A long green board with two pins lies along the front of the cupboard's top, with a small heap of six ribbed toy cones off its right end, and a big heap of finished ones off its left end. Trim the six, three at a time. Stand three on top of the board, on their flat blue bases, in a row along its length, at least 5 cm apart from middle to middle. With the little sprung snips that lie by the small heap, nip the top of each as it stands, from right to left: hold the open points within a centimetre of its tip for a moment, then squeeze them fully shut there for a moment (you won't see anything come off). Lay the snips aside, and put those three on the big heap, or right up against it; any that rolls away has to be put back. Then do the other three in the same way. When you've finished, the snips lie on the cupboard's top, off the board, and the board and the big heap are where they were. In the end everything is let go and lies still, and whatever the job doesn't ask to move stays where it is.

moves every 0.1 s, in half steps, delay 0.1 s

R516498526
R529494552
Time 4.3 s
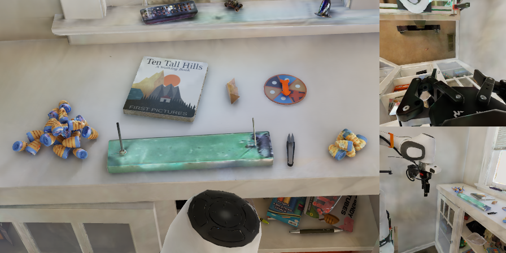C548 R480690317474597501404474506088e502626197

R545490578501500498500
R555488595501500496500
R560488603502500494500
R549490584
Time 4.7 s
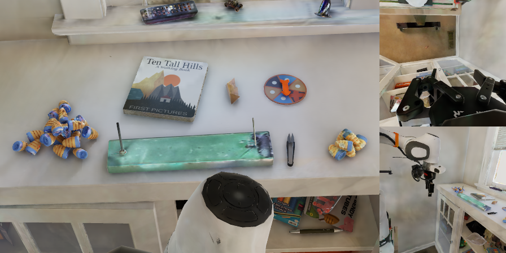C548 R484689325474597503404474507088e502622202

R551490583500500494500
R554488586501500492500
R561486595504500491500
R551488578503500493500
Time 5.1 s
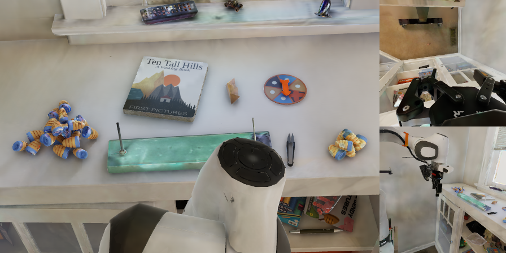C548 R490688337476597504403476508088e502616214

R552488581503500493500
R554488586506500491500
R561486595506502490500
R552488576506500491500
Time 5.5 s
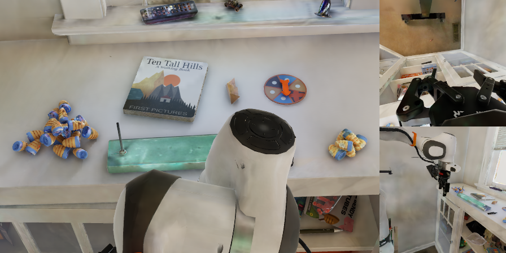C548 R496687347479598506403479509088e502612223

R555490580504500489500
R557490585507502488500
R561486595508502486500
R552488576506502490500
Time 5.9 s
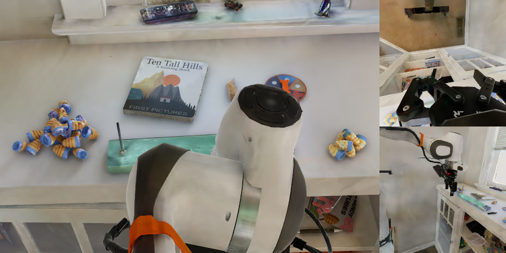C548 R502686358483598510402482510088e501610231

R553490579506502490500
R557488585507502488500
R562486593508502486500
R552488576506502490500
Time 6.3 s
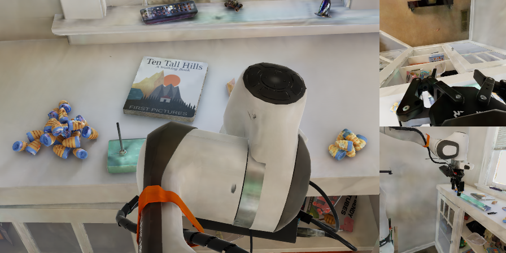C548 R508685368488598513402486511088e501609239

R552490581506502490500
R557490585507502488500
R563486596508502486500
R552488576505502487500
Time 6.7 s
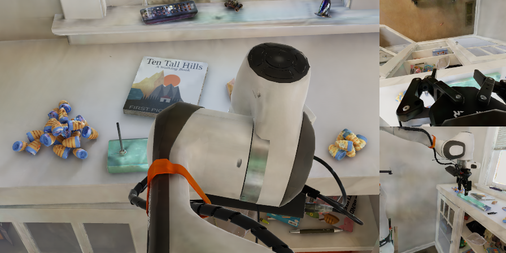C548 R513684378492598516401490513088e502608248

R552488581504502489500
R554488586506502490500
R561486597507504488500
R553488579506502491500
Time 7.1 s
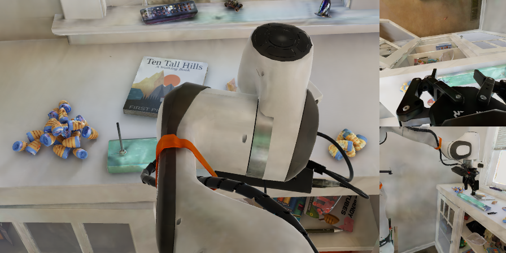C548 R519683388496598519401494514088e502608256

R554490581504502491500
R556488587506502491500
R563486598506502490500
R553488579506500491500
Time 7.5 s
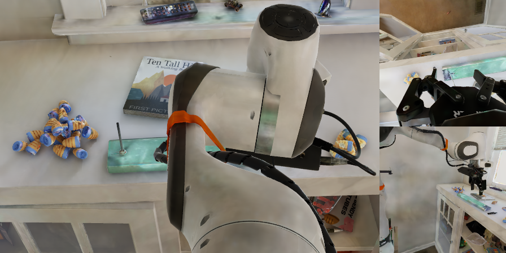C548 R524682398499598521401496516088e503610265

R555488584503500493500
R556488587503500493500
R558484592503500493500
R551488578500498494500
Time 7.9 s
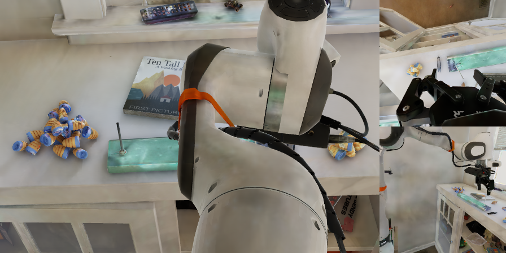C548 R529681407502597523401498517088e504612273

R546490570
R539490558
R536488551
R532488545
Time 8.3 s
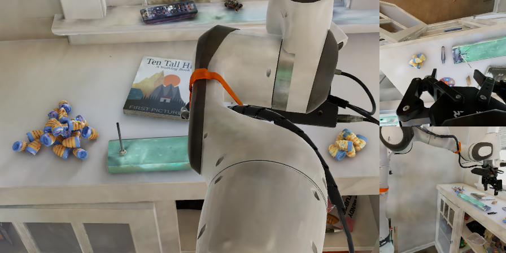C548 R535680417504597524401500517088e505616283

R527490536
R522490532
R519492529499498502500
R518490526
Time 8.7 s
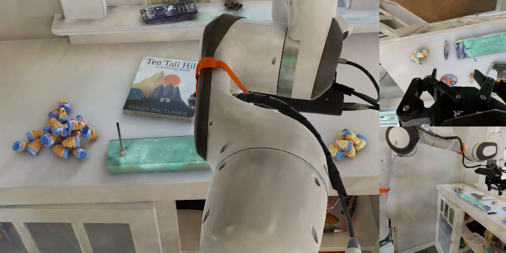C548 R538680420505597523402501517088e506618287

R516492526
R515492523
R512492518
R508494512
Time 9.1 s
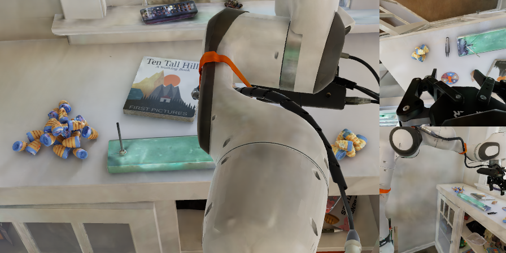C548 R539679423506597524402501518088e507620290

R508494507
R507494505
R505494504
R505494504
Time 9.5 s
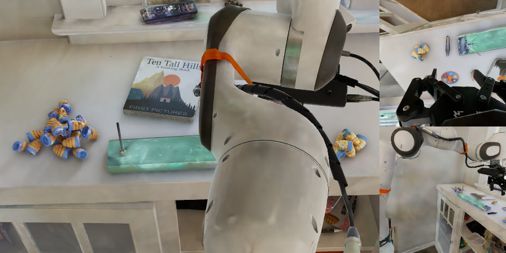C548 R540679424505597523401501517088e507620291

R503496503
hold
hold
hold
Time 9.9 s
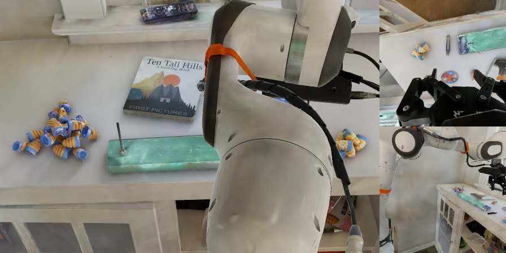C548 R540678424504597523401500516088e508621292

hold
hold
hold
R504506495498496495460
R507514492497490492460
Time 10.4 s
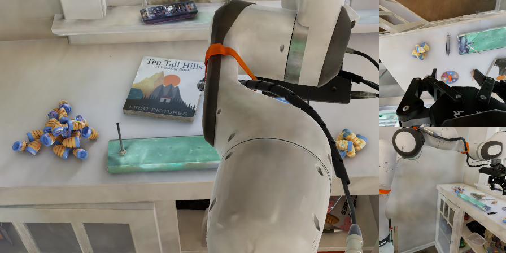C548 R540679425504597523401500516086e508621293

R513520490489480485463
R516526487484472476474
R518526488479466470484
R516524493480462469495
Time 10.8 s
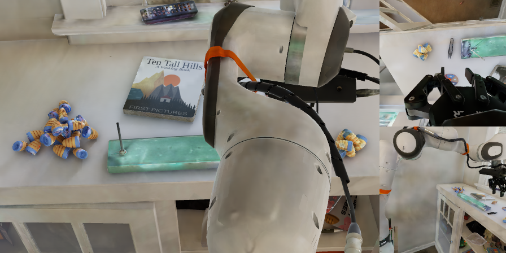C548 R542681423507598519400506506051e508622293

R515522495478460468500
R517520496478460468500
R517520496479460466500
R517518496479458466500
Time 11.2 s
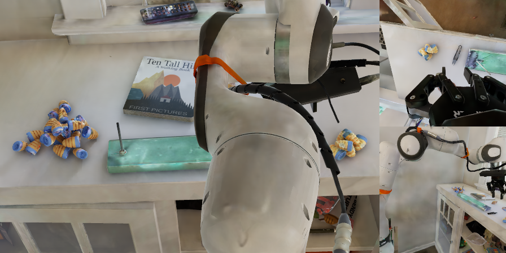C548 R544685421517598511403519485049e507623296

R517518496477458465500
R515516495477458465500
R515516495478458468500
R515516495478458468500
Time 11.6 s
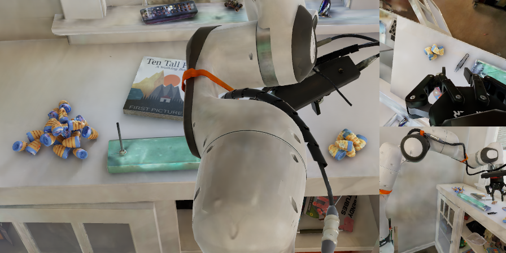C548 R547689420532595505414531460049e505625298

R516518493478458468500
R514520491479458466500
R513520490479458466500
R512520492479456466500
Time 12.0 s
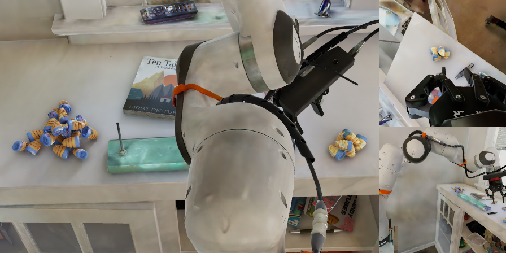C548 R550691419545589501429536440049e504626299

R510520495480454469500
R512520496482454469500
R512520496482454469500
R510520495482452469500
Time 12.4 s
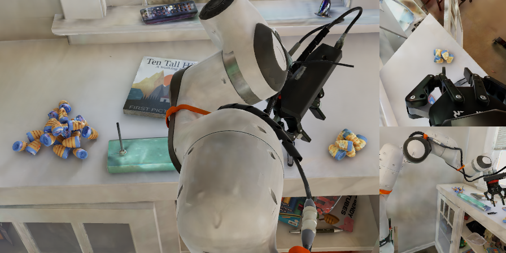C548 R553695419557582500448537423049e502626299

R504512495489464479500
R500508494490466481500
R500502494490468481500
R501500492492468482500
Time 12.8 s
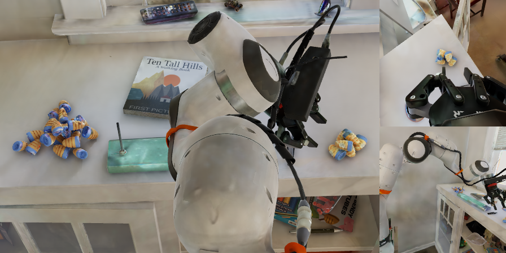C548 R555698419564577502462534414049e502626299

R500502494495472485500
R500504494496476488500
R500504494498478488500
R498500495501482492500
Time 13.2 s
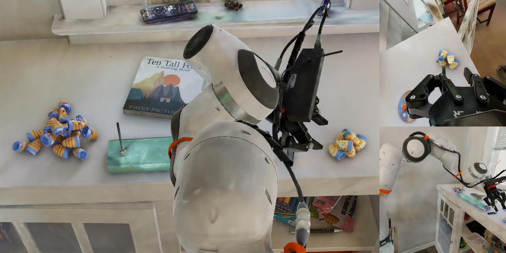C548 R557699419569573505473532409049e501625299

R493496495502486494500
R491492494503490497500
R489490496503490497500
R489490496503490497500
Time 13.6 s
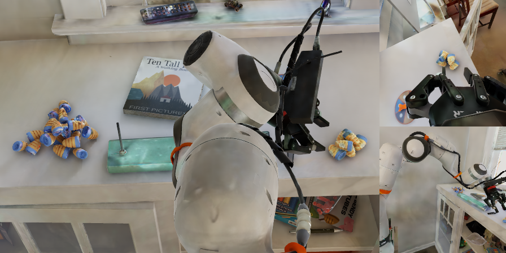C548 R557700419570571506476531408049e501625298

R489492496505490498500
R490496492503492499500
R493500491
R497504492
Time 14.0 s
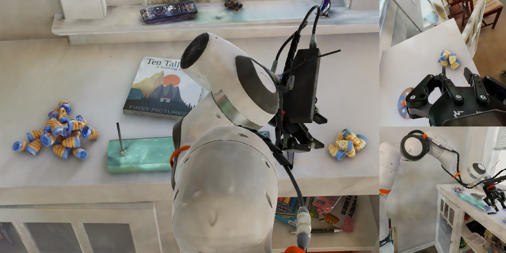C548 R556698419570571510480533408049e501623296

R500506496
R502506501
R501504503
R500500504
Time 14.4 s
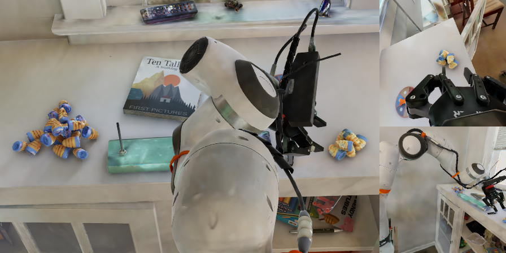C548 R556699418570571510481532407049e501622295

R500500504
R500500504
R500500504
R500500504
R500500504
R500500504
R505502509494502510490
R509504510487500523490
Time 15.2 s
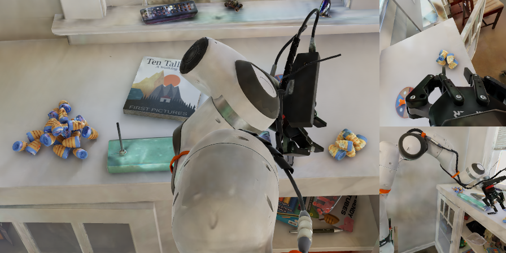C548 R556699418570571510480533408047e501623296

R513508511479500532493
R519510512472498538500
R523526511478498530500
R525542514483498521500
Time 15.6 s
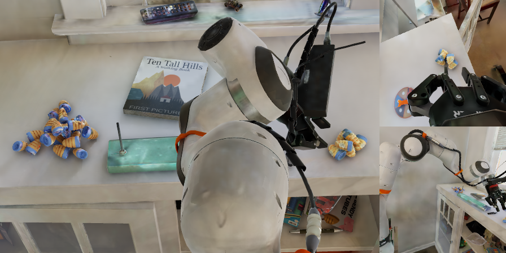C548 R559698418559580504476522405040e503625298

R524556510489498513500
R519560505490498509500
R510548506494498509500
R503530508496496509500
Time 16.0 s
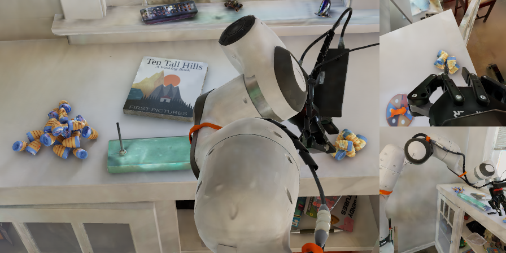C548 R563704419558582501475519405040e505627301

R499518508499496508500
R497510507499496508500
R495506507499496508500
R503508503497498507500
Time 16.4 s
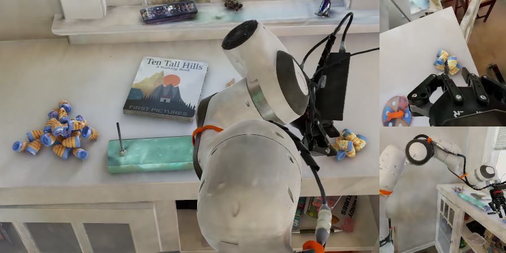C548 R563706419558582501475519405040e506628302

R510508502497498507500
R515508500497498507500
R520508499497496507500
R517508500497496507500
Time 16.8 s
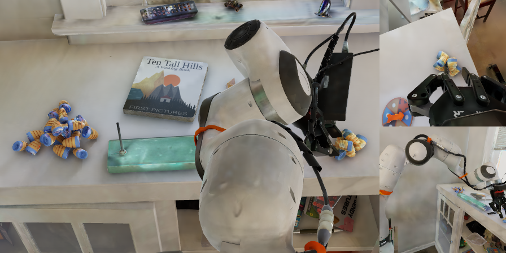C548 R565706418558582501475518405040e506628302

R517508500497496507500
R515508500497496507500
R513510501499496508500
R508510501499496508500
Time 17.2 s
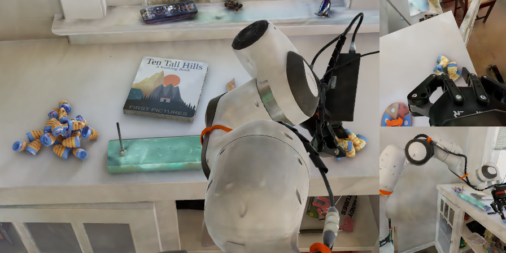C548 R568706418558582500475518405040e507628302

R504510501499496508500
R499510502497496507500
R497510501497496507500
R497510501497496507500
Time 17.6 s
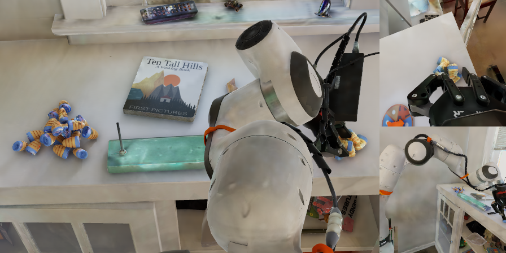C548 R569706418558582501475519405040e508628302

R497510501497496507500
R497510501497496507500
R499508504498498506500
R499506504
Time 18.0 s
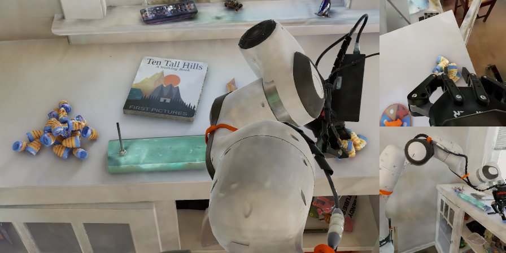C548 R569707417555583500476516404040e508628302

R498502506
R498500506
hold
hold
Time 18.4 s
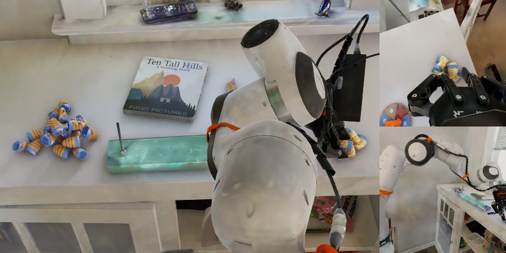C548 R569707418555584501476516404040e508629302

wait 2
R501500496
R501500496
R500500496
R500500496
R500500496
R500498496
R500498496
hold
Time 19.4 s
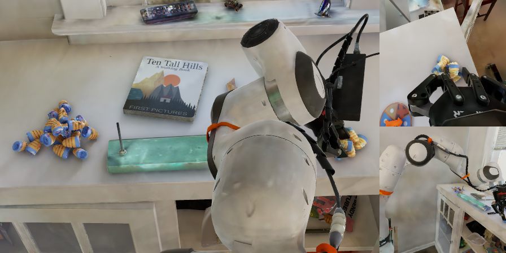C548 R569708418555584501476516404040e508629303

hold
hold
hold
R498498499502500501471
R498498499502500501471
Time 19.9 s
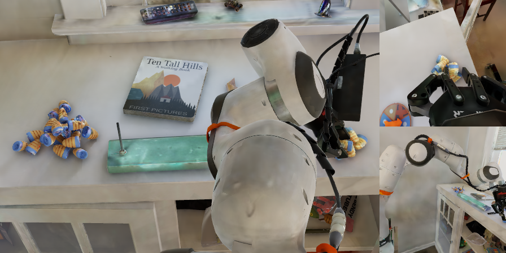C548 R569708418555584500476516404037e508629303

R498498499502500501474
R498502499500500500485
R499504497500500500489
R499504497500500500489
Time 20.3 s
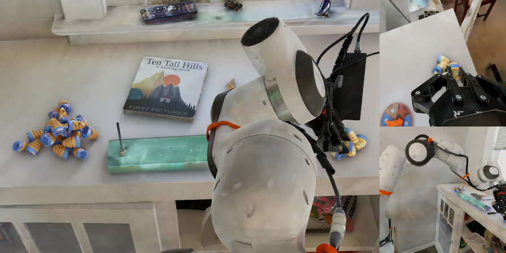C548 R569707418555584500476516404022e508628302

R499504497500500500489
R499504497
R499504497
R499504497
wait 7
R492480499
R486456499501500503490
R460426499506502513490
R438400499508502524490
R419380498511504537490
R414372500515504544490
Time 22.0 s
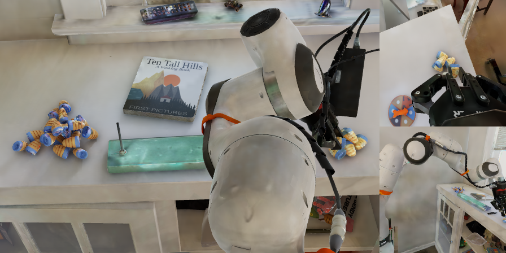C548 R563702418548588502473517405022e508627300

R413378502518504548490
R415386503517504550490
R411398503517502550490
R405404506517502550490
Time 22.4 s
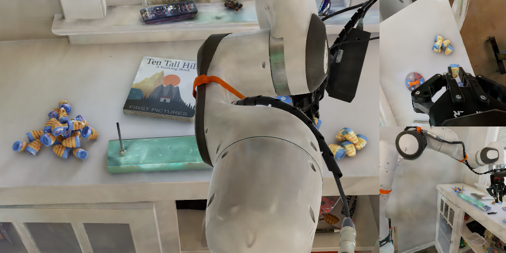C548 R547685418522597511463519409022e508621293

R405416506516502547490
R408426505515500544490
R425440505511500537490
R424452502512500535490
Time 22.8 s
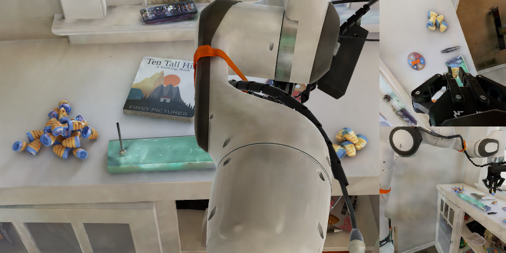C548 R532676419500598519456517412022e508619289

R420460501512500535490
R425466499511500532490
R421472499513500533490
R418478502517502534490
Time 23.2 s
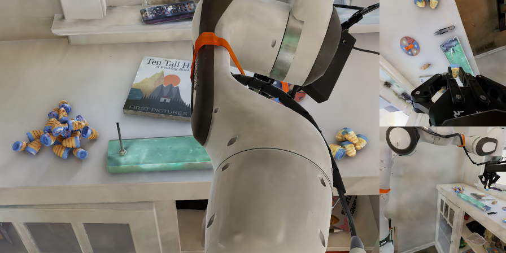C548 R520673419482596523452512413022e507617286

R424484502517502533490
R423494500517502533490
R421500499519502533490
R430500498519500529490
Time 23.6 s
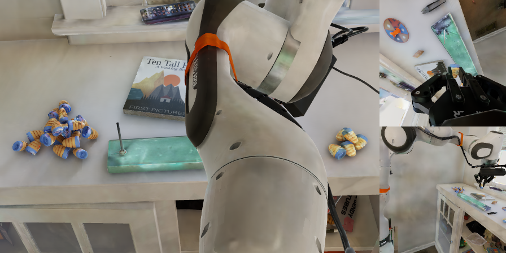C548 R508674420468590529448509415022e506616283

R429510496518500531490
R427516495519502533490
R436514494519502529490
R438524495519502529490
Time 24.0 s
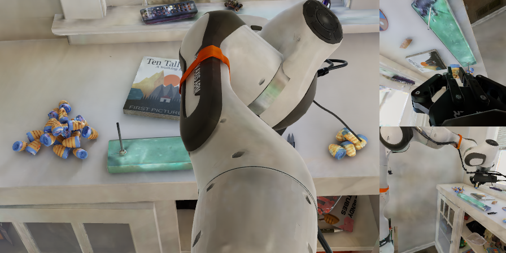C548 R496679420453581535445504417022e505614279

R438528495520502531490
R444524495519502529490
R446530496521502530490
R442534499522502530490
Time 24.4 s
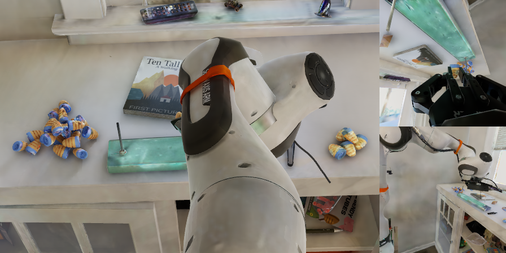C548 R486687418441569541442498419022e504613277

R448526501521502528490
R454528503519500523490
R460524508517500517490
R466518515516500513490
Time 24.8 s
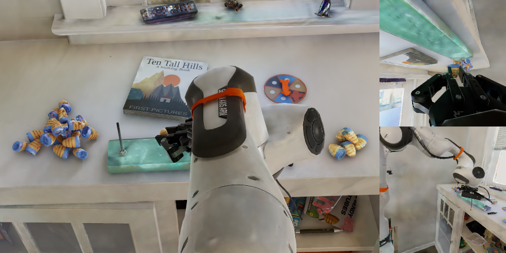C548 R478695416432557547440494420022e503613278

R476510518514498508490
R483506521512498503490
R486502525511498500490
R488500525511498500490
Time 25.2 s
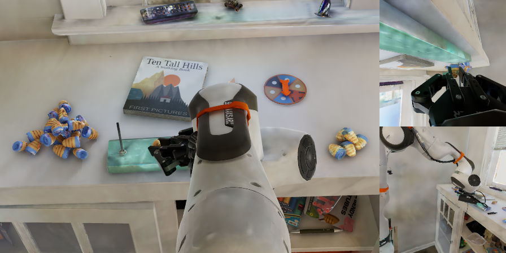C548 R474701414430552548440492421022e503614279

R488498525511496500490
R490494526511496500490
R493494528511496500490
R495494528512498498490
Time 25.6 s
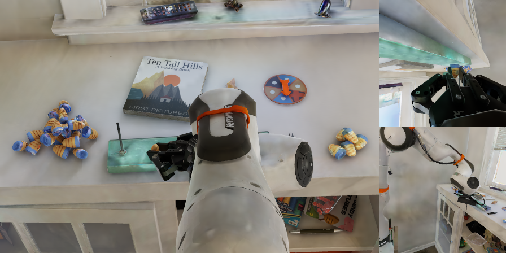C548 R473704414429552548440492421022e503614280

R495496528512498498490
R495492528510496497490
R493492528510496497490
R493492528510496497490
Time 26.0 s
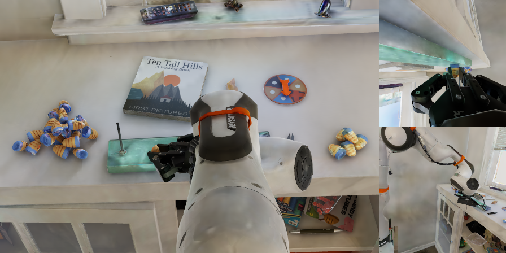C548 R473705414429551549439492421022e503614280

R493492528510496497490
R493492528509496499490
R493492528509496499490
R494492526507498498490
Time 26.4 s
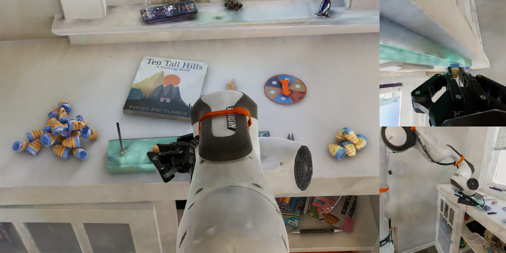C548 R473705415429551549440494420022e503615281

R497490525
R500490517
R501490509
R503490503
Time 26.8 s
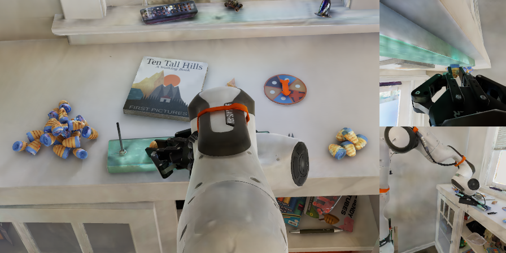C548 R472705418429550550441496420022e504616283

R503492499
R501494496
R502496494
R502498494
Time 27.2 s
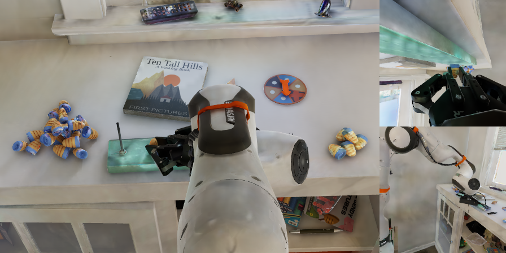C548 R473704419429550550440496420022e504616283

R502498494
R502498494
R500498494
R500498494
R500498494
R500498494
R500498494499500502521
R500498494499500502521
R500500494499500502520
R498500495498500499511
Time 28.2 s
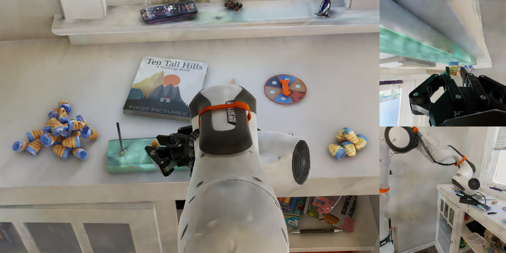C548 R473704418429550550440496420037e504616283

R497500497
hold
hold
hold
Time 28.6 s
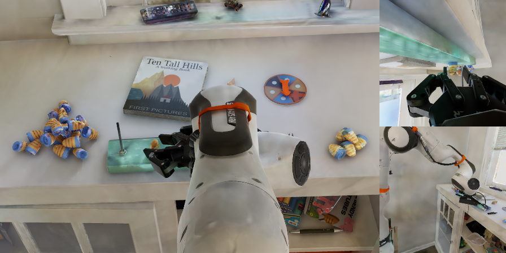C548 R473704418430550550440496420043e504615282

hold
R515484489500498500506
R532466478500498500506
R558462467
R580462456498500499500
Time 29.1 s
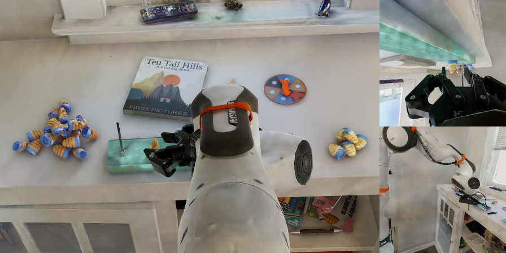C548 R475701417430550551440496420049e504614280

R593468450
R570480459
R567488460495500496500
R567496462494500493500
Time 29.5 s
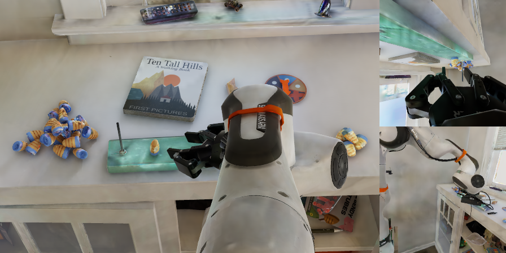C548 R488697412431550552438496421049e505612275

R576496459492502493500
R563496467493500495500
R570494470493502495500
R577496472492504493500
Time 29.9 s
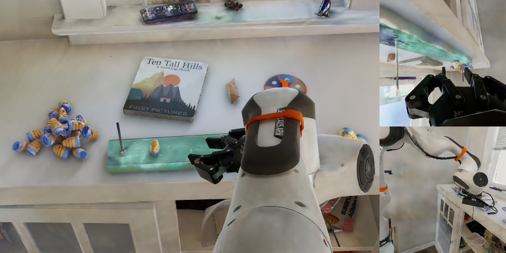C548 R498696407434554552437496423049e506611271

R588496472491506490500
R569496478492504493500
R572494486490504492500
R578494494489506489500
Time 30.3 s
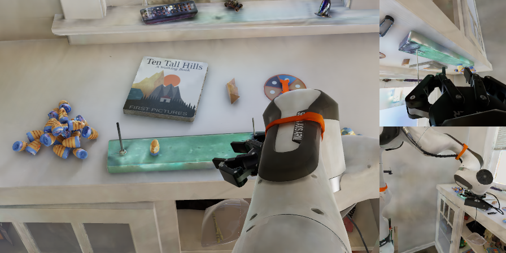C548 R510696404439559552433497426049e507611269

R589494503488508487500
R572492507491506490500
R578494516491506490500
R584496522490508487500
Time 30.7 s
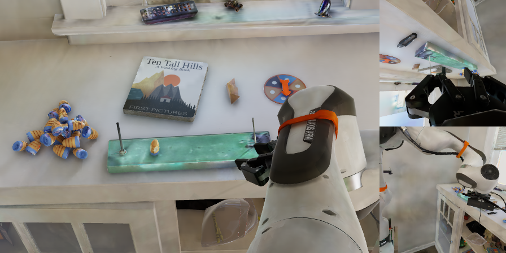C548 R519695403444564552430497429049e507611269

R597500527486510486500
R581502530489508489500
R587506534489508489500
R592508539490508487500
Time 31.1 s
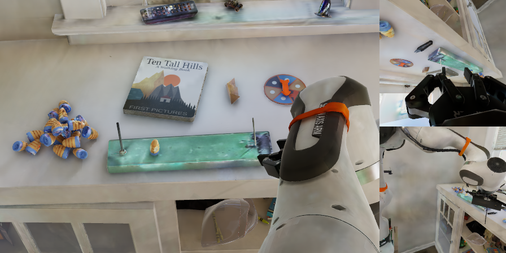C548 R531693404451570551426497433049e509611270

R605510539487510484500
R585508536490506487500
R588508539491506490500
R592508540491506490500
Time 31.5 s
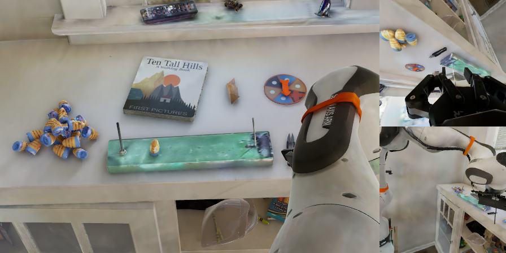C548 R541693406457575550423499436049e511613273

R604508541489506489500
R586508534490504492500
R587510534490502494500
R587510534491502494500
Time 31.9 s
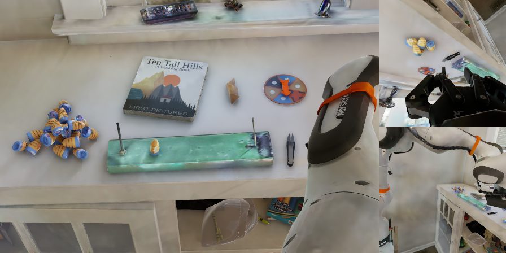C548 R554692409463579550420501440049e515615278

R591510536491502494500
R583512535493500495500
R572518535493500497500
R560522534494498498500
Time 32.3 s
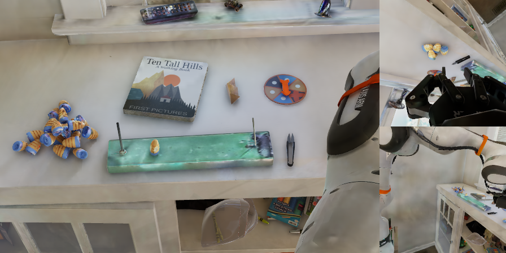C548 R565692412466580549419501442049e519618283

R549524534494498498500
R541524531494498498500
R537522527494496498500
R534520524494496498500
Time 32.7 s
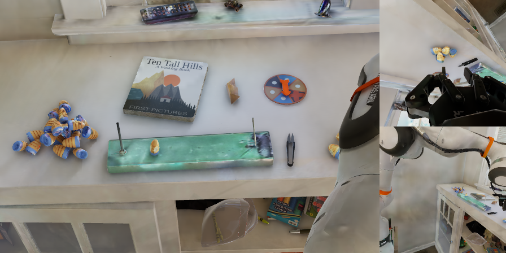C548 R570694415467581549418501442049e522621287

R532520521
R533520520
R531520519
R526518517
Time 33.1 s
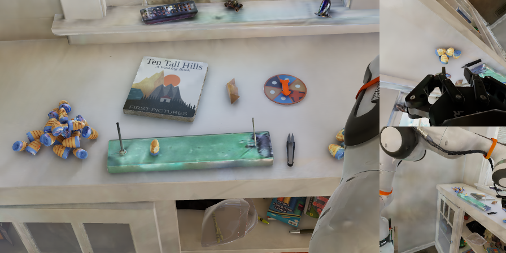C548 R572695417467581549418502442049e523623289

R520516514
R517514511
R513512510
R513510510
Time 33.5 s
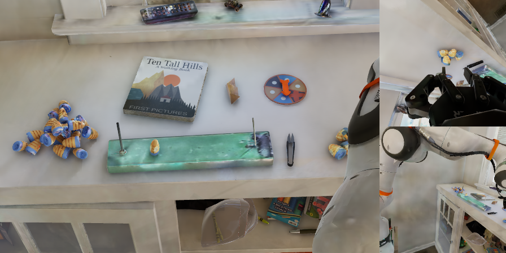C548 R574696417467582547419501441049e525624291

R510506508
R507502505
hold
R500496500
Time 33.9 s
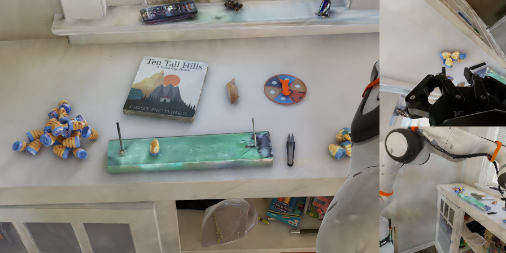C548 R575697419467582546419501441049e526626293

R499496497
R497498497
R497500497
R497500497
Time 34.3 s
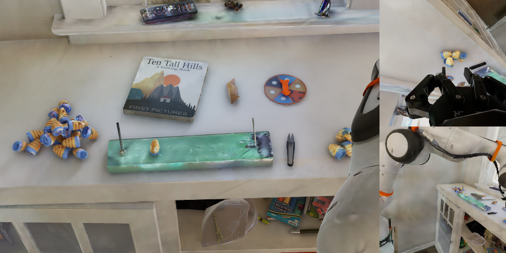C548 R575697419467582546419501441049e526626293

R497500497
R497500497
R497500497
R497500497
R494502500507508494489
R490504503511516487489
R485506505519524479492
R474504505521526478500
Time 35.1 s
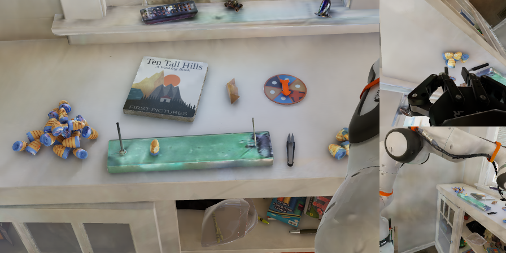C548 R577698420473582550417507445038e524625292

R469512507517520483500
R471520508512512492500
R480528512508508497500
R488532519507506498500
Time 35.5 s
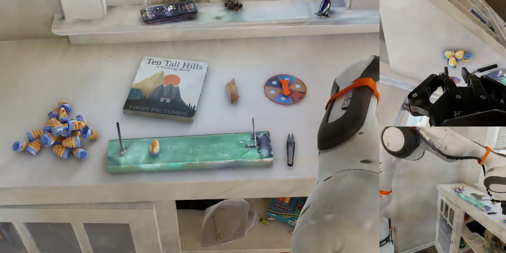C548 R573701422482581556414514451038e520622289

R495522517505504498500
R497524525505502498500
R497524529507502498500
R498524532507502498500
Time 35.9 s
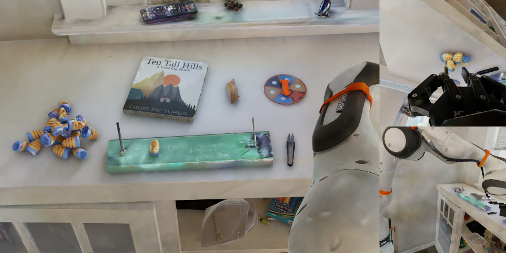C548 R572704422482581556413514452038e520622290

R499520530508502497500
R501518530508502497500
R501514530508502497500
R500514532508500497500
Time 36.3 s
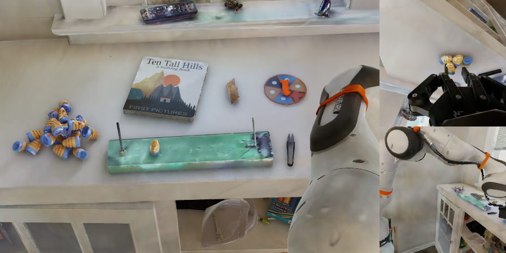C548 R571706423482581556413514453038e520623291

R499516534508500497500
R501514535508500497500
R503512531508500497500
R504510527506500496500
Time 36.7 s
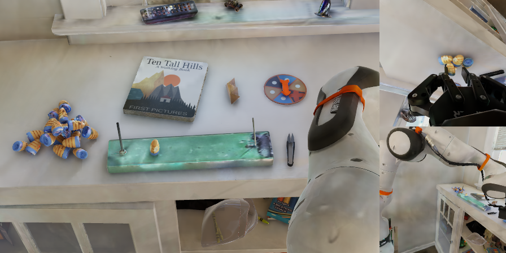C548 R570708425482581556413514453038e520624292

R503510525506500496500
R504510523506500496500
R504510523506500496500
R503508519505500498500
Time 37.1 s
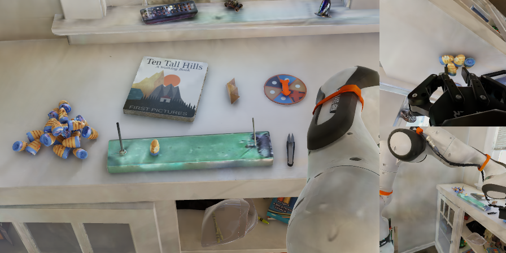C548 R571708426483581557413515453038e520624293

R503504514
R503498508
R503494503
R502492501
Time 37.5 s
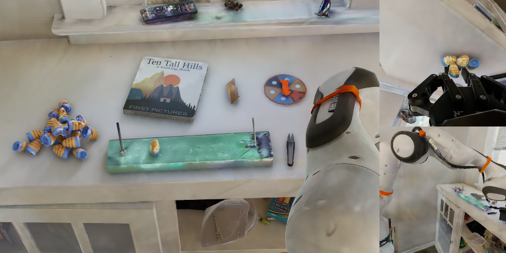C548 R571710428484580558413516453038e520626295

R501494498
R500496496
R500498496
R500500496
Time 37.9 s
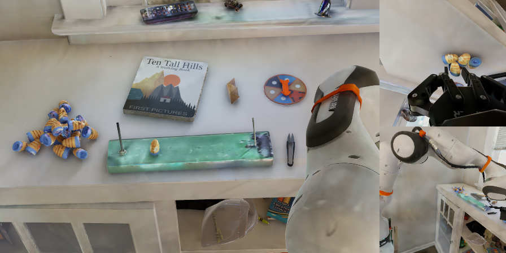C548 R571709429484580558413516453038e521626295

R500500496
R500500496
R500500496
R500500496
R502500490
R504500484
R505500481
R503500482
R500500483
R498500484
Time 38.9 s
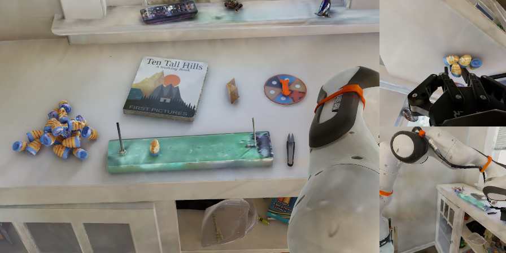C548 R572709428484579559413516454038e521625295

R496500483
R495500485
R495500485
R497500486
R496502488
R497502490
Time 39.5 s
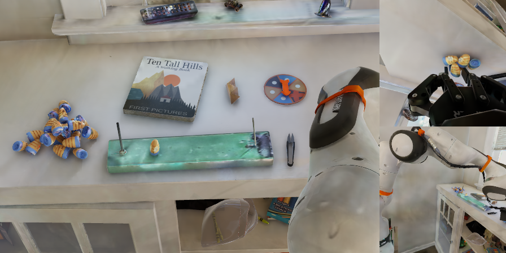C548 R572709427484579559413517454038e521625294

R498504495
R499504497
hold
hold
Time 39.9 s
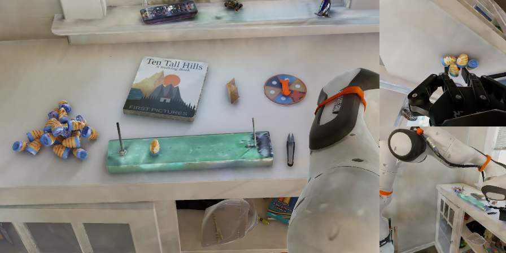C548 R571709426483580558413516453038e520624293

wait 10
R504502501500500500473
R504502501500500500473
R504502501500500500475
R503500503501500498486
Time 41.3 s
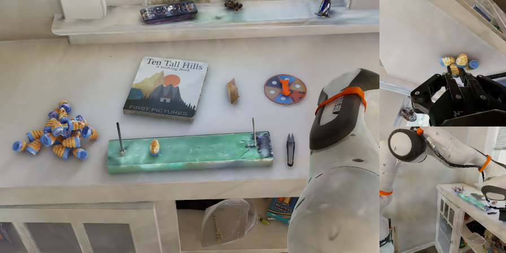C548 R572709426483580558413516453024e520624293

R500500504501500498487
R500500504501500498487
R500500504
R500500504
R500500504
R500500504
R500500504
R502500505
R502500505
R503500503
R503500503
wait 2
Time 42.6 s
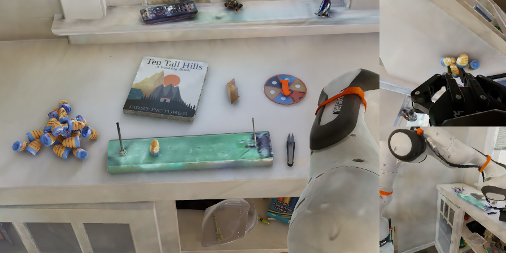C548 R572709426484580558413516453024e520624293

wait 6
R496478499
R493458495
R478440496496494488490
R464424494493490480490
R443418493490484470490
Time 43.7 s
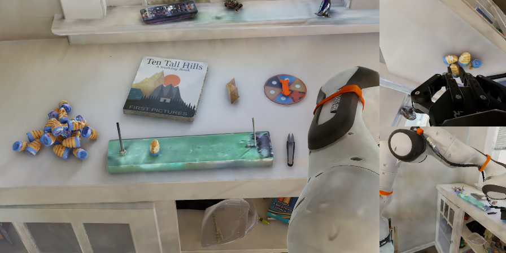C548 R572706427487581557416521450024e519624293

R432416493489482463490
R429422489488480459490
R430430486489480457490
R434436483489480457490
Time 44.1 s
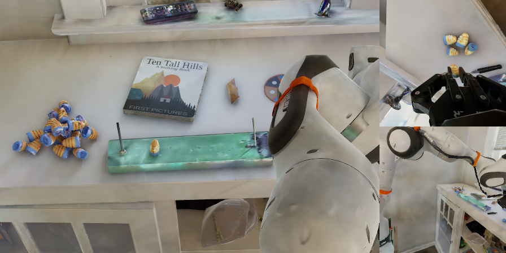C548 R562696429498586551430535438024e514621291

R436442477487480456490
R437444473487482456490
R438444471489482457490
R437446469489482457490
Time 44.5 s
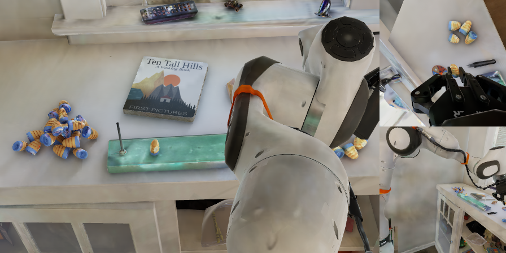C548 R552689431514588546450546427024e508619288

R438448467488482459490
R439448463486482458490
R438450461485482457490
R441450458485482457490
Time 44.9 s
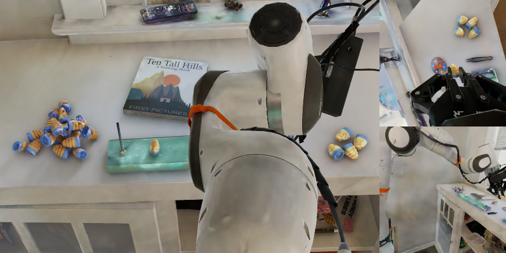C548 R542683432529585545473552419024e504617286

R442450456485484456490
R444452456485484456490
R444452456487484456490
R442456456487484456490
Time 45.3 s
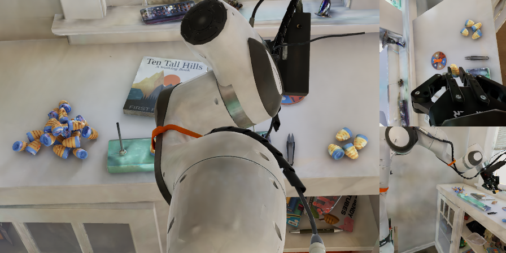C548 R532678431542579544495551414024e501616284

R443458454487484456490
R442470451487484456490
R440478451487484456490
R447498449487484456490
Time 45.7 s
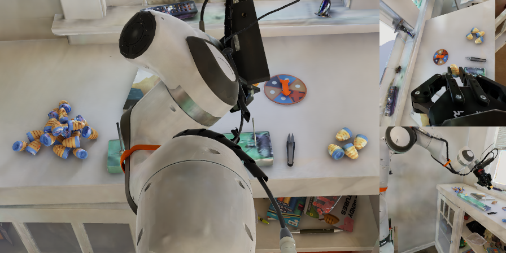C548 R520674430555569547522542412024e497615282

R452512447490484455490
R467530446490484455490
R478540446490484455490
R491548447490484455490
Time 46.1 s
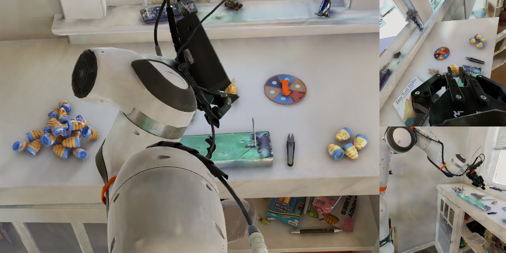C548 R510679428564558551543528414024e494615281

R498550450492484454490
R501552453492484454490
R502554456494484455490
R502552462495490464490
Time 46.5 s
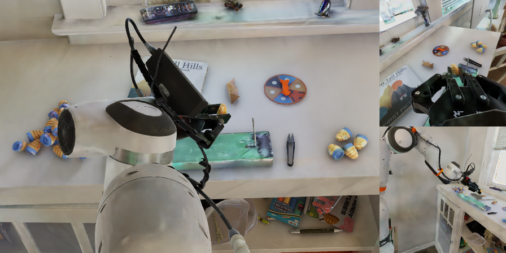C548 R508688424569546556557512419024e492615281

R504544467500494472490
R507530472503498482490
R510518476504502489490
R513508479507506494490
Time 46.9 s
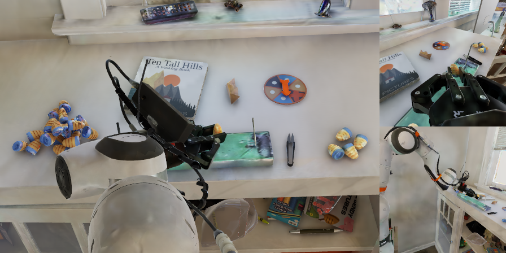C548 R506700422571539559565499424023e491616284

R514502482508506497490
R513498484510508497490
R513494484509508499490
R515494484509508499490
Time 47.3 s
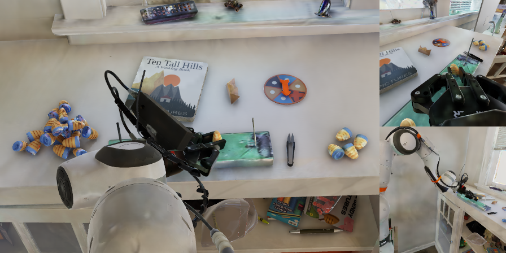C548 R506703421571538559565499424023e490617285

R515494484509508499490
R515496484509508499490
R515494484509508499490
R515488484509506499490
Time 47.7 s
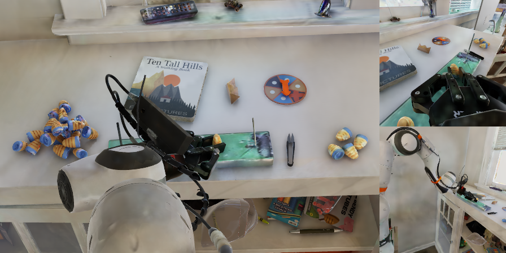C548 R506705421571538559565499424023e490618286

R515488484507506498490
R515488484507508498490
R515488484506508500490
R515488484506508500490
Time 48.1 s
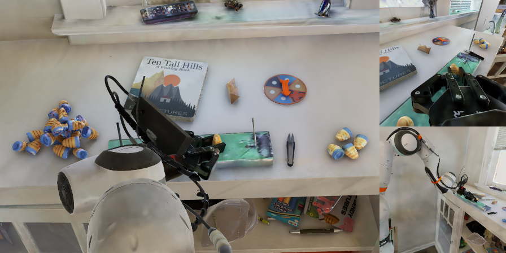C548 R506705421571537559564499423023e490618286

R512488485506506500490
R509488488504504500490
R506488491
R503488493
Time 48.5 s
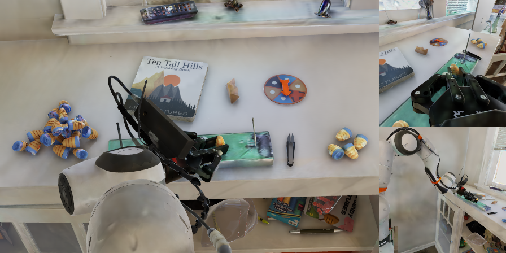C548 R507705420573536558562501422023e490618286

R500488494
R500490496
R499494497
hold
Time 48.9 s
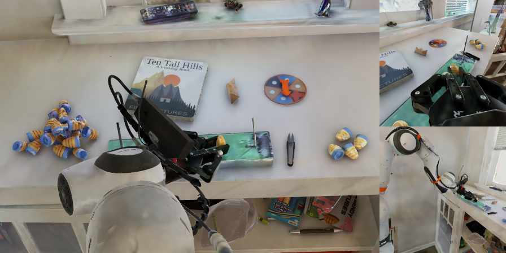C548 R507703419573535558562501422023e490617285

hold
hold
hold
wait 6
R500502504500500500520
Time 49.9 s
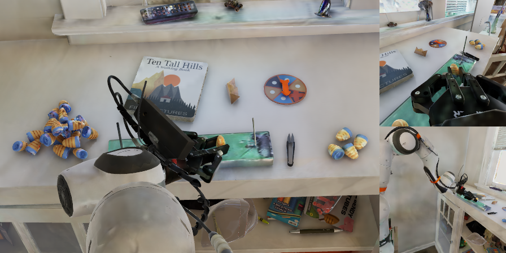C548 R507703419573535559562501422023e490617284

R500502504500500500520
R500502504500500500520
R500502504500500500510
hold
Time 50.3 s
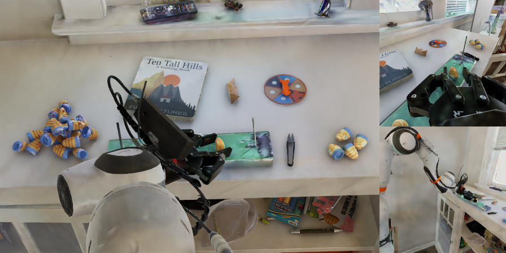C548 R507703419573535559562501422043e490617284

hold
hold
hold
hold
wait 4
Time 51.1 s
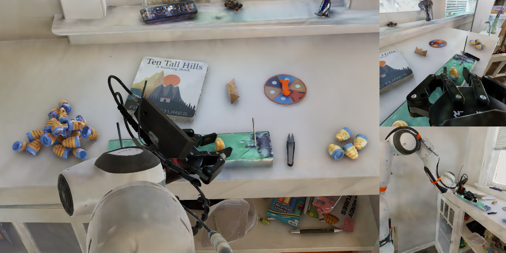C548 R507703419573535558562501422043e490617285

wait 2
R489484489500500500506
R479468481500500500506
R487448478502504507505
R501432475501510513500
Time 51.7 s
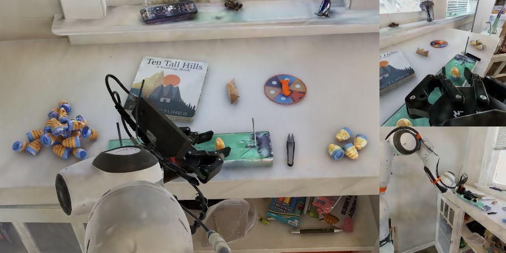C548 R505702420572535560563502422049e490617284

R522424476503520525500
R536424480504526534500
R547430484505530541500
R551438490506530545500
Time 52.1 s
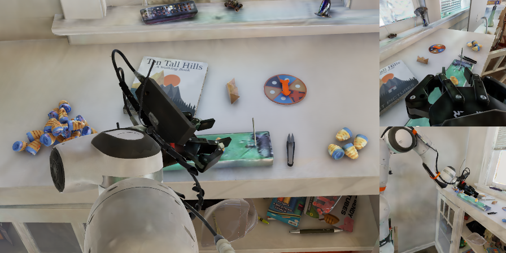C548 R508692419573541554555512417049e491615280

R552446495505530547500
R549450500507528548500
R551456503507528548500
R552460503509528549500
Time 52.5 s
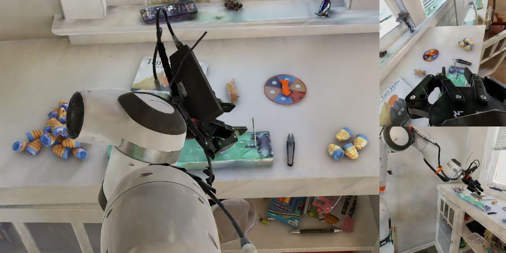C548 R517683419570556543533528410049e494614278

R554466504508528550500
R557472503508526550500
R561482503509526549500
R561490503509526549500
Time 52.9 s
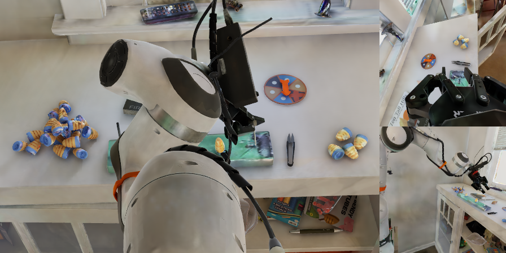C548 R527678419562570536511538408049e497614278

R561504503509526549500
R559514504509526549500
R559522504509528549500
R559528504511528549500
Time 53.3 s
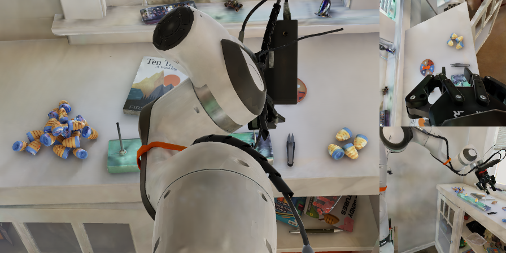C548 R536678419551580532490542410049e500614279

R558530501511528549500
R558530499511526547500
R558528495511526547500
R556528494511526547500
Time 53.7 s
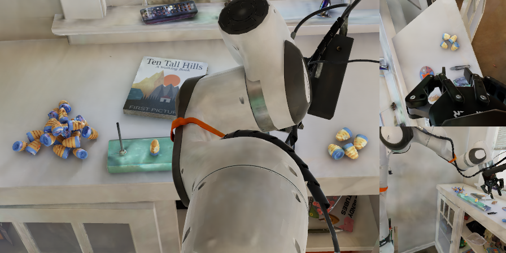C548 R547683417534589529463541417049e504615280

R555528492511528547500
R553526491511528547500
R554526489511526547500
R552526488513526548500
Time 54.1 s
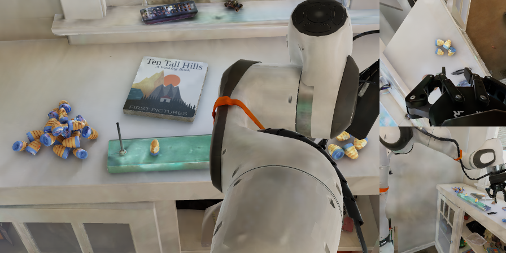C548 R556687414517594530441534427049e507615281

R553528486513526548500
R553528486511528547500
R552528484511528547500
R547528484511526547500
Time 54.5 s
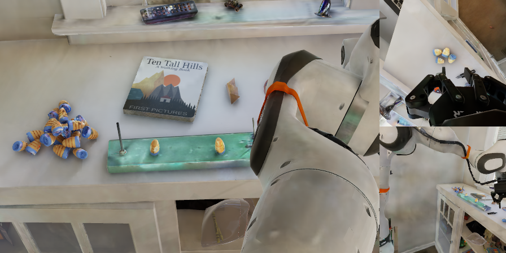C548 R566691411501594535423523440049e511616283

R528520489508516535500
R523518492506514533500
R515514495505512530500
R512514496507512531500
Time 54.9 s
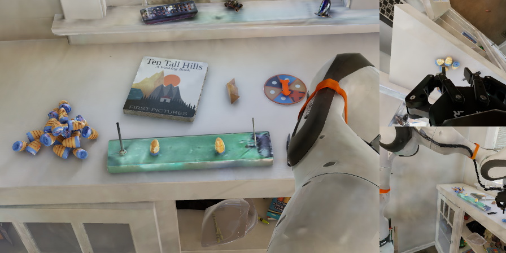C548 R573695409491592539414513451049e515617284

R510510495505508526500
R507512498505504519500
R501512503505500515500
R495514507503500514500
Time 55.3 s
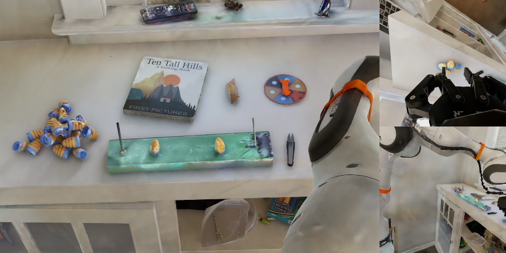C548 R576698408486590542410506456049e517618285

R494514509504498512500
R495514507504498512500
R497514507504500512500
R496508505504498512500
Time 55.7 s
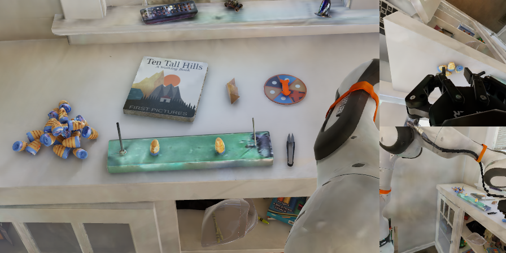C548 R576700409484589542410504457049e517619286

R494502504503498510500
R492498503503496508500
R490494505503496508500
R490494505503496508500
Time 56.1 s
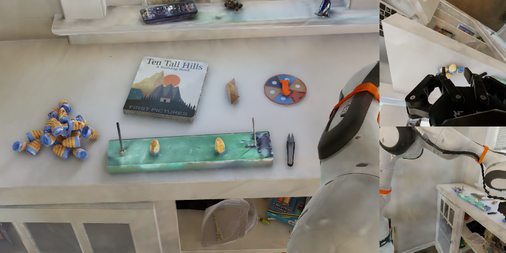C548 R577702409483589542409503458049e518620287

R490494505503496508500
R490496503502496505500
R495498502
R496500500
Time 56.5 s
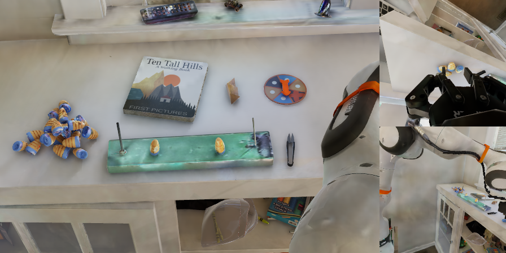C548 R576701409480588543410501457049e518620287

hold
hold
hold
hold
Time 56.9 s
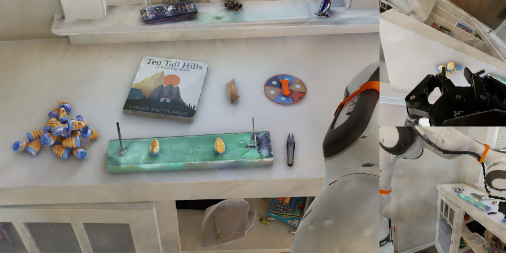C548 R576701410480588543410501457049e519620287

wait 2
R501506498498506499491
R499510497496512499491
R496526505496512499494
R493542512496510499500
R493552519497508497500
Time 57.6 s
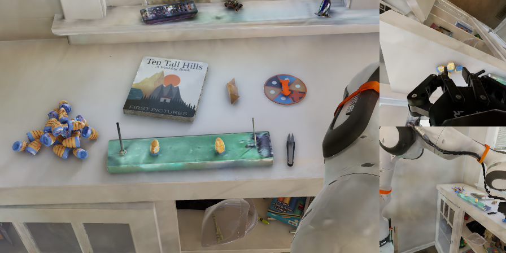C548 R575702410480588543409500458040e519620288

R490556524498508495500
R495542519500508496500
R493532519501508496500
R493526517501508498500
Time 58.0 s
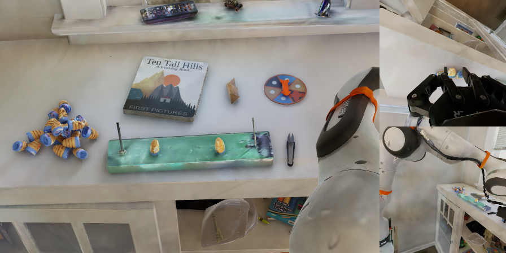C548 R574710412480589541409499458041e519622291

R495516513501508498500
R498512510501506496500
R499506508501506496500
R499502508501506496500
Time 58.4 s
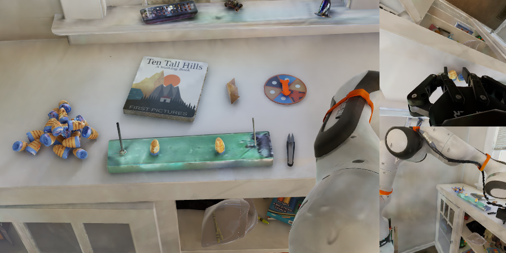C548 R574712413480589541409499459041e520623292

R499500508501506496500
R497500514501506496500
R493500517501506498500
R493502517
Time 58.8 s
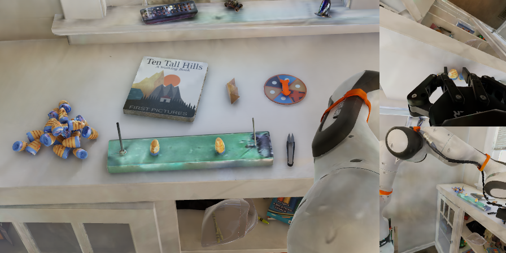C548 R573712415481589542409500460041e519623292

R495502517
R499502519
R498500521
R500500517
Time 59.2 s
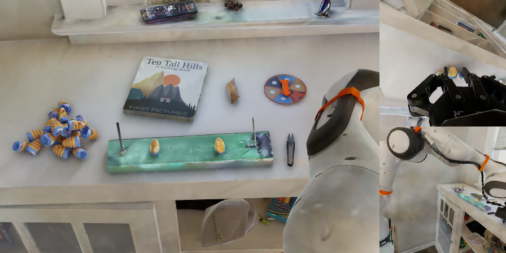C548 R572712416481589542408500460041e519624293

R501500513
R503502510
R503502508
R504502506
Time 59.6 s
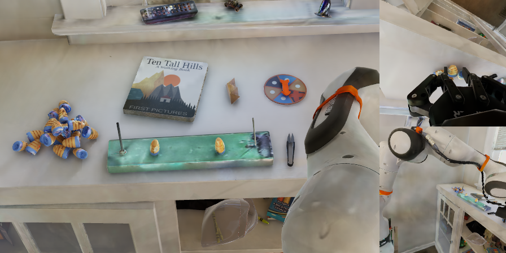C548 R571712418482589543408500461041e519624294

R503502503
R504502501
R503502499
R503502499
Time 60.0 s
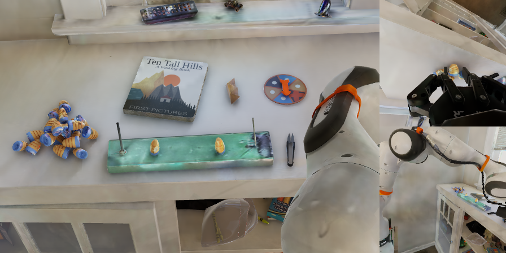C548 R572712418482589543408500461041e519625294

R503502499
R503502499
R503502497
R503502497
R503502497
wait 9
R498500499500500500470
R498500499500500500470
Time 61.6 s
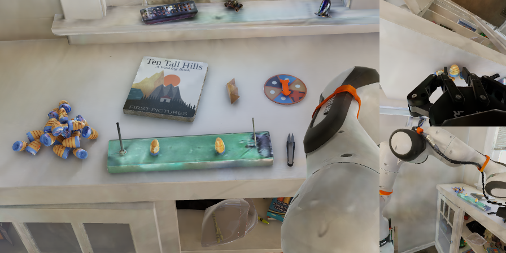C548 R572712418482589542408500461039e519625294

R498500499500500500473
R497498501500500500484
R497496501502500501486
R497496501502500501486
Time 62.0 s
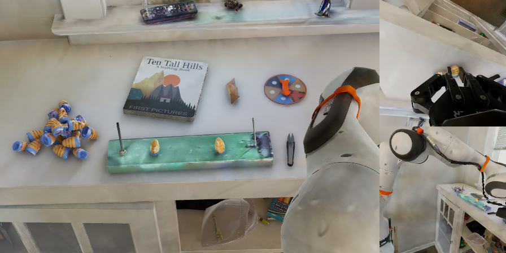C548 R572712418482589542408500461025e519625294

R497496501502500501486
R497496501
R497496501
hold
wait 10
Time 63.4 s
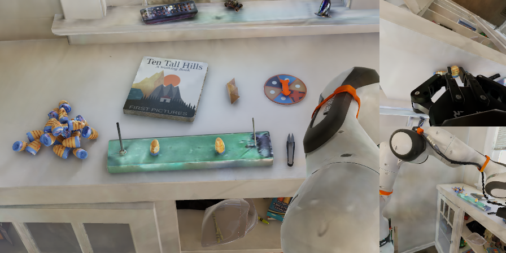C548 R572712418482589543408500462024e519625294

R497476497501498498490
R494454493
R481436493497490490490
R467426491492484482490
R452426490488474471490
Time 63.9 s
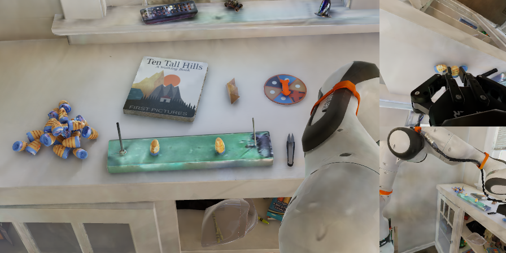C548 R571705419484588544409505459024e517623292

R444430489485470466490
R442436488484468464490
R446440485483466461490
R448442484482466458490
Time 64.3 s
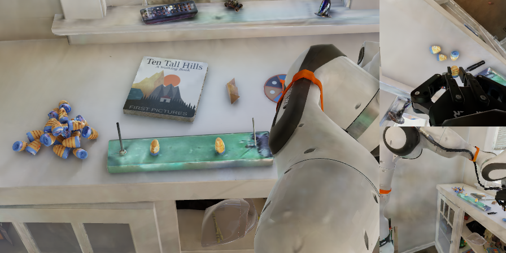C548 R561693420494592539420519444024e512619288

R453444484482468458490
R452444485482468458490
R452444485484468459490
R452446485484468459490
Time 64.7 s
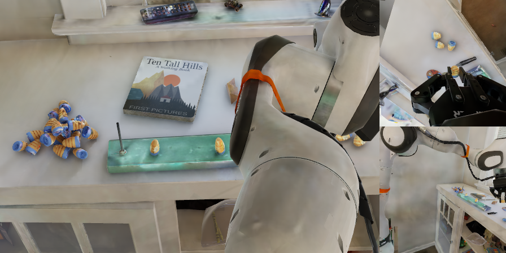C548 R553685420505594535435530430024e509617285

R450448485484468459490
R446452483483468457490
R446454485483468457490
R441460485483468457490
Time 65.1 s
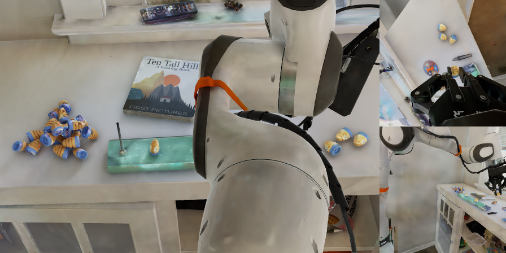C548 R541676421520592532458538418024e504615282

R441464485485468457490
R440474483485468456490
R439484480485466456490
R438502478483466455490
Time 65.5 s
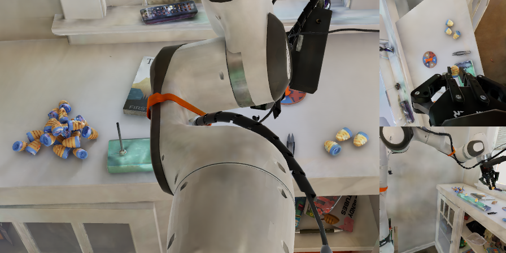C548 R529671421533588533481541411024e501614279

R439514476483466455490
R441526475483466455490
R445534476485466456490
R448540479486466454490
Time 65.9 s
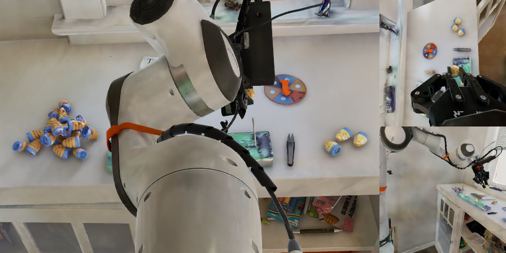C548 R516673420544582535506537407024e497613278

R451544483488466454490
R453548488490466455490
R454550492492466456490
R457554496491466458490
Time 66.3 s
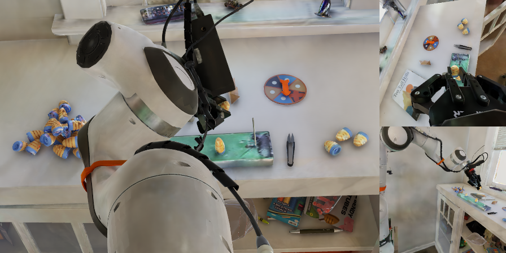C548 R507679419553575539528528408024e495613277

R457556500493466458490
R457560505493466458490
R458564509495468459490
R475548509497478471490
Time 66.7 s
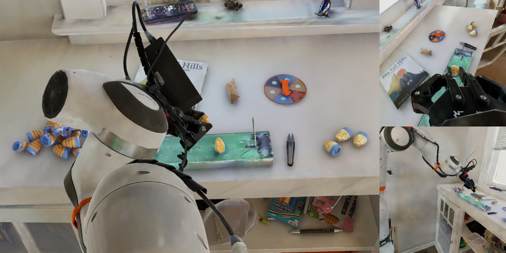C548 R497688418560564547551513415024e492614278

R481546510498484478490
R487538512500488483490
R489536513502492484490
R493528512503494488490
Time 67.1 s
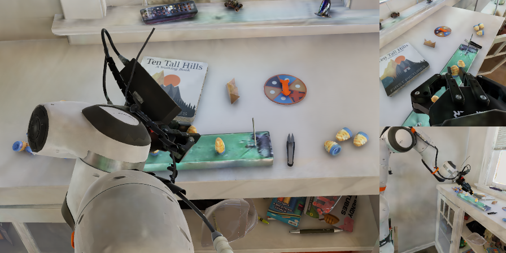C548 R492695418562560551559506420024e491615280

R497528512503498493490
R502524512504500495490
R505522510506502496490
R505522510506502496490
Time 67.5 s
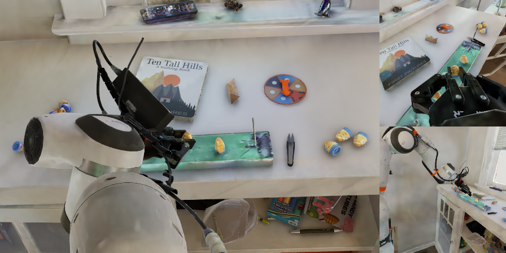C548 R490699418562559551561505421024e490616282

R505518510506500496490
R506518511
R508518512
R511520511
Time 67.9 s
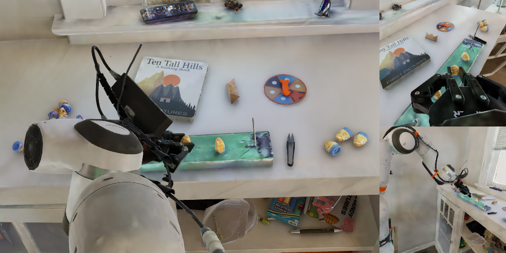C548 R490701418562559551561505421024e489616283

R511516511
R511510511
R511506511
R511502511
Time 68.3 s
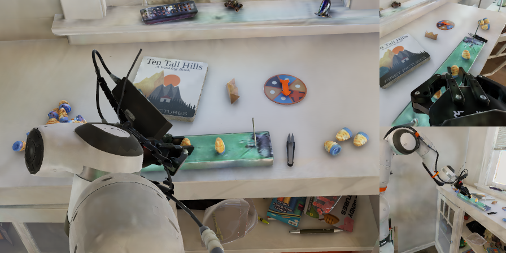C548 R490703418563558552561505421024e489617283

R511502511
R510502508
R507502505
R503500503
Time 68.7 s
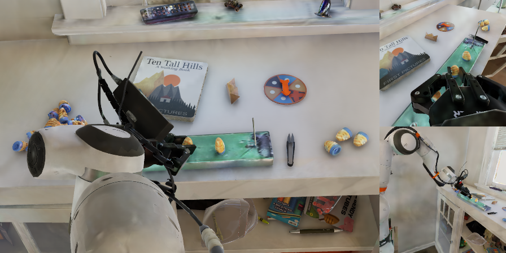C548 R491703419563557552561505421024e489617284

hold
hold
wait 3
R499498502500500500519
R499498502498500499519
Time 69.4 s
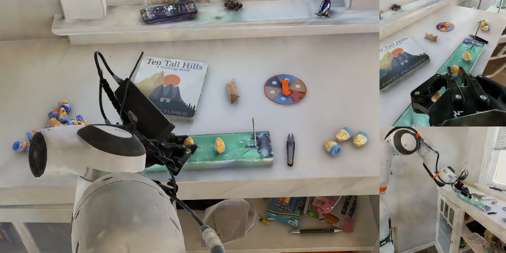C548 R491703419563557553561506421024e489617284

R499498502498500499519
R499500502498500499509
hold
hold
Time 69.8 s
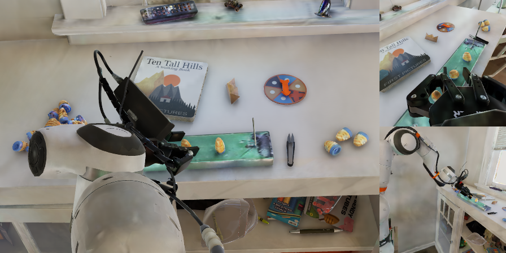C548 R491703420563557553561506421043e489617284

hold
hold
hold
hold
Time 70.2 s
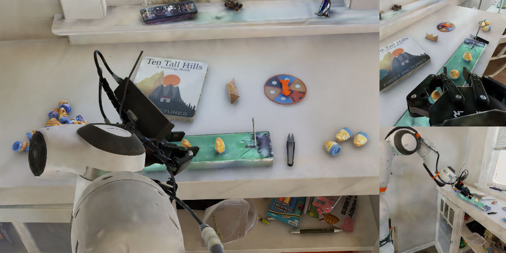C548 R491703420563557553561506421043e489617285

hold
hold
hold
R494486489499502502488
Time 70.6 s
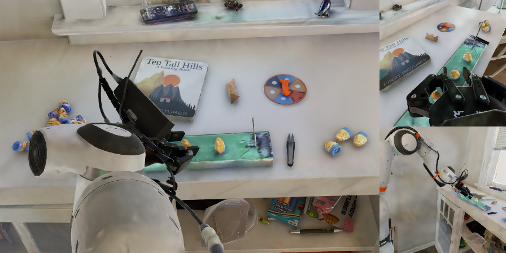C548 R491703420563557553561505421043e489617284

R486470482499502502488
R488452476501506503490
R495440470503510503500
R512434468506524511500
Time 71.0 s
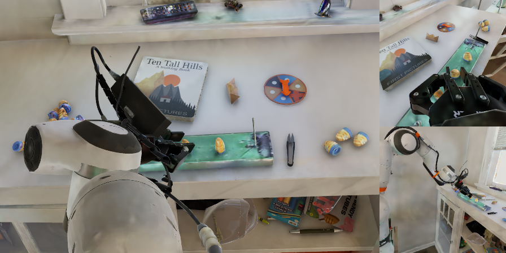C548 R489700419563558551559506420031e489617283

R525436469509534516500
R536442473511542521500
R543448478513546522500
R550458483514550525500
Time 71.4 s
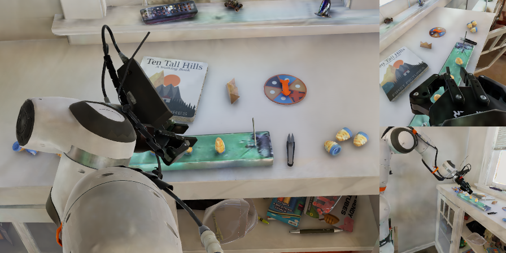C548 R492692416566561543546512412031e489615281

R557464486516552526500
R560470489516554526500
R563474493516554526500
R562480496516554526500
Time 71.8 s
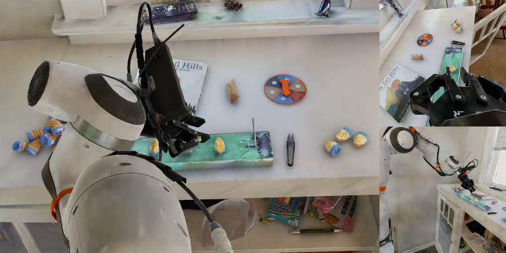C548 R500687414567568531522521405031e490615281

R563484499516554526500
R562488501515554523500
R562490501515556523500
R561492503515556523500
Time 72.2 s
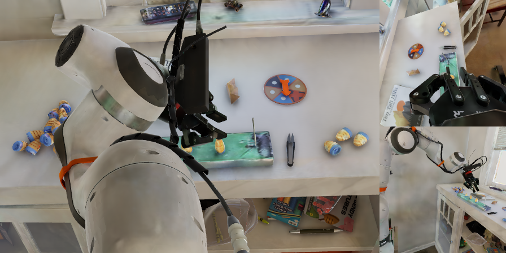C548 R510684412563576517491529405031e492617284

R561492503515556523500
R563492503515556523500
R563494503514556525500
R563494503514556525500
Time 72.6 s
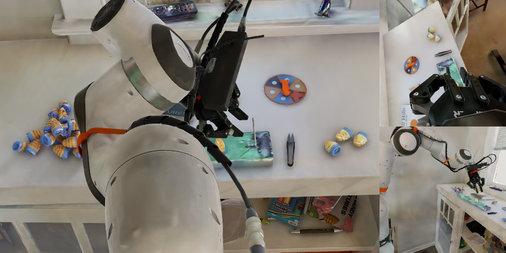C548 R518683412556583507464531412031e494618288

R565496504514556525500
R564496506513556522500
R564498506513556522500
R563502510513558522500
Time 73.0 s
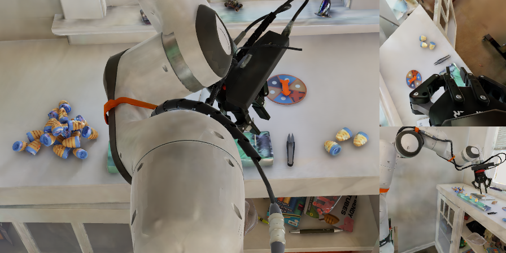C548 R527682412545589499440530426031e497621292

R564504512512558524500
R562510516512558524500
R564514519512558524500
R557522525510558523500
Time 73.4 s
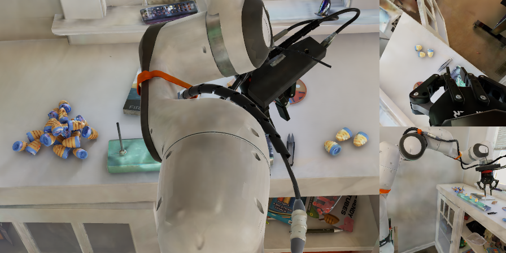C548 R535683413532595495419524446031e501624297

R551528529510556523500
R540536535510556523500
R530542540510558523500
R523546541508558523500
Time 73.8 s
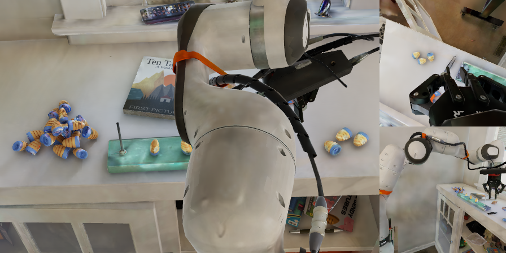C548 R540688417517598495406515469031e505629303

R519546540508558523500
R517532528505544515500
R517530522505540515500
R514526518506538513500
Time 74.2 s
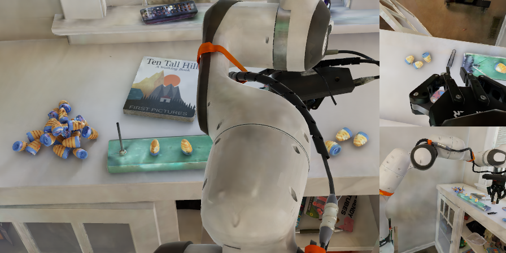C548 R541695422506600496401506490031e508634308

R514524518506538513500
R516518515505530510500
R518518514504524506500
R519518512505520504500
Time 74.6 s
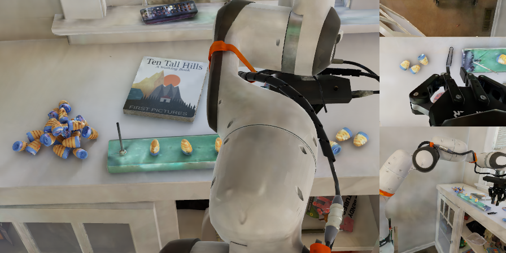C548 R540698424500600497400500502031e510636310

R517520511505518504500
R516522508503516503500
R515524506503516503500
R516524504503516503500
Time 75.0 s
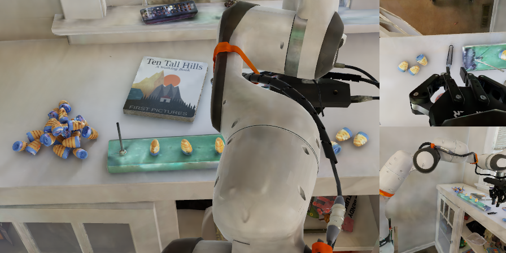C548 R541700425498600498400498505031e510637310

R514518501503514503500
R515512500502512501500
R514508497502512501500
R514506497502510501500
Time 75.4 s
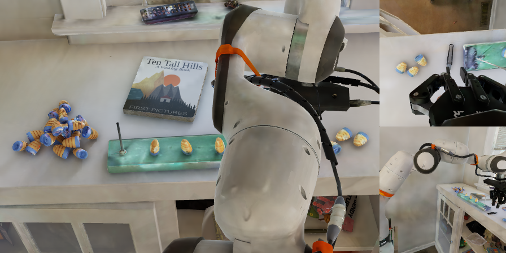C548 R541702426497600499400498507031e511638311

R514506497502510501500
R515506495502510501500
R511504494502508501500
R507502494
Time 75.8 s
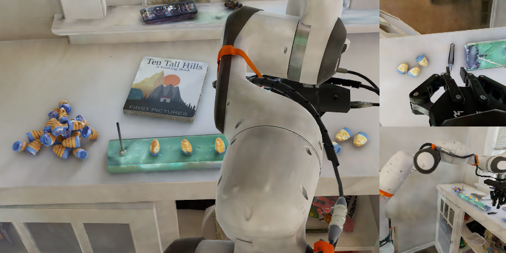C548 R543703426498600499401498510031e511638311

R500498494
R496494494
R494492493
R497494497
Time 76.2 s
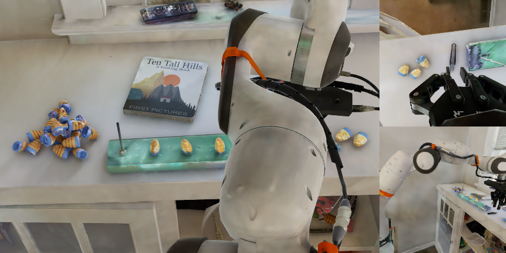C548 R542703426497600500401497512031e512637310

R500496496
R503500499
R504504500
R504504500
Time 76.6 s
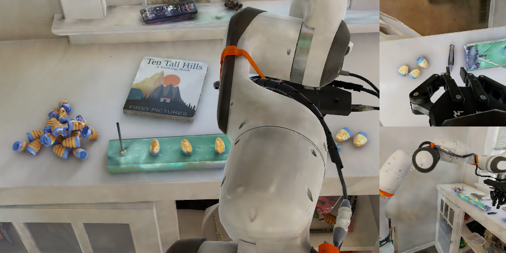C548 R542702425496600500401496512031e511636309

R504502501
R504502501
hold
hold
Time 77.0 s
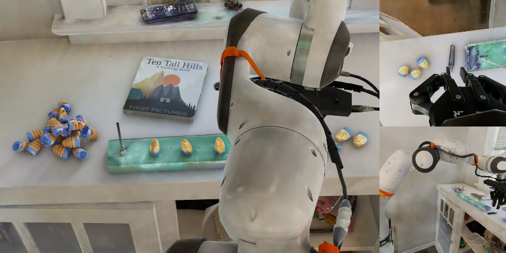C548 R542703425497600500401497512031e511636309

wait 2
R499504491
R500508478
R500522478
R497530480
R494528483
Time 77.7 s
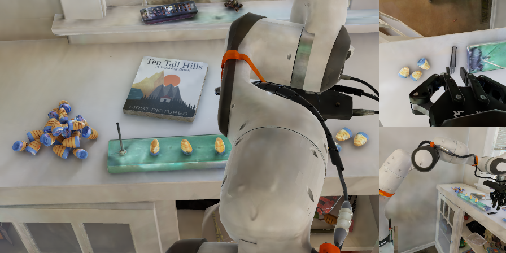C548 R543705424497600500401497512031e511635309

R492528486
R494522489
R495518491
R495514491
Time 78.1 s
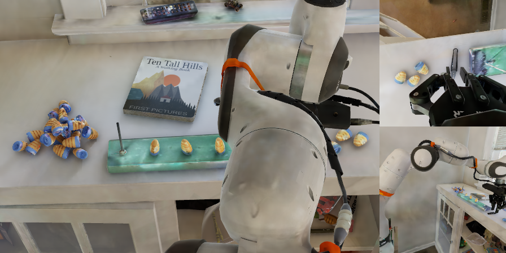C548 R543710424497600500401497512031e511635308

R497514492
R497514492
R497516492
R497510492
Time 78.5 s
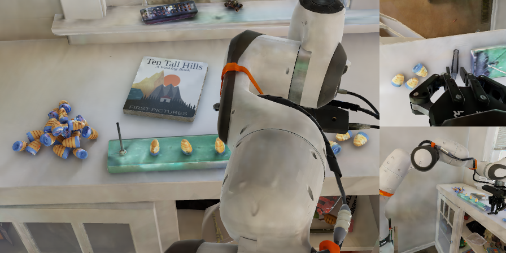C548 R543712423497600500401497512031e511635308

R497506492
R497500492
R496498494
R496498494
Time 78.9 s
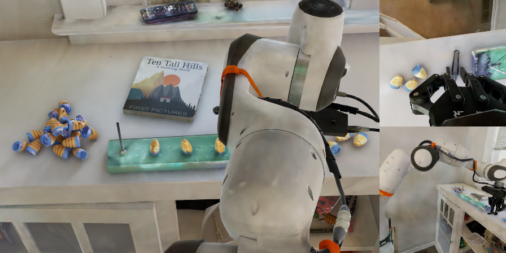C548 R542713423497600500401497512031e511635308

R496498494
R498498493
R500498494
R501498496
R503498499
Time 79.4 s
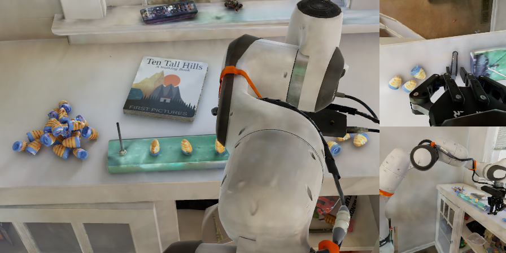C548 R542713423497600500401497512031e510634307

hold
hold
hold
hold
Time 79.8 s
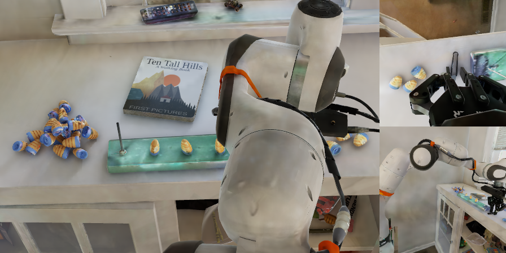C548 R542713422497600500401497511031e510634307

hold
hold
R499502502500500500481
R501502503499502502481
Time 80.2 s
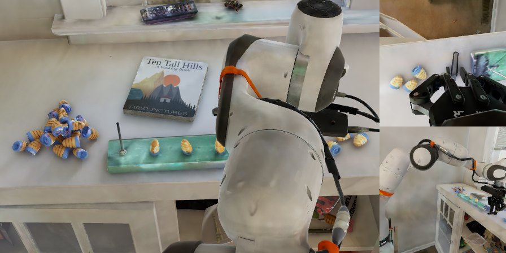C548 R542713422497600500401497511028e510634307

R502502501499500502484
R501502503499500502495
R499502502
hold
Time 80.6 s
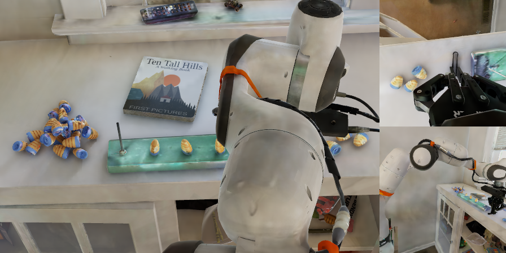C548 R542713422498600500401498511013e510634307

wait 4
R499482502
R499464502
R499448497502504505500
R498436495505506510500
R496432483510512523500
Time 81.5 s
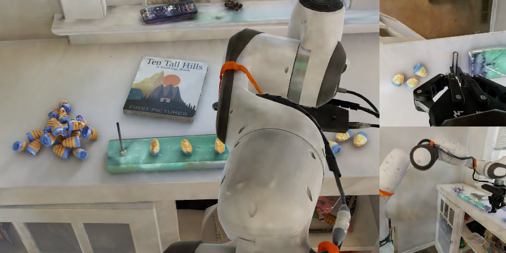C548 R542709423496600501401496512013e511633306

R494430472515516534500
R492430460518518542500
R487434450520520547500
R477438444520520549500
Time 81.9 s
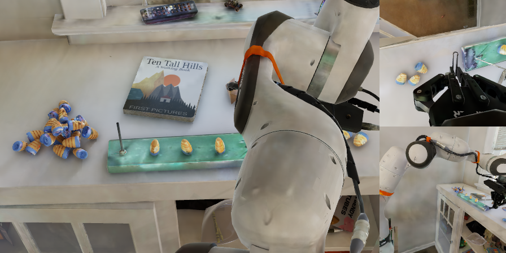C548 R542700422478597510405477519013e514630302

R467442442521520549500
R457446446522520547500
R449448450522522547500
R445452455523522546500
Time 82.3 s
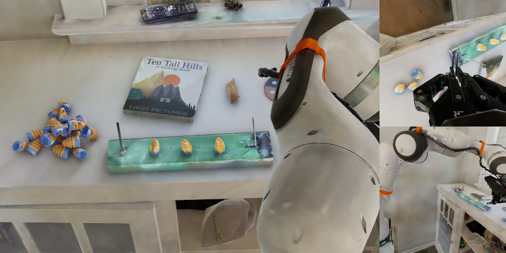C548 R539692417456587523416451524013e516624294

R441454458523524546500
R441456459524524544500
R443458460524524544500
R443460460522524543500
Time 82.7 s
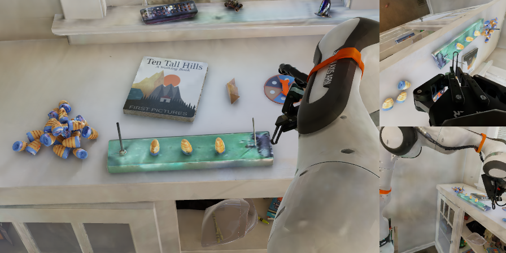C548 R532684415439570538434429525013e515618285

R442462462521524545500
R439464463521526545500
R439466463519526544500
R437472462519526544500
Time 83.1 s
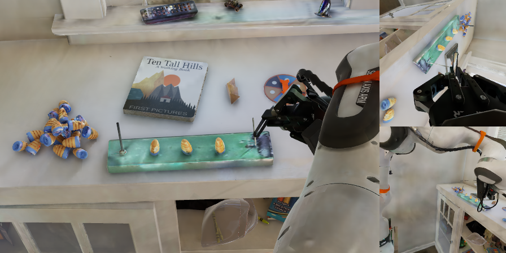C548 R526679413430550550454414521013e514615279

R436476462517526543500
R435486464517526543500
R435498464517526543500
R440518466516524541500
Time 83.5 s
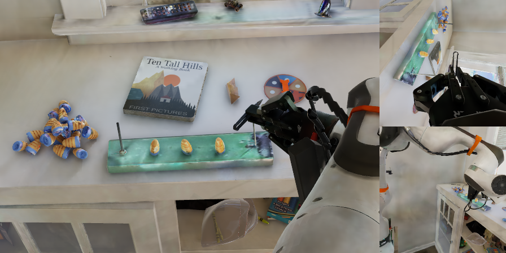C548 R517674412427522564482403513013e511613273

R444536467515522538500
R454552469509516527500
R461558474503508519500
R469556479500504511500
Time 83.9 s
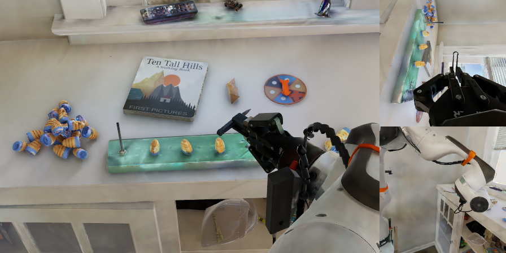C548 R511680410431506572498400507013e510612272

R475548486500500506500
R478544489
R480532492
R481528493
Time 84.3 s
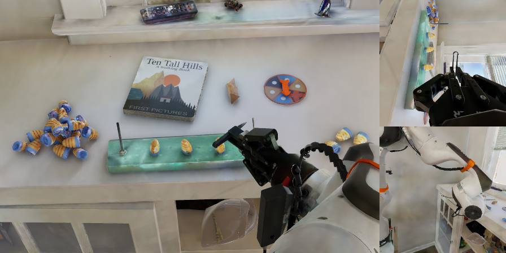C548 R510686409432504573500400506013e511613274

R481524493
R481524493
R480526492
R480526492
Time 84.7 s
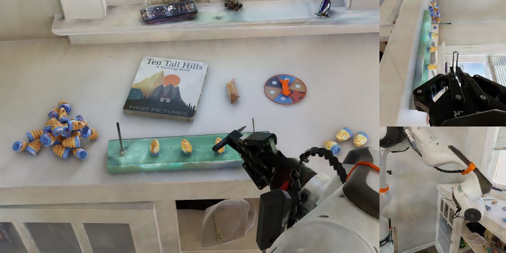C548 R510688409432504573500400506013e511613276

R480528492
R480522492
R480516490
R482510491
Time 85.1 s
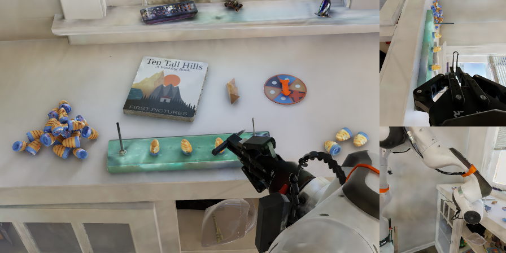C548 R510691410432504573500400506013e512614277

R482506491
R482504491
R482504491
R484504492
R488504491
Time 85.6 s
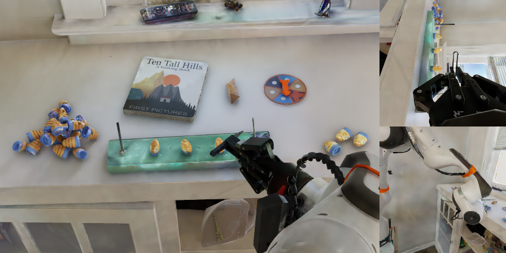C548 R509691410431504573500400506013e512614278

R494500493
R498498495
R500494496
R501494496
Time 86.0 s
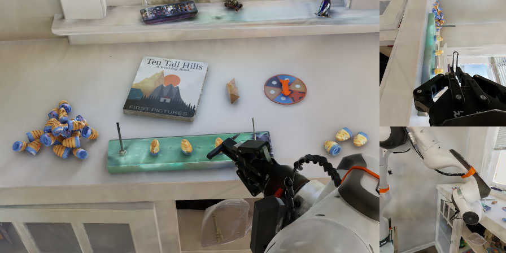C548 R508692409431504572501400507013e512614277

R501494496
R501494496
R501496498
hold
hold
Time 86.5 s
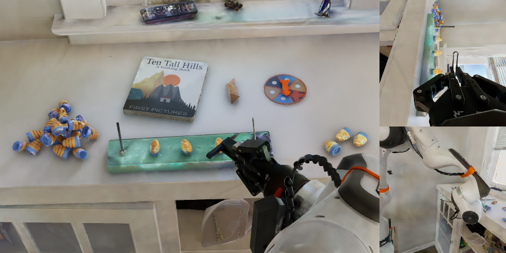C548 R507691408431504572501400506013e511614277

hold
hold
hold
hold
hold
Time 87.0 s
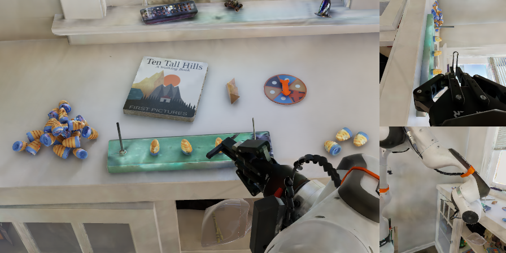C548 R507691408431504572502400507013e511614277

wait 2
R481512499
R464520499
R458522498
R451526504
R458526509
R463524511
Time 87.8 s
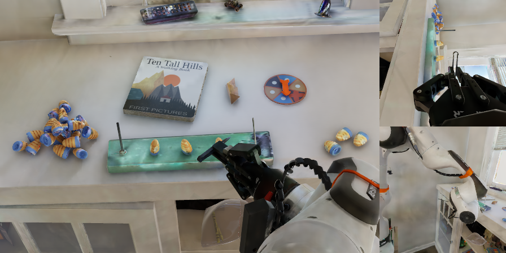C548 R502694408431503572504400508013e510614277

R469524514502502494500
R475524514502502494500
R481524516
R486524520
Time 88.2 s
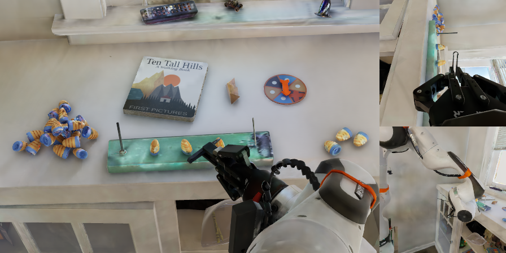C548 R498695409431503572504400508013e510614278

R487526523
R488526525
R490522524
R493518523502500494500
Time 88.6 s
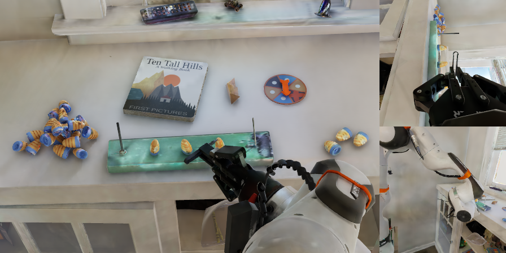C548 R497696409431503572504400508013e509614278

R496516522502500494500
R496514522502502494500
R496514520502502494500
R496514520502500494500
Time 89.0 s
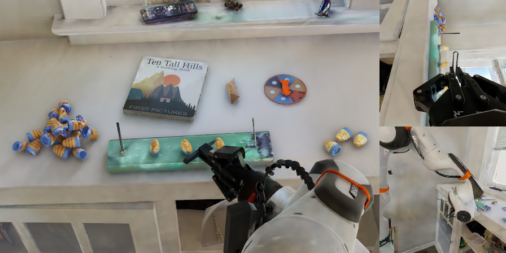C548 R497697410431504573503400508013e510615279

R495512517
R497510514
R499506508
R501502503
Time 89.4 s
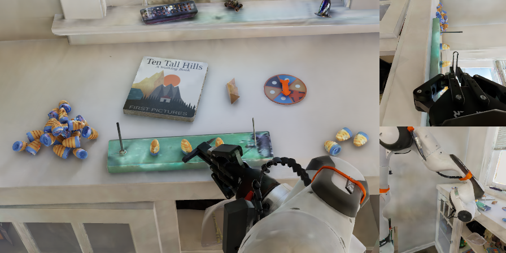C548 R496699412431504572501400507013e510615281

hold
R501496496
R501496496
R501496496
R501496496
R501496496
R501496496
R501496496
R501496496
R501496496500500500504
R501496496
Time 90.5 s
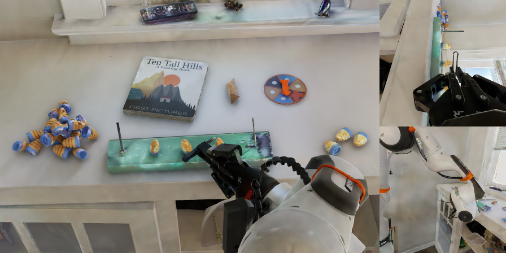C548 R496699412431504572501400507013e510616282

R501498496
R501500496
R501500496
R501502496
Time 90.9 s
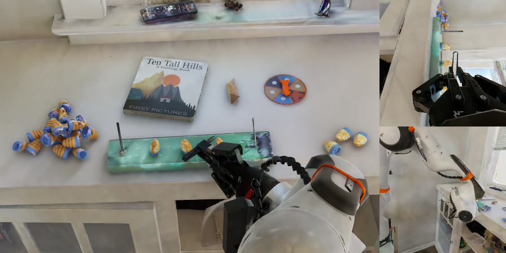C548 R496698412431504572501400507017e510615281

R501502496
R500502496
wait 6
R500500500500500500495
R500500500500500500495
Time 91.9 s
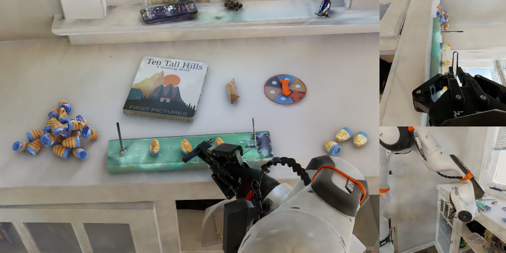C548 R496699412431504572501400507016e510615281

hold
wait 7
R485492488
R470486473
R446484472
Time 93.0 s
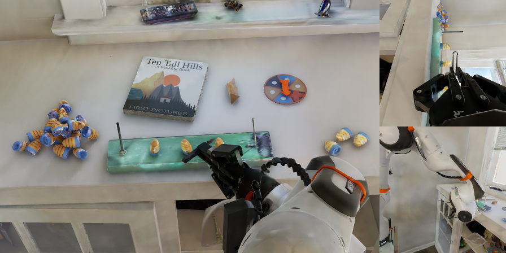C548 R495698411431504572501400507013e509615280

R432484477
R428488487
R438494493
R452502502
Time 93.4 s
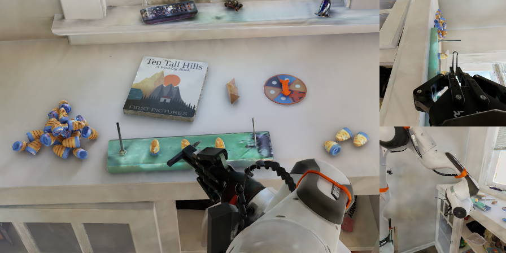C548 R486696408430504572502400508013e507613276

R465506508
R471508512
R473510515
R477510515
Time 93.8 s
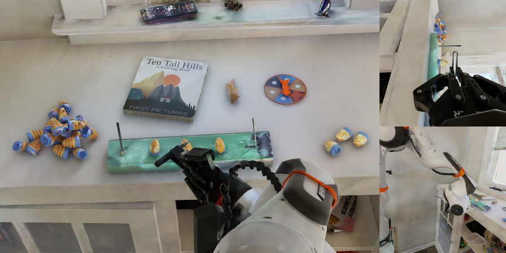C548 R482696408431504572502400508013e505613275

R480512518
R482514523
R483516526
R485518526
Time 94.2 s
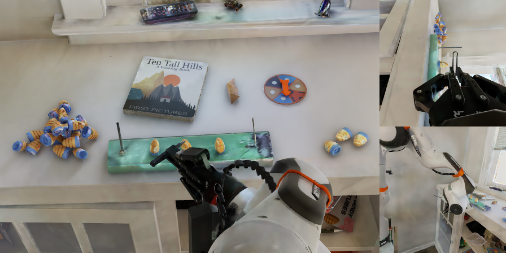C548 R481696408431504572502400508013e505613276

R487516527
R490514526
R490512526
R490512524
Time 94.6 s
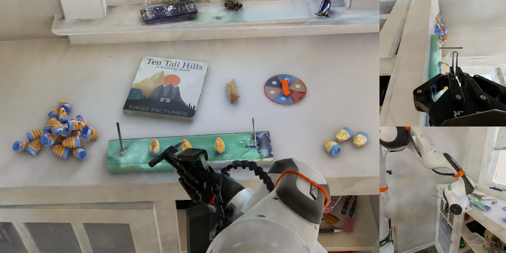C548 R480697409431504572502400508013e505613276

R490512524
R491510522
R494508515
R498504510
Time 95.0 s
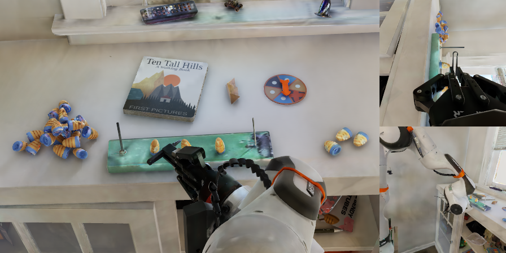C548 R479698411431504572501400507013e505614278

R503502503
hold
R503496497
R502496494
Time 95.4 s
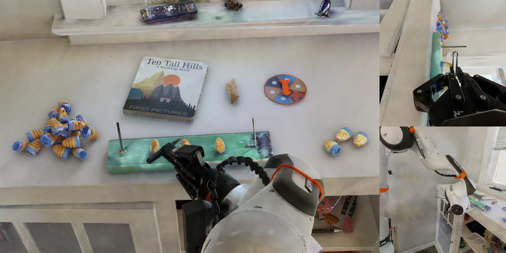C548 R479699412431504572501400507013e505614280

R502496494
R502496494
R502496494
R502496494
R502496494
R502496494
R502496494500500500504
R502496494
R502498494
R501500496
R501502496
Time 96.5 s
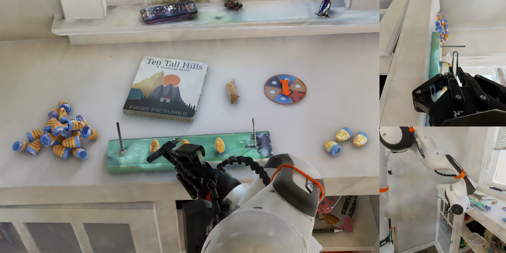C548 R479698412431504572501400507017e505614279

hold
hold
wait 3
R498500499499500502495
R498500499500500500495
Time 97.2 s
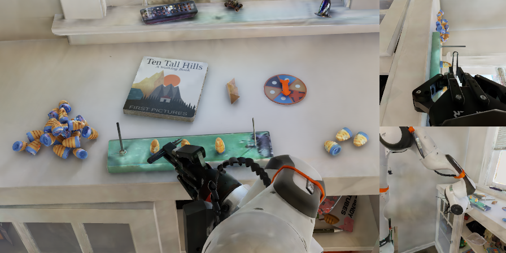C548 R479699412431504573501400507016e505614279

hold
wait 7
R485492488
R471486476
R452484475
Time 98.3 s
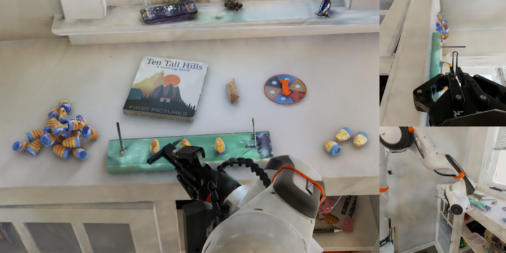C548 R478698411431504572501400507013e505614278

R442486479
R441490487
R454494492
R464502503
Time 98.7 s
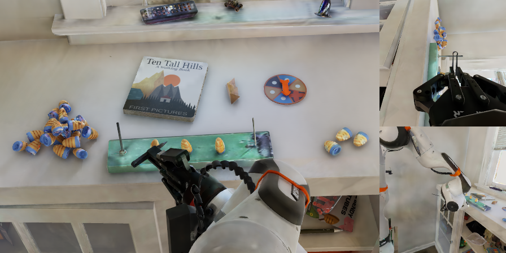C548 R470696408431504572502400508013e503612275

R474506511
R479510515
R480512518
R483512517
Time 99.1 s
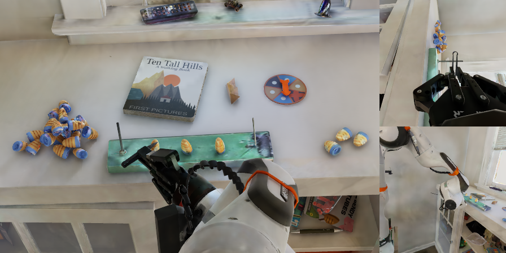C548 R467696408431504572502400508013e502612274

R485514522
R487516527
R488520532
R489518532
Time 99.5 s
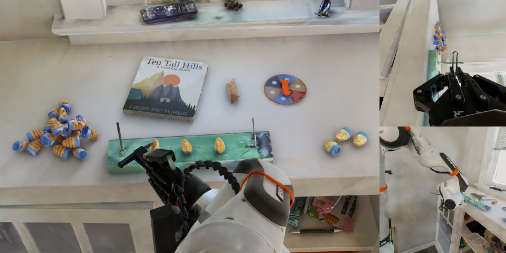C548 R466696408431504572502400508013e501612274

R490518531
R493516528
R494514526
R495512524
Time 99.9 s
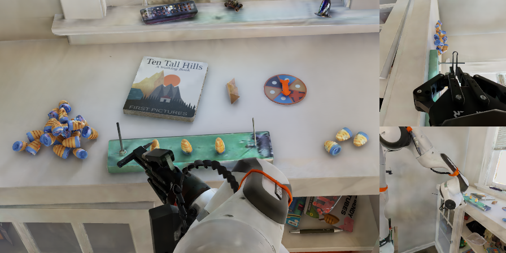C548 R465697409431504572502400508013e501613276

R495510524
R494510521
R496510516
R498506510
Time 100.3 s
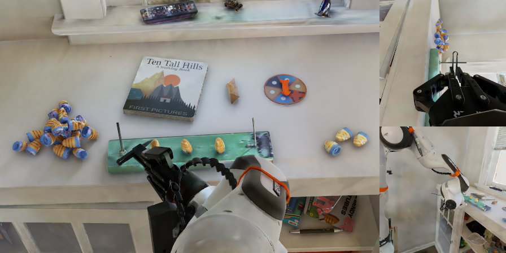C548 R464698411431504572501400507013e502613278

R500502504
hold
R501496496
R502496494
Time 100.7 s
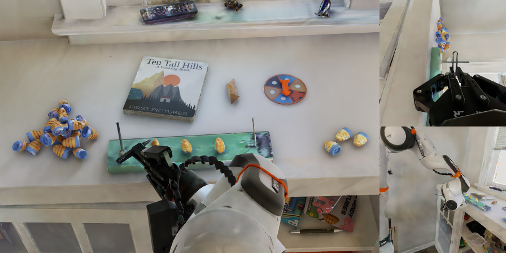C548 R464699412431504573501400507013e502614279

R502496494
R502496494
R502496494
R502496494
R502496494
R502496494
R502496494500500500504
R502498494
R500500494
R500500496
hold
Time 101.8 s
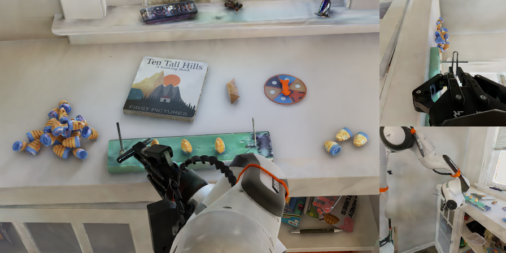C548 R465698412431504573501400507017e502614279

hold
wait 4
R500500500499500502495
R500500500499500502495
hold
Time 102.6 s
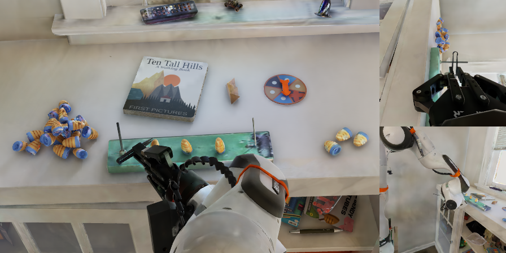C548 R465698412431505573501400507013e502614278

hold
hold
hold
hold
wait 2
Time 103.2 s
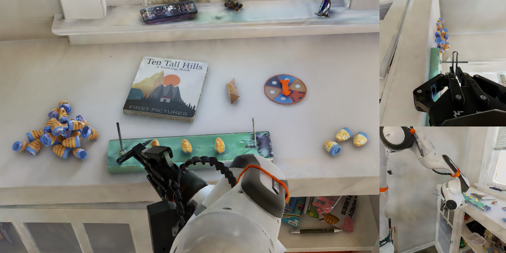C548 R465698412431505573501400507013e502613278

hold
R506478491501500498500
R511458483499498497500
R512430507495494485500
R510410530489488474500
R536408544483484461500
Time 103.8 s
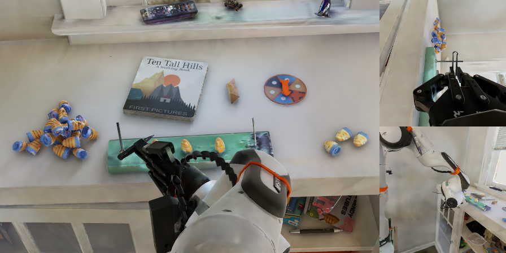C548 R466692412430508571498400509013e501612274

R563414553480482453500
R588438543480482453500
R602464531481484456500
R594486522484488464500
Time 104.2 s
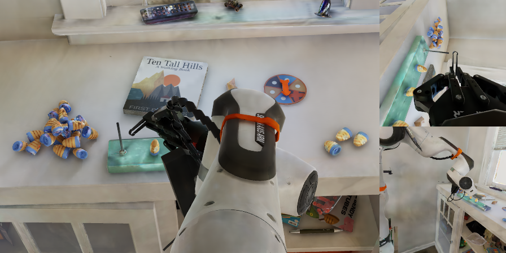C548 R476679416427530562475405517013e502611270

R594498513483488466500
R592500506483486466500
R585500503483484467500
R587496502483482467500
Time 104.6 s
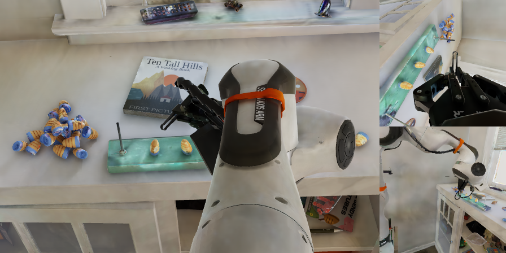C548 R489677416432547556458412523013e503611270

R592498502483482467500
R587502502482482469500
R593506504483482467500
R598508502481482467500
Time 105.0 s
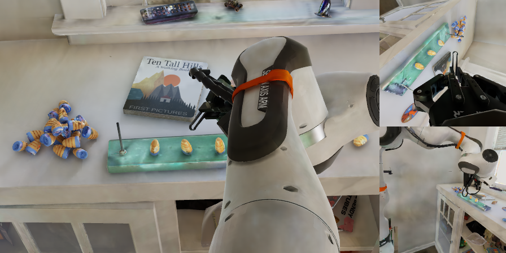C548 R501674414437561548443422525013e505611271

R593510504481482467500
R597510504481482467500
R601512505479482466500
R597512506480482469500
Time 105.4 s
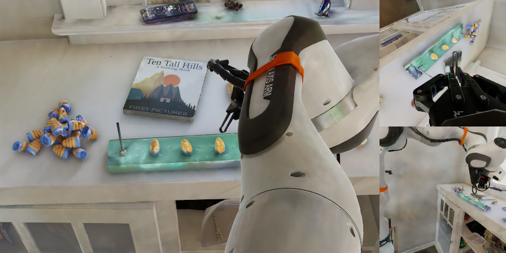C548 R514674412445574538429434526013e508613275

R602518508479482466500
R606524509479482466500
R601526512481484467500
R600540518479484466500
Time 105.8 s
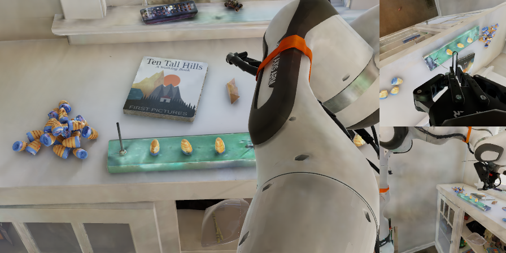C548 R526674411454584530419447526013e510615280

R599552522478482463500
R589554524479482466500
R570572534479482466500
R555586541479480466500
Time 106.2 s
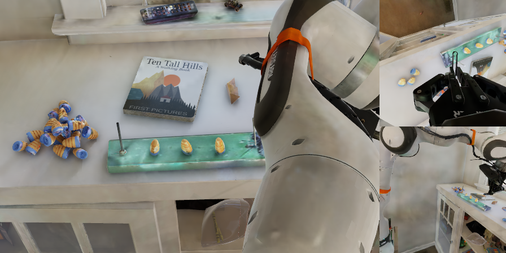C548 R538680412469593519410465524013e513620288

R540588541481480467500
R527594545480480464500
R523596546480480462500
R522588543482482465500
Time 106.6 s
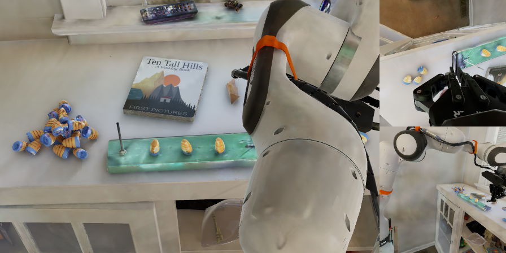C548 R541692416482598508404481519013e513625297

R523582541486486469500
R525574536489488474500
R527564530492490477500
R527550525493494480500
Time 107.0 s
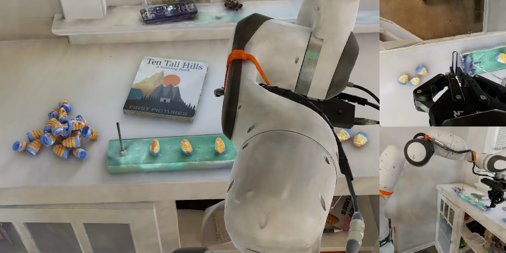C548 R540702419493600501401492514013e511629303

R526542521495496485500
R523536518498496488500
R523534518499498491500
R522534515498498493500
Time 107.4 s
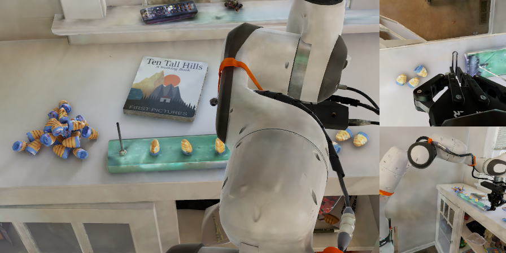C548 R541707421497600500401497513013e511632305

R521530513498498493500
R520532510498498493500
R518532509498498493500
R518534509498496493500
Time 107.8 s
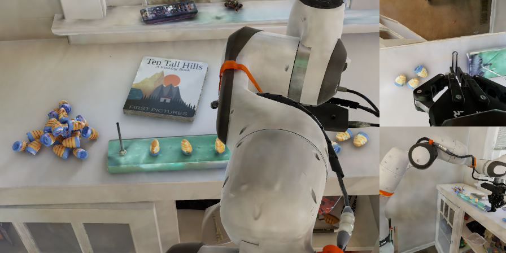C548 R542708421497600499401497513013e511632306

R517530507498496493500
R517526507498496493500
R517522507498496493500
R516520504498496495500
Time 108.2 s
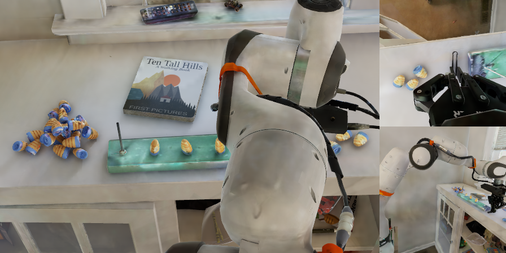C548 R542710422497600499401498513013e511633306

R516520504498498495500
R516520504498498495500
R515518506
R510512506
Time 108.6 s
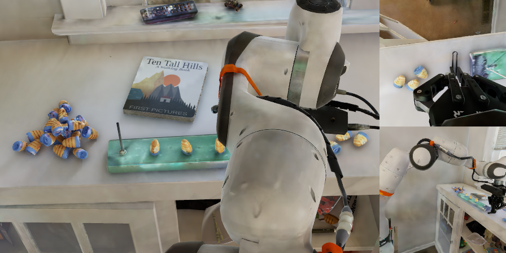C548 R543712422499600499401499512013e511633307

R507506505
R505498504
R503498503
R503498503
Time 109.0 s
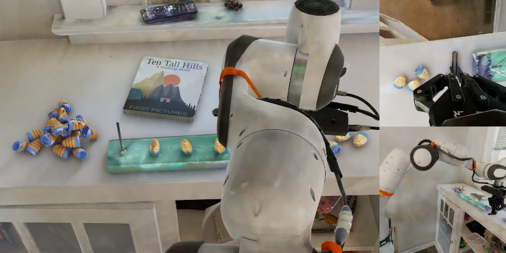C548 R543713422500600498401500512013e511634307

hold
hold
hold
hold
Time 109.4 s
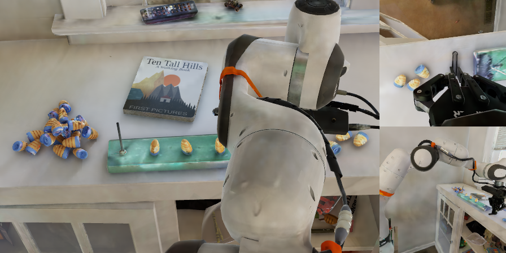C548 R544713423500600499401500512013e511634308

hold
R499500497500498500518
R499500497500500500518
R499500497500500500516
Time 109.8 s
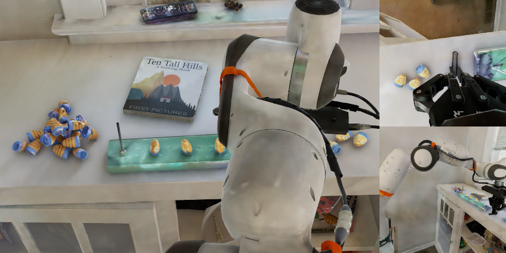C548 R544713423500600499401500512025e511634308

R499500497500500500506
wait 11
R498476493
R497452490
R494420461504498501500
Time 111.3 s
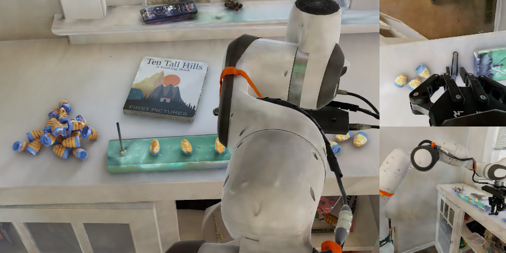C548 R544712423501600499401501512031e511633306

R490398432
R482390403511496500500
R475392378517494500500
R449420390523492501500
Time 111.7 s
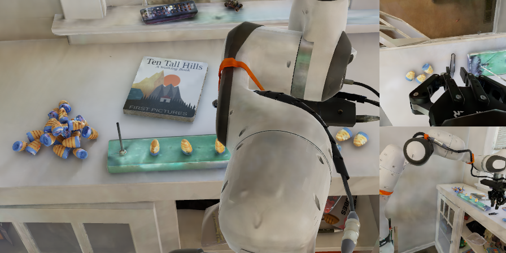C548 R544697415501600504401501511031e509625296

R423450405528490500500
R409476425526490499500
R398502453527490498500
R398516475527492498500
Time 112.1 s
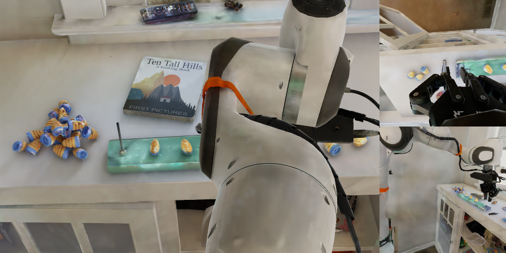C548 R533689406501598517400500505031e505614279

R402522492526494499500
R406522504522498500500
R413516509517500500500
R424510513513502499500
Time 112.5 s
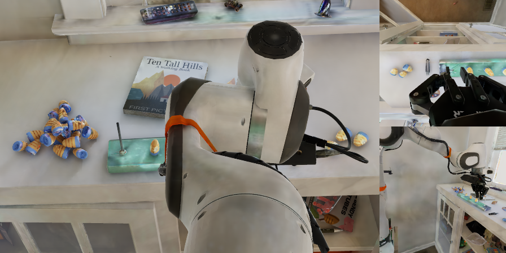C548 R518693406500596528400500500031e502611271

R441506513511504500500
R456506519508504501500
R470506522506506500500
R480506524504506501500
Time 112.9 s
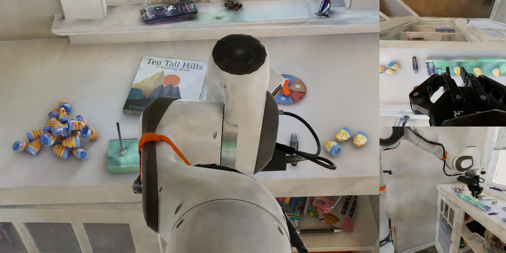C548 R510694408501595532400501499031e501611270

R485508526504506501500
R486510529504506501500
R488512532504506501500
R488512532502506501500
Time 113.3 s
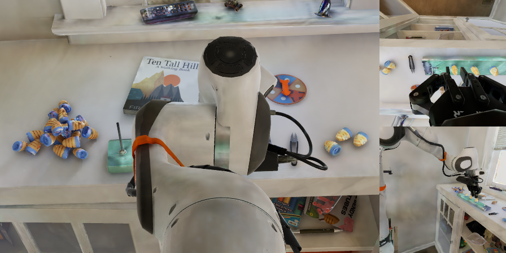C548 R507695409501595533400501499031e501611271

R488510532502506501500
R489506532502506501500
R492502531502506501500
R495500528501506503500
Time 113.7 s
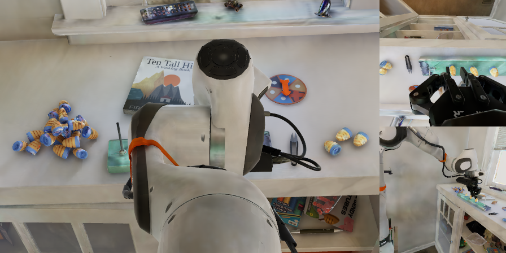C548 R506697410501595532400501499031e500611272

R499498525501506503500
R499498523501506503500
R499498523501506503500
R499498523501506503500
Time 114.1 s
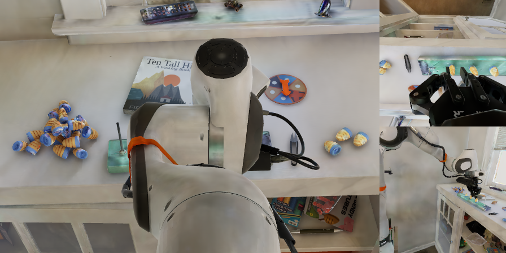C548 R506697411501595533400501499031e500612273

R501500520
R499502514
R499502508
hold
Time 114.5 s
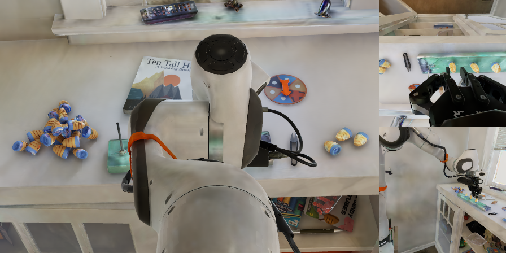C548 R505697414501594533400501501031e500612275

hold
R502498494
R502498494
R500498494
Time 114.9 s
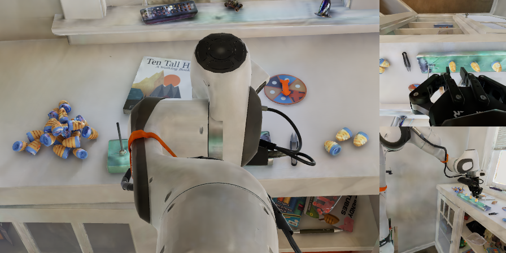C548 R506697414501594533400501502031e500612275

R498498495
R498498495
R498498495
R500498494
R500498494
R500514500500500500512
R499526504500500500512
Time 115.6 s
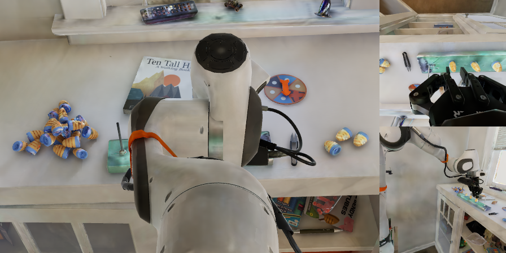C548 R506697414501594533400501502033e500613276

R500528506500500500509
R500534511
R500536515
R500536517
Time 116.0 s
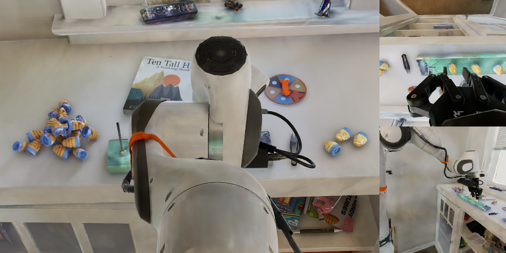C548 R506700414501595532400501502042e500613276

R500532517
R500530517
R500528517
R500528517
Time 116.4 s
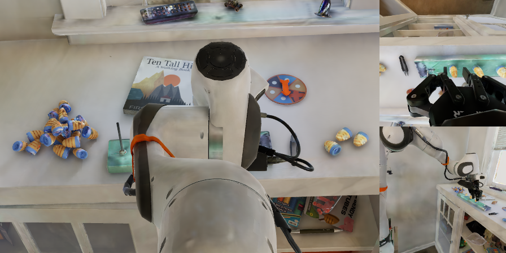C548 R506703415501595532400501502042e500614278

R500524517
R499520514
R499514513
R500510511
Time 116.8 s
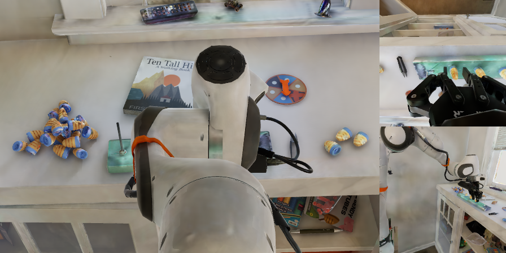C548 R506705416501595532400501502042e500614279

R500510511
R500510511
R499510508
R500508506
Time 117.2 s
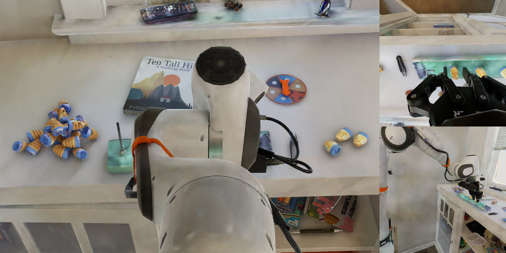C548 R506705417501594533400501502042e500614280

R499504502
hold
hold
hold
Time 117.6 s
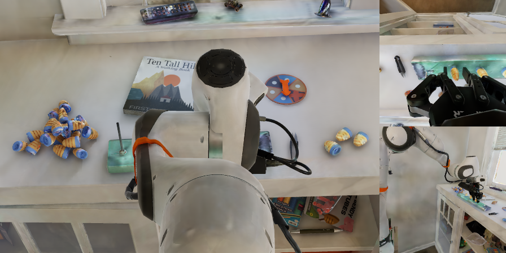C548 R506706417501594533400501502042e500615281

hold
R499498497500498500468
R499498497500498500468
R499498497500498500472
R501498498500498500482
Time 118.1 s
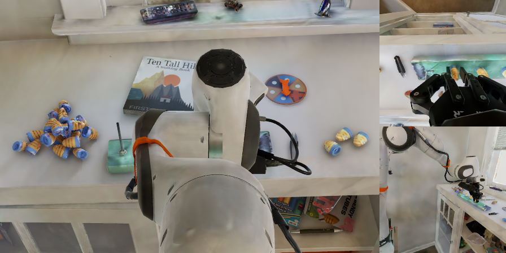C548 R506706417501594533400500502019e500615281

R501498498500498500492
R501498498500498500493
R501498498500500500493
hold
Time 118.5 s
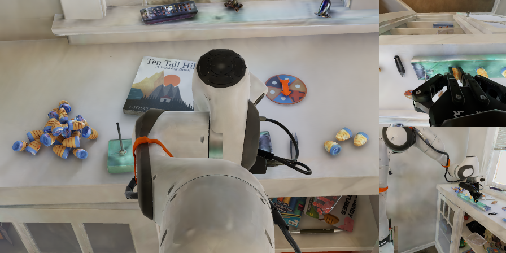C548 R506706417501594533400500501018e500614280

R497480501
R493462502
R467436513500496500490
R439416523498494499490
R409406535496486500490
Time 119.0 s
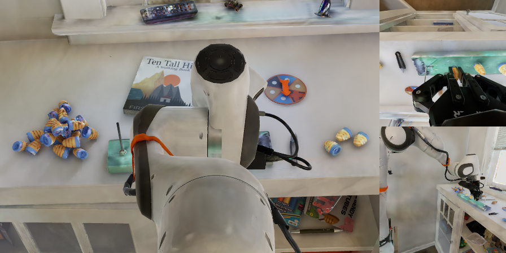C548 R503700419500594535400500500018e500614280

R390404545494480500490
R381410552492474499490
R380420560491470496490
R390442560491470496490
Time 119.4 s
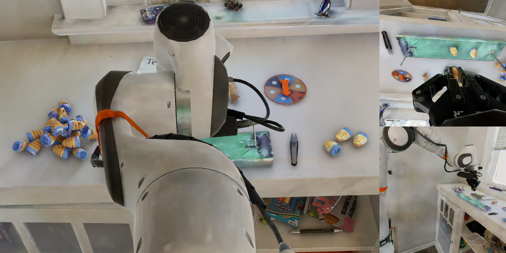C548 R485684423496594534401500487018e497615281

R403462561493472497490
R413476556493476497490
R439490545492482499490
R436496542492486499490
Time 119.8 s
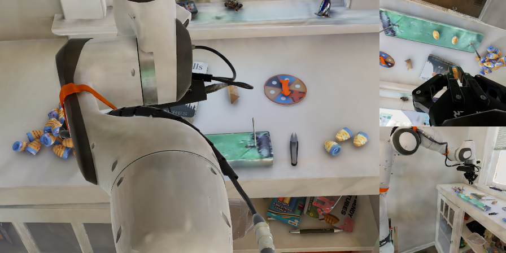C548 R471678428492594532404501474018e495618288

R429498539494486500490
R414498537494484500490
R430500530494488498490
R428508530494492498490
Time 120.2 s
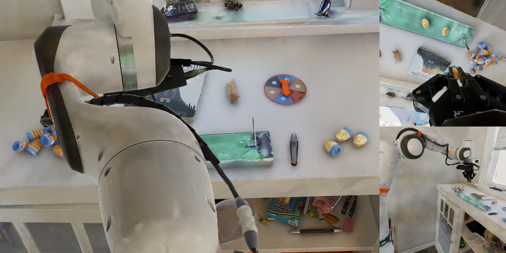C548 R459676431489595530406500466018e492622293

R428516530494494498490
R420520529495496496490
R438518527495498496490
R436520526495502496490
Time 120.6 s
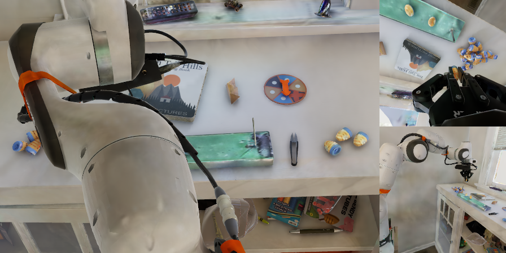C548 R447678433487595529408499461018e488626298

R433522527496506494490
R431522529498506495490
R438520527498508495490
R449520525498508495490
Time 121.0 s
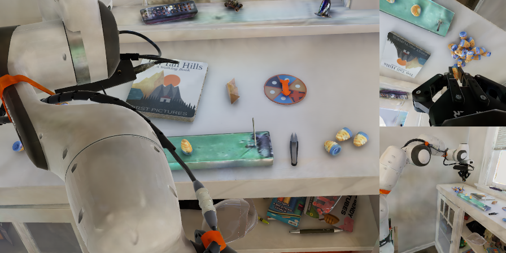C548 R436680435486595528409499459018e484630302

R461518523498508495490
R470518522498508495490
R477516521498508495490
R482514519498510495490
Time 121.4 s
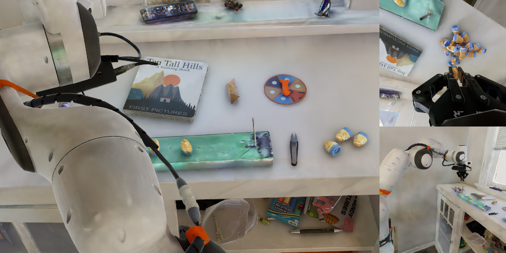C548 R429682436486595528409498459018e481634305

R486514518498510495490
R487512516498508495490
R490512515498508493490
R490514513498508493490
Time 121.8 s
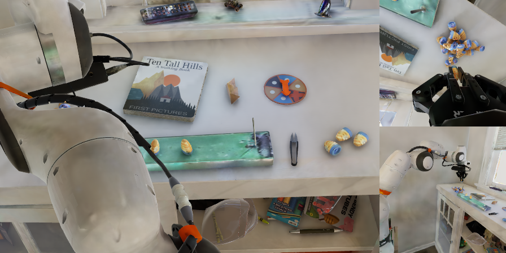C548 R426682437486595528409498459018e479637307

R493514512498510495490
R497512512498510495490
R503510510498508495490
R507508509498508493490
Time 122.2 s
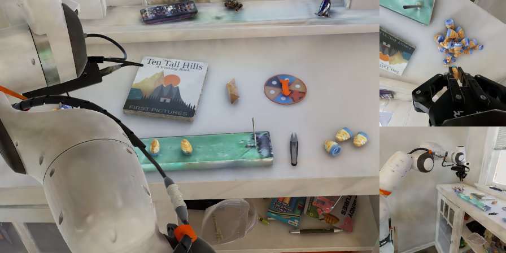C548 R424683438486595528409498459018e478638308

R510508508497508492490
R508508507497508492490
R507510509498508495490
R505508510500508496490
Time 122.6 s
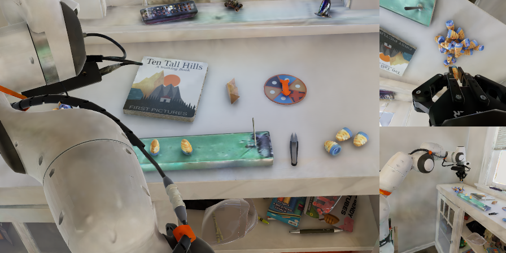C548 R424684438488595527408500460018e478640309

R503504510
R500498504
R499492502
R501492498
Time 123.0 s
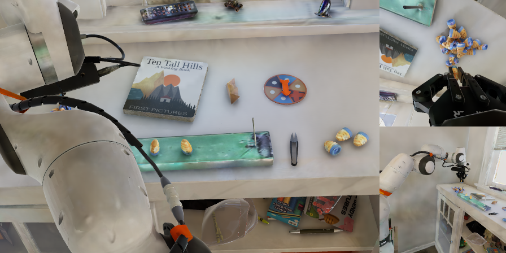C548 R425685439490596528407501463018e477642311

R501496498
hold
R501502496
R501502496
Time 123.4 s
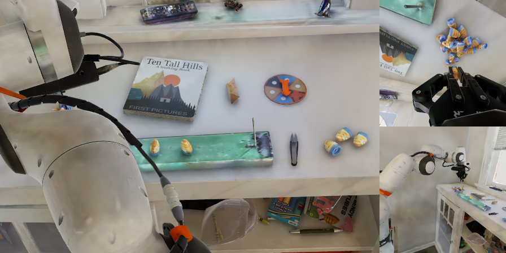C548 R425684439490595528407501463018e477642311

R501502496
R501502496
R501502496
R489500472
R476496447
R461498424502506501490
R453496413504512501490
R452498404504516500490
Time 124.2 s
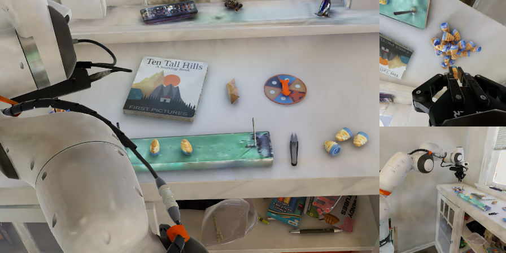C548 R420685434489596527407500464018e477638307

R462506399504520500490
R473512399504526500490
R482516398506528500490
R498512424506524500490
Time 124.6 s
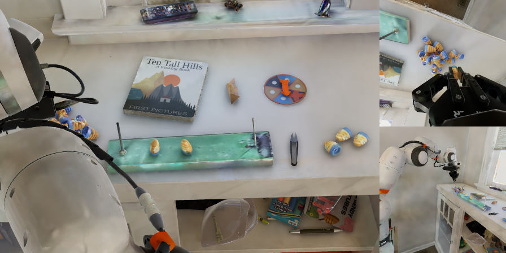C548 R410686419493596528403500474018e476629297

R507536449506522500490
R514558471508524501490
R516574487507524503490
R514580501506520502490
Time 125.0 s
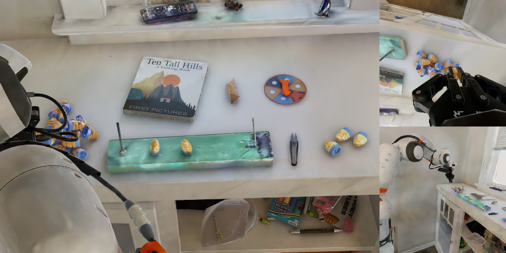C548 R408693413496595530401501485018e476624292

R512572509506516502490
R510558517506512502490
R506546524506508502490
R503538525506504502490
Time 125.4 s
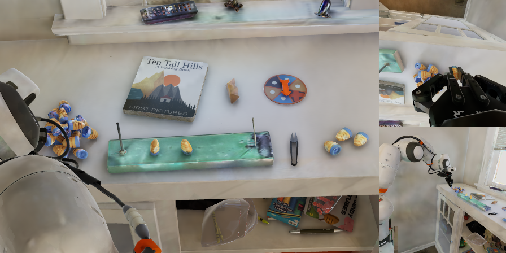C548 R409703413498595531400501491018e475625292

R503530525506502502490
R502524522506502502490
R503516520506502502490
R503514520506502502490
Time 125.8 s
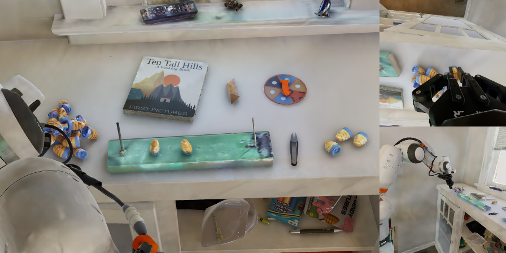C548 R409708414498595531400501492018e475627294

R503514520506502502490
R503516520506502502490
R502518522
R503514520
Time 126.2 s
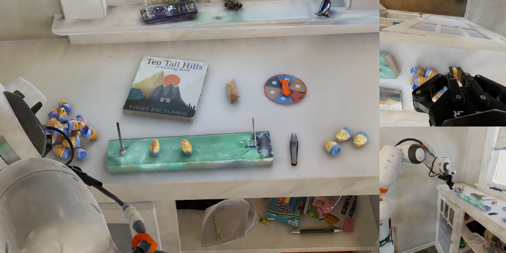C548 R409710415498595531400501492018e474627295

R503508519
R502502516
R502500516
R502498516
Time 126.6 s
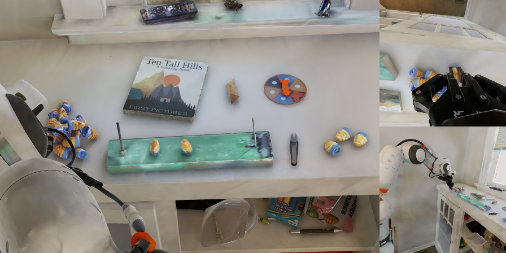C548 R409711416498595531400500492018e474628295

R504500512
R502502507
hold
hold
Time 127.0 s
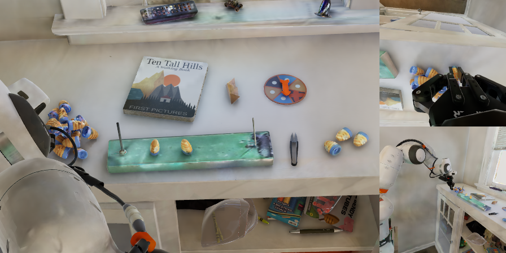C548 R410711418498594533400500493018e474628296

hold
hold
hold
hold
R503500499500500500514
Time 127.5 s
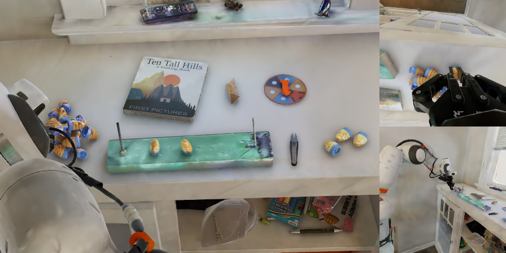C548 R410711417498594533400500493018e474628296

R501498498500500500509
R501498498500500500509
hold
hold
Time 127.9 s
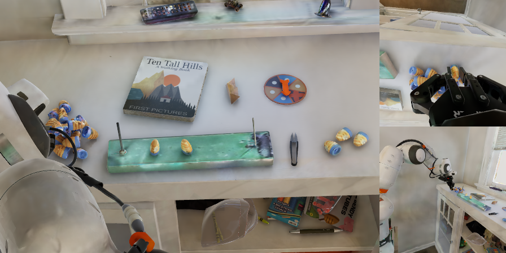C548 R410711417498594533400500493026e474628295

hold
R503474486
R504450474
R529422449
R555402425496498499500
R578412417493498497500
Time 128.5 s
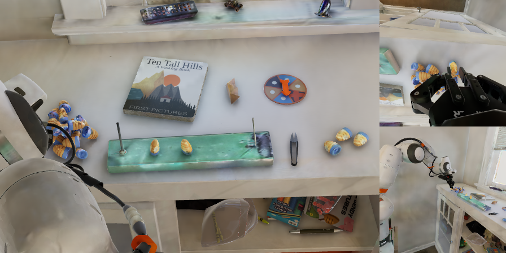C548 R411703415497594535400499493026e476624291

R593426416489496496500
R598446420488494497500
R574470439487492499500
R576484450487492499500
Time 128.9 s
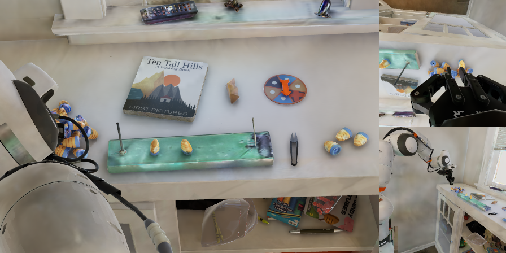C548 R421693408499594534400501493026e482618283

R579490458485490500500
R590492462485488500500
R573492468487490501500
R576492476485488500500
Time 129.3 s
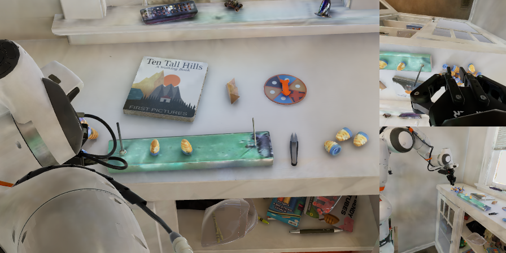C548 R435691405499595531400502490026e487614277

R577496479485486500500
R586500484483486500500
R568500486485488500500
R570502491484488502500
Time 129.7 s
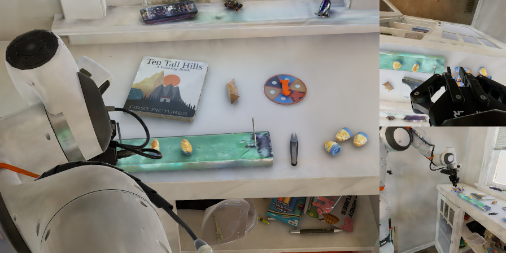C548 R445691404499596527401503487026e489613276

R569504495484486502500
R580504499484486502500
R563500499486488503500
R563500503488488504500
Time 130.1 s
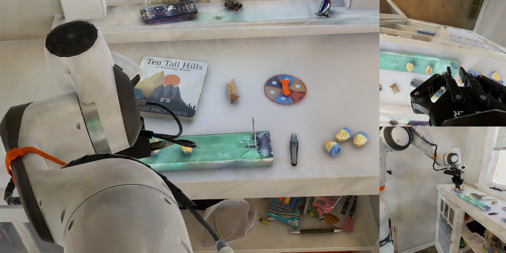C548 R457692405499598522401503484026e491613276

R564498508488488504500
R572500513486488503500
R556498511488490504500
R558496521490490505500
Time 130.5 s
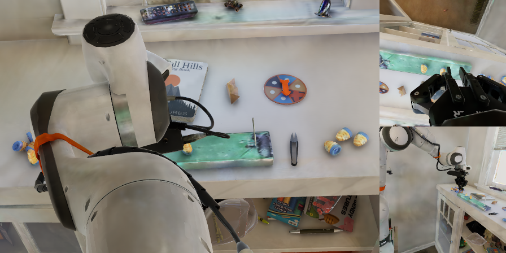C548 R471693406500598518402503481026e494613277

R556496526490490505500
R558496532490490505500
R552496531491490505500
R541504531491492505500
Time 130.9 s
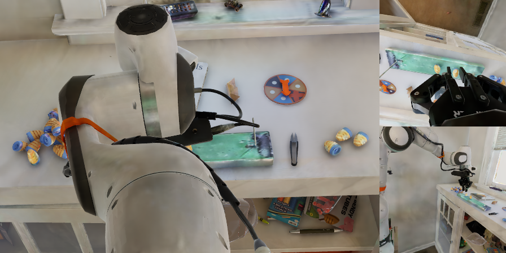C548 R481693409500599516402504479026e495614279

R528508528493492506500
R518512526493492506500
R512510524493492506500
R509508521493492506500
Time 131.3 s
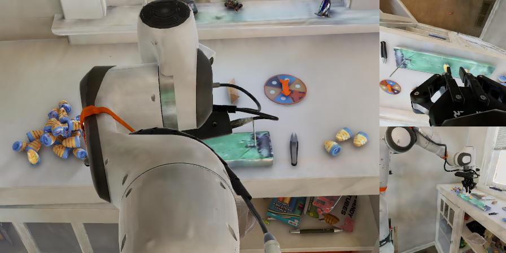C548 R487694412500599515402504478026e496615282

R507506520493494506500
R506504517495494507500
R506504517495494507500
R506504517495494507500
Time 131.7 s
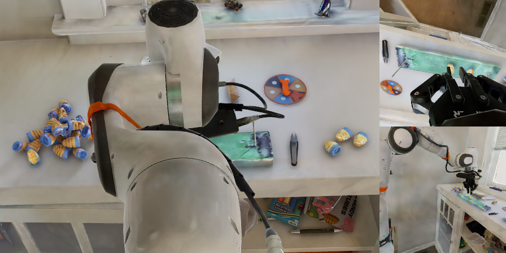C548 R489696413500599515402504478026e496616284

R502502516495494507500
R497500514495494507500
R494498510495494507500
R492496510495494507500
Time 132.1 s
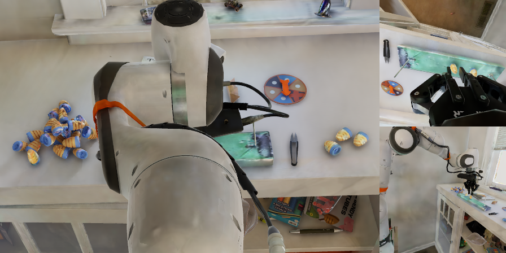C548 R491696414500599515402503478026e496617285

R493496508495494507500
R491496507495494507500
R494498509496494505500
R495500507
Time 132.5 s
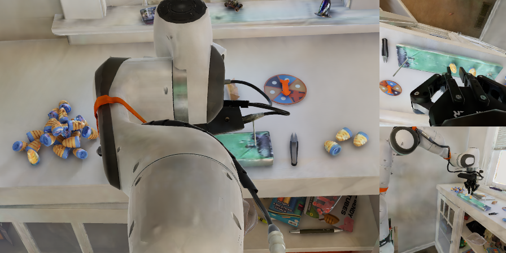C548 R490696415498599514403501477026e496617286

R496502505
R496502500
R496500499
R497498497
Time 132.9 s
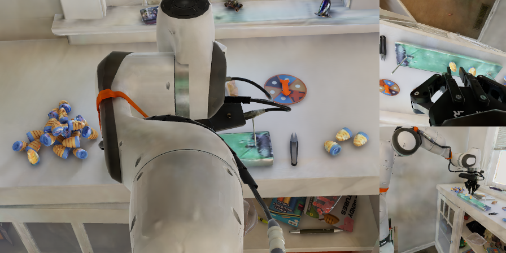C548 R490696416497599512403500475026e496618287

R499498497
R501498496
R501498496
R501498496
R501498496
R500498496
R499514497500500500516
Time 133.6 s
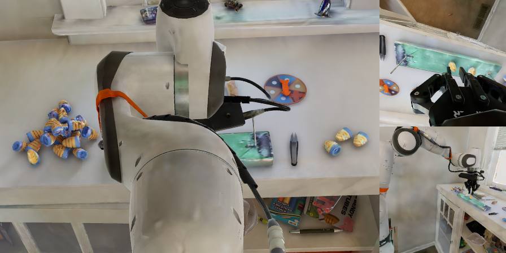C548 R490696416497599512403500475026e496618288

R500528500500500500516
R500530500500500500513
R499536504
R499536508
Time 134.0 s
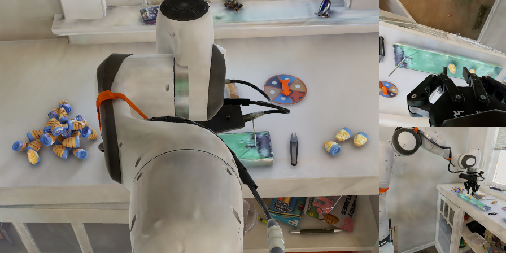C548 R490698415497599511403500475043e496618288

R497536512
R499532513
R499530513
R499530513
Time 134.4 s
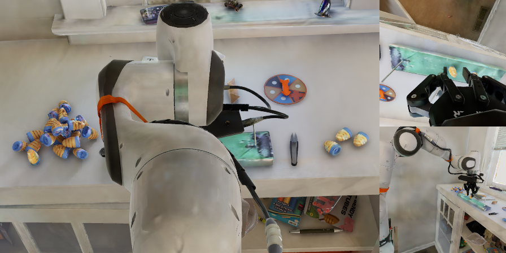C548 R489702415497599510403500475043e496619289

R499530513
R499526513
R497520512
R497514512
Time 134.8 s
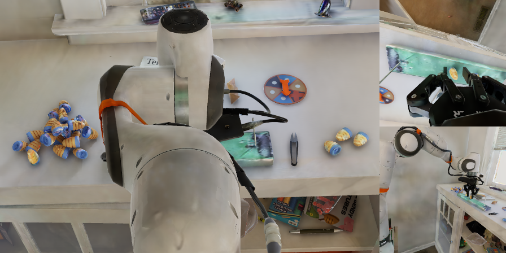C548 R489705415497599510403500475043e496619290

R498510510
R498510510
R498510510
R499508508
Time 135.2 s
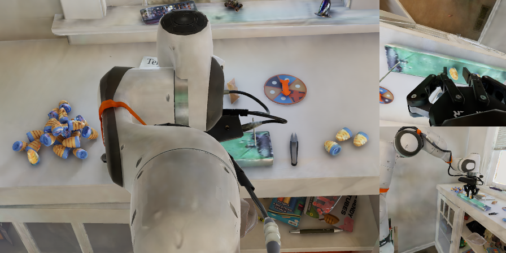C548 R489705416497599511403500475043e496619290

R500506504
R499504502
hold
hold
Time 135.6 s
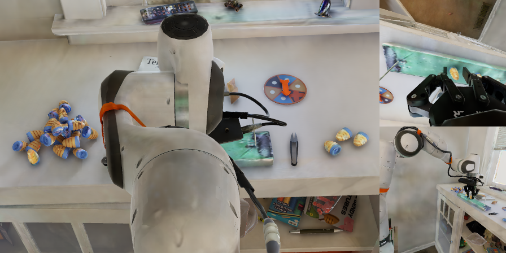C548 R489706417497599512403500475043e496619290

hold
hold
R500498500500500500468
R500498500500500500468
R500498500500500500472
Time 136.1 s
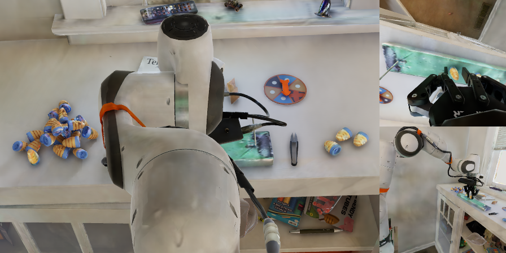C548 R489706417497599512403500475029e496619290

R500498500500500500482
R500498500500500500492
R500498500500500500492
R500498500500500500492
hold
R496476505
R494454510
R481438527
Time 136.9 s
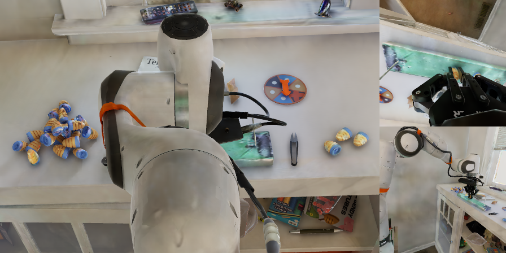C548 R489705417497599513403500475019e496619290

R472434538498496499490
R462440552496484499490
R456454562496472499490
R448466567494460498490
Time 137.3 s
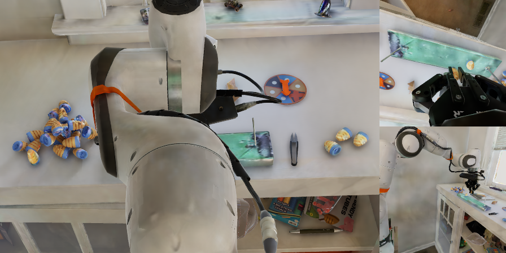C548 R484694423496599515405501468019e495621293

R443474568494452498490
R435478561494448498490
R430478552494446498490
R424480541496444499490
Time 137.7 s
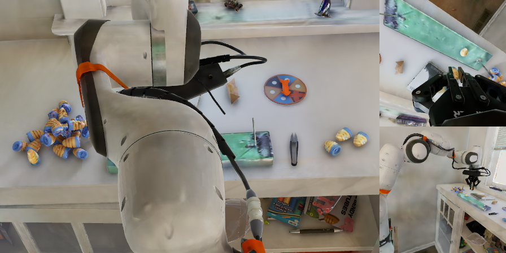C548 R475690430493599513416501445019e493628301

R420480533496444499490
R418484523496444499490
R417486519496446499490
R416494512496448499490
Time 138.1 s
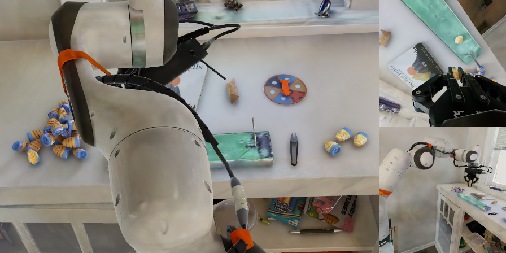C548 R463686433489599509436500424019e490635308

R414500505499450497490
R422518491500462496490
R429532478498472495490
R452550464498484493490
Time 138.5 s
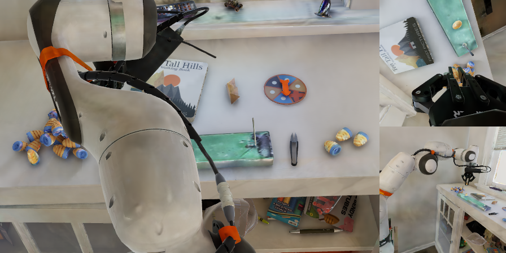C548 R452687432486599507452499412019e488639312

R472562457498492493490
R486576460500498494490
R496576462498500493490
R501556466500500494490
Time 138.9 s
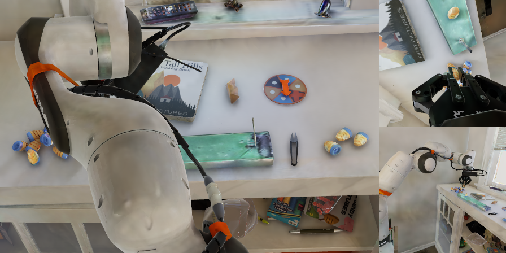C548 R445696430485599506456499410019e486638310

R499546474500500494490
R498538482500500494490
R496534488500500494490
R495530491
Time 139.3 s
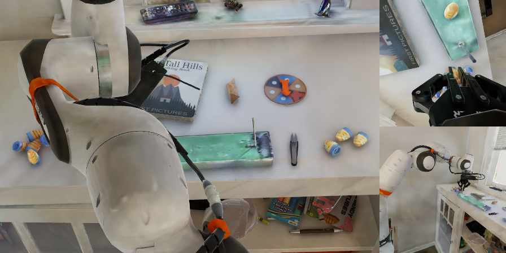C548 R445704428486599505456498410019e487636309

R496524494
R494520498
R494520500
R495522502
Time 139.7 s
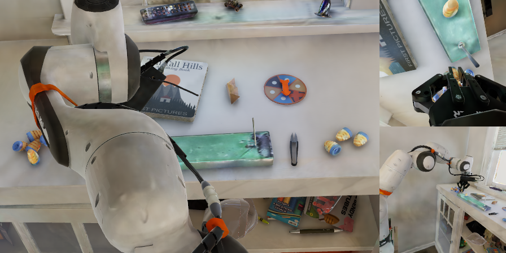C548 R444707428486599505457498410019e486636309

R494526504
R493526506
R494522504
R494516504
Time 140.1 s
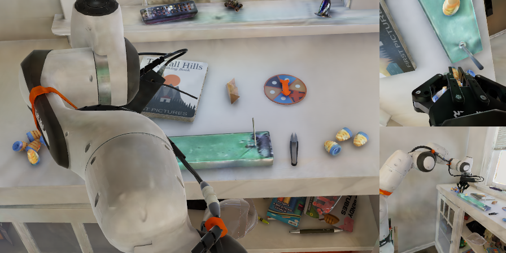C548 R444709428486599505457498410019e486636309

R497512503
R497508503502500494490
R497508501502500494490
R497508501
R499508502
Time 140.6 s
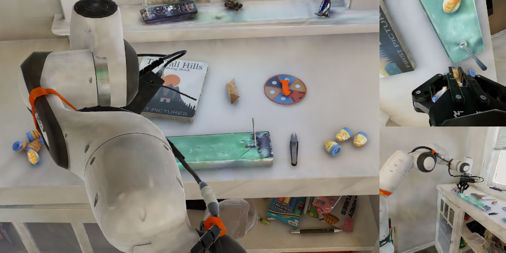C548 R443710428486599505457498410019e486637309

R504506501
R506504502
R506502502
R506500502
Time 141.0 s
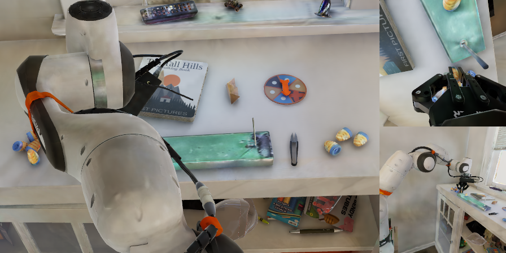C548 R443711428488599505458500409019e485637309

hold
hold
hold
hold
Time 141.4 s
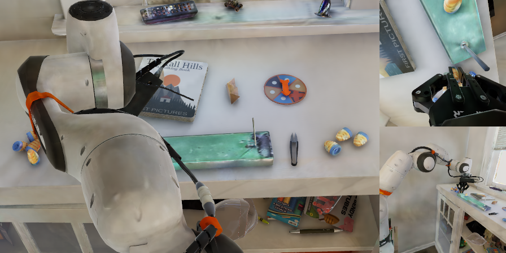C548 R443711428488599506457500410019e485637309

hold
R498498499500500500514
R500498500500500500508
R500498500500500500508
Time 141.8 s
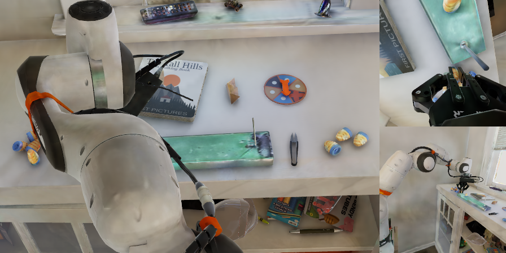C548 R443711428488599505457500410028e485637309

hold
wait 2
R506474496
R511452489
R517412485500504500500
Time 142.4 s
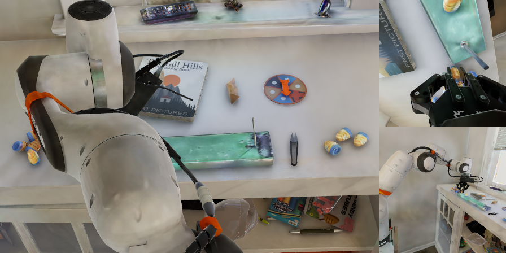C548 R443710429488599506456500410027e485636309

R522380476498508499500
R522356470496516500500
R520346471496524500500
R527350465496532500500
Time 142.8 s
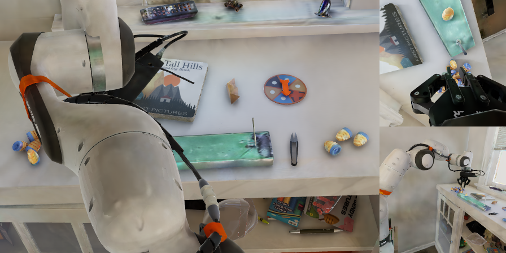C548 R445694428488599508452502413027e486634306

R531358460496538500500
R544394449494538498500
R553422437494534498500
R558448430494530498500
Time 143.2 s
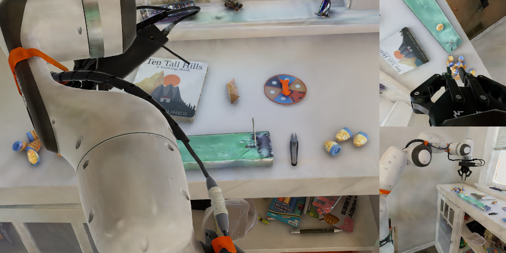C548 R451672423490599511434502425027e488628301

R566478419494530500500
R572498410494530500500
R575510409494528500500
R572536425496528500500
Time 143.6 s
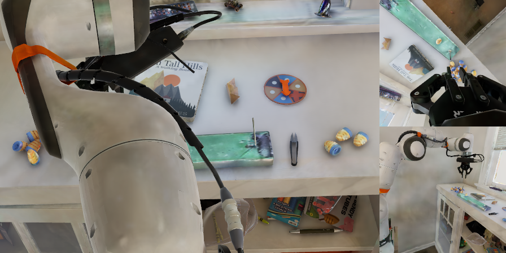C548 R460668415492599511424501436027e490622292

R572558442497528501500
R564570457499524502500
R551584479499520502500
R538586496499514502500
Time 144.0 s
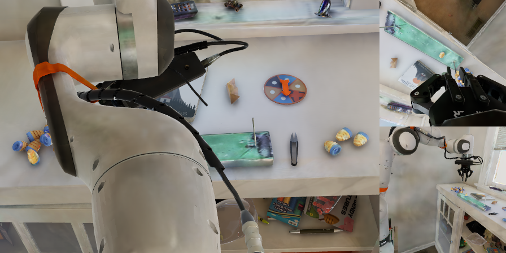C548 R469674411494599512416501445027e493617285

R528582507499512502500
R517562507499508502500
R511554511
R506546511
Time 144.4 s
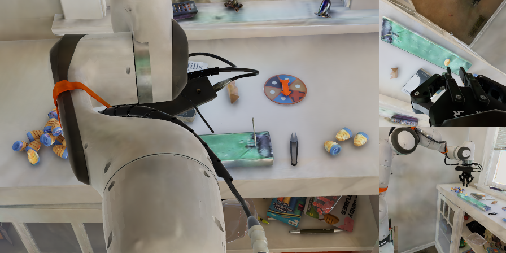C548 R473685413494599512413501450027e494617285

R506544511
R505540509
R505536509
R504530506
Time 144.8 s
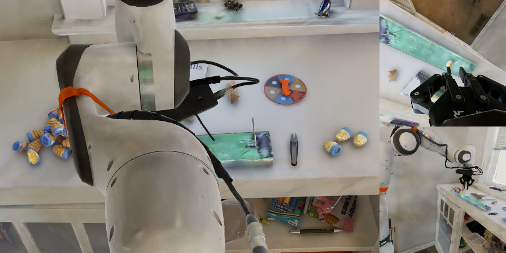C548 R474691414495599512413501451027e494618287

R504528506
R504526506
R504526506
R503522503
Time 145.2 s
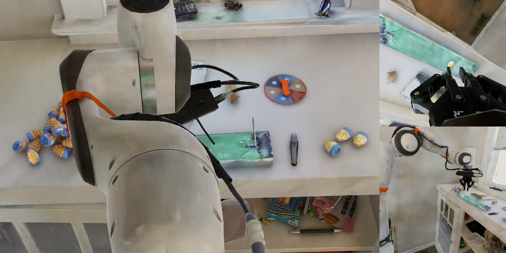C548 R474693415495599512413501452027e494618288

R504518501
R502512501
R503510499
R503508499
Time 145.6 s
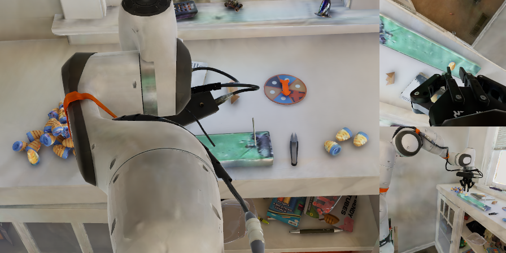C548 R474695416495599512412501452027e494619289

R503508499
R501508498
R498506499
R494502500
R492500499
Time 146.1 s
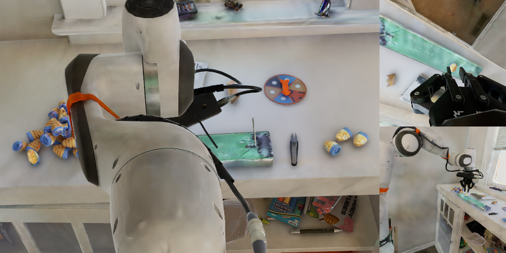C548 R475696416495599512412501452027e494619289

R494498500
R496498500
hold
hold
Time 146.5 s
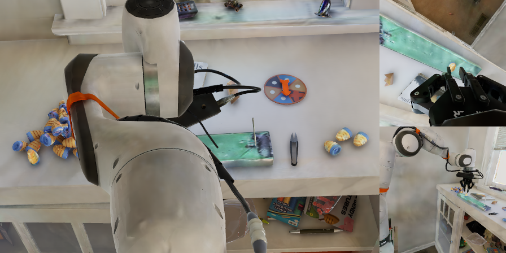C548 R474696416494599512413500451027e494619289

hold
hold
R499514504500500500516
R496528505498500499516
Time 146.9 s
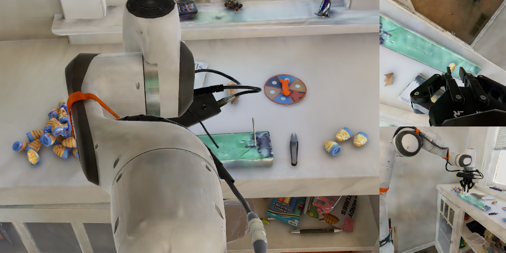C548 R474696416493599512413500451028e494619289

R496530505498500499513
R496536505
R498532506
R499528504
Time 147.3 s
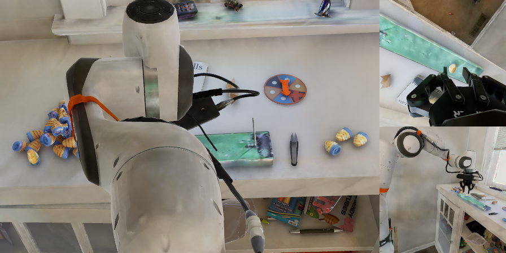C548 R474700417493599511413500451043e494620290

R499524502
R497522501
R497522501
R497522501
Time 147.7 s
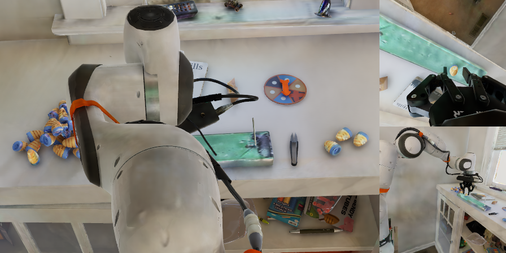C548 R474703417494599511413500451043e493620291

R498518499
R498512499
R499506497
hold
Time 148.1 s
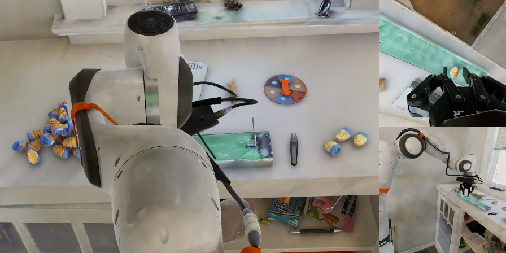C548 R474706417494599511413500451043e493621292

hold
hold
hold
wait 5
R500498500500500500468
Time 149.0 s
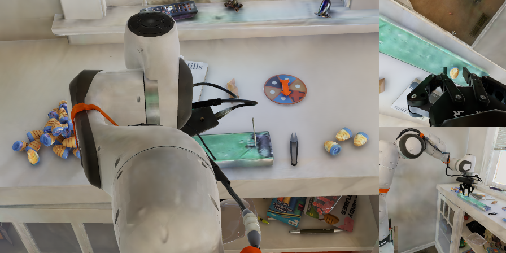C548 R474706417494599511413500451043e493621292

R501498498500502500468
R499498497500500500472
R501498498500500500482
R501498498500500500492
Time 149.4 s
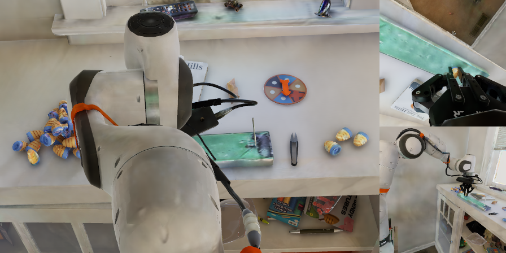C548 R474706417494599511413500451019e493621292

R501498498500500500492
R501498498500500500492
R501498498
R499474502
R500448504
R499408519500506500490
R499378530498510499490
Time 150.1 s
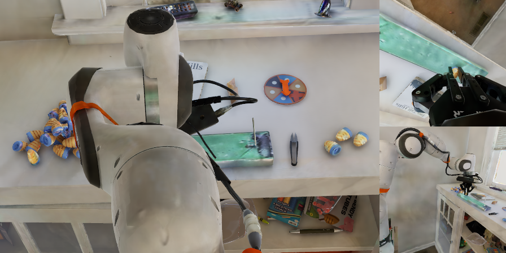C548 R473701418493599513413500451019e493620292

R496358543496518499490
R494354554496524499490
R467374558496532499490
R440396560495538496490
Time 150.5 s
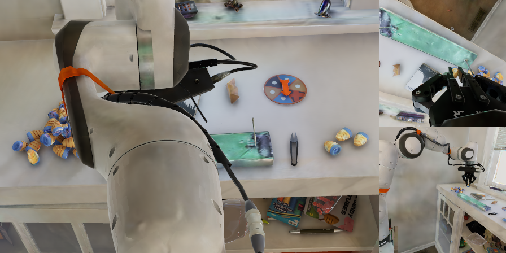C548 R471678422492599514409499459019e492622294

R416442551493538495490
R407476541494536493490
R410498533495536491490
R444508527497528490490
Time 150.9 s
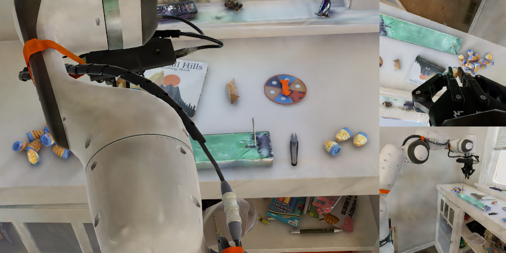C548 R458669425492599513404496472019e488627300

R450512519497526490490
R448514512497528490490
R436514505497532490490
R453512505497526490490
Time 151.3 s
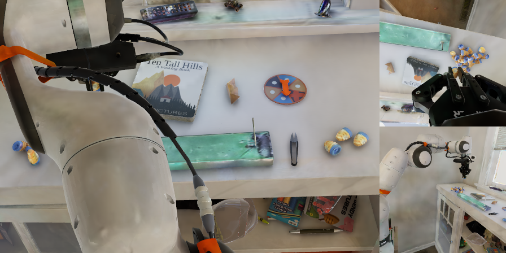C548 R445670425494599513401496484019e483633305

R449518499499526491490
R446522496499528491490
R437526490499532491490
R455522495500526489490
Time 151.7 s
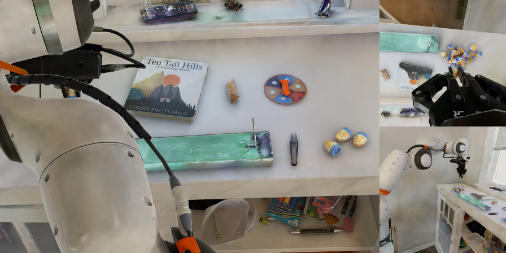C548 R436671424495599513400496493019e478635306

R458530486500526489490
R461538478499528491490
R456548470499532491490
R462562461501532492490
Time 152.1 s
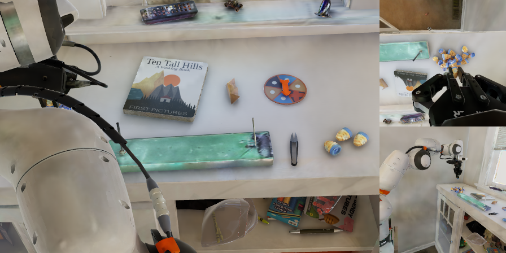C548 R424676420497599512400496506019e474635304

R472572452501530492490
R483576446501528492490
R502584456501526492490
R514592471501524492490
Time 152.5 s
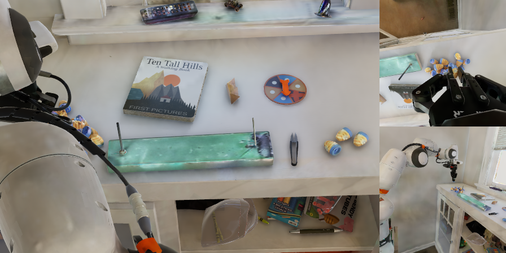C548 R417685415498599512401497516019e472633300

R522586483501520492490
R525582497501516492490
R522572504503512493490
R520558508503508493490
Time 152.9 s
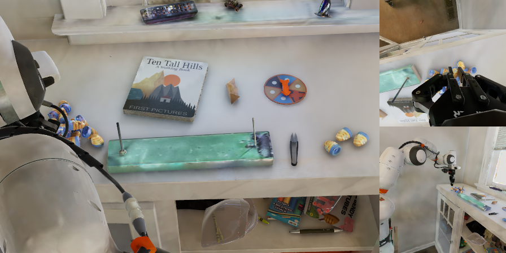C548 R417698412500599511403497524019e472630298

R517548511503506493490
R514540514503506493490
R512534518503506493490
R510532519503504493490
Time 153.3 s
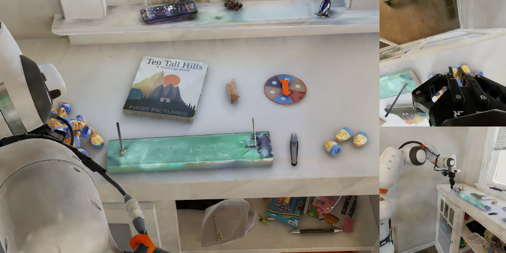C548 R418705412500599511403498525019e472631298

R510526519503504493490
R510526519503504493490
R509526521503504493490
R509526521505504493490
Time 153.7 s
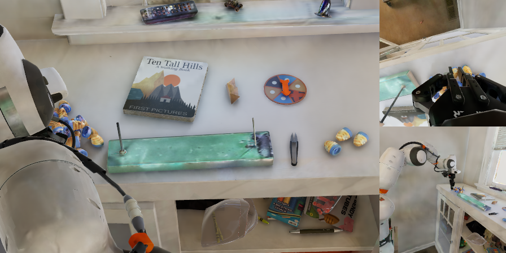C548 R418707413501599511403498525019e472631299

R510528523505504493490
R509524521503504493490
R510518517503504493490
R510514517502504494490
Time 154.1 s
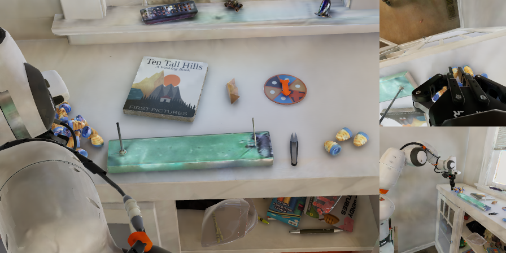C548 R418709414501599511403498526019e472632299

R509510516502504494490
R509510516502504494490
R509510516502504494490
R507508516502504494490
R503506514
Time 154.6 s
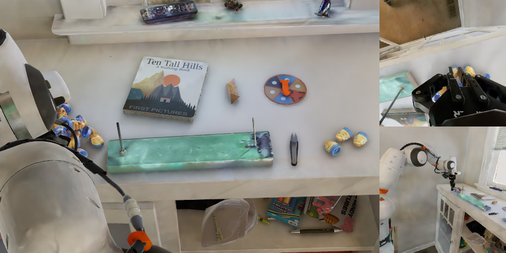C548 R419710415502599511404499527019e471632300

R500502511
R498498506
hold
hold
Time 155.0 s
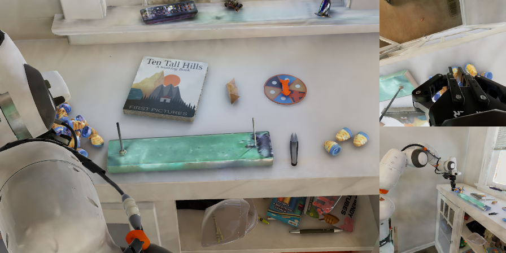C548 R419711416503599512404500527019e471634301

R501498496
R502498494
R502500494
R502500494
R502500494
R502500494
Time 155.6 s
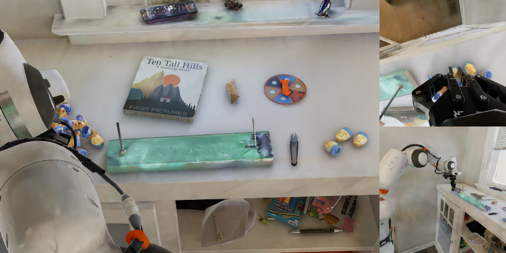C548 R419711417503599513404500528019e471634301

R501500496
hold
hold
hold
R501498498500500500514
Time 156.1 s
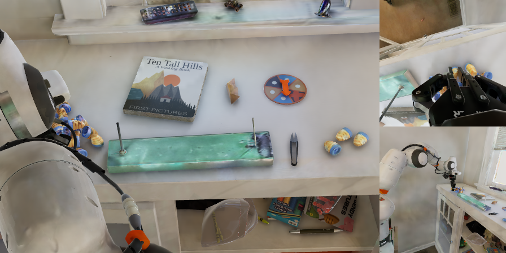C548 R419711416503599512404500528019e471634301

R501498498500500500508
R501498498500500500508
hold
hold
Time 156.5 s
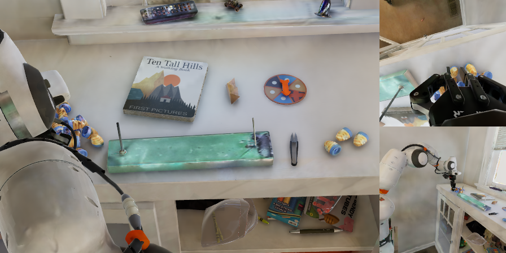C548 R419711416503599512404500528027e471634301

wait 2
R504474489
R507448481
R531430471499492497500
R553420465498486495500
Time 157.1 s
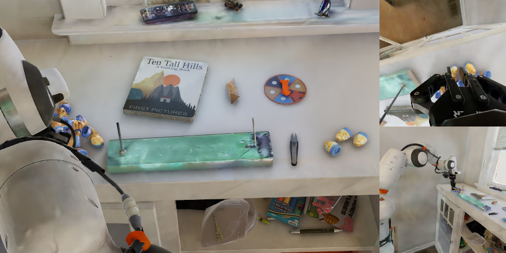C548 R420706415504599512404501528027e472632299

R573428462493472491500
R586442461490462487500
R573466468491466490500
R574474471489462489500
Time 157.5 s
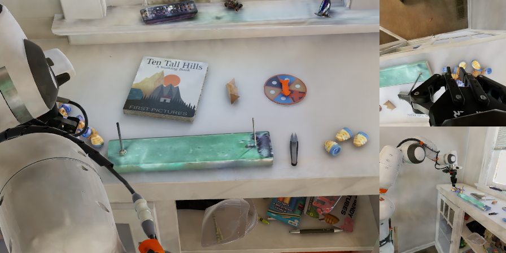C548 R430694411508599510401507515027e475627295

R576478470487458489500
R564482474489464489500
R570478474489460489500
R575474474489456489500
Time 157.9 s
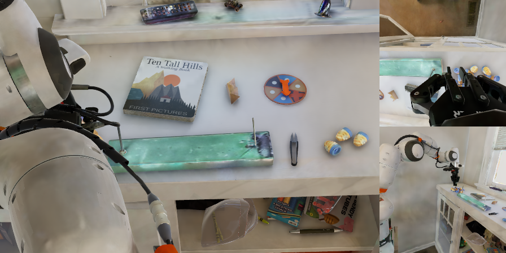C548 R440690408514599506401514498027e478624293

R563480476491462490500
R572478477491460490500
R579478475489458489500
R566484479488462491500
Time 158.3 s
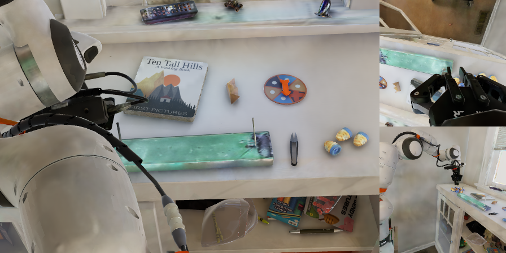C548 R451686406519598505404520480027e481622290

R573482479489460489500
R578480481489456489500
R566486485491462490500
R572484486489460489500
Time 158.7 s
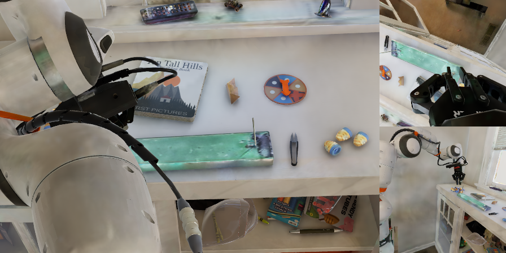C548 R462682404525597504411524462027e484620288

R581484487488458487500
R566488490491462490500
R572488492489460489500
R580486493489456489500
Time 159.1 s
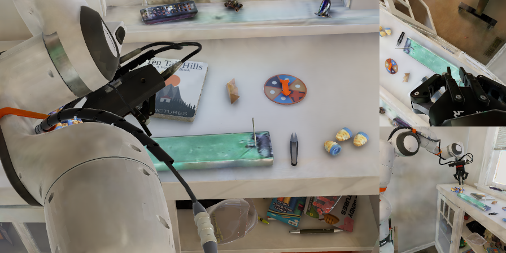C548 R471679403530595503419528449027e486618286

R567490494490462492500
R574490497489460489500
R580490499489456489500
R566494500491462490500
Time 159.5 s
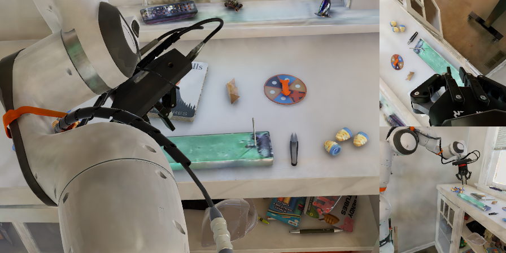C548 R484676403537593504433529432027e489617284

R571494504491460490500
R575494510491454490500
R564498512493460491500
R571502517493458491500
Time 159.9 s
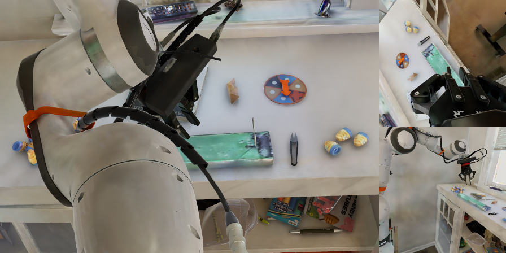C548 R496674403542591505447528420027e491616283

R576504519493454491500
R562506518495458491500
R569508521495456491500
R574510520493454491500
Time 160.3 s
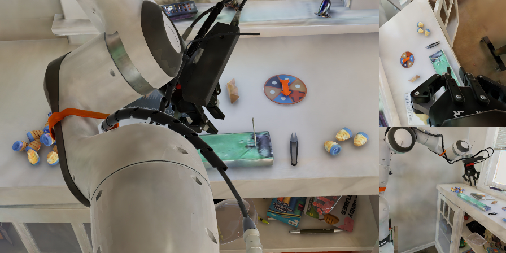C548 R507673405546588508463527411027e493615282

R561510520495460491500
R567516520493456491500
R572520524494452489500
R558520521495458491500
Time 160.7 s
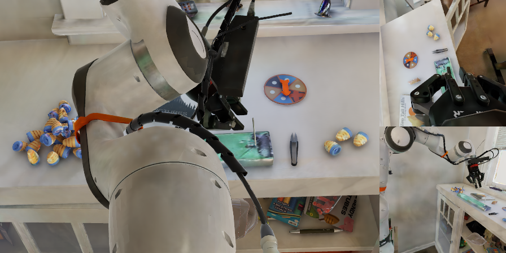C548 R516674408550586511479524405027e495615281

R565526521493458491500
R568530523491454490500
R556526522495458491500
R560534523493456491500
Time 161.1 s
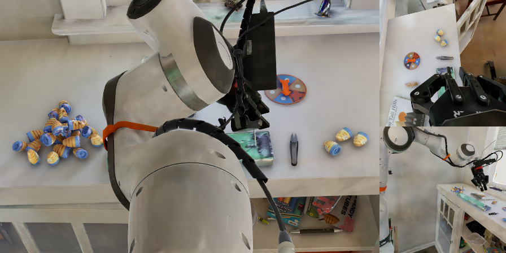C548 R527676411552584516497520402027e497614280

R563538525494452489500
R550534522495458491500
R556542522493458491500
R559546525492454488500
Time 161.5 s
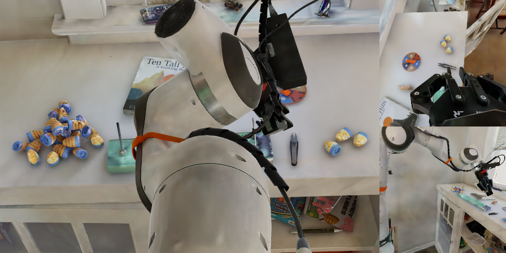C548 R539681414554581522518514403027e499614280

R546542525495460491500
R551548529493456491500
R556554533492454488500
R547548534493460491500
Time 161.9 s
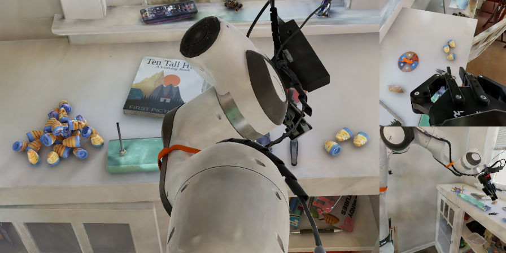C548 R546686416555579527534508406027e501615281

R551552535493460491500
R546550535495462491500
R544548535497464492500
R532538528498472495500
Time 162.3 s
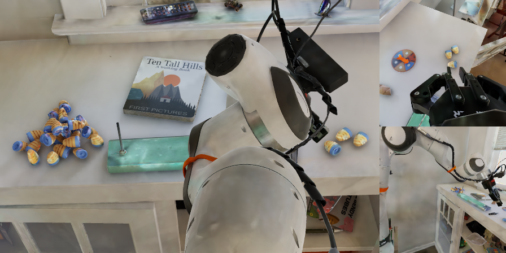C548 R556692419554578532550501414027e503616284

R525536525499480497500
R518532526501484498500
R515530527503486499500
R515528527503488499500
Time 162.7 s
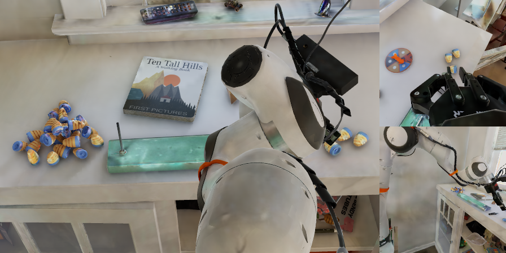C548 R559696420554577534555499416027e504617286

R516526526502488501500
R514522525504490501500
R513520527504490501500
R513520527504490501500
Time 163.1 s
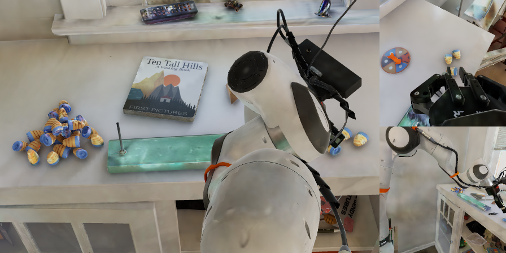C548 R562699421554577534556498417027e505618287

R511518528504490501500
R507514526504490501500
R505512526504492501500
R501508524504492501500
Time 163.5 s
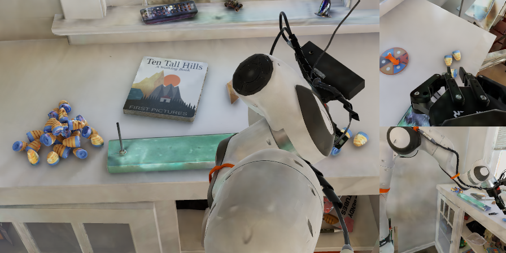C548 R563700422553577534557497418027e505618288

R499508523504492501500
R500508522504492501500
R500508522504492501500
R502508518504494501500
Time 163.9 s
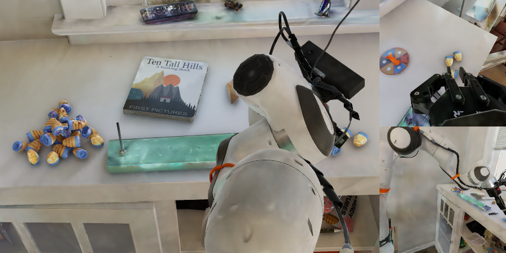C548 R563700423553577536558498419027e506619289

R499506513
R497504507
R494500504
R493498502
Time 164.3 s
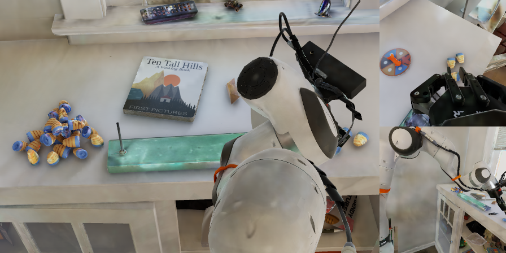C548 R564701425552576538560499420027e506620290

R496498499
hold
R500500496
R500500496
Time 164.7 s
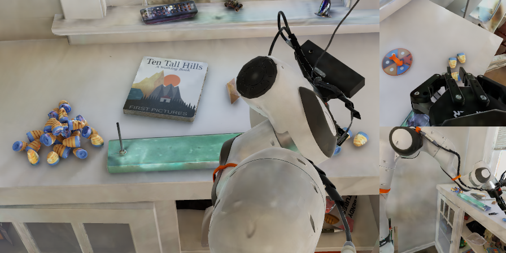C548 R563701425552576538560499420027e506620290

R500500496
R499500497
R499500497
R499500497
R500500496
R500500496
R499502502504506495514
R502504507506510491514
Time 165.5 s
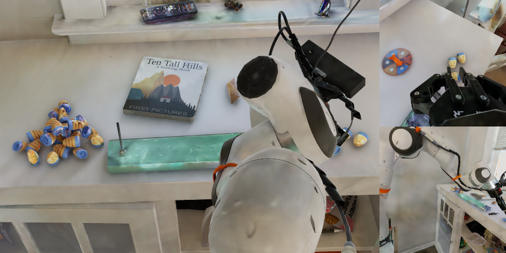C548 R563701425552577538560499420028e506620290

R512518513506510491511
R520530521506508491500
R524530520503506493500
R528528526505504493500
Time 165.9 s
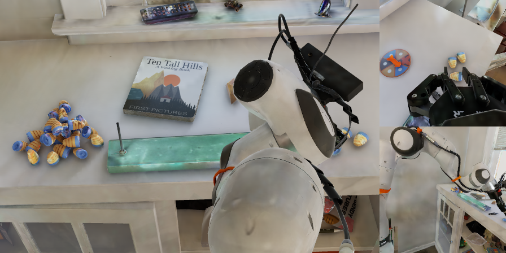C548 R564703425554576537558499418041e506620292

R528524528505502493500
R528520528507502494500
R526516527507502494500
R521510523506502496500
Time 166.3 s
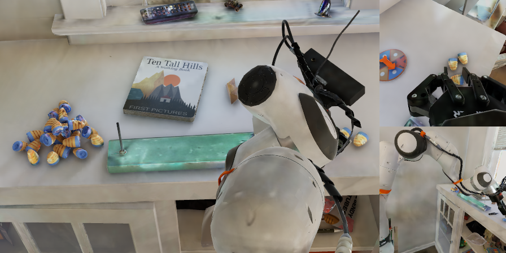C548 R567708427554575537557498418041e507623295

R520508521506502496500
R520508521506502496500
R519510523506502496500
R519512523506502496500
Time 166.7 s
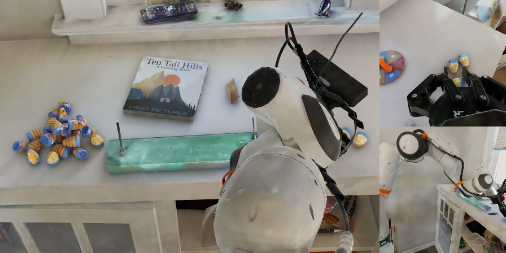C548 R569709428555575537557499418041e507624297

R515510521504502495500
R512506518506502496500
R510502517506502496500
R509498514506502496500
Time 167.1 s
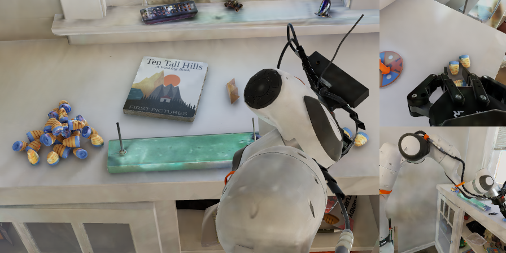C548 R569711429555575537557498418041e508625298

R509498514506502496500
R510498513506502496500
R508500512
R505500509
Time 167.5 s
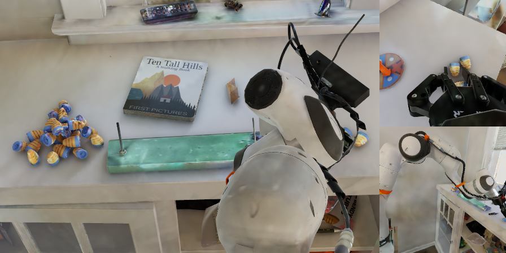C548 R570711430556574538556499417041e508625299

R500500504
hold
R496498500
R496498499
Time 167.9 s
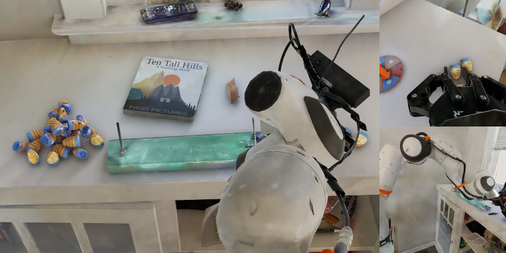C548 R571711431556573538556500417041e508626299

hold
hold
hold
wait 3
R499500497497500501470
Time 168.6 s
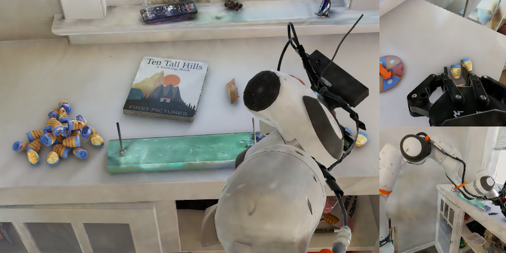C548 R571711431557573538556500417041e507626299

R499500497497500501470
R499500497497500501473
R499500497497500501484
R499500497497500501487
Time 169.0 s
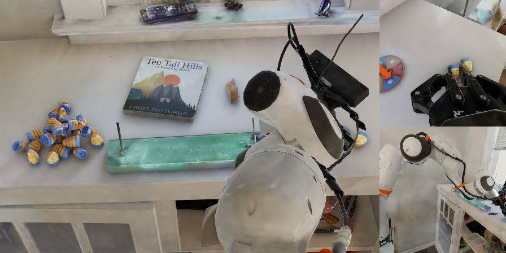C548 R571711431557573538556500417024e507626299

R499500497497500501487
R499500497497500501487
hold
R493476497
R486454497499500502490
R468430498501506513490
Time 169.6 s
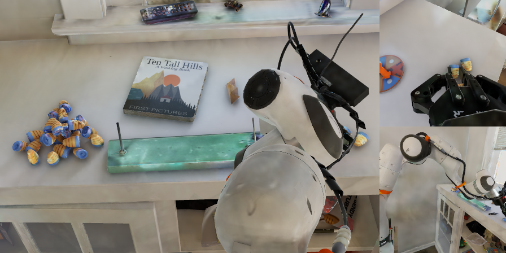C548 R570709431557574537556499417024e507625299

R453416499502512522490
R442410499501518535490
R437412501501520541490
R438418504501522546490
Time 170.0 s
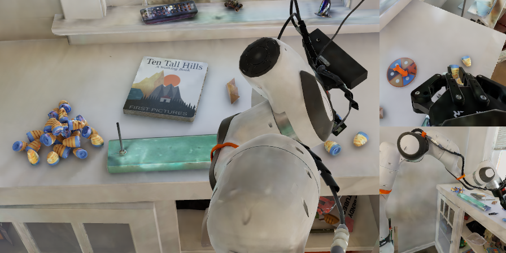C548 R562698431548581533549507413024e506623296

R441422507501524546490
R442428511501526546490
R441432513501526546490
R436436516503528546490
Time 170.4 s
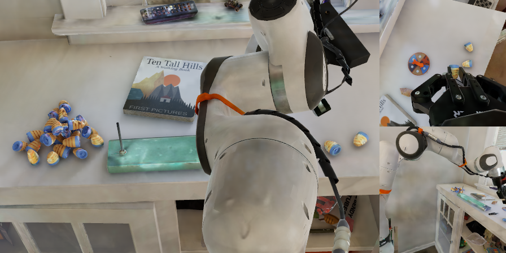C548 R550686431530591528535517408024e507623295

R434442519503530546490
R432452520502532548490
R429460522501532548490
R426474518501534548490
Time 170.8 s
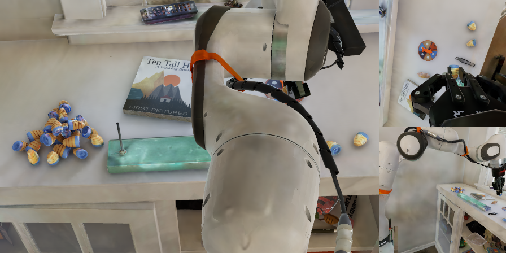C548 R539678430512596526521524405024e507623295

R423484515501534548490
R421498510501536548490
R419508503499536547490
R420520494499536547490
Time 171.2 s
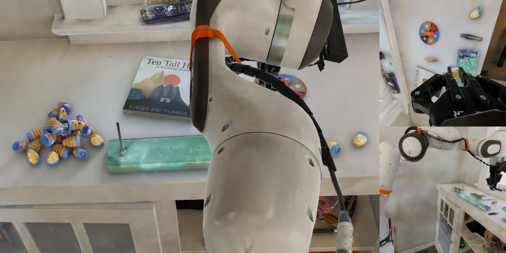C548 R523674431488596527499527404024e508624296

R420528486498536549490
R450524485498528533490
R452524479500528532490
R447524477501532535490
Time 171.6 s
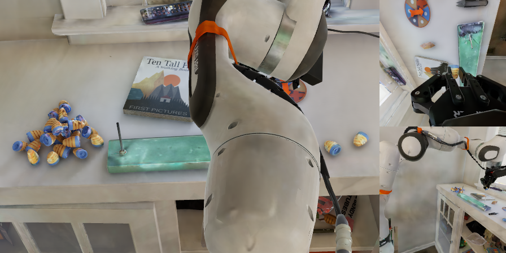C548 R511678431472592527485523404024e508623295

R461520478502528527490
R455528472499530530490
R450532468499532534490
R439540465499536540490
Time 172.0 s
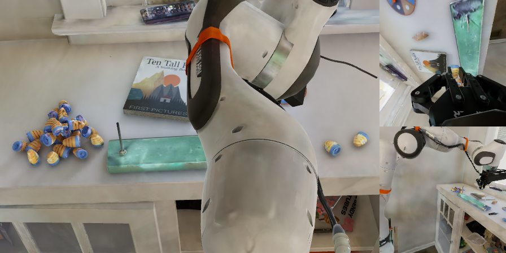C548 R500681429457585530471519406024e507620291

R436546460498538542490
R463538464499530530490
R463540462497530529490
R460540460498532533490
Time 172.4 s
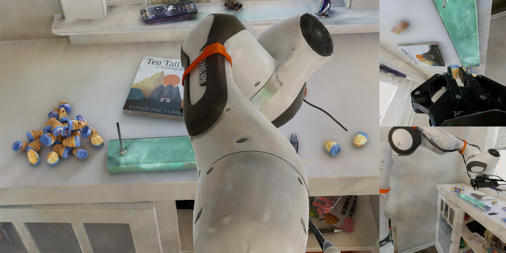C548 R490685426445576535458511410024e505618287

R475532466499526525490
R472542463500524522490
R469546464500524522490
R479538470500520515490
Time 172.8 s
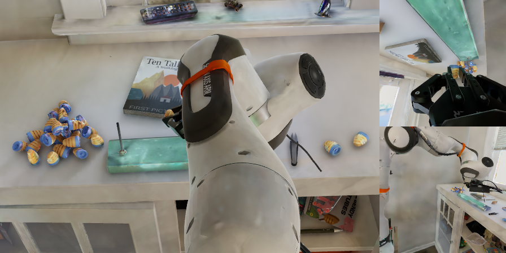C548 R481689423437566540448502414024e504616283

R480544469500516506490
R486544471500514500490
R485540473501512498490
R494534478500510496490
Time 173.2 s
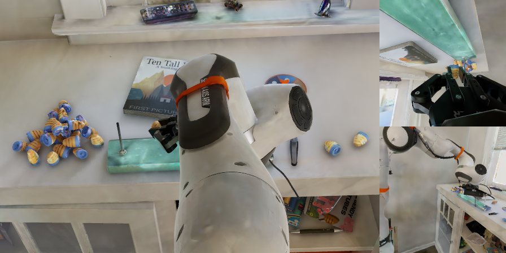C548 R474695420434561543444498417024e503615282

R501534481500508496490
R508532486500508494490
R511532487500508494490
R511532489500508494490
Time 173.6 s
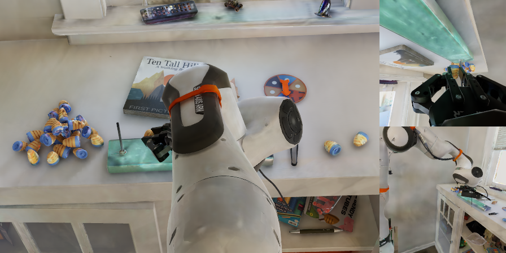C548 R471699418433561543444498417024e502615281

R512528492500508494490
R514528492500508494490
R517530496500508494490
R519534497498508493490
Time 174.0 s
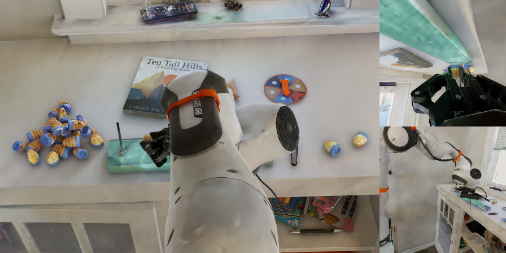C548 R470701417433561543444498417024e502615281

R519532497498508493490
R518528498498508493490
R517524500500508494490
R516520502500506494490
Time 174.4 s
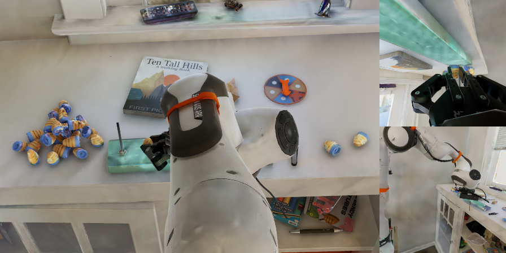C548 R470702417434561543444498417024e502615281

R518520503500506494490
R518520503500506494490
R514518501500506496490
R509512499
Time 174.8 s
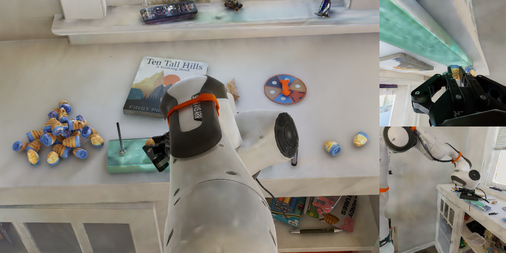C548 R472703417435562545442499418024e502615281

R504506500
hold
hold
hold
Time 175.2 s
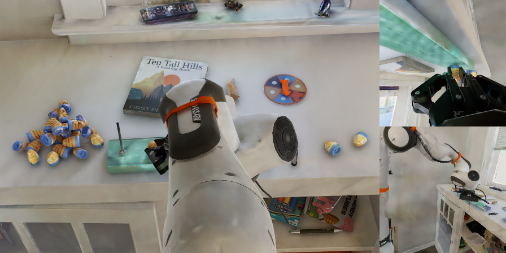C548 R472705417437563545441499419024e502615281

hold
R502498501500500500519
R502498501500500500519
R500498500500500500519
R500498500500498500510
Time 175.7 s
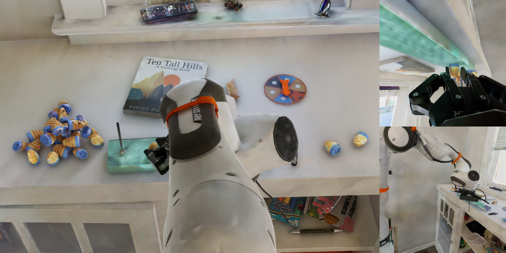C548 R473705417437563546441499419038e502615281

hold
hold
R513478494500500500506
R527458487500498500506
R548442487500494494500
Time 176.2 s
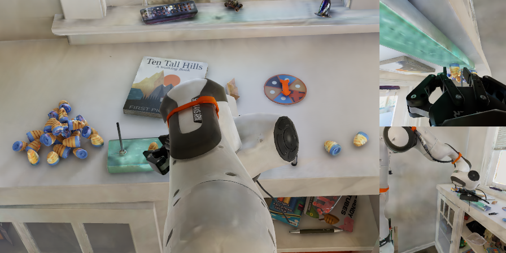C548 R474704417437562546441500420049e502614280

R562434484499488487500
R574434486497480475500
R579440490498474467500
R583446496498470463500
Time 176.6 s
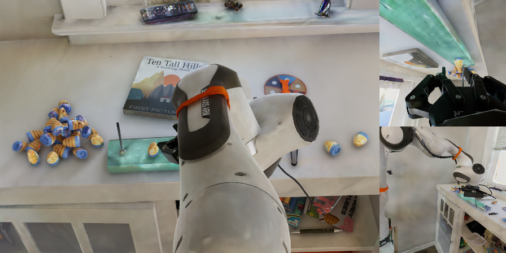C548 R484694417441568543448509415049e503613278

R584454501496470460500
R587458504495470457500
R589462509495470457500
R591466514495470457500
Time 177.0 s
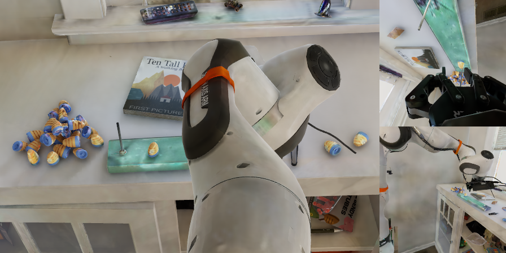C548 R494687417450578537463519409049e504613278

R594470518495470457500
R599474517496468455500
R601476516498466456500
R603482512498466456500
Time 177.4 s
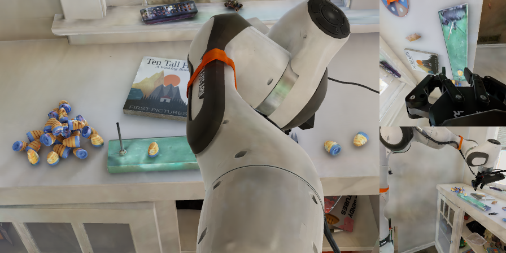C548 R508680418465589531485527405049e506615281

R606488509498466456500
R608504504496468455500
R609516502496468455500
R610528500496468455500
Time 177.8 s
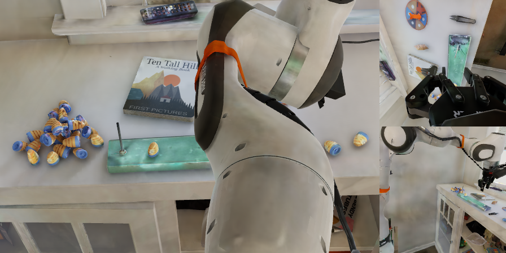C548 R522678419481594528508530405049e507616284

R608534499498468456500
R607538501499468454500
R607538506501468453500
R606540505503468454500
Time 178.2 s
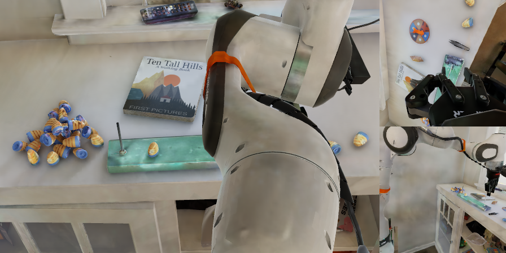C548 R536682420498597526530525408049e508617286

R605542501503468454500
R604544498502470456500
R603544495502470456500
R601544495503468454500
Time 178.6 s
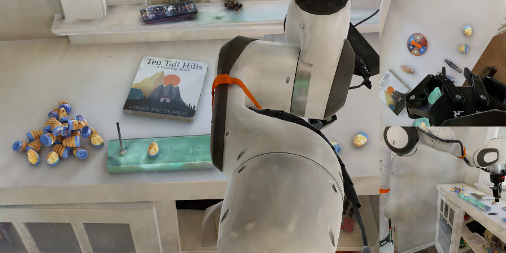C548 R549687421513595529548519414049e509618286

R599546494503468454500
R571534494502478468500
R563532493500480472500
R560528496501482475500
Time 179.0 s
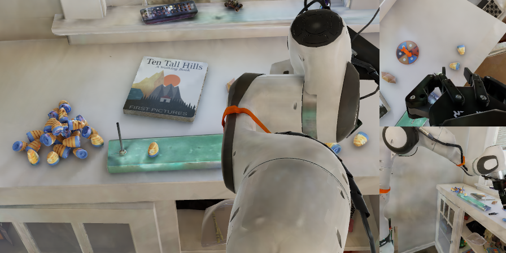C548 R561692421528590533564509423049e510618286

R562528496501482475500
R549524496501488481500
R542526497501492487500
R534524501502494490500
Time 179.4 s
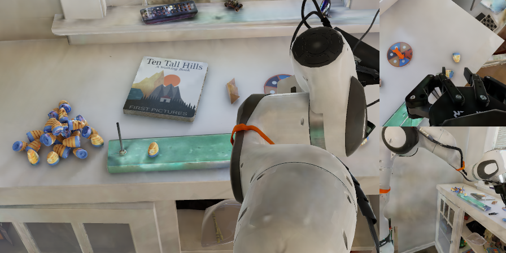C548 R568695421534587536570503428049e510618286

R532524502501496492500
R530524501500498494500
R529524503
R529522503500498494500
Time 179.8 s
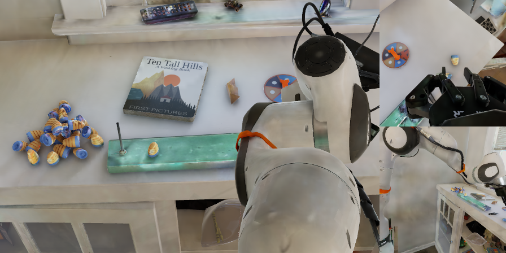C548 R570697421535586537571501429049e511619287

R529520503500498494500
R529520503
R523516501
R519512501
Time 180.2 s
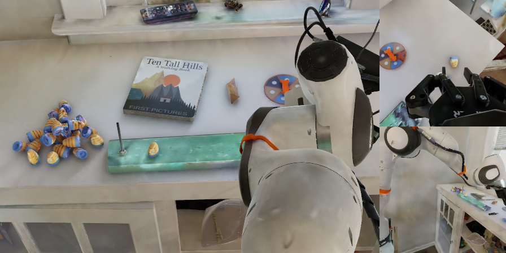C548 R572699422536585538571500430049e512619288

R517508500
R515506500
R515506500
R515506500
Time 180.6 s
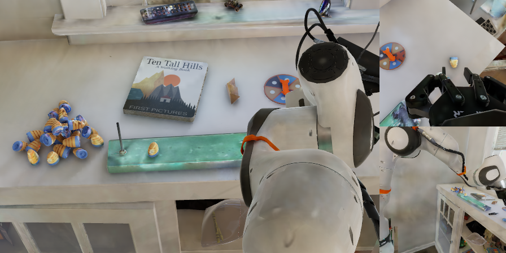C548 R572700422537585538572500430049e512619289

R513506501
R508506501
R501504503
R497500503
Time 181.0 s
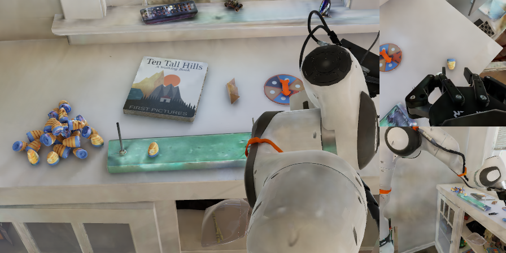C548 R575701422538585538572499430049e513620289

R495498502
R497498501
hold
hold
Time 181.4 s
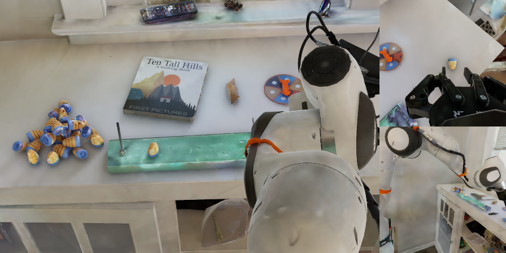C548 R574701422537585538572499431049e513620289

hold
hold
hold
hold
R500502500503496497491
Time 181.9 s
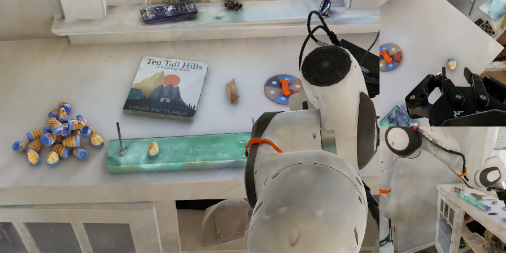C548 R574701422537585538572500430049e513620289

R503506499507492492491
R509524504507492494493
R513540505503494497500
R514540503
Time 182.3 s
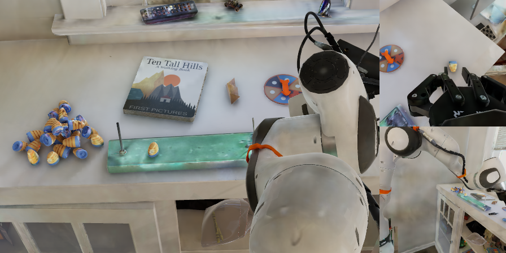C548 R575702423539582542574500432040e513620290

R516538508
R513534510
R513528511
R512524513
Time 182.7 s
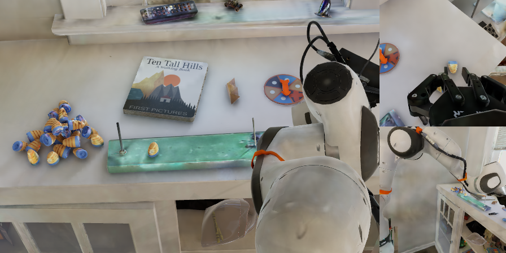C548 R577706424538582542574500432040e514622291

R514520514
R514518514
R514518514
R514518514
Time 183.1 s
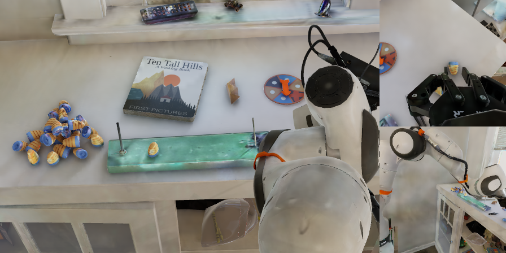C548 R578709425538582542574500432040e515623293

R510514513
R509510510
R507506509
R506504507
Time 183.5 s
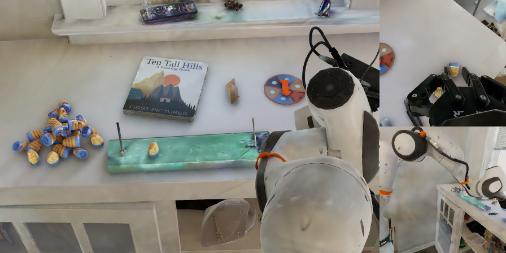C548 R578711426538582542574500432040e516624294

R504502506
R505504504
R504502501
R504502501
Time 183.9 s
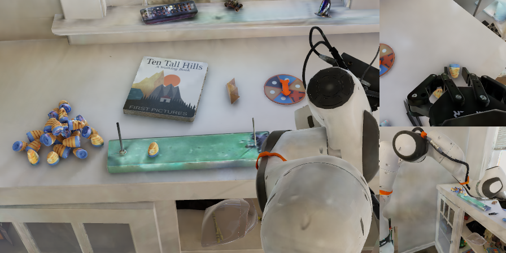C548 R579711427538582542574500433040e516624295

hold
hold
hold
hold
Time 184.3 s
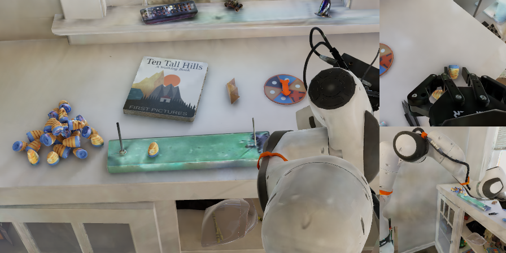C548 R579711427539582542574499433040e516625295

hold
R496500499500502500471
R496500499500502500471
R496500499500502500474
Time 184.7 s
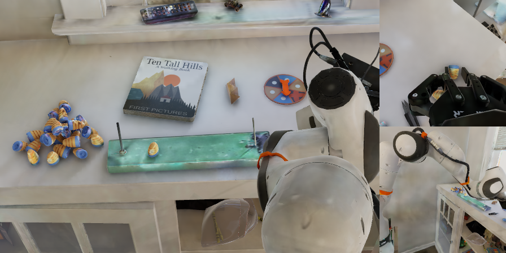C548 R580711427539582542574499433026e516625295

R496500499500500500485
R498500499500500500487
R499500497500502500487
R499500497500502500487
hold
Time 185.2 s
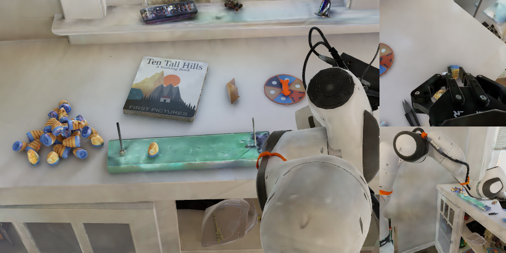C548 R579711427539582542575499433024e516625295

hold
hold
hold
hold
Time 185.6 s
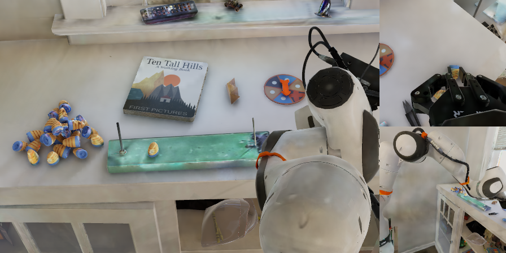C548 R579711427539582542574499433024e516625295

R495480496
R490458494
R472436489499504508490
R455420484498510516490
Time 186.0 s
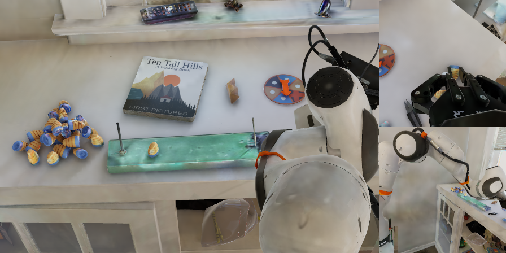C548 R579708427539582543574500433024e515624294

R436416481497518529490
R424418481496522537490
R417426482496524543490
R415432482495526545490
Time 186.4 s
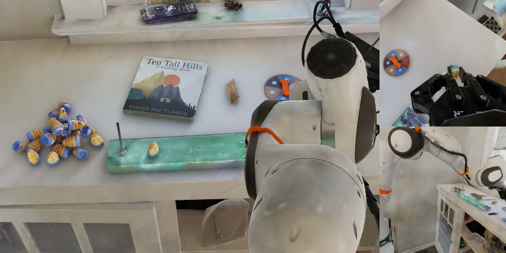C548 R570697426530587539565511425024e513621290

R414440483494528547490
R413444485494528547490
R413448487494528547490
R411450486496528548490
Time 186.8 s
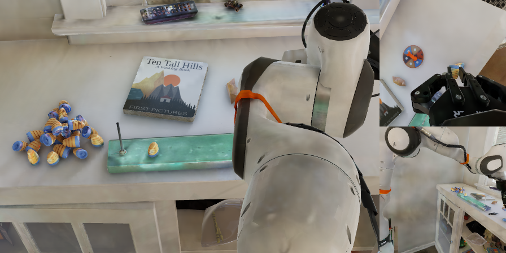C548 R557690424514593534550523416024e511619288

R411452486496528548490
R410452484496528548490
R408452483496528548490
R408452483496526548490
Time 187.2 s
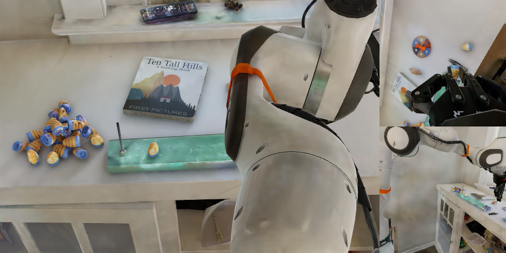C548 R544684423497595532529532410024e511618287

R406452482496526548490
R407454480496526548490
R407454480496528548490
R407456479496528548490
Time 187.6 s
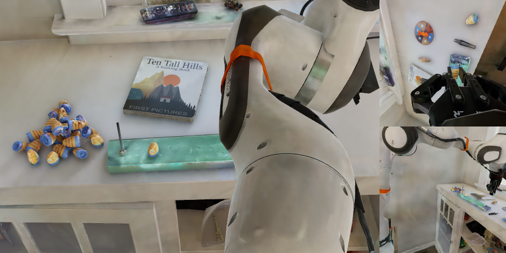C548 R532680422482593533511535407024e510617285

R406458476496526548490
R403462473496526548490
R403466468494526547490
R401468467494526547490
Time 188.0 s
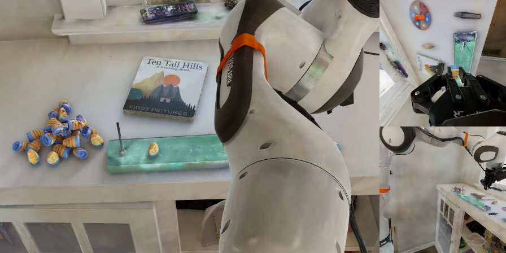C548 R517674422463586537485533407024e508616282

R401474467497528546490
R402480470497528546490
R403494473498530544490
R405504473498530542490
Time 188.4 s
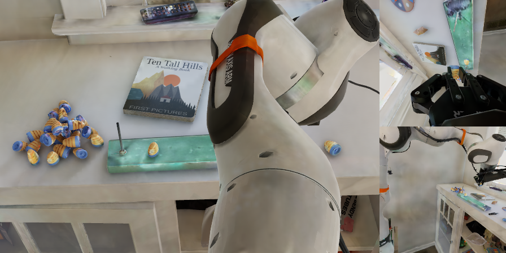C548 R502671420449576541465525410024e506614278

R417530476498530542490
R429548478498530542490
R453570482498530542490
R474582483499530540490
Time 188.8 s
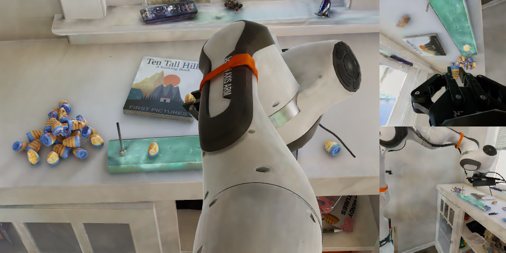C548 R491677419439563548447512416024e504612274

R490586487502526533490
R497586490502522527490
R498560495505512515490
R498552499504506506490
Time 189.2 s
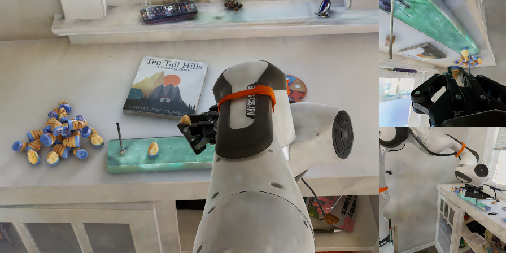C548 R490689418435553554436500423024e504612275

R499544502506502500490
R499540504507500498490
R496530505508498497490
R496528505506498496490
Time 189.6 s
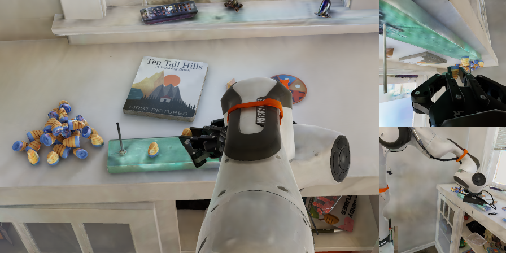C548 R490698417435552556434498425024e505613277

R496524505506498496490
R496522505506498496490
R496520505506498496490
R496516505506498496490
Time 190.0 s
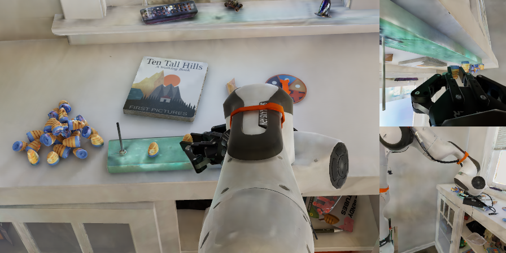C548 R490701417435552555434497425024e505614279

R494514504508498497490
R494514504508498497490
R494516504508498497490
R494512504506498496490
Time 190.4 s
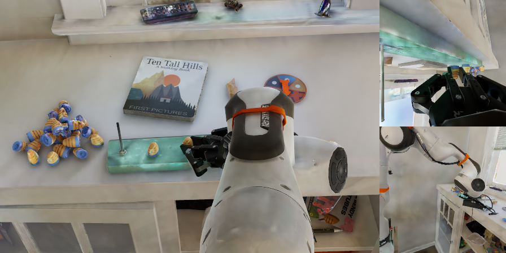C548 R490704417435551556434498425024e506615280

R496508505506498496490
R496502505506498496490
R496498505506498496490
R496496505506498496490
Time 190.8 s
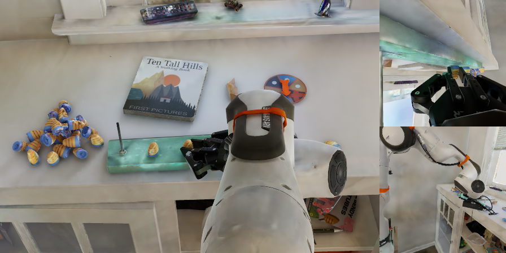C548 R490705417435551555434497425024e506615281

R496496505506498496490
R496496505506500496490
R497496503
hold
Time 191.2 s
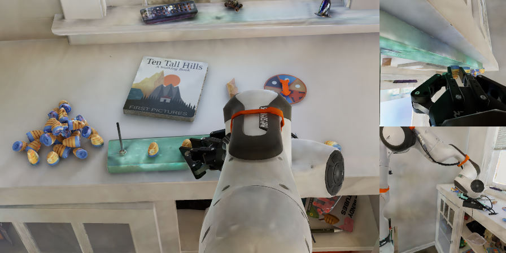C548 R489705418435552556434500425024e506615281

hold
R505498498
R505498498
hold
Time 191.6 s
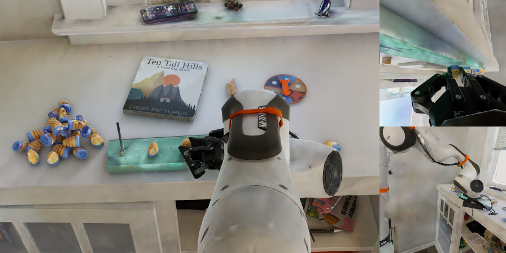C548 R490705418436551557434501425024e506615281

hold
R497498497
R497498497
R497498497
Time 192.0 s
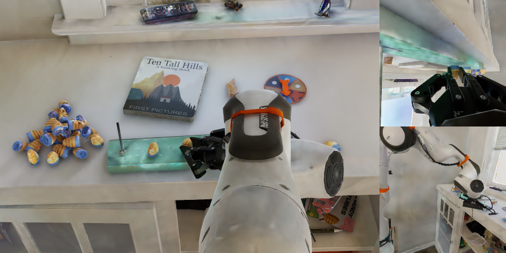C548 R490705418436551557434501425024e506615281

hold
hold
R499498497500500500519
R499498497499500502519
R499500497499500502519
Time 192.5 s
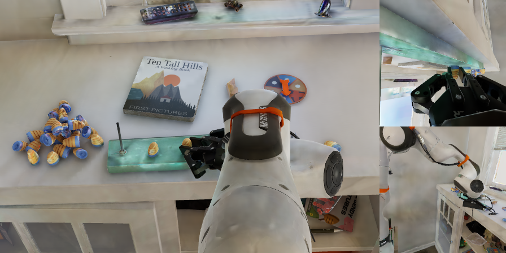C548 R489705418436551557434501425033e506615281

R499500497499500502509
hold
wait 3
R513480484500500500506
R526460467500500500506
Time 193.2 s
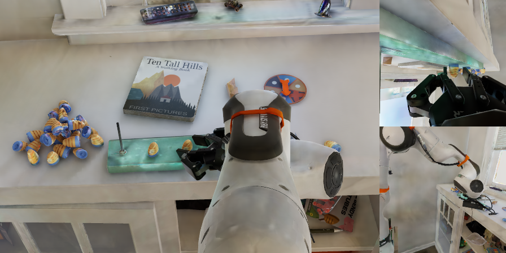C548 R489705418436551557434501425044e505614279

R531456439494502493505
R529462415487504489500
R518474415484504487500
R526486411476508480500
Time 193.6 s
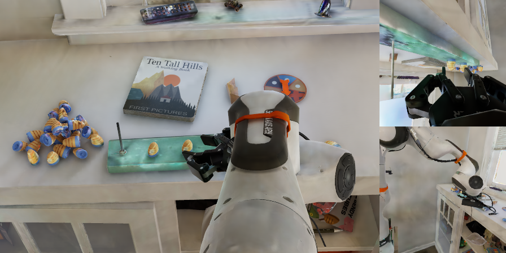C548 R493699410438554557433501426049e504612272

R543496412471512471500
R545500434474512473500
R564498458475514471500
R583498481473516470500
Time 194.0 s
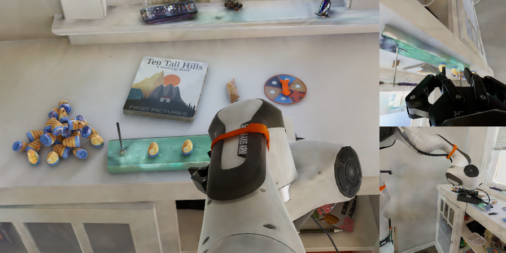C548 R497698400446566552431500428049e501609263

R581502495476514473500
R590500512475516471500
R597496525473516470500
R586494532476514473500
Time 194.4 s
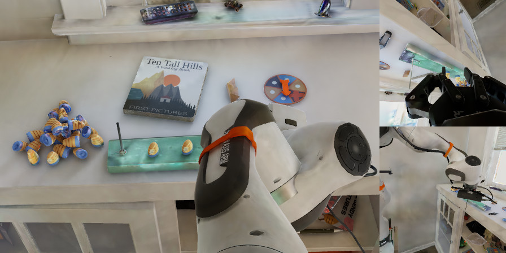C548 R508698396458579545427501432049e501609260

R589494541474514473500
R594500546472514472500
R584504544473512475500
R591502549473514475500
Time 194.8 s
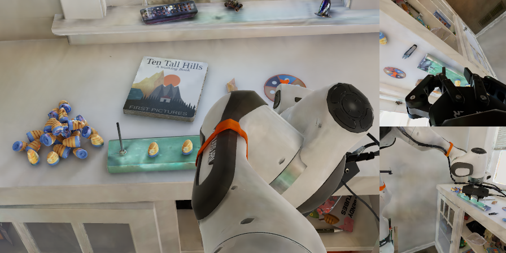C548 R521696398476590537423505437049e503610264

R596502551470514473500
R586502549473512476500
R593500554472514474500
R598500556471516471500
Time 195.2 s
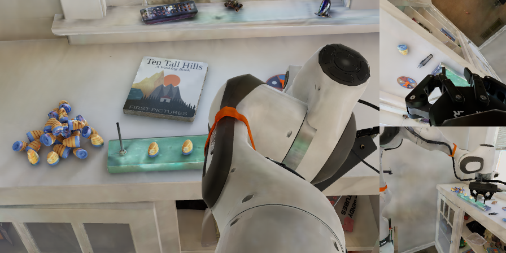C548 R532695401488596525420506440049e506612271

R588500554474514473500
R592500560474514473500
R595502563473516470500
R584502561474514473500
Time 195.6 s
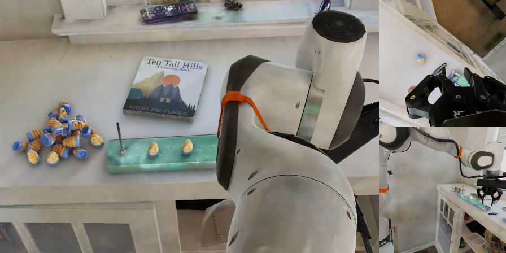C548 R545694404502599513418509444049e510615281

R580502570475514471500
R572504574476514473500
R568502574479512472500
R555504569484510476500
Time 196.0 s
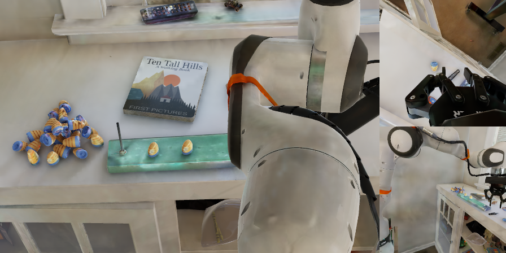C548 R553694408512599502416511446049e513621291

R543512564490508481500
R531518557492508486500
R525520551494506487500
R521520545496506488500
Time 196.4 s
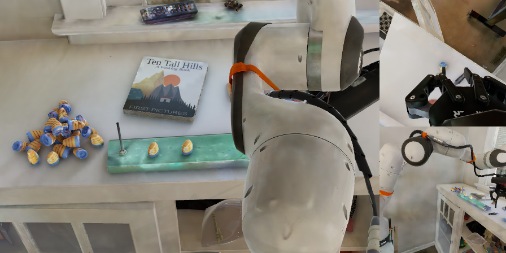C548 R558695414517598496416513448049e515628301

R517518543496506488500
R517516539496504488500
R515516538496504488500
R516516536496504488500
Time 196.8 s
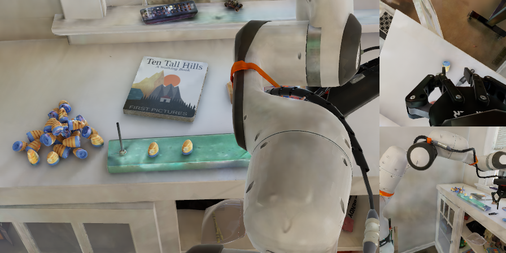C548 R559697417518598495415513448049e516632304

R515514532498504488500
R512510529498504488500
R510506523498504488500
R509504521497504490500
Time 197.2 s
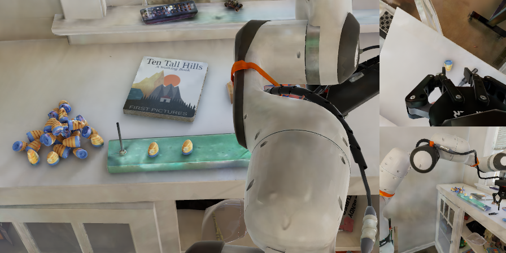C548 R560699419519598494415513448049e516635307

R509504521497504490500
R510504519499504491500
R507506520499502491500
R505502515500502494500
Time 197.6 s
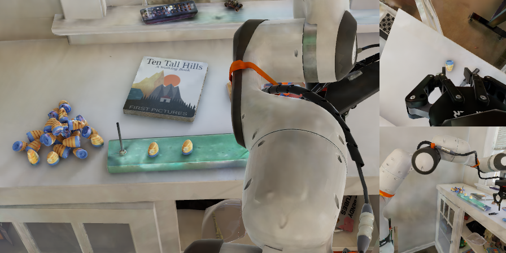C548 R560700420521597493415515449049e516636309

R503496510
R503492503
R503492499
R503494497
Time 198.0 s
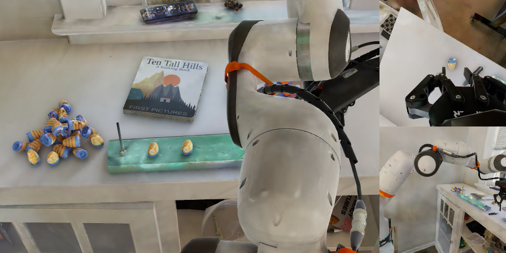C548 R561699422523597493415517450049e515638310

hold
R500502496
R497502497
R497502497
R497502497
R497502497
R497502497
R497502497
R499502497
hold
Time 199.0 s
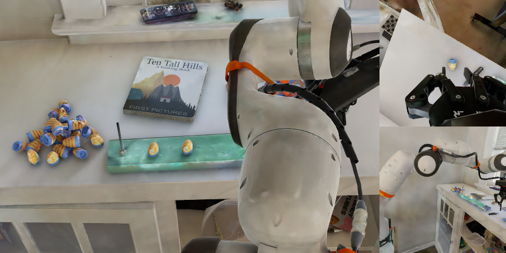C548 R561699422524597493415517450049e515638310

hold
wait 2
R503518497502500501491
R506534496504502501491
R507536498504502501494
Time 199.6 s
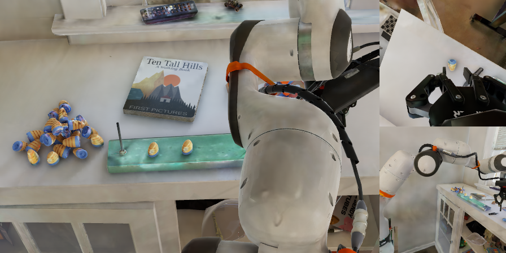C548 R561701421523597492415516450040e516638310

R507538498
R506532502
R503528503506502502500
R501522503506502500500
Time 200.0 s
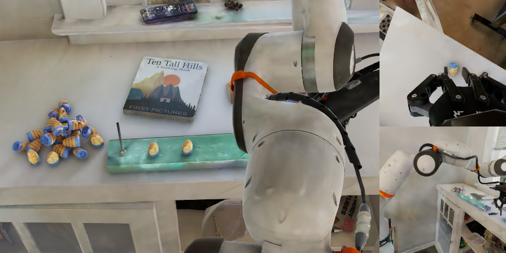C548 R563707420523597492415516450040e516638310

R500514504506504500500
R499512504506504500500
R499512504
R500514504
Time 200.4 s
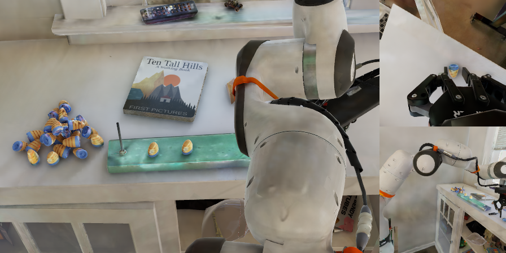C548 R563709420523597492415516450040e516638309

R503516503
R502512505
R502506505
R500502506
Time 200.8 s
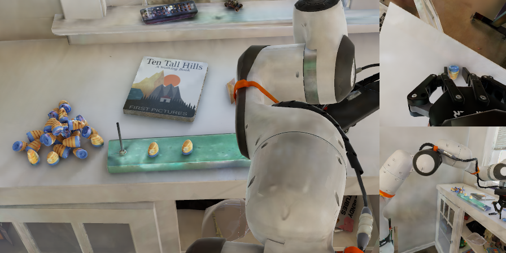C548 R564712420523597492415516450040e517637309

R500498506
R500498506
R499498504
hold
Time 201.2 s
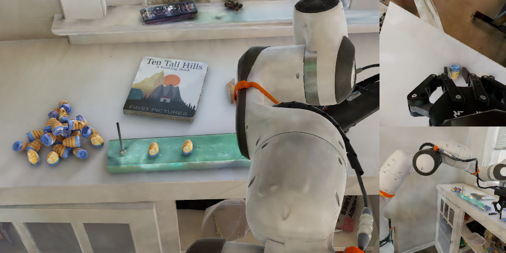C548 R564711420523597494414517451040e517637309

hold
hold
hold
hold
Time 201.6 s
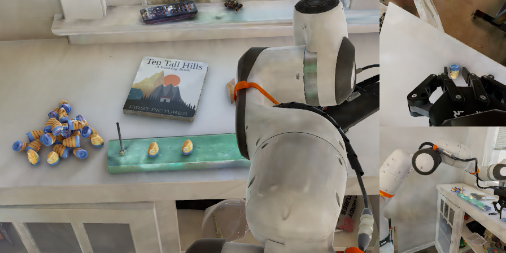C548 R564711420523597494414517452040e516637308

hold
R501500503498498499470
R501500503498498499470
R501500503498498499473
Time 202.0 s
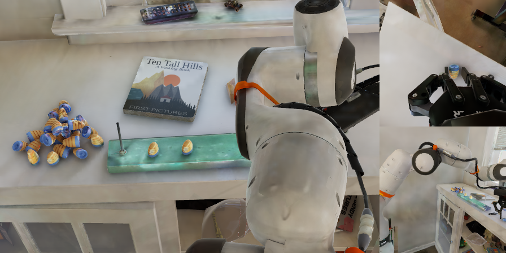C548 R564711420523597494414517452027e516637308

R501500503498500499484
R501500503498500499487
R501500503498500499487
R501500503498500499487
hold
R497478501
R493458502
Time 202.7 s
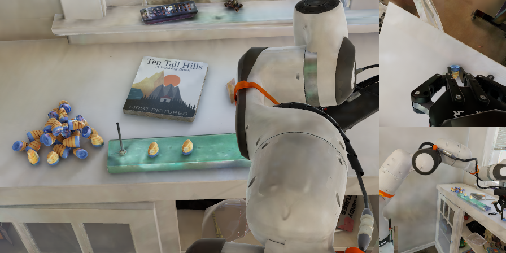C548 R564711420523597494414517452024e516636308

R480438501503498503490
R470428501507496505490
R457424496518494514490
R447422488529494520490
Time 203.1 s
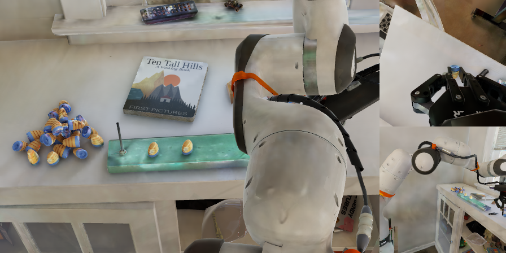C548 R561702422521598497414517452024e516634306

R443422482537492525490
R443426475542492529490
R442432467542490529490
R439438463545490528490
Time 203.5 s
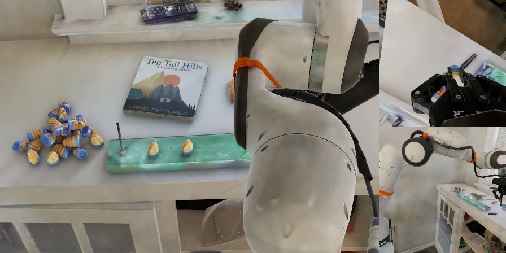C548 R553690424507598517413514453024e514626297

R434444461545492527490
R429448461545492527490
R426454460544492526490
R424458459544492524490
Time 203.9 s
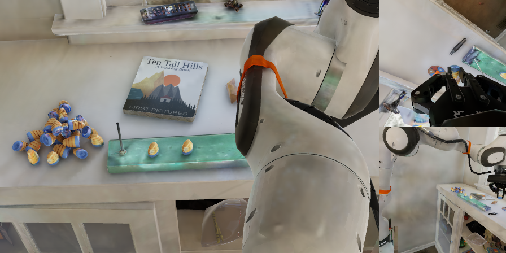C548 R543680423490591539413511452024e512617284

R424466459544494524490
R422472458545496522490
R423484457545496522490
R423490457543496521490
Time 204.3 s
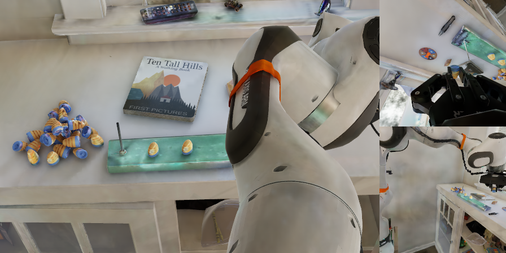C548 R532674423476579556413508451024e508613275

R423502455543498521490
R423508457543498521490
R424520459544498519490
R425528462542500519490
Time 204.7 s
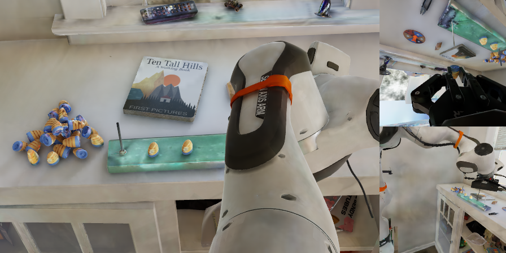C548 R519672421462558572414506450024e504610267

R434546465540500518490
R444560467538500517490
R462576472530500512490
R475584475522498509490
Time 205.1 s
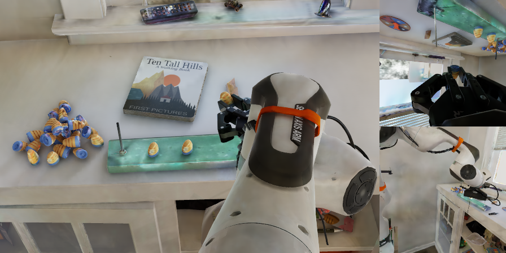C548 R508677419455536582414506450024e502610265

R491592484512500503490
R500596489
R503574493
R503568493
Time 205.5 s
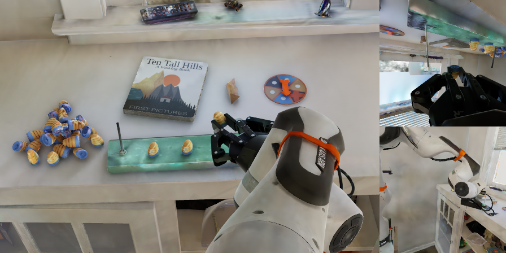C548 R506689418454528584414506450024e504611269

R501560492
R501558492
R502548490
R502546490
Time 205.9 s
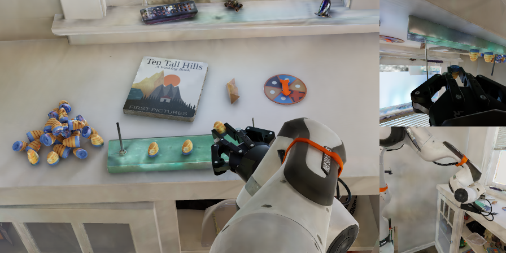C548 R506695419454527584414507450024e505612273

R503542488
R501540487
R501540487
R501534487
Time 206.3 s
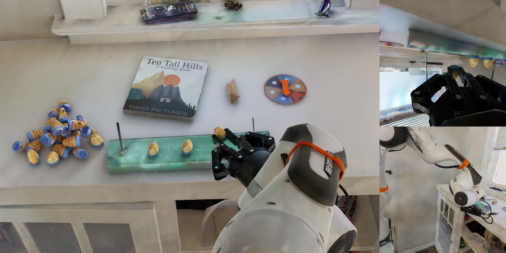C548 R506699419454527584414507450024e506613275

R501534486
R501534486
R501536486
R500532485
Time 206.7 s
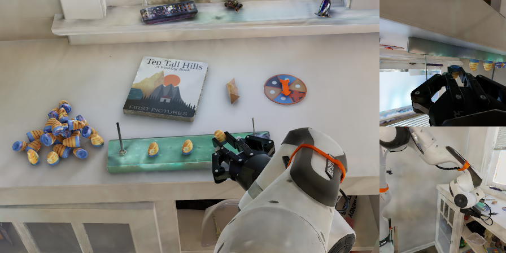C548 R506701419454527584414507450024e507613276

R500526485
R500520485
R500518485
R500516485
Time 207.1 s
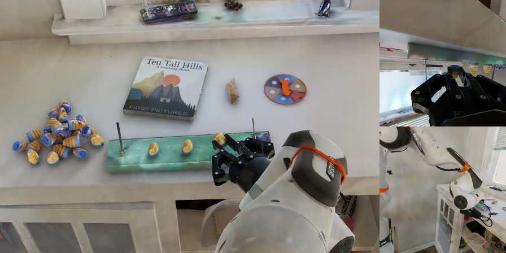C548 R506703419454527584414507450024e507613277

R500516485
R500514485
R500510489
R498502493
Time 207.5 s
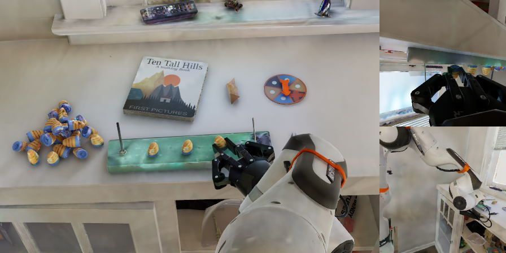C548 R506705418454528584414507450024e507613277

R500498496
R499494497
R499494497
R499494497
R499496497
R501496498
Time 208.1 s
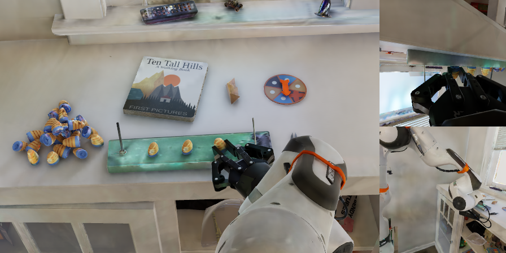C548 R506705418454528584414507450024e507613277

hold
hold
hold
hold
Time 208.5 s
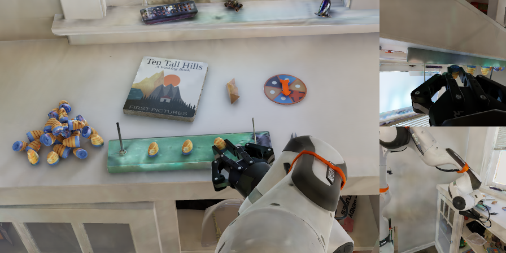C548 R506705417454528584414508450024e507613277

hold
R500502500500500500519
R500502500500500500519
R500500500500500500519
R500500500500500500510
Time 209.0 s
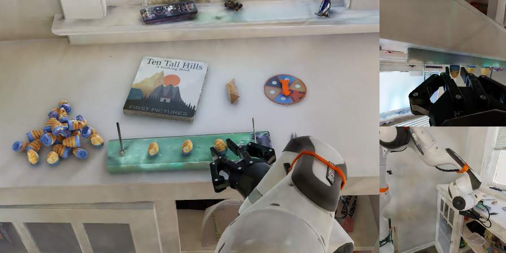C548 R506705417454528584414508450038e507613277

hold
hold
hold
R507488488500500500488
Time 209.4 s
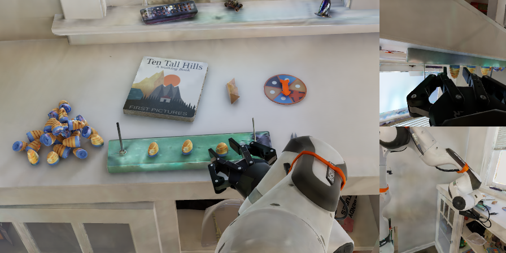C548 R506705417454528584414508450043e507613276

R515478474500500500488
R522468461496500500490
R526464450492502499500
R534470451477506498500
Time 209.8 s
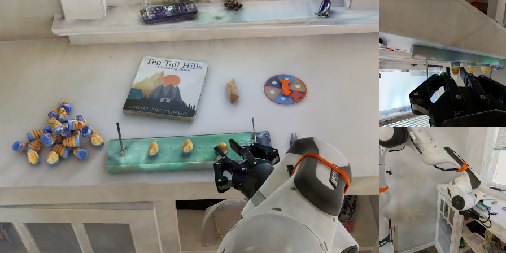C548 R508702415455528585413508451031e506612274

R544480453465512495500
R555490464455518493500
R562492475452522492500
R562496484452524492500
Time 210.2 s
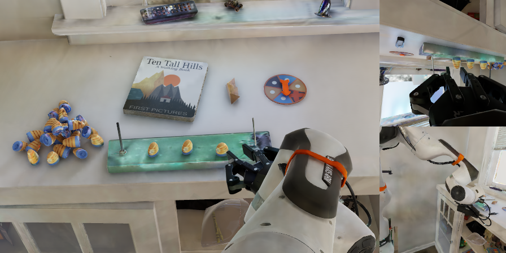C548 R515699409460542582411502455031e504610266

R563496493450524491500
R564496502450526491500
R566496507452526492500
R568494512454528491500
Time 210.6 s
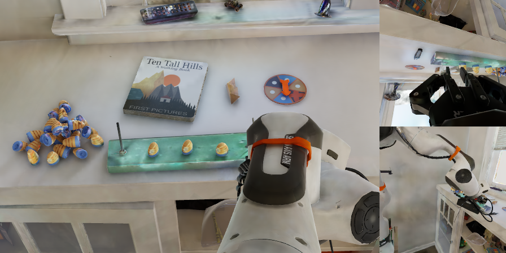C548 R525699405471565570406495465031e502609263

R571494515454528491500
R577494524454528491500
R577498535454528491500
R570502547453526494500
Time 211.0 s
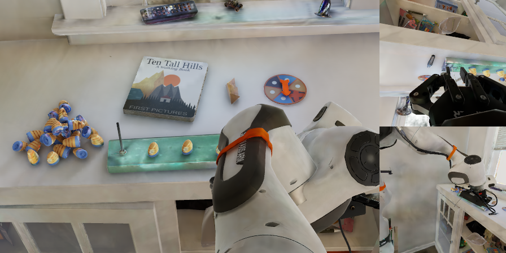C548 R532697404481580557403494477031e503610264

R565506560451526494500
R557508574451526494500
R551508583451526494500
R544510590451526494500
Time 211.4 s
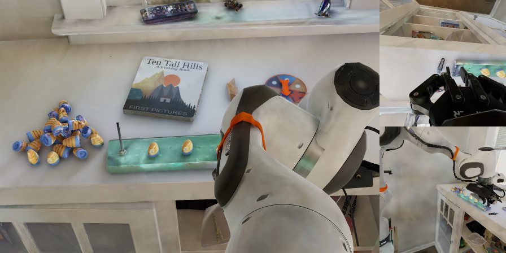C548 R539696408491593535401493491031e507613274

R535510596454526492500
R528512582466520493500
R526514581469518492500
R526516570471518493500
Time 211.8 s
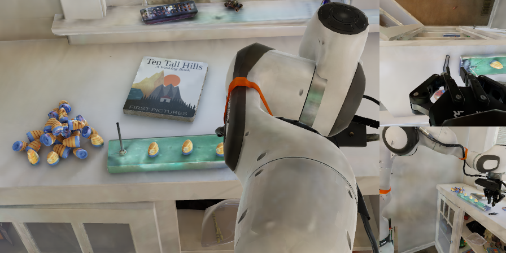C548 R541697415495599516400494501031e512620289

R527514567473518492500
R526512560480514492500
R523518552486512492500
R522522543488510493500
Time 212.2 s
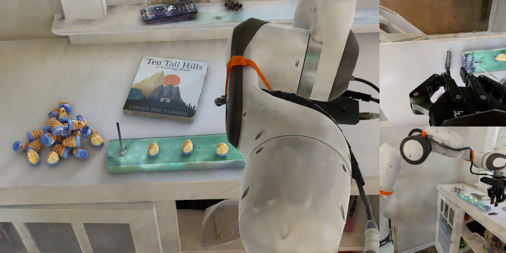C548 R542698421496600505400496507031e514628300

R521524534490508494500
R520524531492508493500
R519524529492508493500
R518522526492508493500
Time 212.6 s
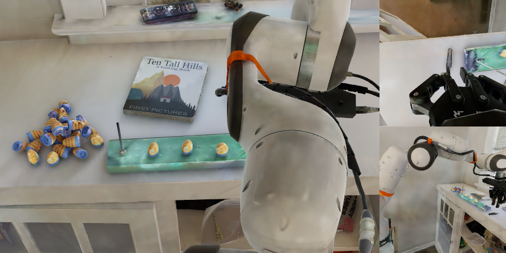C548 R542700423497600501400497509031e515632305

R516518524494506493500
R517514522496506494500
R516510519498504495500
R518508516498504493500
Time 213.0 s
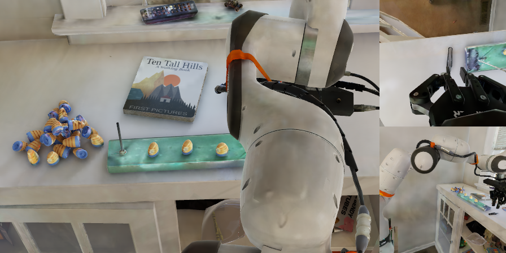C548 R542701424497600500401497510031e515635307

R516508515498504493500
R515508512498504493500
R512508513500504496500
R508504512
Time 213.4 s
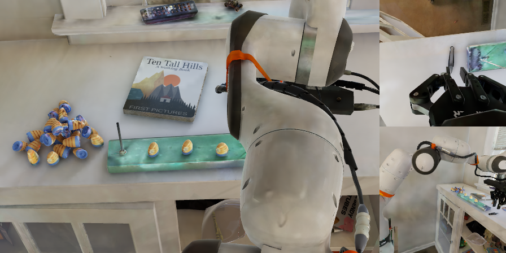C548 R544702425499600499401499511031e516636308

R505500509
R503496503
R500496500
R499496497
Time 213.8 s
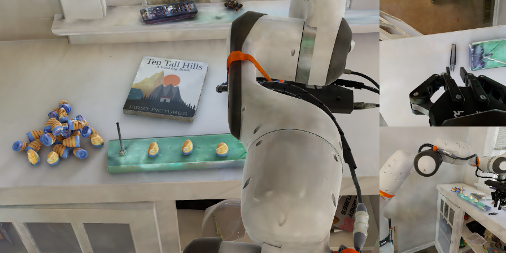C548 R545703426500600499401500512031e516638310

R499498497
R500500496
R500500496
R500500496
R498500495
R498500495
R498500495
R497504490
R496508483500498500500
R496510477
R495510474500496500500
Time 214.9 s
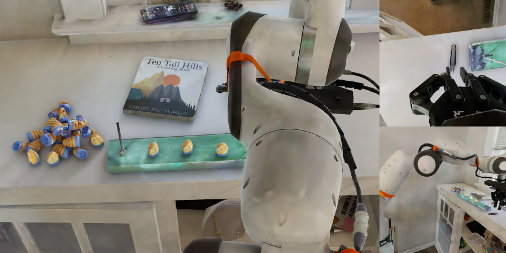C548 R544704425500600498401500512031e516637309

R497520481
R498526488
R500532496504496500500
R503524499504496500500
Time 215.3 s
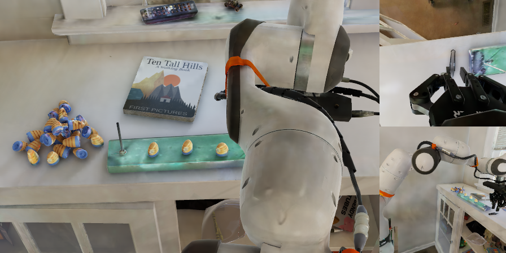C548 R544707423500600497401500512031e515636308

R503520499504496500500
R504516501504496500500
R504516501506496500500
R503516503507496498500
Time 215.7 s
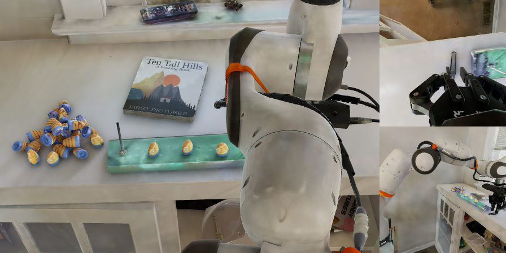C548 R544710422500600496401500512031e515635308

R501518503506496500500
R502514501504496500500
R502508501504496500500
R501502503504496500500
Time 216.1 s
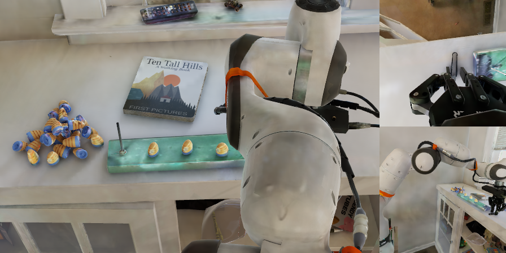C548 R544713422500600496401500512031e515635308

R503500503506496500500
R502498505506496500500
R503498503506496500500
hold
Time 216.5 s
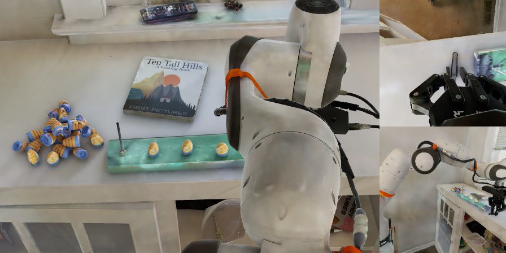C548 R544713423500600498401500511031e515635307

hold
hold
hold
hold
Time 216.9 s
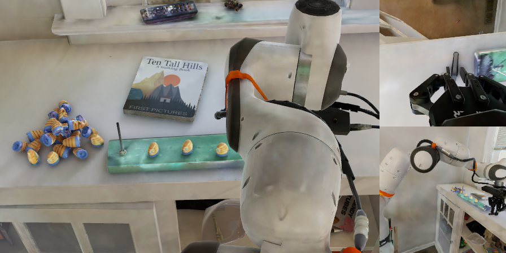C548 R544713422500600499401501510031e515634307

hold
R497502503
R496500505
R494500504
R497500503
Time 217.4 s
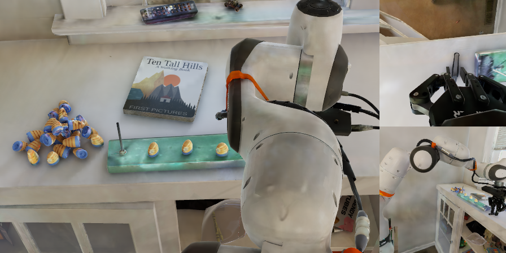C548 R544713422500600499401500510031e515634306

R497500503
hold
hold
hold
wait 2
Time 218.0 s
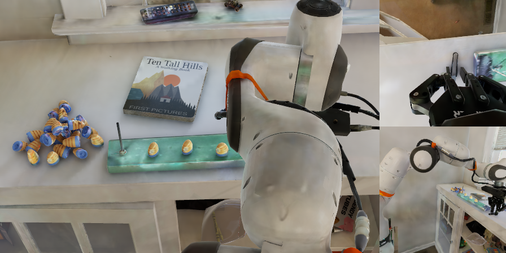C548 R544713422499600499401500510031e515634306

hold
R501500503500500500481
R501500503500500500481
R501500503498500499484
R501500503498500499495
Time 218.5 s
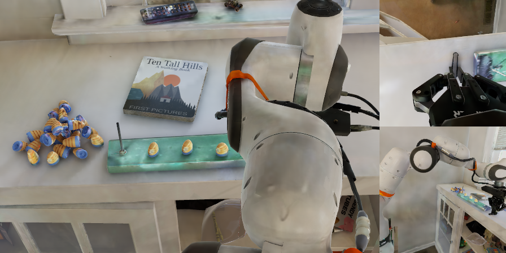C548 R544713422499600499401499510013e515634306

hold
hold
hold
hold
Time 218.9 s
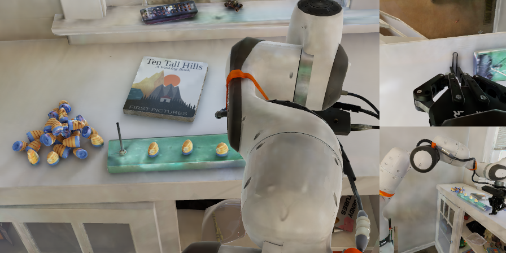C548 R544713423499600500401499510013e515634306

hold
hold
hold
hold
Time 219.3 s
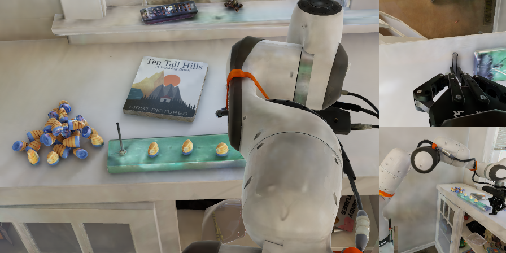C548 R544713423499600499401499510013e515635307

hold
hold
R501486498
R501472498
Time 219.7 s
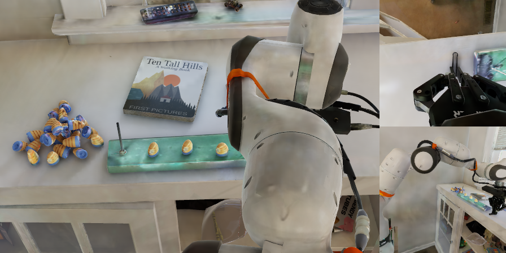C548 R544713423499600498401499510013e515635307

R499460497503502503500
R495452496506506507500
R487452489511510521500
R480450479517516534500
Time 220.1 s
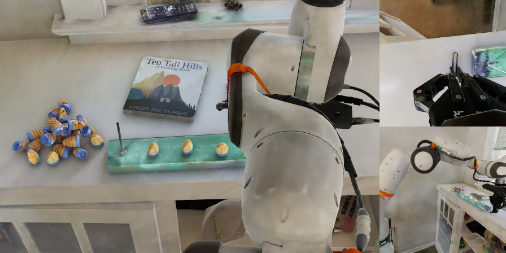C548 R543708424497600500401497511013e516634306

R476456469519520544500
R474462457522522547500
R468472451524522548500
R462480449527522547500
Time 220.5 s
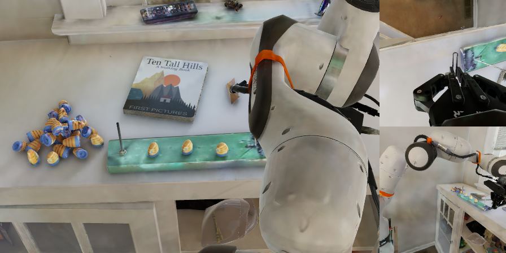C548 R540702422474596510406473520013e519630301

R458486447525522546500
R457488445525524544500
R459488445525526544500
R462488444524526544500
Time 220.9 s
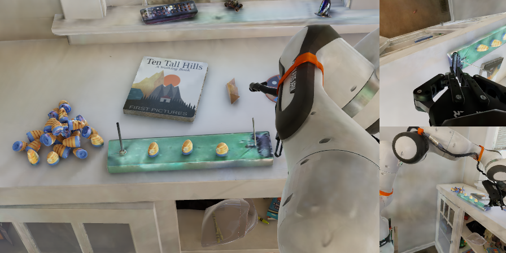C548 R534700418452585524418447523013e520624292

R463488442524526542500
R464488443524528542500
R466488446524528542500
R467490446523530541500
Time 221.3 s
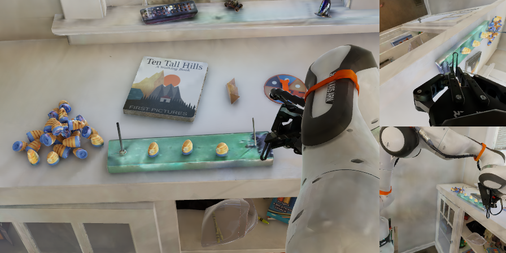C548 R529697414438569536434429523013e519620286

R469490447521530540500
R469492449520530542500
R466492450520530542500
R461490450519528544500
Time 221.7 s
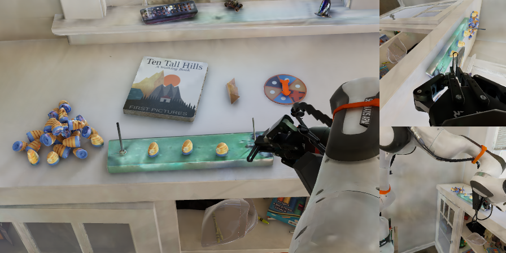C548 R523695411428545552459411520013e517616280

R460490454519528544500
R461490457517528543500
R463492462516526541500
R468496466514524536500
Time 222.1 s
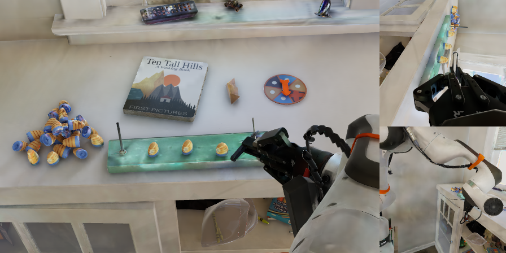C548 R516692409426521564483402513013e516615277

R476498469510522530500
R488500471505518519500
R491500473502514512500
R493498474501512509500
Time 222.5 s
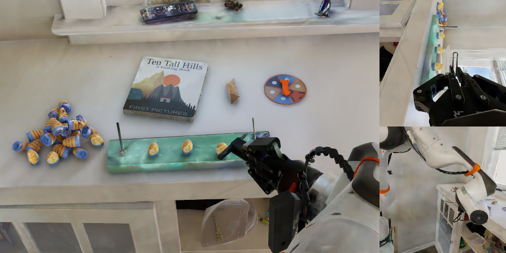C548 R512692408428508569496400508013e515615277

R491498475499512508500
R488500476500510506500
R488502476500510506500
R492504476499510504500
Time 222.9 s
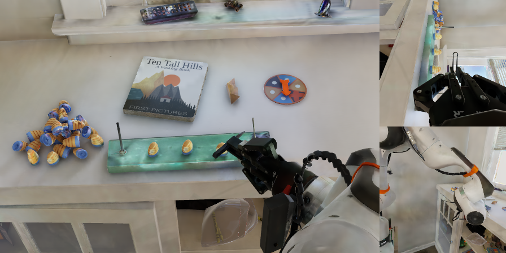C548 R509690408428504570500400506013e515614277

R499508476497510503500
R503508475496508500500
R506508474496508500500
R505508476496508500500
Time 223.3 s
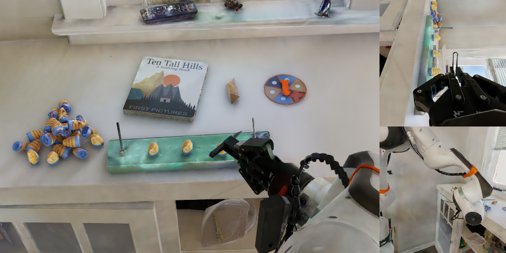C548 R508690408429503570501400506013e514614276

R505508476496508500500
R505508476496508499500
R507508481496506499500
R506508490
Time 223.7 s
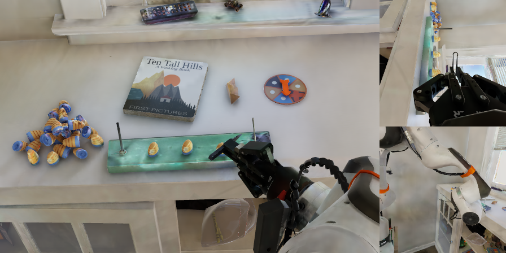C548 R508690405430503572502400506013e513613274

R505506498
R503504503
R502504505
R502502507
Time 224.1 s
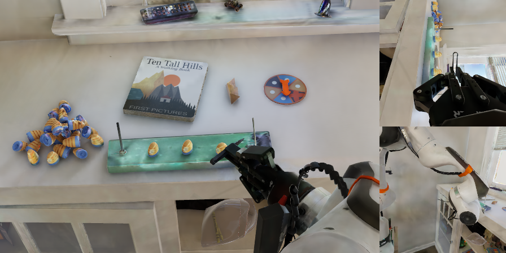C548 R509691404431504573501400507013e512613273

R500502506
R500502506
R500502506
R500502506
R500502506
R500502506
R500502506
R479512505
R461520502
R454522501
R452526501
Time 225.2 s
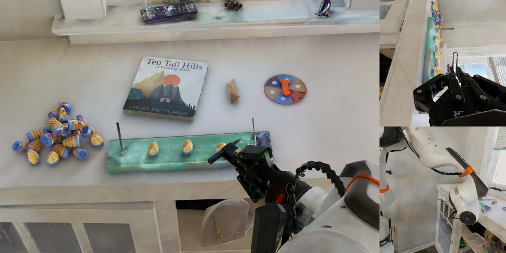C548 R507692405431504573502400507013e512613274

R459524501
R466522499
R472520500
R477518499
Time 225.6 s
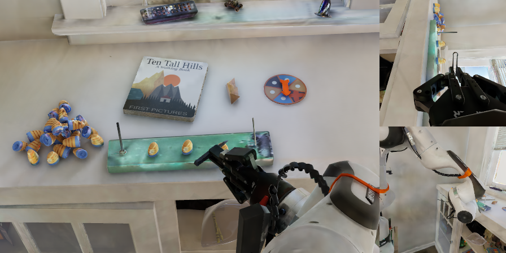C548 R501695407431504572502400508013e512613275

R482516502
R485514505
R486514508
R487512510
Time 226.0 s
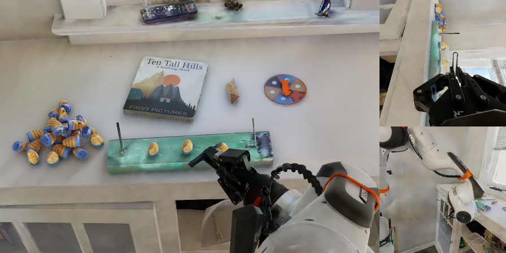C548 R499697407431504572502400508013e512614277

R490510509
R493506506
R496504505
R499502504
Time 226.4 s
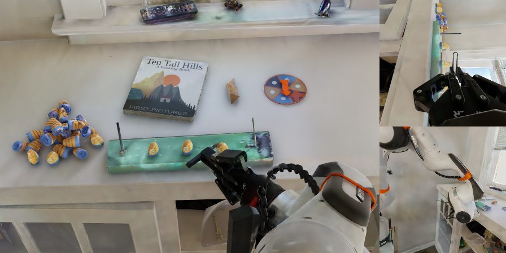C548 R498698408431504572502400508013e512614278

hold
hold
hold
hold
hold
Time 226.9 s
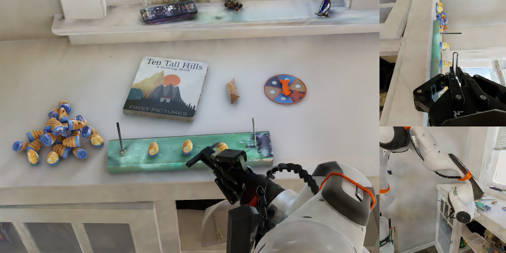C548 R497698408431504572502400507013e512614278

hold
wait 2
R501500498500500500504
hold
hold
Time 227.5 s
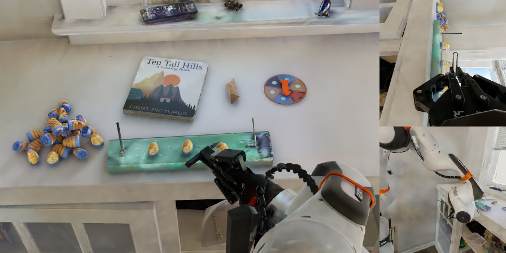C548 R497698409431504572501400507017e512614278

hold
hold
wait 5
R501500498500500500495
R501500498500500500495
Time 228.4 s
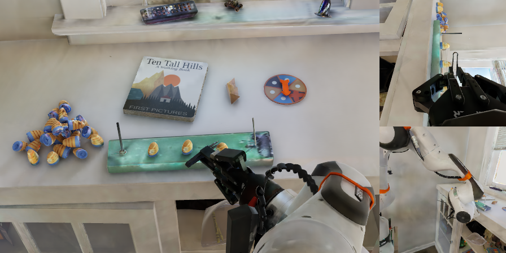C548 R497698409431504572501400507016e512614278

hold
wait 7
R484492487
R467484474
R444484478
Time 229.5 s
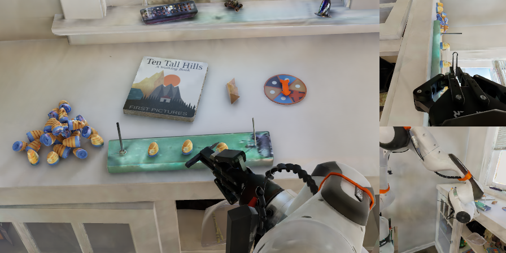C548 R497698408431504572502400507013e512614278

R433482484
R431484490
R444486495
R457492500
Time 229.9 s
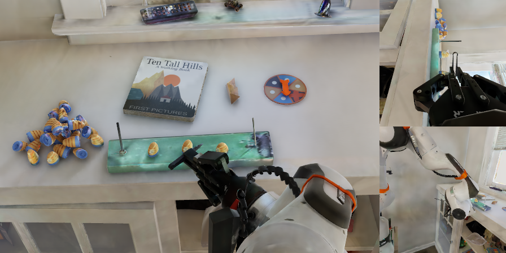C548 R488697407431503572502400507013e509613276

R467494506
R475498509
R477498510
R481498510
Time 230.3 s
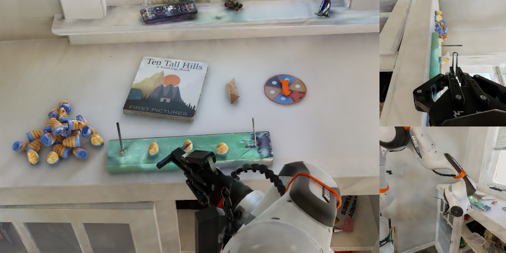C548 R483697408431504572502400507013e508613276

R484500513
R486502518
R487506521
R489506523
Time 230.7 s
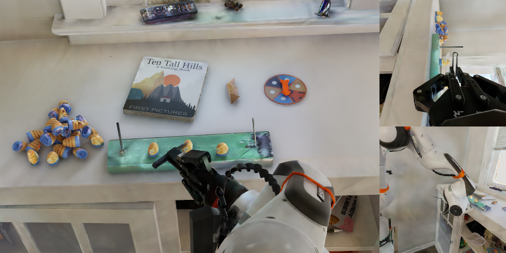C548 R482698408431504572502400507013e507613276

R489504522
R493502519
R495500517
R496500516
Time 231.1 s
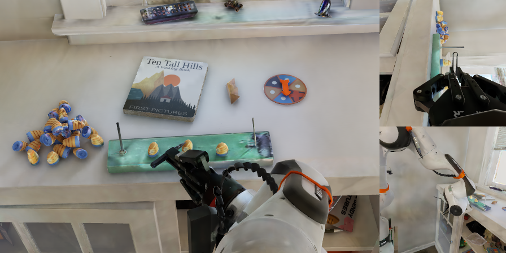C548 R481698409431504572502400507013e508613277

R496500516
R495500513
R498500510
R502500505
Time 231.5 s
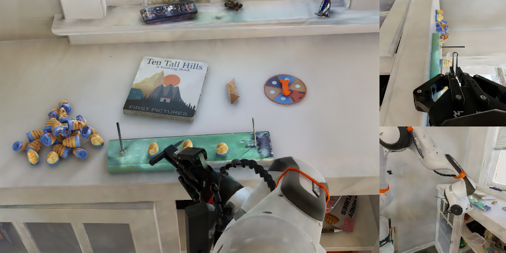C548 R480698410431504572501400507013e508614278

R504500501
R504500500
hold
hold
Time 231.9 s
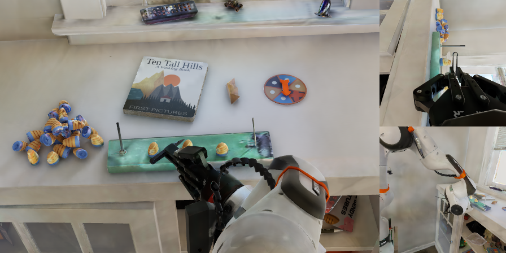C548 R480698411431504573501400507013e508614278

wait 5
R499498497500500500504
hold
hold
hold
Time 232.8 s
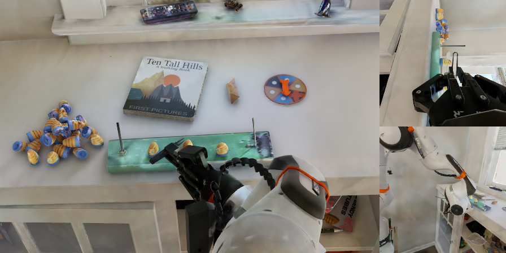C548 R480699411431504573501400507017e508614278

hold
hold
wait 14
R500500500500500500495
R500500500500500500495
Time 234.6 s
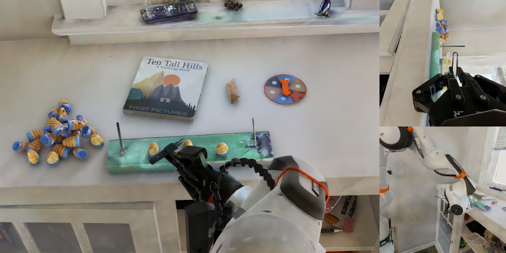C548 R480698411431505573501400507016e507614278

hold
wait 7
R486494486
R470486473
R447484471
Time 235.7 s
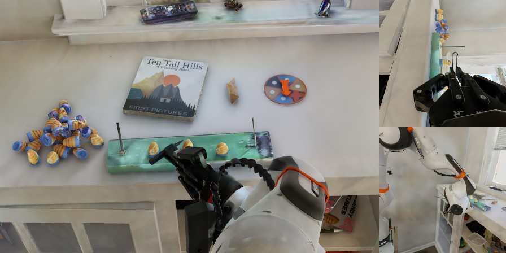C548 R479698410431504573502400507013e507614277

R436486472
R435490479
R452498485
R465504497
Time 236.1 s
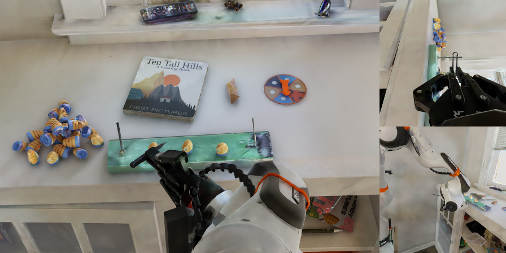C548 R469696406431503572503400507013e503612274

R474508505
R479510511
R480512512
R484512513
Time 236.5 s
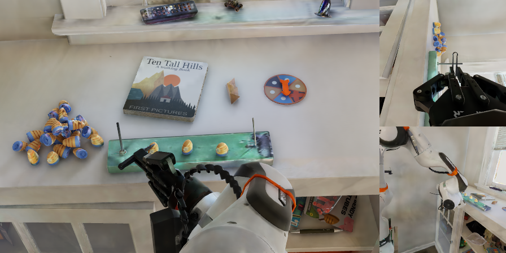C548 R466696406431504572502400507013e502612273

R489514517
R491516522
R493518528
R493518528
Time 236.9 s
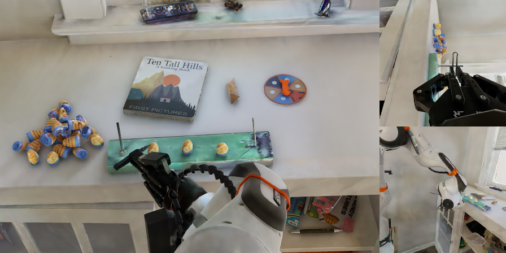C548 R464696406431504572502400507013e502612273

R495516528
R496514526
R499512525
R499512523
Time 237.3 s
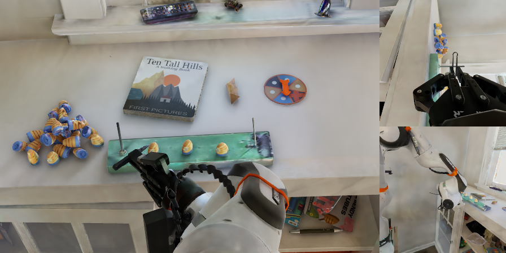C548 R463697407431504572502400507013e502612274

R499512523
R498510521
R499508514
R499506508
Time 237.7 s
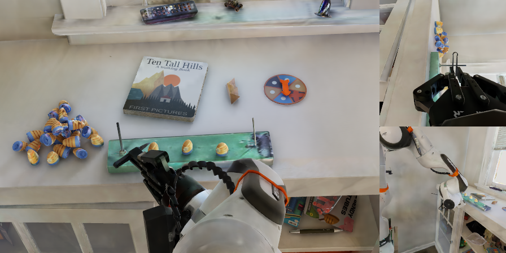C548 R463698409431504573501400507013e503613276

hold
hold
R500496496
R500496496
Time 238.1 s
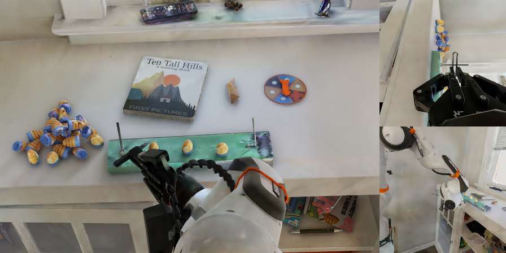C548 R463699410431504573501400507013e503613278

R500496496
R500496496
R501496496
R501496496
R501496496
R501496496
R501496496500500500504
R500498496
R500500496
R500502496
R500502496
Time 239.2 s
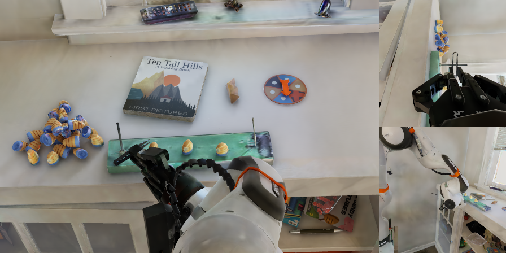C548 R463698410431504573501400507017e503613277

R500502496
hold
hold
hold
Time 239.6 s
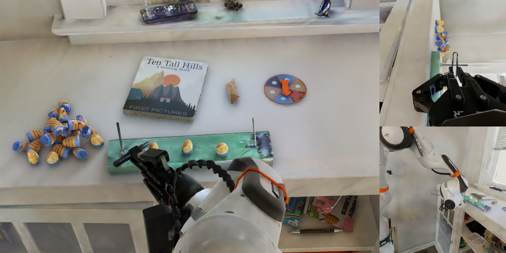C548 R463699410431505573501400507017e503613277

hold
hold
R500498500500500500495
R500498500499500502495
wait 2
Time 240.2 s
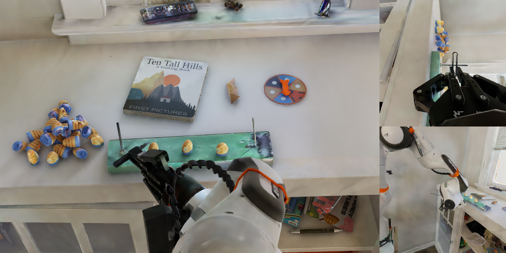C548 R463698410431505573501400507013e503613277

hold
hold
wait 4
R512480492
R524462484499498497500
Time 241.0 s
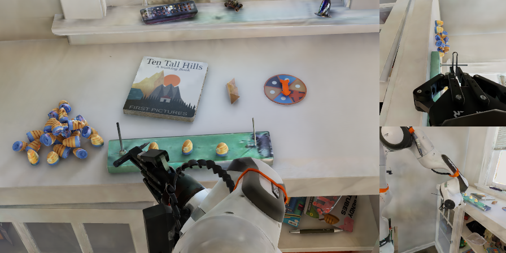C548 R463698410431505573502400508013e503613276

R552438495495494485500
R574424508489488472500
R592418528483484461500
R602416547482482454500
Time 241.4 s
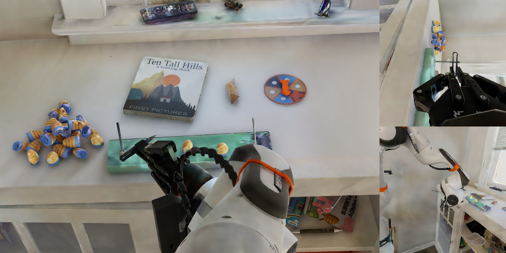C548 R470689409429513569493401512013e501611271

R603422560479482451500
R602434568479482451500
R600450567480484453500
R598464569480484458500
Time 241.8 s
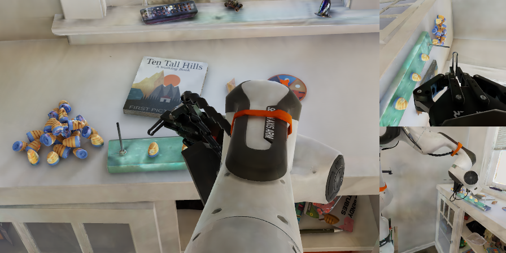C548 R482676414428535560471406518013e502610268

R588482565483486466500
R590492561483484467500
R595498554480482469500
R593500547481482471500
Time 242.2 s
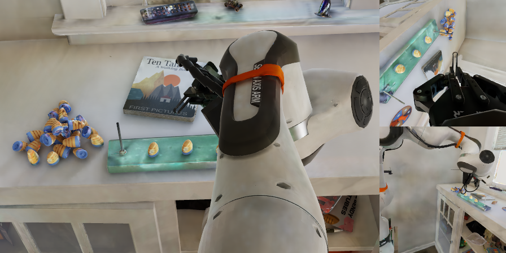C548 R494669420434555552450417524013e505612273

R602504542482482469500
R608508536480482469500
R603514532482482469500
R608522525480482469500
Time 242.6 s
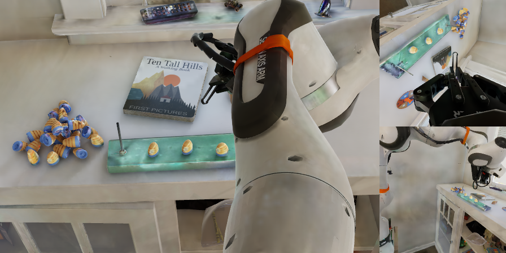C548 R507666423441568543436428526013e510615280

R613532519479482466500
R608538515480484469500
R610546509480484469500
R610554505478482468500
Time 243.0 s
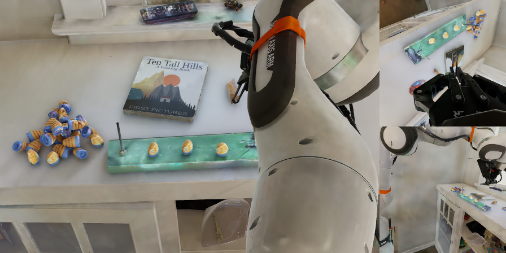C548 R518667423449579535425440526013e514618286

R604554502480484469500
R602564504479482466500
R600576503480482464500
R589578503481482467500
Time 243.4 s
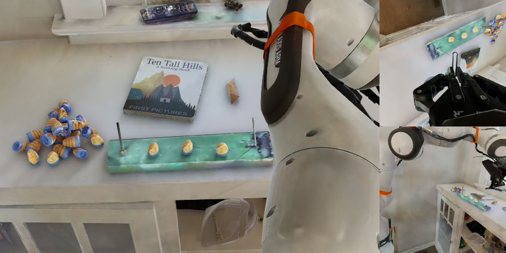C548 R532673421462589524414456526013e517623292

R575592506480480464500
R562604505480478464500
R551602507480478464500
R540608507480478464500
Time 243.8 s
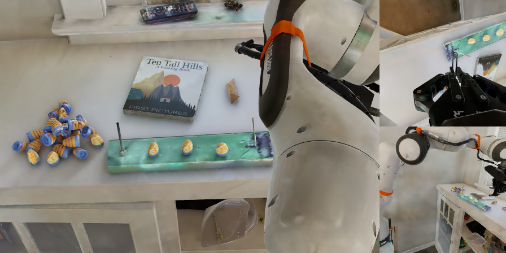C548 R539682421473595515408470523013e518626297

R535612509480478462500
R532606511482480465500
R531600514485482468500
R532592512488484471500
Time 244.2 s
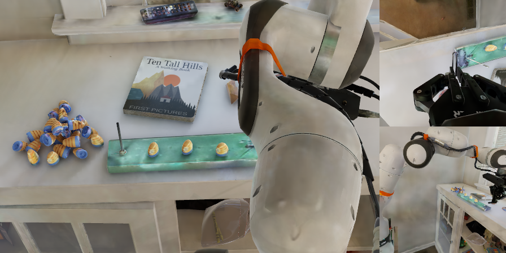C548 R539694421487599505403486518013e516629301

R533582509490486477500
R532566506493490480500
R531558504495492485500
R530552501495494490500
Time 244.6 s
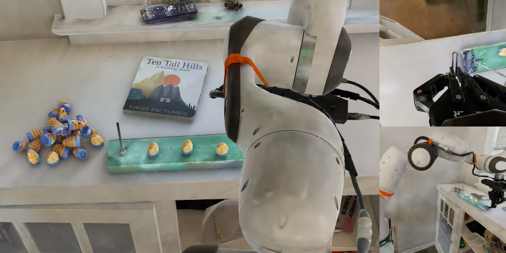C548 R540703422496600501401496514013e515632304

R530550501495494491500
R530550501497494492500
R529546503497494492500
R527546502497494492500
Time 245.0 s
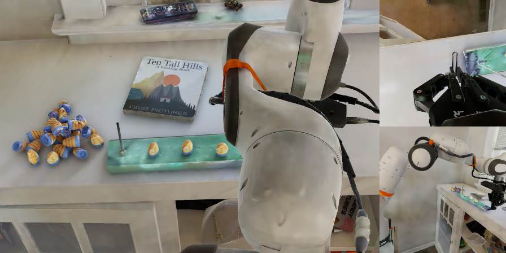C548 R540706422496600501401496514013e514632305

R525546501497494492500
R525546501497494492500
R525542501497494492500
R525536501497494492500
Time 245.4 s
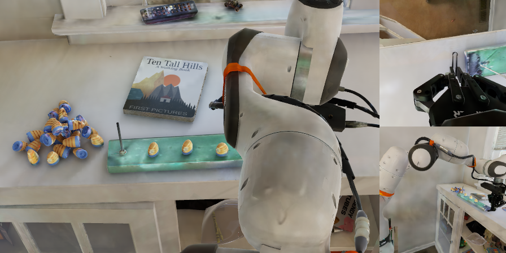C548 R540708422496600501401496514013e515632305

R525532501497494492500
R525530501497494492500
R521528502496494494500
R514520503497496497500
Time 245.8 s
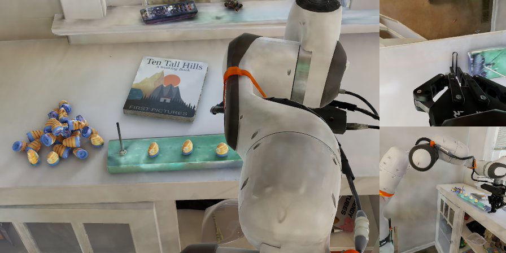C548 R542711422499600499401499513013e515633305

R509510504
R505498504
R503498503
R502498505
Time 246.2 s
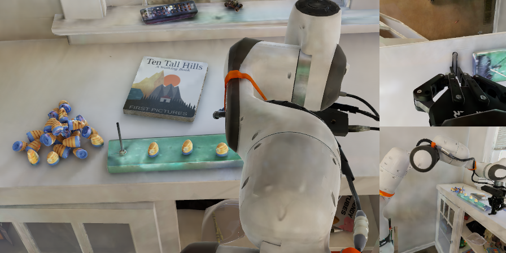C548 R543713422500600499401500512013e515634306

R500498504
hold
hold
hold
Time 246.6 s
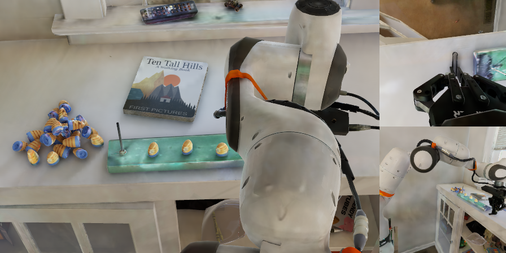C548 R544713423500600499401500512013e515634307

hold
R500498496
R500498496
R500498496500500500518
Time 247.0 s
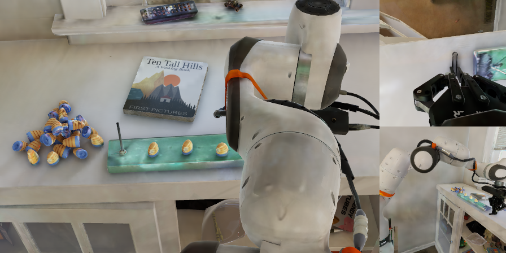C548 R544713423500600499401500512013e515634307

R500498496500500500518
R500498496500500500516
R500498496500500500506
R498498495
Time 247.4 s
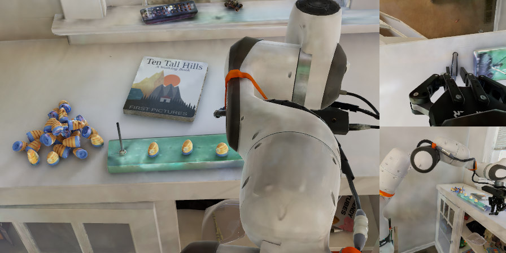C548 R544713423500600499401500512031e515634307

R498498495
R498498495
R498498495
R498498495
R498498495
R498498495
R498500495
R500500496
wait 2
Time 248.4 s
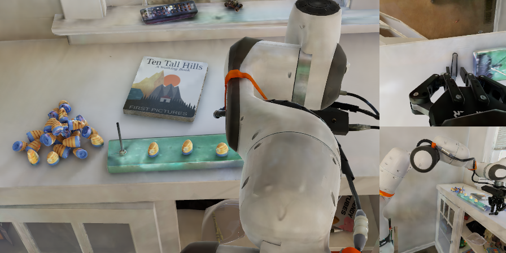C548 R544712422500600499401500512031e515634306

hold
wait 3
R500478500
R500454496
R495428468
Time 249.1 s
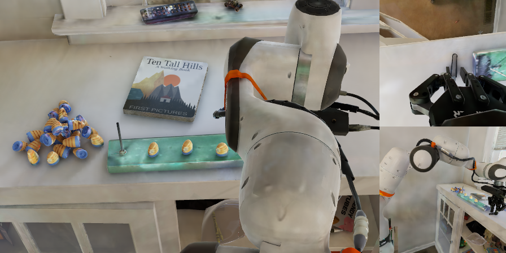C548 R543712422500600499401500512031e515633305

R492408439503500499500
R486402411509496499500
R478406386515494500500
R455426396523492501500
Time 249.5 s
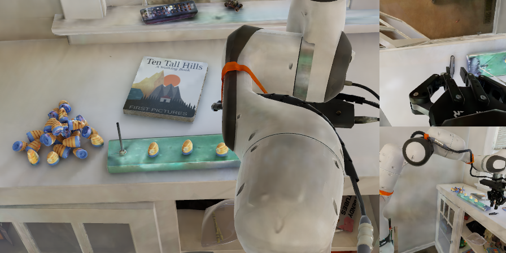C548 R543699416501600502401501511031e512626298

R433448413528492500500
R425470434527492502500
R410494467526492504500
R403508496526492504500
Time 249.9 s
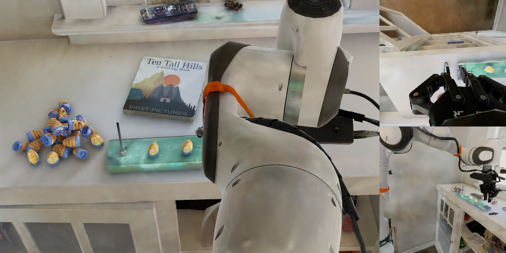C548 R535689404503599515400502506031e507614278

R404516516526492504500
R402516526525494503500
R405512527520498504500
R414506526518500503500
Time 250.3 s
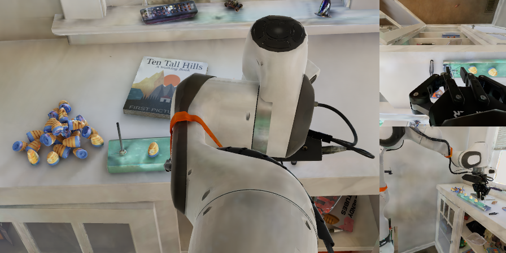C548 R521692406502596526400502501031e503611272

R431500522516502504500
R447504520511504504500
R460508519507504503500
R467510519506504502500
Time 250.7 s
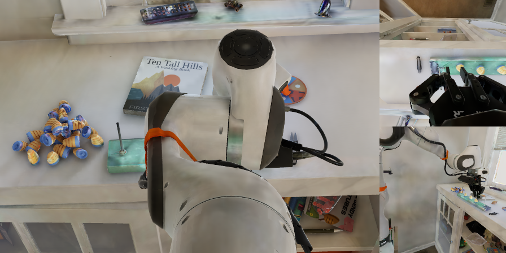C548 R512694408501595531400502499031e501611270

R470510521506504502500
R474508522506504502500
R478508524504506501500
R480508524504506501500
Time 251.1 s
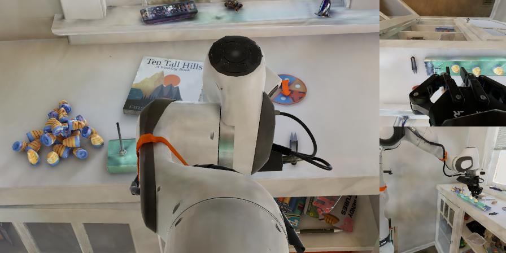C548 R509695409501595532400501499031e501611270

R479510526504504501500
R481510527
R485510526
R490506524
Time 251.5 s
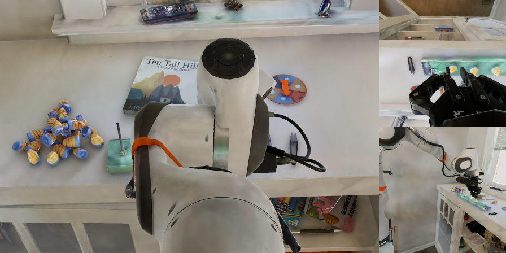C548 R507696409501595532400501499031e501611271

R493504523
R495502524504506501500
R495502524504506501500
R494504521
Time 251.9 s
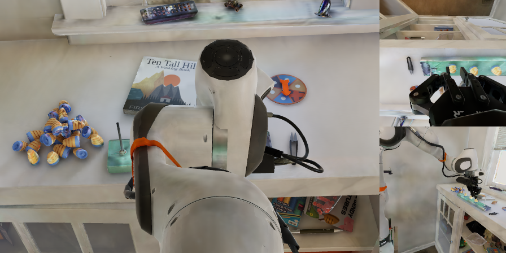C548 R507696410501594533400501500031e501611271

R496502516
R499498513
R503496510
R504496506
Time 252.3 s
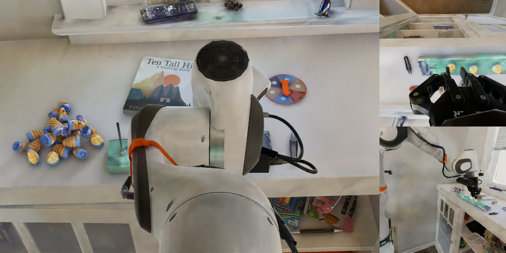C548 R506697411501594534400500502031e501612273

R504498501
R503500497
R504500495
R502500494
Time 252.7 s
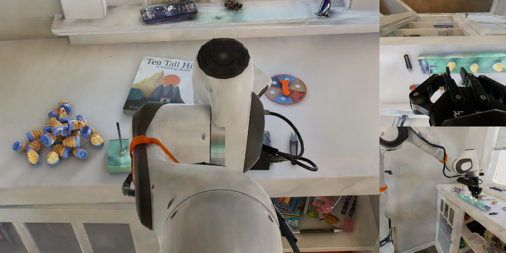C548 R506697412501594534400500502031e501612273

R500500496
R500500496
R500500496
R500500496
R500500496
R500500496
R502516501498498499512
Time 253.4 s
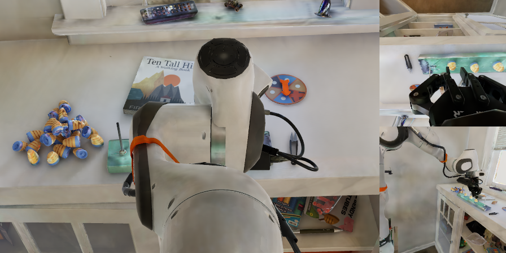C548 R506697412501594534400500502031e501612273

R503528503498498499512
R502530505498498499509
R503534510
R502530512
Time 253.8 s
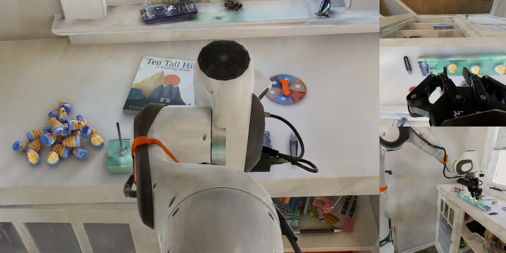C548 R506700412501595532400500502043e501612275

R501526513
R500522515
R502520518
R502520518
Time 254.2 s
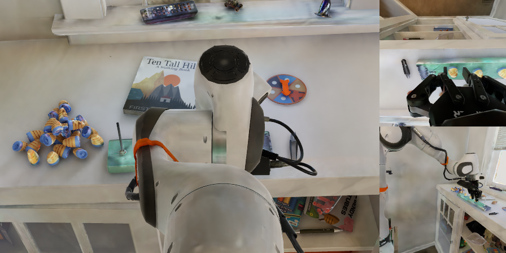C548 R506703413501595531400500501042e502613277

R500520517
R500516517
R500512515
R499506513
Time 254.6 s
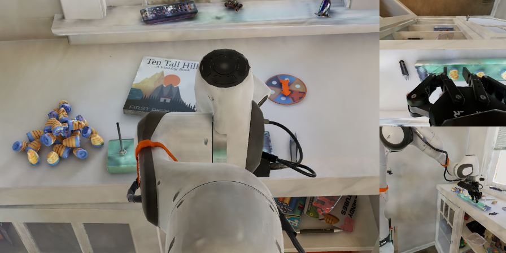C548 R507706413501595531400500501042e502613278

R499502513
R500500511
R500500511
R499502508
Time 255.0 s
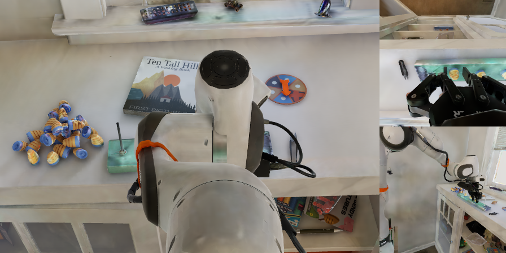C548 R507705414501595532400500501042e502614278

R500504506
R499504502
hold
hold
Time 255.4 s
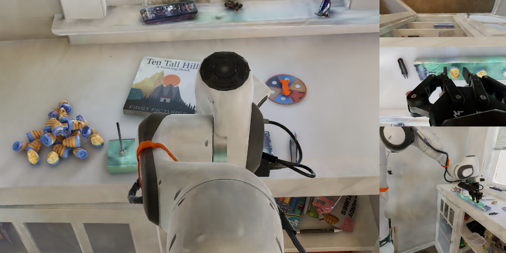C548 R507706415501594533400500501042e502614279

hold
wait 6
R499498497500500500468
R499498497500500500468
R501498498500500500471
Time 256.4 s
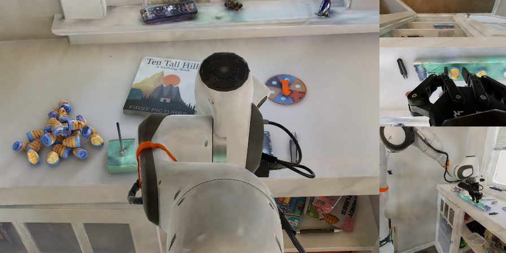C548 R506706415501594533400500501029e502614279

R501498498500500500482
R501498498500500500487
R501498498500500500487
R501498498500500500487
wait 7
R492476499
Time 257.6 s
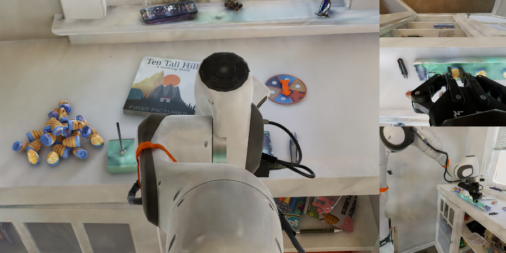C548 R506706415501594533400501501023e502613278

R484452498
R451424498
R422404495
R396396496
R384396495
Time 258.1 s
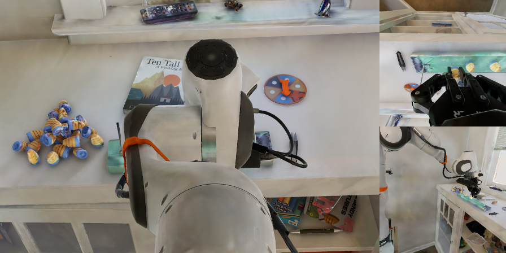C548 R498694415500594535400501499023e500612275

R377404497496502500490
R379410497
R392428501
R404442503
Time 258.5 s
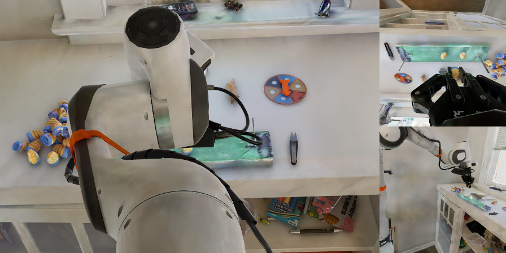C548 R478680413499594535400500497023e497611271

R414452505496504500490
R443470508496504500490
R438482510
R431490512494504500490
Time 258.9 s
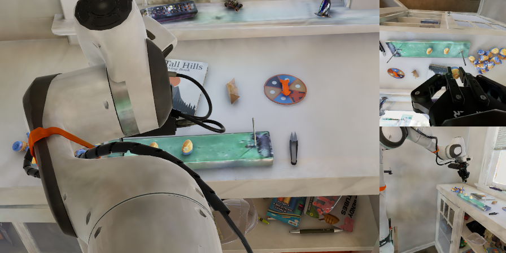C548 R468674412499593535400500496023e495611271

R413494513494502500490
R430498515
R425504516
R425510516
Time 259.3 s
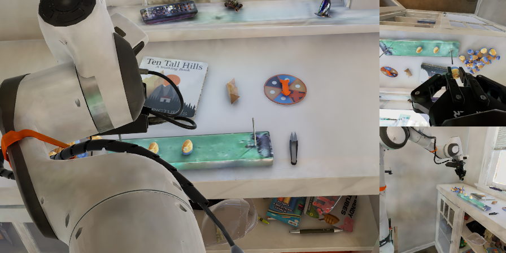C548 R456672411499594535400501494023e493612273

R412516515496504500490
R430514513
R426516514
R426518514496504500490
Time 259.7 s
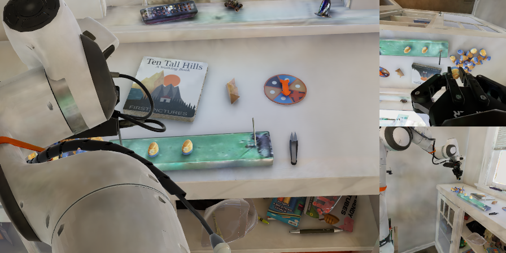C548 R446674411498594535400501493023e491613276

R413520513
R430518513
R426520514496504500490
R425522516
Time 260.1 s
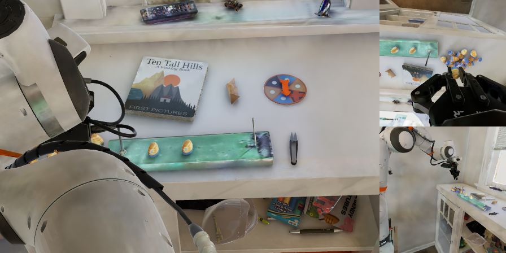C548 R433676410498594535400501492023e489615279

R414526516
R432522514496504500490
R428524514496504500490
R425526516496504500490
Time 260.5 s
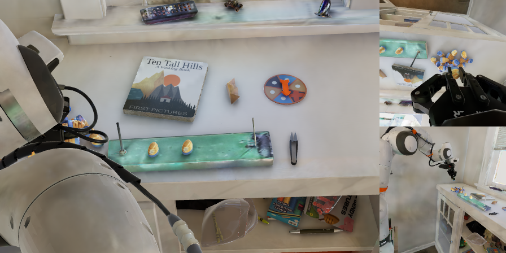C548 R424679410498594535400501491023e486617283

R414530516496506500490
R430526515496506500490
R429534517496506500490
R428540519496506500490
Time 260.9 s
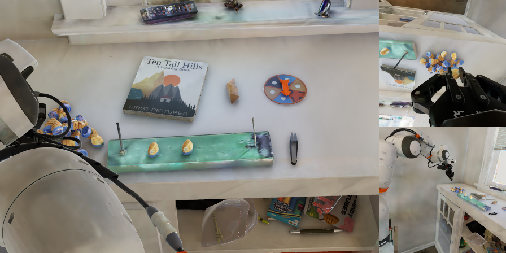C548 R412683409498594535401501490023e482620287

R421546520496508500490
R437538518496508500490
R450554523495508502490
R464568531495508502490
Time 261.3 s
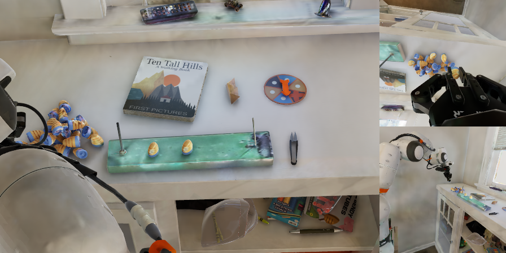C548 R402689409498594534401501489023e478624292

R474572533497508501490
R481576538499506502490
R485572539501506503490
R492562538501506503490
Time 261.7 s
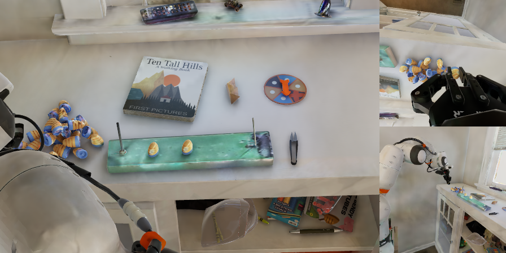C548 R400699412498594533401502490023e476627296

R497552535501506503490
R498544532501506503490
R497536529501506503490
R496530526501506503490
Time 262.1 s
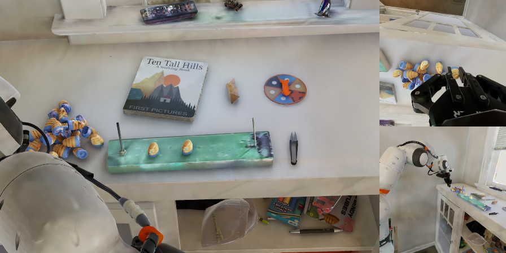C548 R400705414498594533401502490023e475630298

R496522522501506503490
R498522523501506503490
R498522523501506503490
R499524525501508503490
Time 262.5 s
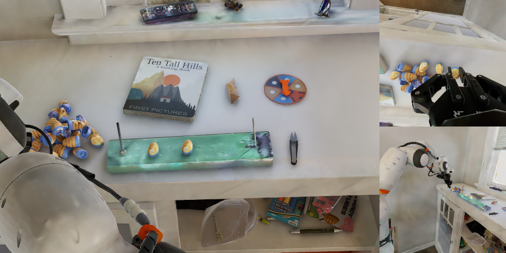C548 R400708415498595533401502490023e475631299

R499526525501506503490
R498522523501506503490
R496518522501506503490
R495512519501506503490
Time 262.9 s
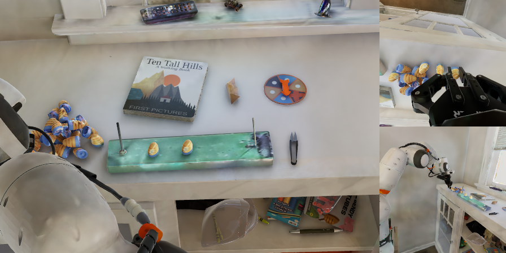C548 R401710416498595533401502490023e475631300

R495510519501506503490
R495508517501506503490
R495508517501506503490
R495508517501506503490
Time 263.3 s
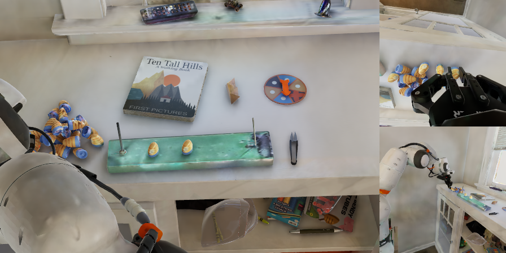C548 R401710416499594533400502491023e475632301

R497506514
R496504509
R498500506
hold
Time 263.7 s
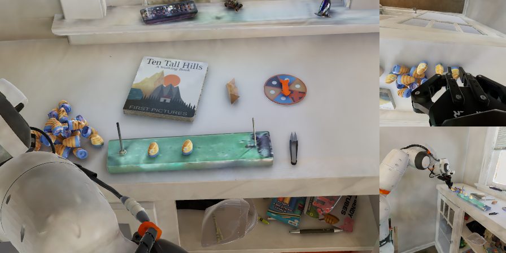C548 R400711418498594533400501493023e474633302

R499496497
R500498496
R500498494
R502500494
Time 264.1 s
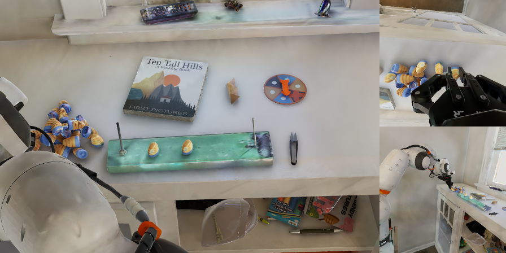C548 R400711419498594533400500493023e474634302

R502500494
R504500495
R504500495
R504500495
R504500495500500500514
R504500495500500500506
R504500495500500500506
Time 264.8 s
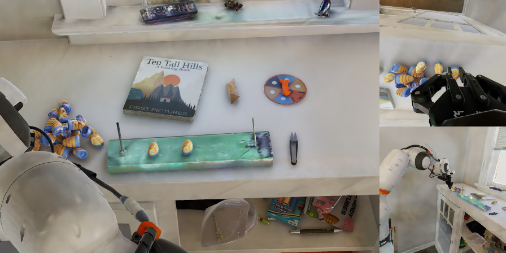C548 R400711419498594533400500493028e474634302

R504500495
R503500497
R503498497
R503498497
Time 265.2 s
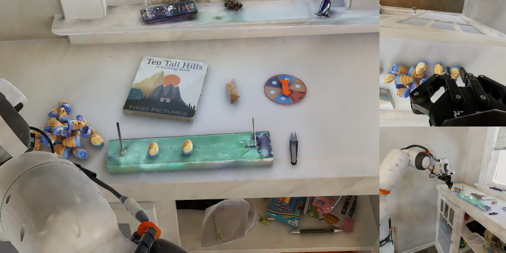C548 R400711418498594533400501493029e474634302

R503496499
hold
hold
hold
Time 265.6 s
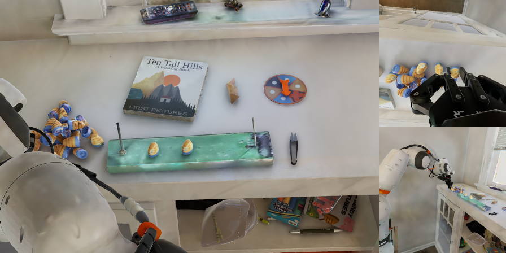C548 R400711418498594533400501493029e474633302

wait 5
R498478488
R496456477
R517444457
R535442439498498499500
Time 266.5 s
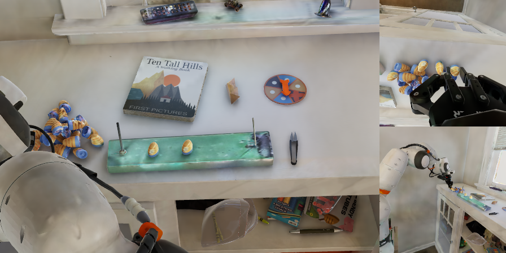C548 R400707418498594535400500493029e475631299

R551448425
R571464425498496499500
R582478429500494500500
R589488432501492503500
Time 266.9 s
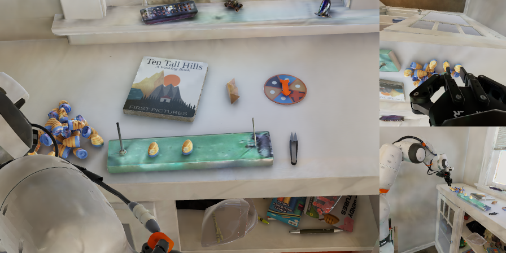C548 R407700411499593536400501493029e479624292

R596494441503490503500
R599494451506488502500
R600492458506488502500
R600490469507488503500
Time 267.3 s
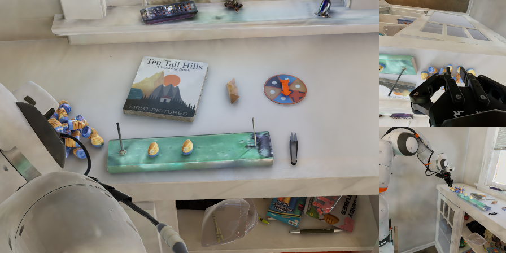C548 R423699405497592539401501490029e486616281

R599488477508486501500
R600488486510486502500
R599488489510486502500
R597486495510486502500
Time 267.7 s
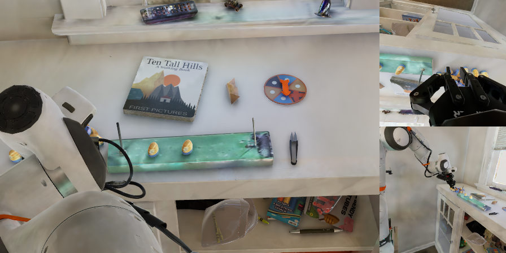C548 R438699404494590543401501485029e491612272

R596486497510486502500
R592484500510486502500
R591484504510488502500
R590484505508488501500
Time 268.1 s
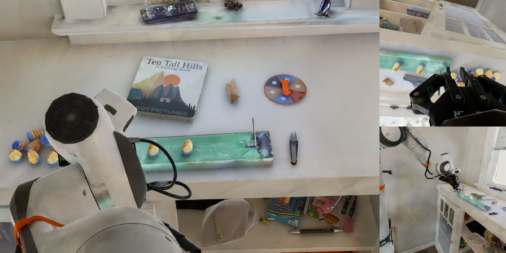C548 R453698404491588548402501481029e494610266

R591484510508490501500
R590484512506490502500
R588484516506490502500
R588484517504492501500
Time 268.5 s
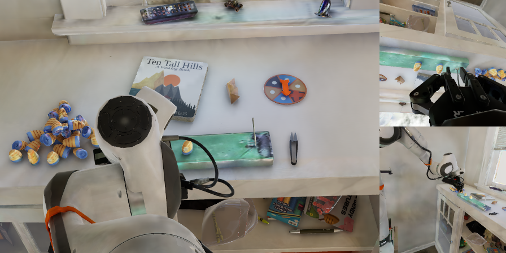C548 R469697406489586550402500479029e496609263

R583484520503492499500
R572486520503494499500
R555488518502494501500
R540494518502494501500
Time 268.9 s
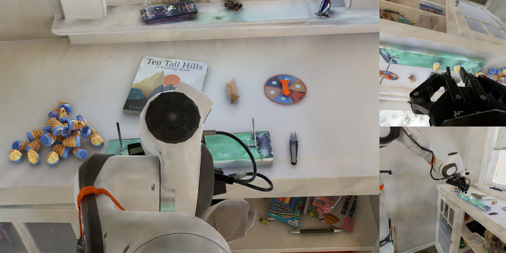C548 R482696408490585551402501478029e498609263

R529496520500494500500
R521500523500494500500
R516502526499494502500
R513504527499494502500
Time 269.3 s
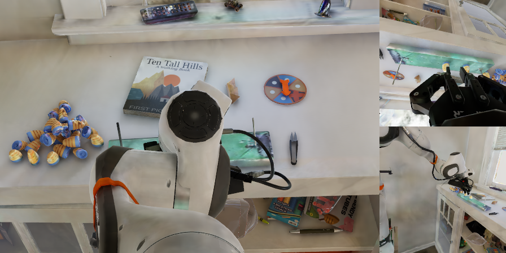C548 R487696408490585551402501478029e498609263

R512506529499494502500
R510506530500494500500
R509504532500494500500
R508502533500494500500
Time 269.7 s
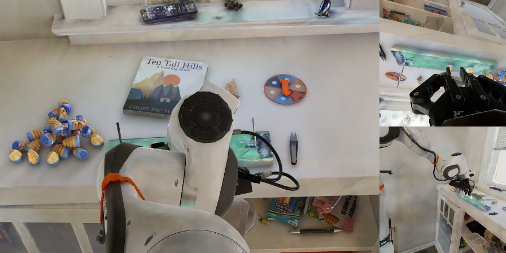C548 R490697408490586551402501478029e499609264

R504500534501494503500
R500498532501494503500
R496496531
R493496529
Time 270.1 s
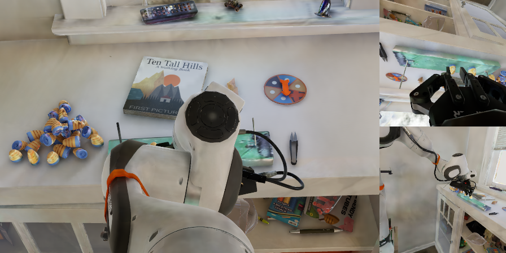C548 R492698409489586551403501478029e499610265

R491494529
R492496527
R492496525
R493500517
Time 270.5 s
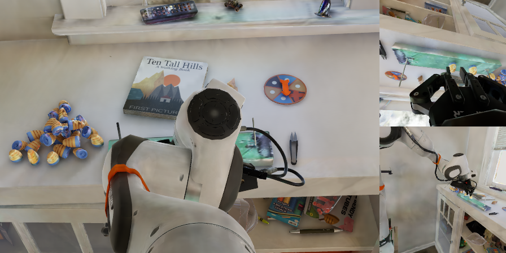C548 R491697411488585551403501477029e499610266

R494502509
R496500500
R495500496
R497498492
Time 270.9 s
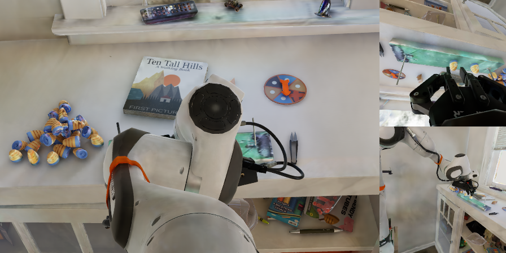C548 R491697413488585551403501476029e499610268

R497498492
R498498493
R498498493
R500496494
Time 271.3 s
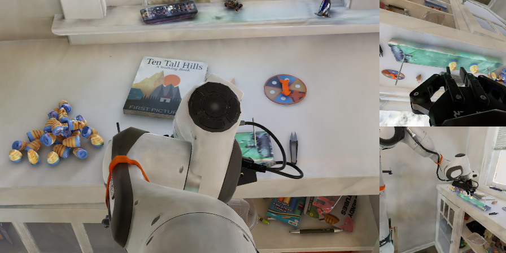C548 R491698413487585551403501475029e499610268

R500496494
R500496494
R500496494
R500498496
R500500496
R501502496
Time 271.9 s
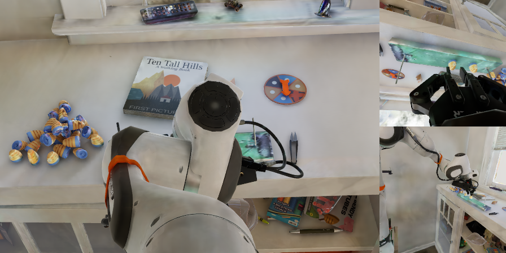C548 R491697413487585551403500475029e499610268

R501504496
R501504496
R501502498
hold
hold
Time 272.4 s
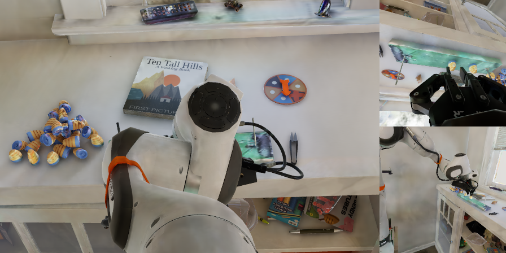C548 R491697412487585550403500475029e499610268

hold
R499514508500502500514
R498526516500502500514
R497528518500502500511
R496532526
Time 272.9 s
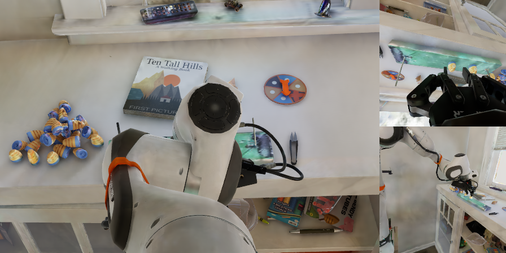C548 R491698412487586550403500475043e499610268

R495530530
R495528535
R495526535
R494524536
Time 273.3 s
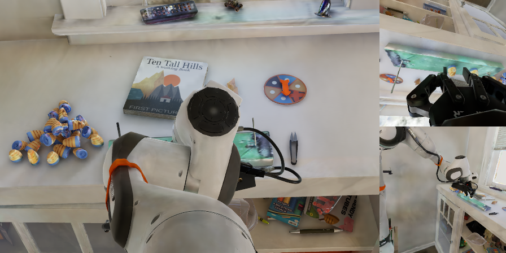C548 R490702412488586549403500475043e499611270

R494522536
R494520538
R494516536
R495510535
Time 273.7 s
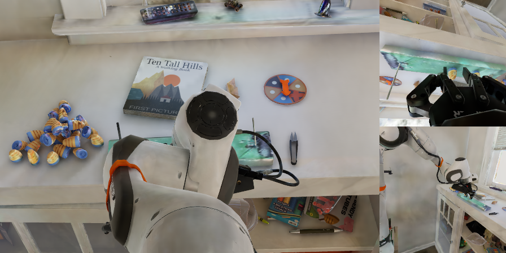C548 R490705414488586549403500476043e498611272

R496506533
R496504531
R496504531
R496504526
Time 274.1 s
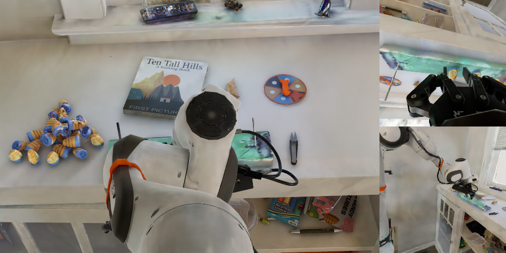C548 R490705415488586550403500476043e498612274

R496506520
R497504512
R499500504
hold
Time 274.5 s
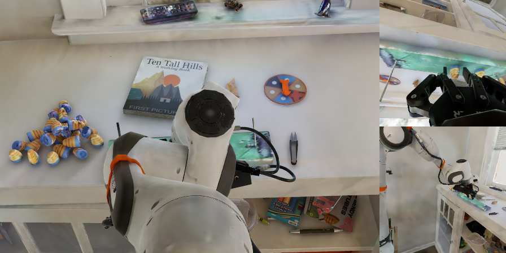C548 R489706418488585551403500476043e498613276

R500496496
R500496494
R500498494
R502498494
R502498494
R502498494
R502498494
R502498494
R502498494500500500468
R502498494500500500468
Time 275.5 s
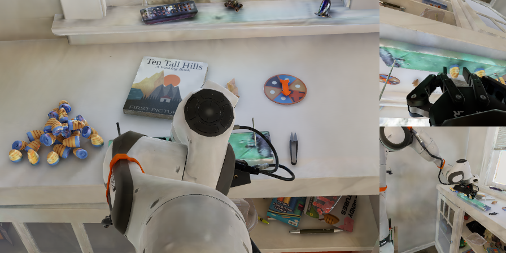C548 R489706418488585551403500476040e498613276

R502500494500500500471
R502502494501498498481
R500502494501498498489
R500502496501498498489
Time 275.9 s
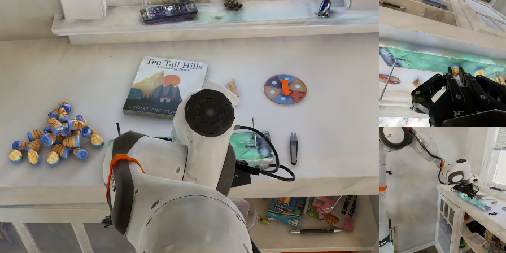C548 R489705418488585551403500476022e498613276

R501502496501498498489
hold
hold
hold
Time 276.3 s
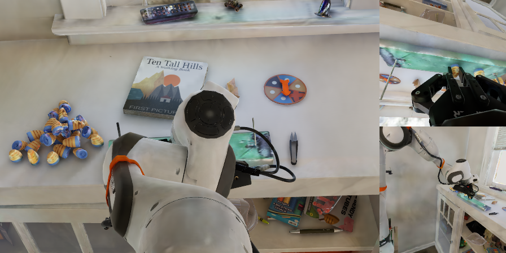C548 R489705418488585551403501475022e498613275

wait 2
R496482509
R491460518500498500490
R476454544500488500490
R463452567500476500490
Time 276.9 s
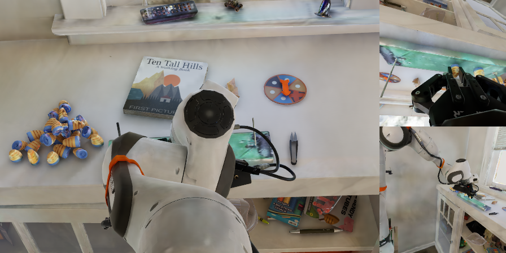C548 R489704418488585552403501475022e498613276

R467464562500478500490
R458478578500470500490
R450492590500462500490
R456498579499468502490
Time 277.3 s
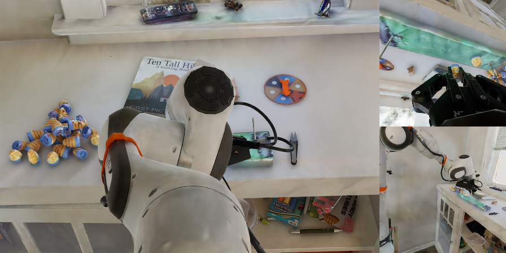C548 R484697425482584551408504461022e498614279

R451496586501464503490
R448492589501460503490
R457490576501466503490
R450484579502464505490
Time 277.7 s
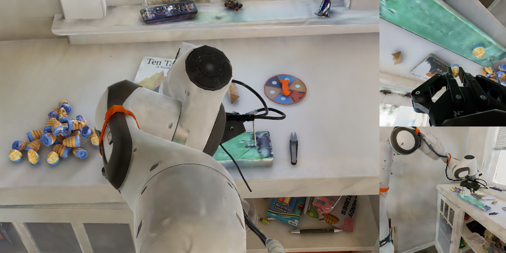C548 R478697433475584549415505447022e498617286

R441482580502458505490
R450484566500466504490
R442480570502462505490
R437478572502458505490
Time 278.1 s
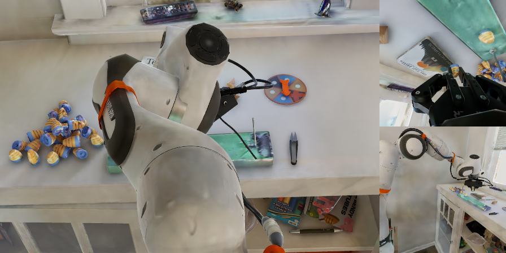C548 R470695440466583544428507431022e498623295

R448482561502466505490
R442480565502464505490
R436480565502460505490
R450482556500468504490
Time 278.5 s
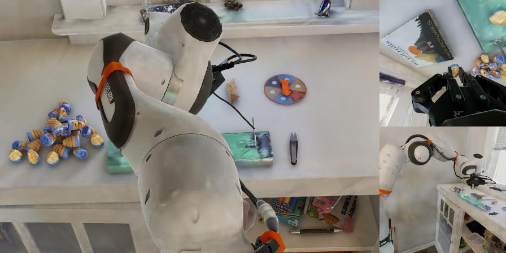C548 R460692446458582538442508419022e498628302

R444486555503464503490
R438492553504460501490
R452494546502468501490
R443504540504466501490
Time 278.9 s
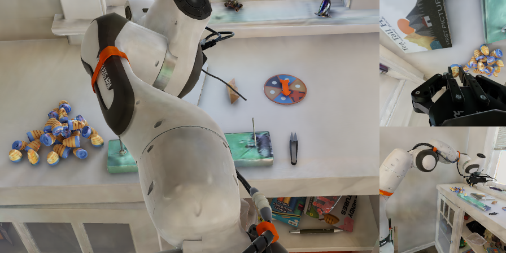C548 R451690449452581532457509410022e497635309

R437514533504460501490
R453514527502468501490
R449526521502468501490
R448538512504466500490
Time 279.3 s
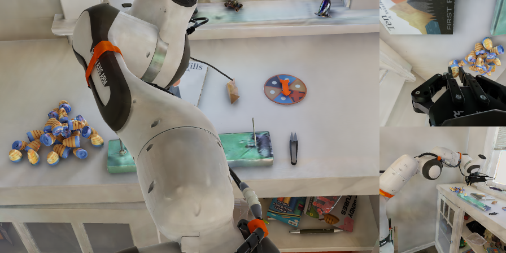C548 R440691451446581523476511404022e494645317

R464532509504474500490
R468544511502482501490
R475550509500490500490
R482548508500494500490
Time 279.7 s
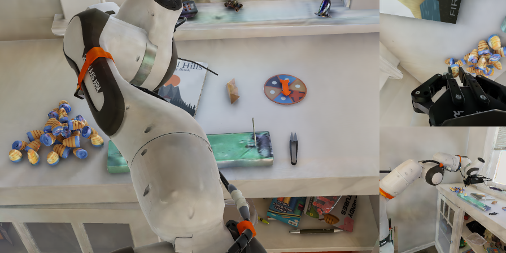C548 R432697450443580518487513402022e492652321

R488548508
R493542512
R497538512
R499534513
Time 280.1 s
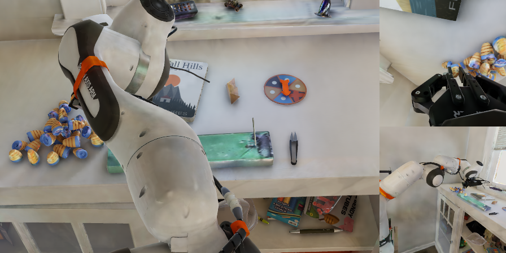C548 R428704450443581516491512401022e491654322

R502528512
R503524510
R503522510
R503522510
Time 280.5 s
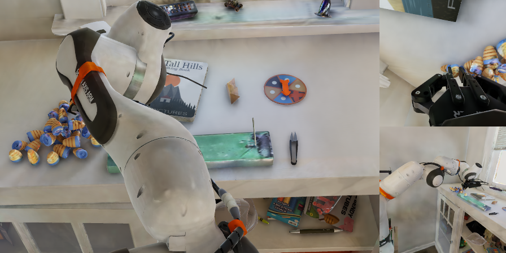C548 R427707450443581516491513401022e490655322

R503522510
R503520508
R505514509
R507508509
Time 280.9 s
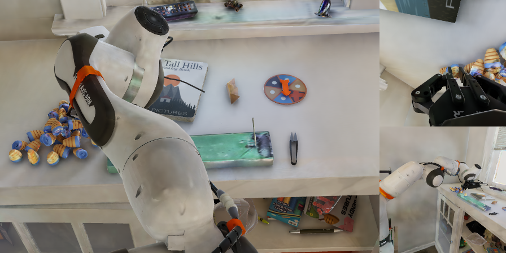C548 R426710450443581516491513401022e490655322

R508508507
R508508507
R508508507
R508508507
R509508506
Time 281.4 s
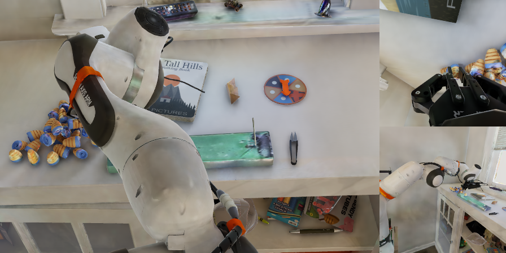C548 R426710450443580517490513401022e490655322

R507508505
R507506503
R506506502
R504506500
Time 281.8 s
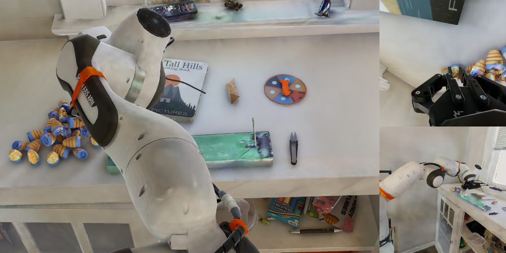C548 R426710451443580517489514401022e491655322

R503504499
hold
hold
hold
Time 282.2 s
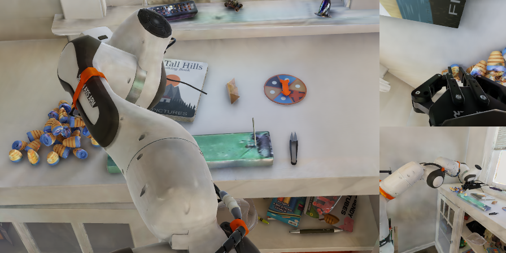C548 R427711451443580517489513402022e491655322

R499500497498500499514
R499500497498500499506
R499500497498500499506
R499502497
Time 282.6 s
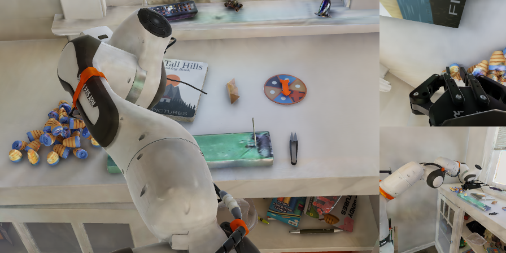C548 R427711451443580517488513402027e491655322

hold
hold
hold
hold
hold
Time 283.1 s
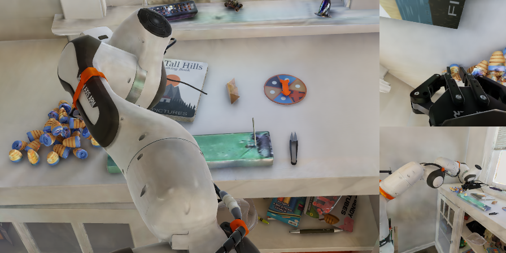C548 R427711451443581517489513401027e491655322

hold
hold
hold
hold
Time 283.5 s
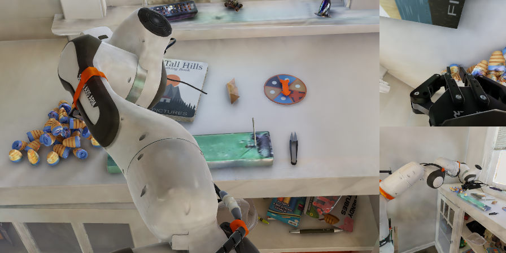C548 R427711451443581517489512401027e491656322

R513478499
R529456498
R549430500500506500500
R566406502498512499500
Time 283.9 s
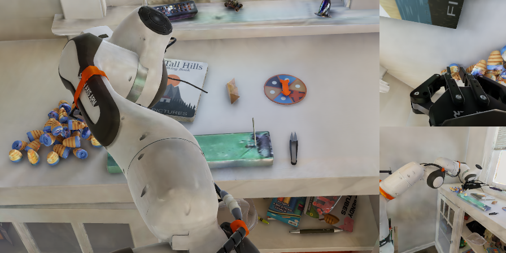C548 R428710450443581516489512401027e491655322

R577390502496526499500
R580382499493538495500
R579386486490546494500
R578396471488552493500
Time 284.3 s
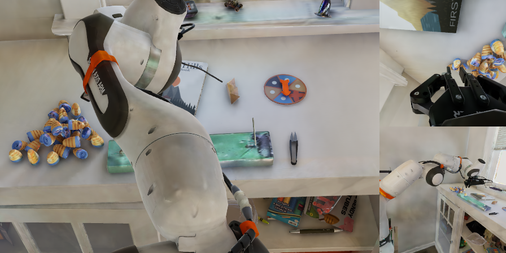C548 R438695453447582522474509404027e493649319

R579412447486554492500
R580422428487556490500
R578436417488556491500
R575444407490556492500
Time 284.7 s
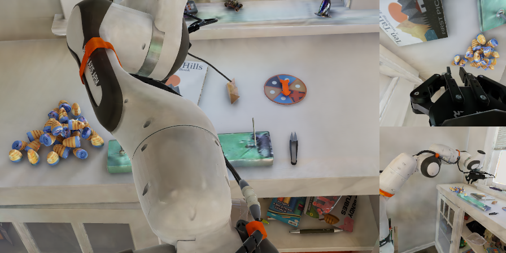C548 R448683448456586527451502413027e495638311

R560462418494544493500
R560468414495544491500
R561472410495546491500
R552478424498538495500
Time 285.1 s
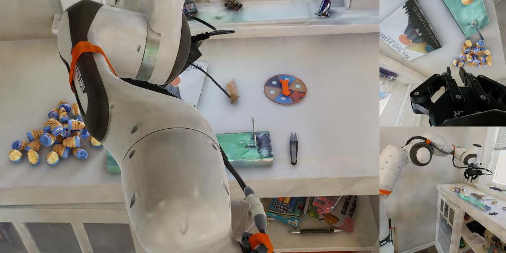C548 R455678438466589530434500425027e495626299

R551474415498540495500
R555472410496544494500
R548476422498538495500
R548476416498540495500
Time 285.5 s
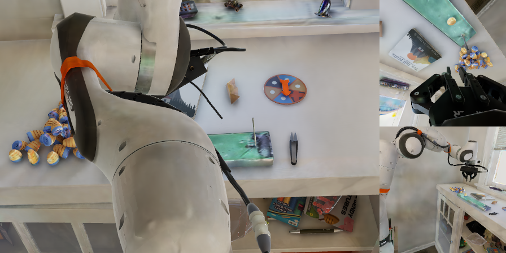C548 R460675430473591531422499437027e495620290

R552478411498542495500
R545484423499536497500
R548494416499538497500
R552502411497542497500
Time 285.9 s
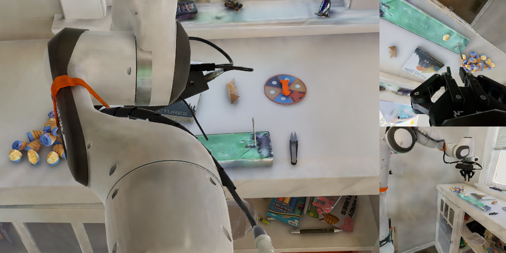C548 R466673419483593531411499455027e495614280

R545506423500534496500
R538532437501530496500
R530556452501528498500
R522554466503520499500
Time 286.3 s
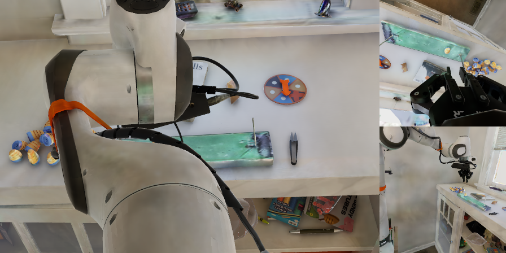C548 R472676411490595530405500470027e496612273

R514562482504512500500
R509558495506506500500
R506556500508504501500
R505540504508502501500
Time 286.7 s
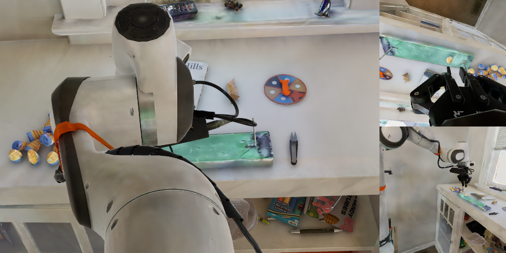C548 R473685410492595529403500474027e496612272

R504536506506502500500
R502530507506502500500
R502528507506502500500
R502526507508502501500
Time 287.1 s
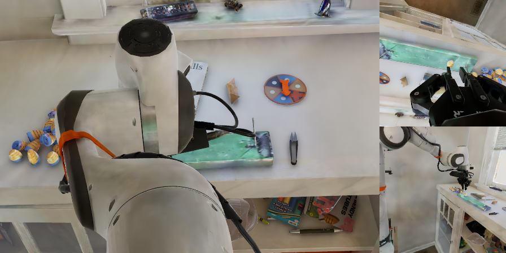C548 R473691411492595529403500475027e496612274

R503522508508502501500
R504518506508502501500
R502516505506502500500
R502516505506502500500
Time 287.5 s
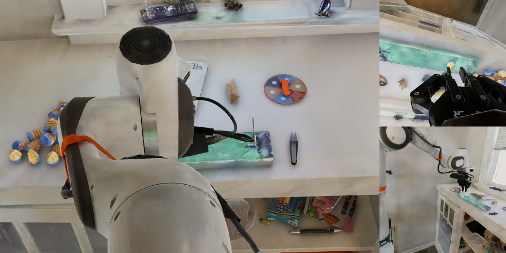C548 R473695412492595529403500475027e496613276

R502514505506500500500
R503508503508500501500
R504504501508500501500
R504500500508500501500
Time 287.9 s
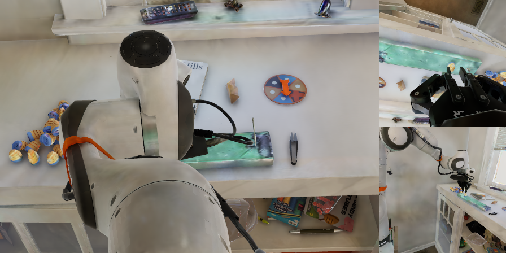C548 R473697413492595529403500475027e496613277

R504498500506500500500
R504498500506500500500
R505498498
R505496493
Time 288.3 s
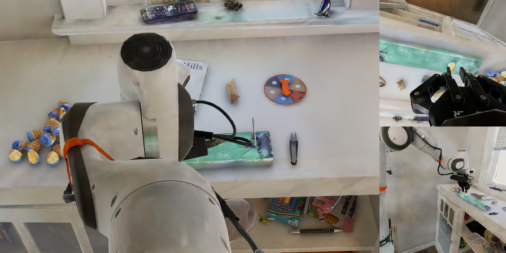C548 R473697413492595531403500475027e496613277

R503496493
R504494491
R503494493
R501496496
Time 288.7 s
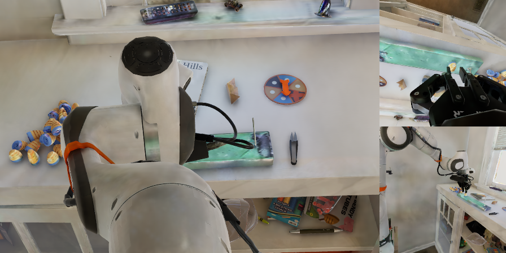C548 R473697413492594532403500475027e496613276

hold
hold
hold
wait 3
R499516508500500500516
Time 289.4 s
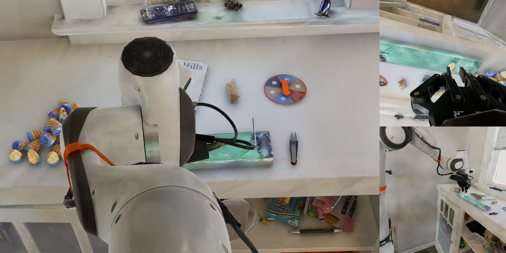C548 R473696412492594532403500475027e496613275

R497528512500500500516
R497532514500500500512
R497534518
R495532519
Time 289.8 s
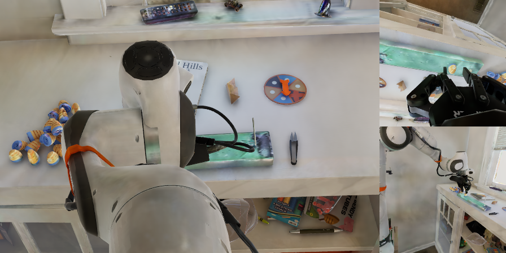C548 R473699412492594532403500475043e496613276

R495528519
R495526517
R495524517
R495522517
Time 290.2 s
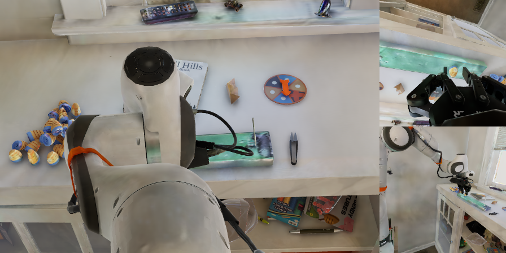C548 R473703414492594532403500475042e496614278

R493522517
R494518515
R495514513
R495508513
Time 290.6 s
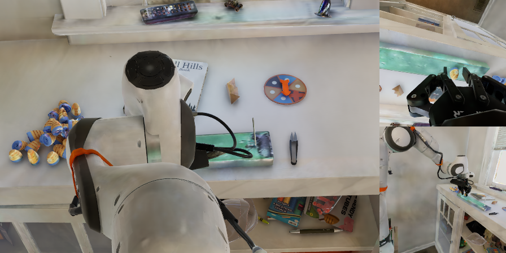C548 R473705414492595532403500475042e495614280

R496504511
R496504511
R496504511
R494504509
R494502509
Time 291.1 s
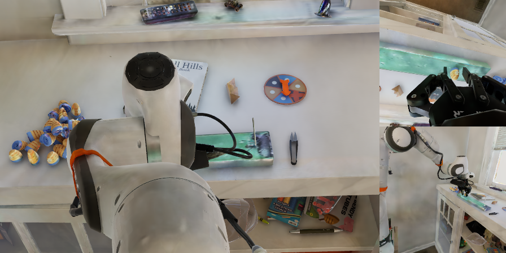C548 R473706415492594532403501475042e495614280

R495500507
R496498505
R496498505
hold
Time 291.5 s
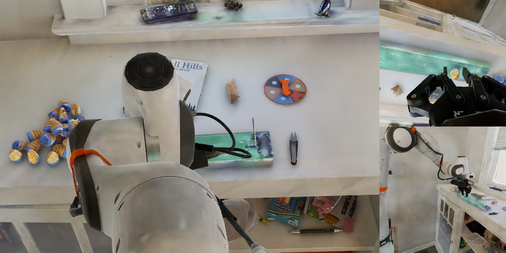C548 R473706416492594532403501475042e495615281

hold
hold
hold
hold
R501500496500502500468
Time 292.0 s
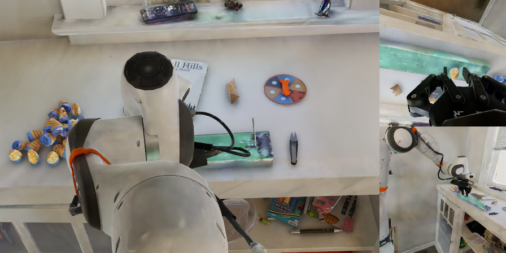C548 R472706416492594533403501475042e495615281

R501500496500500500468
R501500496500502500471
R501500496500502500482
R501500496500502500489
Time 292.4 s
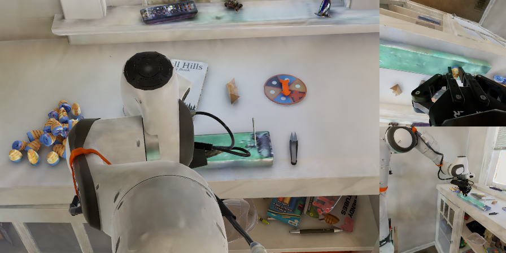C548 R472706416492594533403501475022e495615281

R501500498500502500489
R501500498500500500489
hold
hold
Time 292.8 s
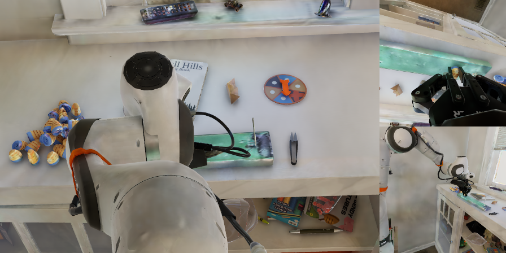C548 R472706416492594533403501475022e495615281

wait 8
R499472497
R499444497
R496398500500498500490
R491360501500494500490
R487336501502490501490
R484328502504486501490
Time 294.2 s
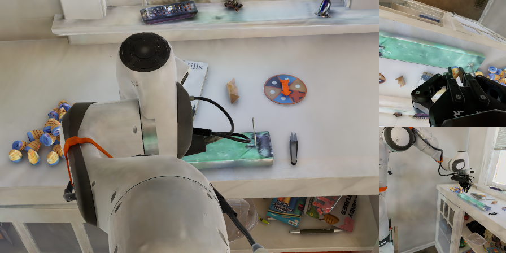C548 R472691417492594534403501474022e495613278

R459342505504480501490
R436358509505474504490
R411408514505474504490
R398454518502474505490
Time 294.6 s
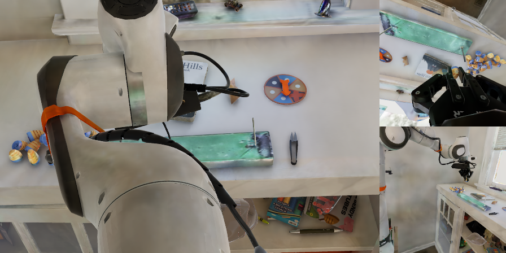C548 R467670418490592538406503467022e495612274

R393488520502476505490
R419504520500480504490
R421516520500482504490
R420522522502482505490
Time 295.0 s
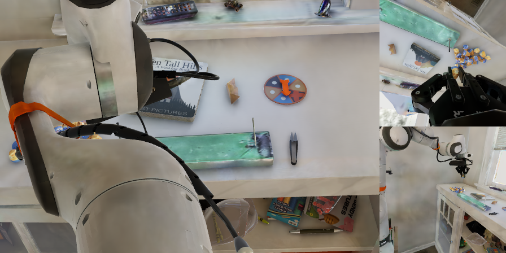C548 R454667418486591538409504458022e493613276

R409526522506480507490
R423520521506484507490
R426530507504486506490
R430538492504486506490
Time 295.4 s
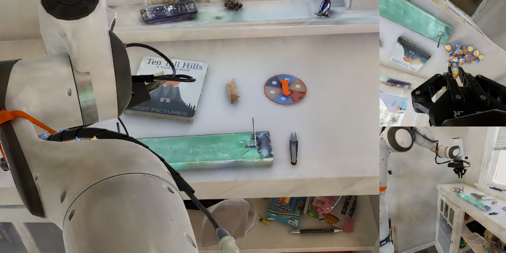C548 R442671419482590539413504451022e491614279

R428548480505486504490
R443540482505488504490
R456548470503490503490
R471554459503492503490
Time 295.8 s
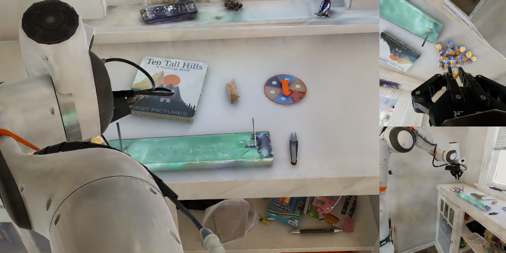C548 R432678416479590539415504447022e490614279

R477564448503492503490
R485550451503494503490
R489556463503496503490
R490564477
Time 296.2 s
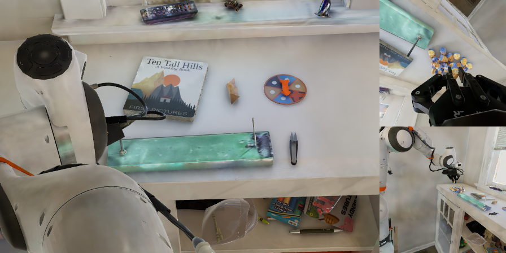C548 R429688411479589539417504445022e489614277

R490574487
R489578500
R489574511
R490564520
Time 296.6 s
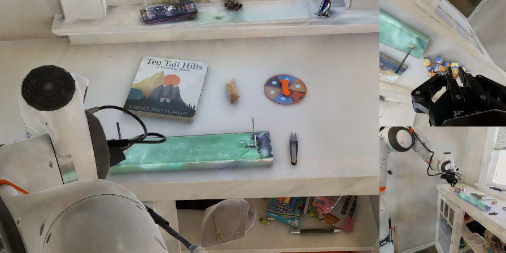C548 R429697409478589540417504445022e489614278

R490554524
R492542525
R493534523
R494526521
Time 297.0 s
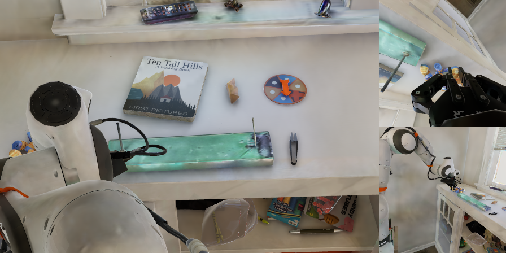C548 R428706410478589539417503445022e488616282

R495516519
R496514520
R496512520
R498516523
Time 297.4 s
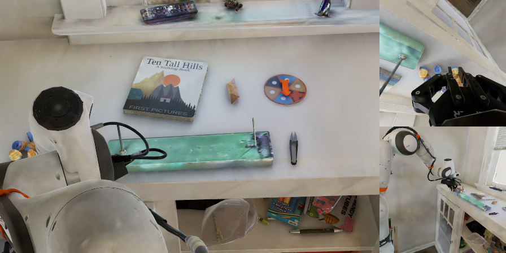C548 R428709411477589539417503445022e488617283

R497518525
R498514523
R498508523
R498504521
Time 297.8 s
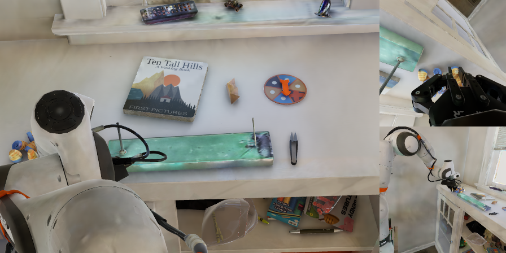C548 R427711412477589539416503445022e487617285

R498500521
R498498521
R499498519
R500500517
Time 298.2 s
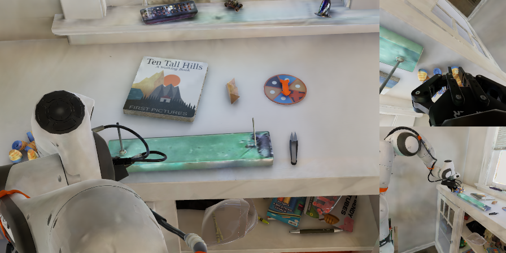C548 R427711412477589540417503445022e487618285

R501502513
R499502508
hold
hold
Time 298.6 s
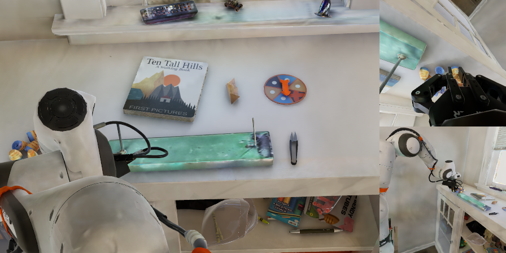C548 R428711414477589540417503444022e487618286

hold
hold
hold
hold
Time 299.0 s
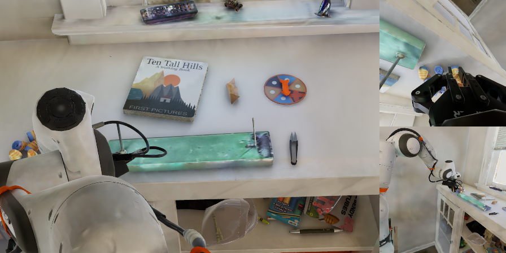C548 R427711414477589540417504444022e487619287

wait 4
R501500496500500500514
R501500496500498500506
R501500496500498500506
hold
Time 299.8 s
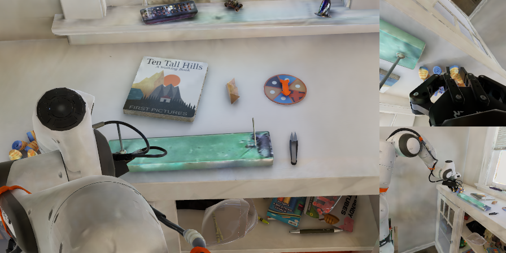C548 R427711415477589540417504444027e487619287

hold
hold
hold
hold
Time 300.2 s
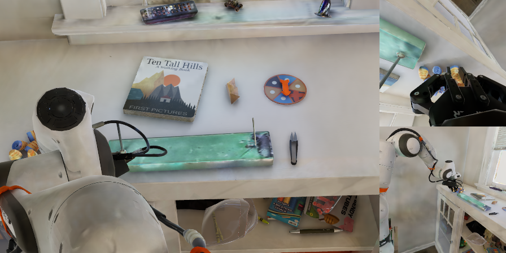C548 R427711415477589540418504444027e487619287

hold
hold
hold
hold
hold
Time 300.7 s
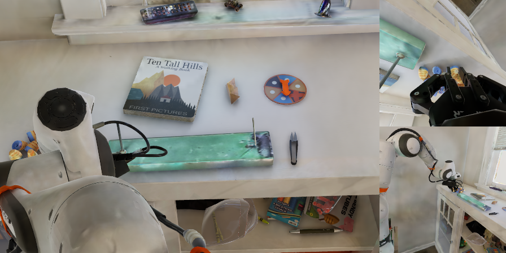C548 R427711414477589540418504444027e487618287

hold
hold
hold
hold
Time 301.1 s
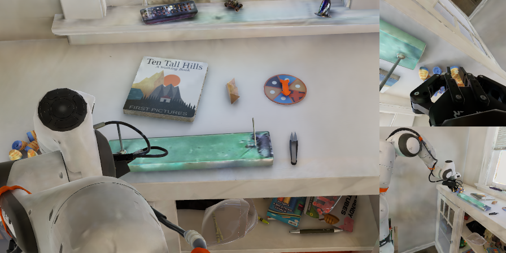C548 R427711414477589540417504444027e487618286

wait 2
R500488494
R503476488
R507452477
R511434466
R515410456
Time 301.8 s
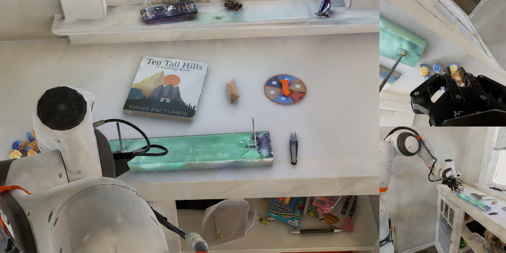C548 R427706413476588542417504444027e488616283

R521394448
R521384448
R522382449
R517420462494500498500
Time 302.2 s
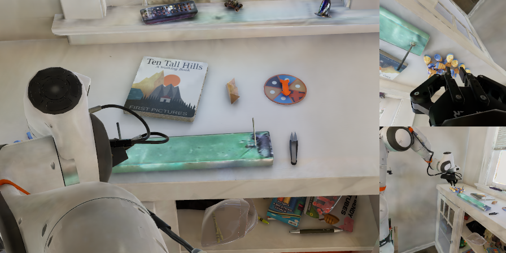C548 R429689407476587542417504444027e490613274

R511458477494500498500
R506490490494500498500
R505508498494500498500
R504512500494500498500
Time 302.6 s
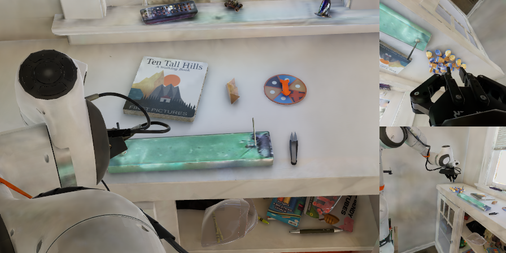C548 R430683404476588542418504444027e491611268

R504510500494500498500
R501506503
R499502504
R498500506
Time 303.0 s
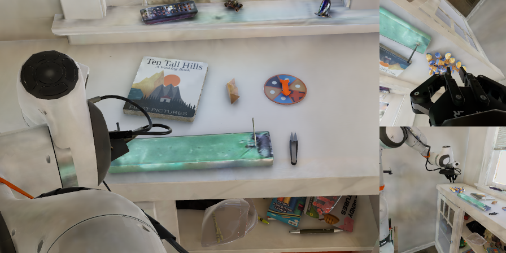C548 R431684403477589540418504444027e491611269

R497498507
R497496507
R497498507
R498498506
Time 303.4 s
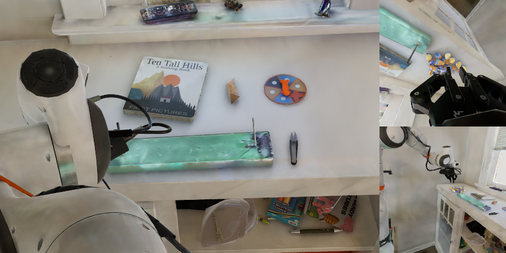C548 R431684404477589540418504443027e491611269

hold
hold
hold
hold
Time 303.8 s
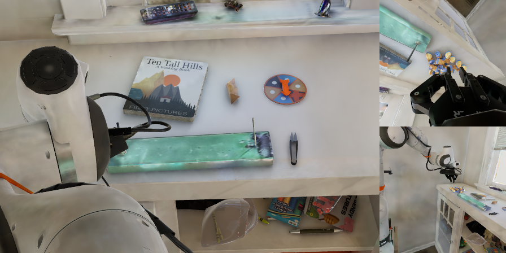C548 R431684405476589540418503443027e491611270

hold
R501500498500500500534
R501500498500500500534
R501500498500500500530
R501500498500500500521
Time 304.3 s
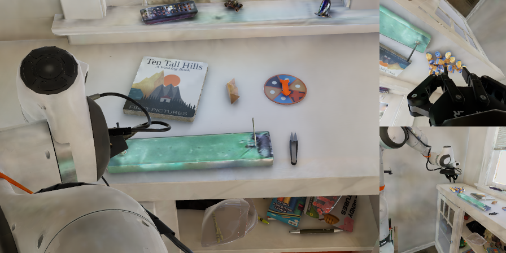C548 R431684405476589540418503443050e491611270

R501500498500500500511
hold
hold
hold
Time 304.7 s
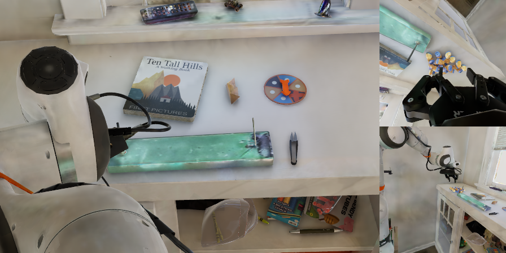C548 R431684405476589540418503443061e491611270

hold
hold
hold
hold
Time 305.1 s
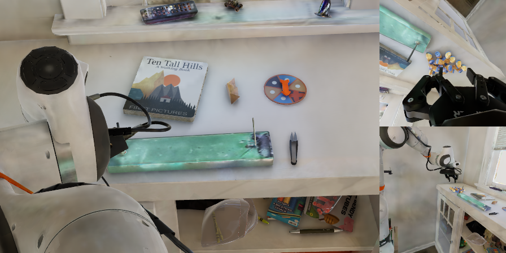C548 R431684405476589540418503443061e491611270

hold
hold
hold
hold
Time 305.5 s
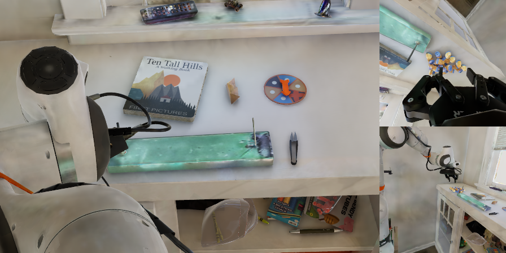C548 R431684405476589540418503443061e491611270

hold
hold
hold
hold
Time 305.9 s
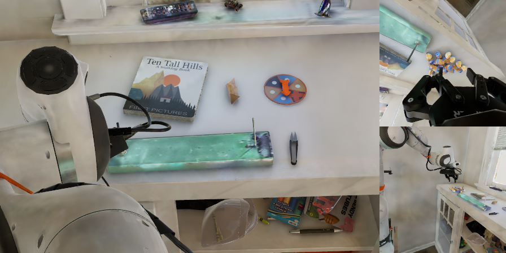C548 R431684405476589540418503443061e491611270

done
